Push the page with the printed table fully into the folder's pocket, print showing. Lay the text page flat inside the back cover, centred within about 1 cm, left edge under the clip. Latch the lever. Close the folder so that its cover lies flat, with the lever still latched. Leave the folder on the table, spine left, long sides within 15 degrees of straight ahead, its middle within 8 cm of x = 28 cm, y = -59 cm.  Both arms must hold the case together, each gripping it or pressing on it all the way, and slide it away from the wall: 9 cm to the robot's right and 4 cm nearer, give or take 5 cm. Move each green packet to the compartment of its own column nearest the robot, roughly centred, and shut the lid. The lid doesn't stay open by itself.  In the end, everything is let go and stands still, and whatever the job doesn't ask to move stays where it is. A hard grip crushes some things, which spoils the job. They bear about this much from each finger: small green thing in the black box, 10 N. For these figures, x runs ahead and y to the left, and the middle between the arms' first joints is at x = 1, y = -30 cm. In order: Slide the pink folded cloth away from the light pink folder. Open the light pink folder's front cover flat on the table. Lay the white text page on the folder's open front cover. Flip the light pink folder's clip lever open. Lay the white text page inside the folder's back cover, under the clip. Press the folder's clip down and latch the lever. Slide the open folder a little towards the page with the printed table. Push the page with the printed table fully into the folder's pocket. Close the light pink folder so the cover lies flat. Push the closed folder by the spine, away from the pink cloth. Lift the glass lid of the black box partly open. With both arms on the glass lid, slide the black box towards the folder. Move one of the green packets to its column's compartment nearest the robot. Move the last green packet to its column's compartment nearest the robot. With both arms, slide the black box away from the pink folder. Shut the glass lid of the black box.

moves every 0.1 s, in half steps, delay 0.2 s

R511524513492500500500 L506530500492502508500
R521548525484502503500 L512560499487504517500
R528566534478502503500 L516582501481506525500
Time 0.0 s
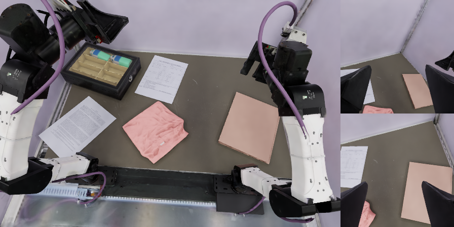C559 R576627370515538591596517477086 L469585370563486577569465437086

R530574540476500503500 L518596499480506529500
R527576543476498503500 L518598495482508531500
R525572543478496503500 L518598495482508531500
R524564541482496503500 L516598495482506533500
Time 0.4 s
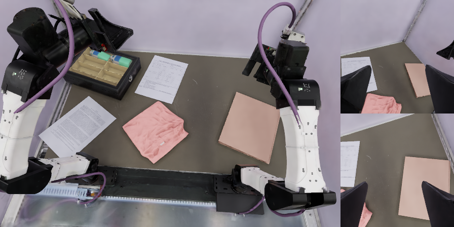C559 R582641376518553583594515470086 L472600371566504575572466439086

R527558543484496503500 L516592493482506531500
R527558545484498503500 L516590497484506531500
R531562546482498503500 L514598501482506533500
R531564546482498503500 L514602503480506533500
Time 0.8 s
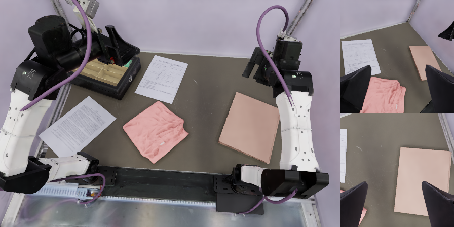C559 R586650380517562577594514468086 L474612369567518572573469439086

R533560544484498503500 L516600503480508533500
R533562546484498503500 L516602501480508533500
R533562546484498503500 L516600499482508533500
R533560546484498503500 L516596497482508531500
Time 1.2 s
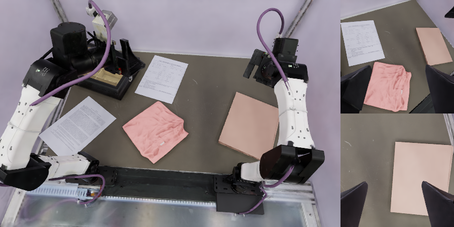C559 R591662386516572568593512465086 L476626369565536567576474440086

R533558548484498503500 L516596499482508531500
R535552550486498501500 L514596501482508531500
R537540552488500501500 L514596499482508531500
R539538552488500501500 L514598499482508531500
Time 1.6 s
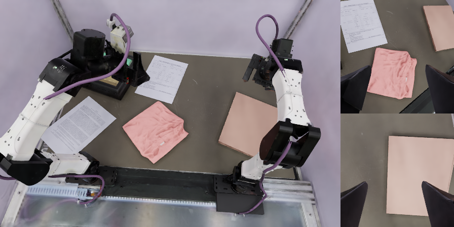C559 R595676391514582556592510463086 L479640369561552560577479440086

R539542552488500501500 L514596497482508531500
R537544544486500501500 L514592497482508531500
R536552540482500503500 L514594497482508531500
R538554540480500503500 L514596497480508531500
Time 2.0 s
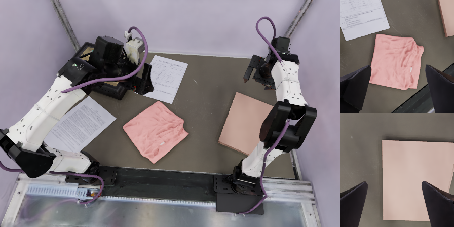C559 R601686399513587547592507461086 L481656369553568551578484439086

R538552538480500503500 L512594495482508531500
R536556534478500503500 L512596495480508531500
R536558530478500503500 L512596495480510531500
R534554530478500503500 L512592495480510529500
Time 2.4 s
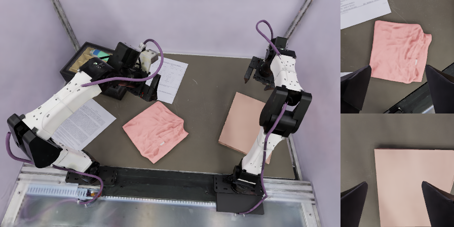C559 R605696404512592538591505459086 L483668368545578543578488439086

R538558528476500503500 L512596493480510531500
R538560526474500504500 L510596491480510531500
R535558522474500504500 L509592489480510529500
R524538507480500503500 L507594490480510531500
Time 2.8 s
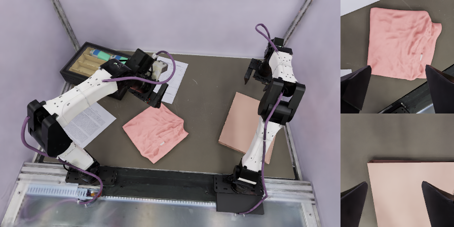C559 R610706412510595529591503459086 L486682368535588532577492437086

R513516489484500501500 L507594490480510531500
R507494482490500501500 L507586490480510529500
R509482487 L506558492485508521500
R510484493 L506542496489506517500
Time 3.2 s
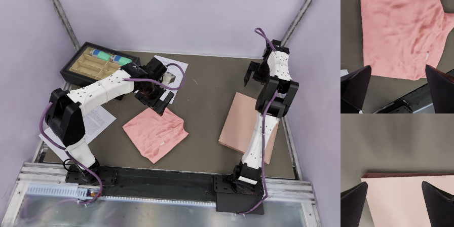C559 R612713413508597521591502458086 L488697367523595520576496435086

R510488493 L508526500493506512500
R510490495 L510522499493506512500
R508494496 L510524497493506512500
R506502496 L506520496493506512500
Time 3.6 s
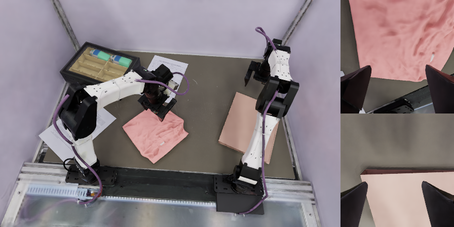C559 R612711413508597521591502458086 L488705367516598515575498434086

R502504496 L506514498495506510500
L506508498494506508500
L504508498496506508500
R498504500 L504510498494506508500
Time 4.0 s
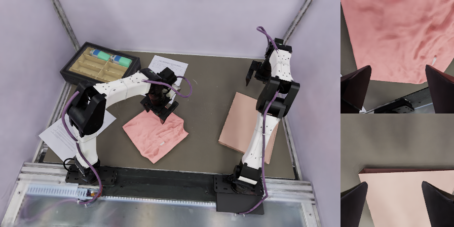C559 R613711412509597521591501458086 L489709367511599511575499433086

L504508496494506508500
L504504496496506506500
L502498496498504504500
L502492496498504504500
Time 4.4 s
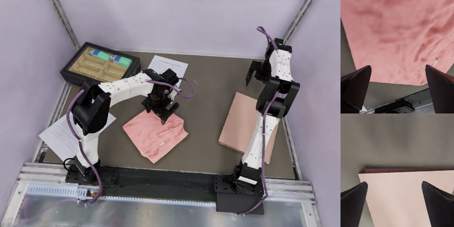C559 R613711412509597521591501458086 L489711367509599509574499433086

L502492496
L502492496
L502492496
L500496496
L498498496
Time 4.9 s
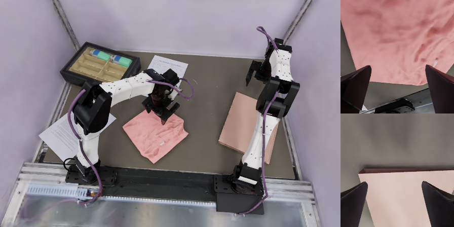C559 R613711412509597521591501458086 L490711367509599509574500432086

hold
hold
hold
hold
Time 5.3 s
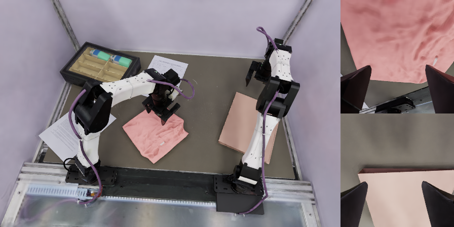C559 R613711412508598520591501458086 L489710366507599508573500432086

hold
R510516505502500500500 L506522506502500498500
R519534509504500498500 L511544509504500496500
R526550506 L508566508
R532558502 L502582502
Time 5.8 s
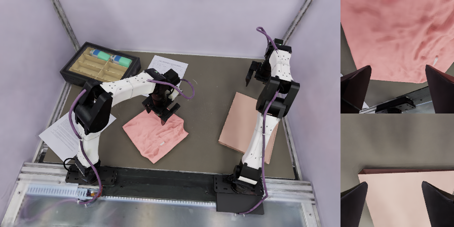C559 R614713412509597520591501458086 L490712367508599509573500431086

R528552502 L498576498
R520544505 L500560500
R510538505 L504546504
R504536508 L504542504
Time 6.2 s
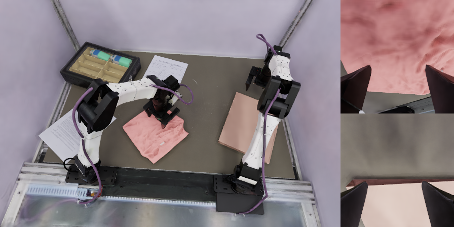C559 R617721411509598519590500457086 L490721366507599508573500431086

R502524498 L474534496502490498500
R498508494 L443528487500480500500
R495496486 L417518483498470500500
R491492479 L396512476496462502500
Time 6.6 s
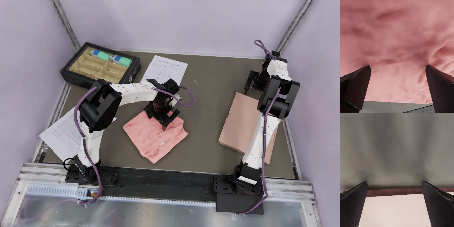C559 R616727410509598520590500457086 L490725367510599511573500432086

R475494475500494500500 L386514475494458504500
R461494476498488502500 L388512474494456504500
R446494471496484502500 L392512474496458504500
R432494464496480502500 L394510474496458504500
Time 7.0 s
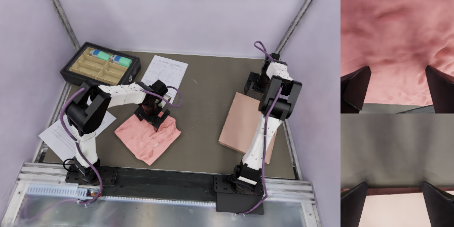C559 R615727409510597524591501458086 L475725364508599511584499446086

R419494455494478502500 L392510474498458504500
R417494453494476502500 L394510474498456504500
R423496452494478502500 L396510474498456504500
R427496452494478502500 L396510474498458504500
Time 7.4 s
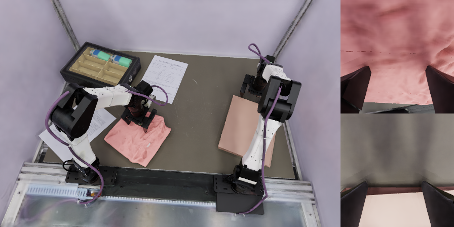C559 R607727404509597524593500464086 L463726361506599511591499460086

R448496459494484504500 L396510474500458504500
R462496466492488504500 L398508472500460504500
R479472479492492504500 L398508472500460504500
R485450487490494505500 L400510472498460504500
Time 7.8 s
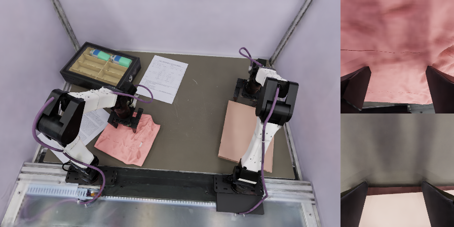C559 R600727399507597524596500471085 L450726359504599512597499478086

R497434488492494502500 L444510473498470504500
R510420497496494500500 L492510472498482504500
R537430488500494498460 L530510472498492504500
R558440473500496496460 L548510469498494502500
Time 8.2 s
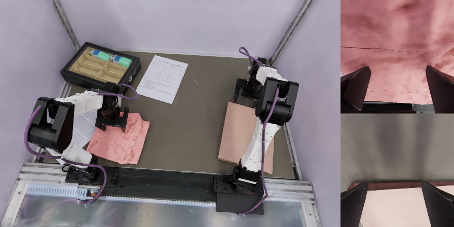C559 R600723398506598519596499472085 L440726358501599513600500493086

R556452471500498496460 L538510472498492498500
R566454464502498494460 L519508475496488498500
R566458462502496492460 L503508478494488500500
R571462454499494490474 L497508476492490500500
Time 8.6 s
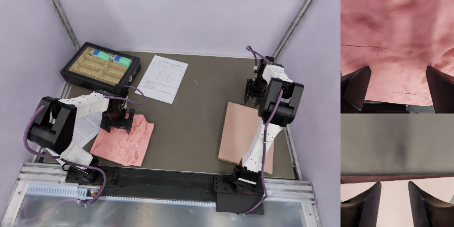C559 R608721394507598516596498471026 L446726356500599514600502491085

R579468445497496490500 L494484474492492500500
R583470443497496488500 L494460474492492500500
R579472443497494488500 L494440474492494500500
R579470445497494488500 L505430486498496496500
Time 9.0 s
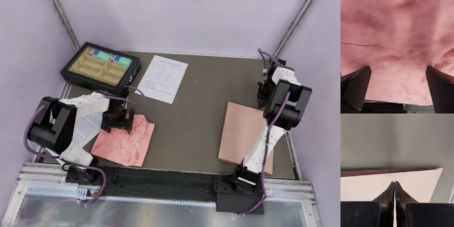C559 R619720387510599514596494471000 L446725354499599511600502493085

R581470449499494488500 L516430495502500494500
R581470451499494488500 L520438497504502494500
R556470467501494490500 L540450502507510490500
R531470484504494492500 L558460507511518483500
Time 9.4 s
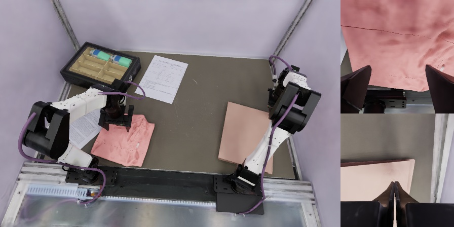C559 R630721378513599510595490472000 L447715355499599512600502491085

R510468501506492494500 L581474509515530479500
R504468506508494496500 L595484512517536475500
R502468508508496496500 L575490514515528479500
R502468508508496496500 L581494521517530477500
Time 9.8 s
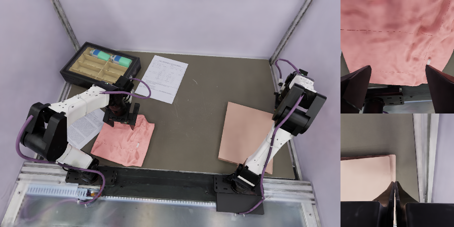C559 R634721375514599508596488473000 L458711355507598516597497476085

R500470508506498496500 L588496527519532475500
R500480504 L578498525517528477500
R498494502 L588496527519532475500
L594494531520534473500
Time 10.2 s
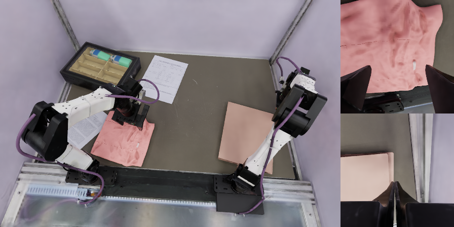C559 R635717375517598512596487473000 L466711356516597520593492463085

L582494527519530477500
L594494527518534473500
L598492528520538471500
L586490527519532475500
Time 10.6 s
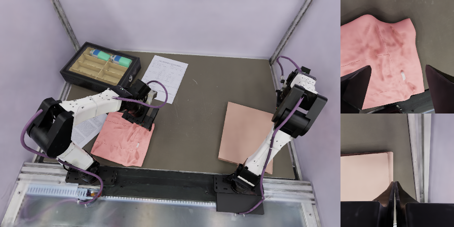C559 R635717375517598512596487474000 L475712358525594522585489449085

L596488526518536473500
L600486528520538471500
L588486527518532473500
L596488524518536471500
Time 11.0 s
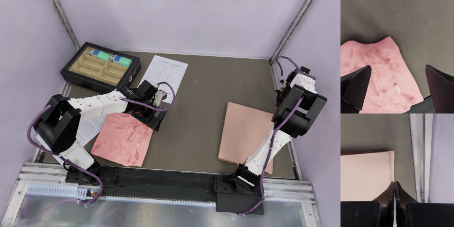C559 R634717375516598511596487474000 L487714361537590522573486434085

R502502502 L602486524520540469500
R502502502 L589482523518534473500
R502504500 L597482522518538471500
R502504500 L601480522520540469500
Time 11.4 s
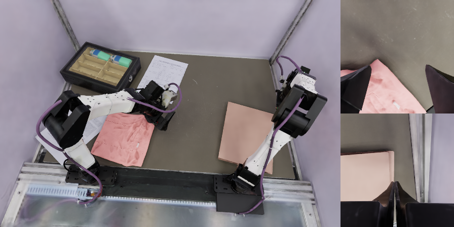C559 R635716375516598512596487474000 L496715363546586521562485423085

R502506500 L589480523518534471500
R500506498 L595482518518538471500
R500504498 L601480518518542469500
L591476519516536471500
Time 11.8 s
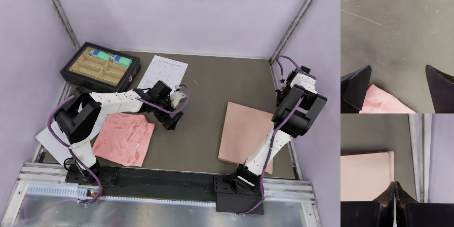C559 R635717376516598512596487474000 L507716365556581517547486413085

L597478516518540469500
L599478512518542469500
L589476513516536471500
L593476511516538469500
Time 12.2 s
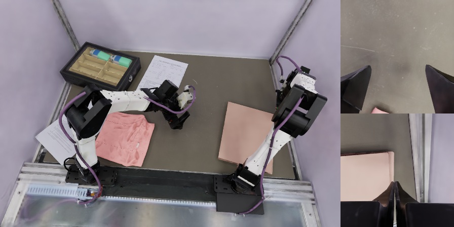C559 R635717376516598512596487474000 L517717368564576512533488406085

L585476507516538471500
L587474509516538469500
L568476506512530473500
L558476503511526475500
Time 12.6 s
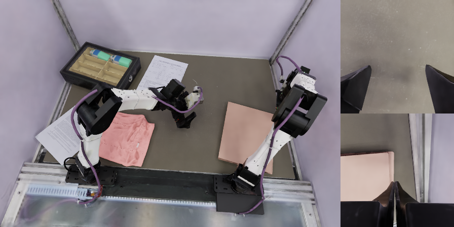C559 R635717376516598512596487474000 L528717370571571506517491402085

L552476503511524479500
L554474505511522479500
L550476503509522479500
L544478499507520482500
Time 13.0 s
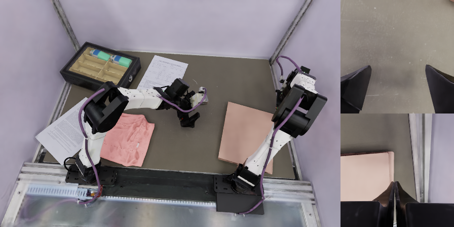C559 R635717376516598512596487474000 L534717371574567502507495400085

L540480500507518482500
L540480502507516482500
L538480500507516484500
L536478500505514484500
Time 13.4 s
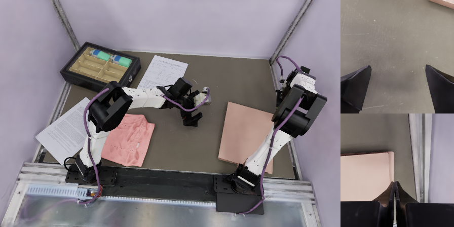C559 R635717376516598512596487474000 L537718372576565499502496400085

L530476498505512484500
L524478497503510486500
L520480495501508486500
L520480497501508488500
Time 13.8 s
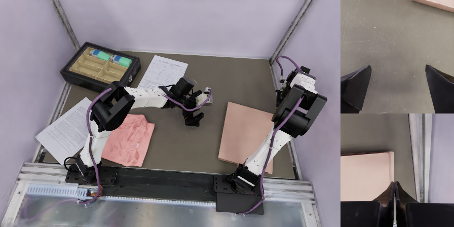C559 R635717376516598512596487474000 L539718372577564498499498400085

L520480497501508488500
L516482497501506488500
L512486499502504492500
L506492500502502494500
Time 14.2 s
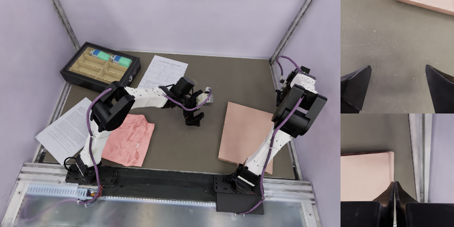C559 R635717376516598512596487474000 L540716372579561496497498400085

hold
hold
L496504498
L494506496
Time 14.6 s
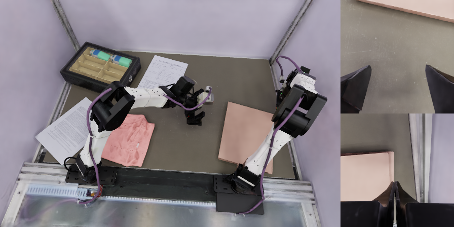C559 R635717375516598511596487474000 L542714372581558496495500400085

L494506496
L494506496
L494506496
L494506498
L496502498
hold
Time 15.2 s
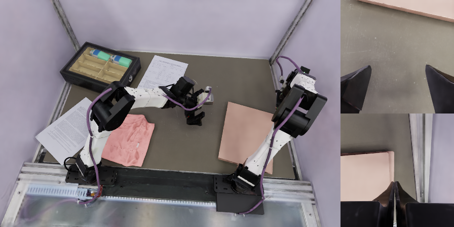C559 R635717375516598511596487474000 L541715372581559496495499400085

hold
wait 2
R507512488 L510522501
R515526475502502500500 L520546501
R518536465 L518546501
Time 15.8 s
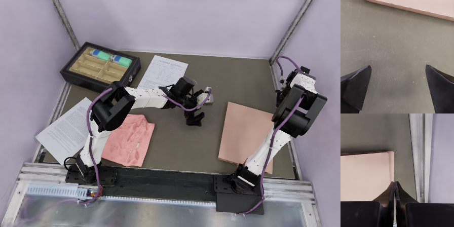C559 R635717375516598511596487474000 L541716371581559496495499400085

R528532462504504500500 L512546501
R525520483506502498500 L504530506
R516510503510500495500 L503514510
R507508514510498495500 L500512508
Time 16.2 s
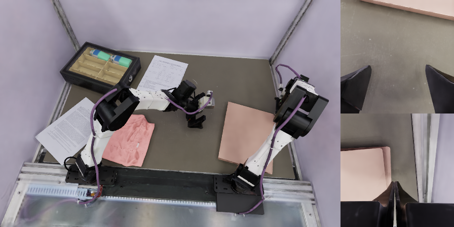C559 R636725368515599507595488472000 L544720370581559495494500400085

R501512514508498498500 L500514508
R491506515506498500500 L500514508
R483500517 L498514506
R465498526504492500500 L498508504
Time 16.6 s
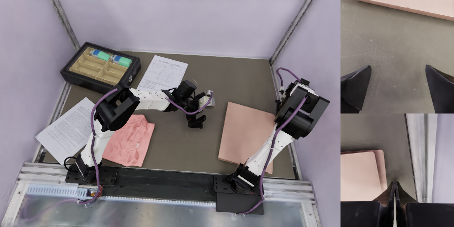C559 R637727368516598510595487471000 L544720371581559496495500400085

R448496535504488500500 L500498504
R434496542504484502500 L502492504
R426496544506484504500 L502494504
R424496543506484506500 L502494504
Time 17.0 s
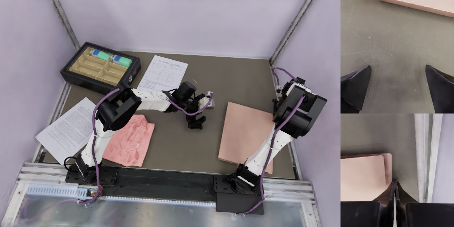C559 R633728371519598509596484477000 L544722371580560496495499400085

R422496539504484508500 L502494502
R420496537504484508500 L502492502
R418496537505484510500 L502494502
R416496533505484510500 L502494502
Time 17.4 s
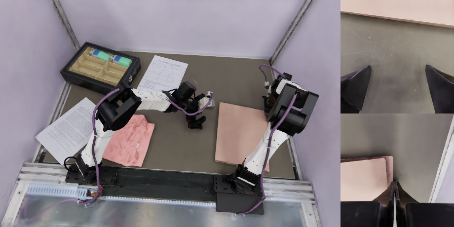C559 R624727377519598511598483486000 L544722371580560496495499400085

R416496529505486510500 L504494500
R435496520505490510500 L502494500
R455496511505496510500 L502494502
R476482503505500510500 L502494502
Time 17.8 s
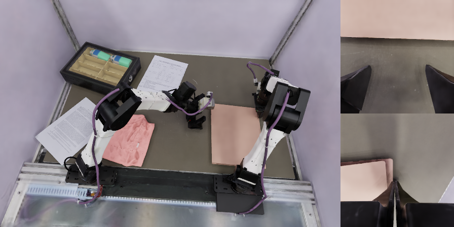C559 R614727381518597513598482496000 L544722371580560496495499400085

R486466501505502510500 L502494502
R488456499505502514500 L502494500
R490446499507502516500 L500496500
R486442499511502521540
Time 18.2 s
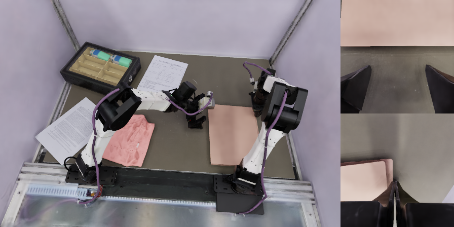C559 R613727381516598513599484497000 L544722371580559496495499400085

R486442499518502527540
R480450495522502535540
R471458492525502543522
R471472490518500535518
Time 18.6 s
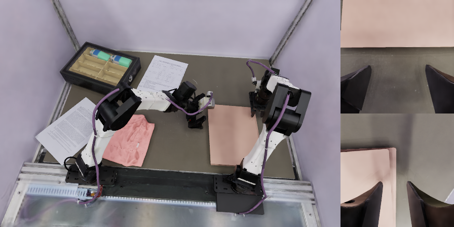C559 R612722380507598517600494494042 L544722371580559496495499400085

R467480488516498535510
R465482490516496533500
R465480490518496533500
R476476495515498525500
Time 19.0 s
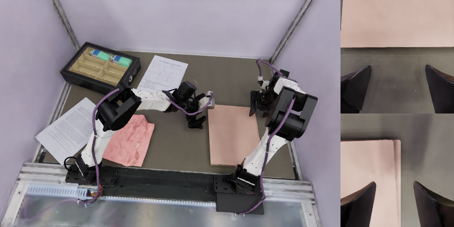C559 R609721377492597523599510492060 L544722371580559496495499400085

R478474499517498523500
R478474499517496523500
R476476495520496527500
R478476497519498525500
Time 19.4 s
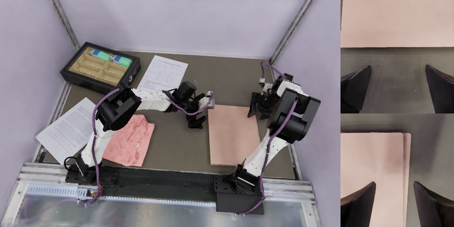C559 R606721375481594527597522492060 L544722371580559496495499400085

R482476503517498519500
R484476509515496513500
R489476513513496509500
R493478510512496507500
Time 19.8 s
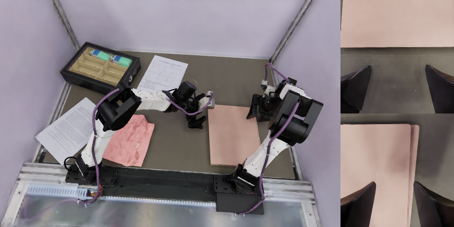C559 R604721373475592530595529492060 L544722371580559496495499400085

R495478510510498505500
R495478510510498505500
R496480508508498504500
R498484506506498502500
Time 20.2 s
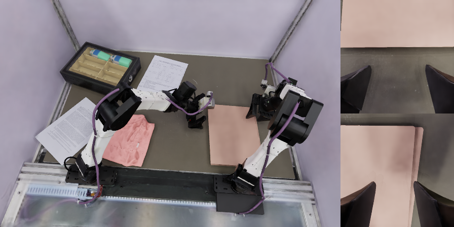C559 R604720374473591531595531493060 L544722371580559496495499400085

R498492504
hold
hold
hold
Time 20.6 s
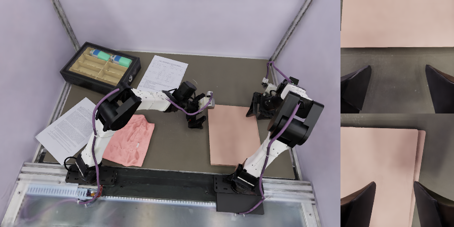C559 R603718375472590534595532495060 L544722371580559496495499400085

R504516492 L523512491
R503532484 L545524481
R503538484 L549524485
R501540486 L549528489
R502534496 L536536496
R502534502 L526542504496496506500
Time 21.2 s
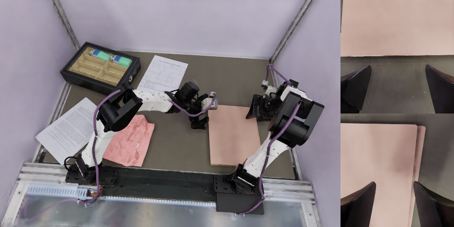C559 R604721373472590534595532495060 L549720368582557495493501400085

R500532498 L518540507496496506500
R500530496 L512538503496496506500
R490528495 L506540498496496508500
R480528493 L504540498496498508500
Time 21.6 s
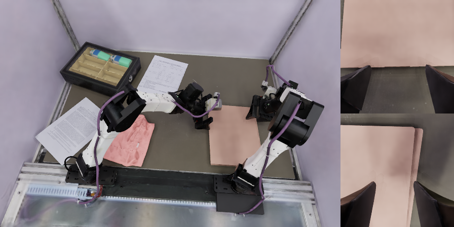C559 R604722374473589536595530496060 L552720369582557496494501400085

R471528492494502504500 L504540498496498508500
R468524494494502504500 L504540498494498508500
R474512498 L502538496494498508500
R480502499 L500528496496498506500
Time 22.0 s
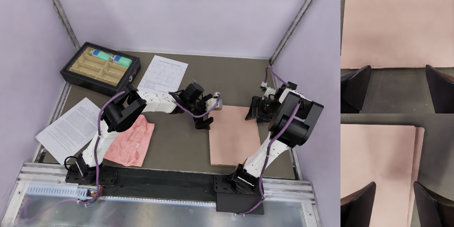C559 R603723373472589535595531496060 L553722370582557496494501400085

R478492495 L498528494496498506500
R476482495 L498526494496500506500
R474466496496502504500 L496526494496500506500
R470456496494502504500 L496524492498500506500
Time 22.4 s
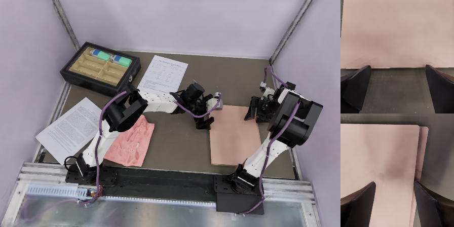C559 R603723374474590536595529496060 L553722370582557497495501400085

R462440496494502506500 L493524490498500506500
R456428497492502508500 L493524490498500506500
R448418495493502510500 L493524490498500506500
R440412494493500512500 L493524490498502506500
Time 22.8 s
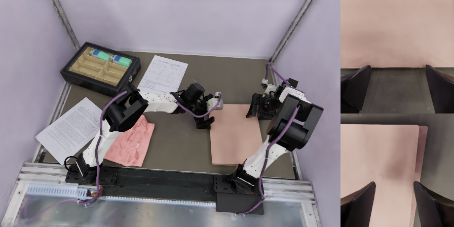C559 R603715374477590538596526496061 L553722371582557497496500400085

R429414490491500513500 L493522488498502504500
R421418489489502515500 L493522486496504504500
R413422487487502515500 L495520486496504504500
R407426485485502517500 L495520486496504504500
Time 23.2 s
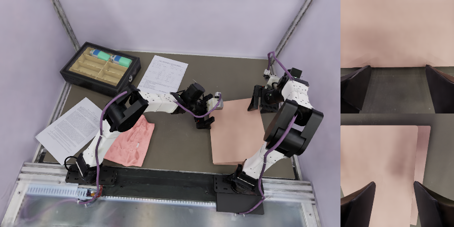C559 R600701376479589540597524497061 L553722371581558498497501400085

R401432484485502519500 L469500486496504504500
R397436482485504519500 L445478487496504502500
R397436482485506517500 L423458488496504502500
R405430490489508511500 L412420497
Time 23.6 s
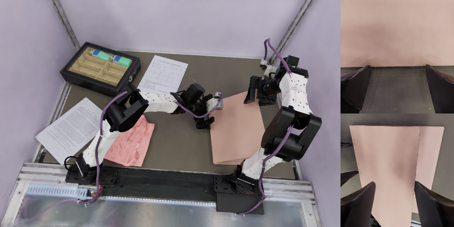C559 R589689376475589538596527499061 L551725370580560498498499400085

R436448494492508506500 L432414504500504496500
R466472494492508504500 L459420516504502492500
R492494492492510500500 L481434517505504490500
R500502496492508500500 L488450507505504490500
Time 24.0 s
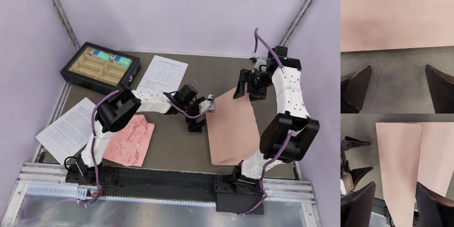C559 R576680375471589536595532499061 L542721368578563496497497400085

R502502500494508498500 L490452507505504490500
R502502502496506498500 L492450508505504490500
R502502504496506498500 L495450510505504490500
R504504504 L497456512505502490500
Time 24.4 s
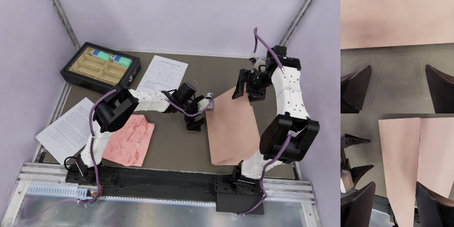C559 R576680374471589535595532496061 L541719368578562494495497400085

R504504504 L498472508504500494500
R502506504 L500494502
R500506502 L500510496
R500506502 L500512496
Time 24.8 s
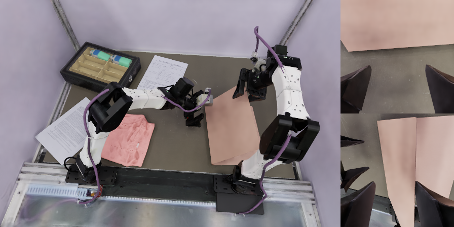C559 R577679374472590535595531494061 L541713369581559496495500400085

L502512498
L504506500
L504506500
L504504500
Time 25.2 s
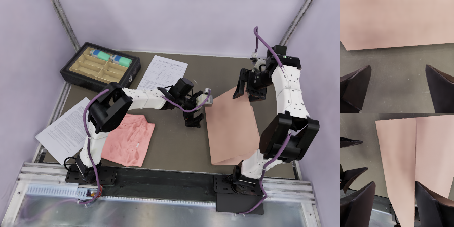C559 R577680375473590534595531494061 L540714369580559495495499400085

L504506502
L502506502
L502504502
R482498505504494498488 L476488501
R469494512506488498488 L452472503
R465494512506488498491 L444466499
R462484508514494493479 L428444502
R462474504521502489480 L422428503502500498500
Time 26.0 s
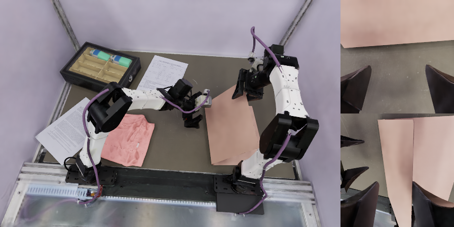C559 R573680375471590533595531499049 L536715368579561495496498400085

R466470502523506487486 L428440494
R460466494525510483492 L419452489498498502500
R458468494527512478492 L413466481494496506500
R464480496521514479494 L417478479492496508500
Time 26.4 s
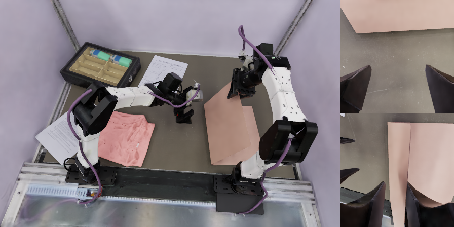C559 R565676375475588541597525504025 L526706370580559499498500400085

R460484496523514477495 L413478481492494508460
R460484500525516475500 L409480479494492508460
R464488500525516475500 L410488475493492510460
R460488500524516473500 L406492473491488513467
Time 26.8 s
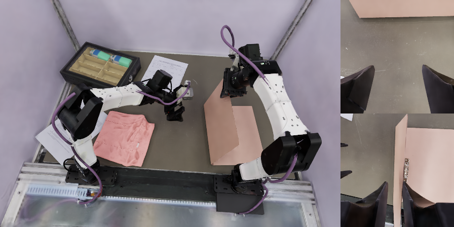C559 R556674373483587547599516506018 L515703369579562501502499400047

R468490504526518472500 L404496476491484513471
R470492506526518470500 L402506474491482515485
R466496504526516470500 L396512474491480519500
R468500506526516470500 L396514476491478521500
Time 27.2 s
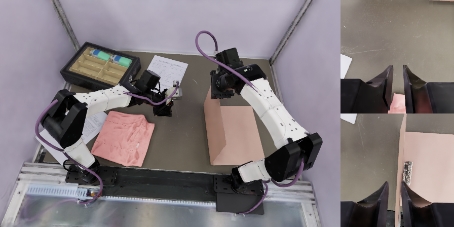C559 R545673371492584554600503509018 L503702366576565504509496400014

R469504510524516471500 L394518476491476521500
R465514512522516469500 L390520474489474523500
R465516512522516469500 L388522473489474523500
R463510512524514471500 L390522472489474523500
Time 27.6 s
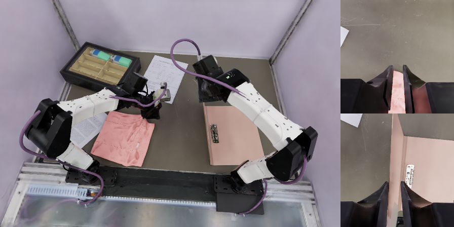C559 R535675369504579561599488509018 L488702363571570511521494402014

R461504514526514472506 L388524471487474523500
R463502514527514474506 L388526469487476523500
R463504514527512474505 L390526466487476523500
R467508512525510475505 L390526464487478525500
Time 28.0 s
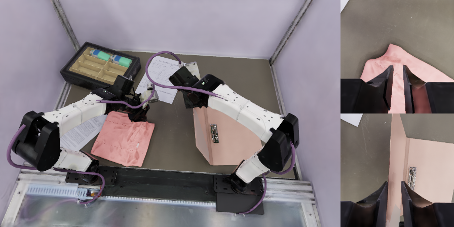C559 R526679369512575565597476509023 L475703361565574517533493406014

R469510510525510477500 L392526462485478525500
R469510510523510477500 L393526460485478523500
R470514508523508479500 L391528458485478523500
R470518508521508477500 L389528454483480523500
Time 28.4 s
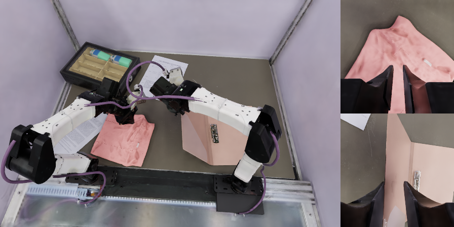C559 R516685369520568570593464508028 L459705359555580524547494412014

R472520506521506477500 L393526454483480523500
R472522508521506481508 L395528454483482523500
R476524507519506483508 L397530450483482523500
R478524507519506487506 L399528450483482521500
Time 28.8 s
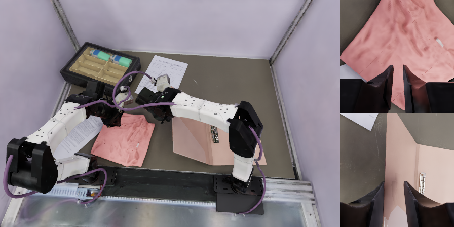C559 R509691368525564572590457507030 L446707356547584527557495418014

R479526509519506489505 L399526448481482521500
R478530507519504489505 L401524448481484521500
R479532509519504489500 L405524447481484519500
R477536511518504491507 L407524445481484519500
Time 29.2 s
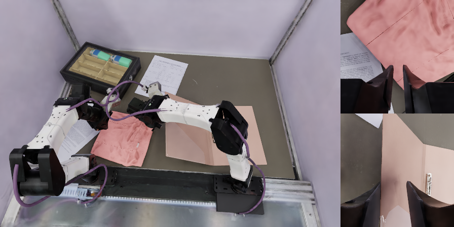C559 R504701367529561574587451507040 L429709353534589530569498427014

R479538513518504495507 L407524445481484517500
R481536513518504497505 L411524445479486517500
R483534515518504499500 L441522451481494511500
R485532515518504499500 L473518457482500507500
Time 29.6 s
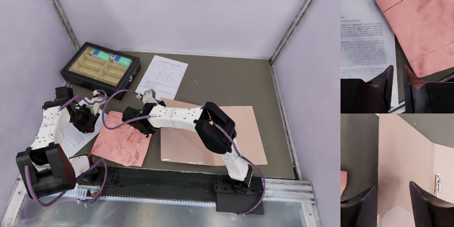C559 R500710366530560574586449506047 L414711350523592531577502437014

R481520515516502499500 L496512466486506503500
R477506515516502499500 L502510468486504501500
R471494516516502499500 L504510468486502499500
R467488516516504499500 L504510468486500499500
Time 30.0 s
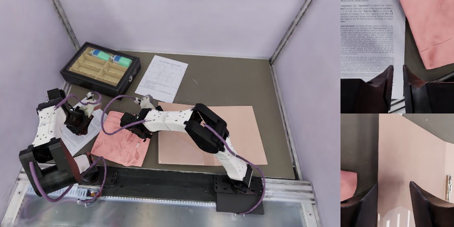C559 R496717366530559575586449506047 L412711349521593530577503436014

R481464513506508508500 L504508472488500499500
R494442508499510514500 L503506480490500499500
R518428503489512521500 L501502488
R530422498482514527500 L500502496
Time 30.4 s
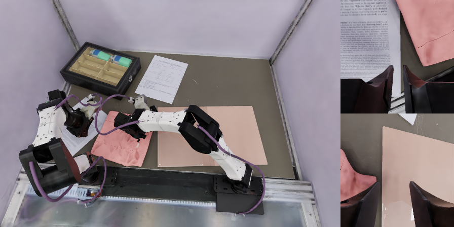C559 R490716367528560575588453505047 L412712346522594525576500435014

R560428492480514531460
R585440487478514531460
R581464483483512521472
R577486483483508517500
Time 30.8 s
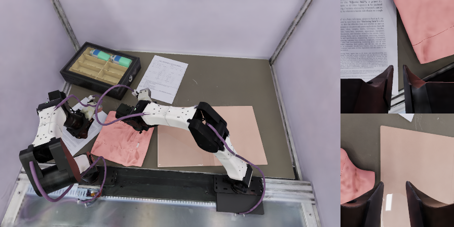C559 R497707365523572565594466504005 L412713345522595523576498435014

R573502484483506515500
R593512477481504513500
R571498488489504513500
R568490492491502515500
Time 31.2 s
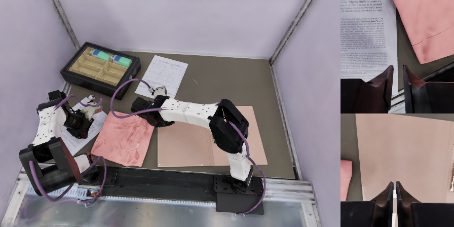C559 R507709361522580557596472504003 L412713345522595523576498435014

R566492490489502517500
R589504481485502515500
R571500488489502511500
R567498488489500513500
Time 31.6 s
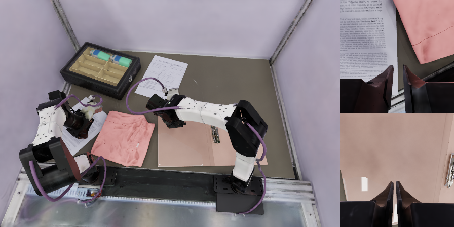C559 R518709359517585550598479503003 L412713345522595523576498435014

R567502484489498513500
R589510477483500513500
R571504484488500509500
R565502484489500511500
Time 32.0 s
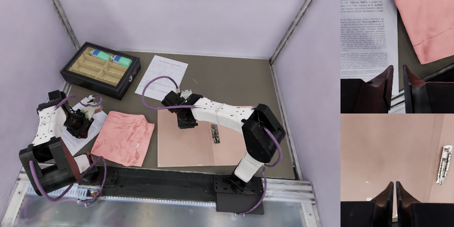C559 R529710356512590542599485502003 L412713345522595524576499435014

R567508480487498511500
R583514473483498511500
R573508480488500509500
R557506481490496509500
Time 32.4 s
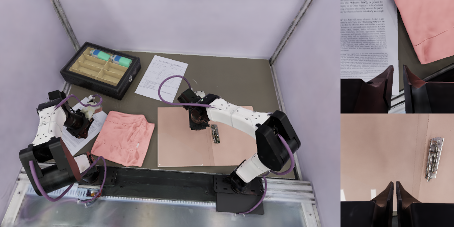C559 R539711354508593535600491500003 L412713345522595524576499435014

R545508479490494509500
R547510481490494507500
R545508485492498506500
R537506484494496504500
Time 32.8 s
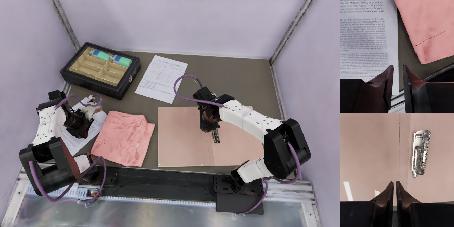C559 R547711352503596529600497499003 L412713345522595524576499435014

R531506484494496502500
R529508484494496502500
R529508484
R531508482
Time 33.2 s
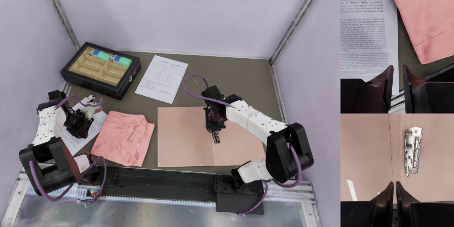C559 R550712352500596527600500500003 L412713345522595524576499435014

R531506482496498500500
R525504485
R519504487
R515506485
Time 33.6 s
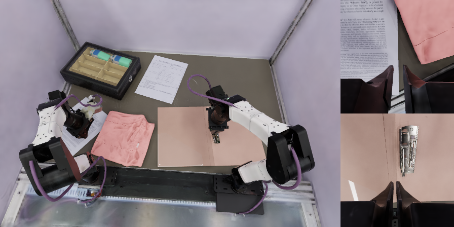C559 R553712351499597526600501500003 L412713345522595524576499435014

R515506485
R515506485
R515506485
R513504487
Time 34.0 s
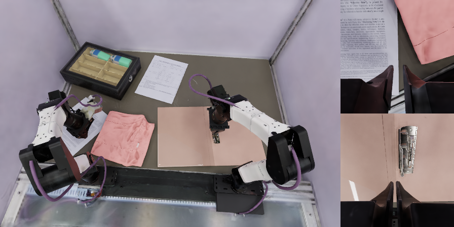C559 R553712351498597525600501501003 L412713345522595524576499435014

R510500491
R506500496
hold
hold
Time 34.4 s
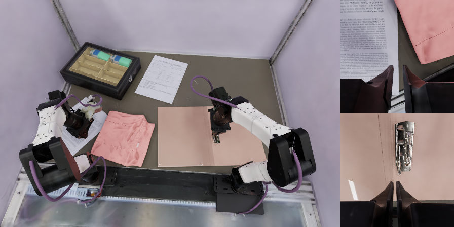C559 R554712349499597525600501501003 L412713345522595524576499435014

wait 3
R502516506504500502500 L495522518508500502500
R500532508506496504500 L488544537514500505500
R506546502506494502500 L490568533512500503500
R504548500506492502500 L495576524506500502500
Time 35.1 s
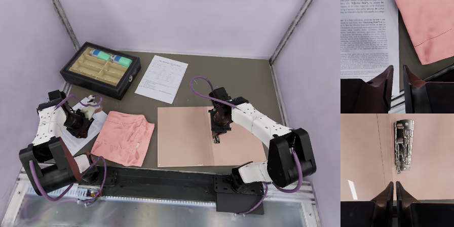C559 R556715348500597523600500501003 L412715346521594525576500435014

R500530506506494504500 L499560516504500502516
R497514510506496504500 L501542512504500502516
R491506521508498506500 L503530510504500502512
R487510521508498506500 L502530504
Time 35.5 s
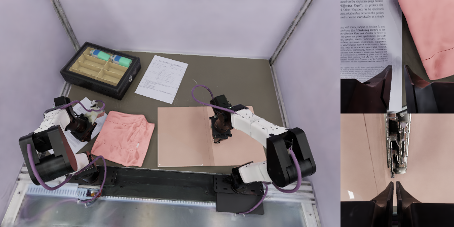C559 R558721345500597522600499503003 L411725347521595524576499435029

R489516517506498504500 L506524498500500500500
R489518515504498504500 L508518494498500498500
R491522511 L508518494
R492524508 L508518494
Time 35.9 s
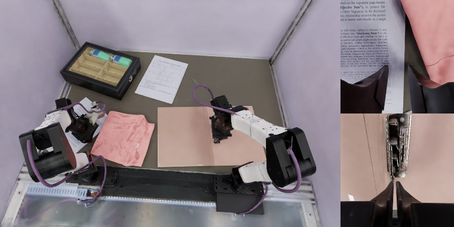C559 R558723346500597525600500504003 L411727347521594525577500436030

R492518504500500502500 L508518494498500498470
R492514504 L508518494498500498470
R494512498496500502500 L508518492496500498479
R498512494494500500500 L498518498500502504493
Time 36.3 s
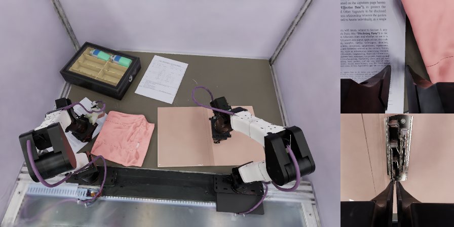C559 R558724346499597525600500504003 L412727347523594525577498436008

R499496488492500500500 L500518498500502504493
R501478484490500499500 L498518498500502504493
R501462480488500499500 L503518490496502502493
R499446482490500499500 L505520482492502500493
R500416506496500502500 L509494475490502501493
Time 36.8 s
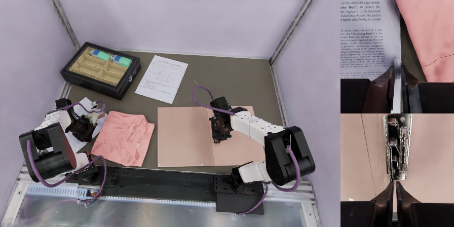C559 R558723344501598521600498504003 L412727347523594525577498436008

R502394526500500506500 L510470467486502499493
R521400545504498508527 L510446469488502499493
R537420550506498508527 L507426478490502501493
R532454530502494506519 L501438488494502502493
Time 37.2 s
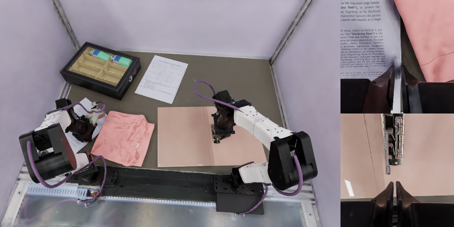C559 R560710348500598522600499502010 L413725344524595522577495437008

R538470528500492506500 L500440494496502502493
R538478530502490506500 L498446496498502502493
R544478537504492506500 L498442502
R540482538504492504500 L496456504502502506493
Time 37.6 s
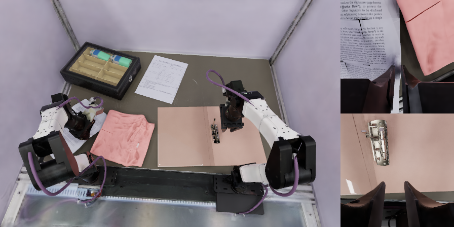C559 R568706351500597522600500501030 L413716345525595521577494437008

R530484534504490504500 L496472502502502506493
R522486531504490504500 L498486500
R518486529504492504500 L496488500
R512486527504492504500 L496488502502502506493
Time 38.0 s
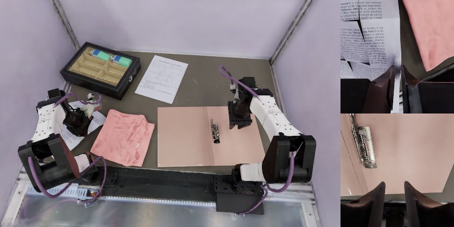C559 R576705354500597522600499501030 L413712346524594523577496437009

R510486527504494504500 L496488504502502506493
R508486526504494504500 L496488504502502506493
R510486525504496504500 L494488504502502506493
R510486525504496504500 L494488504502502506493
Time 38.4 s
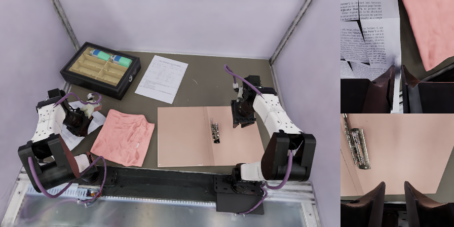C559 R579704355501597522600499503030 L413712346524594523577496437009

R505488524504496504500 L496488504504502504493
R499488522504496504500 L496490504
R493490520504496506500 L498490504
R491490521504498506500 L498492504
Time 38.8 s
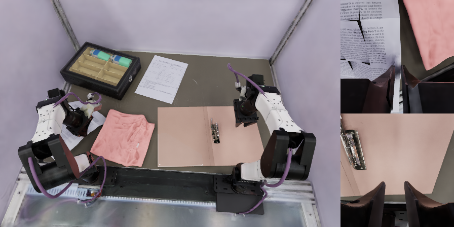C559 R581704355501597522600498503030 L412712346523594524577497437009

R491490521504498506500 L498492504
R493490520504498504500 L498494502
R493490518
R495494512
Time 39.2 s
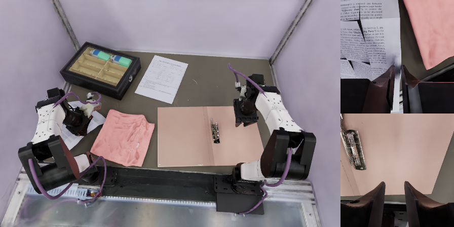C559 R581703357500597523600499504030 L412711347522594525577498437009

R496498506
hold
hold
hold
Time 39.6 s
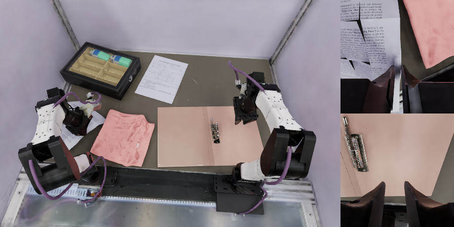C559 R580703358499597524600500504030 L412710347522594525577499436009

L491482490
L485462481
L476446471
L474442463
L488464467
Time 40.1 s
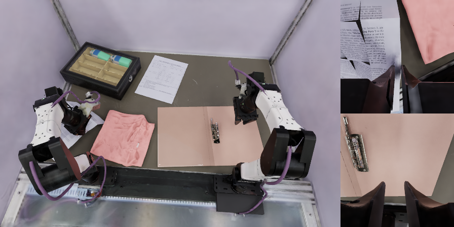C559 R580703358499597524600500504030 L410706346521594526577501436009

L502484474494504494493
L511500483494504494493
L510502491496502494493
L506502498
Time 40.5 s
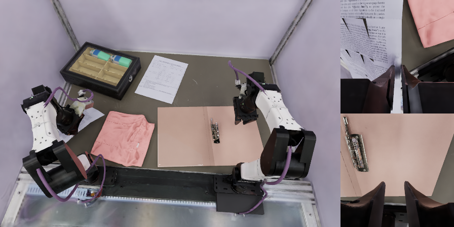C559 R580703358499597524600500504030 L407701342520595525576501435008

L504502500
hold
hold
hold
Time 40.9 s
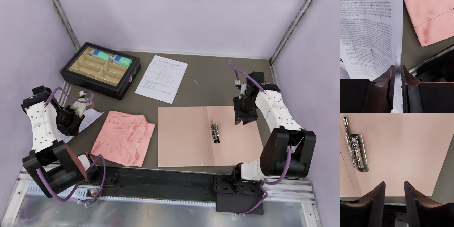C559 R580703358499597524600500504030 L407701342520595524576500435009

hold
hold
hold
hold
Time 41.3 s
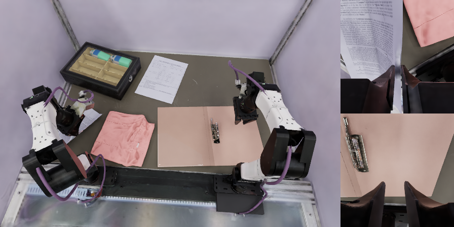C559 R580703358499597524600500504030 L408701342522595524576499435009

hold
hold
hold
hold
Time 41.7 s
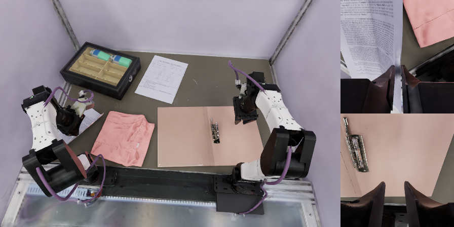C559 R580703358499597524600500504030 L408701342522595524576499435009

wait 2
L525502515500490500493
L552504527500482500493
L574506538500474500493
L581510541502466502493
L576516538500456504493
L572522536498452504493
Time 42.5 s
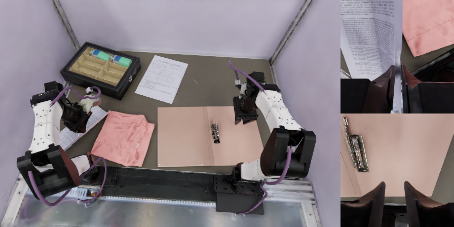C559 R580703358499597524600500504030 L418700347523594525577498437009

L572522536500452506493
L572524536500452506493
L572524534502452506493
L574520532504454506493
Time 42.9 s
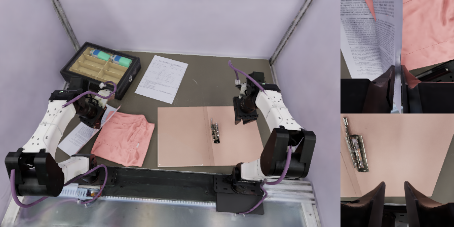C559 R580703358499597524600500504030 L432701351519595526585497447009

L576516534506456504493
L578512535508460504493
L582506535512462503493
L588500537516464503493
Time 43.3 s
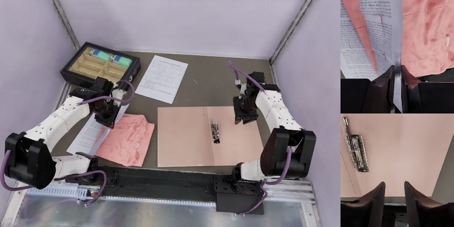C559 R580703358499597524600500504030 L447706352513596523591498459009

L592500533516466501493
L562498530516472501493
L562498528516472499493
L568498526516474501493
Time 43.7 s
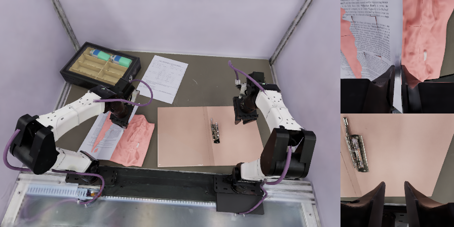C559 R580703358499597524600500504030 L459707353510596525594499466009

L588500525516476501493
L573500522514482501493
L569502520516478499493
L569498520516476499493
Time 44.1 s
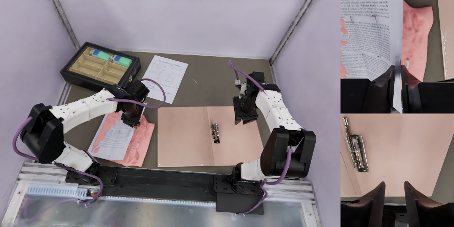C559 R580703358499597524600500504030 L470708354508596526596500472009

L587500521516476499493
L571500516514482499493
L567502514514482501493
L567500516514480501493
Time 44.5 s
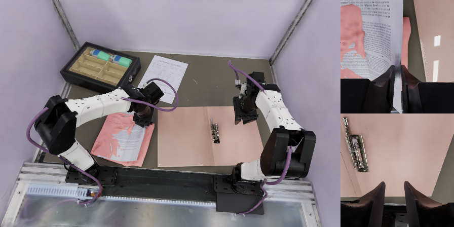C559 R580703358499597524600500504030 L483709354506596528598500479009

L585500515514480501493
L567502508512484503493
L560506506512482505493
L560504506512480505493
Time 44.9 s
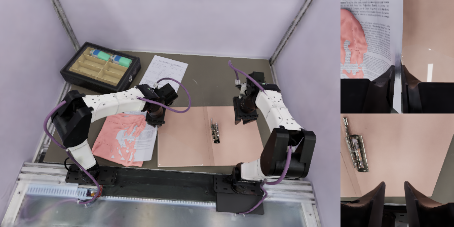C559 R580703358499597524600500504030 L494709356506595530599499484009

L577504510512480505493
L558504505512484505493
L554506503510484505493
L554506503512482505493
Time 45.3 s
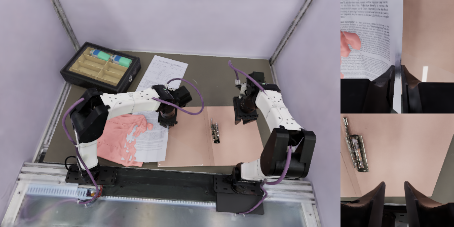C559 R580703358499597524600500504030 L507711356504595530599499490009

L571506508512482505493
L578514503512484505493
L576520502510484507493
L556518501510484507493
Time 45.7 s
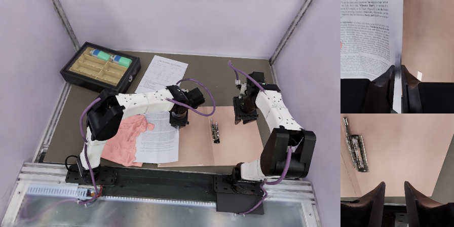C559 R580703358499597524600500504030 L518712356503595531600498495009

L556522503512486507493
L556528501513486509493
L540520504512490507493
L538530502510492507493
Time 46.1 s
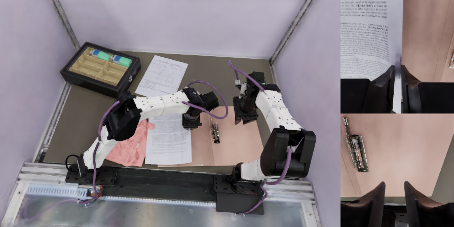C559 R580703358499597524600500504030 L530715356501595531600499500009

L532536500511492509493
L547540507512494505493
L548552503512496505493
L524540497511496509537
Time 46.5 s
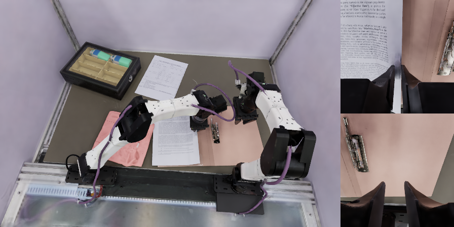C559 R580703358499597524600500504030 L538720357501595532600498502009

L510520499512496507537
L498500502512496505532
L490496505512498507500
L490496505512498507500
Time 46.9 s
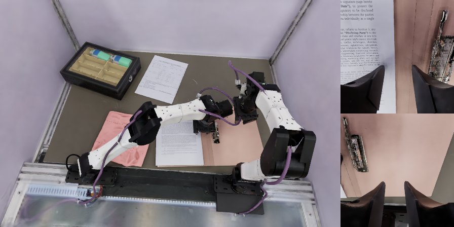C559 R580703358499597524600500504030 L543726356500595531600499503044

L492496504512498505500
L494496504510498505500
L496498502508498504500
L496498500506498502500
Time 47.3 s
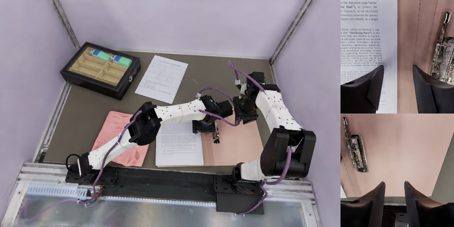C559 R580703358499597524600500504030 L542726357498594534600501503044

hold
hold
L498472500
L500446500
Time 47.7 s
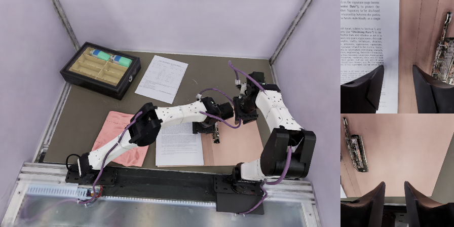C559 R580703358499597524600500504030 L541726357496593537600502504044

L490426503500502498500
L482414505502506496500
L450430505504510500536
L426430508506514498536
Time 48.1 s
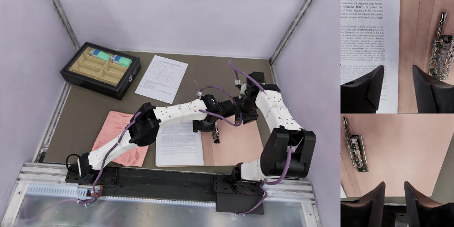C559 R580703358499597524600500504030 L541721357497593537600502504044

L435436512508516494525
R474506500 L445442523511518487500
R450512499 L448454535513520485500
R426518498 L430470534513522489500
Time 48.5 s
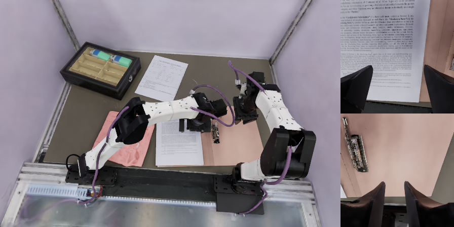C559 R580703358499597524600500504030 L528713354496593538600506498080

R442518495 L454474531511518489500
R446518495500510500500 L458466533513518485500
R446520497500512500500 L458466533513520485500
R432524498500512500500 L434472528513522489500
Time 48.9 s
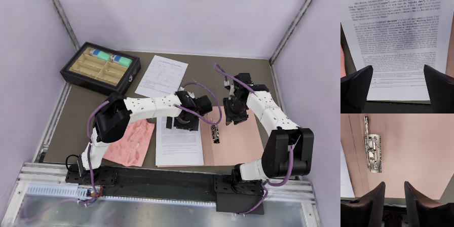C559 R568705358497597524600501508030 L515710356500591541599505490080

R444520497500510500500 L454470529511518489500
R448520499500512500500 L458468529511520487500
R446520501502512498500 L455470527513522487500
R434522500502512498500 L431478524512524491500
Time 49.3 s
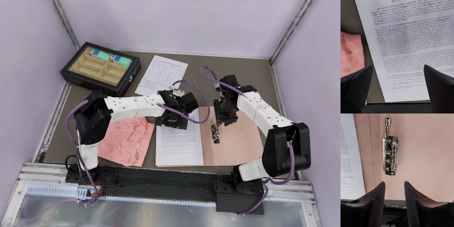C559 R559707357496597524600502509030 L505707357504590544599503485080

R444518499502508498500 L451476523509518489500
R446516501502512498500 L457470525509520487500
R446516505504512498500 L455476521509524487500
R436516506504512498500 L439484516508526492500
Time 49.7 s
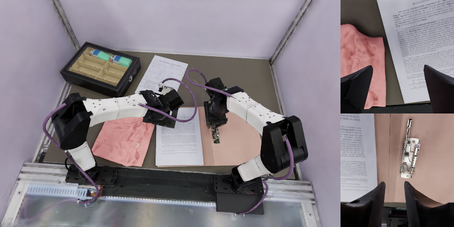C559 R550710356497597523600501509030 L494705359507587548598504479080

R442510509506508500500 L453480517508522492500
R465498516508510502500 L469478518507522490500
R485488521510512501500 L481484515507522490500
R493486520508510502500 L477492511504520492500
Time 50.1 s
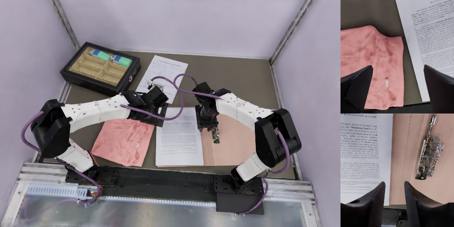C559 R542714354498598520600500509030 L483703360511586551596504472080

R495486518508508502500 L481488511504518492500
R495486518508506502500 L489486513505516490500
R497488516506506502500 L495490510505516490500
R497488514506504502500 L497492510504514492500
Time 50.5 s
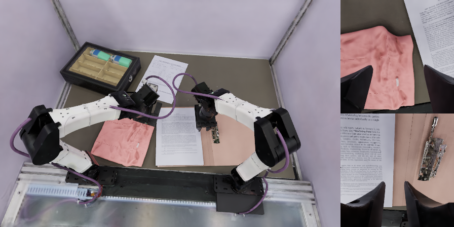C559 R541714355499598522600500506030 L476702361514585551595504468080

R499492510 L499492512504514492500
R500496504 L499492512504512492500
L497492510504512492500
L503492510503510490500
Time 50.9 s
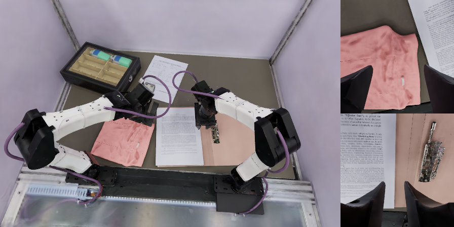C559 R541713357499597524600500504030 L473701361515585551594504465080

L509492512503510490500
L515494511501508490500
L517496509502508492500
L517496509502508492500
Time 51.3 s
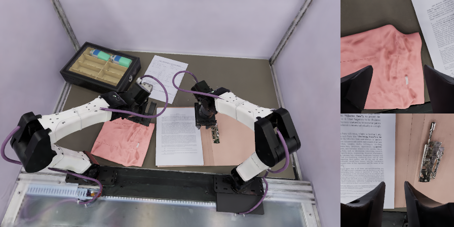C559 R541713357499597524600500504030 L472701361516584551593504464080

L515496511502506492500
L515496509502506492500
L510496507502504494500
L506498504
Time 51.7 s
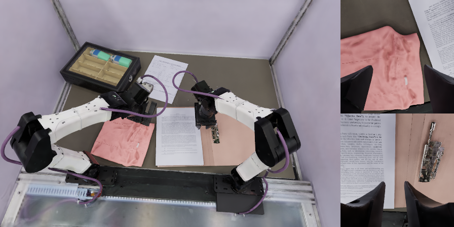C559 R541713357499597524600500504030 L473701362519584551592502462080

hold
hold
hold
hold
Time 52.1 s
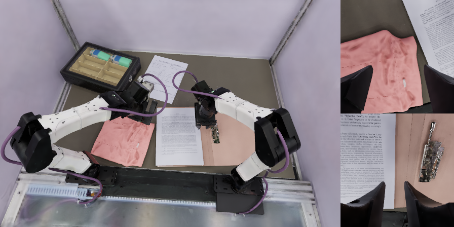C559 R541713357499597524600500504030 L474700362522583551592501460080

R498522500
R496546500500502500500
R494568498
R499592488496506496500
R501588484494504494500
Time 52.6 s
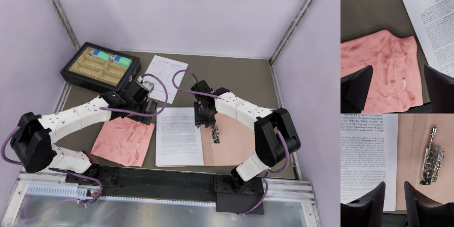C559 R540714359497596527600502504030 L474700362522583551592501460080

R501572486494504496500
R501556490
R503554490
R507550484494502496500
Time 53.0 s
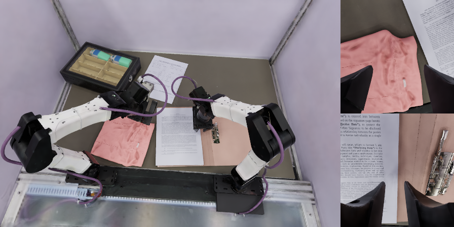C559 R539722359497596527600502503030 L474700362522583551592501460080

R509542481492502494500
R509532481494502494500
R511528479494502494500
R511528479492502494470
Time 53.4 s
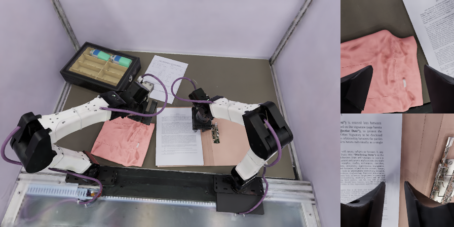C559 R539725360497596528600502503030 L474700362522583551592501460080

R513530475492502494470
R511526477492500494482
R509520481492500496492
R509518481492500496492
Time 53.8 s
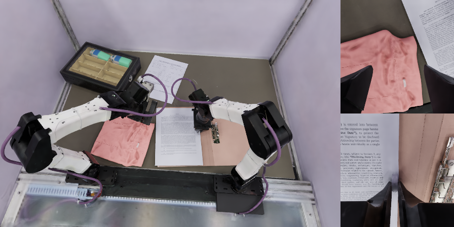C559 R539726359498596528600502502008 L474700362522583551592501460080

R509518481492500496492
R509518481492500496492
R509518481492500496492
R509518481492500496492
R509518481492500496492
R509518481492500496492
R509518481492500496492
R509494481492500496492
R509470481492500496492
R509448481492500496492
R507424484494500496492
R502430494
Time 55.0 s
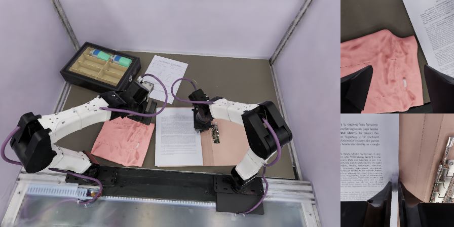C559 R540726358499597525600500502008 L474700362521583551592501460080

R498444500
R500468498
R502478496
R498478500
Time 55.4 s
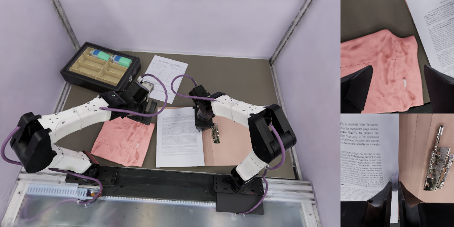C559 R540719357500597524600500502008 L474700362521583551592501460080

R496478504
R496478506
R496482508
R498490504
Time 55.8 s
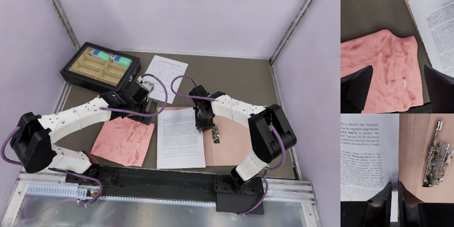C559 R540718357500597524600499502008 L474700362521583551592501460080

hold
hold
hold
hold
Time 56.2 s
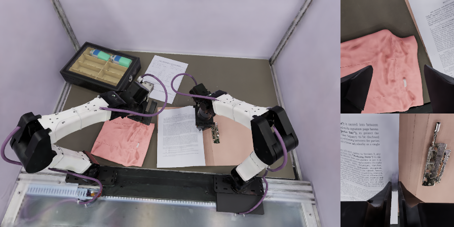C559 R540717357500597524600500502008 L474700362521583551592501460080

R530502502
R560502504
R572502504
R588508499
R586514493496490502492
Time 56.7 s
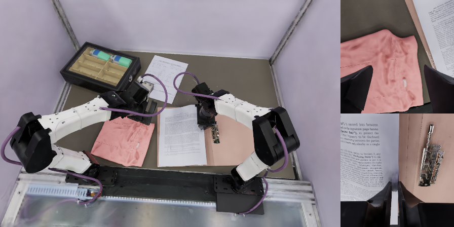C559 R546715359501596526600500499008 L474700362521583551592501460080

R576516490494488502492
R578516493496488502492
R576514496496486504492
R570514496496486504492
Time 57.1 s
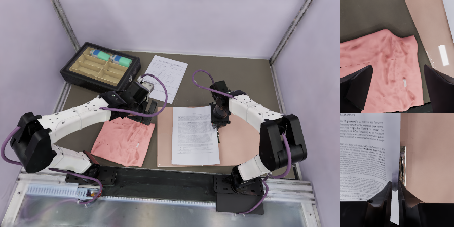C559 R561715359502597525600499497008 L474700362521583551592501460080

R576514496498486504492
R576514496498486504492
R570514494498486504492
R574514498498486504492 L520506499504510496500
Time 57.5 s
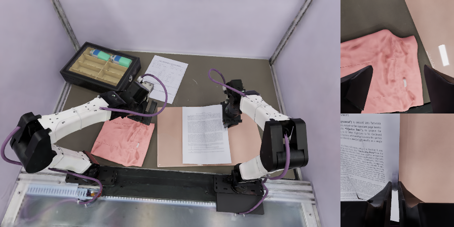C559 R572715360501597525600499498008 L474700362521583551592501460080

R574514500500486504492 L540512500506520494500
R566514502500486504492 L550514499507526490500
R570514504500486504492 L566512502511534485500
R575514510500484504492 L580514501511540483500
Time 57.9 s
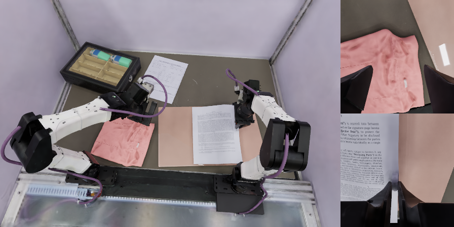C559 R585715359502597524600498497008 L474702362523583552591501458080

R571510514500486506492 L578514499511540485500
R579510517502488504492 L588516501511544483500
R577512516502486506492 L592518499513546483500
R557514511502486506492 L582514499511540483500
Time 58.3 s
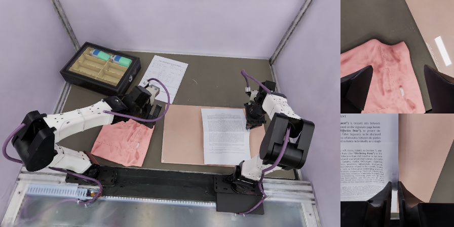C559 R597716359502597524600498498008 L481705363534579551584499446080

R551524509502486506492 L588514497513544483500
R545530511502486506492 L594510496515548479500
R547538513502488506492 L604514496517554477500
R551542515504492506492 L610518492517558477500
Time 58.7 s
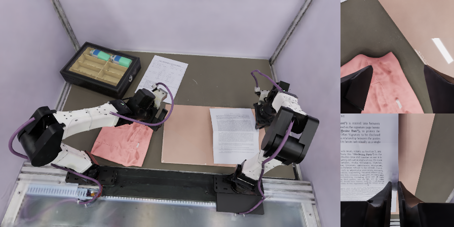C559 R607717359501597522600498501008 L489708363546575548574497433080

R547542517506492506492 L614514493517560475500
R545542519508492506492 L616510491519560475500
R533532520508492504492 L616508491518562473500
R519522519508492504492 L618504489520562473500
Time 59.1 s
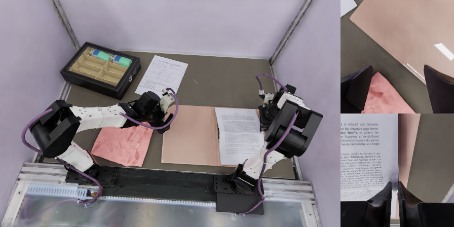C559 R614723359500598521600499501008 L500714363560570539558496418080

R505512518508492504492 L620500489520558471500
R501510516506494506492 L622494493520556471500
R499510514506494506492 L604476496516542473500
R499510512506496506492 L598472500517534475500
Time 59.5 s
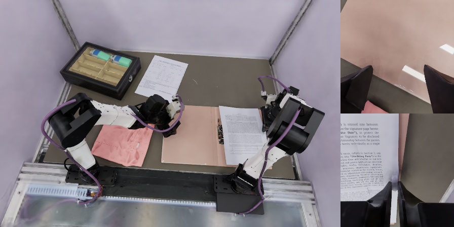C559 R617724360501598522600498502008 L510722362570566527538496408080

R498510508504496506492 L588474497513526477500
R500508504 L586484497511524479500
R500504502 L570490492507520484500
L562488494507516486500
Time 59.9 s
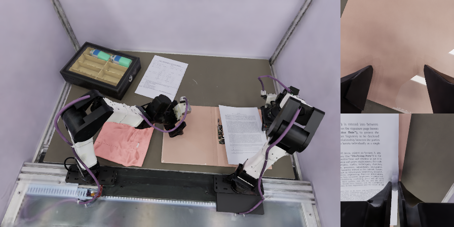C559 R617725361498597524600501504008 L519722363576561522529498404080

L560484494507514486500
L562482496507514486500
L560486494505512488500
L556488495505512490500
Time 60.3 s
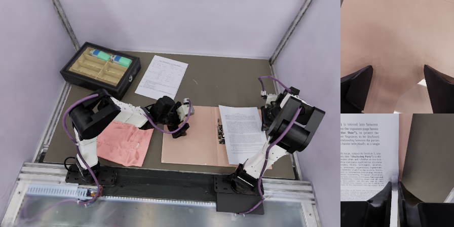C559 R617726362498597524600501504008 L522724363578560521527499404080

L556488495505510490500
L554488495505510490500
L548488497505508490500
L542484498505508490500
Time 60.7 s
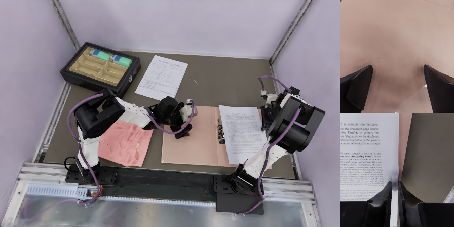C559 R617726362498597524600501504008 L525725362578560519525499403080

L538482500505506490500
L536482498505506490500
L536482500505506490500
L536482498505508490500
L532484498503506490500
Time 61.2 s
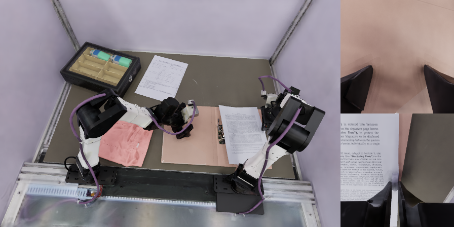C559 R617726362498597525600501504008 L527725363578559519525499403080

L522488497502506492500
L510494497500504496500
L504498496
L500500496
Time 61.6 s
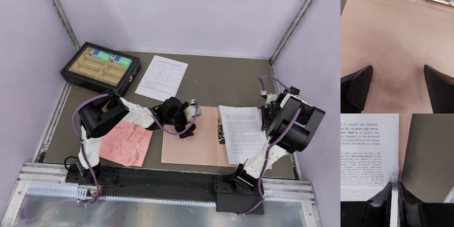C559 R617726362498597525600501504008 L531723363581555519523500403080

L500502496
hold
hold
hold
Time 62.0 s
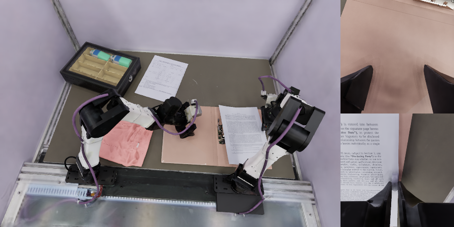C559 R617726362498597524600501504008 L531723362581555518522500402080

hold
L512506499498506502500
L526512496496514502500
L538512504496516502500
L540514506498518502500
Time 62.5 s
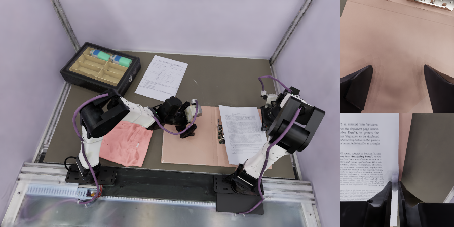C559 R617726361498597524600501504008 L533723363582554517520499402080

L524514505500512504500
L510516503502508502500
L496520500
L494522498
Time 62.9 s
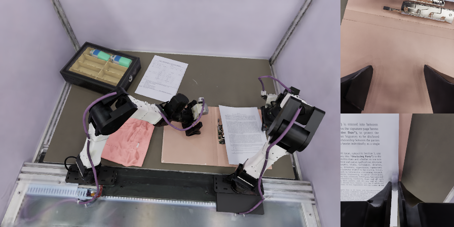C559 R617726361498597524600501504008 L539724365584554511514499401080

L494522500
L494522500
L492520500
L490522499500500506500
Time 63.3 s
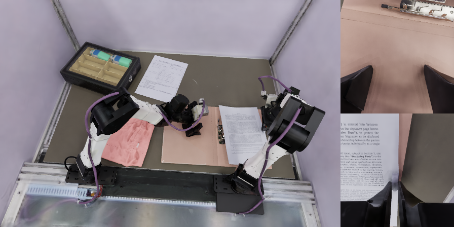C559 R617726361498597524600501504008 L540725365584553511513499401080

R500500498 L482520497500498506500
R502500496 L478520499500498506500
R504500494500502500492 L470520498500496506500
R504500494 L462520498500496506500
R504500492500504500492 L454520499500494506500
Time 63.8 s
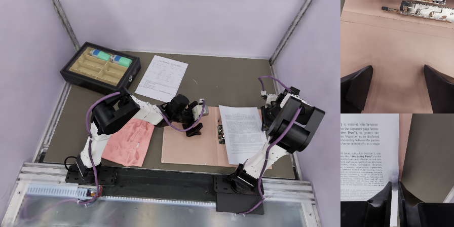C559 R617726361498597524600501504008 L540725365585552511513500401080

R506500492 L450522497498494508500
R503500490 L446522493497494510500
R503500490500504500492 L444524495495494512500
R503500490 L442524497495492512500
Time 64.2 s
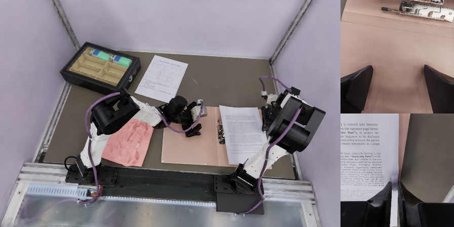C559 R617726361498597524600501504008 L539725364586550512513501401080

R501502490 L444524499495492512500
R501500490 L446524499495492514500
R500500492 L450526499495492514500
R500500492 L452526501495494514500
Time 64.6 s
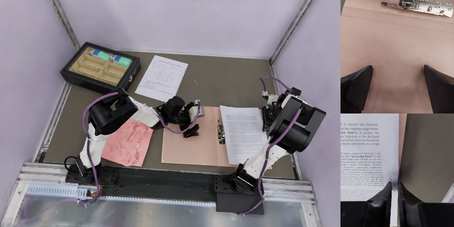C559 R618726361498597524600501503008 L537725364586550512514500401080

R500500492 L454526501495494514500
R500502492 L456524501497494514500
R498502492 L456526501497494514500
R496502494 L456524501497494514500
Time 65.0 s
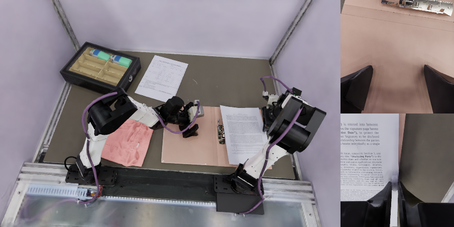C559 R618725360498597524600501502008 L536725364586550512514500401080

R496502496 L456524501497492514500
L460524500497494512500
L472524500497494512500
L482522499497496510500
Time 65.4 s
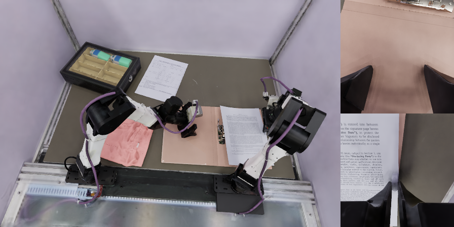C559 R618726360498597524600501502008 L533725364585551513515500401080

L486522497496498508500
L488522497496498508500
L488522497496498508500
L488520497496498506500
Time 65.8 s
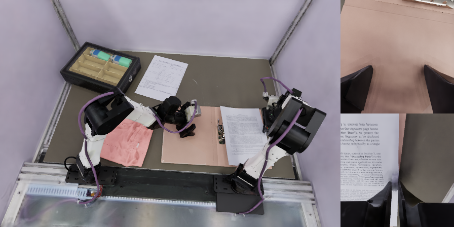C559 R618726360498597524600501502008 L533725364585552513515500401080

L490518497496498506500
L490518497496498506500
L490518497496498506500
L490518499496498506500
L490518497496498506500
L490518497496498506500
L490518497496498506500
L490518497498498506500
L490518497496498506500
L490518497496498506500
R508500494500504500492 L490518499498498506500
R517500489 L490518497498498506500
R523500485500508500492 L490518497496498506500
R527500484500508500492 L490518497496498506500
R523500487 L490518497496498506500
R519500489 L490518499498498506500
R519500491500502500492 L490518499496498506500
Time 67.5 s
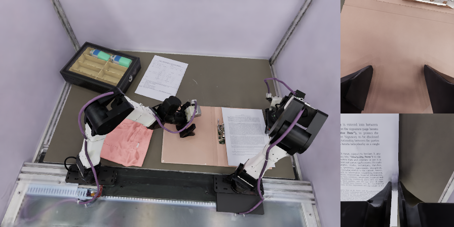C559 R621726358500597524600501497008 L533725364585552513515500401080

R519500491 L490518497496498506500
R518500491 L490518497496498506500
R514500495 L490518497498498506500
R508500498 L490518497498498506500
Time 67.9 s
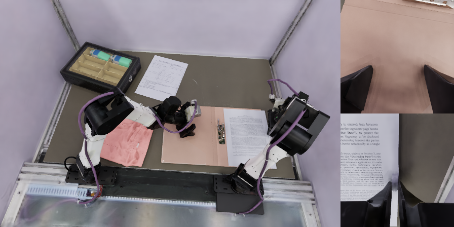C559 R623726356500597524600501495008 L533725364585552513515500401080

R506500502 L490518497496498506500
R504500502 L490518497496498506500
R504500502 L490518497496498506500
R504500502 L490518499498498506500
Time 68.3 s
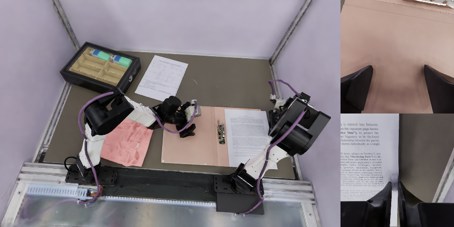C559 R624726356501597524600501495008 L533725364585552513515500401080

R504500502 L490518497496498506500
R504500502 L490518497496498506500
L490518497496498506500
L490518499496498506500
L490518497498498506500
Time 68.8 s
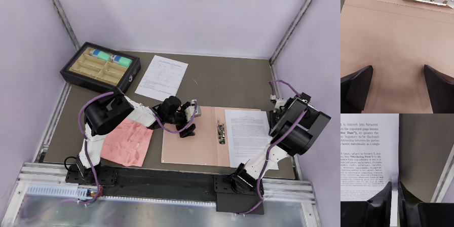C559 R624725355501597524600500496008 L533725364585552513515500401080

R496504500 L490518497498498506500
R496504498 L490518499496498506500
L490518497496498506500
L490518497496498506500
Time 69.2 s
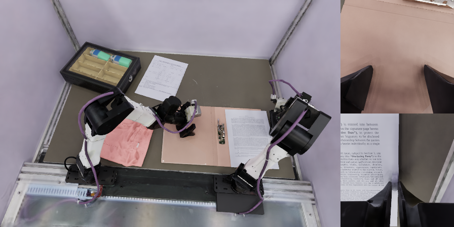C559 R624725356500597524600501497008 L533725364585552513515500401080

L490518497496498506500
L490518497498498506500
R492500502500502500492 L490518497496498506500
R482500505 L490518497496498506500
R476500507500504500492 L490518497496498506500
R471500510 L490518499496498506500
R466500506 L490518497498498506500
R464500502 L490518497496498506500
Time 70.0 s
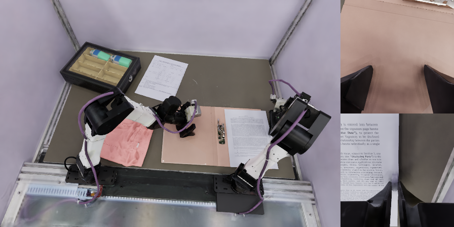C559 R623726357499597524600502496008 L533725364585552513515500401080

R466500496 L490518499496498506500
R468498494502506496492 L490518499496498506500
R467498492500506496492 L490518497498498506500
R470498494500506496492 L490518497498498506500
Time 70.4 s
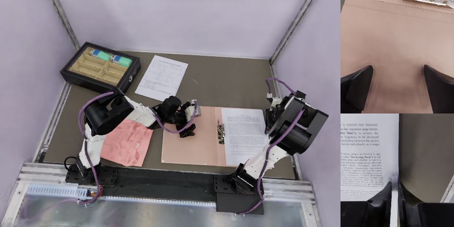C559 R619726358498597524600503496008 L533725364585552513515500401080

R478498495500504496492 L490518497496498506500
R486498495500504496492 L490518499496498506500
R490498493 L490518497496498506500
R490498493 L490518497496498506500
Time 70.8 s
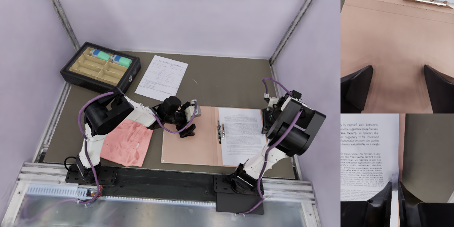C559 R616726358499597524600503495008 L533725364584552513515500401080

R490498493500502496537 L490518497496498506500
R490498493500502496537 L490518499498498506500
R492498494500502496532 L490518499498498506500
L490518497496498506500
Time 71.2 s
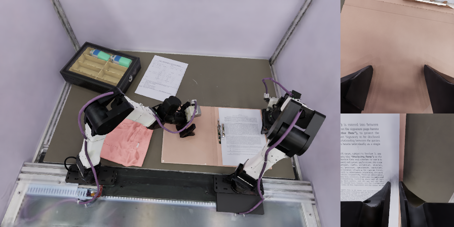C559 R615726357499597524600503494042 L533725364584552513515500401080

R504498502 L490518497496498506500
R506500502 L490518497496498506500
L490518497496498506500
L490518497496498506500
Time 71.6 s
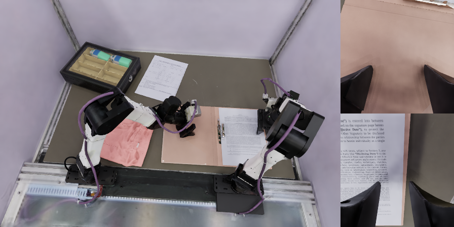C559 R615725357500597524600501493044 L533725364584552513515500401080

L490518497496498506500
L490518497496498506500
L490518497496498506500
R500476500 L490518497498498506500
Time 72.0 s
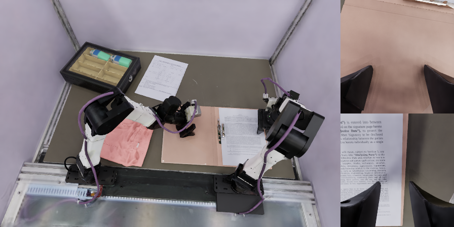C559 R615725357501597524600501493044 L532725364584552513515500401080

R498450500 L490518497496498506500
R494434500500502500500 L490518497496498506500
R494422506500506500500 L490518499498498506500
R481436509498518502537 L490518497496498506500
R466454506492528506537 L490518497496498506500
R452474505489540511527 L490518497496498506500
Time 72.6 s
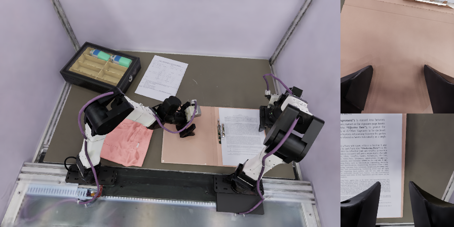C559 R614716358503597526600500491055 L532725364584552513515500401080

R448482507489548511500 L490518497496498506500
R449484513490556509500 L490518497496498506500
R449486515490558509500 L492518496496498506500
R449486517490560507500 L490518497496498506500
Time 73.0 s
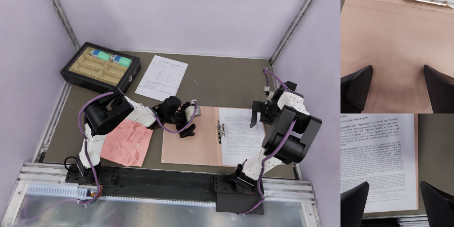C559 R606715359502598521597504475082 L532725364584552513515500401080

R451488517490562507500 L490518497498498506500
R449490517490562507500 L490518497498498506500
R449494515488562507500 L490518499496498506500
R449494517488562507500 L490518499496498506500
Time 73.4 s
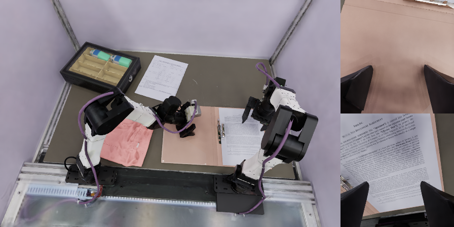C559 R597714361503599517587506451082 L532725364584552513515500401080

R451496517486564509500 L492518496496498506500
R451500515486564509500 L492518496496498506500
R451500513484564509500 L490518499496498506500
R449500513484562507500 L490518499498498506500
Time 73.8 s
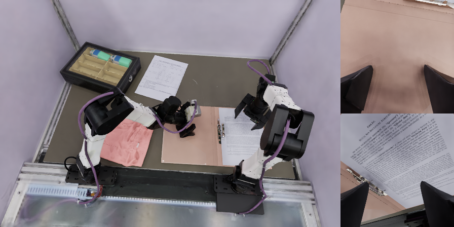C559 R588713364503599513571507430082 L532725364584552513515500401080

R447500513484562507500 L490518497496498506500
R447500515484562507500 L492518496496498506500
R449500513484560507500 L492518496496498506500
R467500510486546505500 L490518499496498506500
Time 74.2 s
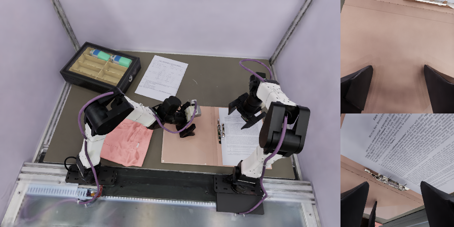C559 R580713367501600509550507414082 L532725364584552513515500401080

R470504508486540503500 L490518497496498506500
R472506508488536503500 L490518497496498506500
R472508508488532503500 L492518496498498506500
R476512507490524503500 L490518499496498506500
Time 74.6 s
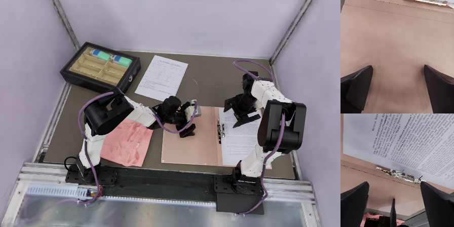C559 R574713369500600505532505405082 L532725364584552513515500401080

R482514507490518503500 L492518496496498506500
R486516507492514502500 L492518496498498506500
R486516509492510502500 L492518496496498506500
R486516509494508502500 L490518499496498506500
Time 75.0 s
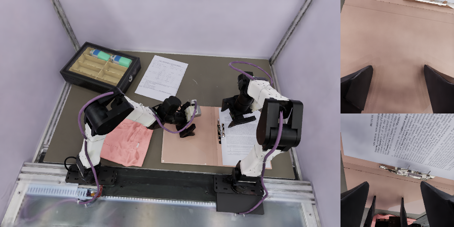C559 R571715369500600503523502403082 L532725364584552513515500401080

R486516507494508502500 L490518497496498506500
R490514507494506502500 L492518496496498506500
R492510504494504502500 L492518498498498506500
R496510500494502502500 L490518497498498506500
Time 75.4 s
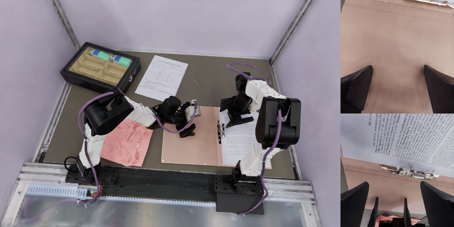C559 R570716370500600502520502402082 L532725364584552513515500401080

R496508500494502502500 L490518497496498506500
R496508500494500500500 L490518499496498506500
R496508498494500500500 L490518497496498506500
R498506498494500500500 L492518496498498506500
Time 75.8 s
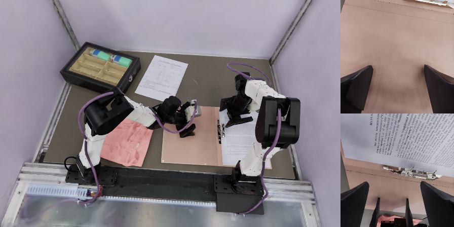C559 R570717370500600502519502402082 L532725364584552513515500401080

L492518496498498506500
R500496504 L492516498496498506500
R500494502 L490518499496498506500
L490518497496498506500
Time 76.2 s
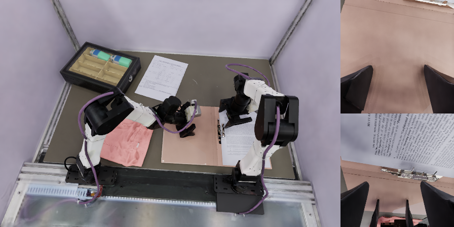C559 R569718371500600501519501402082 L532725364584552513515500401080

R500500494 L492518496496498506500
R500500494 L490518497496498506500
L492518496496498506500
L490518497496498506500
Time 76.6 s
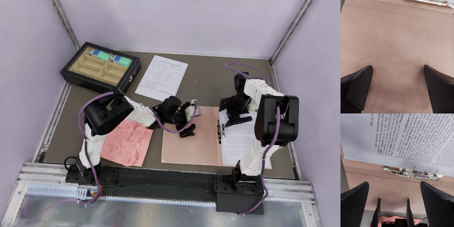C559 R569718371500600500519500402082 L532725364584552513515500401080

L492518496496498506500
L492518496496498506500
L492518496496498506500
R498506504 L490518499498498506500
R498514506502500500500 L490518497496498506500
R496518502 L492516498498498506500
R494522500 L490518497496498506500
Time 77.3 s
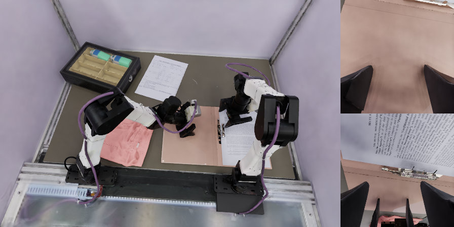C559 R569718370500600499519500402082 L532725364584552513515500401080

R496520500 L492518496496498506500
R498518496 L492518496498498506500
R500524498502498500500 L492518496498498506500
R500532496 L490518499496498506500
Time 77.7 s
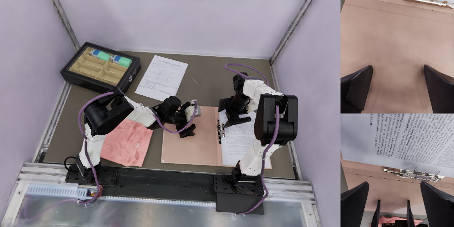C559 R569719371500600500519501402082 L532725364584552513515500401080

R500532494 L490518497496498506500
R500534492 L492518496498498506500
R500530492 L492518496498498506500
R499534490 L492518498496498506500
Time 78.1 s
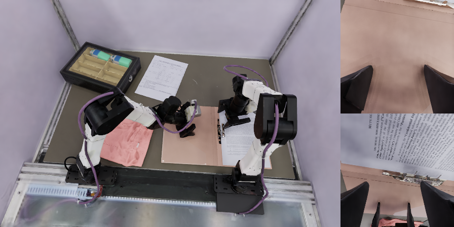C559 R569721371500600501519501402082 L532725364584552513515500401080

R500534492 L490518499496498506500
R499536488 L492516496498498506500
R499538488498498500500 L492518496498498506500
R499538488 L492518496498498506500
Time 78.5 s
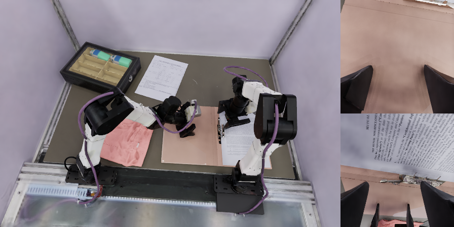C559 R569722370500600500519501402082 L532725364584552513515500401080

R499536490 L490518499496498506500
R499534490 L490518499496498506500
R499534490 L492518496498498506500
R499532490 L492518496498498506500
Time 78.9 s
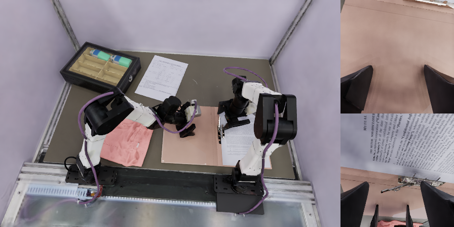C559 R569723370500600500519500402082 L532725364584552513515500401080

R499532490 L492518496496498506500
R500532492 L492516498496498506500
R500532492 L492518498498498506500
R500532492 L492518496498498506500
R500532492 L492518496496498506500
R500532492 L492518496496498506500
R500532492 L492518498498498506500
R500532492 L492518496498498506500
R500532492 L492518496496498506500
R500532492 L490518497496498506500
R500534492 L490518499496498506500
R500536494 L492518496496498506500
R500538494 L492516498498498506500
R500538494 L492518496498498506500
R500536496 L492518498498498506500
R500534496 L490518499496498506500
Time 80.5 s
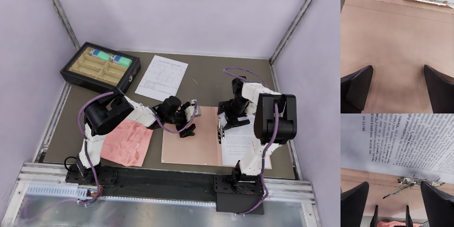C559 R569723370500600500519500402082 L532725364584552513515500401080

R500534496 L490518499498498506500
R500534496 L492518496498498506500
R500534496 L492518496496498506500
R500534496 L492518496496498506500
R500534496 L492518496498498506500
R500534496 L492518496498498506500
R500534496 L490518499496498506500
R500534496 L490518497496498506500
R500534496 L492518496496498506500
R500534496 L492518496498498506500
R501532488500498500475 L492518498498498506500
R503530480500498500475 L492518498496498506500
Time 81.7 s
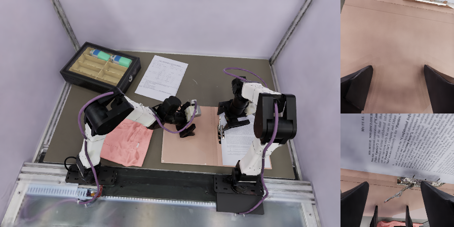C559 R569723370500600500519500402082 L532725364584552513515500401080

R503526480502500500482 L492518496496498506500
R502522494508500502500 L492518496496500506500
R502522496506500502500 L490518499496500506500
R502522496 L490518501496500506500
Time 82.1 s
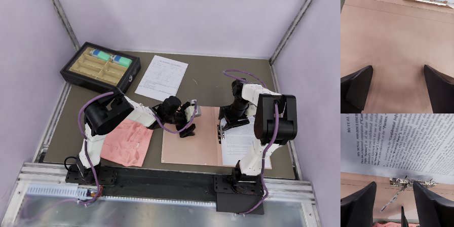C559 R569724366500600497520497402058 L532725364584552513515500401080

R501522490 L490518505496500506500
R499522486498500502500 L490518507496500506500
R497500480 L492518508496500506500
R492480474 L493518510496500506500
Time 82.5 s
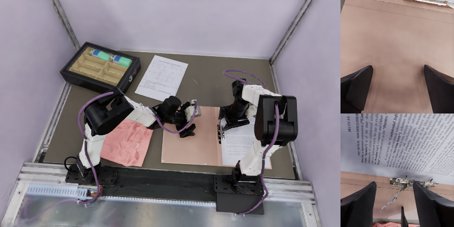C559 R569724366500600498520498402058 L532725364584552513515500401080

R492470470 L493516514498498506500
R494464464 L495516516
R494460458498508500500 L495516516
R493460450498514500500 L495516516
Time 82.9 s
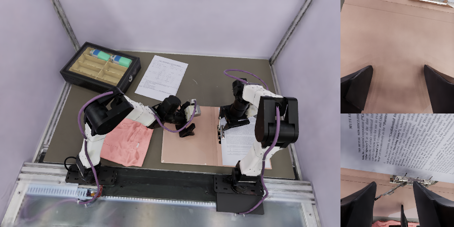C559 R569721366500600499519499402058 L532725364584552513515500401080

R493464444496518500500 L495516516
R492474438494520500500 L495516516
R492482432490522501500 L495516516
R492488430490522501500 L495516516
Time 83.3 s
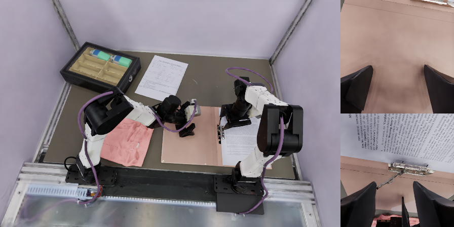C559 R568715363500600504510504401058 L532725364584553512515500401080

R494492426488522501500 L497516514
R494496426488520501500 L497516514
R496502424488514501500 L497516514
R498506424488508501500 L497516514
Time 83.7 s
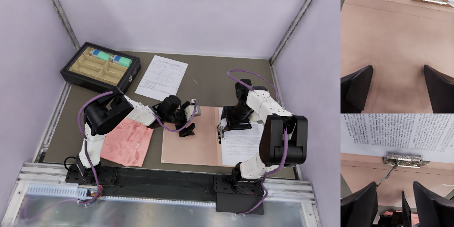C559 R567712359500600506500506400058 L532725364584553512515500401080

R498512424486502501500 L497516514
R500516424486500499500 L497516514
R500522424484498499500 L495516514
R499528422484498499500 L497516514
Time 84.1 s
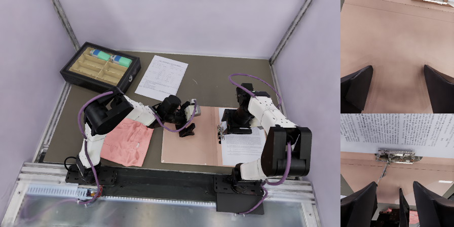C559 R567711355499600508496508400058 L532725364584553512515500401080

R500532424484498499500 L497516514
R500536428486496499500 L497516514
R500542434486496499500 L497516514
R500546438488496499500 L497516514
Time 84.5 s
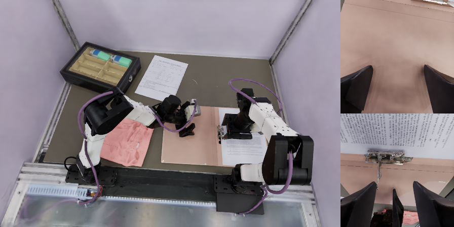C559 R566713350499600508496508400058 L532725364584553512515500401080

R501548444488496499500 L497516514
R501548452492496498500 L497516514
R501550456490496499500 L497516514
R502548460490496497500 L497516514
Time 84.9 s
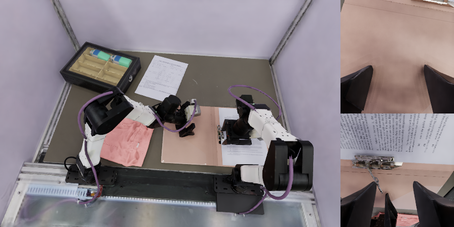C559 R566717345498600507496507400058 L532725364584553512515500401080

R502544466492496496500 L497516514
R502536470492498496500 L497516514
R504534470492498496500 L497516514
R504534470490498497500 L497516514
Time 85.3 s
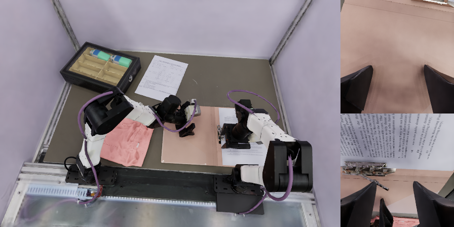C559 R566721343498600506496506400058 L532725364584553512515500401080

R504530472492498496500 L497516514
R504532470490498497500 L497516514
R504532470492498496500 L497516514
R504528468490498497500 L497516514
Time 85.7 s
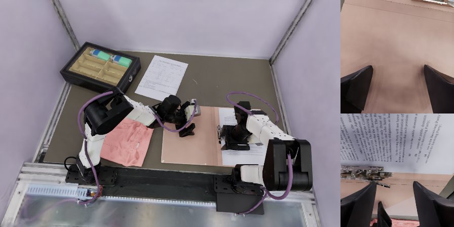C559 R566723342498600505496505400058 L532725364584553512515500401080

R504526468490498497500 L497516514
R504522470490498497500 L497516514
R504522470490498497500 L497516514
R504520470490498497500 L497516514
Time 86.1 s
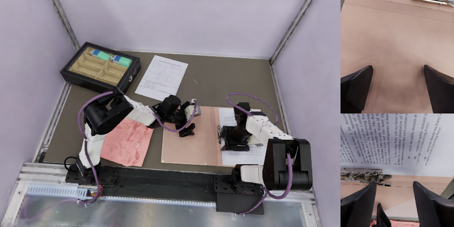C559 R566724342498600505496505400058 L532725364584553512515500401080

R504520470490498497500 L497516514
R504518472490498497500 L497516514
R505512478492498496500 L497516514
R505512478492498496500 L497516514
R505512478492498496500 L497516514
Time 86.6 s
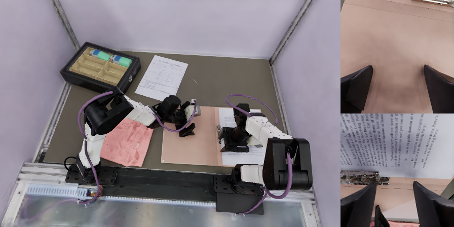C559 R566725341498600504496504400058 L532725364584553512515500401080

R505510478492498496500 L497516514
R505510478492498496500 L497516514
R505510478492498496500 L497516514
R505510478492498496500 L497516514
R505510478492498496500 L497516514
R505510478492498496500 L497516514
R505510478492498496500 L497516514
R504498470488498497500 L485500511496498508500
R504484464486498497500 L474486508495498512500
R506476474488500497500 L463470510493492514500
R511466485492502496500 L457452511493488512500
R521466515498508498500 L451442513493480510480
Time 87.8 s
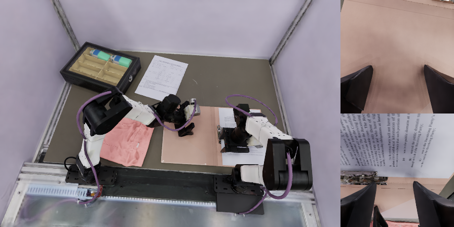C559 R565725338498600501497501400058 L527725365579559513517499401080

R530466538502514498500 L445434515494472506480
R536470560506520498500 L441428517494466502485
R541476576510522497500 L445420521496464498500
R532480566510516497500 L475418525501470490500
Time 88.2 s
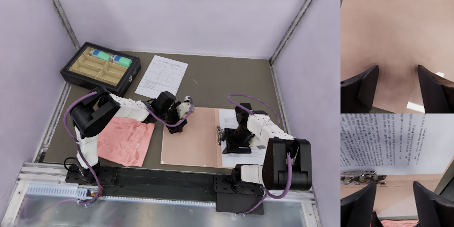C559 R568722339498600496491496400058 L513725365567572518529497404060

R534482568512520497500 L480416529501470488500
R536480574512522497500 L478416529501468488500
R534480570514520497500 L492418529503474484500
R527480558514514497500 L486414531505470484500
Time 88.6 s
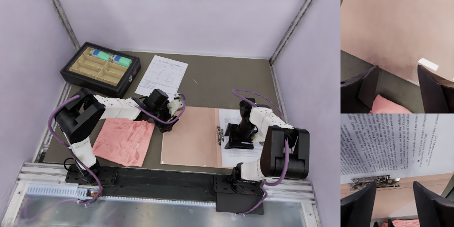C559 R572722344498600494484494402058 L500723365555580524544497410060

R519480543514508497500 L482416531505468486500
R514480537514506497500 L494422530507472484500
R514482537514506497500 L484420533507468484500
R514482537514506497500 L480420535507466486500
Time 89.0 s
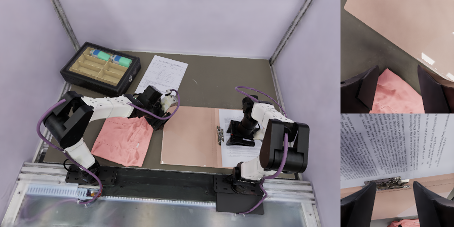C559 R573722347498600494480494402058 L488718366543586529558498419060

R514482537514506497500 L494424534509472483500
R512484533512506497500 L486420539509470483500
R507488524510504497500 L484418541509466485500
R503494512506502498500 L499418544511472481500
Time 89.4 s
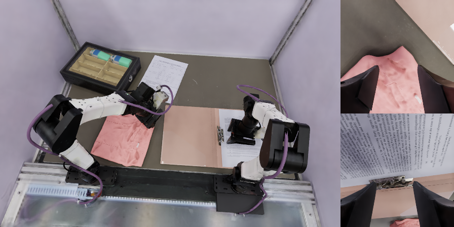C559 R575721350498600498478498403058 L479716365533589530568500426060

R502498504 L501414550515472481500
L511412553517474479500
L511412555519474481500
L519416557521478479500
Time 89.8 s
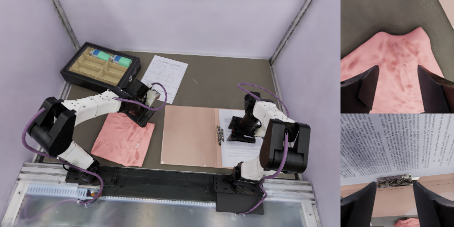C559 R575720352499600500477499403058 L469714364521593529577502436060

L528418560523480475500
L536420562524482473500
L540420566526484470500
L544420568528486468500
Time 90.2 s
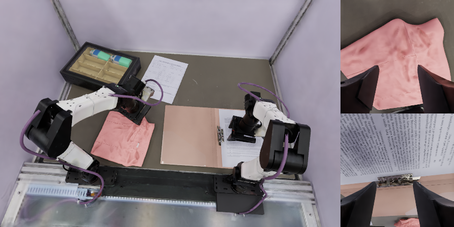C559 R575720352500600501477501403058 L463711365514595528582505443060

L546420567530486468500
L546420569530486468500
L548420569530488470500
L550422569530488470500
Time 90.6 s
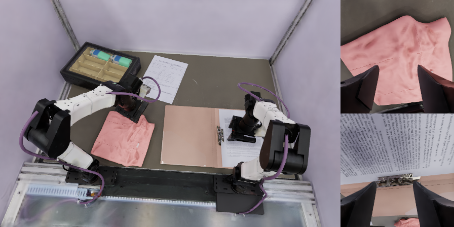C559 R575720352500600501477501403058 L461710366512595529585505448060

L552426567530492470500
L554430563530494468500
L556432561530494468500
L558432561530496468500
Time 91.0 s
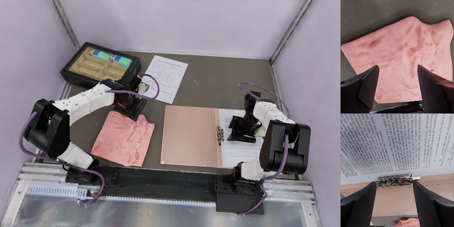C559 R575720352500600501477501403058 L460708367511595530587506450060

L560432561530496468500
L560434561530496468500
L556438559528498470500
L549452549525500477500
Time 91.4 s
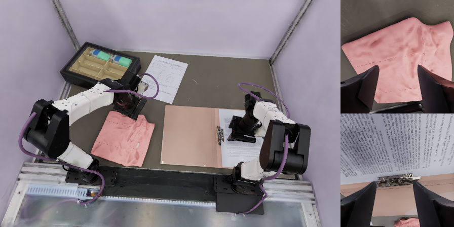C559 R575720352500600501477501403058 L461706368512594533588505452060

L538472536517500483500
L525488525511502489500
L517496517508502494500
L511498511504502496500
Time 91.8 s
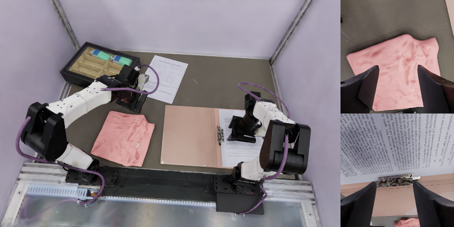C559 R575720352500600501477501403058 L465701373520589541589501454060

L506502506
L502504500
L500504498
L498506498
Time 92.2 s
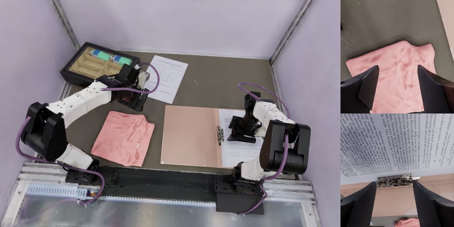C559 R575720352500600501477500403058 L467700375523587543588500453060

L496506498
L496506498
L498506498
L498506498
L498504498
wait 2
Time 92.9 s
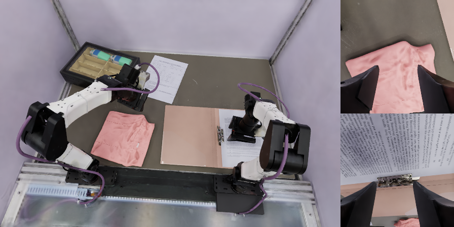C559 R575720352500600500477500403058 L467700375522588543588500453060

hold
R492508500502502500500
R484514501504506500500
R476522497504510500500
R472520498504514500500
R480518505504512500500
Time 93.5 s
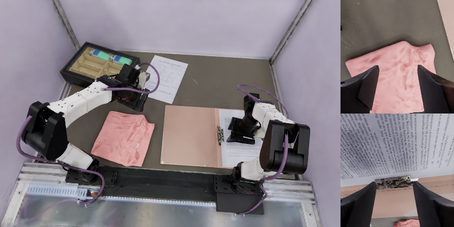C559 R574722350499600499476499403058 L467700375522588543588500453060

R491514511504510500500
R497512512504508500500
R496516508
R492514508
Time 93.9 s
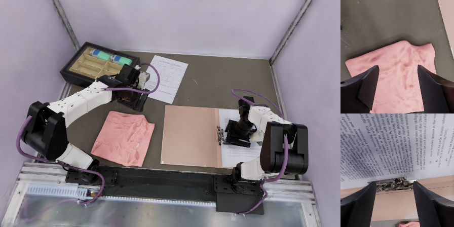C559 R571725350500600501472501404058 L467700375522588542588500453060

R487510511
R481506521
R478504529
R474502536
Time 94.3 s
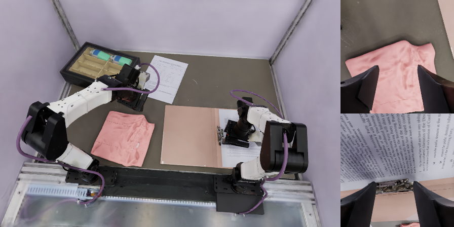C559 R570726350500600501472501404058 L467700375522588542588500453060

R472500540
R471494546
R471494550
R471494550
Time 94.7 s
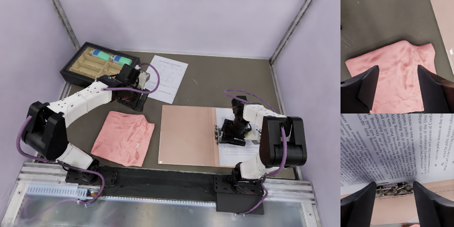C559 R566727353500600499472499404058 L467700375522588542588500453060

R471494550
R480494535500504502500
R487496519498504502500
R498474498494504500500
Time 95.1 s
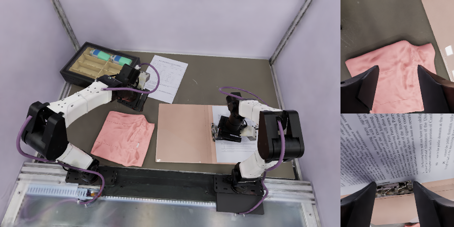C559 R563727357500600499472499404058 L467700375522588542588500453060

R503452480490504501500
R503418484492504500500
R502392496
R501402514504502500500
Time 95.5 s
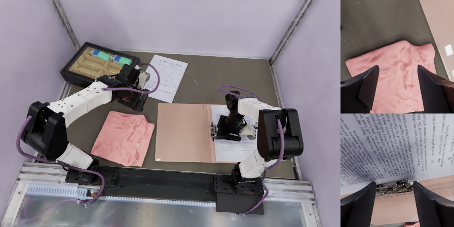C559 R563724355501600496472496404058 L467700375522588542588500453060

R503426518506502500500
R490462531506488492472
R477478553509474483472
R462484576513460479480
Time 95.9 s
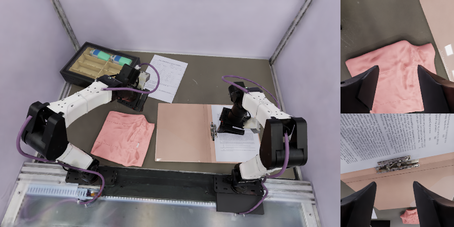C559 R563712358501600500472500404050 L467700375522588542588500453060

R453492581511454477500
R455496581513452477500
R457492583515452477500
R455492585515450479500
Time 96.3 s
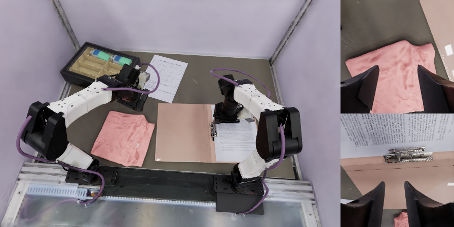C559 R556711367510599505492505400030 L467700375522588542588500453060

R455492587515450477500
R453492587515448477500
R453494587515448477500
R451492587515448477500
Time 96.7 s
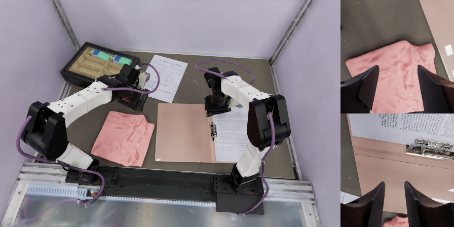C559 R548711378517598512517510402030 L467700375522588542588500453060

R451492587515448477500
R451492587515446477500
R451492585515446477500
R449492587515446477500
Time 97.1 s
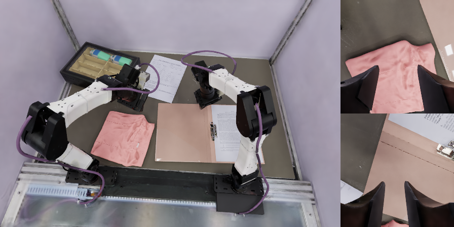C559 R540711388521595522542511410030 L467700375522588542588500453060

R447492587515446477500
R447492587517446477500
R447494587517446477500
R447492587517446477500
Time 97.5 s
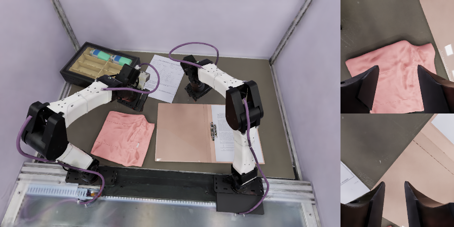C559 R531711400523592533566510426030 L467700375522588542588500453060

R445492589517446477500
R460492566513460481500
R464490562513462483500
R465490556511466483500
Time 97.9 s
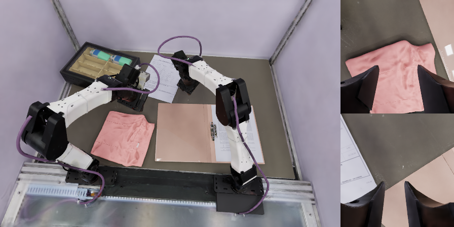C559 R525712409522588542581507442030 L467700375522588542588500453060

R463488560513466485500
R471492548511474489500
R474496538509476489500
R476492537510480491500
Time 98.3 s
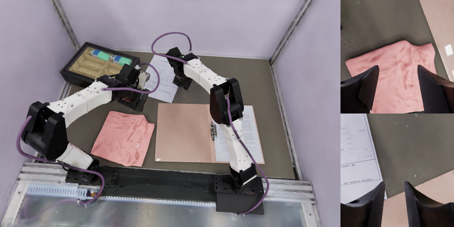C559 R521712414521586547589503454030 L467700375522588542588500453060

R473488544512482493500
R472490540512482493500
R474492536512484493500
R476492533510484495500
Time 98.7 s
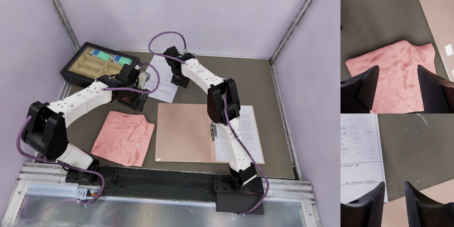C559 R519712417519585549592501462030 L467700375522588542588500453060

R474492538512486495500
R476490537512488497500
R480492531510490497500
R481492525510494499500
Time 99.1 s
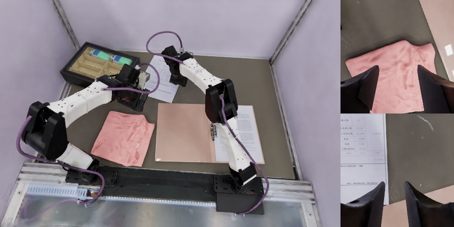C559 R517712419519584551595499468030 L467700375522588542588500453060

R483490521510496499500
R485490521510498501500
R485490521510498501500
R485490521510498501500
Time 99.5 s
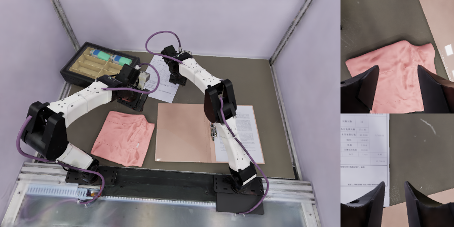C559 R517712420518584551595498470030 L467700375522588542588500453060

R487490519508498502500
R489494515506498502500
R494498508
hold
hold
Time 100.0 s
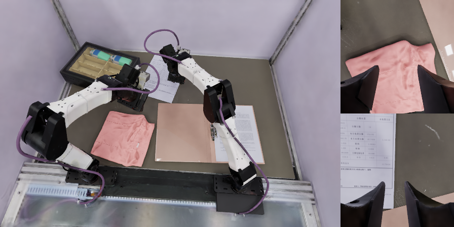C559 R515711422517582555596500471030 L467700375522588542588500453060

hold
hold
R498526494500502500500
R493550490500504500500
R491574484498506498500
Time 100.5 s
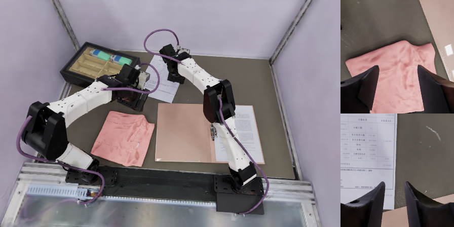C559 R515711423517582555596500471030 L467700375522588542588500453060

R489588477498506498500
R489572485498506500500
R495558488500506502500
R500548498500506504500
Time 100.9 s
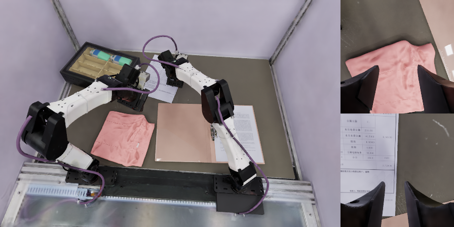C559 R513721420519582554596498471030 L467700375522588542588500453060

R504550496500506502500
R504540496500506502500
R506534494
R507530490496506500500
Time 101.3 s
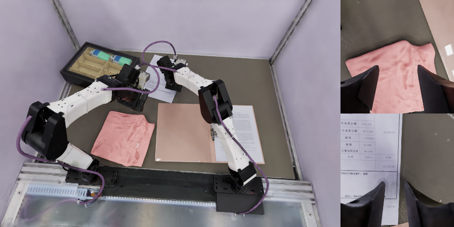C559 R512726421518581556595500470030 L467700375522588542588500453060

R509530485494504500500
R509530483494504498470
R509530483494504498470
R513530479492504498481
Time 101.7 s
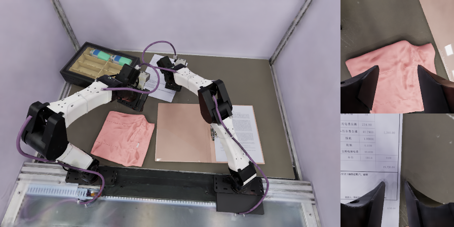C559 R511725423517580558595501469020 L467700375522588542588500453060

R511528479490502499493
R511528479488500499492
R509528479488500499492
R509528477488500499492
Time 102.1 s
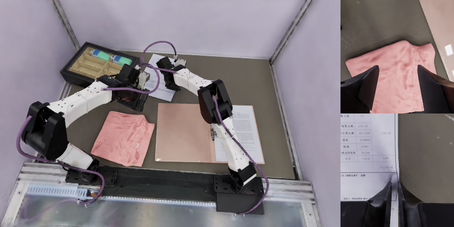C559 R512726423518579559595502468008 L467700375522588542588500453060

R507528478488500499492
R507528478488500499492
R509528477488500499492
R509528477488500499492
R509528477488500499492
R509506477488498499492
R507484478488498497492
R509470479488498497492
R507458482488498499492
R507446488490500501492
R500434496
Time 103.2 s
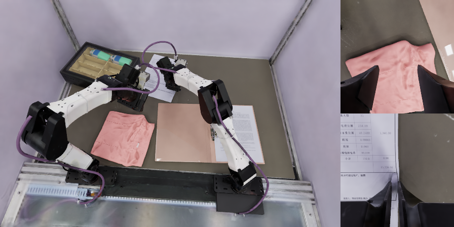C559 R513725421520581556595499468008 L467700375522588542588500453060

R496440502
R494454502
R496466500
R494470502
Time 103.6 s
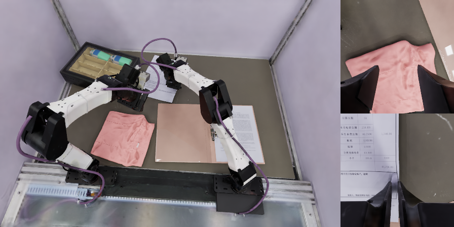C559 R513721420521582554595497468008 L467700375522588542588500453060

R494470504502498506492
R492470506504498506492
R492472508504498506492
R494472508504498504492
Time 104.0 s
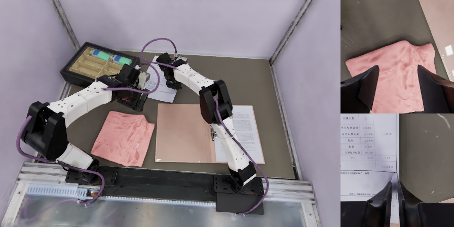C559 R513721419521583553595497468008 L467700375522588542588500453060

R494474508
R498482504
R502488500
R504492500
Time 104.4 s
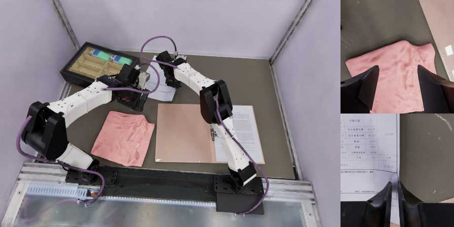C559 R512718421519582554595499468008 L467700375522588542588500453060

R502492500
R502492500
R502492500
R502492500
R502492500
R502494500
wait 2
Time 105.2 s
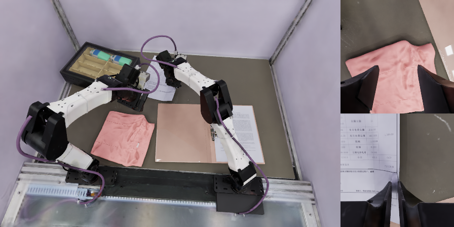C559 R512717421519582554595499469008 L467700375522588542588500453060

R502506498
R502506498
R502506498
R514504499502498504492 L512506471492496496460
R524500499506494508492 L523512445484492495460
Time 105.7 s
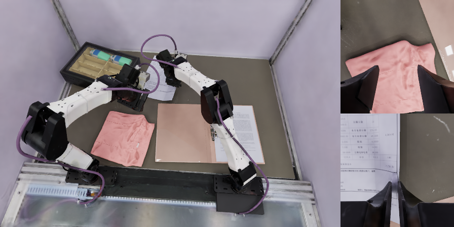C559 R512716421518582555595500469008 L467700375522588542588500453060

R532494502513492511492 L531518418473488492460
R517480519517492513492 L524518422476490493479
R519476519517490513492 L523520417471484492484
R527484508513488509492 L525526410469482490500
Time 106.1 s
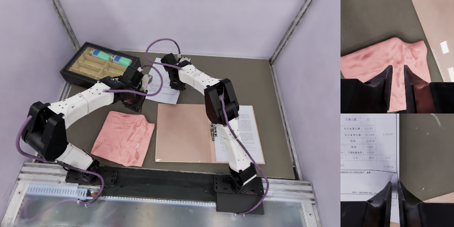C559 R519718417517583554595499470008 L472701369524589538589495455003

R539500490506488506492 L532528402467482488500
R549500489504488504492 L536530394463482486500
R550496491506486506492 L538528394463478486500
R544496491506486506492 L536526400463478486500
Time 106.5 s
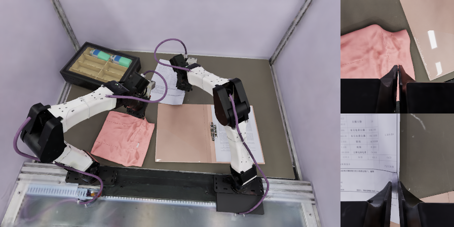C559 R526717414514582556597501474008 L478702359527591530591486460000

R545496489506484504492 L538526398463478486500
R544496493508484504492 L538526398463478486500
R544500491506484504492 L536524400465478486500
R542502492506484504492 L540522401465478484500
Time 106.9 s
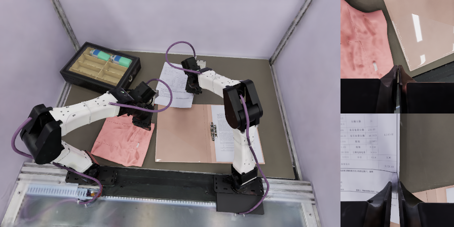C559 R536717409511582556598501479008 L485704346532593520592475470000

R538502492506484504492 L545520407467476482500
R533504490506484504492 L545518413467476482500
R525510485506484504492 L545524411467476484500
R517512481508482504492 L545526417469478484500
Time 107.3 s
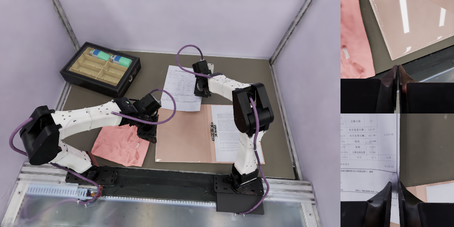C559 R545718405508582556599501484008 L492707333537592510592465481000

R505512486508484504492 L534524432473480488500
R497516484508484504492 L525532448479484489500
R491516486508484504492 L518540465484486493500
R491516488508486504492 L510542471486488495500
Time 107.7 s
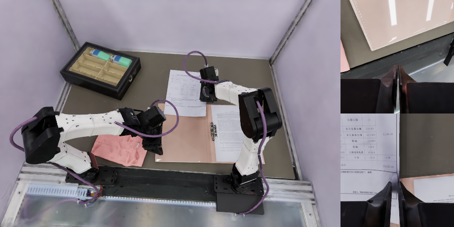C559 R549719399505582557600500491008 L498709323543590504590458491000

R491516490506488504492 L501544476488492501500
R492512496504490504492 L493542480490494503500
R492512494504492502492 L487542483490498507500
R492512494502492502492 L483540483490498509500
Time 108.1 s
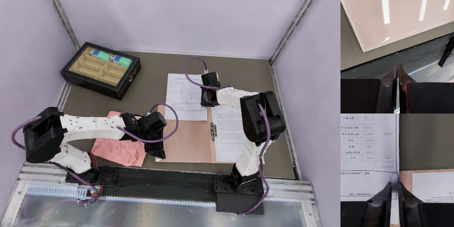C559 R550722394502582557600500496008 L500713321545589503589455497000

R494512494502494502492 L483540483490500509500
R492510496502494502492 L481538481492500508500
R492512496502494502492 L479540481492500508500
R492510496502494504492 L479538481492500508500
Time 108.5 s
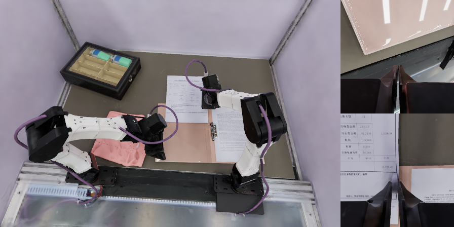C559 R551724392502583556600499498008 L499716321544590502590456497000

R490508501502494504492 L481532483492500508500
R488506505504496504492 L483528483492500508500
R488504509504496504492 L483524485492500506500
R488504509504496504492 L483522485492500506500
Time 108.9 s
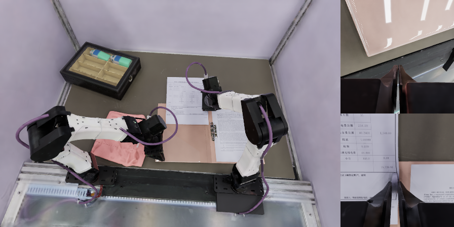C559 R551724390502583556600499499008 L498717321543590502590457498000

R488504509 L485522485492500506500
R488504509 L483522485492500506500
R490504507 L485520485494500506500
R492504504 L489514489496500504500
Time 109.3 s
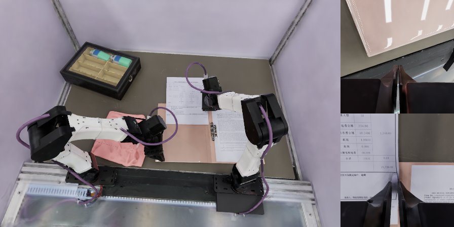C559 R550724391501582557600499500008 L498719320542591501591458498000

R496506502 L498504494
R498506500
R500508498
R502508498
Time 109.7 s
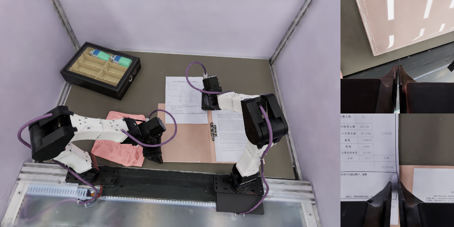C559 R550724392499581558600501501008 L496720319540591499591460499000

R502508498
R502508498
R500508496
R502506498
R502504498
hold
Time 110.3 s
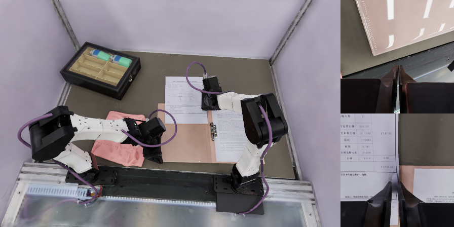C559 R550725392499582558600501501008 L496720319540591499591459499000

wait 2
R499500488 L508508500502498496500
R497500478 L514518499504498494500
R494500468 L512530491
R492498460 L505536490502498498500
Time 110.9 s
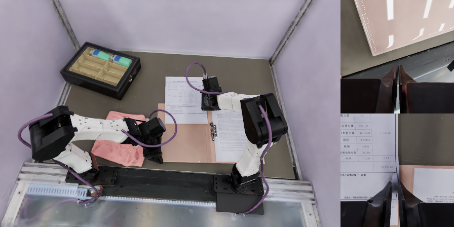C559 R550725391499582557600500501008 L497721318542591499591458499000

R491498450498502498492 L502532496500496500500
R491498448 L498526506500496502500
R492498440496506498492 L497516512
R494500430496506498492 L495508514
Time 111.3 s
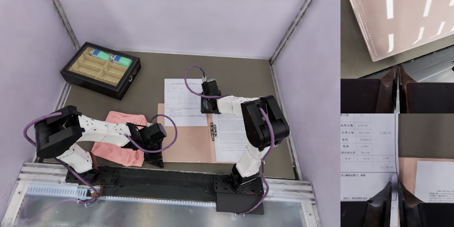C559 R548725386499581559600500502008 L497726316541591498591459499000

R497500422496506498492 L495504512
R499500418496506498492 L495504512
R501502420496506498492 L495504512
R499502420494506498492 L495504510
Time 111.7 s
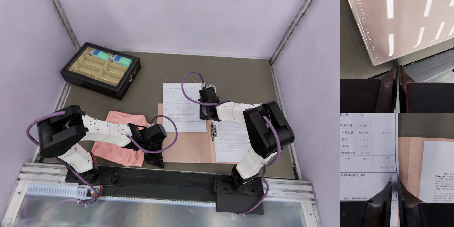C559 R547725377499581559600499502008 L498727316541591498591459499000

R499502420494506498492 L493504510
R499502420494506498492 L493504510
R504504438494506498492 L495504510
R509504443494508496492 L496502506
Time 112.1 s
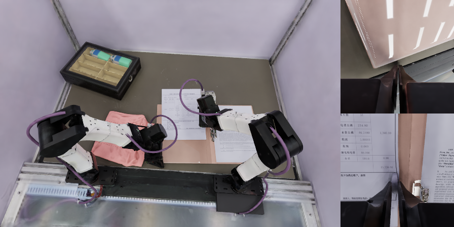C559 R545725368499581559600499503008 L497727316541591498591459499000

R511504449494508496492 L498500504
R511504445496508496492
R511504453496506496492
R510504459496506496492
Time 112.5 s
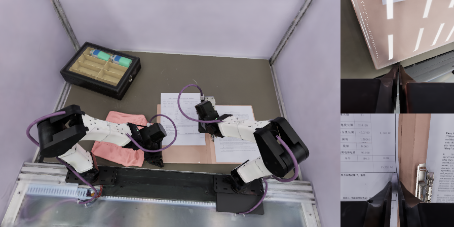C559 R544725362499581559600500503008 L497727317541591498591459500000

R508504465496506498492
R506502466496506498492
R506502466496506498492
R504502466496504498492
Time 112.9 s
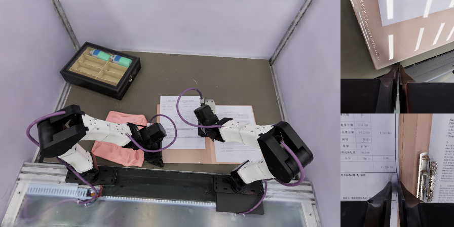C559 R543725358499581559600500502008 L497727317541591498591459499000

R504502468496504498492
R506502472496504498492
R511502477496506498492
R511502483496506498492
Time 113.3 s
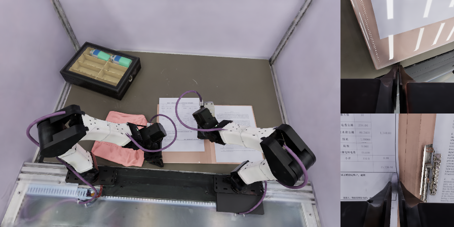C559 R542725355498581559600501503008 L497727317541591498591459499000

R513502485498506498492
R513502485498504496492
R513502485
R511502487
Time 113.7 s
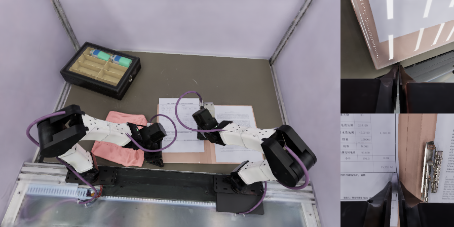C559 R542725355498581559600501502008 L497727317541591498591459499000

R510502491
R508502496
R506502498
R504502498
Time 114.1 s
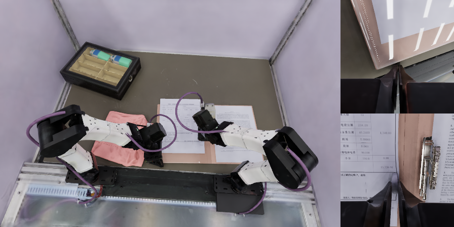C559 R543725354499581558600500501008 L497727317541591498591459499000

hold
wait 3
R503502486
R504504474498502496492
R504504464
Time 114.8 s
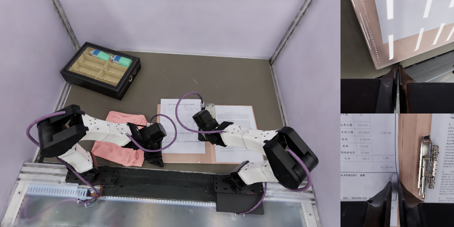C559 R544725353500581558600499500008 L497727317541591499591459499000

R500504460
R500504462
R498504464
R498504470
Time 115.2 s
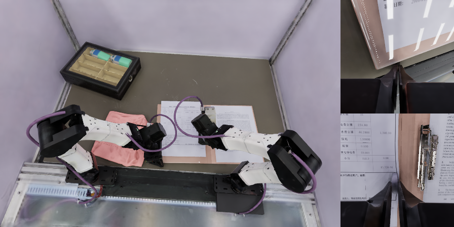C559 R544725348502581559600497500008 L497727317541591499591459499000

R496504474
R495504476496500502492
R493502476
R493502478
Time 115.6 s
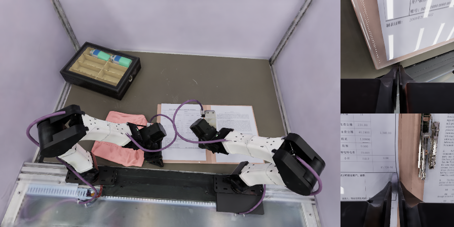C559 R544725345502581559600497500008 L497727317541591499591459499000

R491502484498498504492
R490502493498498506492
R490502497498498506492
R488502497498498506492
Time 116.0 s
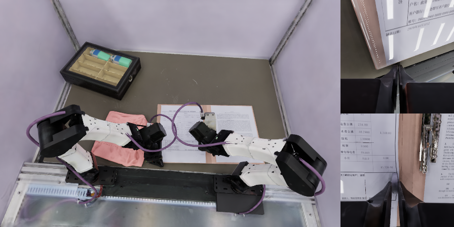C559 R544725343502581559600497500008 L497727317541591499591459499000

R488500497498498506492
R488500499498498506492
R488500499498498504492
R488500499498496504492
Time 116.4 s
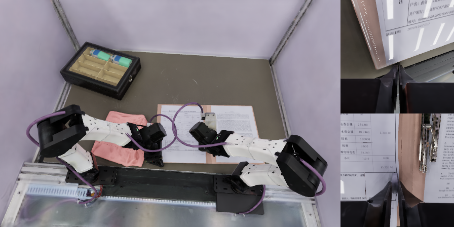C559 R544725343502581559600498500008 L497727317541591499591459499000

R488500499498496504492
R490500499498496504492
R490500499
R490500499
R492500500
R492500500
R494500500
R494500500
R496500500
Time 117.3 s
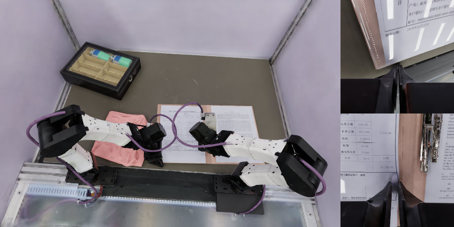C559 R543725342501581559600499500008 L497727317541591499591459499000

hold
hold
hold
hold
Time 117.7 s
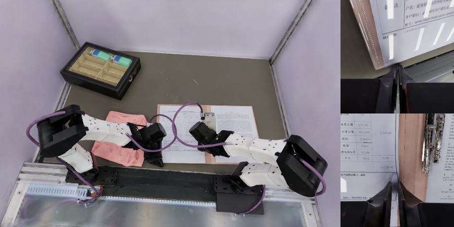C559 R542725342500581558600500501008 L497727317541591499591459499000

hold
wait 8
R502500500498502500537
R502500500498502500537
R502500500500502500532
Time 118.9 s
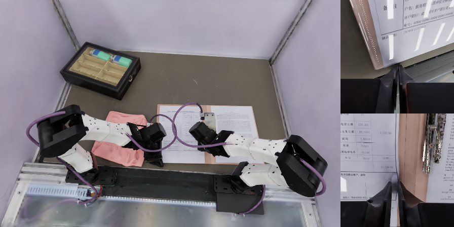C559 R542725342499581558600500501012 L497727317541591499591459499000

hold
hold
hold
hold
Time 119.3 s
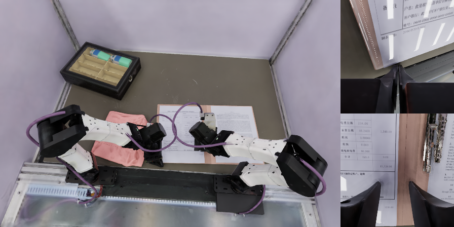C559 R542725342499582558600500501044 L497727317541591499591459499000

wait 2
L500478498
L500456494
R500474504 L502440494
R500450506 L510428493
R511434511498500500500 L512442493
R517424519498500502500 L505460490
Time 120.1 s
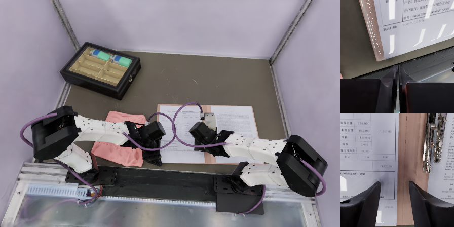C559 R543725341501582557600499501044 L496721318541591500591459500000

R544444525492500502535 L503480488
R568466526484498499535 L505486490
R559484519484494499525 L512486491
R555490519484488501500 L515486521504502502540
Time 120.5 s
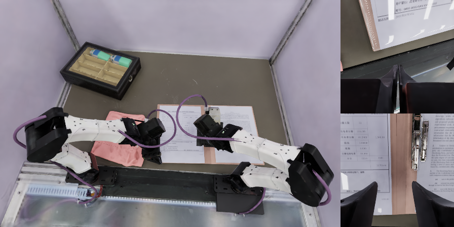C559 R551717344504586552600499494079 L495718317538592500592462501000

R551492523486484505500 L519488553511500509540
R562494532484486507500 L521492577515498517540
R570496538484486505500 L513502591517500523540
R566498538484482505500 L499510592518500527540
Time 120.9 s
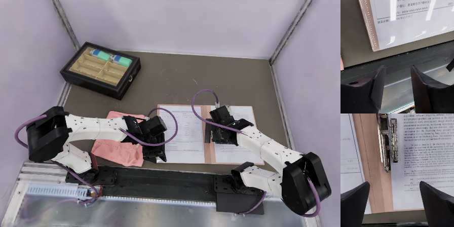C559 R562719345504591542600499493079 L497716322536593503593464501042

R562498538486480505500 L497510584516502527526
R542492536494482504500 L496508562513504521500
R534492534498482504500 L497508552511506517500
R530490534500484504500 L497506544509506516500
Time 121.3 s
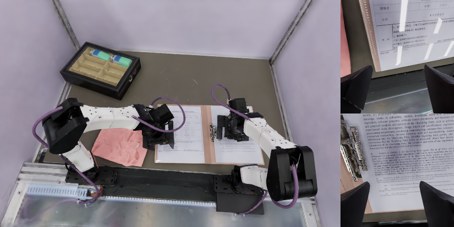C559 R574722348503595530600499493079 L498718337523597512597477501082

R534490534500486504500 L499506544509504514500
R534490534500490502500 L502504542507502512500
R526488531502490502500 L502504534507504512500
R522488529504490502500 L502504530505504510500
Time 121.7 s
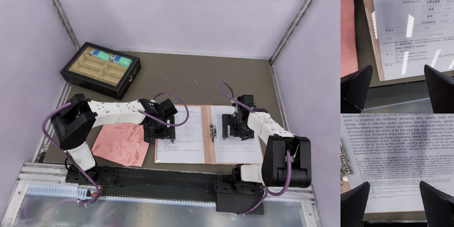C559 R579723349501597525600500496079 L497718342517597516598483501082

R520488527504492502500 L502504526504504508500
R520488527504494502500 L501504524504502508500
R520488529504494502500 L503502524504502508500
R520488529504496502500 L505502524504502506500
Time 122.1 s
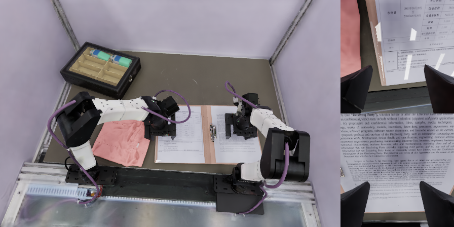C559 R581723350501597523600500497079 L497719345513598518599487500082

R516488527506496502500 L505502520
R509486523506496502500 L503504514
R505486522508494502500 L503502510
R503486524508496502500 L504502508
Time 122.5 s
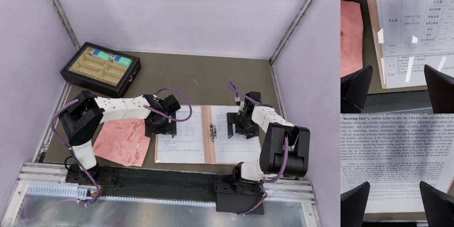C559 R583723350500598521600500498079 L497719347511597519599489501082

R503486524508496502500 L504502508
R503486524508496502500 L506502508
R503488522508498500500 L506502506
R503492514 L504502504
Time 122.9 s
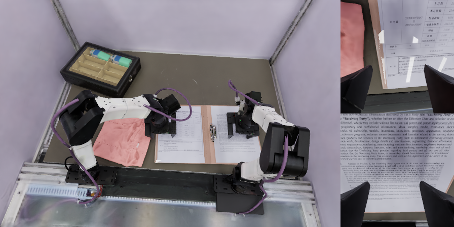C559 R583723351500598522600500499079 L497719348511598519599489500082

R500498506
R502498506
R500498506
R500498506
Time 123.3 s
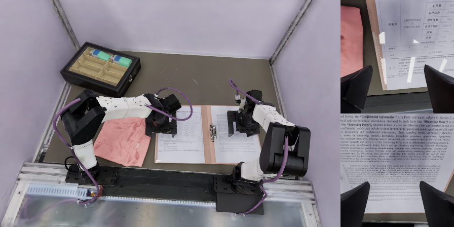C559 R584722352500597523600501499079 L498719348510598519599489499082

R502498506
R502498504
hold
hold
hold
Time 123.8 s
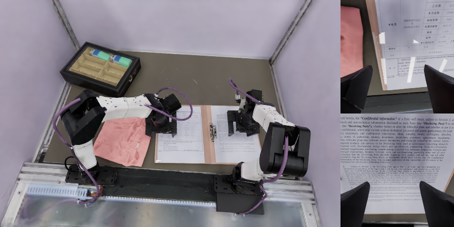C559 R584722353500597524600500500079 L498719348510598519599490499082

hold
R500508504502500500500 L504510496502500498500
R501516510506500500500 L508520494502500496500
R500524508 L505528488
R498530500 L499538480
R495536488 L490538475
R493540478492502502500 L491534479
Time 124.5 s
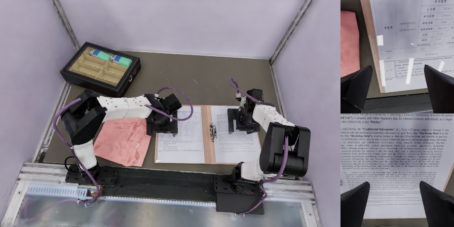C559 R584722357501595530600499499079 L499721349513597521599487499082

R492538474490502503500 L497526480
R492538472490502503500 L499524482
R492534474490502503500 L497522482
R492530472490502503500 L493526480496500504500
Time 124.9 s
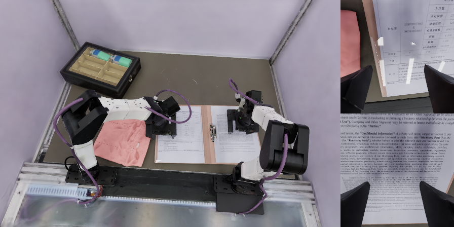C559 R584725356501596529600500499079 L498723349513597521599487499082

R492526470488502503500 L491530479496500506500
R492524470488502503500 L491528479496500506500
R492522470490502503500 L493522478
R492522470490502503500 L493516480
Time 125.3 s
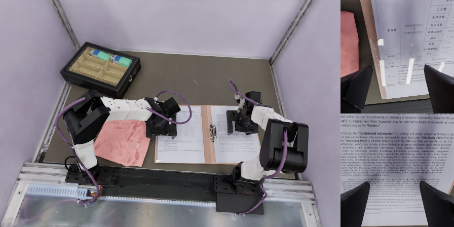C559 R584726356501596529600500499079 L498725348512597520599488499082

R492520470490502503500 L493514480
R492520472490502503500 L493516482
R492520474490502503500 L493516480
R493518476492502502500 L493512484
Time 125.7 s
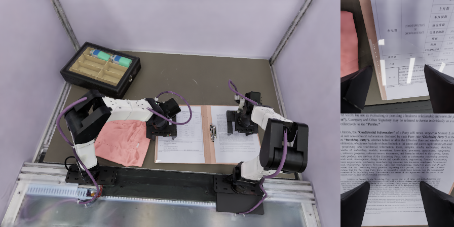C559 R584726356500596528600500499079 L498726348511597520599489499082

R493516476492502500500 L495510488
R493514476492502500500 L493510488
R495514478490502503500 L493510488
R495514478490502503500 L493510486
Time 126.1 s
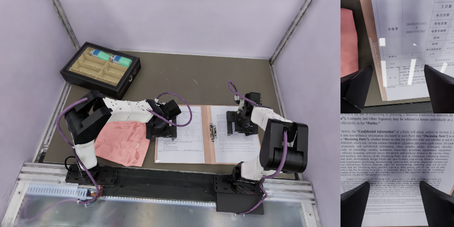C559 R584727356501596529600500499079 L498726347511597521599489499082

R495514478490502501500 L495510486
R493514478490500501500 L495510486
R495514478490500503500 L493510488
R495514478490502503500 L495510488
R495514478490502501500 L493510486
R495514478490500501500 L495510486
R495514478490500503500 L495504488
R495514478490502503500 L497498490
R495514478490502501500 L497500490
R493514478490500501500 L499500488
R495514478490500501500 L501500488
R495514478490500501500 L501502490
R495514478490502501500 L505502490
R495514478490502503500 L511502489
R495514478490500501500 L515500489
R495514478490500501500 L519500489
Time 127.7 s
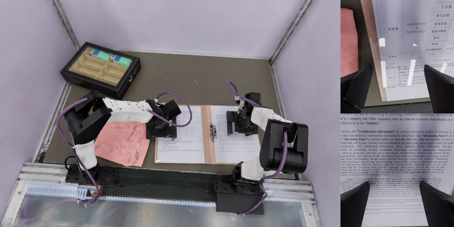C559 R584727356501596529600500499079 L498726347510597522599490499082

R495514478490500501500 L523500491494500498500
R495514478490500501500 L525500490494500498500
R495514478490500503500 L526498492494500496500
R495514478490500503500 L524498493494500494500
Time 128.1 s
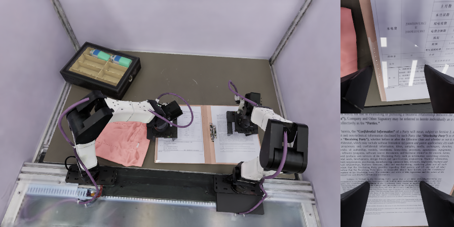C559 R584727356501596529600500499079 L499726347508597522600492499082

R495514478490500501500 L520498493496500494500
R495514478490500501500 L520498493496500494500
R495514478490500501500 L520498493496500494500
R495514478490500501500 L520498493496500494500
R495514478490500501500 L520498493496500494500
R495514478490500501500 L520498495496500494500
R495514478490500503500 L518498495496500494500
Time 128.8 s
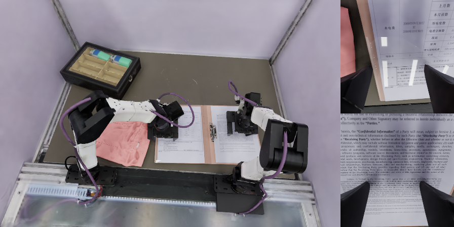C559 R584727356501596529600500499079 L499726347507597522600493499082

R495514476490500503500 L518498495496502494500
R495514478490500501500 L518498495498502492500
R495514478490500501500 L518498495498502492500
R495514478490500501500 L518498495498502492500
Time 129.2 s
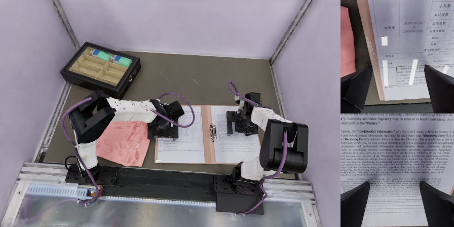C559 R584727356501596529600500499079 L499726347507597521600493500082

R495514478490500503500 L518498495498502492500
R495514478490500503500 L518498495498502492500
R495514478490500501500 L518498495498502492500
R495514478490500503500 L518498495498502492500
R495514478490500503500 L518498495498502492500
R495514478490500501500 L520496493498502494500
R493514478490500503500 L525494488496502494500
R493514478490500503500 L525488488496502492500
R495514478490500503500 L527482488495502488500
R493514476490500503500 L525474490497502486500
R493514478490500503500 L525466490497502484500
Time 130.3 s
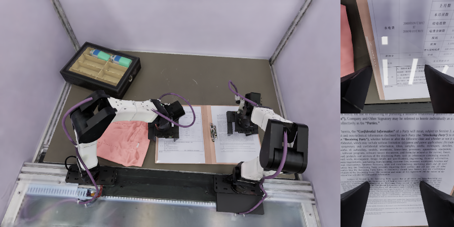C559 R584727356501596529600499498079 L500726346506598520600494500082

R493514478490500503500 L526452492497502482500
R493514478490500503500 L526440492497502478500
R493514478490500503500 L528424494499502476500
R493514478490500503500 L528410496500500474500
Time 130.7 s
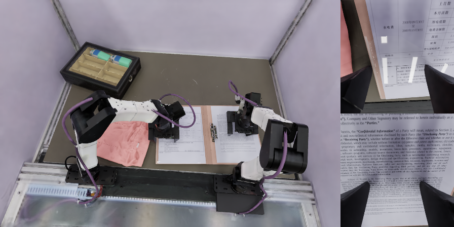C559 R585726355501596529600499498079 L500726345508598517600492500082

R493514478490500503500 L528398500500500474500
R493514478490500503500 L528392502502500474500
R493514478490500503500 L532392506503500476500
R493514478490500503500 L537392508503500476500
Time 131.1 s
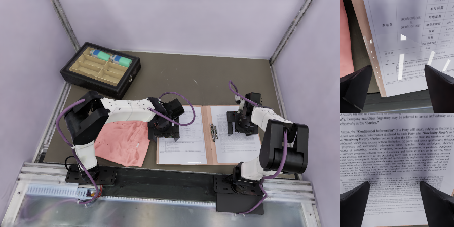C559 R585726355501596529600499498079 L501719343512598516599488500083

R493514478490500503500 L541394510505498478500
R493514478490500503500 L547396509505498476500
R493514478490500503500 L553396511506498474500
R493514478490500503500 L559396511508498471500
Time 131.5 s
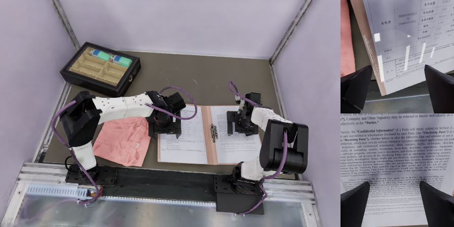C559 R585726355501596529600499498079 L503709343513598514599487500083

R493514478490500503500 L565396512508498469500
R493514478490500503500 L571398512508498469500
R493514478490500503500 L575404514508498469500
R491516479490500503500 L577412514508498469500
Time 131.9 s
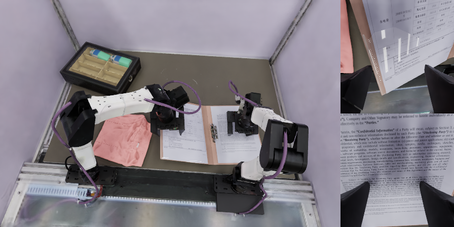C559 R585726355501596529600499498079 L506699343516598515599484499083

R491514479490500503500 L581422513506496472500
R491514479490500503500 L587430515504496474500
R491516479490498503500 L601430518506496468500
R491516479490498503500 L614430523510496461500
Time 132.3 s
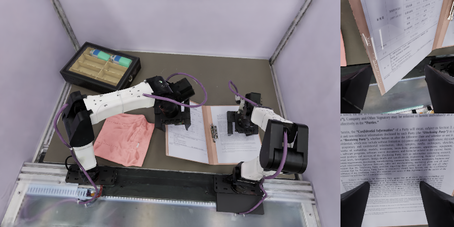C559 R585726355502596529600499498079 L512689343520597516598480499083

R491516479488498503500 L599448522510496461500
R491516479488498503500 L585464523508496465500
R491516477488498505500 L574480524508496469500
R491516477488498505500 L570484524506496472500
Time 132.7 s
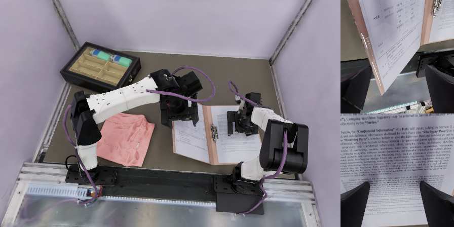C559 R585726356502596529600499498079 L518682343525596517597475499083

R491516477488498505500 L568486524508498471500
R489516477488498505500 L568486524508498471500
R489516477488498505500 L566488524508498473500
R489516477488498505500 L566488524508498473500
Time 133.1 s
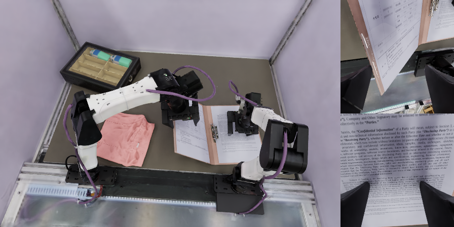C559 R585726356502596529600499497079 L519681343525595516597474499083

R489516477488498505500 L566488524508498473500
R489516477488498505500 L566488524508498473500
R489516477488498505500 L564488524508498473500
R489516477488498505500 L564486524508498473500
R489516477488498505500 L564486524508498473500
R489516477488498505500 L564486526508496473500
R489516477488498505500 L564486526510498473500
R489516477488498505500 L564486526510498473500
R489516477488498505500 L500500500500500500500
R489516477488498505500
R489516477488498505500
R489516477488498505500
R489516477488498505500
R489516477488498505500
R489516477488498505500
R489516477488498505500
R489516477488498505500
R489516477488498505500 L514500503502500496500
R489516477488498505500 L526500504502500492500
R489516477488498505500 L532496504501500486500
R489516477488498505500 L540492506503502480500
R489516477488498505500 L544488503503502476500
R489516477488498505500 L548482503502502472500
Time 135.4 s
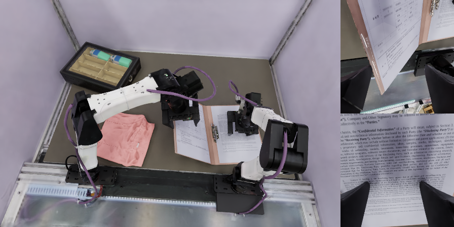C559 R585726356502596529600499497079 L519682343525596515597474500083

R489516477488498505500 L554476505502502468500
R489516477488498505500 L560468504502502462500
R489516477488498505500 L566462506504502460500
R489516477488498505500 L568460506504500458500
R489516477488498505500 L571460508504500458500
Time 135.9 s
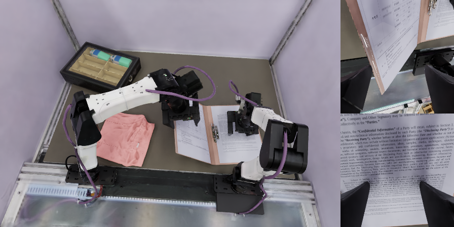C559 R585726356502596529600499497079 L520680342529594515596471499083

R489516477488498505500 L569462508504500458500
R489516477488498505500 L567464510504500460500
R489516477488498505500 L563468510504500462500
R488516475488498505500 L559476511504500466500
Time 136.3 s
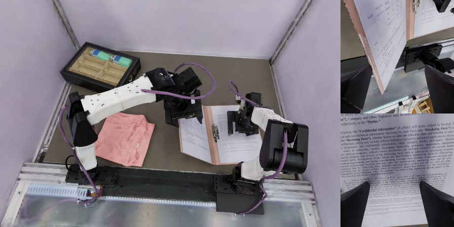C559 R585726356502595530600499497079 L525675342541590515591459499083

R488516475488498505500 L553484513502500470500
R488516475488498505500 L545494511503498476500
R488516475488498505500 L535504512503498482500
R488516475488498505500 L525514511503498488500
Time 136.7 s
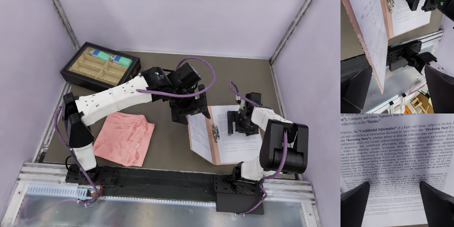C559 R585726356502595530600499497079 L534666342559579515580440498082

R488516475488498505500 L515522511504498492500
R488516475488498505500 L498536508502496502500
R488516475488498505500 L484550507501494510500
R488516475488498505500 L472556506499494518500
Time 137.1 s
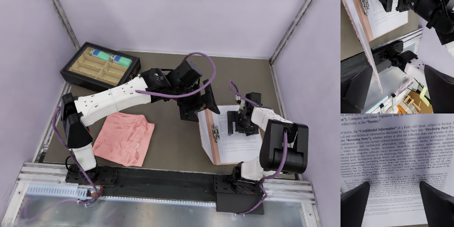C559 R585726356502595530600499497079 L540661343570569515571429497081

R488516475488498505500 L466560506499494524500
R488516475488498505500 L462564504500494526500
R488516475488498505500 L462564504500496526500
R488516475488498505500 L460564504500496528500
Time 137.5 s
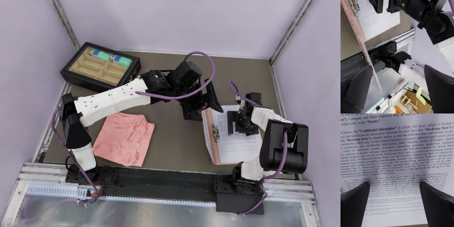C559 R585726356502595530600499497079 L541661343572568516569427498081

R488516475488498505500 L462564502500496528500
R488516475488498505500 L462562504500496528500
R488516475488498505500 L462562504500496528500
R488516475488498505500 L462562504500496528500
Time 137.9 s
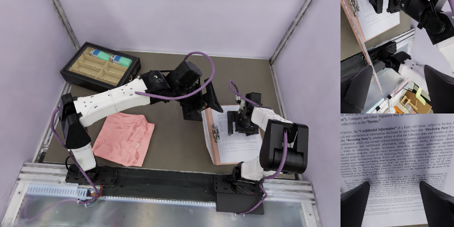C559 R585726356502595530600499497079 L542661343573567516568427498081

R488516475488498505500 L462562504500496528500
R488516475488498505500 L462562504500496528500
R488516475488498505500 L462562504500496528500
R488516475488498505500 L462562504500496528500
R488516475488498505500 L462562502500496528500
R488516475488498505500 L500500500500500500500
R488516475488498505500
R488516475488498505500
R488516475488498505500 L496504502
R488516475488498505500 L492506502
R488516475488498505500 L492506502
R488516475488498505500 L492506502
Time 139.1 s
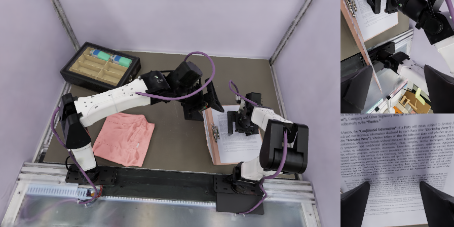C559 R585726356502595530600499497079 L542660343573566516567426498081

R488516475488498505500 L492506502
R488516475488498505500 L492506502
R482486473486498509500 L492506502
R476456471485498515500 L492506502
R474444473485498517500 L492506502
R476424503499500522460 L494506502
R480408541515502525460 L494504502
R483412551519502525460 L496502504
R488414563524504527460 L504500506
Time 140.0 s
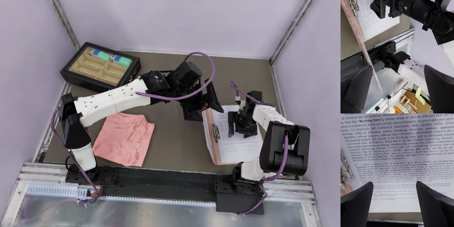C559 R581720353493597523600508497041 L541661342572568515569428498081

R490414569526506529464 L510498507
R494424562524506527482 L512498507504498496500
R490420569524506531500 L521500509
R482420569524506537500 L529500508504498498500
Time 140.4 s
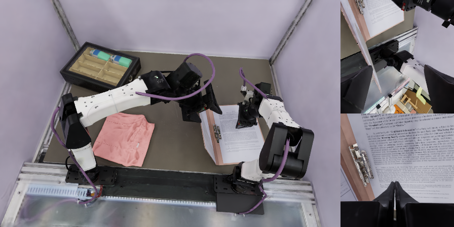C559 R581709362482592535598521495000 L541663342570569515570429499081

R480430561520504533500 L528494506
R480422565524504537500 L540474506504498494500
R478416567526504539500 L550452505505500488500
R482424561524504535500 L550442507507498486500
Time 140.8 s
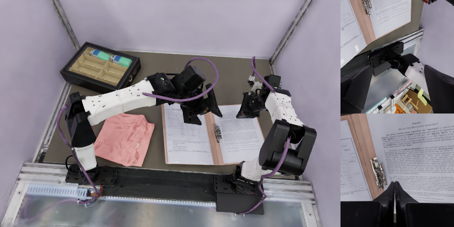C559 R579703369472586542594534493000 L542669342566574513575433500081

R482416567526504535500 L556448505507498484500
R480412573528504538500 L558454505505498484500
R484416571528504532500 L556452505505498484500
R486410577530504534500 L562450506505496480500
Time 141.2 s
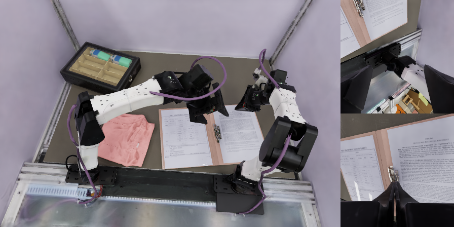C559 R577695376460577549586550493000 L549667343567573514573432498081

R485404579532504536500 L564448506505496478500
R488410573532504532500 L558446507505496476500
R488404577534504534500 L560446506504496474500
R488398577536502534500 L565446508504496472500
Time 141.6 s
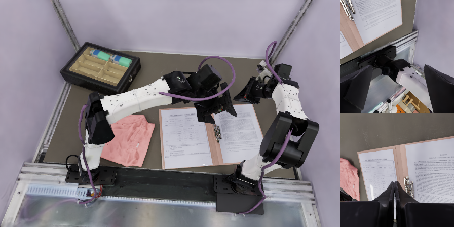C559 R575687384451565557577563494000 L556667343569571514572431497081

R490402575536502532500 L565440510506496470500
R495422556527502520500 L569442508506496470500
R500444534519500511500 L568446506504496470500
R501456522514500505500 L554448505502496474500
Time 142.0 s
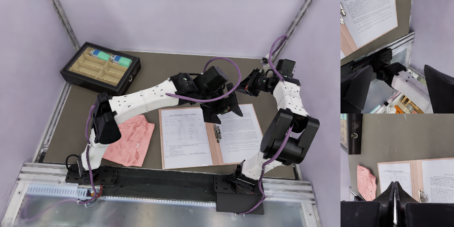C559 R573680392444552565567575497000 L561668343571569514570429497081

R503460520514498501500 L538452504503496480500
R505462520514498499500 L518438501501496482500
R505462518514496499500 L508420500503496482500
R505462518514496499500 L492400498503496480500
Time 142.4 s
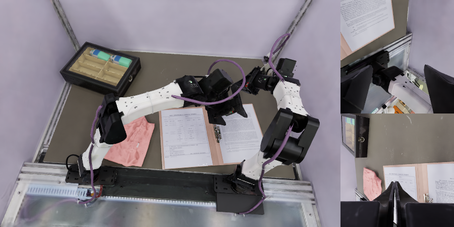C559 R573679393444551565565576496000 L565669343572568513569428498081

R503462518514496499500 L478386499503498478500
R503468514514498499500 L478390499503498478500
R502480508510498499500 L464384500506498474500
R502490504 L456382499506498472500
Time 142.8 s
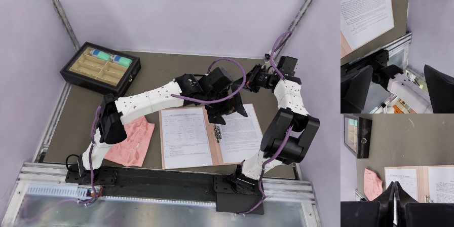C559 R573675395443548567565576500000 L564668343571569513570429498081

R500494500 L454394501506498472500
L462404506506498474500
L473420512507498476500
L479432511505498480500
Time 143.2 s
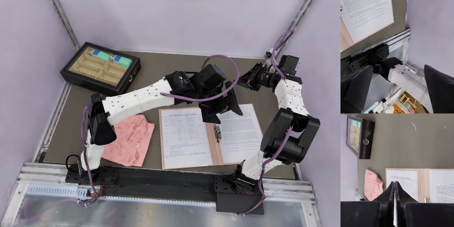C559 R574675395443547567564576502000 L556661341573567514568427498081

L481436509505498480500
L482432509507498480500
L480430507507500478500
L481426509509500477500
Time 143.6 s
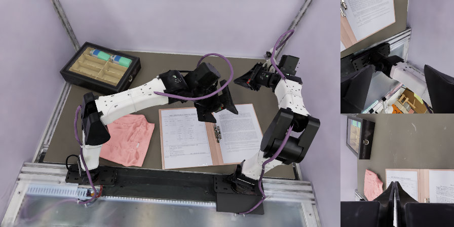C559 R574675395443547568565576502000 L553662341571569514569428499081

L482428509509500477500
L491428511509498477500
L496430508509500477500
L501432510507500478500
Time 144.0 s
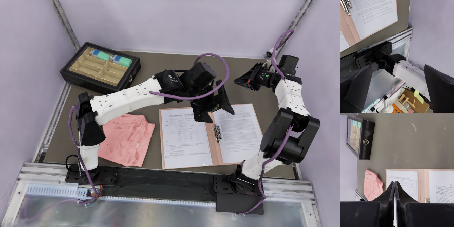C559 R574675395443547568565576502000 L550661341571569514569428499081

L501432510507500478500
L501434510507500478500
L503434510507500478500
L502438508507500480500
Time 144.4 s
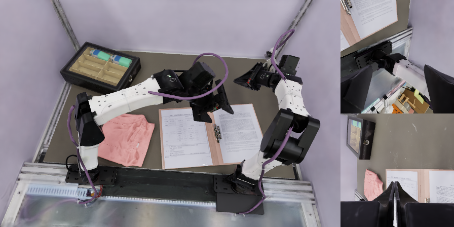C559 R574674395443546568565576502000 L550659342573567514568427499081

L502452506507500484500
L504474502504500492500
L506494502
L504508500
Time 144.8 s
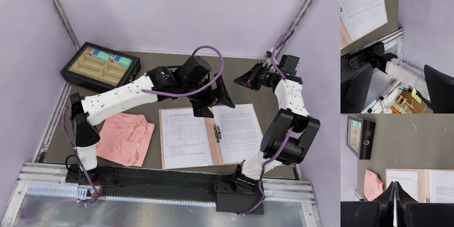C559 R574674395443546568565576502000 L550651342578560516561421497081

L504510500
L504510500
L504510500
L504508502
L504508502
L504508500
L502508500
L498504498
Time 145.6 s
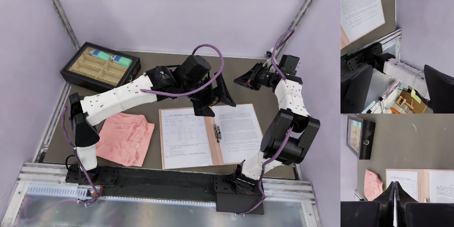C559 R574674395443546568565576502000 L550652343578560516561421497081

L498502498
hold
hold
hold
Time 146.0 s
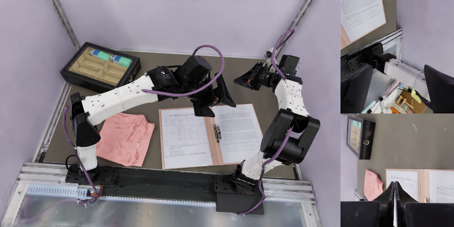C559 R574674395443546568565576502000 L550652343578561516562422497081

L480522495501498510500
L459544490501496520500
L441566487500494530500
L439564490500494528500
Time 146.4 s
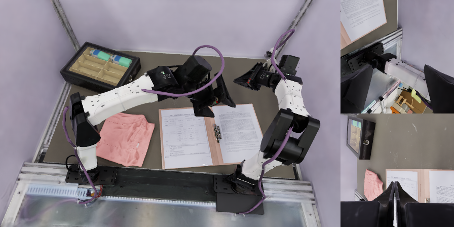C559 R574674395443546568565576502000 L550653343576562516564423498081

R502504500 L431558486502494528500
R502504500 L427552482504494528500
R502504500498502498500 L419558481504494530500
L435546482503496524500
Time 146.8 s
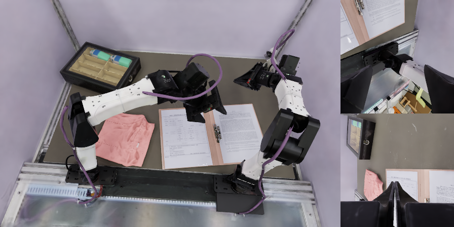C559 R574674395443546568565576502000 L542665342566573517574433501081

R500512492490508499540 L433552482504496528500
R501518484484514499540 L431556480504496530500
R501524476478520497540 L419568479504496536500
R497516478480516499514 L429556480504496530500
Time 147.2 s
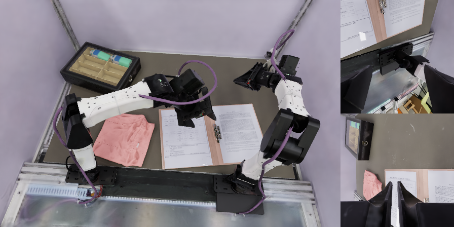C559 R575676394447550568566575497040 L533673340554582519583445503081

R495514476478518499510 L427554482504496530500
R494518474476518499500 L425558484504496530500
R494526468472522498500 L415568481504494536500
R494522474476518499500 L427554484504496530500
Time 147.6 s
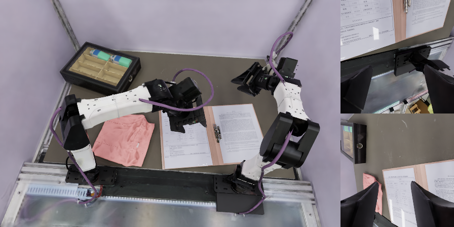C559 R575678392452555568566574486051 L526681338544588520589455504081

R496522472476520499500 L427558484506496530500
R498526472472524498500 L427562486506494530500
R496528468470524498500 L423566486506494530500
R496532462466528498500 L431574486506494528500
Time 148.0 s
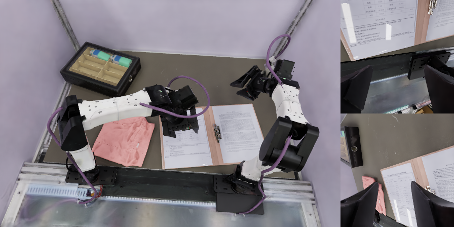C559 R574681389459563566565571472051 L518690336531593521594467505081

R498536458464532496500 L437580486506492526500
R500534462468528498500 L451564489505494518500
R500534462466530496500 L465566492505494512500
R502536460464532496500 L476574495504492508500
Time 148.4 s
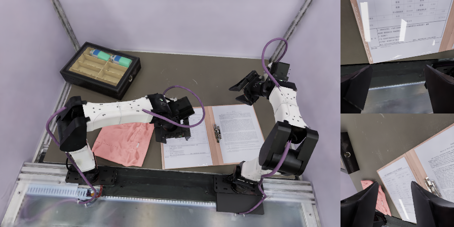C559 R573686384468573561561565455051 L510702334518596521598481505081

R500530466470526498500 L480564497504492506500
R500532460468528498500 L476574493502494508500
R502532458466532496500 L473582492501494510500
R500528462468528496500 L469578492501496512500
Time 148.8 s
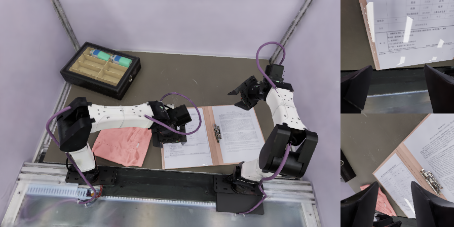C559 R574690380476581554556557440051 L508709333516596522598482507081

R500532458464530496500 L463560488499496516500
R501536454462534496500 L465534488499496516500
R501542446456538495500 L469520490501496512500
R500548440451540493500 L469520492501496512500
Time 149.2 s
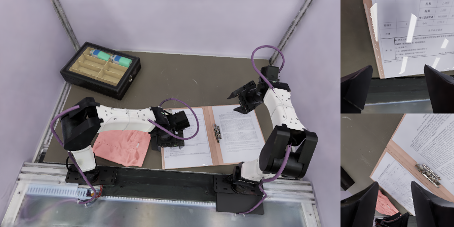C559 R573693376483588545548547426051 L505717333512597520599486507081

R502552436448542493500 L469520492501496512500
R504556432446544493500 L469520492501496512500
R506562434445542491500 L469520492501496512500
R504562436447540491500 L469520492501496512500
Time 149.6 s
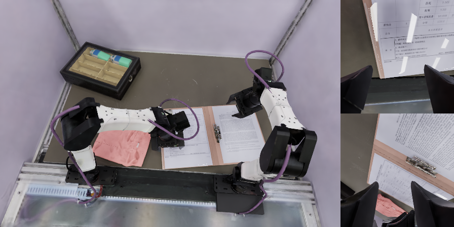C559 R572698370492595531535532412051 L505717332512597520599486507081

R501562450457536492500 L471518492501496510500
R498562462464534494500 L478510495500496508500
R497566476474528496500 L488504499
R495564486480522495500 L496498500
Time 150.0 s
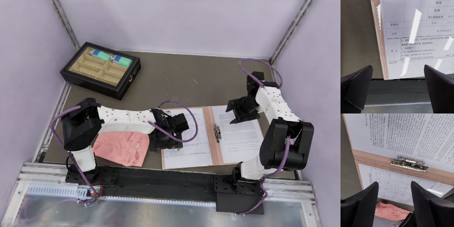C559 R572706364497599514520515403051 L502719331508597521599490508081

R498554492486516497500
R497544490490512497500
R499536488490508497500
R499534482488506497500
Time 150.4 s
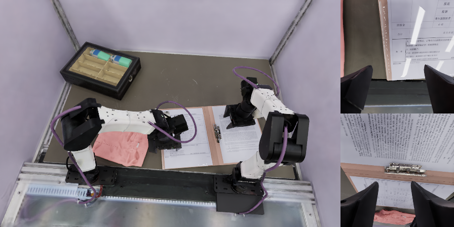C559 R571713363498600508511508401051 L501720331506598521599492509081

R499532480486504497500
R499530478486502497500
R497528478486502497500
R497528476486502497500
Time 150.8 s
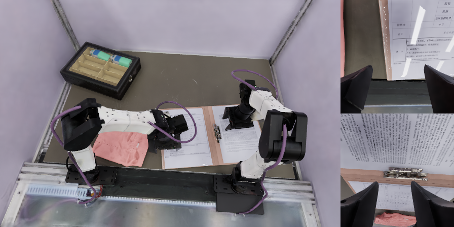C559 R570716362498600507509507401051 L501720331506598521599492509081

R499528478486502497500
R501524480486502497500
R501518482488502497500
R501514484488500497500
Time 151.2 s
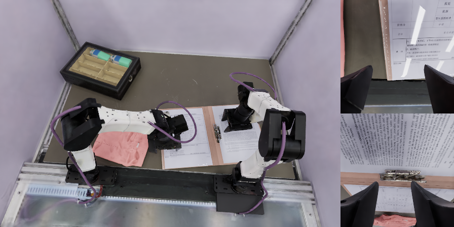C559 R570719361497600504509505400051 L501720331506598521599492509081

R501512484490500497500
R501512484490500495500
R501512484490500495500
R503510484490500497500
R503506488492500498500
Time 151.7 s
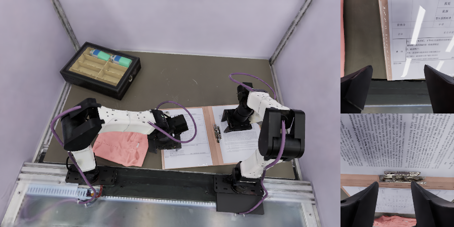C559 R569720361498600504509504400051 L501720331506598521599492509081

R503502490494502498500
R504500492
R502498494
hold
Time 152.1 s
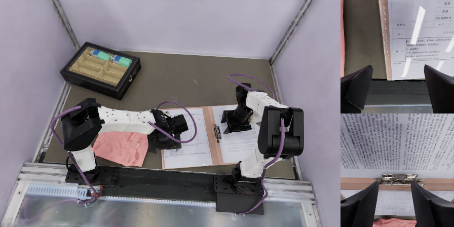C559 R570721360499600501509501400051 L501720331506598521599492509081

hold
hold
hold
hold
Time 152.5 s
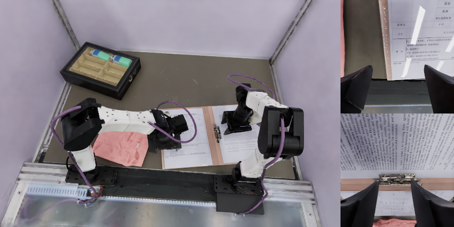C559 R570721359499600499508500400051 L501720331506598521599492509081

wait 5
R498508506504500500500 L512510499500502496500
R498518508506500500500 L522518497500502492500
R496526506 L526528494500502492500
R494532500 L523538491
R494528500502500500500 L510544491498502500500
R494526500 L500544492496500504500
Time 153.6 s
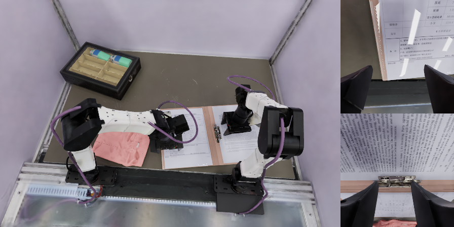C559 R570723358500600500508500400051 L505720331511597522599487508081

R494522502 L492540492496500506500
R494520500 L488540493496498506500
R492516500500498500500 L488538493496498506500
R492514498 L486536493496498506500
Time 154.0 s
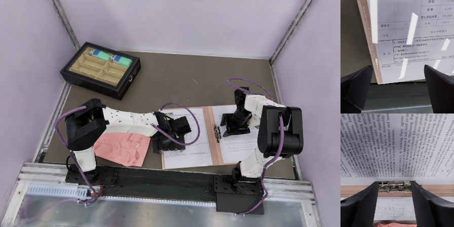C559 R569725358500600500507500400051 L507722331512597522599486507081

R490512499 L486534493496498508500
R490510499 L485532491494498508500
R492508498 L490532493494498508500
R492508498 L496530492496498508500
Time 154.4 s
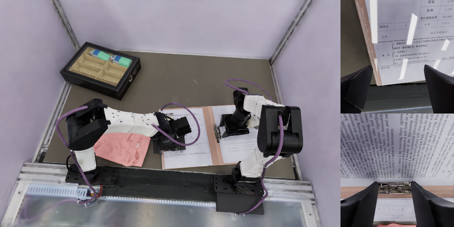C559 R569726358500600500507500400051 L507723331511597522599487507081

R494508498 L504524494496500506500
R494508498 L512514497
R492508498 L516512499
R492508498 L522512499
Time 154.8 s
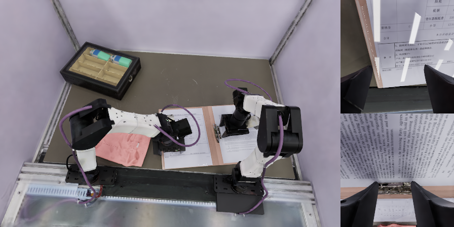C559 R569726358500600500507500400051 L506725331508597521599490507081

R494508498 L522512499
R494508498 L520510499
R494508498 L516512499
R494508498 L512512501
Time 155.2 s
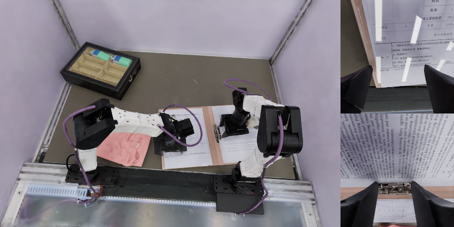C559 R569726358501600500508500400051 L508725330507598520599491507082

R494506498 L512512501
R494506498 L512512501
R494506498 L512510501
R494506498 L512510501
R494506498 L512510501
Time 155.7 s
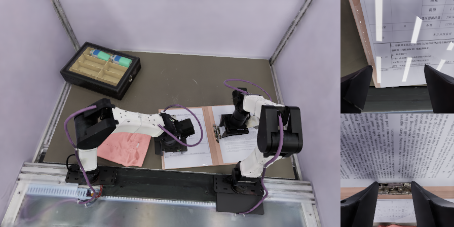C559 R569726358501600500508500400051 L508725330506598520599492507082

R494506498 L512510501
R494508498 L512510501
R494506498 L512510501
R494506498 L512510501
R494506498 L512510501
R494508498 L504498500
R494506498 L496486500
R494506498 L488486499500498494500
R494506498 L480488499500498494500
R494506498 L470490498500498494500
R494506498 L464492498
R496506498 L468492500
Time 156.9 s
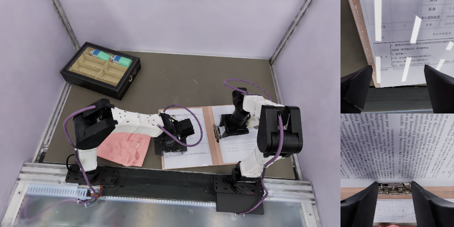C559 R568726358501600500508500400051 L507725330508598520599490507082

L476498501
L480506503
L482504503
L482508503
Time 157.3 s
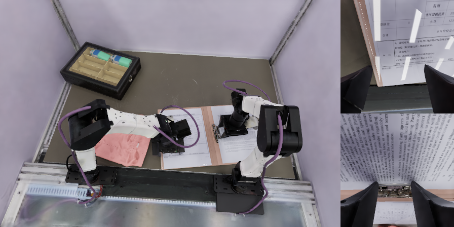C559 R568727358501600500509500400051 L505725329509598520599489507082

L482510503
L482514503
L482518503
L482518503
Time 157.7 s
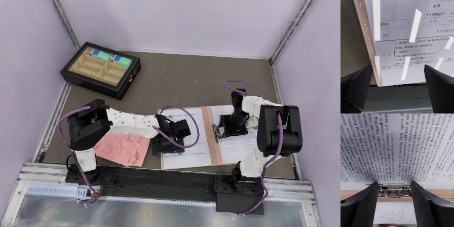C559 R568727358501600500509500400051 L505725329510597520599489507082

L482518503
L482518503
L482516503
L482516503
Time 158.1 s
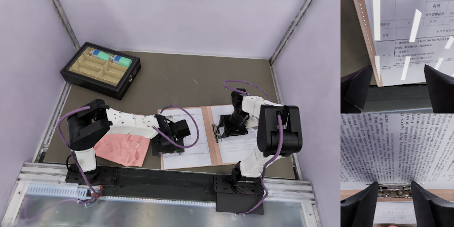C559 R568727358501600500509500400051 L505725329510597520599488507082

L482516503
L482518503
L482516503
L482516503
L482516503
L482516503
L482516503
L482516503
L482506503
L484494503
L486484503
L488474503
L484460503
L482446503
L482450503
R500498502 L484458503
R502498502 L484470503
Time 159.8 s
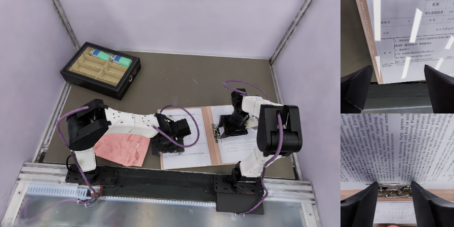C559 R568727358500600500509500400051 L505722329509598520599489507082

R502498502 L484478503
L486480505
L488480505
L492480506
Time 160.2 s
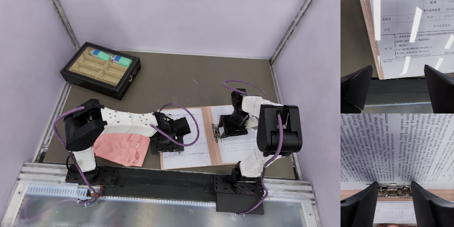C559 R568727358500600500509500400051 L504720329509598520599490507082

L494484506
L496492506
hold
hold
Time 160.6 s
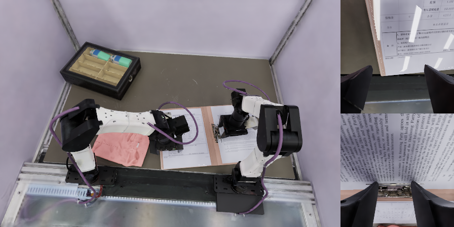C559 R568727358500600500509500400051 L503717329510597520599489508082

hold
hold
hold
hold
hold
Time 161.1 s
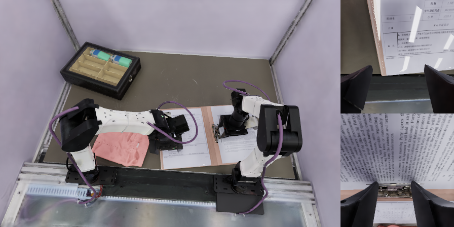C559 R568727358500600500509500400051 L503717330509598520599489508082

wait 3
L500508502500498502500
L496518504
L494524506502496502500
L494524504
L492524502
L488522501
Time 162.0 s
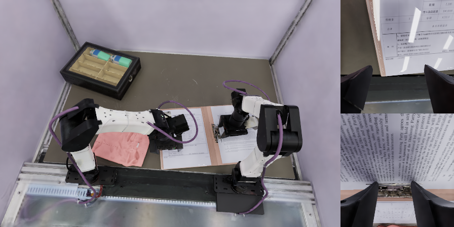C559 R568727358500600500508500400051 L504717330510597521599488508082

L488522499
L486522499
L486522499
L488520501
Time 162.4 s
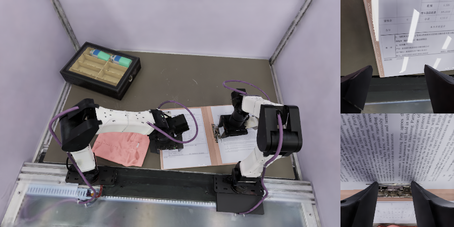C559 R568727358500600500508500400051 L504718330511597521599487508082

L494512502
L498508502
hold
hold
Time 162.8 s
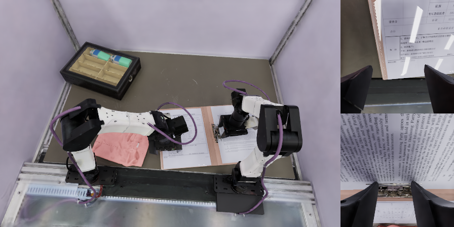C559 R568727358500600500508500400051 L502720330508597521599490508082

hold
hold
hold
L500508500
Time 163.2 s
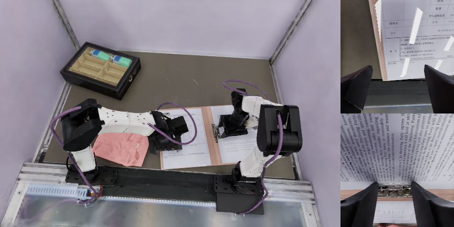C559 R568727358500600500508500400051 L502720330508597521599490509082

L502516502500500498500
L500522502
L500524502
L502518504
L504514504
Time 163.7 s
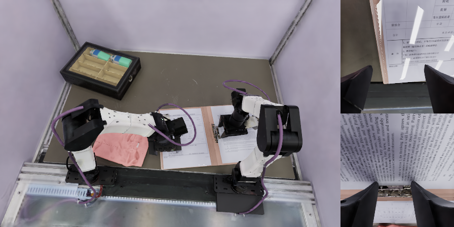C559 R568727358500600500508500400051 L501723330508597521599490509082

L504510504
L504510504
L504506504498500500500
L504504504
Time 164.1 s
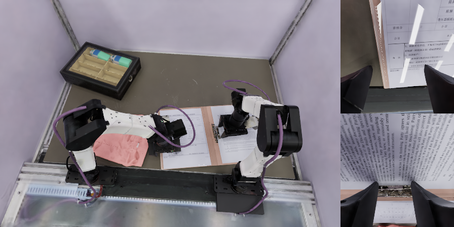C559 R568727358500600500508500400051 L501726330508597521599489509082

L506500504
L510500503
L512500503
L514500505
L520500505
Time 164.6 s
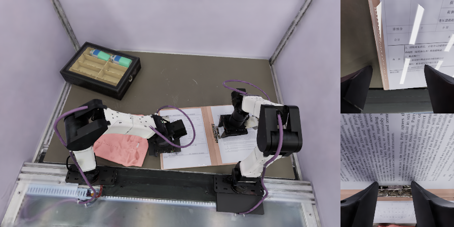C559 R567727358500600500508500400051 L502726330508597521599490509082

L524498505
L530498506
L534498506
L538496506
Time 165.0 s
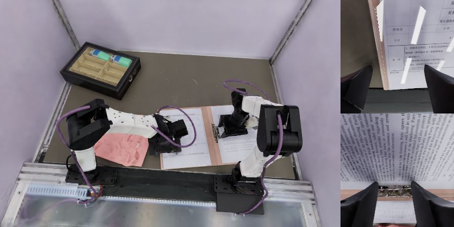C559 R567727358500600500508500400051 L502726330506598520599492509082

L540496506502500494500
L536496504502500494500
L530496504502500494500
L524496505502500494500
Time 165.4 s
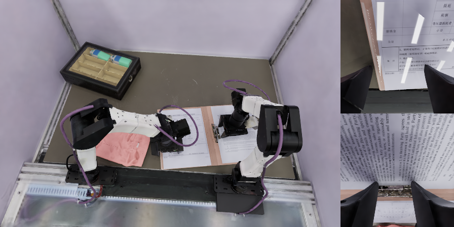C559 R567727358500600501508501400051 L504726331505598520599492510082

L522496503502500494500
L522496503502500494500
L522496503502500494500
L522496503502500494500
L520496503502500494500
L518496503502500494500
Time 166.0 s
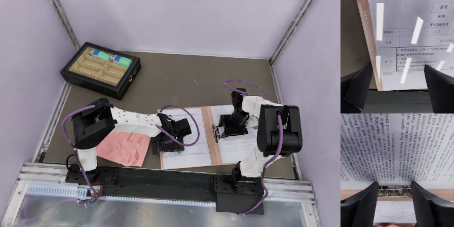C559 R568727358500600501508501400051 L505726331505598520599493510082

L518496503502500494500
L518496503502500494500
L516496501502500494500
L516496501502502494500
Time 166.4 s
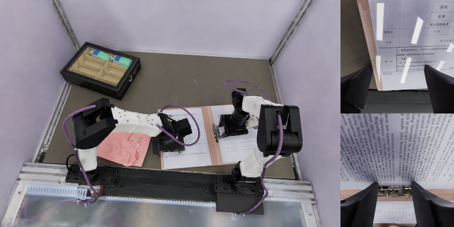C559 R568727358501600501508501400051 L505726331505598520599493510082

L516496501502500494500
L516498501502500494500
L516496501502500494500
L514496501502502494500
L514498501502500494500
L514498501502502494500
L514496501502500494500
L514498501502500494500
L514498501500500494500
L514496501
L514494501
L512492501500500496500
L512488501
L510482499
L510476499
L508470500
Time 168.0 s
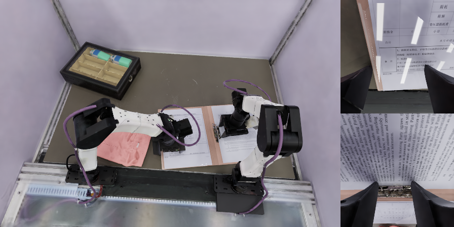C559 R568727358501600501508501400051 L505726331505598521599493510082

L508464500
L510460501
L510454501
R496500498 L512454501500500494500
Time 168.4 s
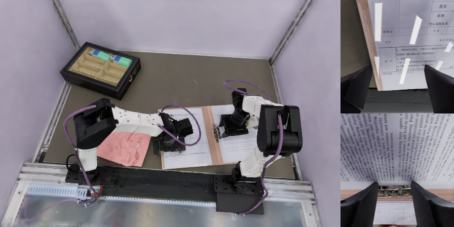C559 R568727358501600501508501400051 L506725331504598520599494510082

R494500498 L516454503502500492500
R490500499 L514458503501502490500
R486500499 L512462505501502488500
R480500499 L506466508501502488500
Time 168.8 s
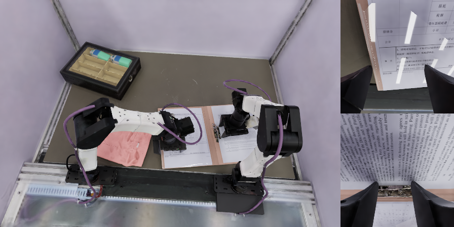C559 R568727358501600501508501400051 L506723331503598520599495510082

R474500500 L500466508503502488500
R468500500498502502500 L493466510503502486500
R464500502 L489466513503504486500
R460500502498506504500 L485466515503504484500
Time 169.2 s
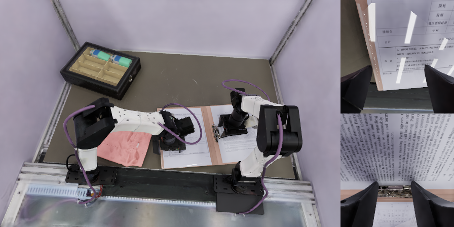C559 R567727358502600501509501400051 L504723331502598519599497510082

R462500504498506504500 L485468517503504486500
R462500504498508504500 L485472519503504486500
R464500506498506504500 L487472517503504486500
R466500506498506504500 L487474517503504484500
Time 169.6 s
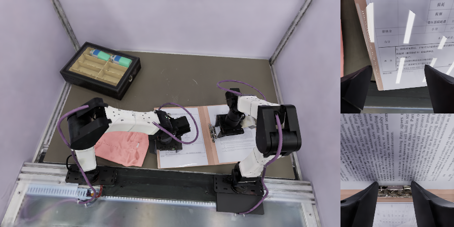C559 R563727358502600501509501400051 L500722331502598520600497509082

R466500508498506502500 L489474517503504484500
R472500508498506502500 L495474514501504484500
R476500505498506502500 L499476512501504486500
R482500505 L509476510501502484500
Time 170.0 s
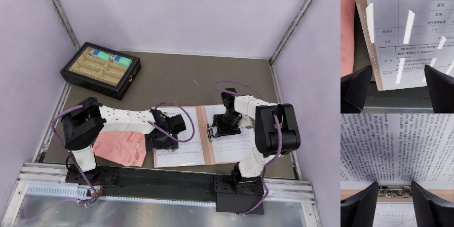C559 R559727359502600501508501400051 L497722332502598520600496508082

R486500505 L513476509503502484500
R486500505 L515482509503502482500
R486500505 L517488511503502482500
R486500505 L515494511503502482500
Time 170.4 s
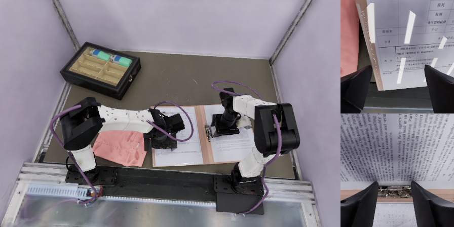C559 R559727359502600501507501400051 L496722332502598520600497508082

R488500503 L515496511503502482500
R492500502 L513498511503502482500
R494500500 L511498511503502482500
R496500500 L507498512503502482500
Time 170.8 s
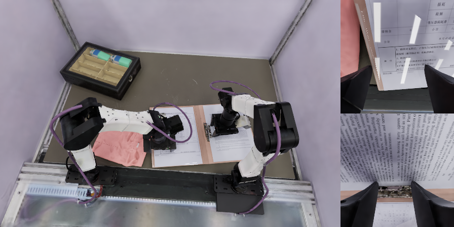C559 R558727359502600501506500400051 L495725332502598520600497507082

L503496510503502484500
L501496510501502486500
L496498508501502488500
L492502508499502490500
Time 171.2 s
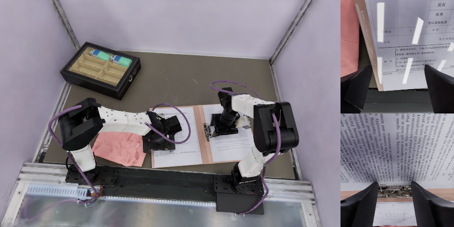C559 R558727359502600500505500400051 L495726332505598521600494507083

L490502507500502492500
L488504505500502494500
L488502505
L488502505
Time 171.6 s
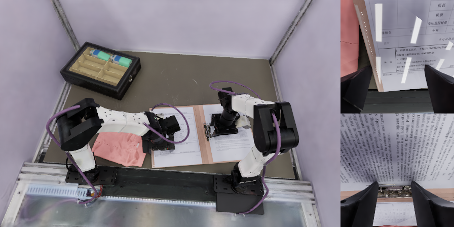C559 R558727359502600500505500400051 L495726332507598520599492507083

L488502505
L488502505
L488502505
L488502505
L488502505
L488502505
L488502505
L488502505
L488502505
L488502505
L488502505
L490502507500500496500
L490504507
L490506507500498498500
L488508507
L496506506
L504506508
L510504507
L515504509
L517504509
L519504511
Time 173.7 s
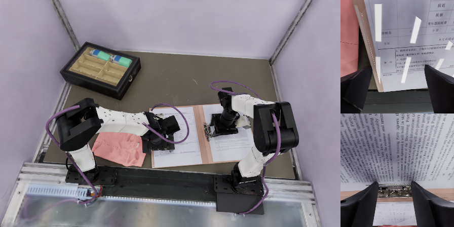C559 R558727359502600500505500400051 L495726332506598520599492507083

L519502509
L518498507502496496500
L520490507502496492500
L522484507501496490500
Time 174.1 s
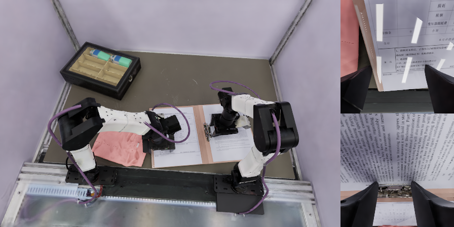C559 R558727359502600500506500400051 L495726332505598519600494507083

L522470505501496484500
L524458505501496480500
L526442504500496474500
L530424504502498468500
L536406506502498460500
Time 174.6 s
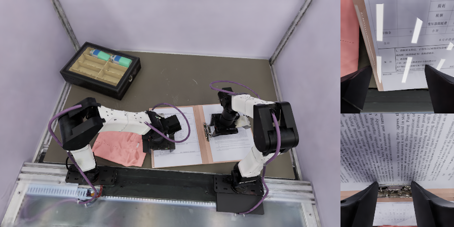C559 R557727360500600501506501400051 L494725332504598519600494508083

R504500498 L540396506503498454500
R504500498 L546392505503500450500
R504500498 L550390507503500448500
R504500498 L559388511503500444500
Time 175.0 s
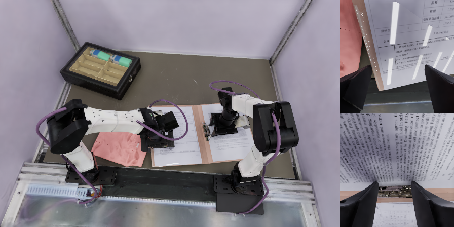C559 R557727360500600501506501400051 L495715332513597521599485508083

R504500498 L565384512503500442500
R504500498 L571378514504500438500
R504500498 L577372516506502436500
R506500498 L585368519508502435500
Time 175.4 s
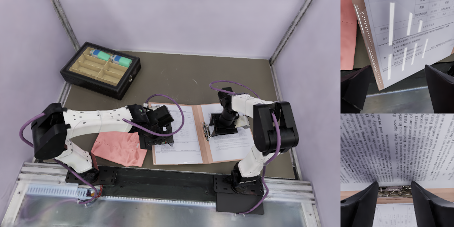C559 R557727360500600501506501400051 L497706332525594521596472509083

R506500498 L593366521508500435500
R504500498 L599366522508500435500
R508500500 L583380517507502444500
R518502503502502494500 L552404505504502462500
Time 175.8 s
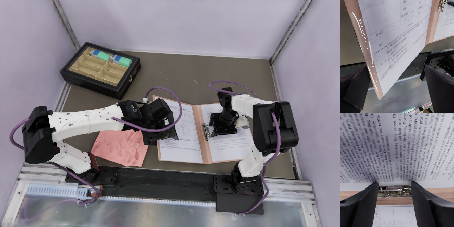C559 R555727359497600500507500400051 L508692335547584525586449508083

R520502505502502492500 L538420500500502472500
R520502505502502492500 L538426498501502478500
R518502505502500492500 L540434498499504482500
R516502505502500494500 L538452494499506488500
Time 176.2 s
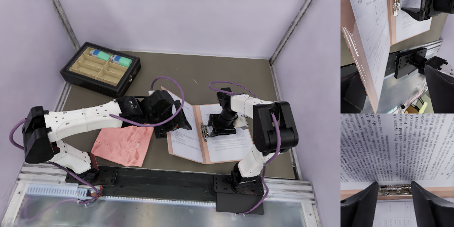C559 R554727359497600499507499400051 L518678338562573529575434508082

R514502505502500494500 L533464490498506494500
R510500505 L515478489498506498500
R506500504 L503484488
R502500504 L489492489
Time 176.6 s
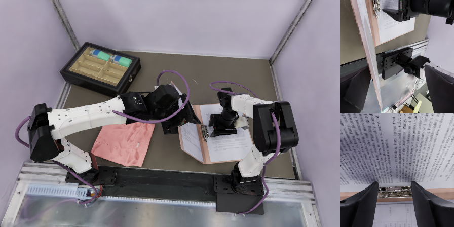C559 R556727359499600499506500400051 L525673338565570529572431507082

L487494489
L487494489
L487494489
L487496489
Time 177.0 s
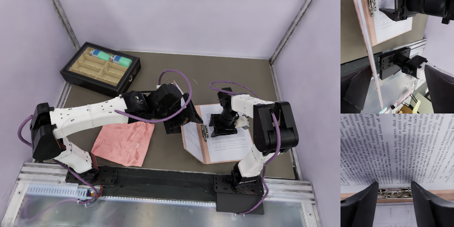C559 R556727359499600500506500400051 L525673338565570529571430508082

L487496489
L487496491
L492494492
L494492496
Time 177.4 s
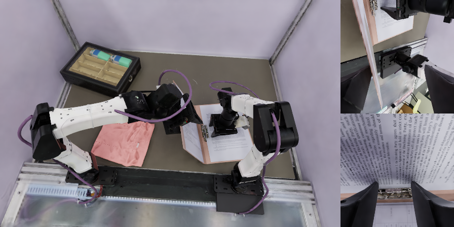C559 R556727359500600500506500400051 L525674337564572527573432508082

L496492498
L498496500
hold
hold
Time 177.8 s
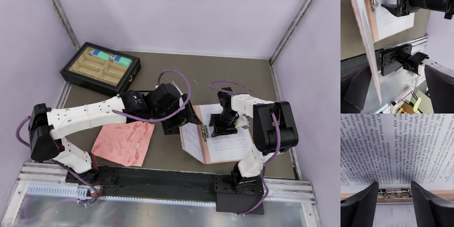C559 R556727359500600500506500400051 L524672337565571527572431507082

hold
L500502502
L502502502
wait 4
R507474490496500500500
R515448477490500499500
R521426487496498500500
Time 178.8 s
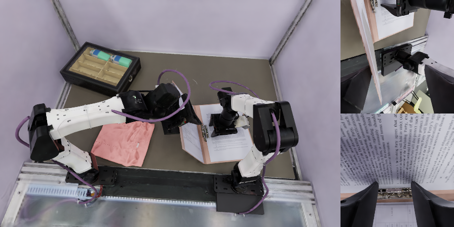C559 R556727359500600499506500400051 L524672337565571527572431507082

R522410499506494502500
R521414515518484503460
R515424525524476505460
R512438527530466504460
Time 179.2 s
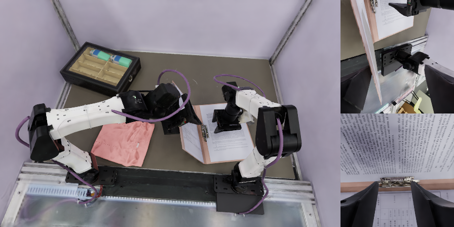C559 R560716362499600503507503400041 L524672337565571527572431507082

R506446530534462504487
R502446536538458506494
R497442546543454508500
R497442552547454509500
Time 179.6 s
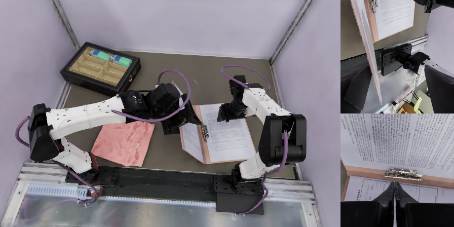C559 R562708365497599515521516403000 L524672337565571527572431507082

R495440556549452509500
R493436558553452509500
R492432561553450509500
R490430563555450511500 L500502502
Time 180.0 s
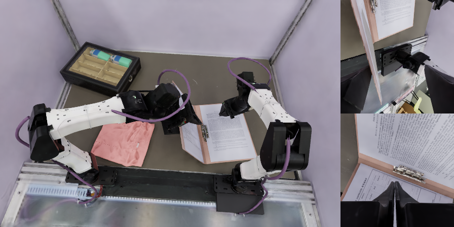C559 R563703371491595531538532413000 L524672337565571527572431507082

R490426565557450511500
R490424565559450511500 L520492505500498498500
R490422563559450509500 L541482508500498496500
R488418565561448508500 L563472508500498492500
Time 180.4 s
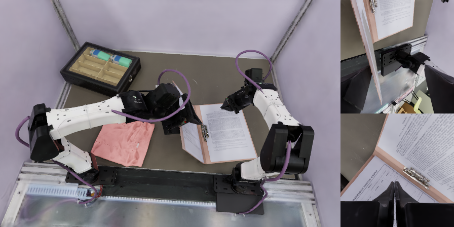C559 R564697377480587544551548429000 L524672337565571527572431507082

R488418563561448508500 L575464510501498488500
R488420563561448508500 L577464510501496488500
R488426561559448509500 L577464512501496486500
R487428559557448509500 L577468512501496486500
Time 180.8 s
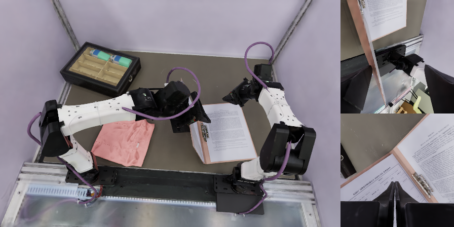C559 R565688384467575557561563452000 L535669337568568526570428505082

R487426559559446509500 L577470514501494484500
R487424557561446508500 L579472513501494482500
R485422555561446508500 L581474513501494482500
R484438537549458507500 L577478514501494482500
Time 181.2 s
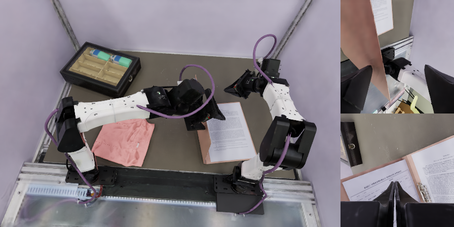C559 R566681393451560563566573481000 L549666339573563526564424504082

R485452523536470506500 L573480514501494482500
R484464509526480504500 L563488510499496482500
R488470507520486503500 L557492511499496484500
R490474507516488503500 L535494508499496490500
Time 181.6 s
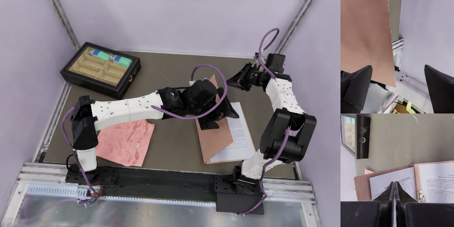C559 R565678396444553564566575496000 L559666340577558527560420504082

R490474507516490503500 L516494503498496496500
R492476506514490503500 L490482499
R494480506510494501500 L474468498
R496486504506496502500 L460460498
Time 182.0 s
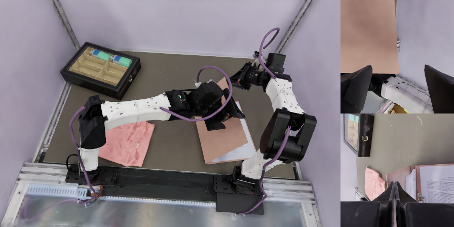C559 R564676396441549564565576502000 L563667340578557527558418504082

R498494502 L446452495
L430452494498498496500
L424462494
R502504498 L430478496
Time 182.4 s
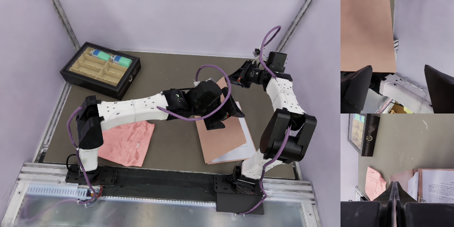C559 R564674397439546564564576506000 L558662339579555527556417504082

R502504498 L442488499
R502504498 L446500505496496504500
R502504498 L450506507496496504500
R500504498 L452502507498496504500
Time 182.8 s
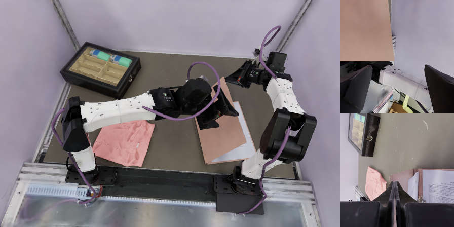C559 R564674397439546564564576506000 L553659337580554527555416504082

L454496507
L456494507
L456494507
L458498506
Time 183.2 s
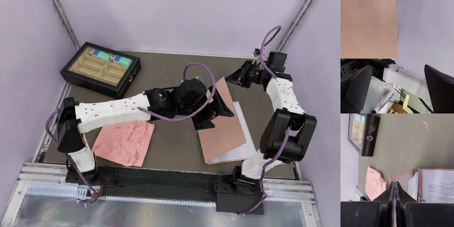C559 R564674397439546565564576506000 L550659337580554528555417504082

L466500506
L470504506
L472506506
L474506506
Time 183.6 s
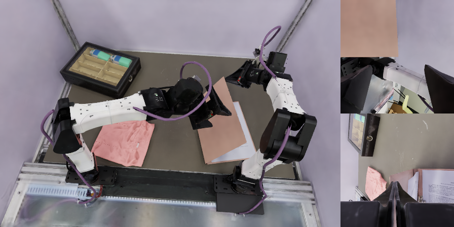C559 R564674397439546565564576506000 L548658337580553528555416504082

L474504506
L476500505
L484500503
L492502498
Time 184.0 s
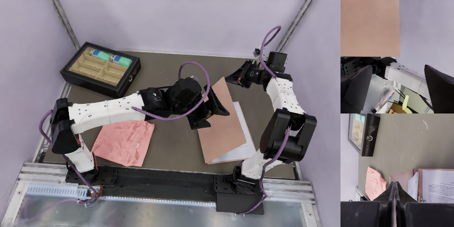C559 R564674397439546564564576506000 L546658338579554528555417505082

L500508498
L502508498
L502506500
L502504500
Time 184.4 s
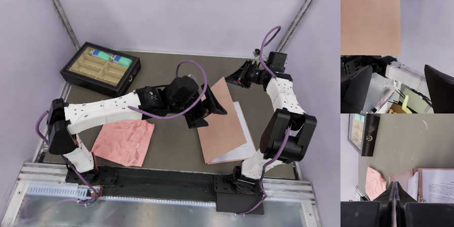C559 R564674397439547564565576506000 L544658338579555528556417505082

L502504500
L502504500
L502504500
L502504500
L502504500
L502504500
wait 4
R504510498500498496500 L477510515504496508468
R506520498499496490500 L452518529509492518468
R508530498497494486500 L426526542515490525477
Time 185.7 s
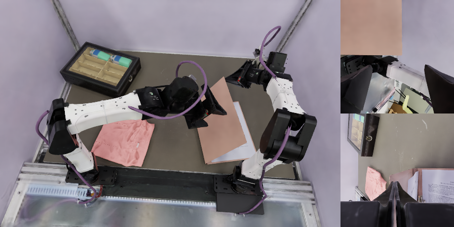C559 R564674397440547564565576505000 L544659338578555528556418505073

R506528500499494488500 L432512538513490521500
R524532503499496486500 L424504541517488521500
R542534506503496484500 L420502541519488523500
R554538507505496482500 L409512547522486527500
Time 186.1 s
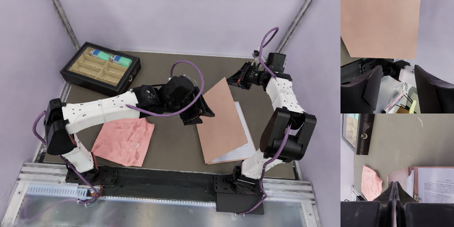C559 R565678396441550563568573505000 L537664343571562533565424503050

R549528507505498484500 L424512541517488523500
R549526509507498482500 L422512543517486525500
R549526509509496479500 L420514543519488525500
R559534513511496477500 L407518550520486529500
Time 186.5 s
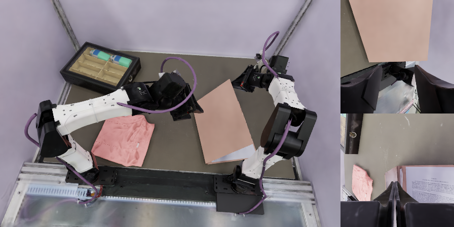C559 R571683396444554563572569505000 L527666348563566540572431501050

R567548514509498475500 L397518554522484531500
R567552514511498475500 L397514556524484531500
R563554514510496473500 L399516552524484533500
R559558513512496473500 L399518552524484535500
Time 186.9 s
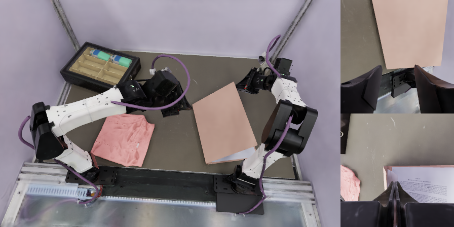C559 R579690397449558563578562506000 L515670355552570549580441500050

R555564513512496473500 L399518554524484535500
R553568511512496473500 L397518554524484535500
R547566511511496477500 L395516554524484533500
R543562512511496483500 L397512554526484533500
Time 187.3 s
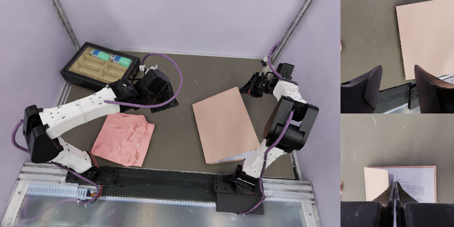C559 R587699397455562565584553508000 L503674362538572558588453500050

R539560512511496487500 L399510556526484533500
R529542510509496489500 L426500544521488525500
R525542509510496491500 L431494548525486523500
R523542509510496493500 L429492554527486520500
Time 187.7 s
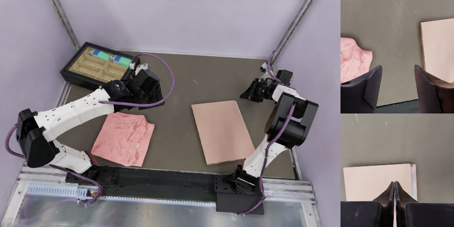C559 R591709397457563565587549509000 L489679369523572566595468502050

R524552507508498496500 L417494561531482522500
R520556503 L410496567531482524500
R516552501504498500500 L412496569533484524500
R510538503506496498500 L422496563531486522500
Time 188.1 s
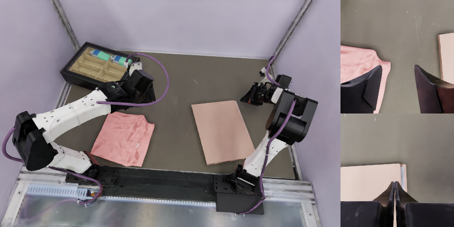C559 R593717397458564565587548509000 L479682375512568573597478504050

R512528501506496498500 L426500562529488520500
R512522495506496500500 L428500564529490516500
R512518491504496500500 L435498560525490515500
R508514494 L437504560525492513500
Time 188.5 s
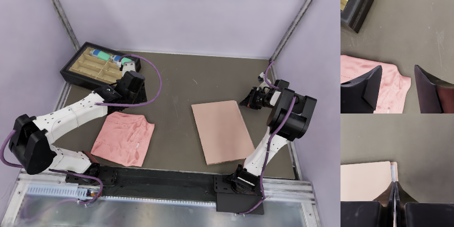C559 R594722396459565564587548508000 L467687383502562579599489506050

R502508496504496502500 L444506561525494511500
R498504498504496504500 L449510555520496507500
R506504494504496504500 L451520557516498505500
R516502491504496504500 L459526560514502503500
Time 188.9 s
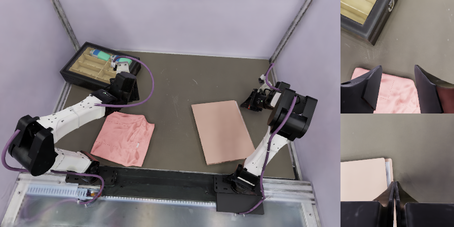C559 R595724395459565564588547508000 L456693390494556582599496510050

R519502489502496504500 L467530554512502501500
R519504485500494506500 L465540548508502502500
R515502485500494506500 L467538546508502502500
R515498489500494506500 L463542544506502502500
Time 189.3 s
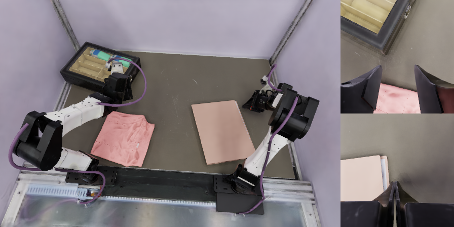C559 R598725392459565564587548507000 L448701396492555583599499511050

R514468495502494504500 L472530530502500502500
R508448498500494504500 L485512517502500502500
R502436502502494504500 L496494508504500502500
R502430506506494502500 L498490508
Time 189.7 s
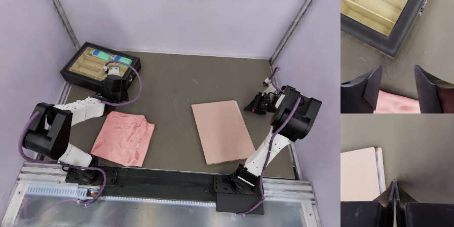C559 R600724390458566562587550506000 L443708399490557582599501511050

R505426510510496499500 L498492506
R507428516514496497500 L498492506
R507434518514496497500 L498492506
R507440518514496497500 L498492506
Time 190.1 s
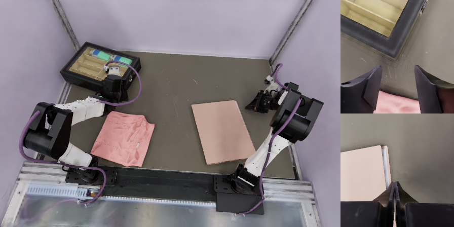C559 R600719390457567561586550506000 L443708399490556582599502511050

R507444516514496497500 L498492506
R507444516514496497500 L498494506
R509442518514496497500 L498494504
R509442519514496497500 L498496502
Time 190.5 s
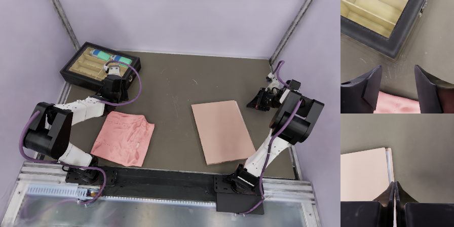C559 R600716390457567561587550506000 L443707399490555583599502511050

R509448518514496497500
R505454514514496497500
R505458512514496497500
R505460512514496497500
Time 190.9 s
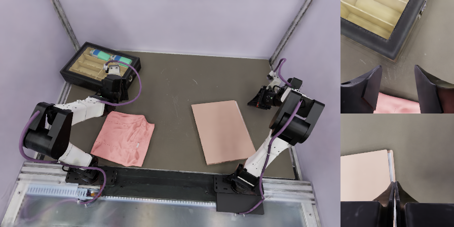C559 R601714391458566562587549506000 L443707400490555583599501511050

R505462512512496497500
R505462512512496497500
R505466512512496499500
R505474510510498499500
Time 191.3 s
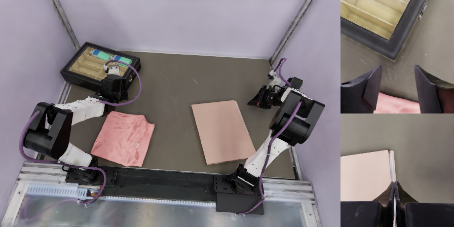C559 R601712392458566562587549508000 L443707400490555583599502511050

R502488504
hold
hold
hold
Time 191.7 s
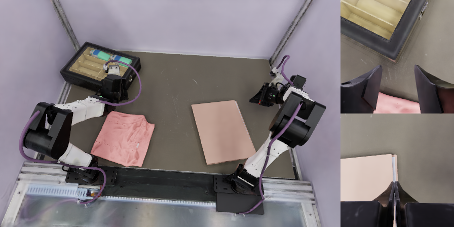C559 R601709393457563565587548511000 L443707400490555583599502511050

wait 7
R472502498495500490500
R442502495491498481500
R417502491488500471500
R425500492488500475500
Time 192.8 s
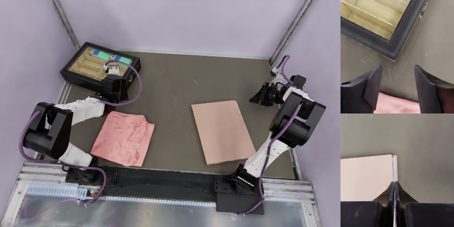C559 R600709393458564565588546511000 L443707400490555583599502511050

R435502492488506473500
R443510491486510471500
R433516486484510469500
R439514488486508473500
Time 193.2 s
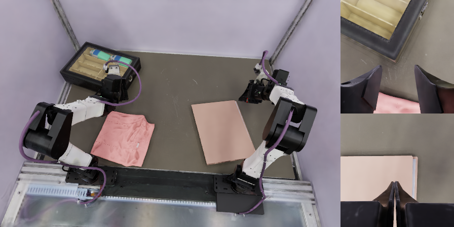C559 R586707392464571561593535514000 L443707400490555583599502511050

R443508489488510473500
R447510487486512471500
R435510486486512467500
R443510483486510471500
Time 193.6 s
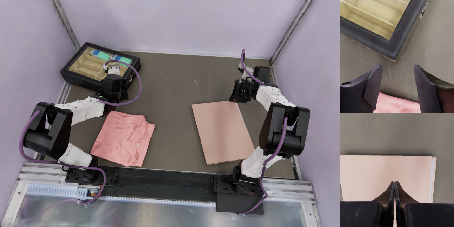C559 R574706392472577557596524516000 L443707400490555583599502511050

R447508483486512469500
R451504485486514467500
R441496489488514463500
R450494495490512469500
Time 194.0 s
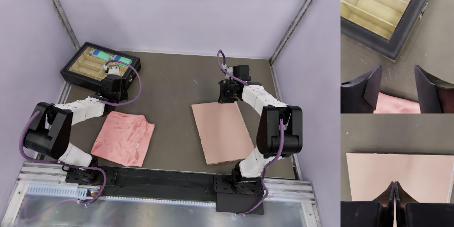C559 R561708389481583552598512517000 L443707400490555583599502511050

R453506493488514467500
R457520486484516461500
R453522485484514459500
R443524481485512455500
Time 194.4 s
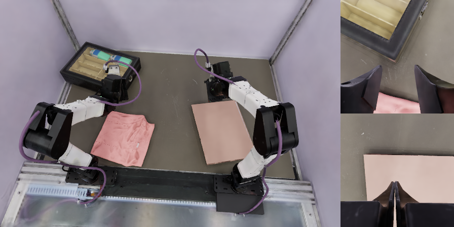C559 R549705389490586550598501518000 L443707400490555583599502511050

R449526479485514451500
R453536487491516456500
R450542495494514466500
R470538496498512474500
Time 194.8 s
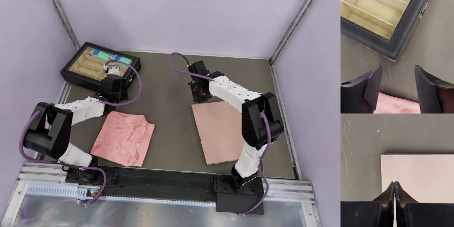C559 R533709388504590544597485521000 L443707400490555583599502511050

R474544504501512482500
R472552506503510488500
R480556507505510490500
R488554509506508492500
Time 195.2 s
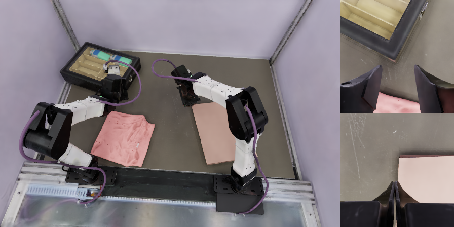C559 R527716387509590542596481520000 L443707400490555583599502511050

R505548510506508492500
R516550505505508490500
R534548496501506488500
R548542491497506486500
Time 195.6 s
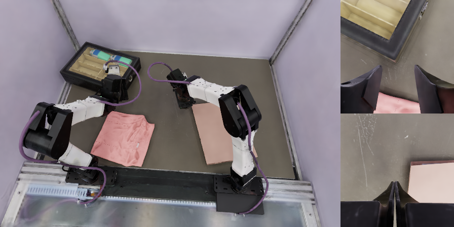C559 R524719388507590544596482520000 L443707400490555583599502511050

R562530502497510486500
R573520516499516486500
R582514523499520488500
R583514521499520488500
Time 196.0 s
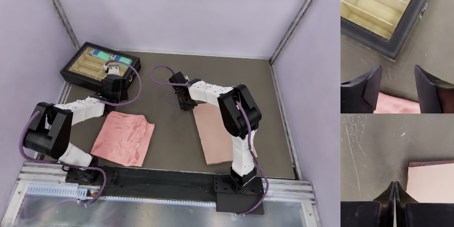C559 R531723389511590542597481515000 L443707400490555583599502511050

R585514519499520488500
R585514517497520488500
R568514502495514486500
R549516489493510484500
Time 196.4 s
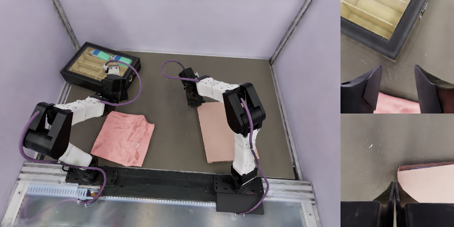C559 R540723393514590541598482506000 L443707400490555583599502511050

R522502473489504483500
R510488461485502481500
R495450478491502484500
R476414503503502490500
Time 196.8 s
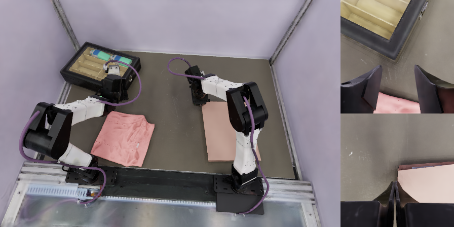C559 R544723393517591538598480504000 L443707400490555583599502511050

R481424513508504492500
R498452502506506492500
R515480487499508488500
R519488485499508488500
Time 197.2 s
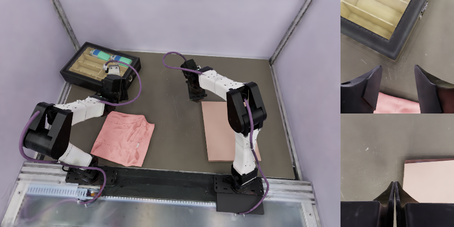C559 R538714395515590540598481506000 L443707400490555583599502511050

R518488491501508488500
R516486495503506488500
R512486497503506490500
R506488500504504494500
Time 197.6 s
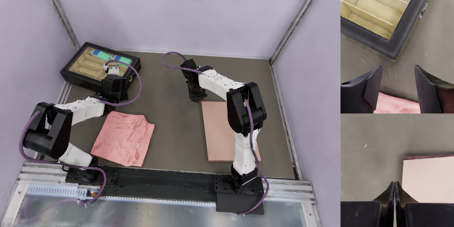C559 R540714393518591538598479504000 L443707400490555583599502511050

R502488502
R500490504
R498494504
R498498504
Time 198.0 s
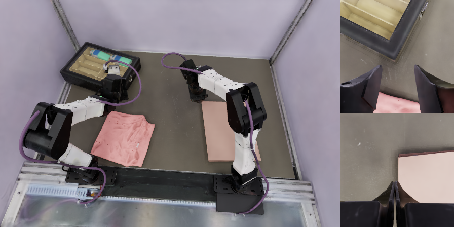C559 R541713393522590539597476502000 L443707400490555583599502511050

hold
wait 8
R479498491501500516500
R463492484504502532500
R446488475507506546500
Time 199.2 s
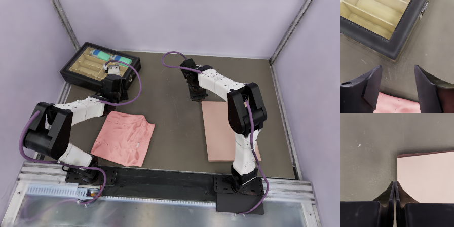C559 R541712393521590539597476502000 L443707400490555583599502511050

R440486467507508554500
R434488466505508558500
R428494468506508560500
R426496468504508560500
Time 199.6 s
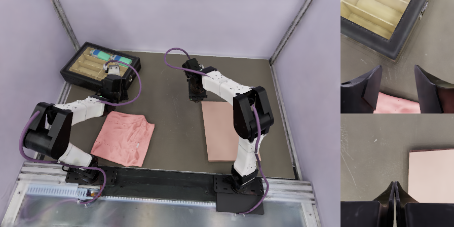C559 R534708390503590543600497499000 L443707400490555583599502511050

R424496468506508560500
R422492471506508562500
R420488471506506562500
R420484475508506564500 L494510508
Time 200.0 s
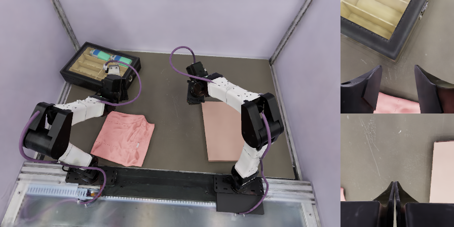C559 R526707385482587546597523495000 L443707400490555583599502511050

R420482475508506564500 L489520517
R420482475508506564500 L483530523
R420478475508506564500 L482538529500504500500
R420474477510506566500 L486532529
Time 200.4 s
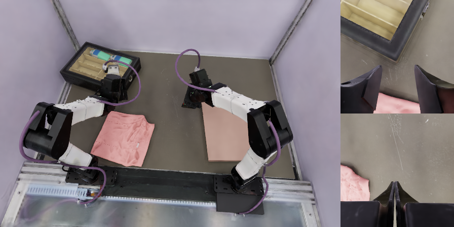C559 R517705381463578550588547492000 L441707401489555583599501513050

R420472477510506566500 L492520529500506502500
R423468478510506566500 L496508528502506502500
R423464478512506565500 L496502530502506502500
R425460478512506565500 L494496534504506500500
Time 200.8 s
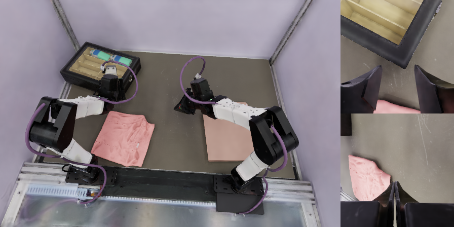C559 R508703377446564555572569490000 L438712403488557582599501513050

R427456478512506567500 L494490540506506500500
R429452480514506567500 L500486538508506500500
R431456480514506567500 L506486534508506502500
R433468482512506563500 L504476530508504502500
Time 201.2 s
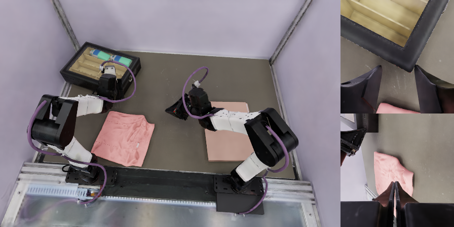C559 R498699373433545560550586491000 L437714404490558581599501512050

R435474484510508560500 L502468528508502502500
R436474498509510556500 L500456530506502502500
R436474508511510551500 L498446528506502502500
R437484524511510545500 L493432524506502502500
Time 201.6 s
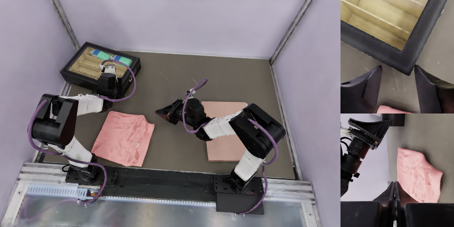C559 R487698370425526561527596493000 L437712405490557581599500512050

R432484538510508539500 L489420525506502502500
R427482552512508533500 L485412525508502504500
R427488556512506527500 L482408527508500504500
R444496543507504518500 L485426521506502504500
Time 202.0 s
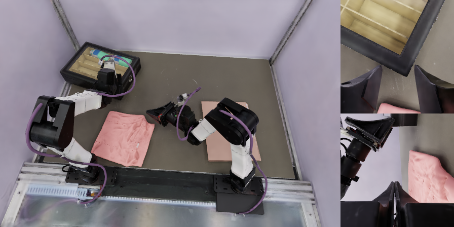C559 R477700374425513564512599494000 L437705407491558581599500511050

R448514543505502512500 L489444513
R452524541502500506500 L490456509
R448530543 L491456511
R463534526 L495460510
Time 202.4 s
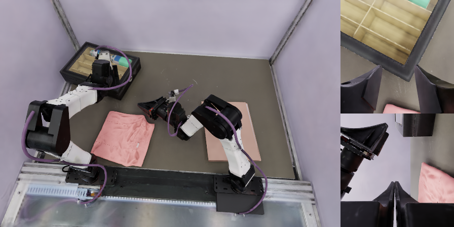C559 R466699383425504566504600498000 L434696409489556582599500513050

R471538520 L497466510
R475538515 L500476508
R473540518 L501480510
R477542513 L501478512
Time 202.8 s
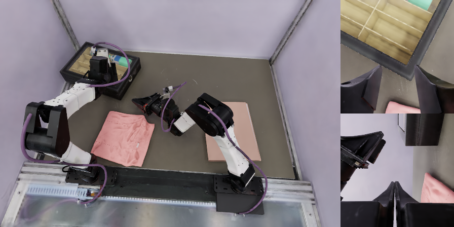C559 R461700388425502566502600499000 L433694409489557582599501513050

R481542509494500496500 L501476514506504502500
R482540507494500496500 L501478514506502502500
R484536507 L500486508
R484536507 L500494504
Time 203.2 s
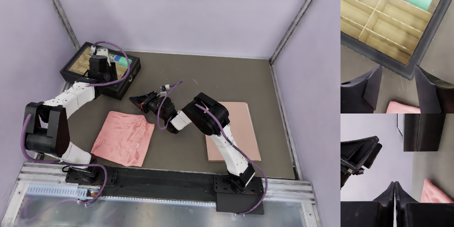C559 R458701391425503566503600499000 L433692410490556582599501511050

R484538505
R488538503
R492536498
R496532496
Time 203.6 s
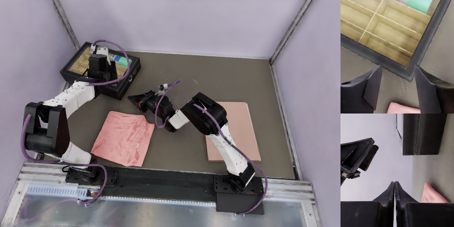C559 R456702393425503566503600498000 L433691410490555583599502511050

R498530494
R498528494
R498528494
R498526496
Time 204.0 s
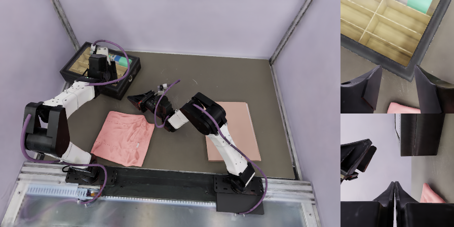C559 R456703393425504566503600498000 L433691410490555583599502511050

R498514496
hold
R498490500
R498488502
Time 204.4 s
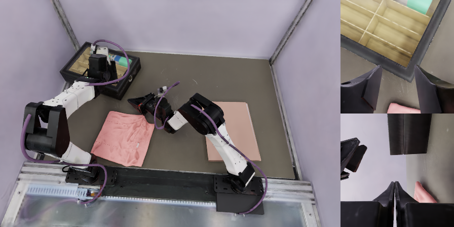C559 R456708392425507566505600495000 L433691411490555583599501511050

R500488502
R500490500
R500494500
R500496500
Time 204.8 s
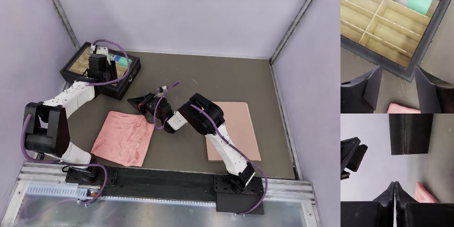C559 R456707392425506566504600496000 L433691411490555583599501511050

hold
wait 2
L512518491504498500500
L523536483510496499500
L532560470508498500500
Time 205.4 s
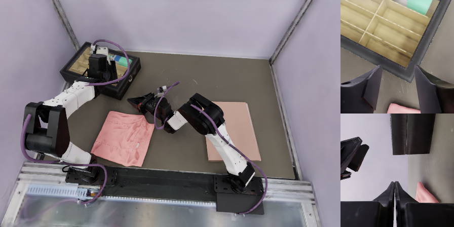C559 R456707392425505566504600496000 L433691411490554583599501511050

L538572466
L529564478504500498500
L518556491504498496500
L506554500
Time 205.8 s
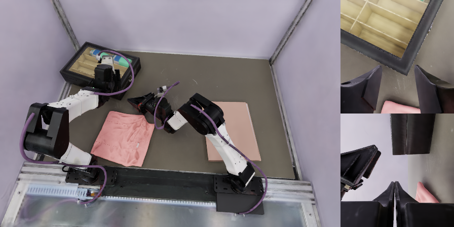C559 R456707392425505566504600496000 L438701405491553584600502509050

L502560502498498498500
L500558500494498500500
L496546502492498500500
L494536504492498500500
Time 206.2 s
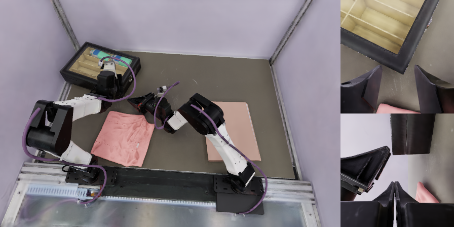C559 R456707392425505566504600496000 L439707405492552585600500510050

L492530506492500500500
L489528511492500500500
L487528513492500500500
L485530515490498503500
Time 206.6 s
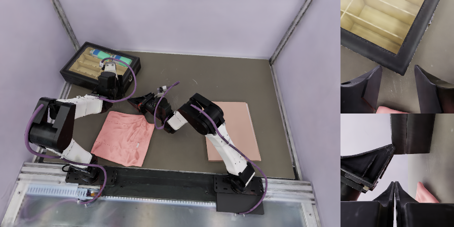C559 R456707392425505566504600496000 L439707407492552585600499510050

L483530515490498503500
L481530513490498505500
L482530507490498505500
L486530503488498505500
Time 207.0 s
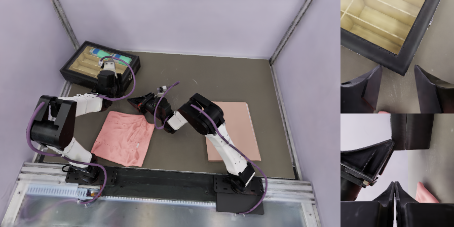C559 R456707392425505566504600496000 L438707409492551585599498510050

L490526501490500505500
L494520502492500504500
L494516502492500504500
L494516502492500504500
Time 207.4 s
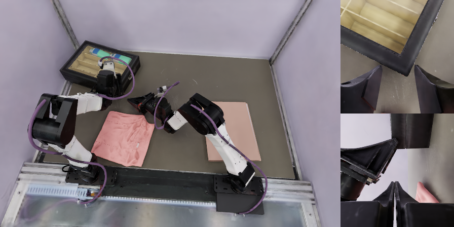C559 R456707392425505566504600496000 L437709409492553585599499511050

L494516500494500504500
L494512500
L494506500
L494502500
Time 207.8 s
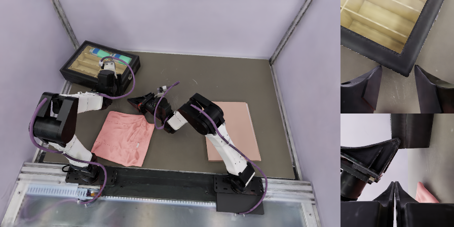C559 R456707392425505566504600496000 L437711409492555583600500510050

L496498500
L496498500
L496498500
L496498500
L496498500
L496498500
L496498500
L496498500
L496498500
L494498504
L492498506
L490492509
L491486511
L491478511
L493472512
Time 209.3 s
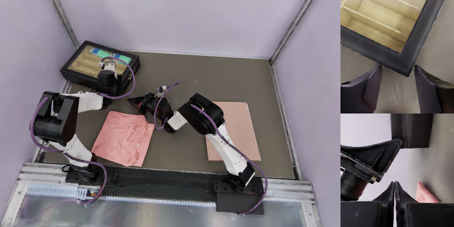C559 R456707392425505566504600496000 L436711409491556583600501510050

L495460512
L495446514
L493432514506500498500
L493418516508500496500
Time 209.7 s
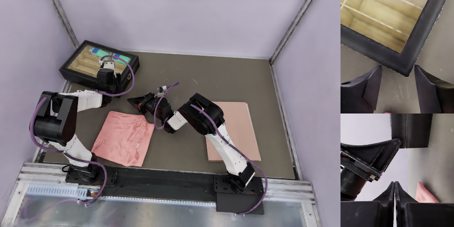C559 R456707392425505566504600496000 L435711409490558581599503510050

L491402519512500495500
L491396521514500495500
L491400517512502495500
L498422504504506496500
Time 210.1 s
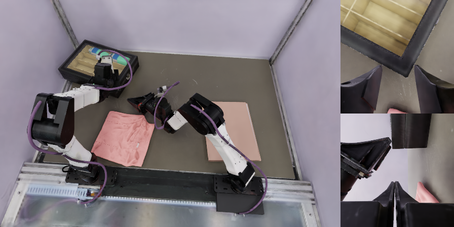C559 R456707392425505566504600496000 L432701412488556582599503513050

L508458494496508496500
L515482489494510496500
L523494487496512496500
L525496488498512494500
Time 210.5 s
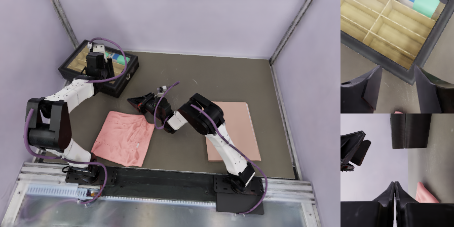C559 R456707392425505566504600496000 L428691414485554583599503516050

L526492492500510494500
L526490492500510492500
L524490495500510494500
L520492497502508494500
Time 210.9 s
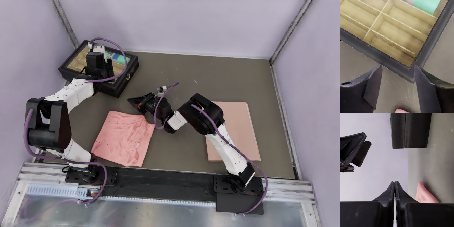C559 R456707392425505566504600496000 L428692413486555582599504515050

L516494499502506496500
L508498502
L504500502
hold
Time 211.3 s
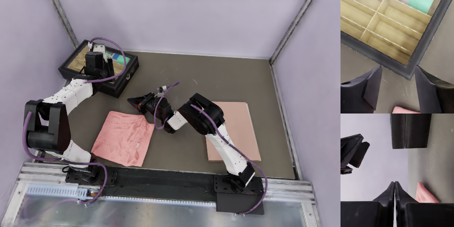C559 R456707392425505566504600496000 L430691413490555583599501511050

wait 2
L512516495506498500500
L521534489512498499500
L529560478512500499500
L528578468508500500500
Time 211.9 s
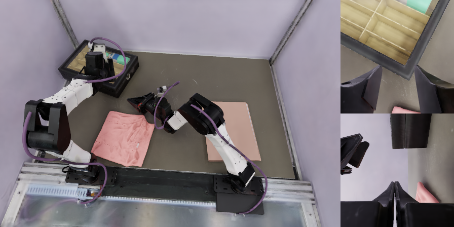C559 R456707392425505566504600496000 L432692413491554584600501510050

L515570481506498498500
L508560494508496498500
L498556504506496498500
L494564502500496500500
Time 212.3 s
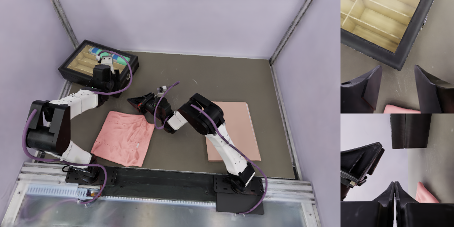C559 R456707392425505566504600496000 L437703408494552585600500507050

L492564498496496500500
L488550499494496500500
L484540501494496500500
L484540503492496502500
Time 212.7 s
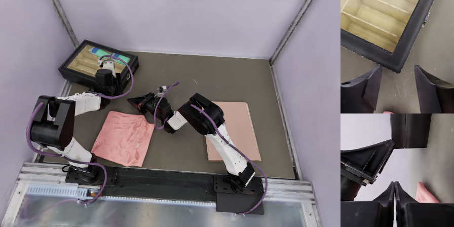C559 R456707392425505566504600496000 L437707409494552585600500507050

L482540505492496502500
L478540505490496503500
L474540504488496503500
L470540502488496503500
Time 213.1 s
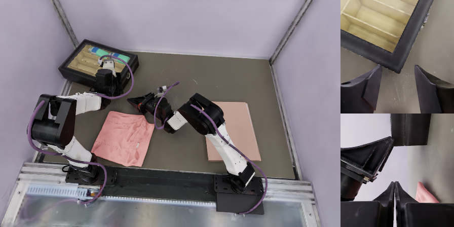C559 R456707392425505566504600496000 L437707410494551586600500507050

L466540500488496503500
L468540498488496505500
L476534497490498505500
L486524497492500504500
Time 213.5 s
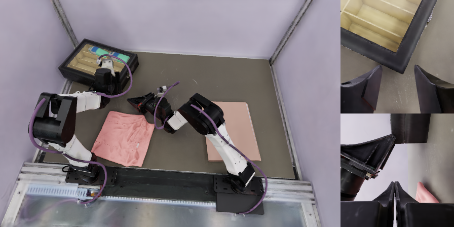C559 R456707392425505566504600496000 L434709411493553585600499509050

L490522497494500502500
L488522497494498502500
L488522497494498502500
L488520497494498502500
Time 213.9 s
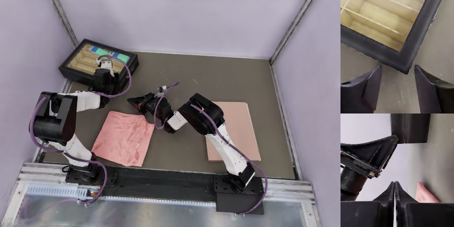C559 R456707392425505566504600496000 L434710411493553584600499508050

L492512498
L494506498
L496502498
L496502498
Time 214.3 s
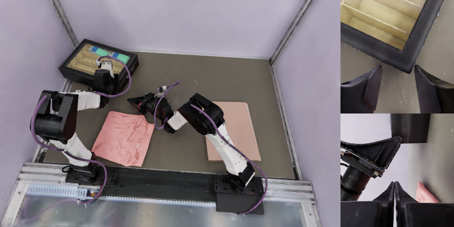C559 R456707392425505566504600496000 L433712411493555583600500508050

L496502498
L496502498
L496502498
L496502498
L496502498
L496502498
L496502498
L496502498
L498502504
L498502508500500502500
L499502512
L499498516504498502500
L499490518
L497484520508498500500
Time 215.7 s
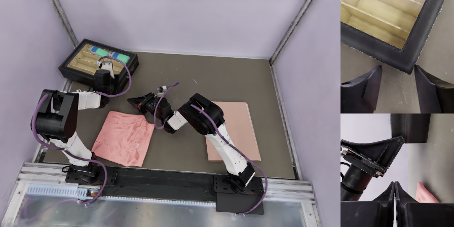C559 R456707392425505566504600496000 L433714411493556582600501507050

L497476520510498499500
L497470522510498499500
L495462522514498499500
L495452524516498499500
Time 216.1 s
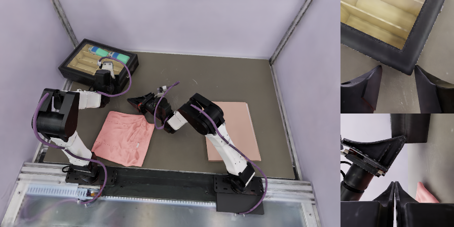C559 R456707392425505566504600496000 L433714411493557582600501507050

L493442524518498497500
L492430527522498497500
L490418529524498497500
L490404529528498498500
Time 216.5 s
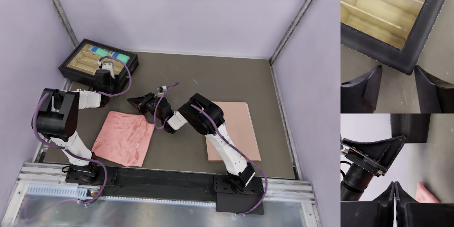C559 R456707392425505566504600496000 L433714411494557582600501507050

L492392533532498498500
L492384535534498496500
L490382537534498496500
L488382537534496496500
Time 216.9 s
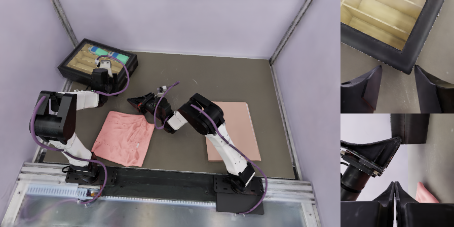C559 R456707392425505566504600496000 L431709411494555583600500507050

L486380537534496496500
L488382535532498498500
L498408526526500498500
L509438516518504497500
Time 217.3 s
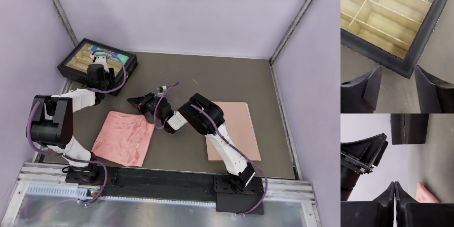C559 R456707392425505566504600496000 L428700415492548587600499510051

L515460509512504497500
L514462507510504497500
L514462507510504497500
L514462507510504497500
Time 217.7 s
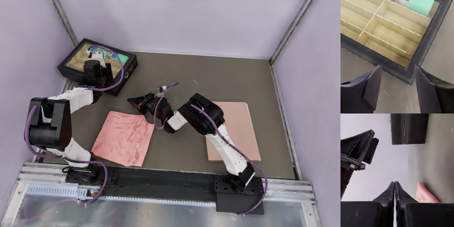C559 R456707392425505566504600496000 L427697416491545589599499510051

L515464509512504497500
L512472507510504497500
L510484505506504498500
L508492504
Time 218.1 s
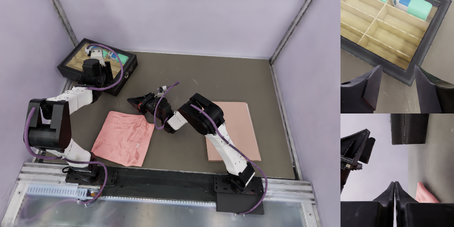C559 R456707392425505566504600496000 L427693416491542590599499510051

L506494504
L506496504
L506496504
L504498502
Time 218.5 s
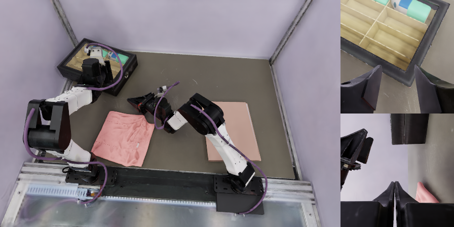C559 R456707392425505566504600496000 L427692417491542590599498510051

L504500502
hold
hold
hold
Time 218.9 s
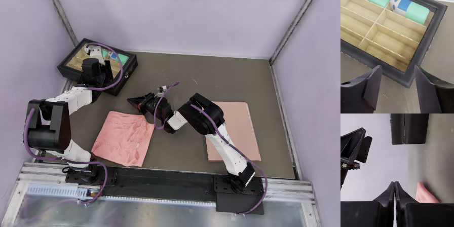C559 R456707392425505566504600496000 L428692417492541591600498509051

L507526480488500501500
L510548459478498503500
L509556453476498503500
L509568445474498504500
L507580444474496504500
L503590450476496503500
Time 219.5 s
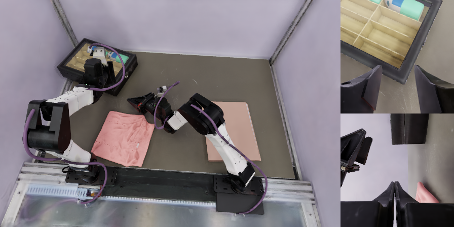C559 R456707392425505566504600496000 L432694414495544590600499506051

L502590462480496501500
L492592472484494501500
L489594481486494501500
L487588483486494503500
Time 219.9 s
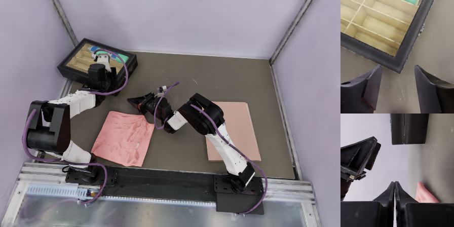C559 R456707392425505566504600496000 L433700411496548587600499505051

L485572487486494503500
L483552491488494503500
L482544497488494503500
L482540503488494503500
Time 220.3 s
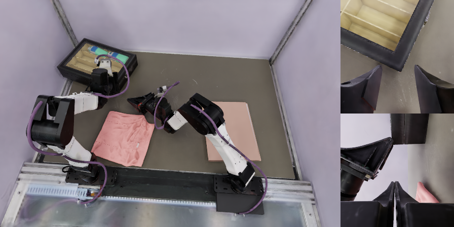C559 R456707392425505566504600496000 L433707411496551586600499505051

L480534505490496503500
L479524509492496502500
L472520508494496502500
L473518510494496500500
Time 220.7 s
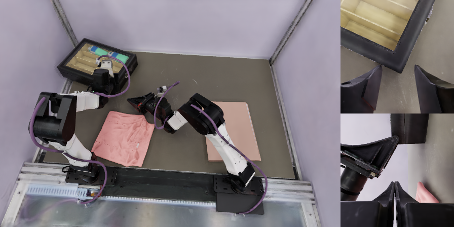C559 R456707392425505566504600496000 L433710411495553585600500506051

L473518510494496502500
L473516510494496502500
L478516507494498502500
L480516505
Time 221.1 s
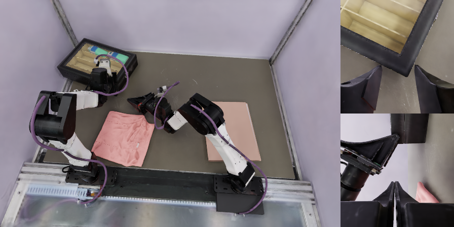C559 R456707392425505566504600496000 L431710413495554584600499507051

L480516503496498504500
L480518501496496504500
L480518501496496504500
L480516501496496504500
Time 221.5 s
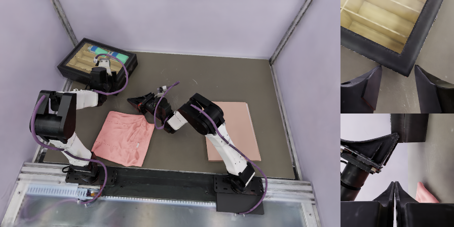C559 R456707392425505566504600496000 L431710413495554584600499506051

L484512501496496504500
L484510497496496504500
L486508497498496504500
L486508495498496502500
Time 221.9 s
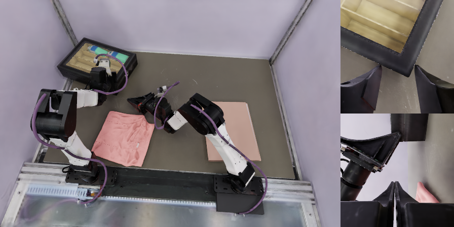C559 R456707392425505566504600496000 L431711414496555584600499505051

L486508495498496502500
L488506495
L490506495
L494506494
L494506494
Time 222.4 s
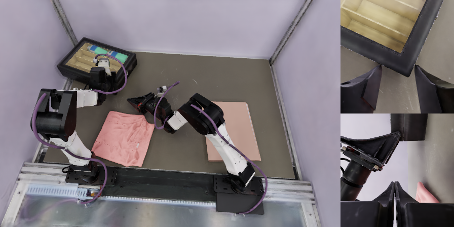C559 R456707392425505566504600496000 L430711414496554584600499506051

L494506494
L496506494
L496506494
L494506494
L496506494
L496506494
L498506494
L500506494
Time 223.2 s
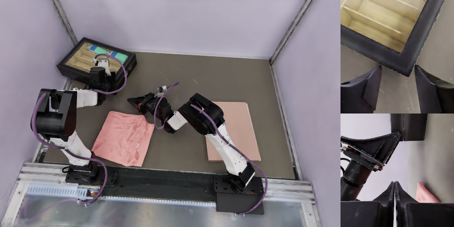C559 R456707392425505566504600496000 L429711414494554584600500507051

L502506496
L502504496
L502504496
L502504496
L502504496
L504502498
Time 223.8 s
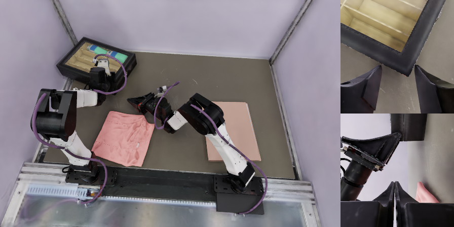C559 R456707392425505566504600496000 L429712414494554584600500507051

L504502498
L504500498
L504502498
L504502498
L504502498
L504502498
L504502498
L504500500
L504496502
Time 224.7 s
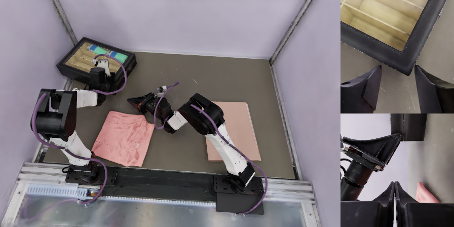C559 R456707392425505566504600496000 L428713413493555583600501508051

L506494504
L506492506
L506492506
L507492510
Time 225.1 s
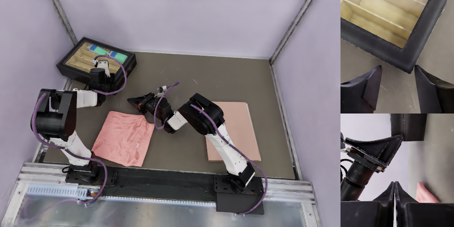C559 R456707392425505566504600496000 L428713413493556582600501508051

L509494512
L509492516
L509492519
L509492519
L509492519
L509484521
L509480523506502500500
L509478523508502500500
L509478523508502500500
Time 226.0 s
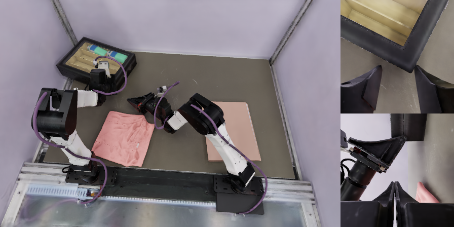C559 R456707392425505566504600496000 L428715412493558581600501508051

L509480521508502500500
L509480519508502500500
L507482516508500500500
L505484512506500500500
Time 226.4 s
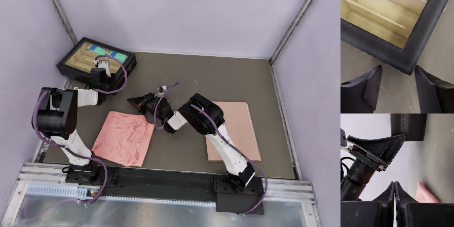C559 R456707392425505566504600496000 L428714413493558581600501508051

L503486510506500500500
L501486510
L500490506
L500492504
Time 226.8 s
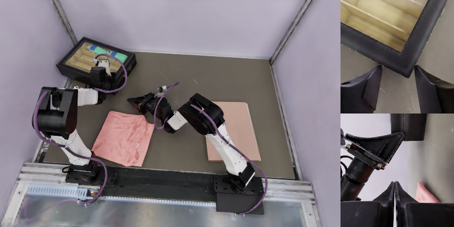C559 R456707392425505566504600496000 L429713414493557582600501508051

L500492504
L500494504
L500494504
L500494504
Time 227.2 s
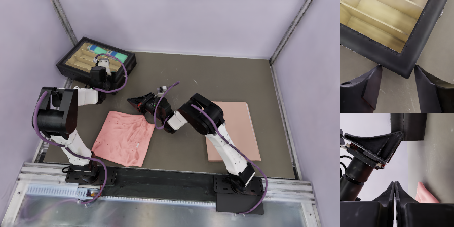C559 R456707392425505566504600496000 L429713414493557582600501508051

L500494504
L500494502
L500494502
L500496502
L500494504
L500494504
L500496502
L500496502
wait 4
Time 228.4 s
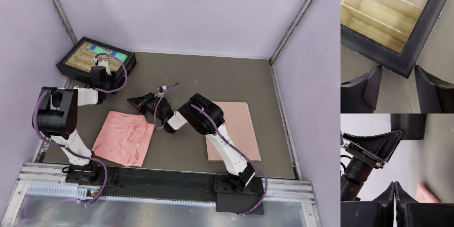C559 R456707392425505566504600496000 L429713415493556583600501508051

L500498500
L498496502502500500500
L498490504504498500500
L498484506506498500500
L498476508508498500500
L494472508510498499500
L496472508508498500500
L498474508508500500500
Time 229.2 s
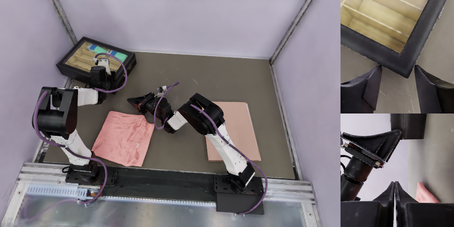C559 R456707392425505566504600496000 L429712415493555583600501508051

L498476506506500500500
L498478504506500500500
L498478504506500498500
L498478504506500498500
L498480504
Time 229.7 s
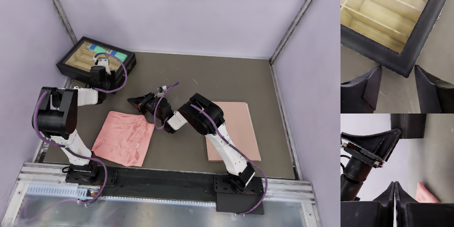C559 R456707392425505566504600496000 L429711416493553584600501508051

L498488502
hold
L498502500
L498504500
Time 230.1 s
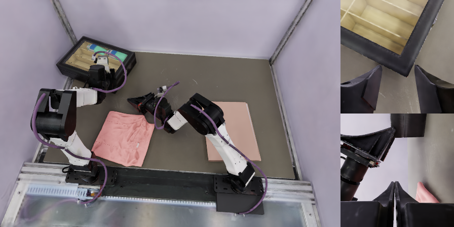C559 R456707392425505566504600496000 L429708417493551586600500508051

L498504500
L498504500
L498504500
L498504500
L498504498
L498504498
L498504498
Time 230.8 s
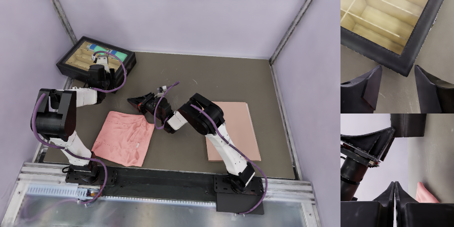C559 R456707392425505566504600496000 L429708417494551586600499508051

L498504498
L498512494496498502500
L500518492492498502500
L499526488490498503500
L499534484488498503500
L495532486488498503500
L491534488488498503500
L488532493488498503500
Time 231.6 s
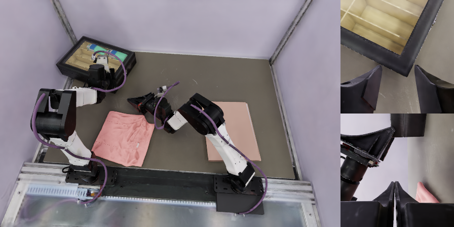C559 R456707392425505566504600496000 L429708417494551586600500508051

L484532495488498503500
L480532497490498503500
L480534497490498503500
L478534495490498503500
L474534498490496505500
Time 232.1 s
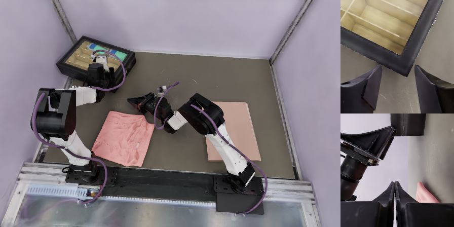C559 R456707392425505566504600496000 L428708418495552585600498507051

L470534498490496505500
L466536500488494507500
L468536496488494507500
L468536494488492509500
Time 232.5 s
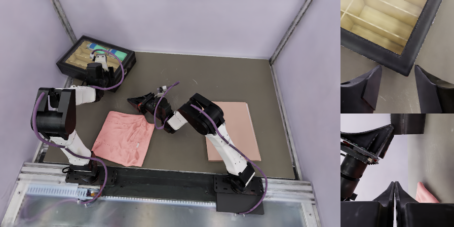C559 R456707392425505566504600496000 L428708419497552586600496505051

L467538490488492509500
L467536488489492511500
L467538488489492511500
L467538488489492511500
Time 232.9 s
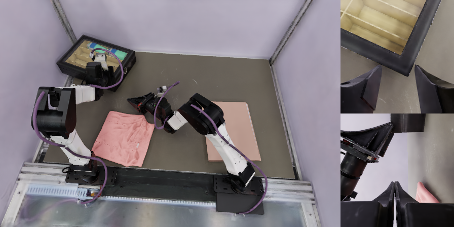C559 R456707392425505566504600496000 L428708419498552586600496505051

L469536488489492511500
L469536488489492511500
L469536484488490509500
L469536484488490509500
L469536484488490509500
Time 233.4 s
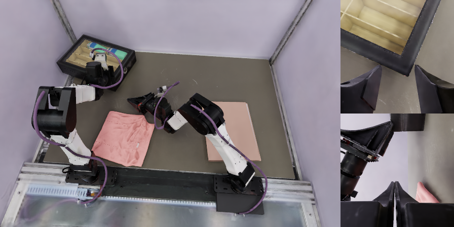C559 R456707392425505566504600496000 L428708420499551586600496504051

L469536484488490509500
L469536484488490509500
L500500500500500500500
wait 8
L503502488496496502500
L510504465490492507500
L511506451488488509500
L509506453488490509500
L509510455488492507500
L516520461486498501500
L528532460484504499500
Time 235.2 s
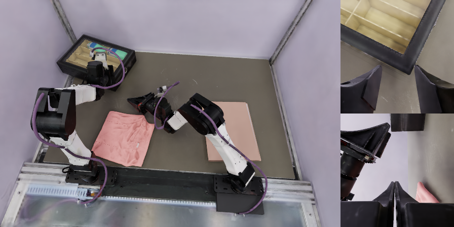C559 R456707392425505566504600496000 L425704419489549586599501512051

L534534462484508495500
L536532464486510495500
L532528466488510495500
L528522472490508495500
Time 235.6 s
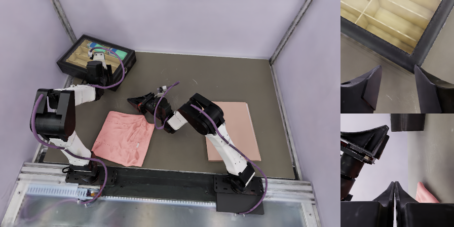C559 R456707392425505566504600496000 L425705418487551585599503514051

L521520481492506496500
L513518489494504496500
L506508498
L502498504
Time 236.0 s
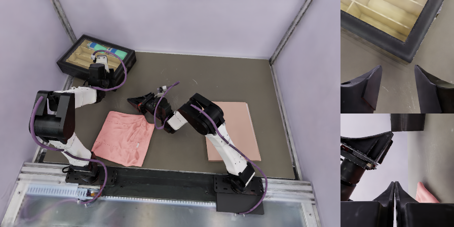C559 R456707392425505566504600496000 L428708414490556583599502511051

L500496506
L498496506
L498496506
L498496506
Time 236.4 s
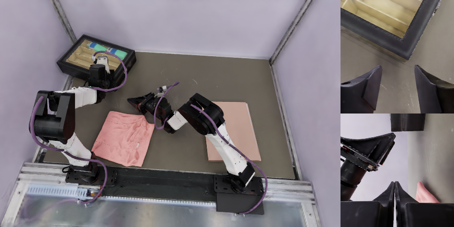C559 R456707392425505566504600496000 L428708414491556582599501510051

L498496506
L498496506
L498496506
L498496504
L498498504
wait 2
L496508504
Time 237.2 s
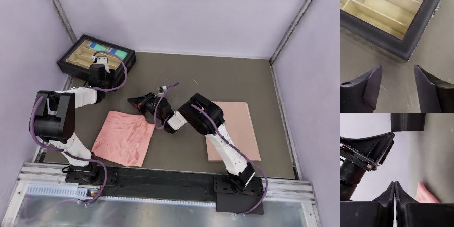C559 R456707392425505566504600496000 L428708414491555583599501510051

L494516506
L494524508
L496528508
L495520510
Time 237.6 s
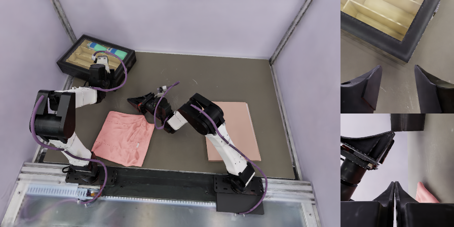C559 R456707392425505566504600496000 L429709415491555583599501510051

L495512514
L493506516
L491500521
L487492523
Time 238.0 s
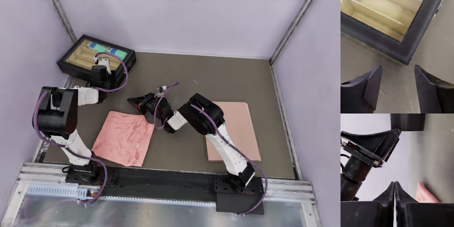C559 R456707392425505566504600496000 L429713416491556583600501510051

L483486525
L481486523
L481490521
L481492519
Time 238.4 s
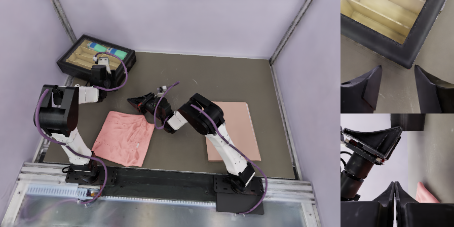C559 R456707392425505566504600496000 L427713418491556583599500511051

L479490519
L479490517
L479488515
L479488515502498506500
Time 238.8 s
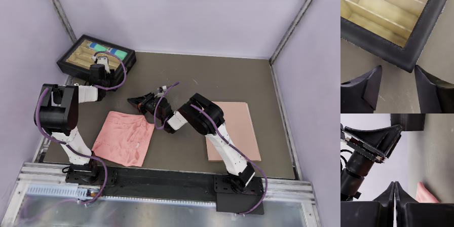C559 R456707392425505566504600496000 L428713418494556582600498508051

L479488515502498506500
L479488515502496506500
L479488513502496506500
L479488511502496506500
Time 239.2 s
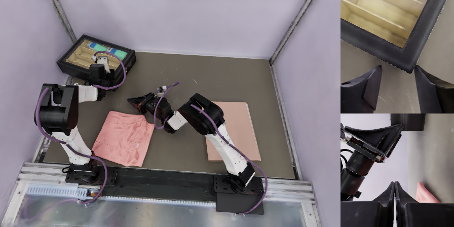C559 R456707392425505566504600496000 L428713419495557582600498507051

L479488509502494504500
L479488509504494504500
L481488509504494504500
L481488509506494504500
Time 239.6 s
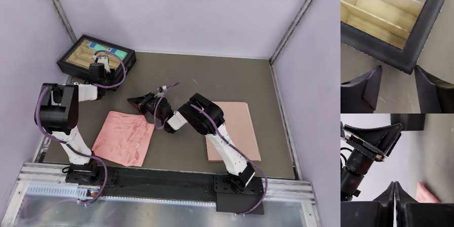C559 R456707392425505566504600496000 L428713419496558582600499506051

L481490509506494504500
L481488509506494504500
L482488509506494504500
L482490507504494504500
L482490507504492504500
L482490507504492504500
L482490507504492504500
L482490507506492504500
L482490507506492504500
L482490507504492504500
L482490507504492504500
L482484509506494504500
L481480509506494504500
L483474511508494504500
L483466511510492503500
L483458511512492503500
L483448513514492503500
R491500513 L483438513516494503500
R481498523 L483428513520494503500
R472498536 L483416513522492503500
R466502542 L481404515524492503500
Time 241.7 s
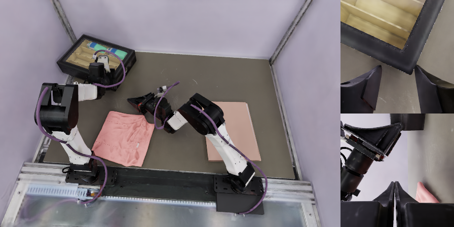C559 R455706393425505566504600496000 L428713419496558582600499505051

R469522544 L479398515524492503500
R472540542494500494500 L479398515522492503500
R482544529494500492500 L479412513520492503500
R484538529494500494500 L477418511520492503500
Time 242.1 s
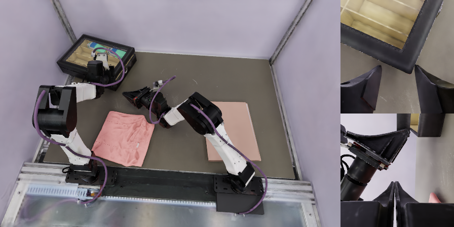C559 R449701398425501566501600499000 L428707420497555584600498505051

R486532529496500494500 L475424510518492503500
R484528533 L475426510516492503500
R492530527 L475432510516492503500
R495532524496500494500 L472434508516490503500
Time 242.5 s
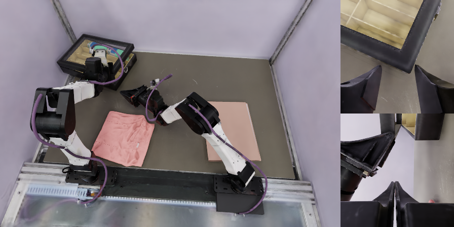C559 R446702401425502566501600499000 L428702421497553585600498505051

R495532522496500494500 L472436508516490503500
R494530526 L472434508514490503500
R492528527 L472432508514490503500
R494530526 L470432508514490503500
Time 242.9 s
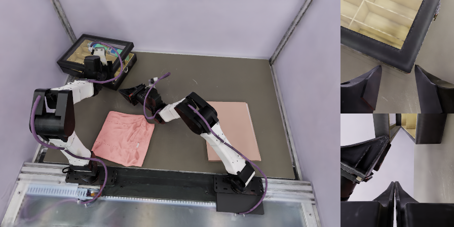C559 R444702403425503566502600498000 L428700421498552585600498504051

R497532522 L470438508514490503500
R501532518 L472444508514490505500
R503530514 L472450506514490505500
R503528512 L472452506514490505500
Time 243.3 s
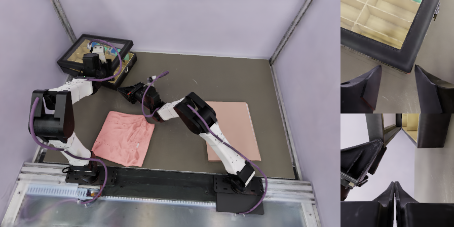C559 R443703405425503566502600498000 L428698421498552585600497504051

R503526512 L472452506514490505500
R505524510 L472452506514490505500
R504518506 L472452506514490505500
R500506502 L472452506514490505500
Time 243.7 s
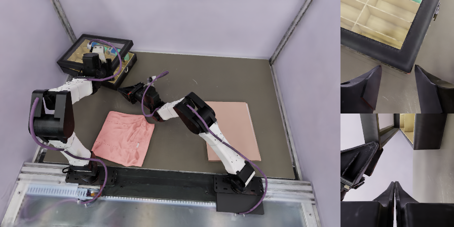C559 R443706406425505566504600496000 L428698421498552585600497504051

R498496500 L472452506514490505500
R498492498 L472452506514490505500
R498496498 L472452506514490505500
L472452506514490505500
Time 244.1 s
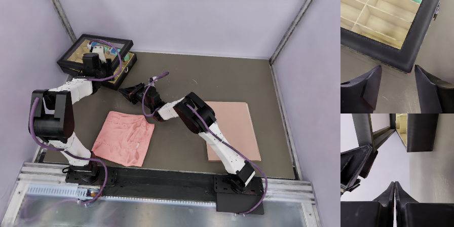C559 R443707407425505566504600496000 L428698421498552585600497504051

L472452506514490505500
L472452506514490505500
R500500500 L500500500500500500500
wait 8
R485500517
R470500532
R457502547
R455512549
R457522549492500494500
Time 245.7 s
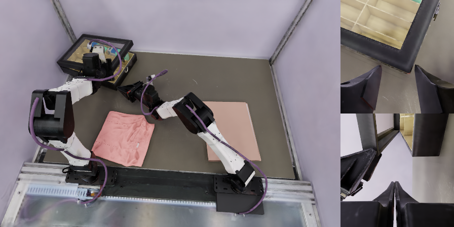C559 R439704411425501566501600500000 L428698421498552585600497504051

R459530548490500493500
R459532548489500491500
R459534548489500491500
R474532534487500491540
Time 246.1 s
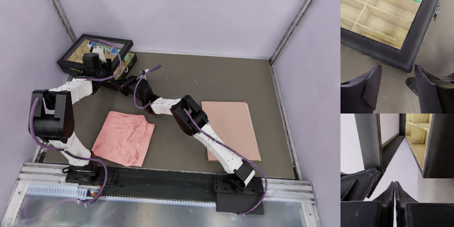C559 R431703418425498566499600501000 L428698421498552585600497504051

R491532519487500489540
R502534508485500489536
R504506506492500494506
R504498506494500496500
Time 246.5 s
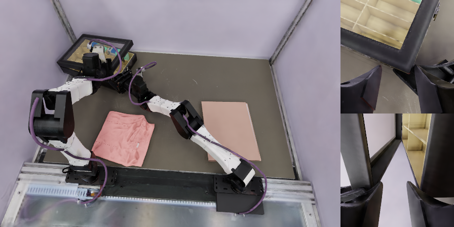C559 R428706422425502566502600499041 L428697421498552585600497504051

R504502506494500496500
R504502506494500496500
R504502506494500496500
R504502504494500496500 L507494486
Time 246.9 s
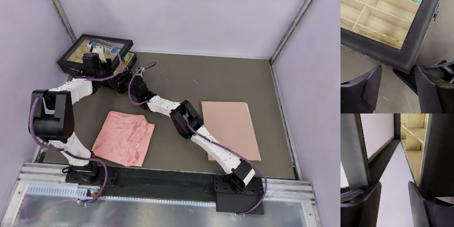C559 R428706422425502566502600499042 L428697421498552585600497504051

R504502506494500496500 L518490471
R504502504494500496500 L520486461502502504500
R504502504 L523484451502504506500
R504502504 L517492451505510514509
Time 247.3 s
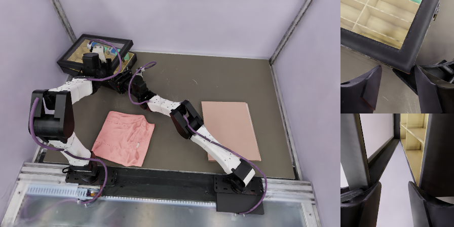C559 R428706422424503565502600498042 L427695420496550586600498505051

R504500504 L514508459503518522509
R504502504 L508522471504528530507
R504500504 L505534478504538534500
R504496504500502500513 L493538480504540540500
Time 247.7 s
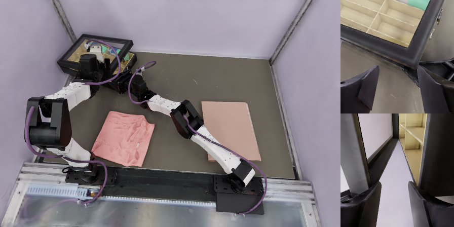C559 R428706422424505565503600496042 L425692419493544590600507505061

R502494502500502500513 L481542481505540544500
R502490502502502500512 L469548482503538548500
R502494500502502500505 L457566480497532552500
R502496500 L443572481497528554500
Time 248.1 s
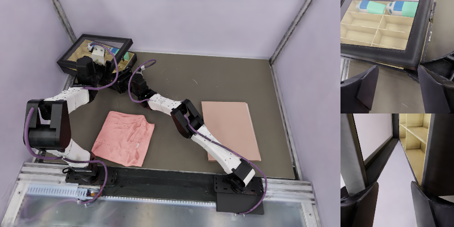C559 R428705422424506565504600496052 L425688420506532595597522487062

L429578482495522558500
L415584483498516560500
L401588486498508564500
L387592487498502568500
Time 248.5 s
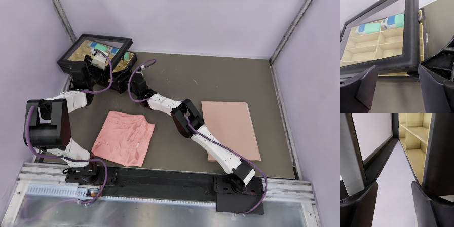C559 R428705422424506565504600495053 L426687421527521594585541467063

L385594487491488559500
R498496500 L381594485487472549500
R496496496 L385594483487474545500
R496496496 L493570482492520535500
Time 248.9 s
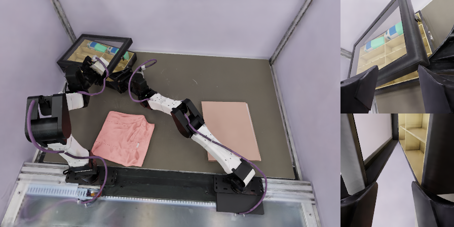C559 R428705423425506566504600495054 L406691422514521597575561476061

R496496498 L544560491496550534500
R496496496 L548564491496558534500
R498496498 L546564491496562532500
R498496498 L556554495498566532500
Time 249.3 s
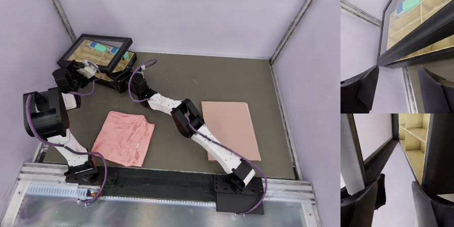C559 R428705423425506566504600495054 L392694422504521598560577481061

L562548498500568532500
L566538504502568530500
L570532506502566526500
L576532504501562518500
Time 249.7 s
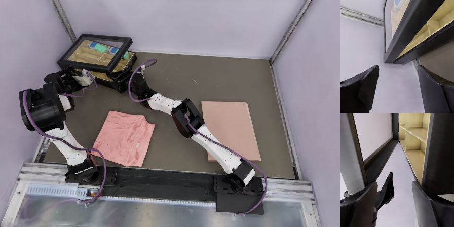C559 R428705423425506566504600496054 L385698422511522597539589476061

L586534499496554508500
L588538497494552502500
L586538497492550500500
L578540499492550500500
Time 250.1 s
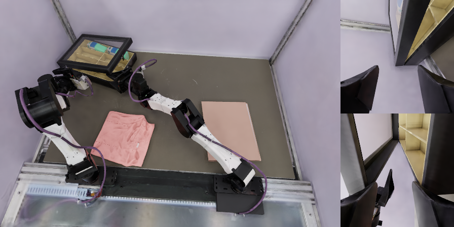C559 R428705423425506566504600496055 L382697423519520596521595476061

L574544498490548501500
L580550495488548497500
L588554493485544491500
L594554491483542485500
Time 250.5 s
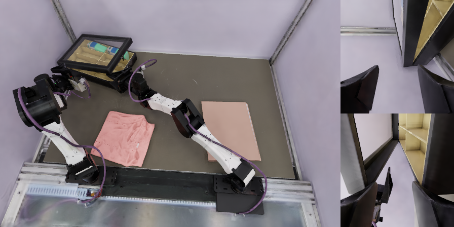C559 R428705423425506566504600496055 L379695425522518596510597479061

L596554490481540479500
L596552490481538477500
L594552491481536477500
L591552489481534477500
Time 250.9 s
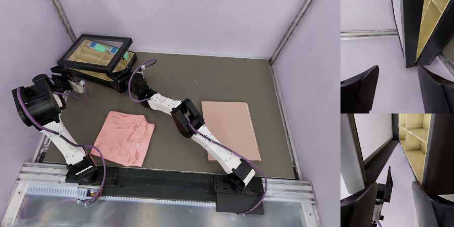C559 R428705423425506566504600496055 L379695425524519595506598479061

L586550489481532477500
L576542490483528481500
L561534488487524483500
L543526487491516486500
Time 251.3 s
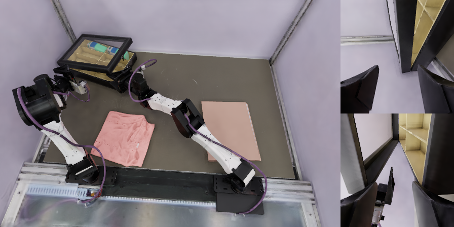C559 R428705423425506566504600496055 L385699425531521592508596475061

L523516489495510490500
L512506493498504494500
L504498498
L500494500
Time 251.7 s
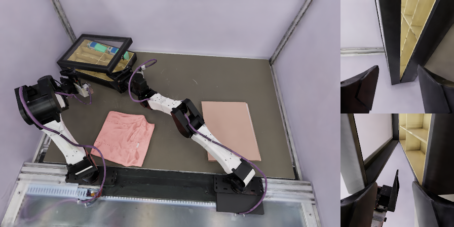C559 R429705423425506566504600496055 L390702423539523589512595470061

L498494500
L496494502
L496492502
L496494502
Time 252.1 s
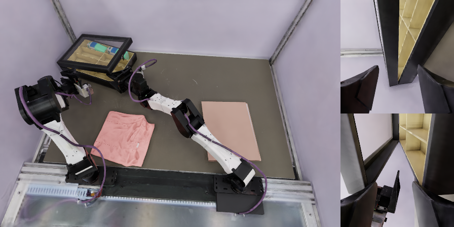C559 R429704423425505566504600497055 L390703423540523589513594469061

L496494502
L496494502
L496494502
L496494502
L499494524500496502500
L501496546498494504500
L508496566498494502500
L508496576498494500500
L510502574496496498500
L512504571496496498500
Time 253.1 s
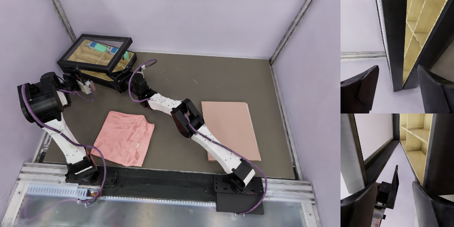C559 R429704423425505566504600497055 L393701431540523589511595471061

L507500552498498498500
L502500532
L495504514496498498491
L489504511498496498491
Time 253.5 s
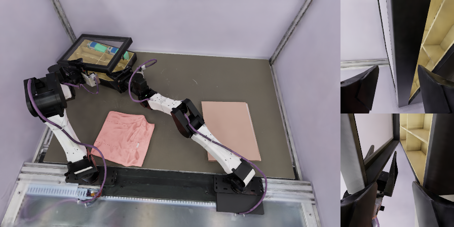C559 R429704423425505566504600497055 L397700438541522589511595471061

L489502511498498498482
L489502511498498498482
L491500511498498500482
L491492511502498502482
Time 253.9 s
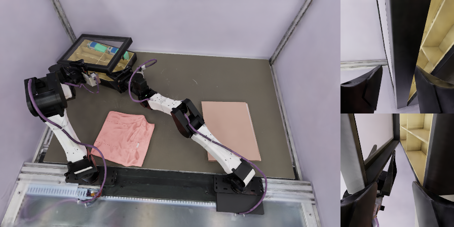C559 R429704423425505566504600497055 L397702438541524588512594469040

L492486508504498502482
L490486509504498502491
L490486509504498502491
L492486508504498502491
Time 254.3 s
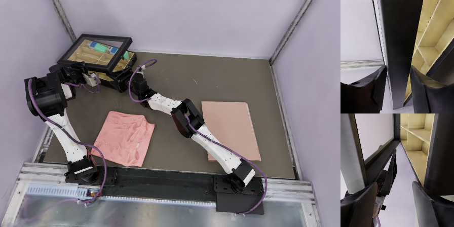C559 R429704423425505566504600497055 L397703438541524588513594468035

L495486510
R500488500502500504500 L495486510
R500474500507500510500 L492486508
R517464485511500511500 L492486508
R534454470513500515500 L492486508
R548478459504500504500 L492486508
R548494457494500492500 L492486508
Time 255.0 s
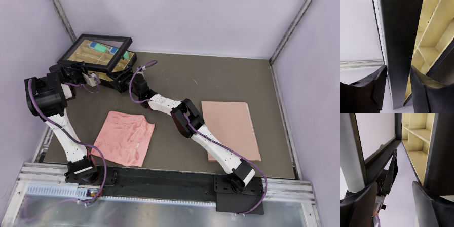C559 R431705420425500566500600499055 L397703438541524588513594468035

R532494470494498492500 L492486508
R515480483489498487514 L494486508
R502462494485500483514 L492488508
R496438498489500487510 L492486508
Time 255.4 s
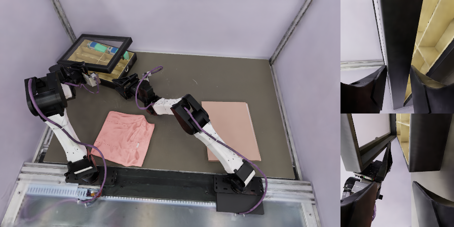C559 R436709416425506566504600495060 L397703438541524588513594468035

R496422498494500492500 L492486508
R496424502 L494486508
R496436502500500498500 L495486510
R496442502 L492486508
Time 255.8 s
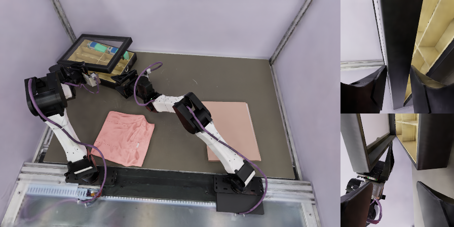C559 R436702416425510566507599492069 L397703438541524588513594468035

R496440502 L492486508
R496432502502500500500 L492486508
R496424502 L492486508
R496422500504500504500 L492488508
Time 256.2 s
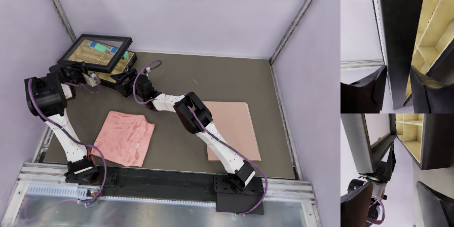C559 R436702416425512566508599491069 L397703438541524588513594468035

R496422500504500504500 L492486508
R496430500 L494486508
R496436500 L494486508
R496440500 L492488508
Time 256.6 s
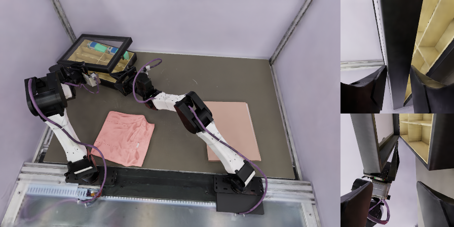C559 R435699416425510566507599492069 L397703438541524588513594468035

R496442498 L492486508
R496444498 L492486508
R498446498 L492486508
R498448498 L492486508
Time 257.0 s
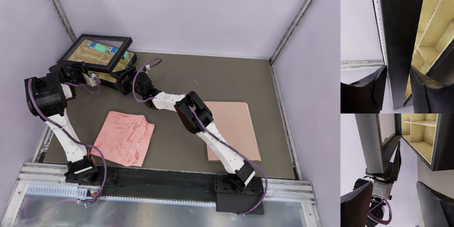C559 R435698417425510566507599492069 L397703438541524588513594468035

R498460498 L492486508
R498484498 L494488508
R498512498 L494488508
R498530496498500494500 L494488508
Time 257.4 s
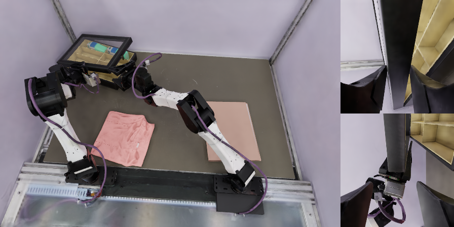C559 R435688417425506566504600495069 L397703438541524588513594468035

R498528496 L492488508
R498524496 L492488508
R498524498 L492486508
R500522500 L492486508
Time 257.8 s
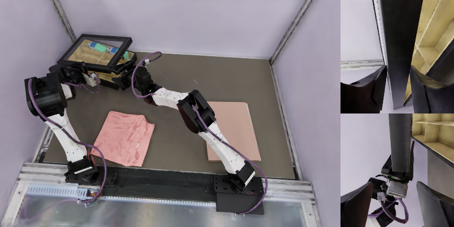C559 R435688417425507566505600494069 L397703438541524588513594468035

R502522500 L492486508
R502522502 L492486508
R502522500 L492486508
R499540510496498494500 L492486508
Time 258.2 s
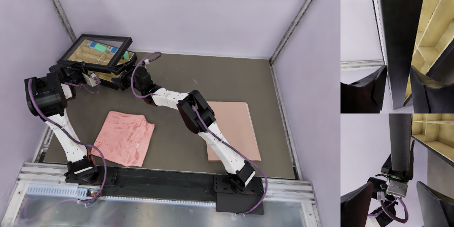C559 R435688416425507566505600495069 L397703438541524588513594468035

R495558518491498490500 L492488508
R482564527489498489500 L494486508
R476554533489498489500 L494486508
R479532525492500492500 L492486508
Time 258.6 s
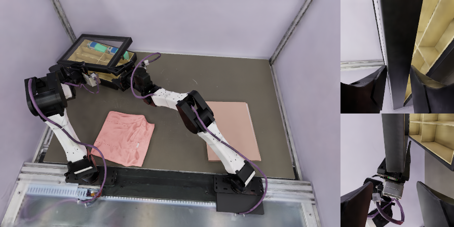C559 R433694418425510566508599493069 L397703438541524588513594468035

R483514523496500496500 L492486508
R487508521 L492486508
R487506523 L494486508
R489510521498498498500 L492486508
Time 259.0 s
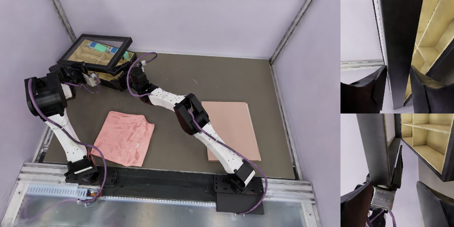C559 R430696421426512566509599492069 L397703438541524588513594468035

R491512517 L492486508
R495502512500498502491 L492488508
R498494508502500504491 L494486508
R502494506502500504482 L492486508
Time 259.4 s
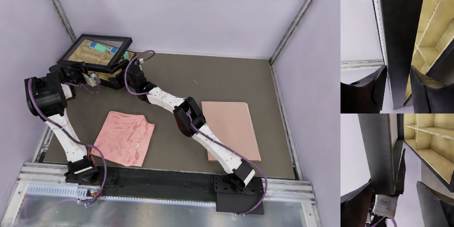C559 R427696423425511566509599493064 L397703438541524588513594468035

R504492506502500504482 L492488508
R504494506500498504482 L492488508
R504502506498498500482 L494486508
R504508506496498498482 L492486508
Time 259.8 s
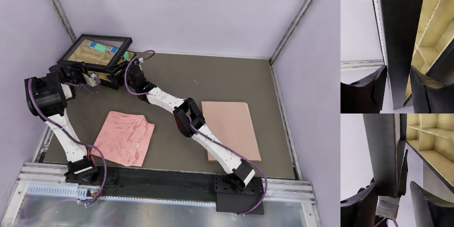C559 R427694424425508566506600495043 L397703438541524588512594468035

R504512504496500498482 L492486508
R502518502494500496482 L492486508
R502518502496500498491 L492486508
R502518502496500498491 L492486508
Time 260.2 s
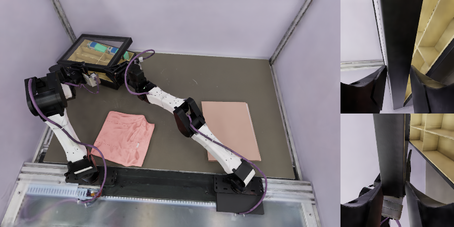C559 R427692424425507566506600496033 L397703438541524588512594468035

R502516500496500498491 L492486508
R502516500 L494486508
R502516500 L494486508
R502516500 L492486508
R500516500 L492486508
R502516502 L492486508
R502514502 L492486508
R502514500 L492486508
R502514500 L492486508
R502514500 L495486510
R502514500 L494486508
R500512500 L492484508
R500510500 L492484508
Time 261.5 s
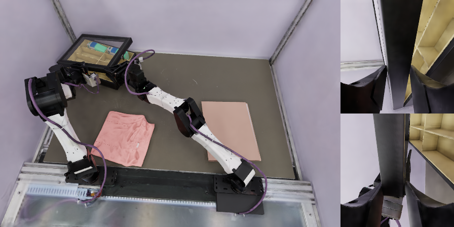C559 R427693424425508566506600496032 L397703438541525588512594468035

R500510500 L492484508
R500510500 L492484508
R500508500 L492484508
R500508500 L492484508
R500508500 L492484508
R500508500 L492484508
R500508500 L492484508
R500508500 L492484508
R500508500 L492484508
R500506500 L492484508
R500506500 L492484508
R500506500 L492484508
R502496500500500502490 L494482508
R506484500504500506490 L496480508506496502490
R512480497506500508490 L502480508506496502490
R518474495506500508490 L504478506506496502490
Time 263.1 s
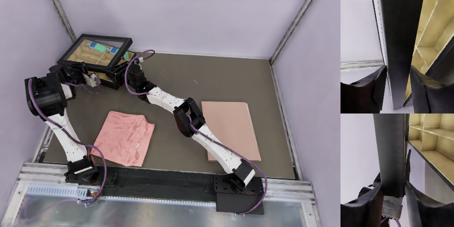C559 R427693424425507566506600495032 L397703438541525588511594468035

R523462491508502506490 L514472501506494500490
R525446485510500505482 L516466499508494498490
R527434478512500507482 L522462493508492496490
R529426476516500507482 L521460489510492495490
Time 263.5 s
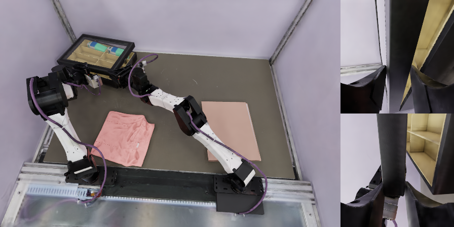C559 R432699425427510567505600492028 L400705439543527586507594467037

R530424472514500507491 L527458486508492496490
R530422470514498505491 L523456483508490496490
R530422468514498505491 L525454481508490496490
R528424466514498505490 L525454481508490496490
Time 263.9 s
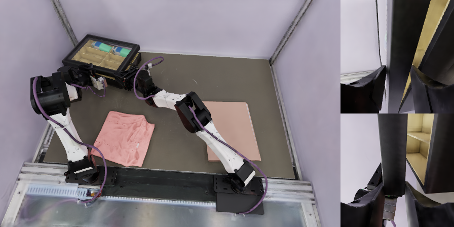C559 R439700423429510569506599491028 L407706437545527585506594467037

R528426466514498505490 L525456481510490495490
R528426466514498507490 L525454481510490495490
R528426466514498507490 L525454479510490495490
R528426466512498507490 L525454479510490495490
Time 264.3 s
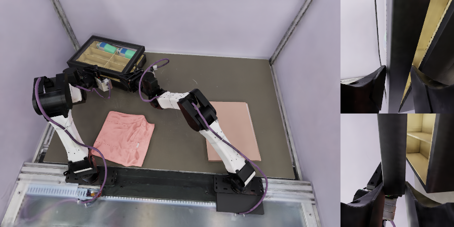C559 R445700419430511570507599491029 L414706435546527585506594467037

R528426466512498507490 L525454479510490493490
R528426464512498507490 L525452479510490493490
R530426464514498507490 L525454479510492493490
R530428464514498507490 L525454479512492493490
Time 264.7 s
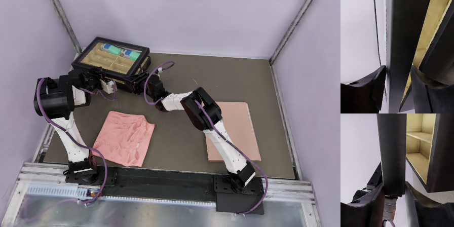C559 R451700416431512571507599490029 L420706432547528584505594466037

R530428464514498507490 L525454479512492493490
R528428462514498507490 L525454477512490493490
R528428462514498507490 L525452477512490493490
R530426462514498507490 L525452477512490493490
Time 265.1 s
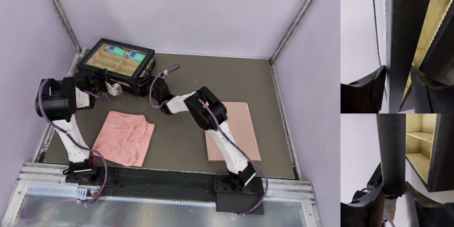C559 R458700412432512572507599490029 L427706429548528583505594466037

R530428462514498507490 L523454477512492493490
R530428462514498507490 L523454475512492493490
R528430460514498507490 L525454475512492493490
R528430460514498507490 L523454475512490493490
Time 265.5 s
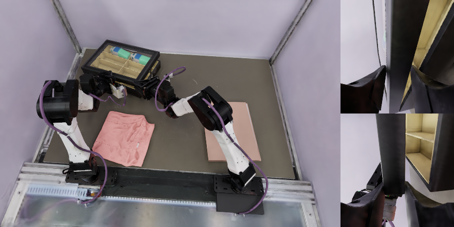C559 R464700408433513573508599489029 L433706425549529583504594465037

R530430460515498509490 L525454475512490493490
R530430460517498509490 L523456475514490493490
R530432460517498509490 L523456475514490493490
R528430460517498509490 L521456475514490493490
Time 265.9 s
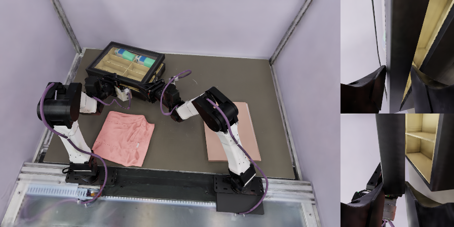C559 R470700404434513574508599489029 L439706421549530582503593464037

R528430458517498509490 L522454473514492493490
R530428458517498509490 L522454473514492491490
R530428458517498509490 L522454473514492491490
R530430458517498509490 L522456473514492491490
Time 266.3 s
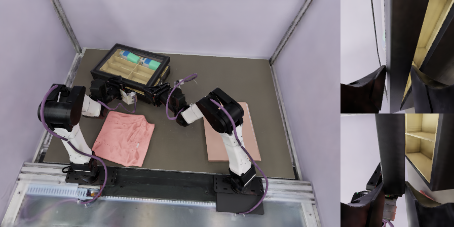C559 R476700399436514575508599488029 L446706417550530581502593464037

R530430458517498509490 L520456473514490491490
R530430458517498509490 L520456471514490491490
R530430458517496509490 L518456471514490491490
R529430456519496509490 L518456471514490491490
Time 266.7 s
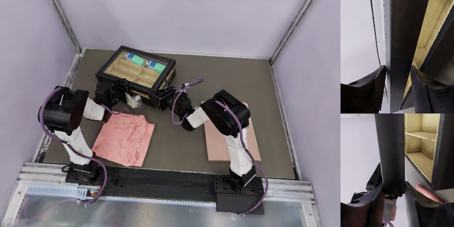C559 R483699394437515576508599488029 L452706412551530580502593464037

R530432458519498509490 L518456471514490491490
R527432456519498509490 L518458471514490491490
R529432456519498509490 L516458471514490491490
R529432456519498509490 L516458471516490491490
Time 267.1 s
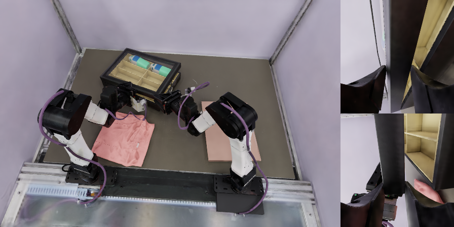C559 R489699389438515577508599487029 L459706407552531580501593463037

R526434460519498509490 L516458473514490491490
R522436465519496509490 L511458477514492491490
R514436469519496509490 L505458482513492489490
R509436475519496511490 L499458488513492489490
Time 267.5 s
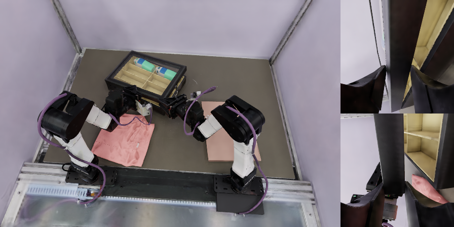C559 R495699383439516578509599487029 L465706402552531579500593463037

R503438478517494509490 L497460490513494489490
R501440482517494509490 L497460490513494489490
R499442482517494509490 L497460490513496489490
R499444480517494509490 L499460488513498487490
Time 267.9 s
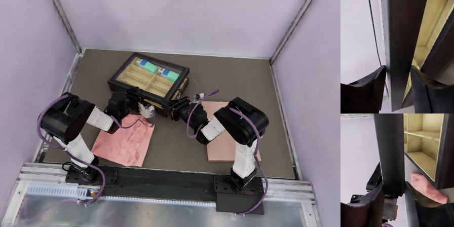C559 R497699381440516578509599487029 L467706401553531579500593463037

R497446480514494507490 L503460488513500487490
R497446482514494507490 L501460490513500487490
R495446486514494507490 L498460492513498487490
R493446488515494509490 L496460494513498489490
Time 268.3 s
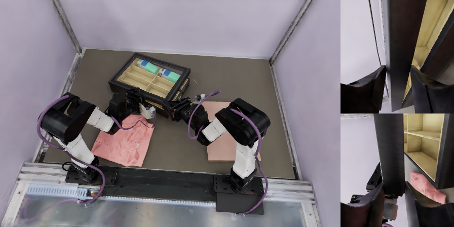C559 R498699380440516578509599487029 L469706400553531579500593463037

R491448488515494509490 L494460494513498489490
R491446488515494509490 L494460494513498489490
R491446488515494509490 L494460494513498489490
R491448490515494509490 L494462496511498489490
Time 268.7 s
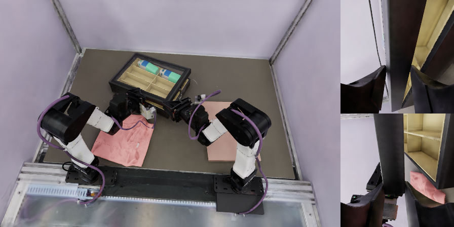C559 R498699380440516578509599487029 L469706399554531579500593463037

R492452496514496507490 L494464500512498491490
R494458500514498507490 L496468506512498493490
R494462504512500507490 L497470510512498495490
R496464506512500507490 L499470512512498495490
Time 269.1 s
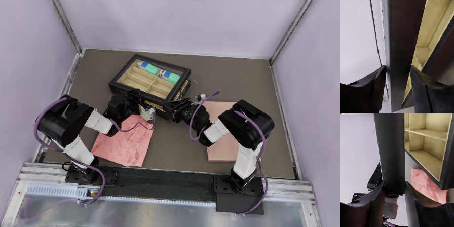C559 R498697378438516577510599488029 L468705397555530578502593463037

R496466506510502507490 L499472512512498495490
R496466506510502507490 L499472510512498495490
R496468506510502507490 L499474510510498495490
R496470506510502507490 L499476510510498497490
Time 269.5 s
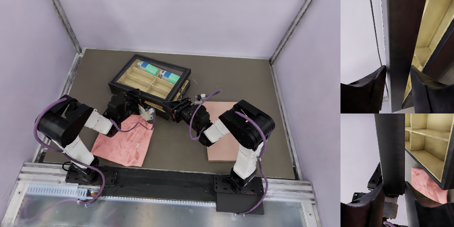C559 R498696378437515576510599488029 L468704397555529578503593464036

R496474506508502508490 L499478510508498498490
R496478506506502506490 L498482508506498498490
R496482504504500506490 L500486508
R498486504504500504490 L500488506
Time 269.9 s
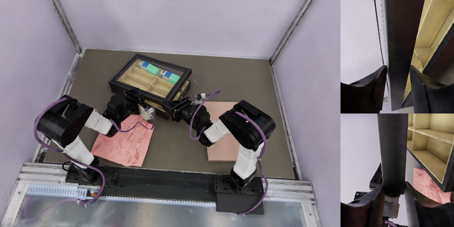C559 R497695378437513577509599491029 L468703398555526579503594466035

R498486504 L500490506
R498488504 L500490506
R498490504 L500492506
R498490504 L500494506
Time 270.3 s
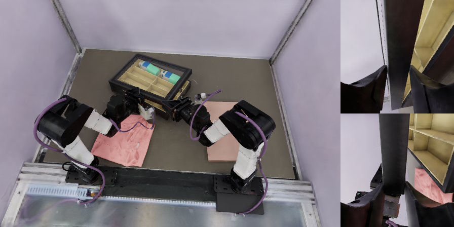C559 R497694378437512577508599491029 L468702398555526579504594467034

R498490504 L500494506
R498490504 L500492506
R498492504 L500494506
R498492504 L500494504
R500494504 L500496504
R500496502
hold
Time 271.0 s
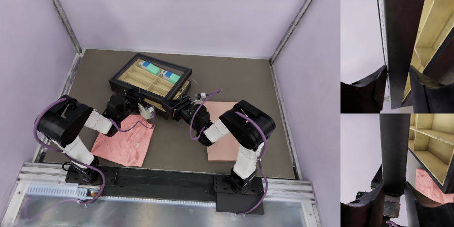C559 R497693378437511577507599492029 L468702398555525580504594467034

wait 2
L502498500502500500490
R500500500498500498490 L502500502
R500492500 L502504500
R500486500500500500490 L502508500
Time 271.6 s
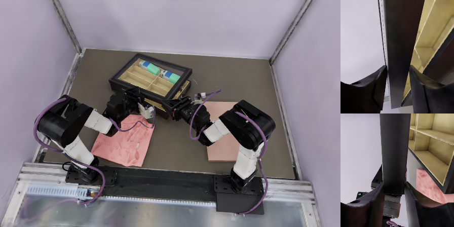C559 R497693379438511577507599492029 L468701399555525580504594468034

R500486500500500500537 L502510498502500502490
R500486498502500502537 L502514498
R502506496496500498529 L504522494496502504482
R504560492481500485500 L511540485491508513491
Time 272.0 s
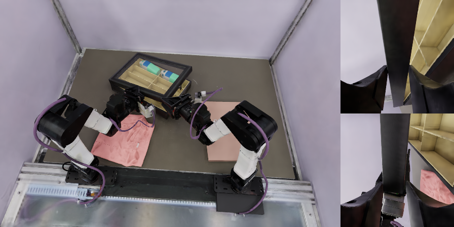C559 R497683380437499578499600501063 L467698401552519583510595472031

R504588492473498480500 L515548481489512517491
R502594492473498478500 L517550479489514517491
R520596471471498476500 L517552479489514517490
R537596450471498476500 L515552479489514517490
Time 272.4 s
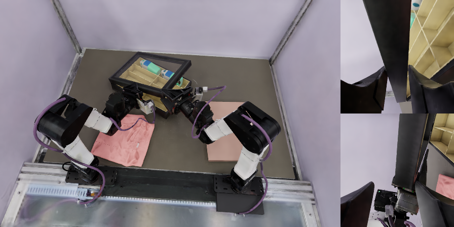C559 R497678380438493578496600506065 L466696401550517585513595473031

R552598433468496474500 L515550479489514517490
R556586431469496476500 L515548479489514515490
R551580445469496476500 L511536479486512503490
R547586453464496472500 L509524481486512495490
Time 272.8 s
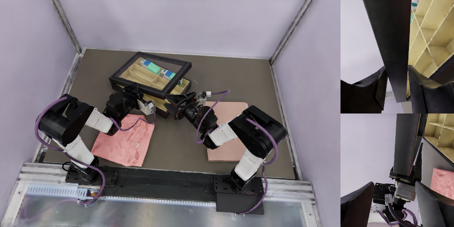C559 R502680372437496577497600503065 L467697402551518584508596474031

R544578471466500474500 L503506484483510481490
R543570479469500476500 L501490486482510469490
R531572488473502478500 L493474490481506457490
R522580493473502480500 L488460495481502451490
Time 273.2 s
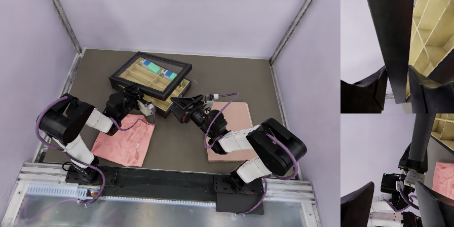C559 R508674367436494577496600505065 L467697401553518583509596473031

R512596495471502478500 L484456499483498449490
R510602495469500476500 L480452503485496447490
R510600495469502476500 L478454507483494449490
R510600495469502476500 L477454509483494447490
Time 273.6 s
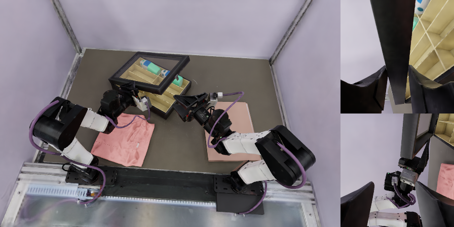C559 R509671367437492577495600507065 L464693402555513583527591468031

R508598494471498478500 L475458514479494449490
R505596490471496478500 L475464514473496449490
R502590508484490469493 L473464516469498452490
R498586528496486458493 L471466516465500452490
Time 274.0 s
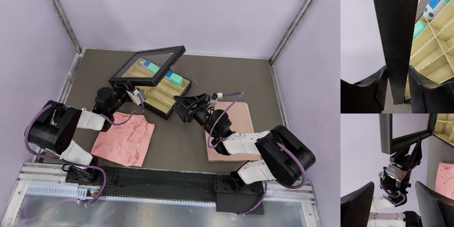C559 R510673367436494577497600505065 L461688404555507583544582464030

R495588544505480450495 L469466518465500452490
R485572549515474447500 L467468518465500452490
R485564549519472447500 L465470518465500452490
R489568549519474445500 L463470518467500452490
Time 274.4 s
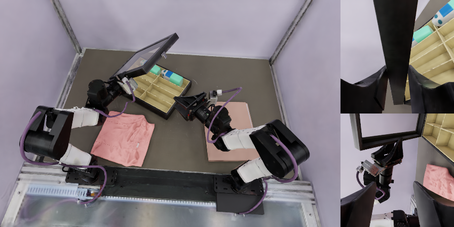C559 R510678374431498573512598514058 L455680408555505583559568457029

R493576552517476443500 L459470520467498452490
R497582554515478443500 L457470521467498452490
R499582554513480443500 L457474521471496458490
R501584554513480445500 L459476520478492461490
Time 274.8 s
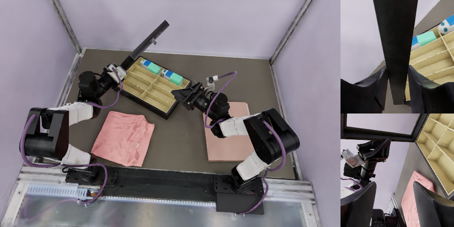C559 R509679382426499567527591531058 L449676411555504583569554452029

R501582554513480445500 L473484516484492471490
R503584554513480445500 L481488511489492479490
R505578558515484447500 L486492509491492482490
R508572562517486447500 L488492507491494484490
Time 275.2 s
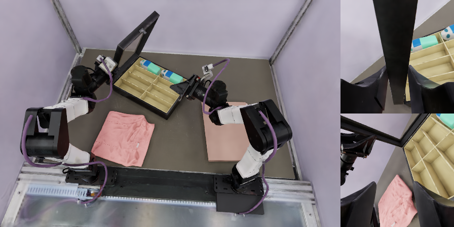C559 R508681393422503562541577548058 L445674413554503584575544450029

R508570564519486449500 L490492507493494486490
R508568564519486449500 L490492507493494486490
R508574560517484447500 L490492507493494486490
R507580556513484447500 L490492507493494486490
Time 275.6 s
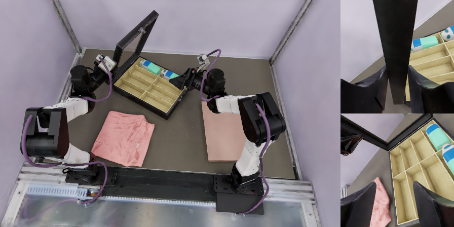C559 R508681404420505559551556565058 L445674413554503584575543450029

R509582554511482447500 L492494506493494486490
R509586552511482447500 L496496504493496490490
R511586547509484449500 L498498502496498492490
R510584539505484452500
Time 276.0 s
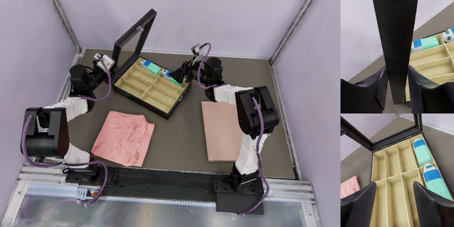C559 R507682415418509556556531577058 L444673414552502585578539451029

R512580529502486458500
R513576513492490468500
R512576505488492473500
R512576503486492475500
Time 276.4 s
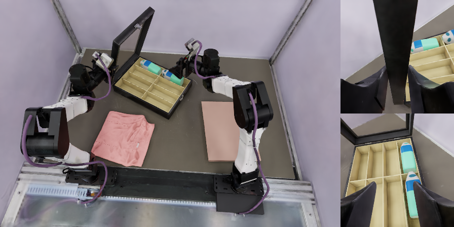C559 R507683423417515554556510582058 L444673414551502586579537451029

R510570507487492477500
R510568507487494477500
R510568505485494479500
R510570505485494479500
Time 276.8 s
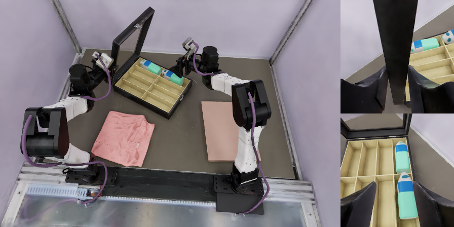C559 R507684426417517553554502584058 L444673414551502586579537451029

R510570503483494481500
R512570497479496483500
R512570491477496485500
R511566487475498487500
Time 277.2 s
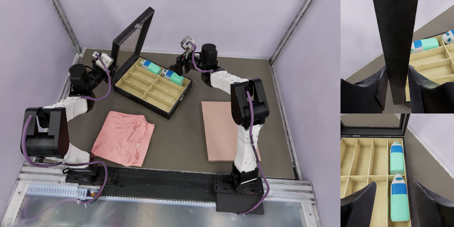C559 R507685429417519553553495585058 L444673414551502586579537451029

R511564487475498489500
R511564487475498491500
R511564487475498491500
R509560487475500491500
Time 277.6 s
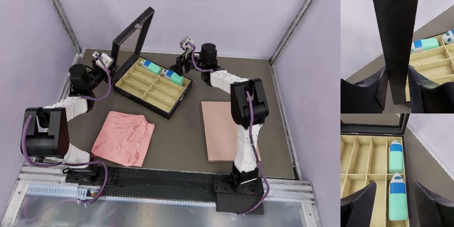C559 R507685429417520552552494585058 L444673414551502586579537451029

R507550486478500493500
R503534486482500495500
R501518488488500497500
R502510492492500498500
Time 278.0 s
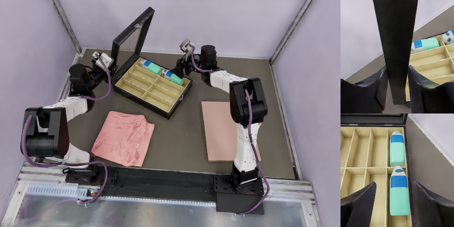C559 R509691428418526551552499585058 L444673414551502586579537451029

R500506494
hold
hold
hold
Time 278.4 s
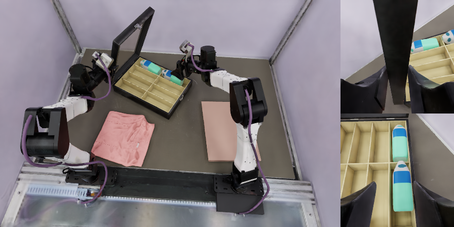C559 R509693427418529549552501585058 L444673414551502586579537451029

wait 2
R497516510502496502500
R495534520504494502500
R496554530506492502500 L500506500
R500562534506494502500 L500508500
R504546528506494502500 L500510500
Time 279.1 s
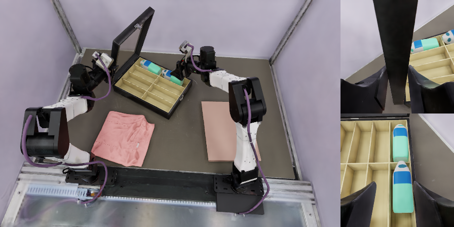C559 R508699429417529547550503586058 L444673414551502586579537451029

R503528522510496501500 L500510498
R501512516512498501500 L500510498
R499506514512498501500 L500510496
R499512510508498502500 L500510496
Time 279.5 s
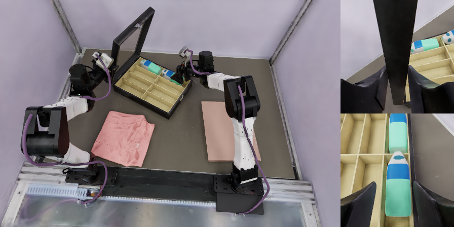C559 R509706431417529547550503587058 L444673415552502586579537451029

R500520506 L500510496
R500522504 L500510496
R500520502 L500510496
R502522502 L500510496
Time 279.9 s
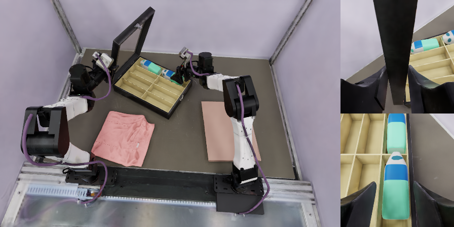C559 R509708432416529547549502587058 L444673415552501586579537451029

R502520500 L500510498
R502522498500500500500 L500510498
R504522494 L500510498
R504520494 L500508498
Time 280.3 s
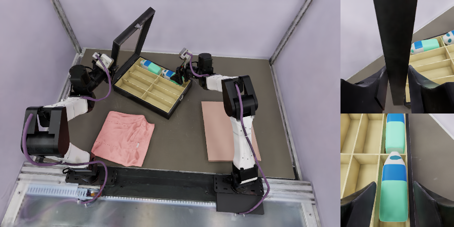C559 R508709432416528547549501587058 L444673414552501586579537452029

R504518494 L500508498
R504520494 L500510498
R504520494 L500508498
R504520494 L500508498
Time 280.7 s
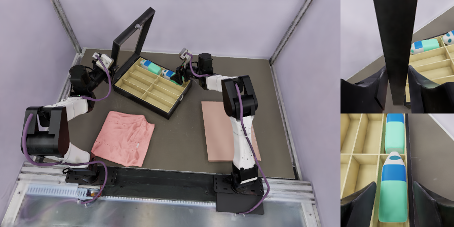C559 R508709432416527547549500587058 L444673414552501586579537452029

R504520494 L500508498
R504518494 L500508500
R504510498 L500508500
L500508500
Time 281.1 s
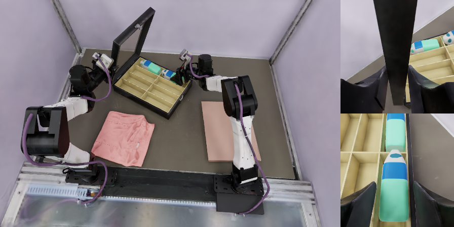C559 R509711432416528547549501587058 L444673414552501586579537452029

L500508500
L500508500
L500508498
L500508498
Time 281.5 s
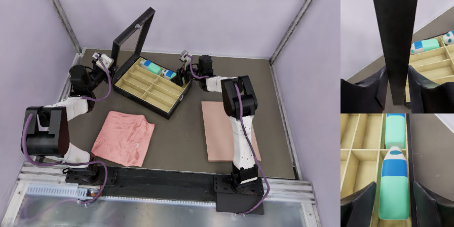C559 R509711432416528547550501587058 L444673414552501586579537452029

L500508500
R498500498500498498495 L500508500
R498498500500498498495 L500508500
R498498500500500498494 L500508500
R498498500498500500494 L500506500
R498498500498500500494 L500506500
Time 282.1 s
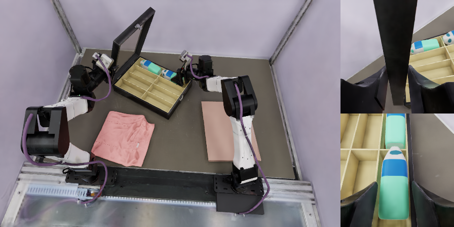C559 R509711432416528547549500587053 L444673414552501586579537452029

R498498500498500500494 L500506500
R498498500498500500494 L500506500
R498498500498500500494 L500506500
R498498500498500500494 L500506498
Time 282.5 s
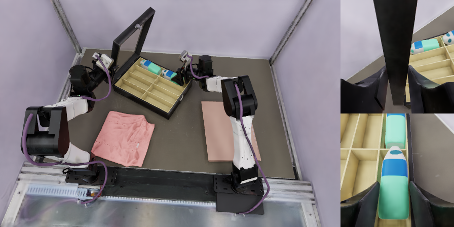C559 R509711432416528547549500587045 L444673414552501586579537452029

R500498500498500500494 L500506498
R500498500500500500494 L500506498
R500498500500500500494 L500506500
R500498500500500500494 L500506500
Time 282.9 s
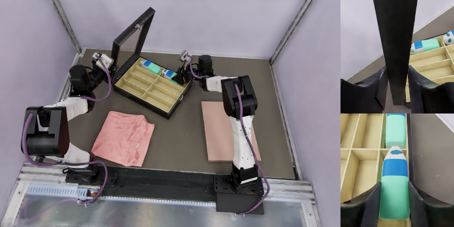C559 R509711432416529547549501587039 L444673414552501586579537452029

R500498500500500500495 L500506500
R500498500500500500507 L500506500
L500506500
L500506500
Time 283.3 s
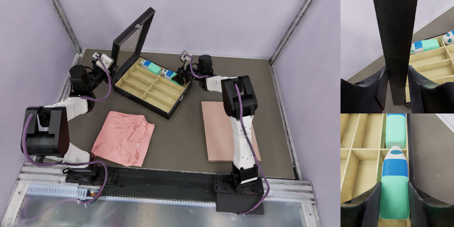C559 R509711432416529547549501587039 L444673414552501586579537452029

L500506500
L500506500
L500506500
L500506500
R500478500 L500506500
R500456500 L500506500
R500436500 L500504500
R500416500
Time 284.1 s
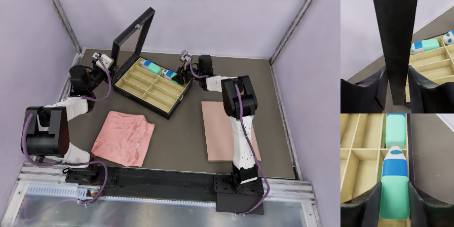C559 R509711432416529546549502587039 L444673414552501586579537452029

R500398500506500502500
R498382504510500503500
R498396504512500503500
R498420504512500503500
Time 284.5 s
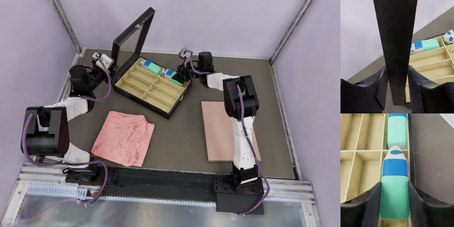C559 R509706431417532545549505587039 L444673414552501586579537452029

R498446502510500501500
R498460502508500502500
R498458504508500502500
R498456506510500503500
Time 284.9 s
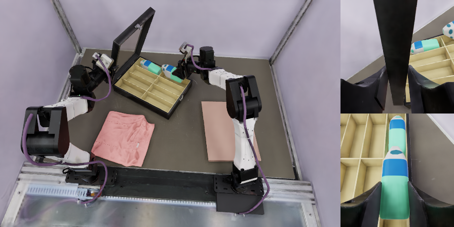C559 R509701431417532545549505587039 L444673414552501586579537452029

R498456506512500503500
R498460506510500503500
R498470504508500502500
R498484504506500502500
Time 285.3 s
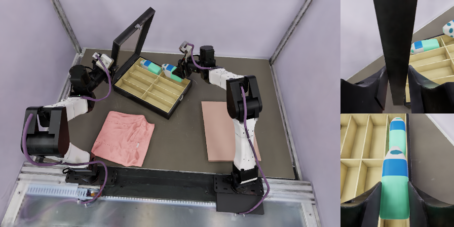C559 R509698431416531546549503587039 L444673414552501586579537452029

R498498504
R500504502
R500506502
R500508500
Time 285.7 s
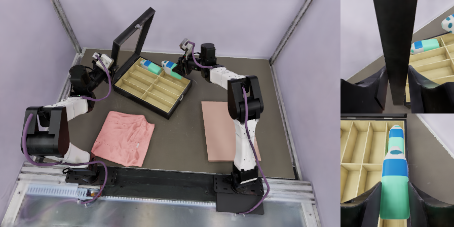C559 R509695432416528547549501587039 L444673414552501586579537452029

R500510498
R500510498
R500510498
R500510498
R500510498
R500510498
R489500479504504500500
R476492459510508501500
R466494434510510499500
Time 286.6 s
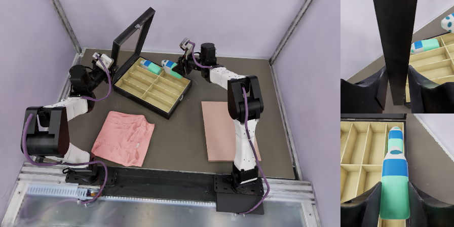C559 R509694432416528547549500587039 L444673414552501586579537452029

R453480423508508502500
R463466442510508503500
R469470446508508504500
R475484443504510502500
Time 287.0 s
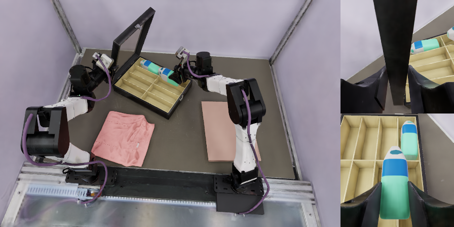C559 R502696419417528548549498587039 L444673414552501586579537452029

R479496447500510500500
R472496438500508500500
R470492438500508502500
R479494443500508502500
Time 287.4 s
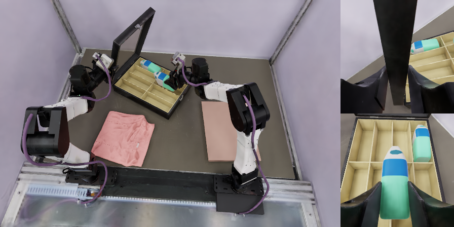C559 R498695411417528549550497586039 L444673414552501586579537452029

R479496449500506502500
R484496459498504502500
R488502463
R488502467496502500500
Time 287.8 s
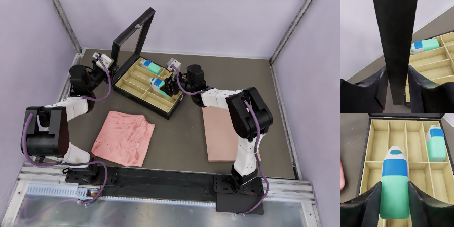C559 R494695401417528549550498586039 L444673414552501586579537452029

R490502471
R492500474
R495502476498502500500
R495502478
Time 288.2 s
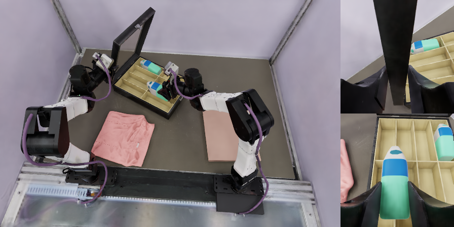C559 R492696397417528548549499587039 L444673414552501586579537452029

R495500480496502500500
R495502478
R497500482
R501504486
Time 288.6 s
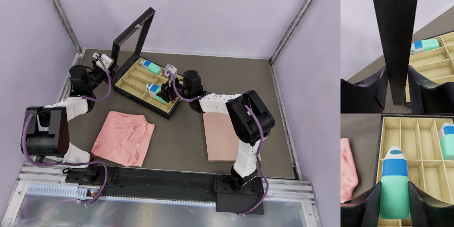C559 R491696395416529547549499587039 L444673414552501586579537452029

R504504492
R504504494
R504504494
R504504494
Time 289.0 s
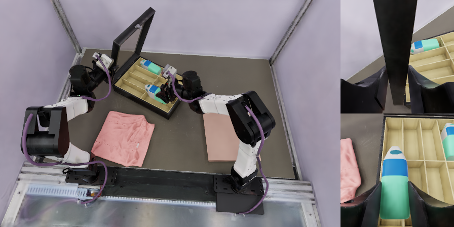C559 R490696394416529546548500588039 L444673414552501586579537452029

R502502494
hold
hold
hold
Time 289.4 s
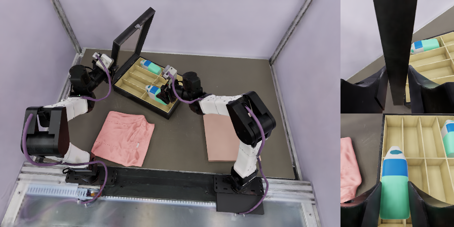C559 R491696393417529547550501587039 L444673414552501586579537452029

hold
hold
R494500504504504502500
R488498509508508506500
R486512505508506506500
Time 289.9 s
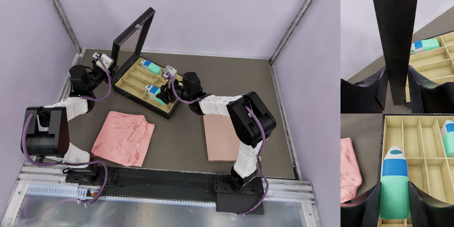C559 R490696393417529549551500586039 L444673414552501586579537452029

R488526503506502506500
R494546504
R496564504498500498500
R498572504494500496500
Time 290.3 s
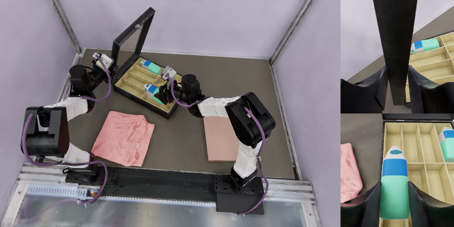C559 R489695393417523551552498586039 L444673414552501586579537452029

R500570502494500496500
R500566502494500496500
R502568500494500496500
R504560500492500494519
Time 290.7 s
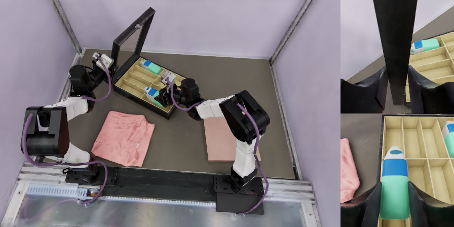C559 R489702393417525550552498586039 L444673414552501586579537452029

R504552498492500494519
R504540500494500494515
R502534500494500494500
R506546496490500493500
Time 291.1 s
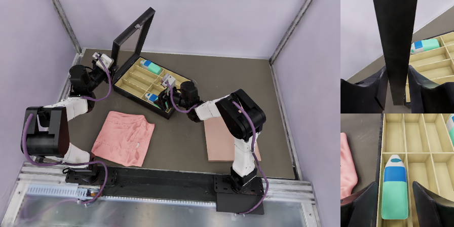C559 R489705393417526550552499586057 L444673414552501586579537452029

R510556491485500489500
R511532487481500487500
R513510483477498485500
R508478496483498489500
R497434512494496496500
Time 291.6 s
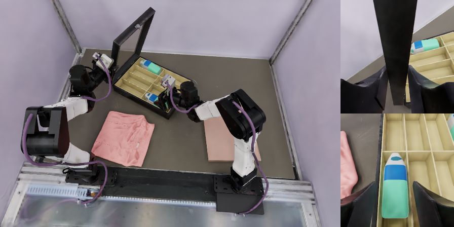C559 R490708391418531549552501586057 L444673414552501586579537452029

R483426549502496504500
R478440569502494506500
R485476557498494502500
R492514567492494498500
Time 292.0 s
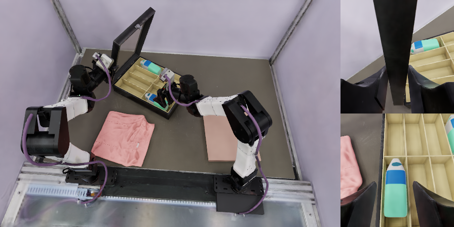C559 R487695395417528549551500586057 L444673414552501586579537452029

R494544572488494495500
R490546575488494495500
R491542581490494495500
R491536583490494495500
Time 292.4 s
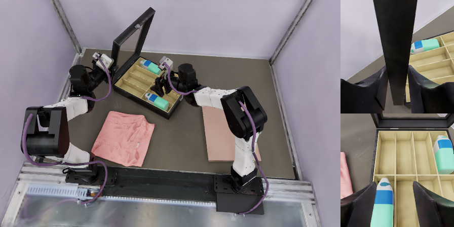C559 R485693406416526548550501586057 L444673414552501586579537452029

R488534577492494496500
R493540579490496495500
R495550578488496495500
R494548572488494495500
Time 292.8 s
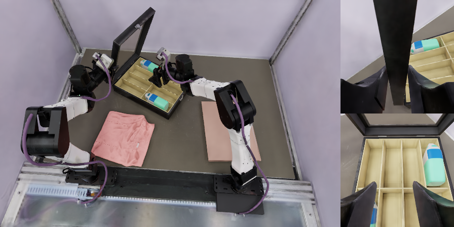C559 R482693418416525548550502587057 L444673414552501586579538452029

R497544578492496494500
R499542578492496494500
R497534580494496496500
R501536556494496496500
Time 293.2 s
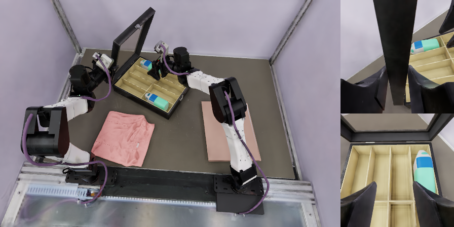C559 R480694431416525548550503587057 L444673414552501586579538452029

R505540544494496494500
R504540538496496496500
R501532544
R504534542498498496500
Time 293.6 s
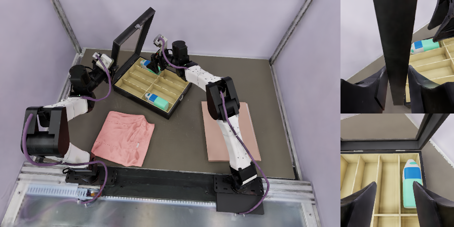C559 R478693440415522548550502587057 L444673414552501586579538452029

R508538536496498496500
R510538529496498496500
R510538525496498496500
R510538525496496496500
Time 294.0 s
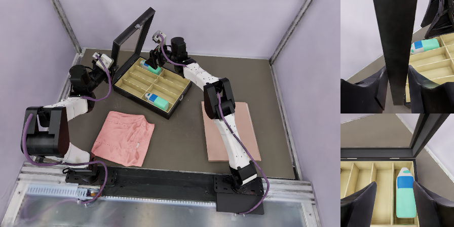C559 R477692444415520549550501587057 L444673414552501586579538452029

R509538523496496496500
R510538525496498496500
R513542517494498494500
R513542513494498494500
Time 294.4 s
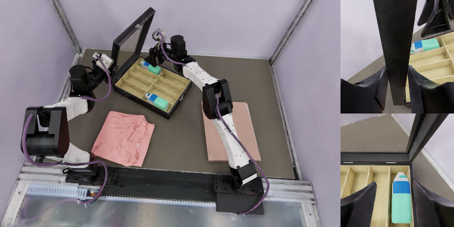C559 R476691448415518549550500587057 L444673414552501586579538452029

R515544509494498494500
R515542509494498494500
R515542509494498494500
R512542507494498494500
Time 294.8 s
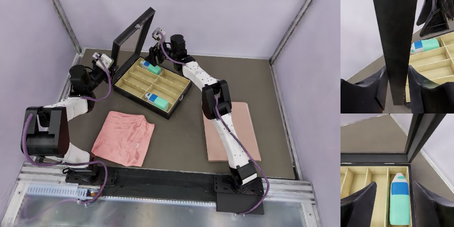C559 R476691448415519549550500587057 L444673414552501586579538452029

R512540507494498494500
R508530502496498496500
R502512500
R498494498
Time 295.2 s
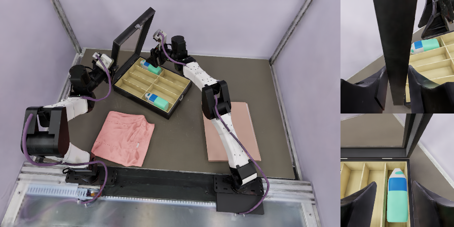C559 R478697449415523548550502587057 L444673414552501586579538452029

R496488498
R496490498
R496490498
R498490500
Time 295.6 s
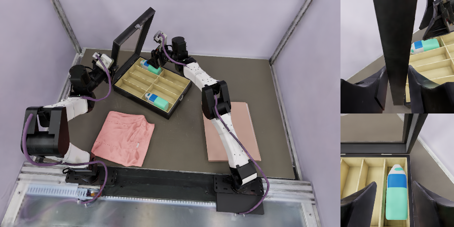C559 R478698449415523547549502587057 L444673414552501586579538452029

R498490500
R498490500
R498490500
R498490500
R498492500
R502514506506500502500
R505532510508502504500
R505540510508502504500
R504556504502500500500
R504556502498500498500
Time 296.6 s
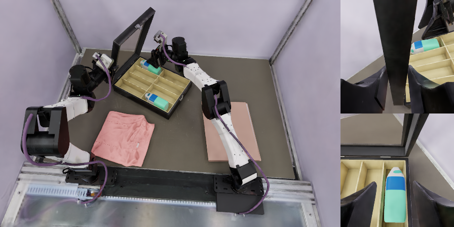C559 R478698450415520548549499587057 L444673414552501586579538452029

R506562502
R506576498492500496500
R508584498490500495500
R508584496488502495500
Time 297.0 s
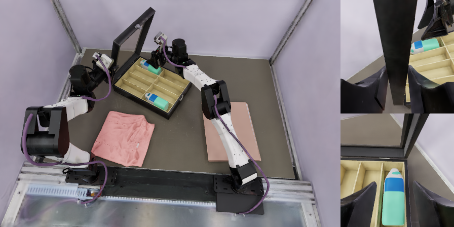C559 R477699450414517549549497587057 L444673414552501586579538452029

R508578498490502495500
R508574496490502497500
R508566498492502496500
R508566498490502495500
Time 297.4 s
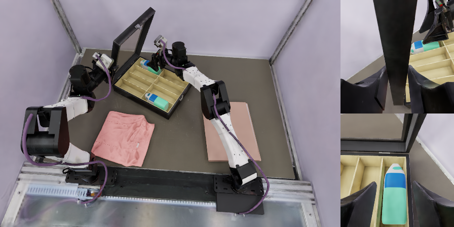C559 R477702450414518549549498587057 L444673414552501586579538452029

R508564498488502495500
R508560498490502495500
R508556498490502495500
R508552498490502495500
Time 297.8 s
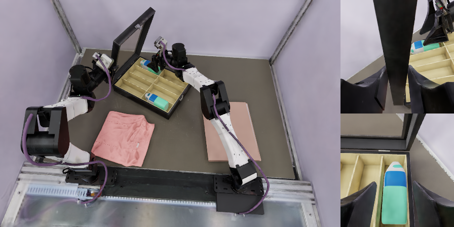C559 R478705450414518548549498587057 L444673414552501586579538452029

R508552498490502495500
R508552498490502495500
R508548498492502496500
R508538498492502496500
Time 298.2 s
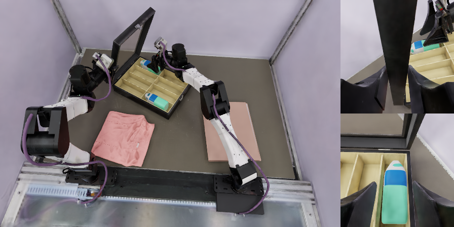C559 R478706450415519548549499587057 L444673414552501586579538452029

R508522498494502498500
R506506502
R504500502
R504498502
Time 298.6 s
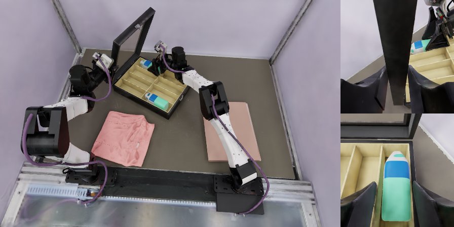C559 R478711449415522548549501587057 L444673414552501586579538452029

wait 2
R502498502500500500495
R502498500500500500495
R502498500500500500494
R500498498500500500494
R498500498500500500495
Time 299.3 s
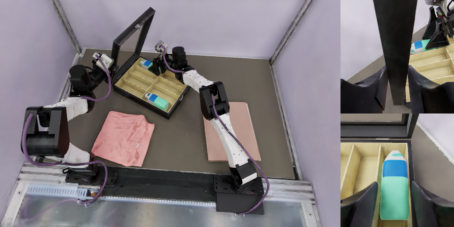C559 R479711450415522548550501587052 L444673414552501586579538452029

R498500496498500498494
R496498496498498498494
R496498496498498498494
R496498496498498498494
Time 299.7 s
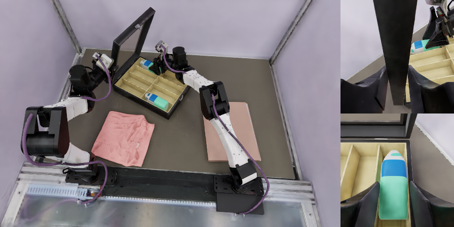C559 R479711450415521549550500587045 L444673414552501586579538452029

R496498496498498500494
R496498496498498500494
R496498496498500500494
R498498498498500500494
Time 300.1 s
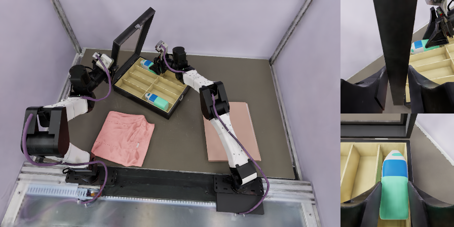C559 R479711450415522548550500587039 L444673414552501586579538452029

R498498498498500500495
R500500500498500500495
R500500500500500500507
hold
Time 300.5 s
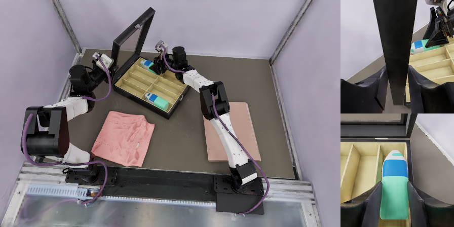C559 R479711450415522548550501587039 L444673414552501586579538452029

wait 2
R500504498498500500500
R502508496496500498500
R502492494494500496500
R504476492492500496500
R504458492492500496500
R504440494494500496500
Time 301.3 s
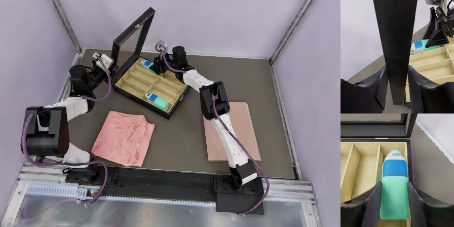C559 R479711449415524548550502587039 L444673414552501586579538452029

R500412502502500500500
R499382512512502505500
R493372510523506509500
R484366507531508512500
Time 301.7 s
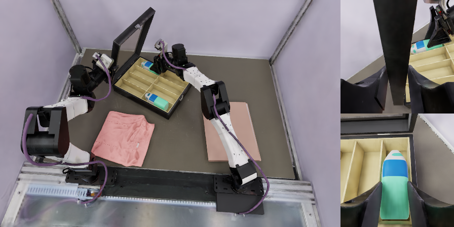C559 R480710448416531545550507586039 L444673414552501586579538452029

R469380480529510508500
R449398455524508505500
R445416449520508503500
R432426434514502503500
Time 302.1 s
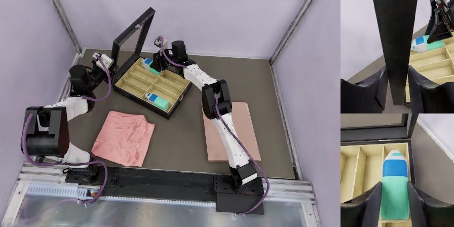C559 R480704446420531551555503583039 L444673414552501586579538452029

R415438415508496504500
R404446401504490504500
R391454384498484504500
R395468384496484502500
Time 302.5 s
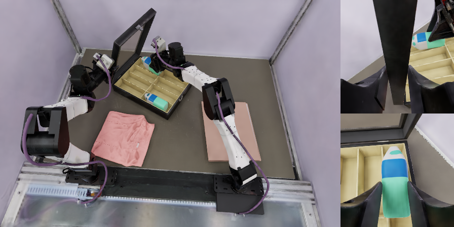C559 R477699441425532558560498580039 L444673414552501585578539451028

R431466416500492502500
R465458454
R480450473508504506500
R476448473508502508500
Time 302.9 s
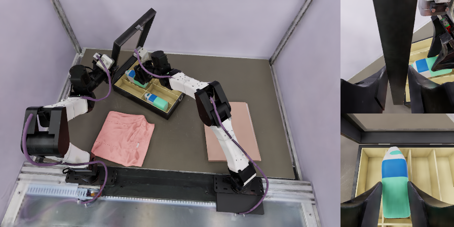C559 R462702422421539547552501585039 L444673414552501585578539451028

R470448468508500508500
R462448464508496508500
R462448462509494510500
R464454464507494510500
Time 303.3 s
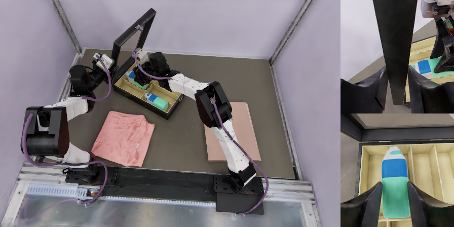C559 R462701420423540550555500584039 L444673414552501585578539451028

R468458468506496508500
R475456479509498510500
R481456485508500508500
R481454485509500510500
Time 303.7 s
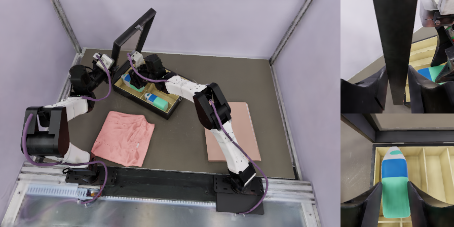C559 R458701415422541547552501585039 L444673414552501585579539452028

R483452489509500510500
R486452493509500510500
R488450499511500509500
R490446503513500511500
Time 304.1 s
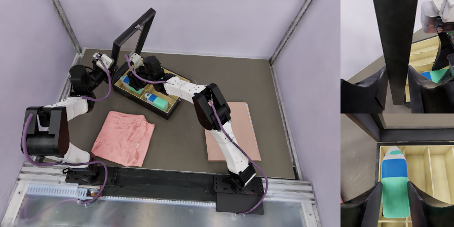C559 R457702412422542546552503586039 L444673414552501586579538452028

R490444505513500511500
R490444505515500511500
R488444507515500511500
R488450507513500511500
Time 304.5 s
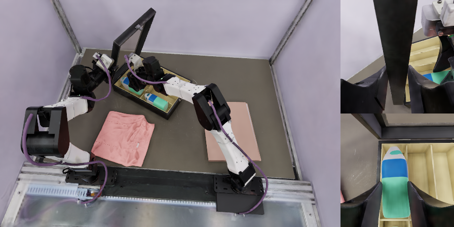C559 R457701412422542546552502586039 L444673414552501586579538452028

R488464507511500509500
R492482504506500506500
R498498502
R500506500
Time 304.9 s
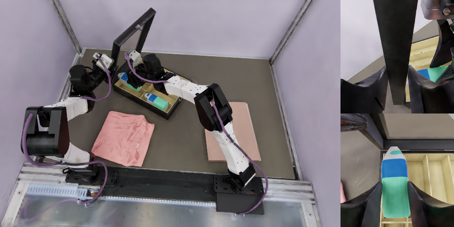C559 R455694413420535548552500586039 L444673414552501586579538452028

R502510500
R502510500
R502508500
R502508500
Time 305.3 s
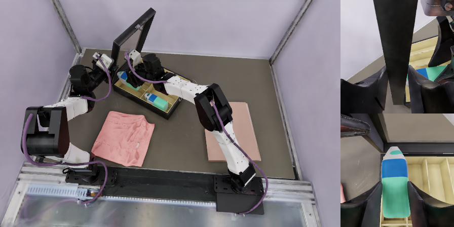C559 R455695413420535548552500586039 L444673414552501586579538452028

R502508500
R502508500
R502508500
R502508500
R496516502502500502500
R490526507506500506500
R490544505504500504500
R488558505
R490568503
R492580500498498498500
R494586496494498496500
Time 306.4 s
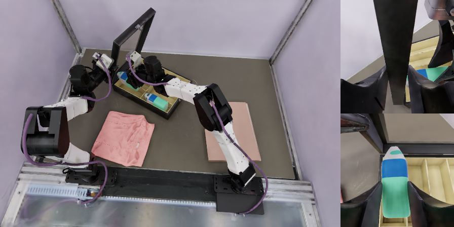C559 R455696413419531549552499586039 L444673414552501586579538452028

R496582496494498494500
R496568496496500496519
R500562496494500494519
R500558496494500494515
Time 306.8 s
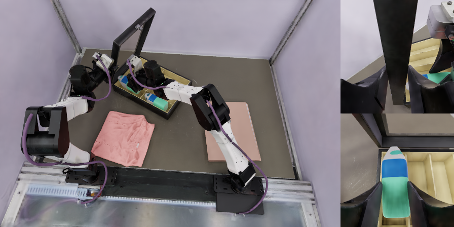C559 R454703413419532549552499586050 L444673414552501586579538452028

R498550498494498494500
R502554494492498492500
R504562492489500491500
R506534492489500489500
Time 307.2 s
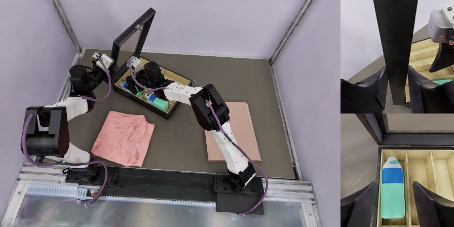C559 R455704413419533549552499586057 L444673414552501586579538452028

R508506492487500487500
R514470493494504492500
R514424499504508500500
R534400492512516507495
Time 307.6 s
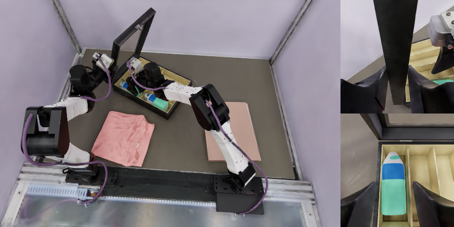C559 R456707411421539547551501586057 L444673414552501586579538452028

R555390479519524513495
R572422462515526509494
R570450460511526509500
R568472462506524506500
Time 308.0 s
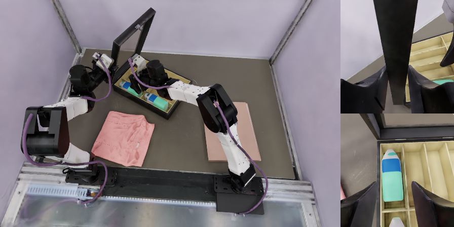C559 R464696407425536555559499581052 L444673414552501586579538452028

R568490460504522504500
R568492458502522502500
R568488456502522504500
R546482469504516504500
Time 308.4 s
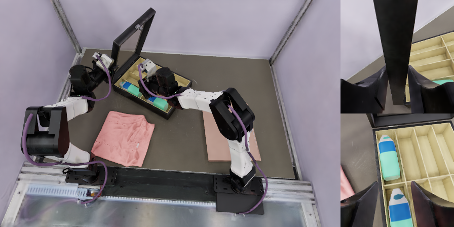C559 R477696398432537563568498574051 L444673414552501586579538452028

R546484469504516504500
R550488467504516504500
R565500454500518502500
R548496467502516502500
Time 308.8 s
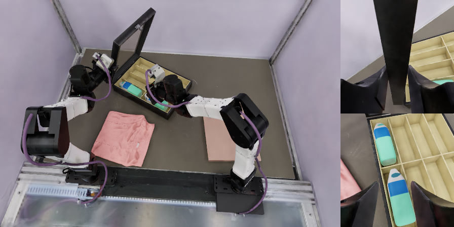C559 R485695392436537568572498569051 L444673414552501586579538452028

R546490469504516504500
R548492467504516504500
R552504461502516502500
R552504461502516506500
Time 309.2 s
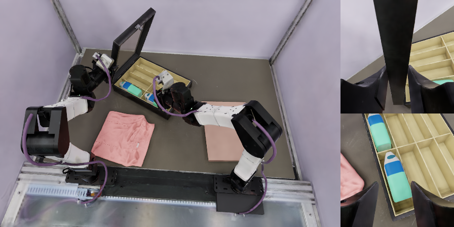C559 R493696385441537572577498564051 L444673414552501586579538452028

R548504463507516510500
R540518468507512512500
R531524474509510514500
R517528487507508510500
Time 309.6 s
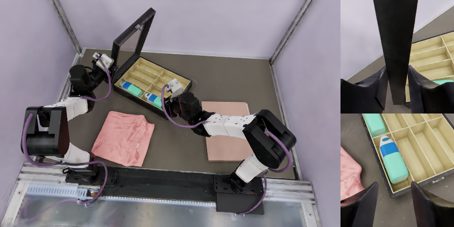C559 R503699376445536576581499559051 L444673414552501586579538452028

R508530494502504504500
R502530498
R500536498498502498500
R504546496494502494500
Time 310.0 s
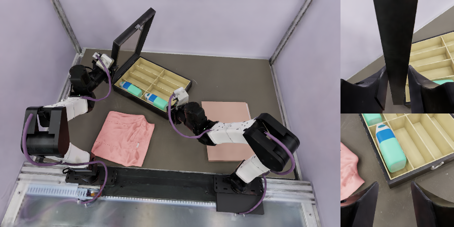C559 R505702374446533577582501557051 L444673414552501586579538452028

R504544496494502494500
R502536498494502494500
R504538496494500494500
R504538496494500494500
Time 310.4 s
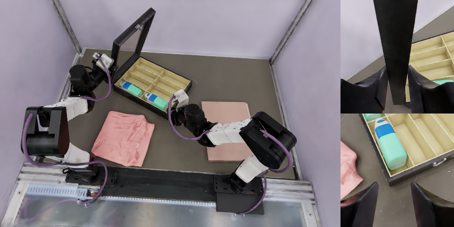C559 R506706373446535577582501557051 L444673414552501586579538452028

R504540494494500494500
R502538496494500494500
R500530498496500494500
R500524500
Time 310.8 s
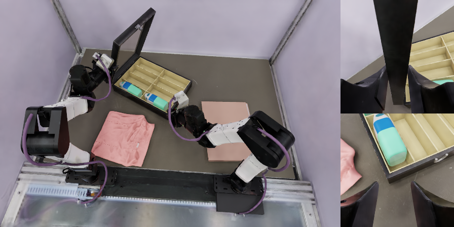C559 R506708373447537576582500557051 L444673414552501586579538452028

R500520500
R500520500
R500522500
R500518500
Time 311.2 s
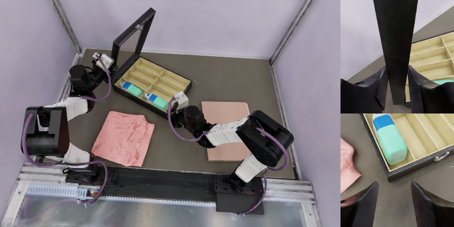C559 R506709373447537576582500557051 L444673414552501586579538452028

R500512500
hold
hold
hold
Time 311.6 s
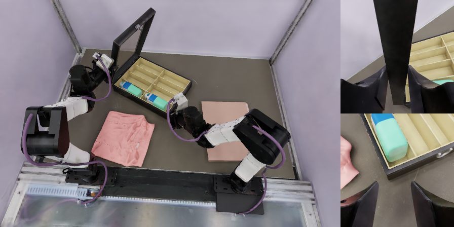C559 R506711373447539576582500557051 L444673414552501586579538452028

hold
hold
L504496496507494510505
L510494491515488517500
L519496485524486527500
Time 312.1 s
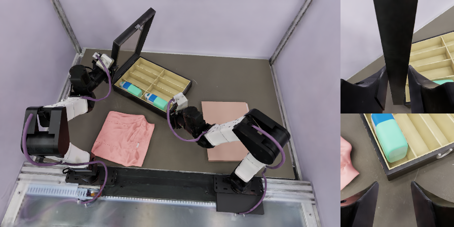C559 R506711373447539576582500557051 L444673414552501586579538452028

L529500478530486536500
L531502476532486540500
L531502476535488542500
L529500478536488540500
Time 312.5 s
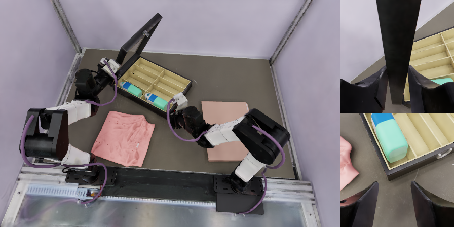C559 R506711373448539576582500557051 L449676411550501587575550456029

L527498478540488540500
L529506478538490540500
L531516478537494542500
L531526478529498544500
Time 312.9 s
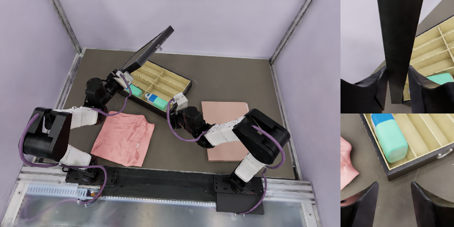C559 R506711373448539576582500557051 L457682406550501587563569463029

L531536478523504549500
L527538480519506551505
L527542480517506553500
R498496500 L525544483517506553500
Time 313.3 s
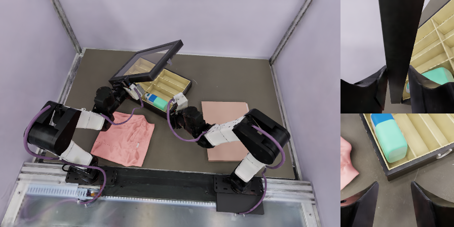C559 R506711373448539576582500557051 L461688403551505586549580466030

R498494502502500502500 L523544485519506553500
R494496506 L521542487519506551505
R491500513502500504500 L519536489517506547500
R489502515 L518526491516506541500
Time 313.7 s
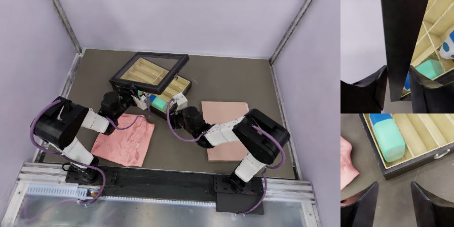C559 R506711373447538576582500557051 L465696401552514584528590468032

R487502519 L514516493516506533505
R485494523504502506500 L514508495516506529500
R485488525506502508500 L512502495515506523500
R483484525506502508500 L512494497515506519505
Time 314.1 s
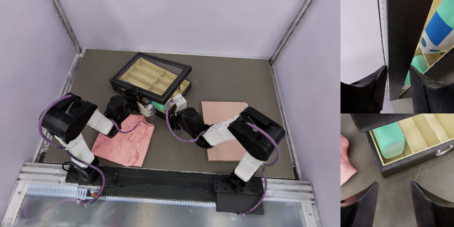C559 R506716373448541575582499557051 L467704399551523583512594467035

R485484525506502506500 L512490497515508517500
R485484525504502506500 L514490497515508515500
R487488525504502504500 L516492497515508517500
R491488523504502504500 L516488497515508515500
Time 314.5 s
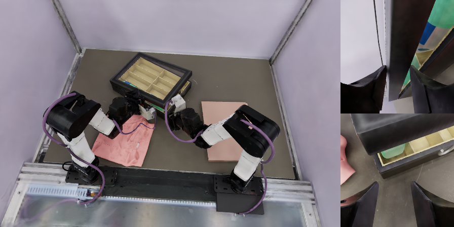C559 R505717374448541575582499557051 L467707399550527582505594467036

R491484521504502506500 L514482499515508511500
R491480519504502506500 L514476499514508507505
R491478519504502506500 L514474499516508505500
R491478519504502506500 L514472501516506505500
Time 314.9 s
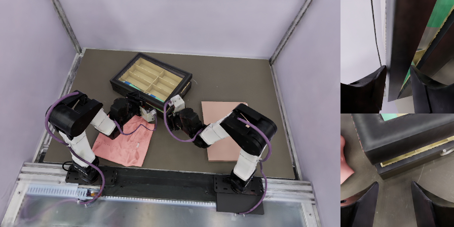C559 R505718374448542575582499557051 L467709398550529582501594466036

R491478519504502506500 L514470501516506503500
R493482516504502506500 L514468501516506503500
R499490510 L512468503516506501500
R502496506 L512466505516506499500
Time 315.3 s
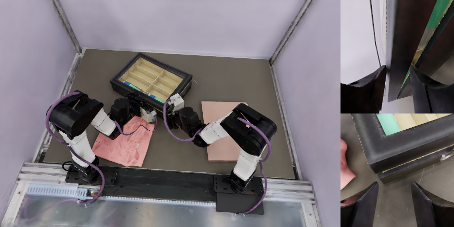C559 R503716376448539576582500557051 L467709398549530582499594466036

R502498504 L510466505516504499500
R502498504 L510466505514504497500
R502498504 L510466507514504497500
R502498504 L508466508514502495500
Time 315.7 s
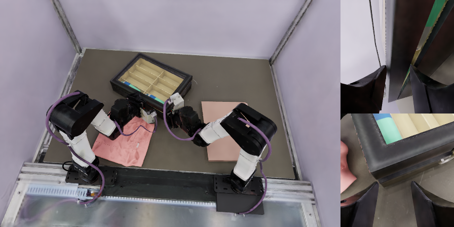C559 R503716376447539576582500557051 L468710397550530581497594467036

R502498504 L508466508512502495500
L506468508512502493500
L505472510510500493500
L502474508508500496500
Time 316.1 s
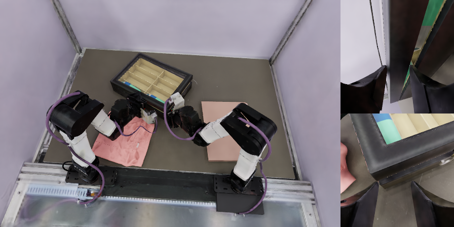C559 R504716376448538576582500557051 L469709397551529581496595469035

L500478508508500496500
R500504496 L498482508506498496500
R498504496 L498482508506498496500
R498504496 L496486508504498498505
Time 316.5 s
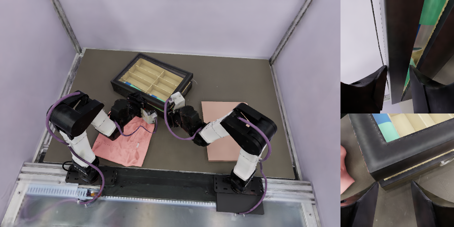C559 R504715377448538577583500556051 L469708397552527581497595470034

R498504496 L496488508
R498504496 L496490506
R498504496 L496490506
R498502496 L494492506
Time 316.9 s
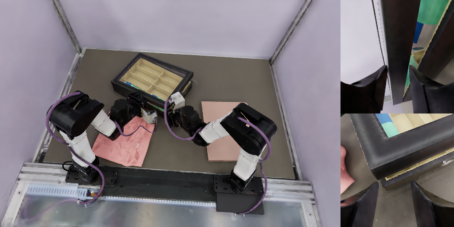C559 R504715377448538577583500556051 L469707397553526581497596471033

R500502496 L496494506
L496498506
L498498504
L498498504
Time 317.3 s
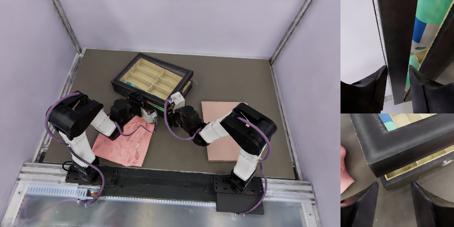C559 R504716377448538577583500556051 L470706398553525581498596471033

L500498504
L500498504
L500498504
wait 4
R496500504500498500500
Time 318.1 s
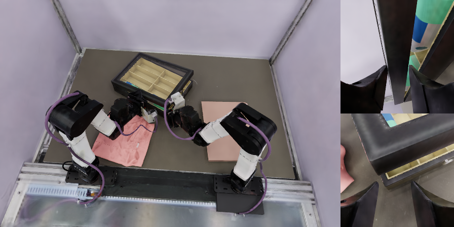C559 R504716377448538576583500556051 L470706398553525581498596471033

R492502508
R491502513
R487500519
R489502521
R491504523 L500502500
R489502521500498498500 L500502500500502500500
R483500521 L498502502
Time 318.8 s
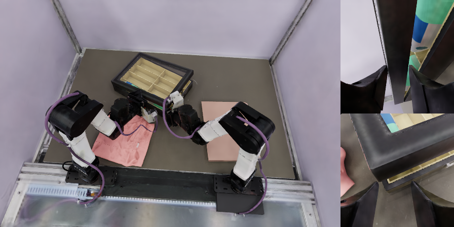C559 R503716378449539576583500556051 L470706398553525581498596471033

R475496523500496500500 L492504506498504500500
R470496528500494500500 L491504511498506498500
R462494534502494502500 L483506515498508498500
R458494537502492502500 L479508517498508500500
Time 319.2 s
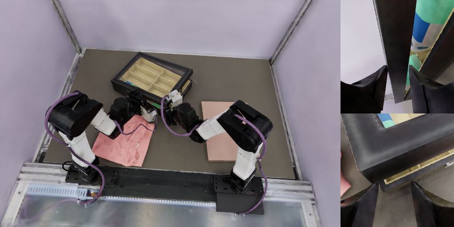C559 R501718380449542576583500556051 L468705400551525582499596472033

R454494541502492502500 L477512517496508500500
R454494541504492502500 L475514515496506502500
R456492541504494502500 L477518513496508502500
R456492541504494502500 L477522513494508502500
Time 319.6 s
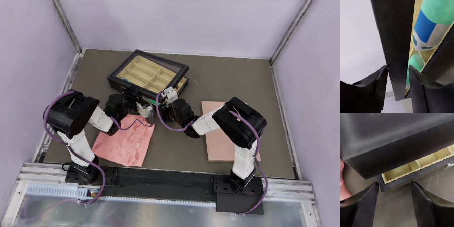C559 R496718385448543574582501558051 L462704404550523584501596473032

R456490539504494500500 L477524511494508502500
R456490539506494500500 L477526511494508504500
R456490537506494500500 L477528509494508504500
R456490537508494502500 L476530507492508504500
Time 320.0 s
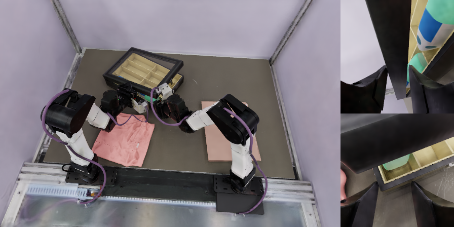C559 R490718389446544572581501559051 L456702408548522585503596474032

R456490535508494502500 L476532507492508504500
R456490535508494502500 L474532506492508504500
R454490533506496500500 L474534504492508504500
R454490533506496500500 L474534504492508504500
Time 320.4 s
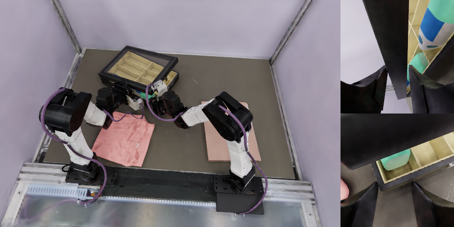C559 R485719393444543571579502561051 L450702411546521586503597474032

R454490531508496500500 L474534502492506504500
R456490529508496500500 L474534502492506502500
R455490527508496500500 L474536500490506503500
R453490527508496500500 L474536500490508503500
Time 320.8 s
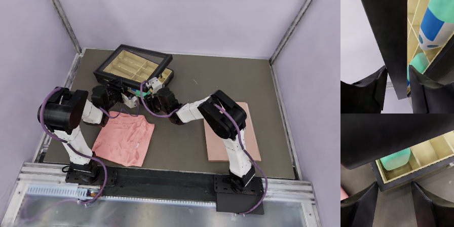C559 R479719396443544570578502563051 L444702414544521587504597475032

R453490525508496502500 L472536498490506503500
R453490525508496502500 L472536498490506503500
R453490523508496502500 L474536496490506503500
R453490521508496500500 L474536494490508503500
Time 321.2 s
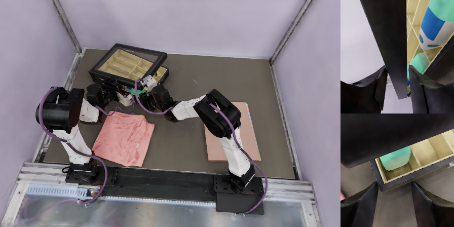C559 R473719398442544569577502564051 L437702415543521588504597475032

R453490519508496500500 L472538494490508501500
R453490519508496500500 L473538492490508501500
R465490516508498502500 L485538491490508501500
R469490516508498502500 L489538489490506501500
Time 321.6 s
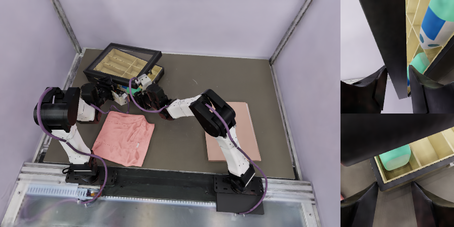C559 R467719400441544567575502566051 L431701416542521588504597475032

R473488514508498502500 L491538488490506501500
R469488514508498502500 L489536489490506501500
R471488514508498504500 L489536489490506501500
R473484514510498503500 L489536491490504501500
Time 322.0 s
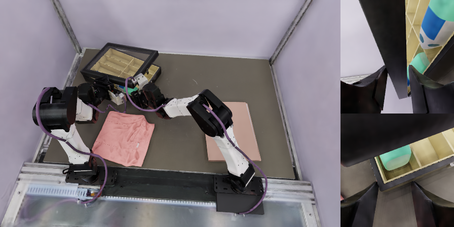C559 R464719401440544567575501566051 L428701416540521589504597475032

R473482516510498505500 L491536490490504501500
R473480516510498505500 L487536491490502501500
R473478516510498505500 L487536491490502501500
R477478515510498505500 L493536490490502501500
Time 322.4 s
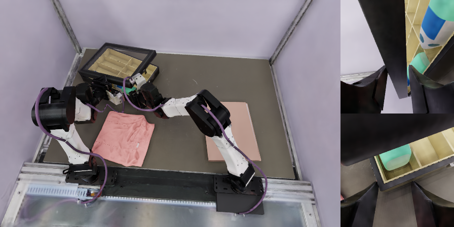C559 R462719401439544566574501567051 L426701416540521589504597475032

R483480515510500505500 L499536490490504501500
R485480513510500505500 L501536490490504501500
R485480513510500505500 L501536490490504501500
R485480515510500505500 L501536490490504501500
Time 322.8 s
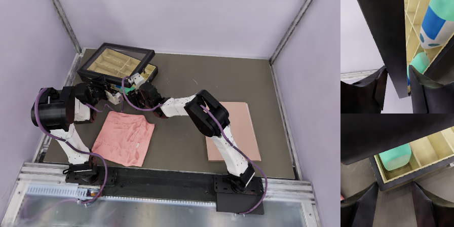C559 R461719401439544566574501567051 L425701416539521590504597476032

R485480513510500505500 L501534490490504501500
R487480513510500505500 L502530492492502498500
R489480513510500505500 L502524492492502498500
R493482510508500504500 L504518492494502496505
R494482508506500504500 L504512492496502496500
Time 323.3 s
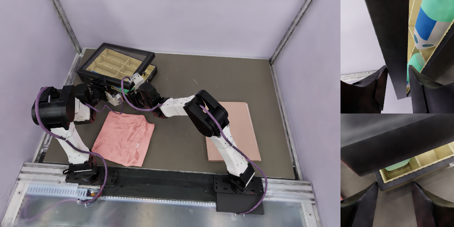C559 R460719401439542567574501568051 L424704416540523589502597474032

R496482508506500504500 L506510494496502496500
R496484508504502504500 L506510494
R496484508504502504500 L506508494
R496484506 L506508494
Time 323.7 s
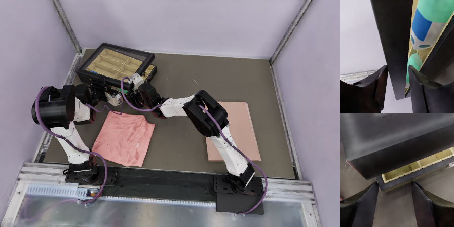C559 R460719402438542567573500568051 L424705416540523589502596474032

R496484506 L506508494
R496484506 L506506494
R498486506 L506506494
R498486506 L506504496
R498488504 L504502498
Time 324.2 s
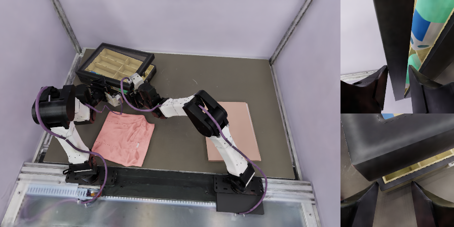C559 R460718402439541568574499567051 L424705416540524589503596473032

R496490502 L504502498
R496490502 L504500498
R496490502 L504500500
R496490502
R496490502
R496490502
R496490502
R498492500
R498494500
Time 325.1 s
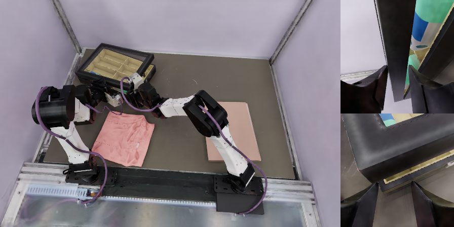C559 R459718402439541568574499567051 L424705415540524589503596473031

R498494500
R498494500
R498494500
R498494500
R498494500
R498496500
R498496500
R498496500
R498496500
R498496500
L500502500504498504500
L500502502509498510500
L502514500509498514500
L504526498507498516500
L504520498505498514514
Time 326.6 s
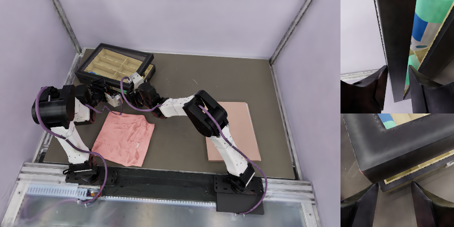C559 R459717402439540568574499567051 L424706415540524589502596473031

L504510498501498510511
L502510498498498508508
R508514494496498496500 L498510500496496508500
R508518492494498494500 L495518490486496509500
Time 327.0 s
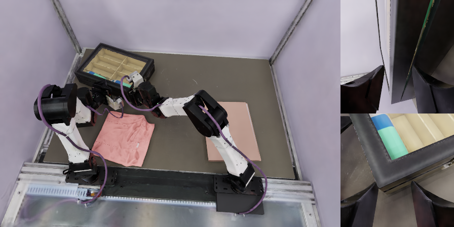C559 R458715404438537569574500567051 L425709414541526588499596472043

R508520492494498494500 L491528481475496512500
R507520490494498494500 L491518479475496514500
R507518490494498494500 L487506479477496515500
R507520490494498494500 L479506479487492515500
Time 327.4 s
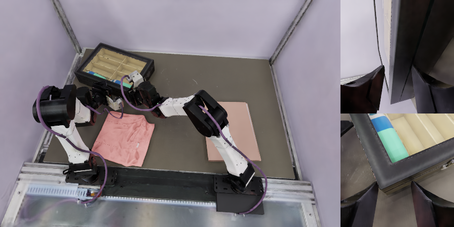C559 R458715404438536569574500567051 L426708412542530585497595468042

R507518490494498494500 L473508480493492512500
R507518490494498494500 L469516480495490510500
R507518490496498494500 L467526478491488511500
R507518490496498494500 L461524480493484510500
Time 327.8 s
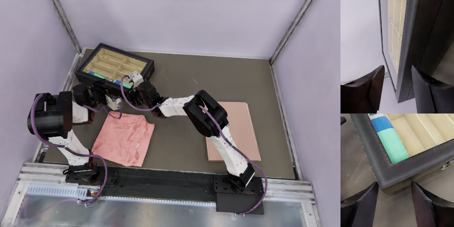C559 R458715404438536569574500567051 L427705410545531584494595468042

R505518490496498494500 L459522482493484510500
R505518490496500494500 L463524486492484508500
R508518492496500494500 L465522492492484508500
R508518494496500494500 L470522496492486508500
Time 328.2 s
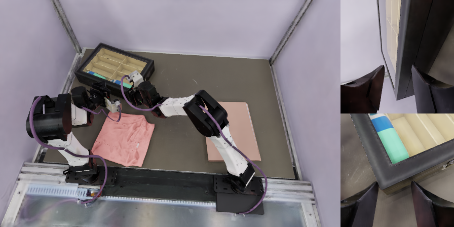C559 R458714404437537569574500567051 L426705407544532584494594468042

R510518497496502494500 L470522496492486508500
R508518498 L470522496492486508500
R508516498 L470522496492486508500
R508512500 L470520498492486508500
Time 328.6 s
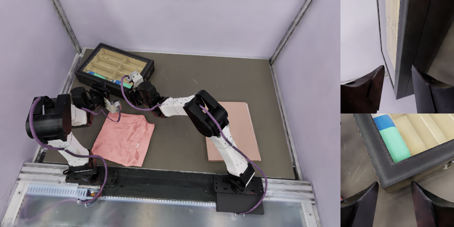C559 R458715403437538568573500568051 L426705407544532584493594468042

R506510502 L474516500494486508500
R504504504 L480510501496488506500
R502502504 L486504501498492504500
R502502504 L494500500
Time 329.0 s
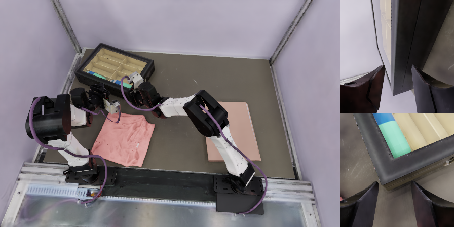C559 R459716402438540567573500568051 L423708407539536585492593465042

hold
hold
hold
hold
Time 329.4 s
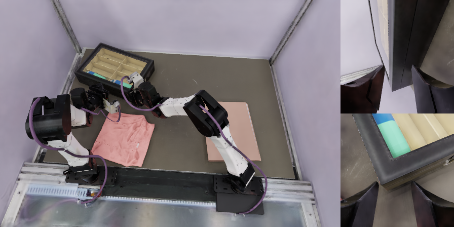C559 R459716402438540568574500567051 L421708407537537586492593464042

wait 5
R513494483 L497474486
R526486466 L490448473
R535478456 L486430463
R541440450504500506509 L484414459498502498518
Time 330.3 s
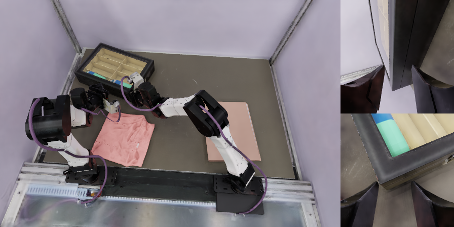C559 R461719401439542567574499567051 L421705405537536586492593465042

R541408446509500510509 L487422455490504497518
R546390437509498512507 L490418459486504495513
R550386435509498510500 L490400467488504497500
R541408448506498508500 L497438478486504495500
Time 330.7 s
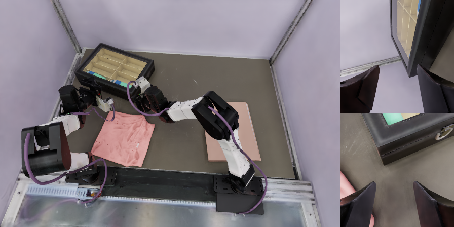C559 R472709391439542568574499567059 L417684399535531588491595471060

R532440460 L501484486484504495500
R522474469 L504522494482504493500
R518502471494498494500 L502528498484502495500
R516508471494498494500 L498512502492502496500
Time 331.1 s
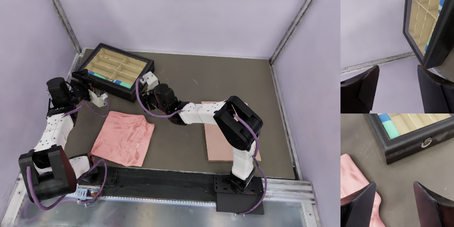C559 R476696387437535570574500567059 L417677396536533587491594468060

R512500473494498496500 L498504506
R511492475 L496498506
R511490477 L498492506
R511492477 L498488504
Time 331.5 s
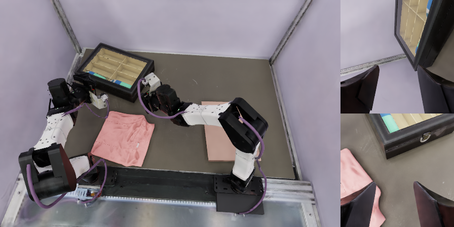C559 R478696384438538569574500567059 L417680396537536585493593464060

R509498479 L500490504
R505504482 L500494502
R501506484
R501508486
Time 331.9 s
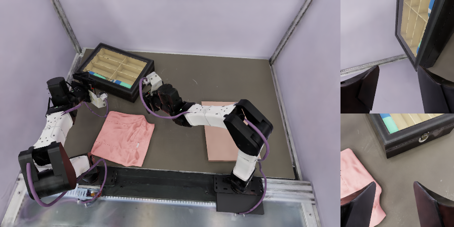C559 R480694383438537569574500567059 L417679397538535586492593465060

R501508486
R501506488
R499504490
R500502494
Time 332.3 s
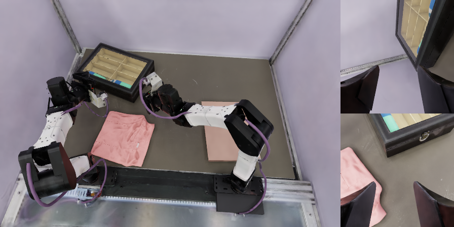C559 R480695382438538568574500567059 L417679397538535586492593465060

hold
hold
hold
hold
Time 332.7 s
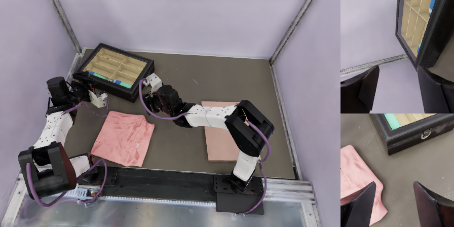C559 R480695381438539568574500568059 L417679397538535586492593465060

hold
hold
hold
hold
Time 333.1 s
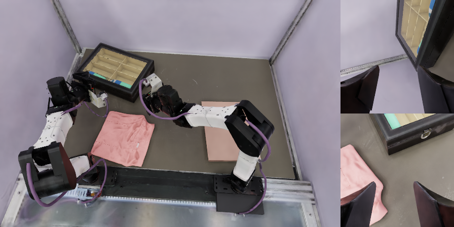C559 R480695381438539568574500568059 L417679397538535586492593465060

hold
hold
hold
hold
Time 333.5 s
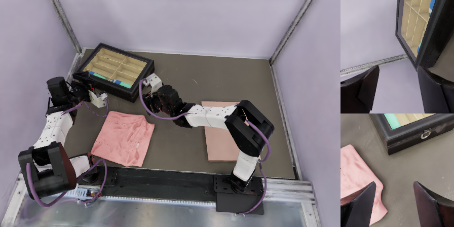C559 R480695381438539568574500568059 L417679397538535586492593465060

hold
hold
hold
hold
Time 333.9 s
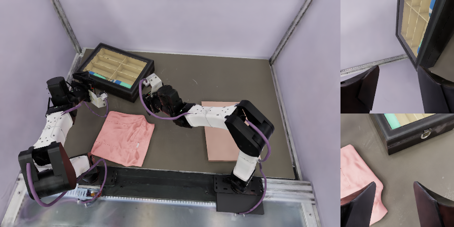C559 R480695381438539568574500568059 L417679397538535586492593465060

done
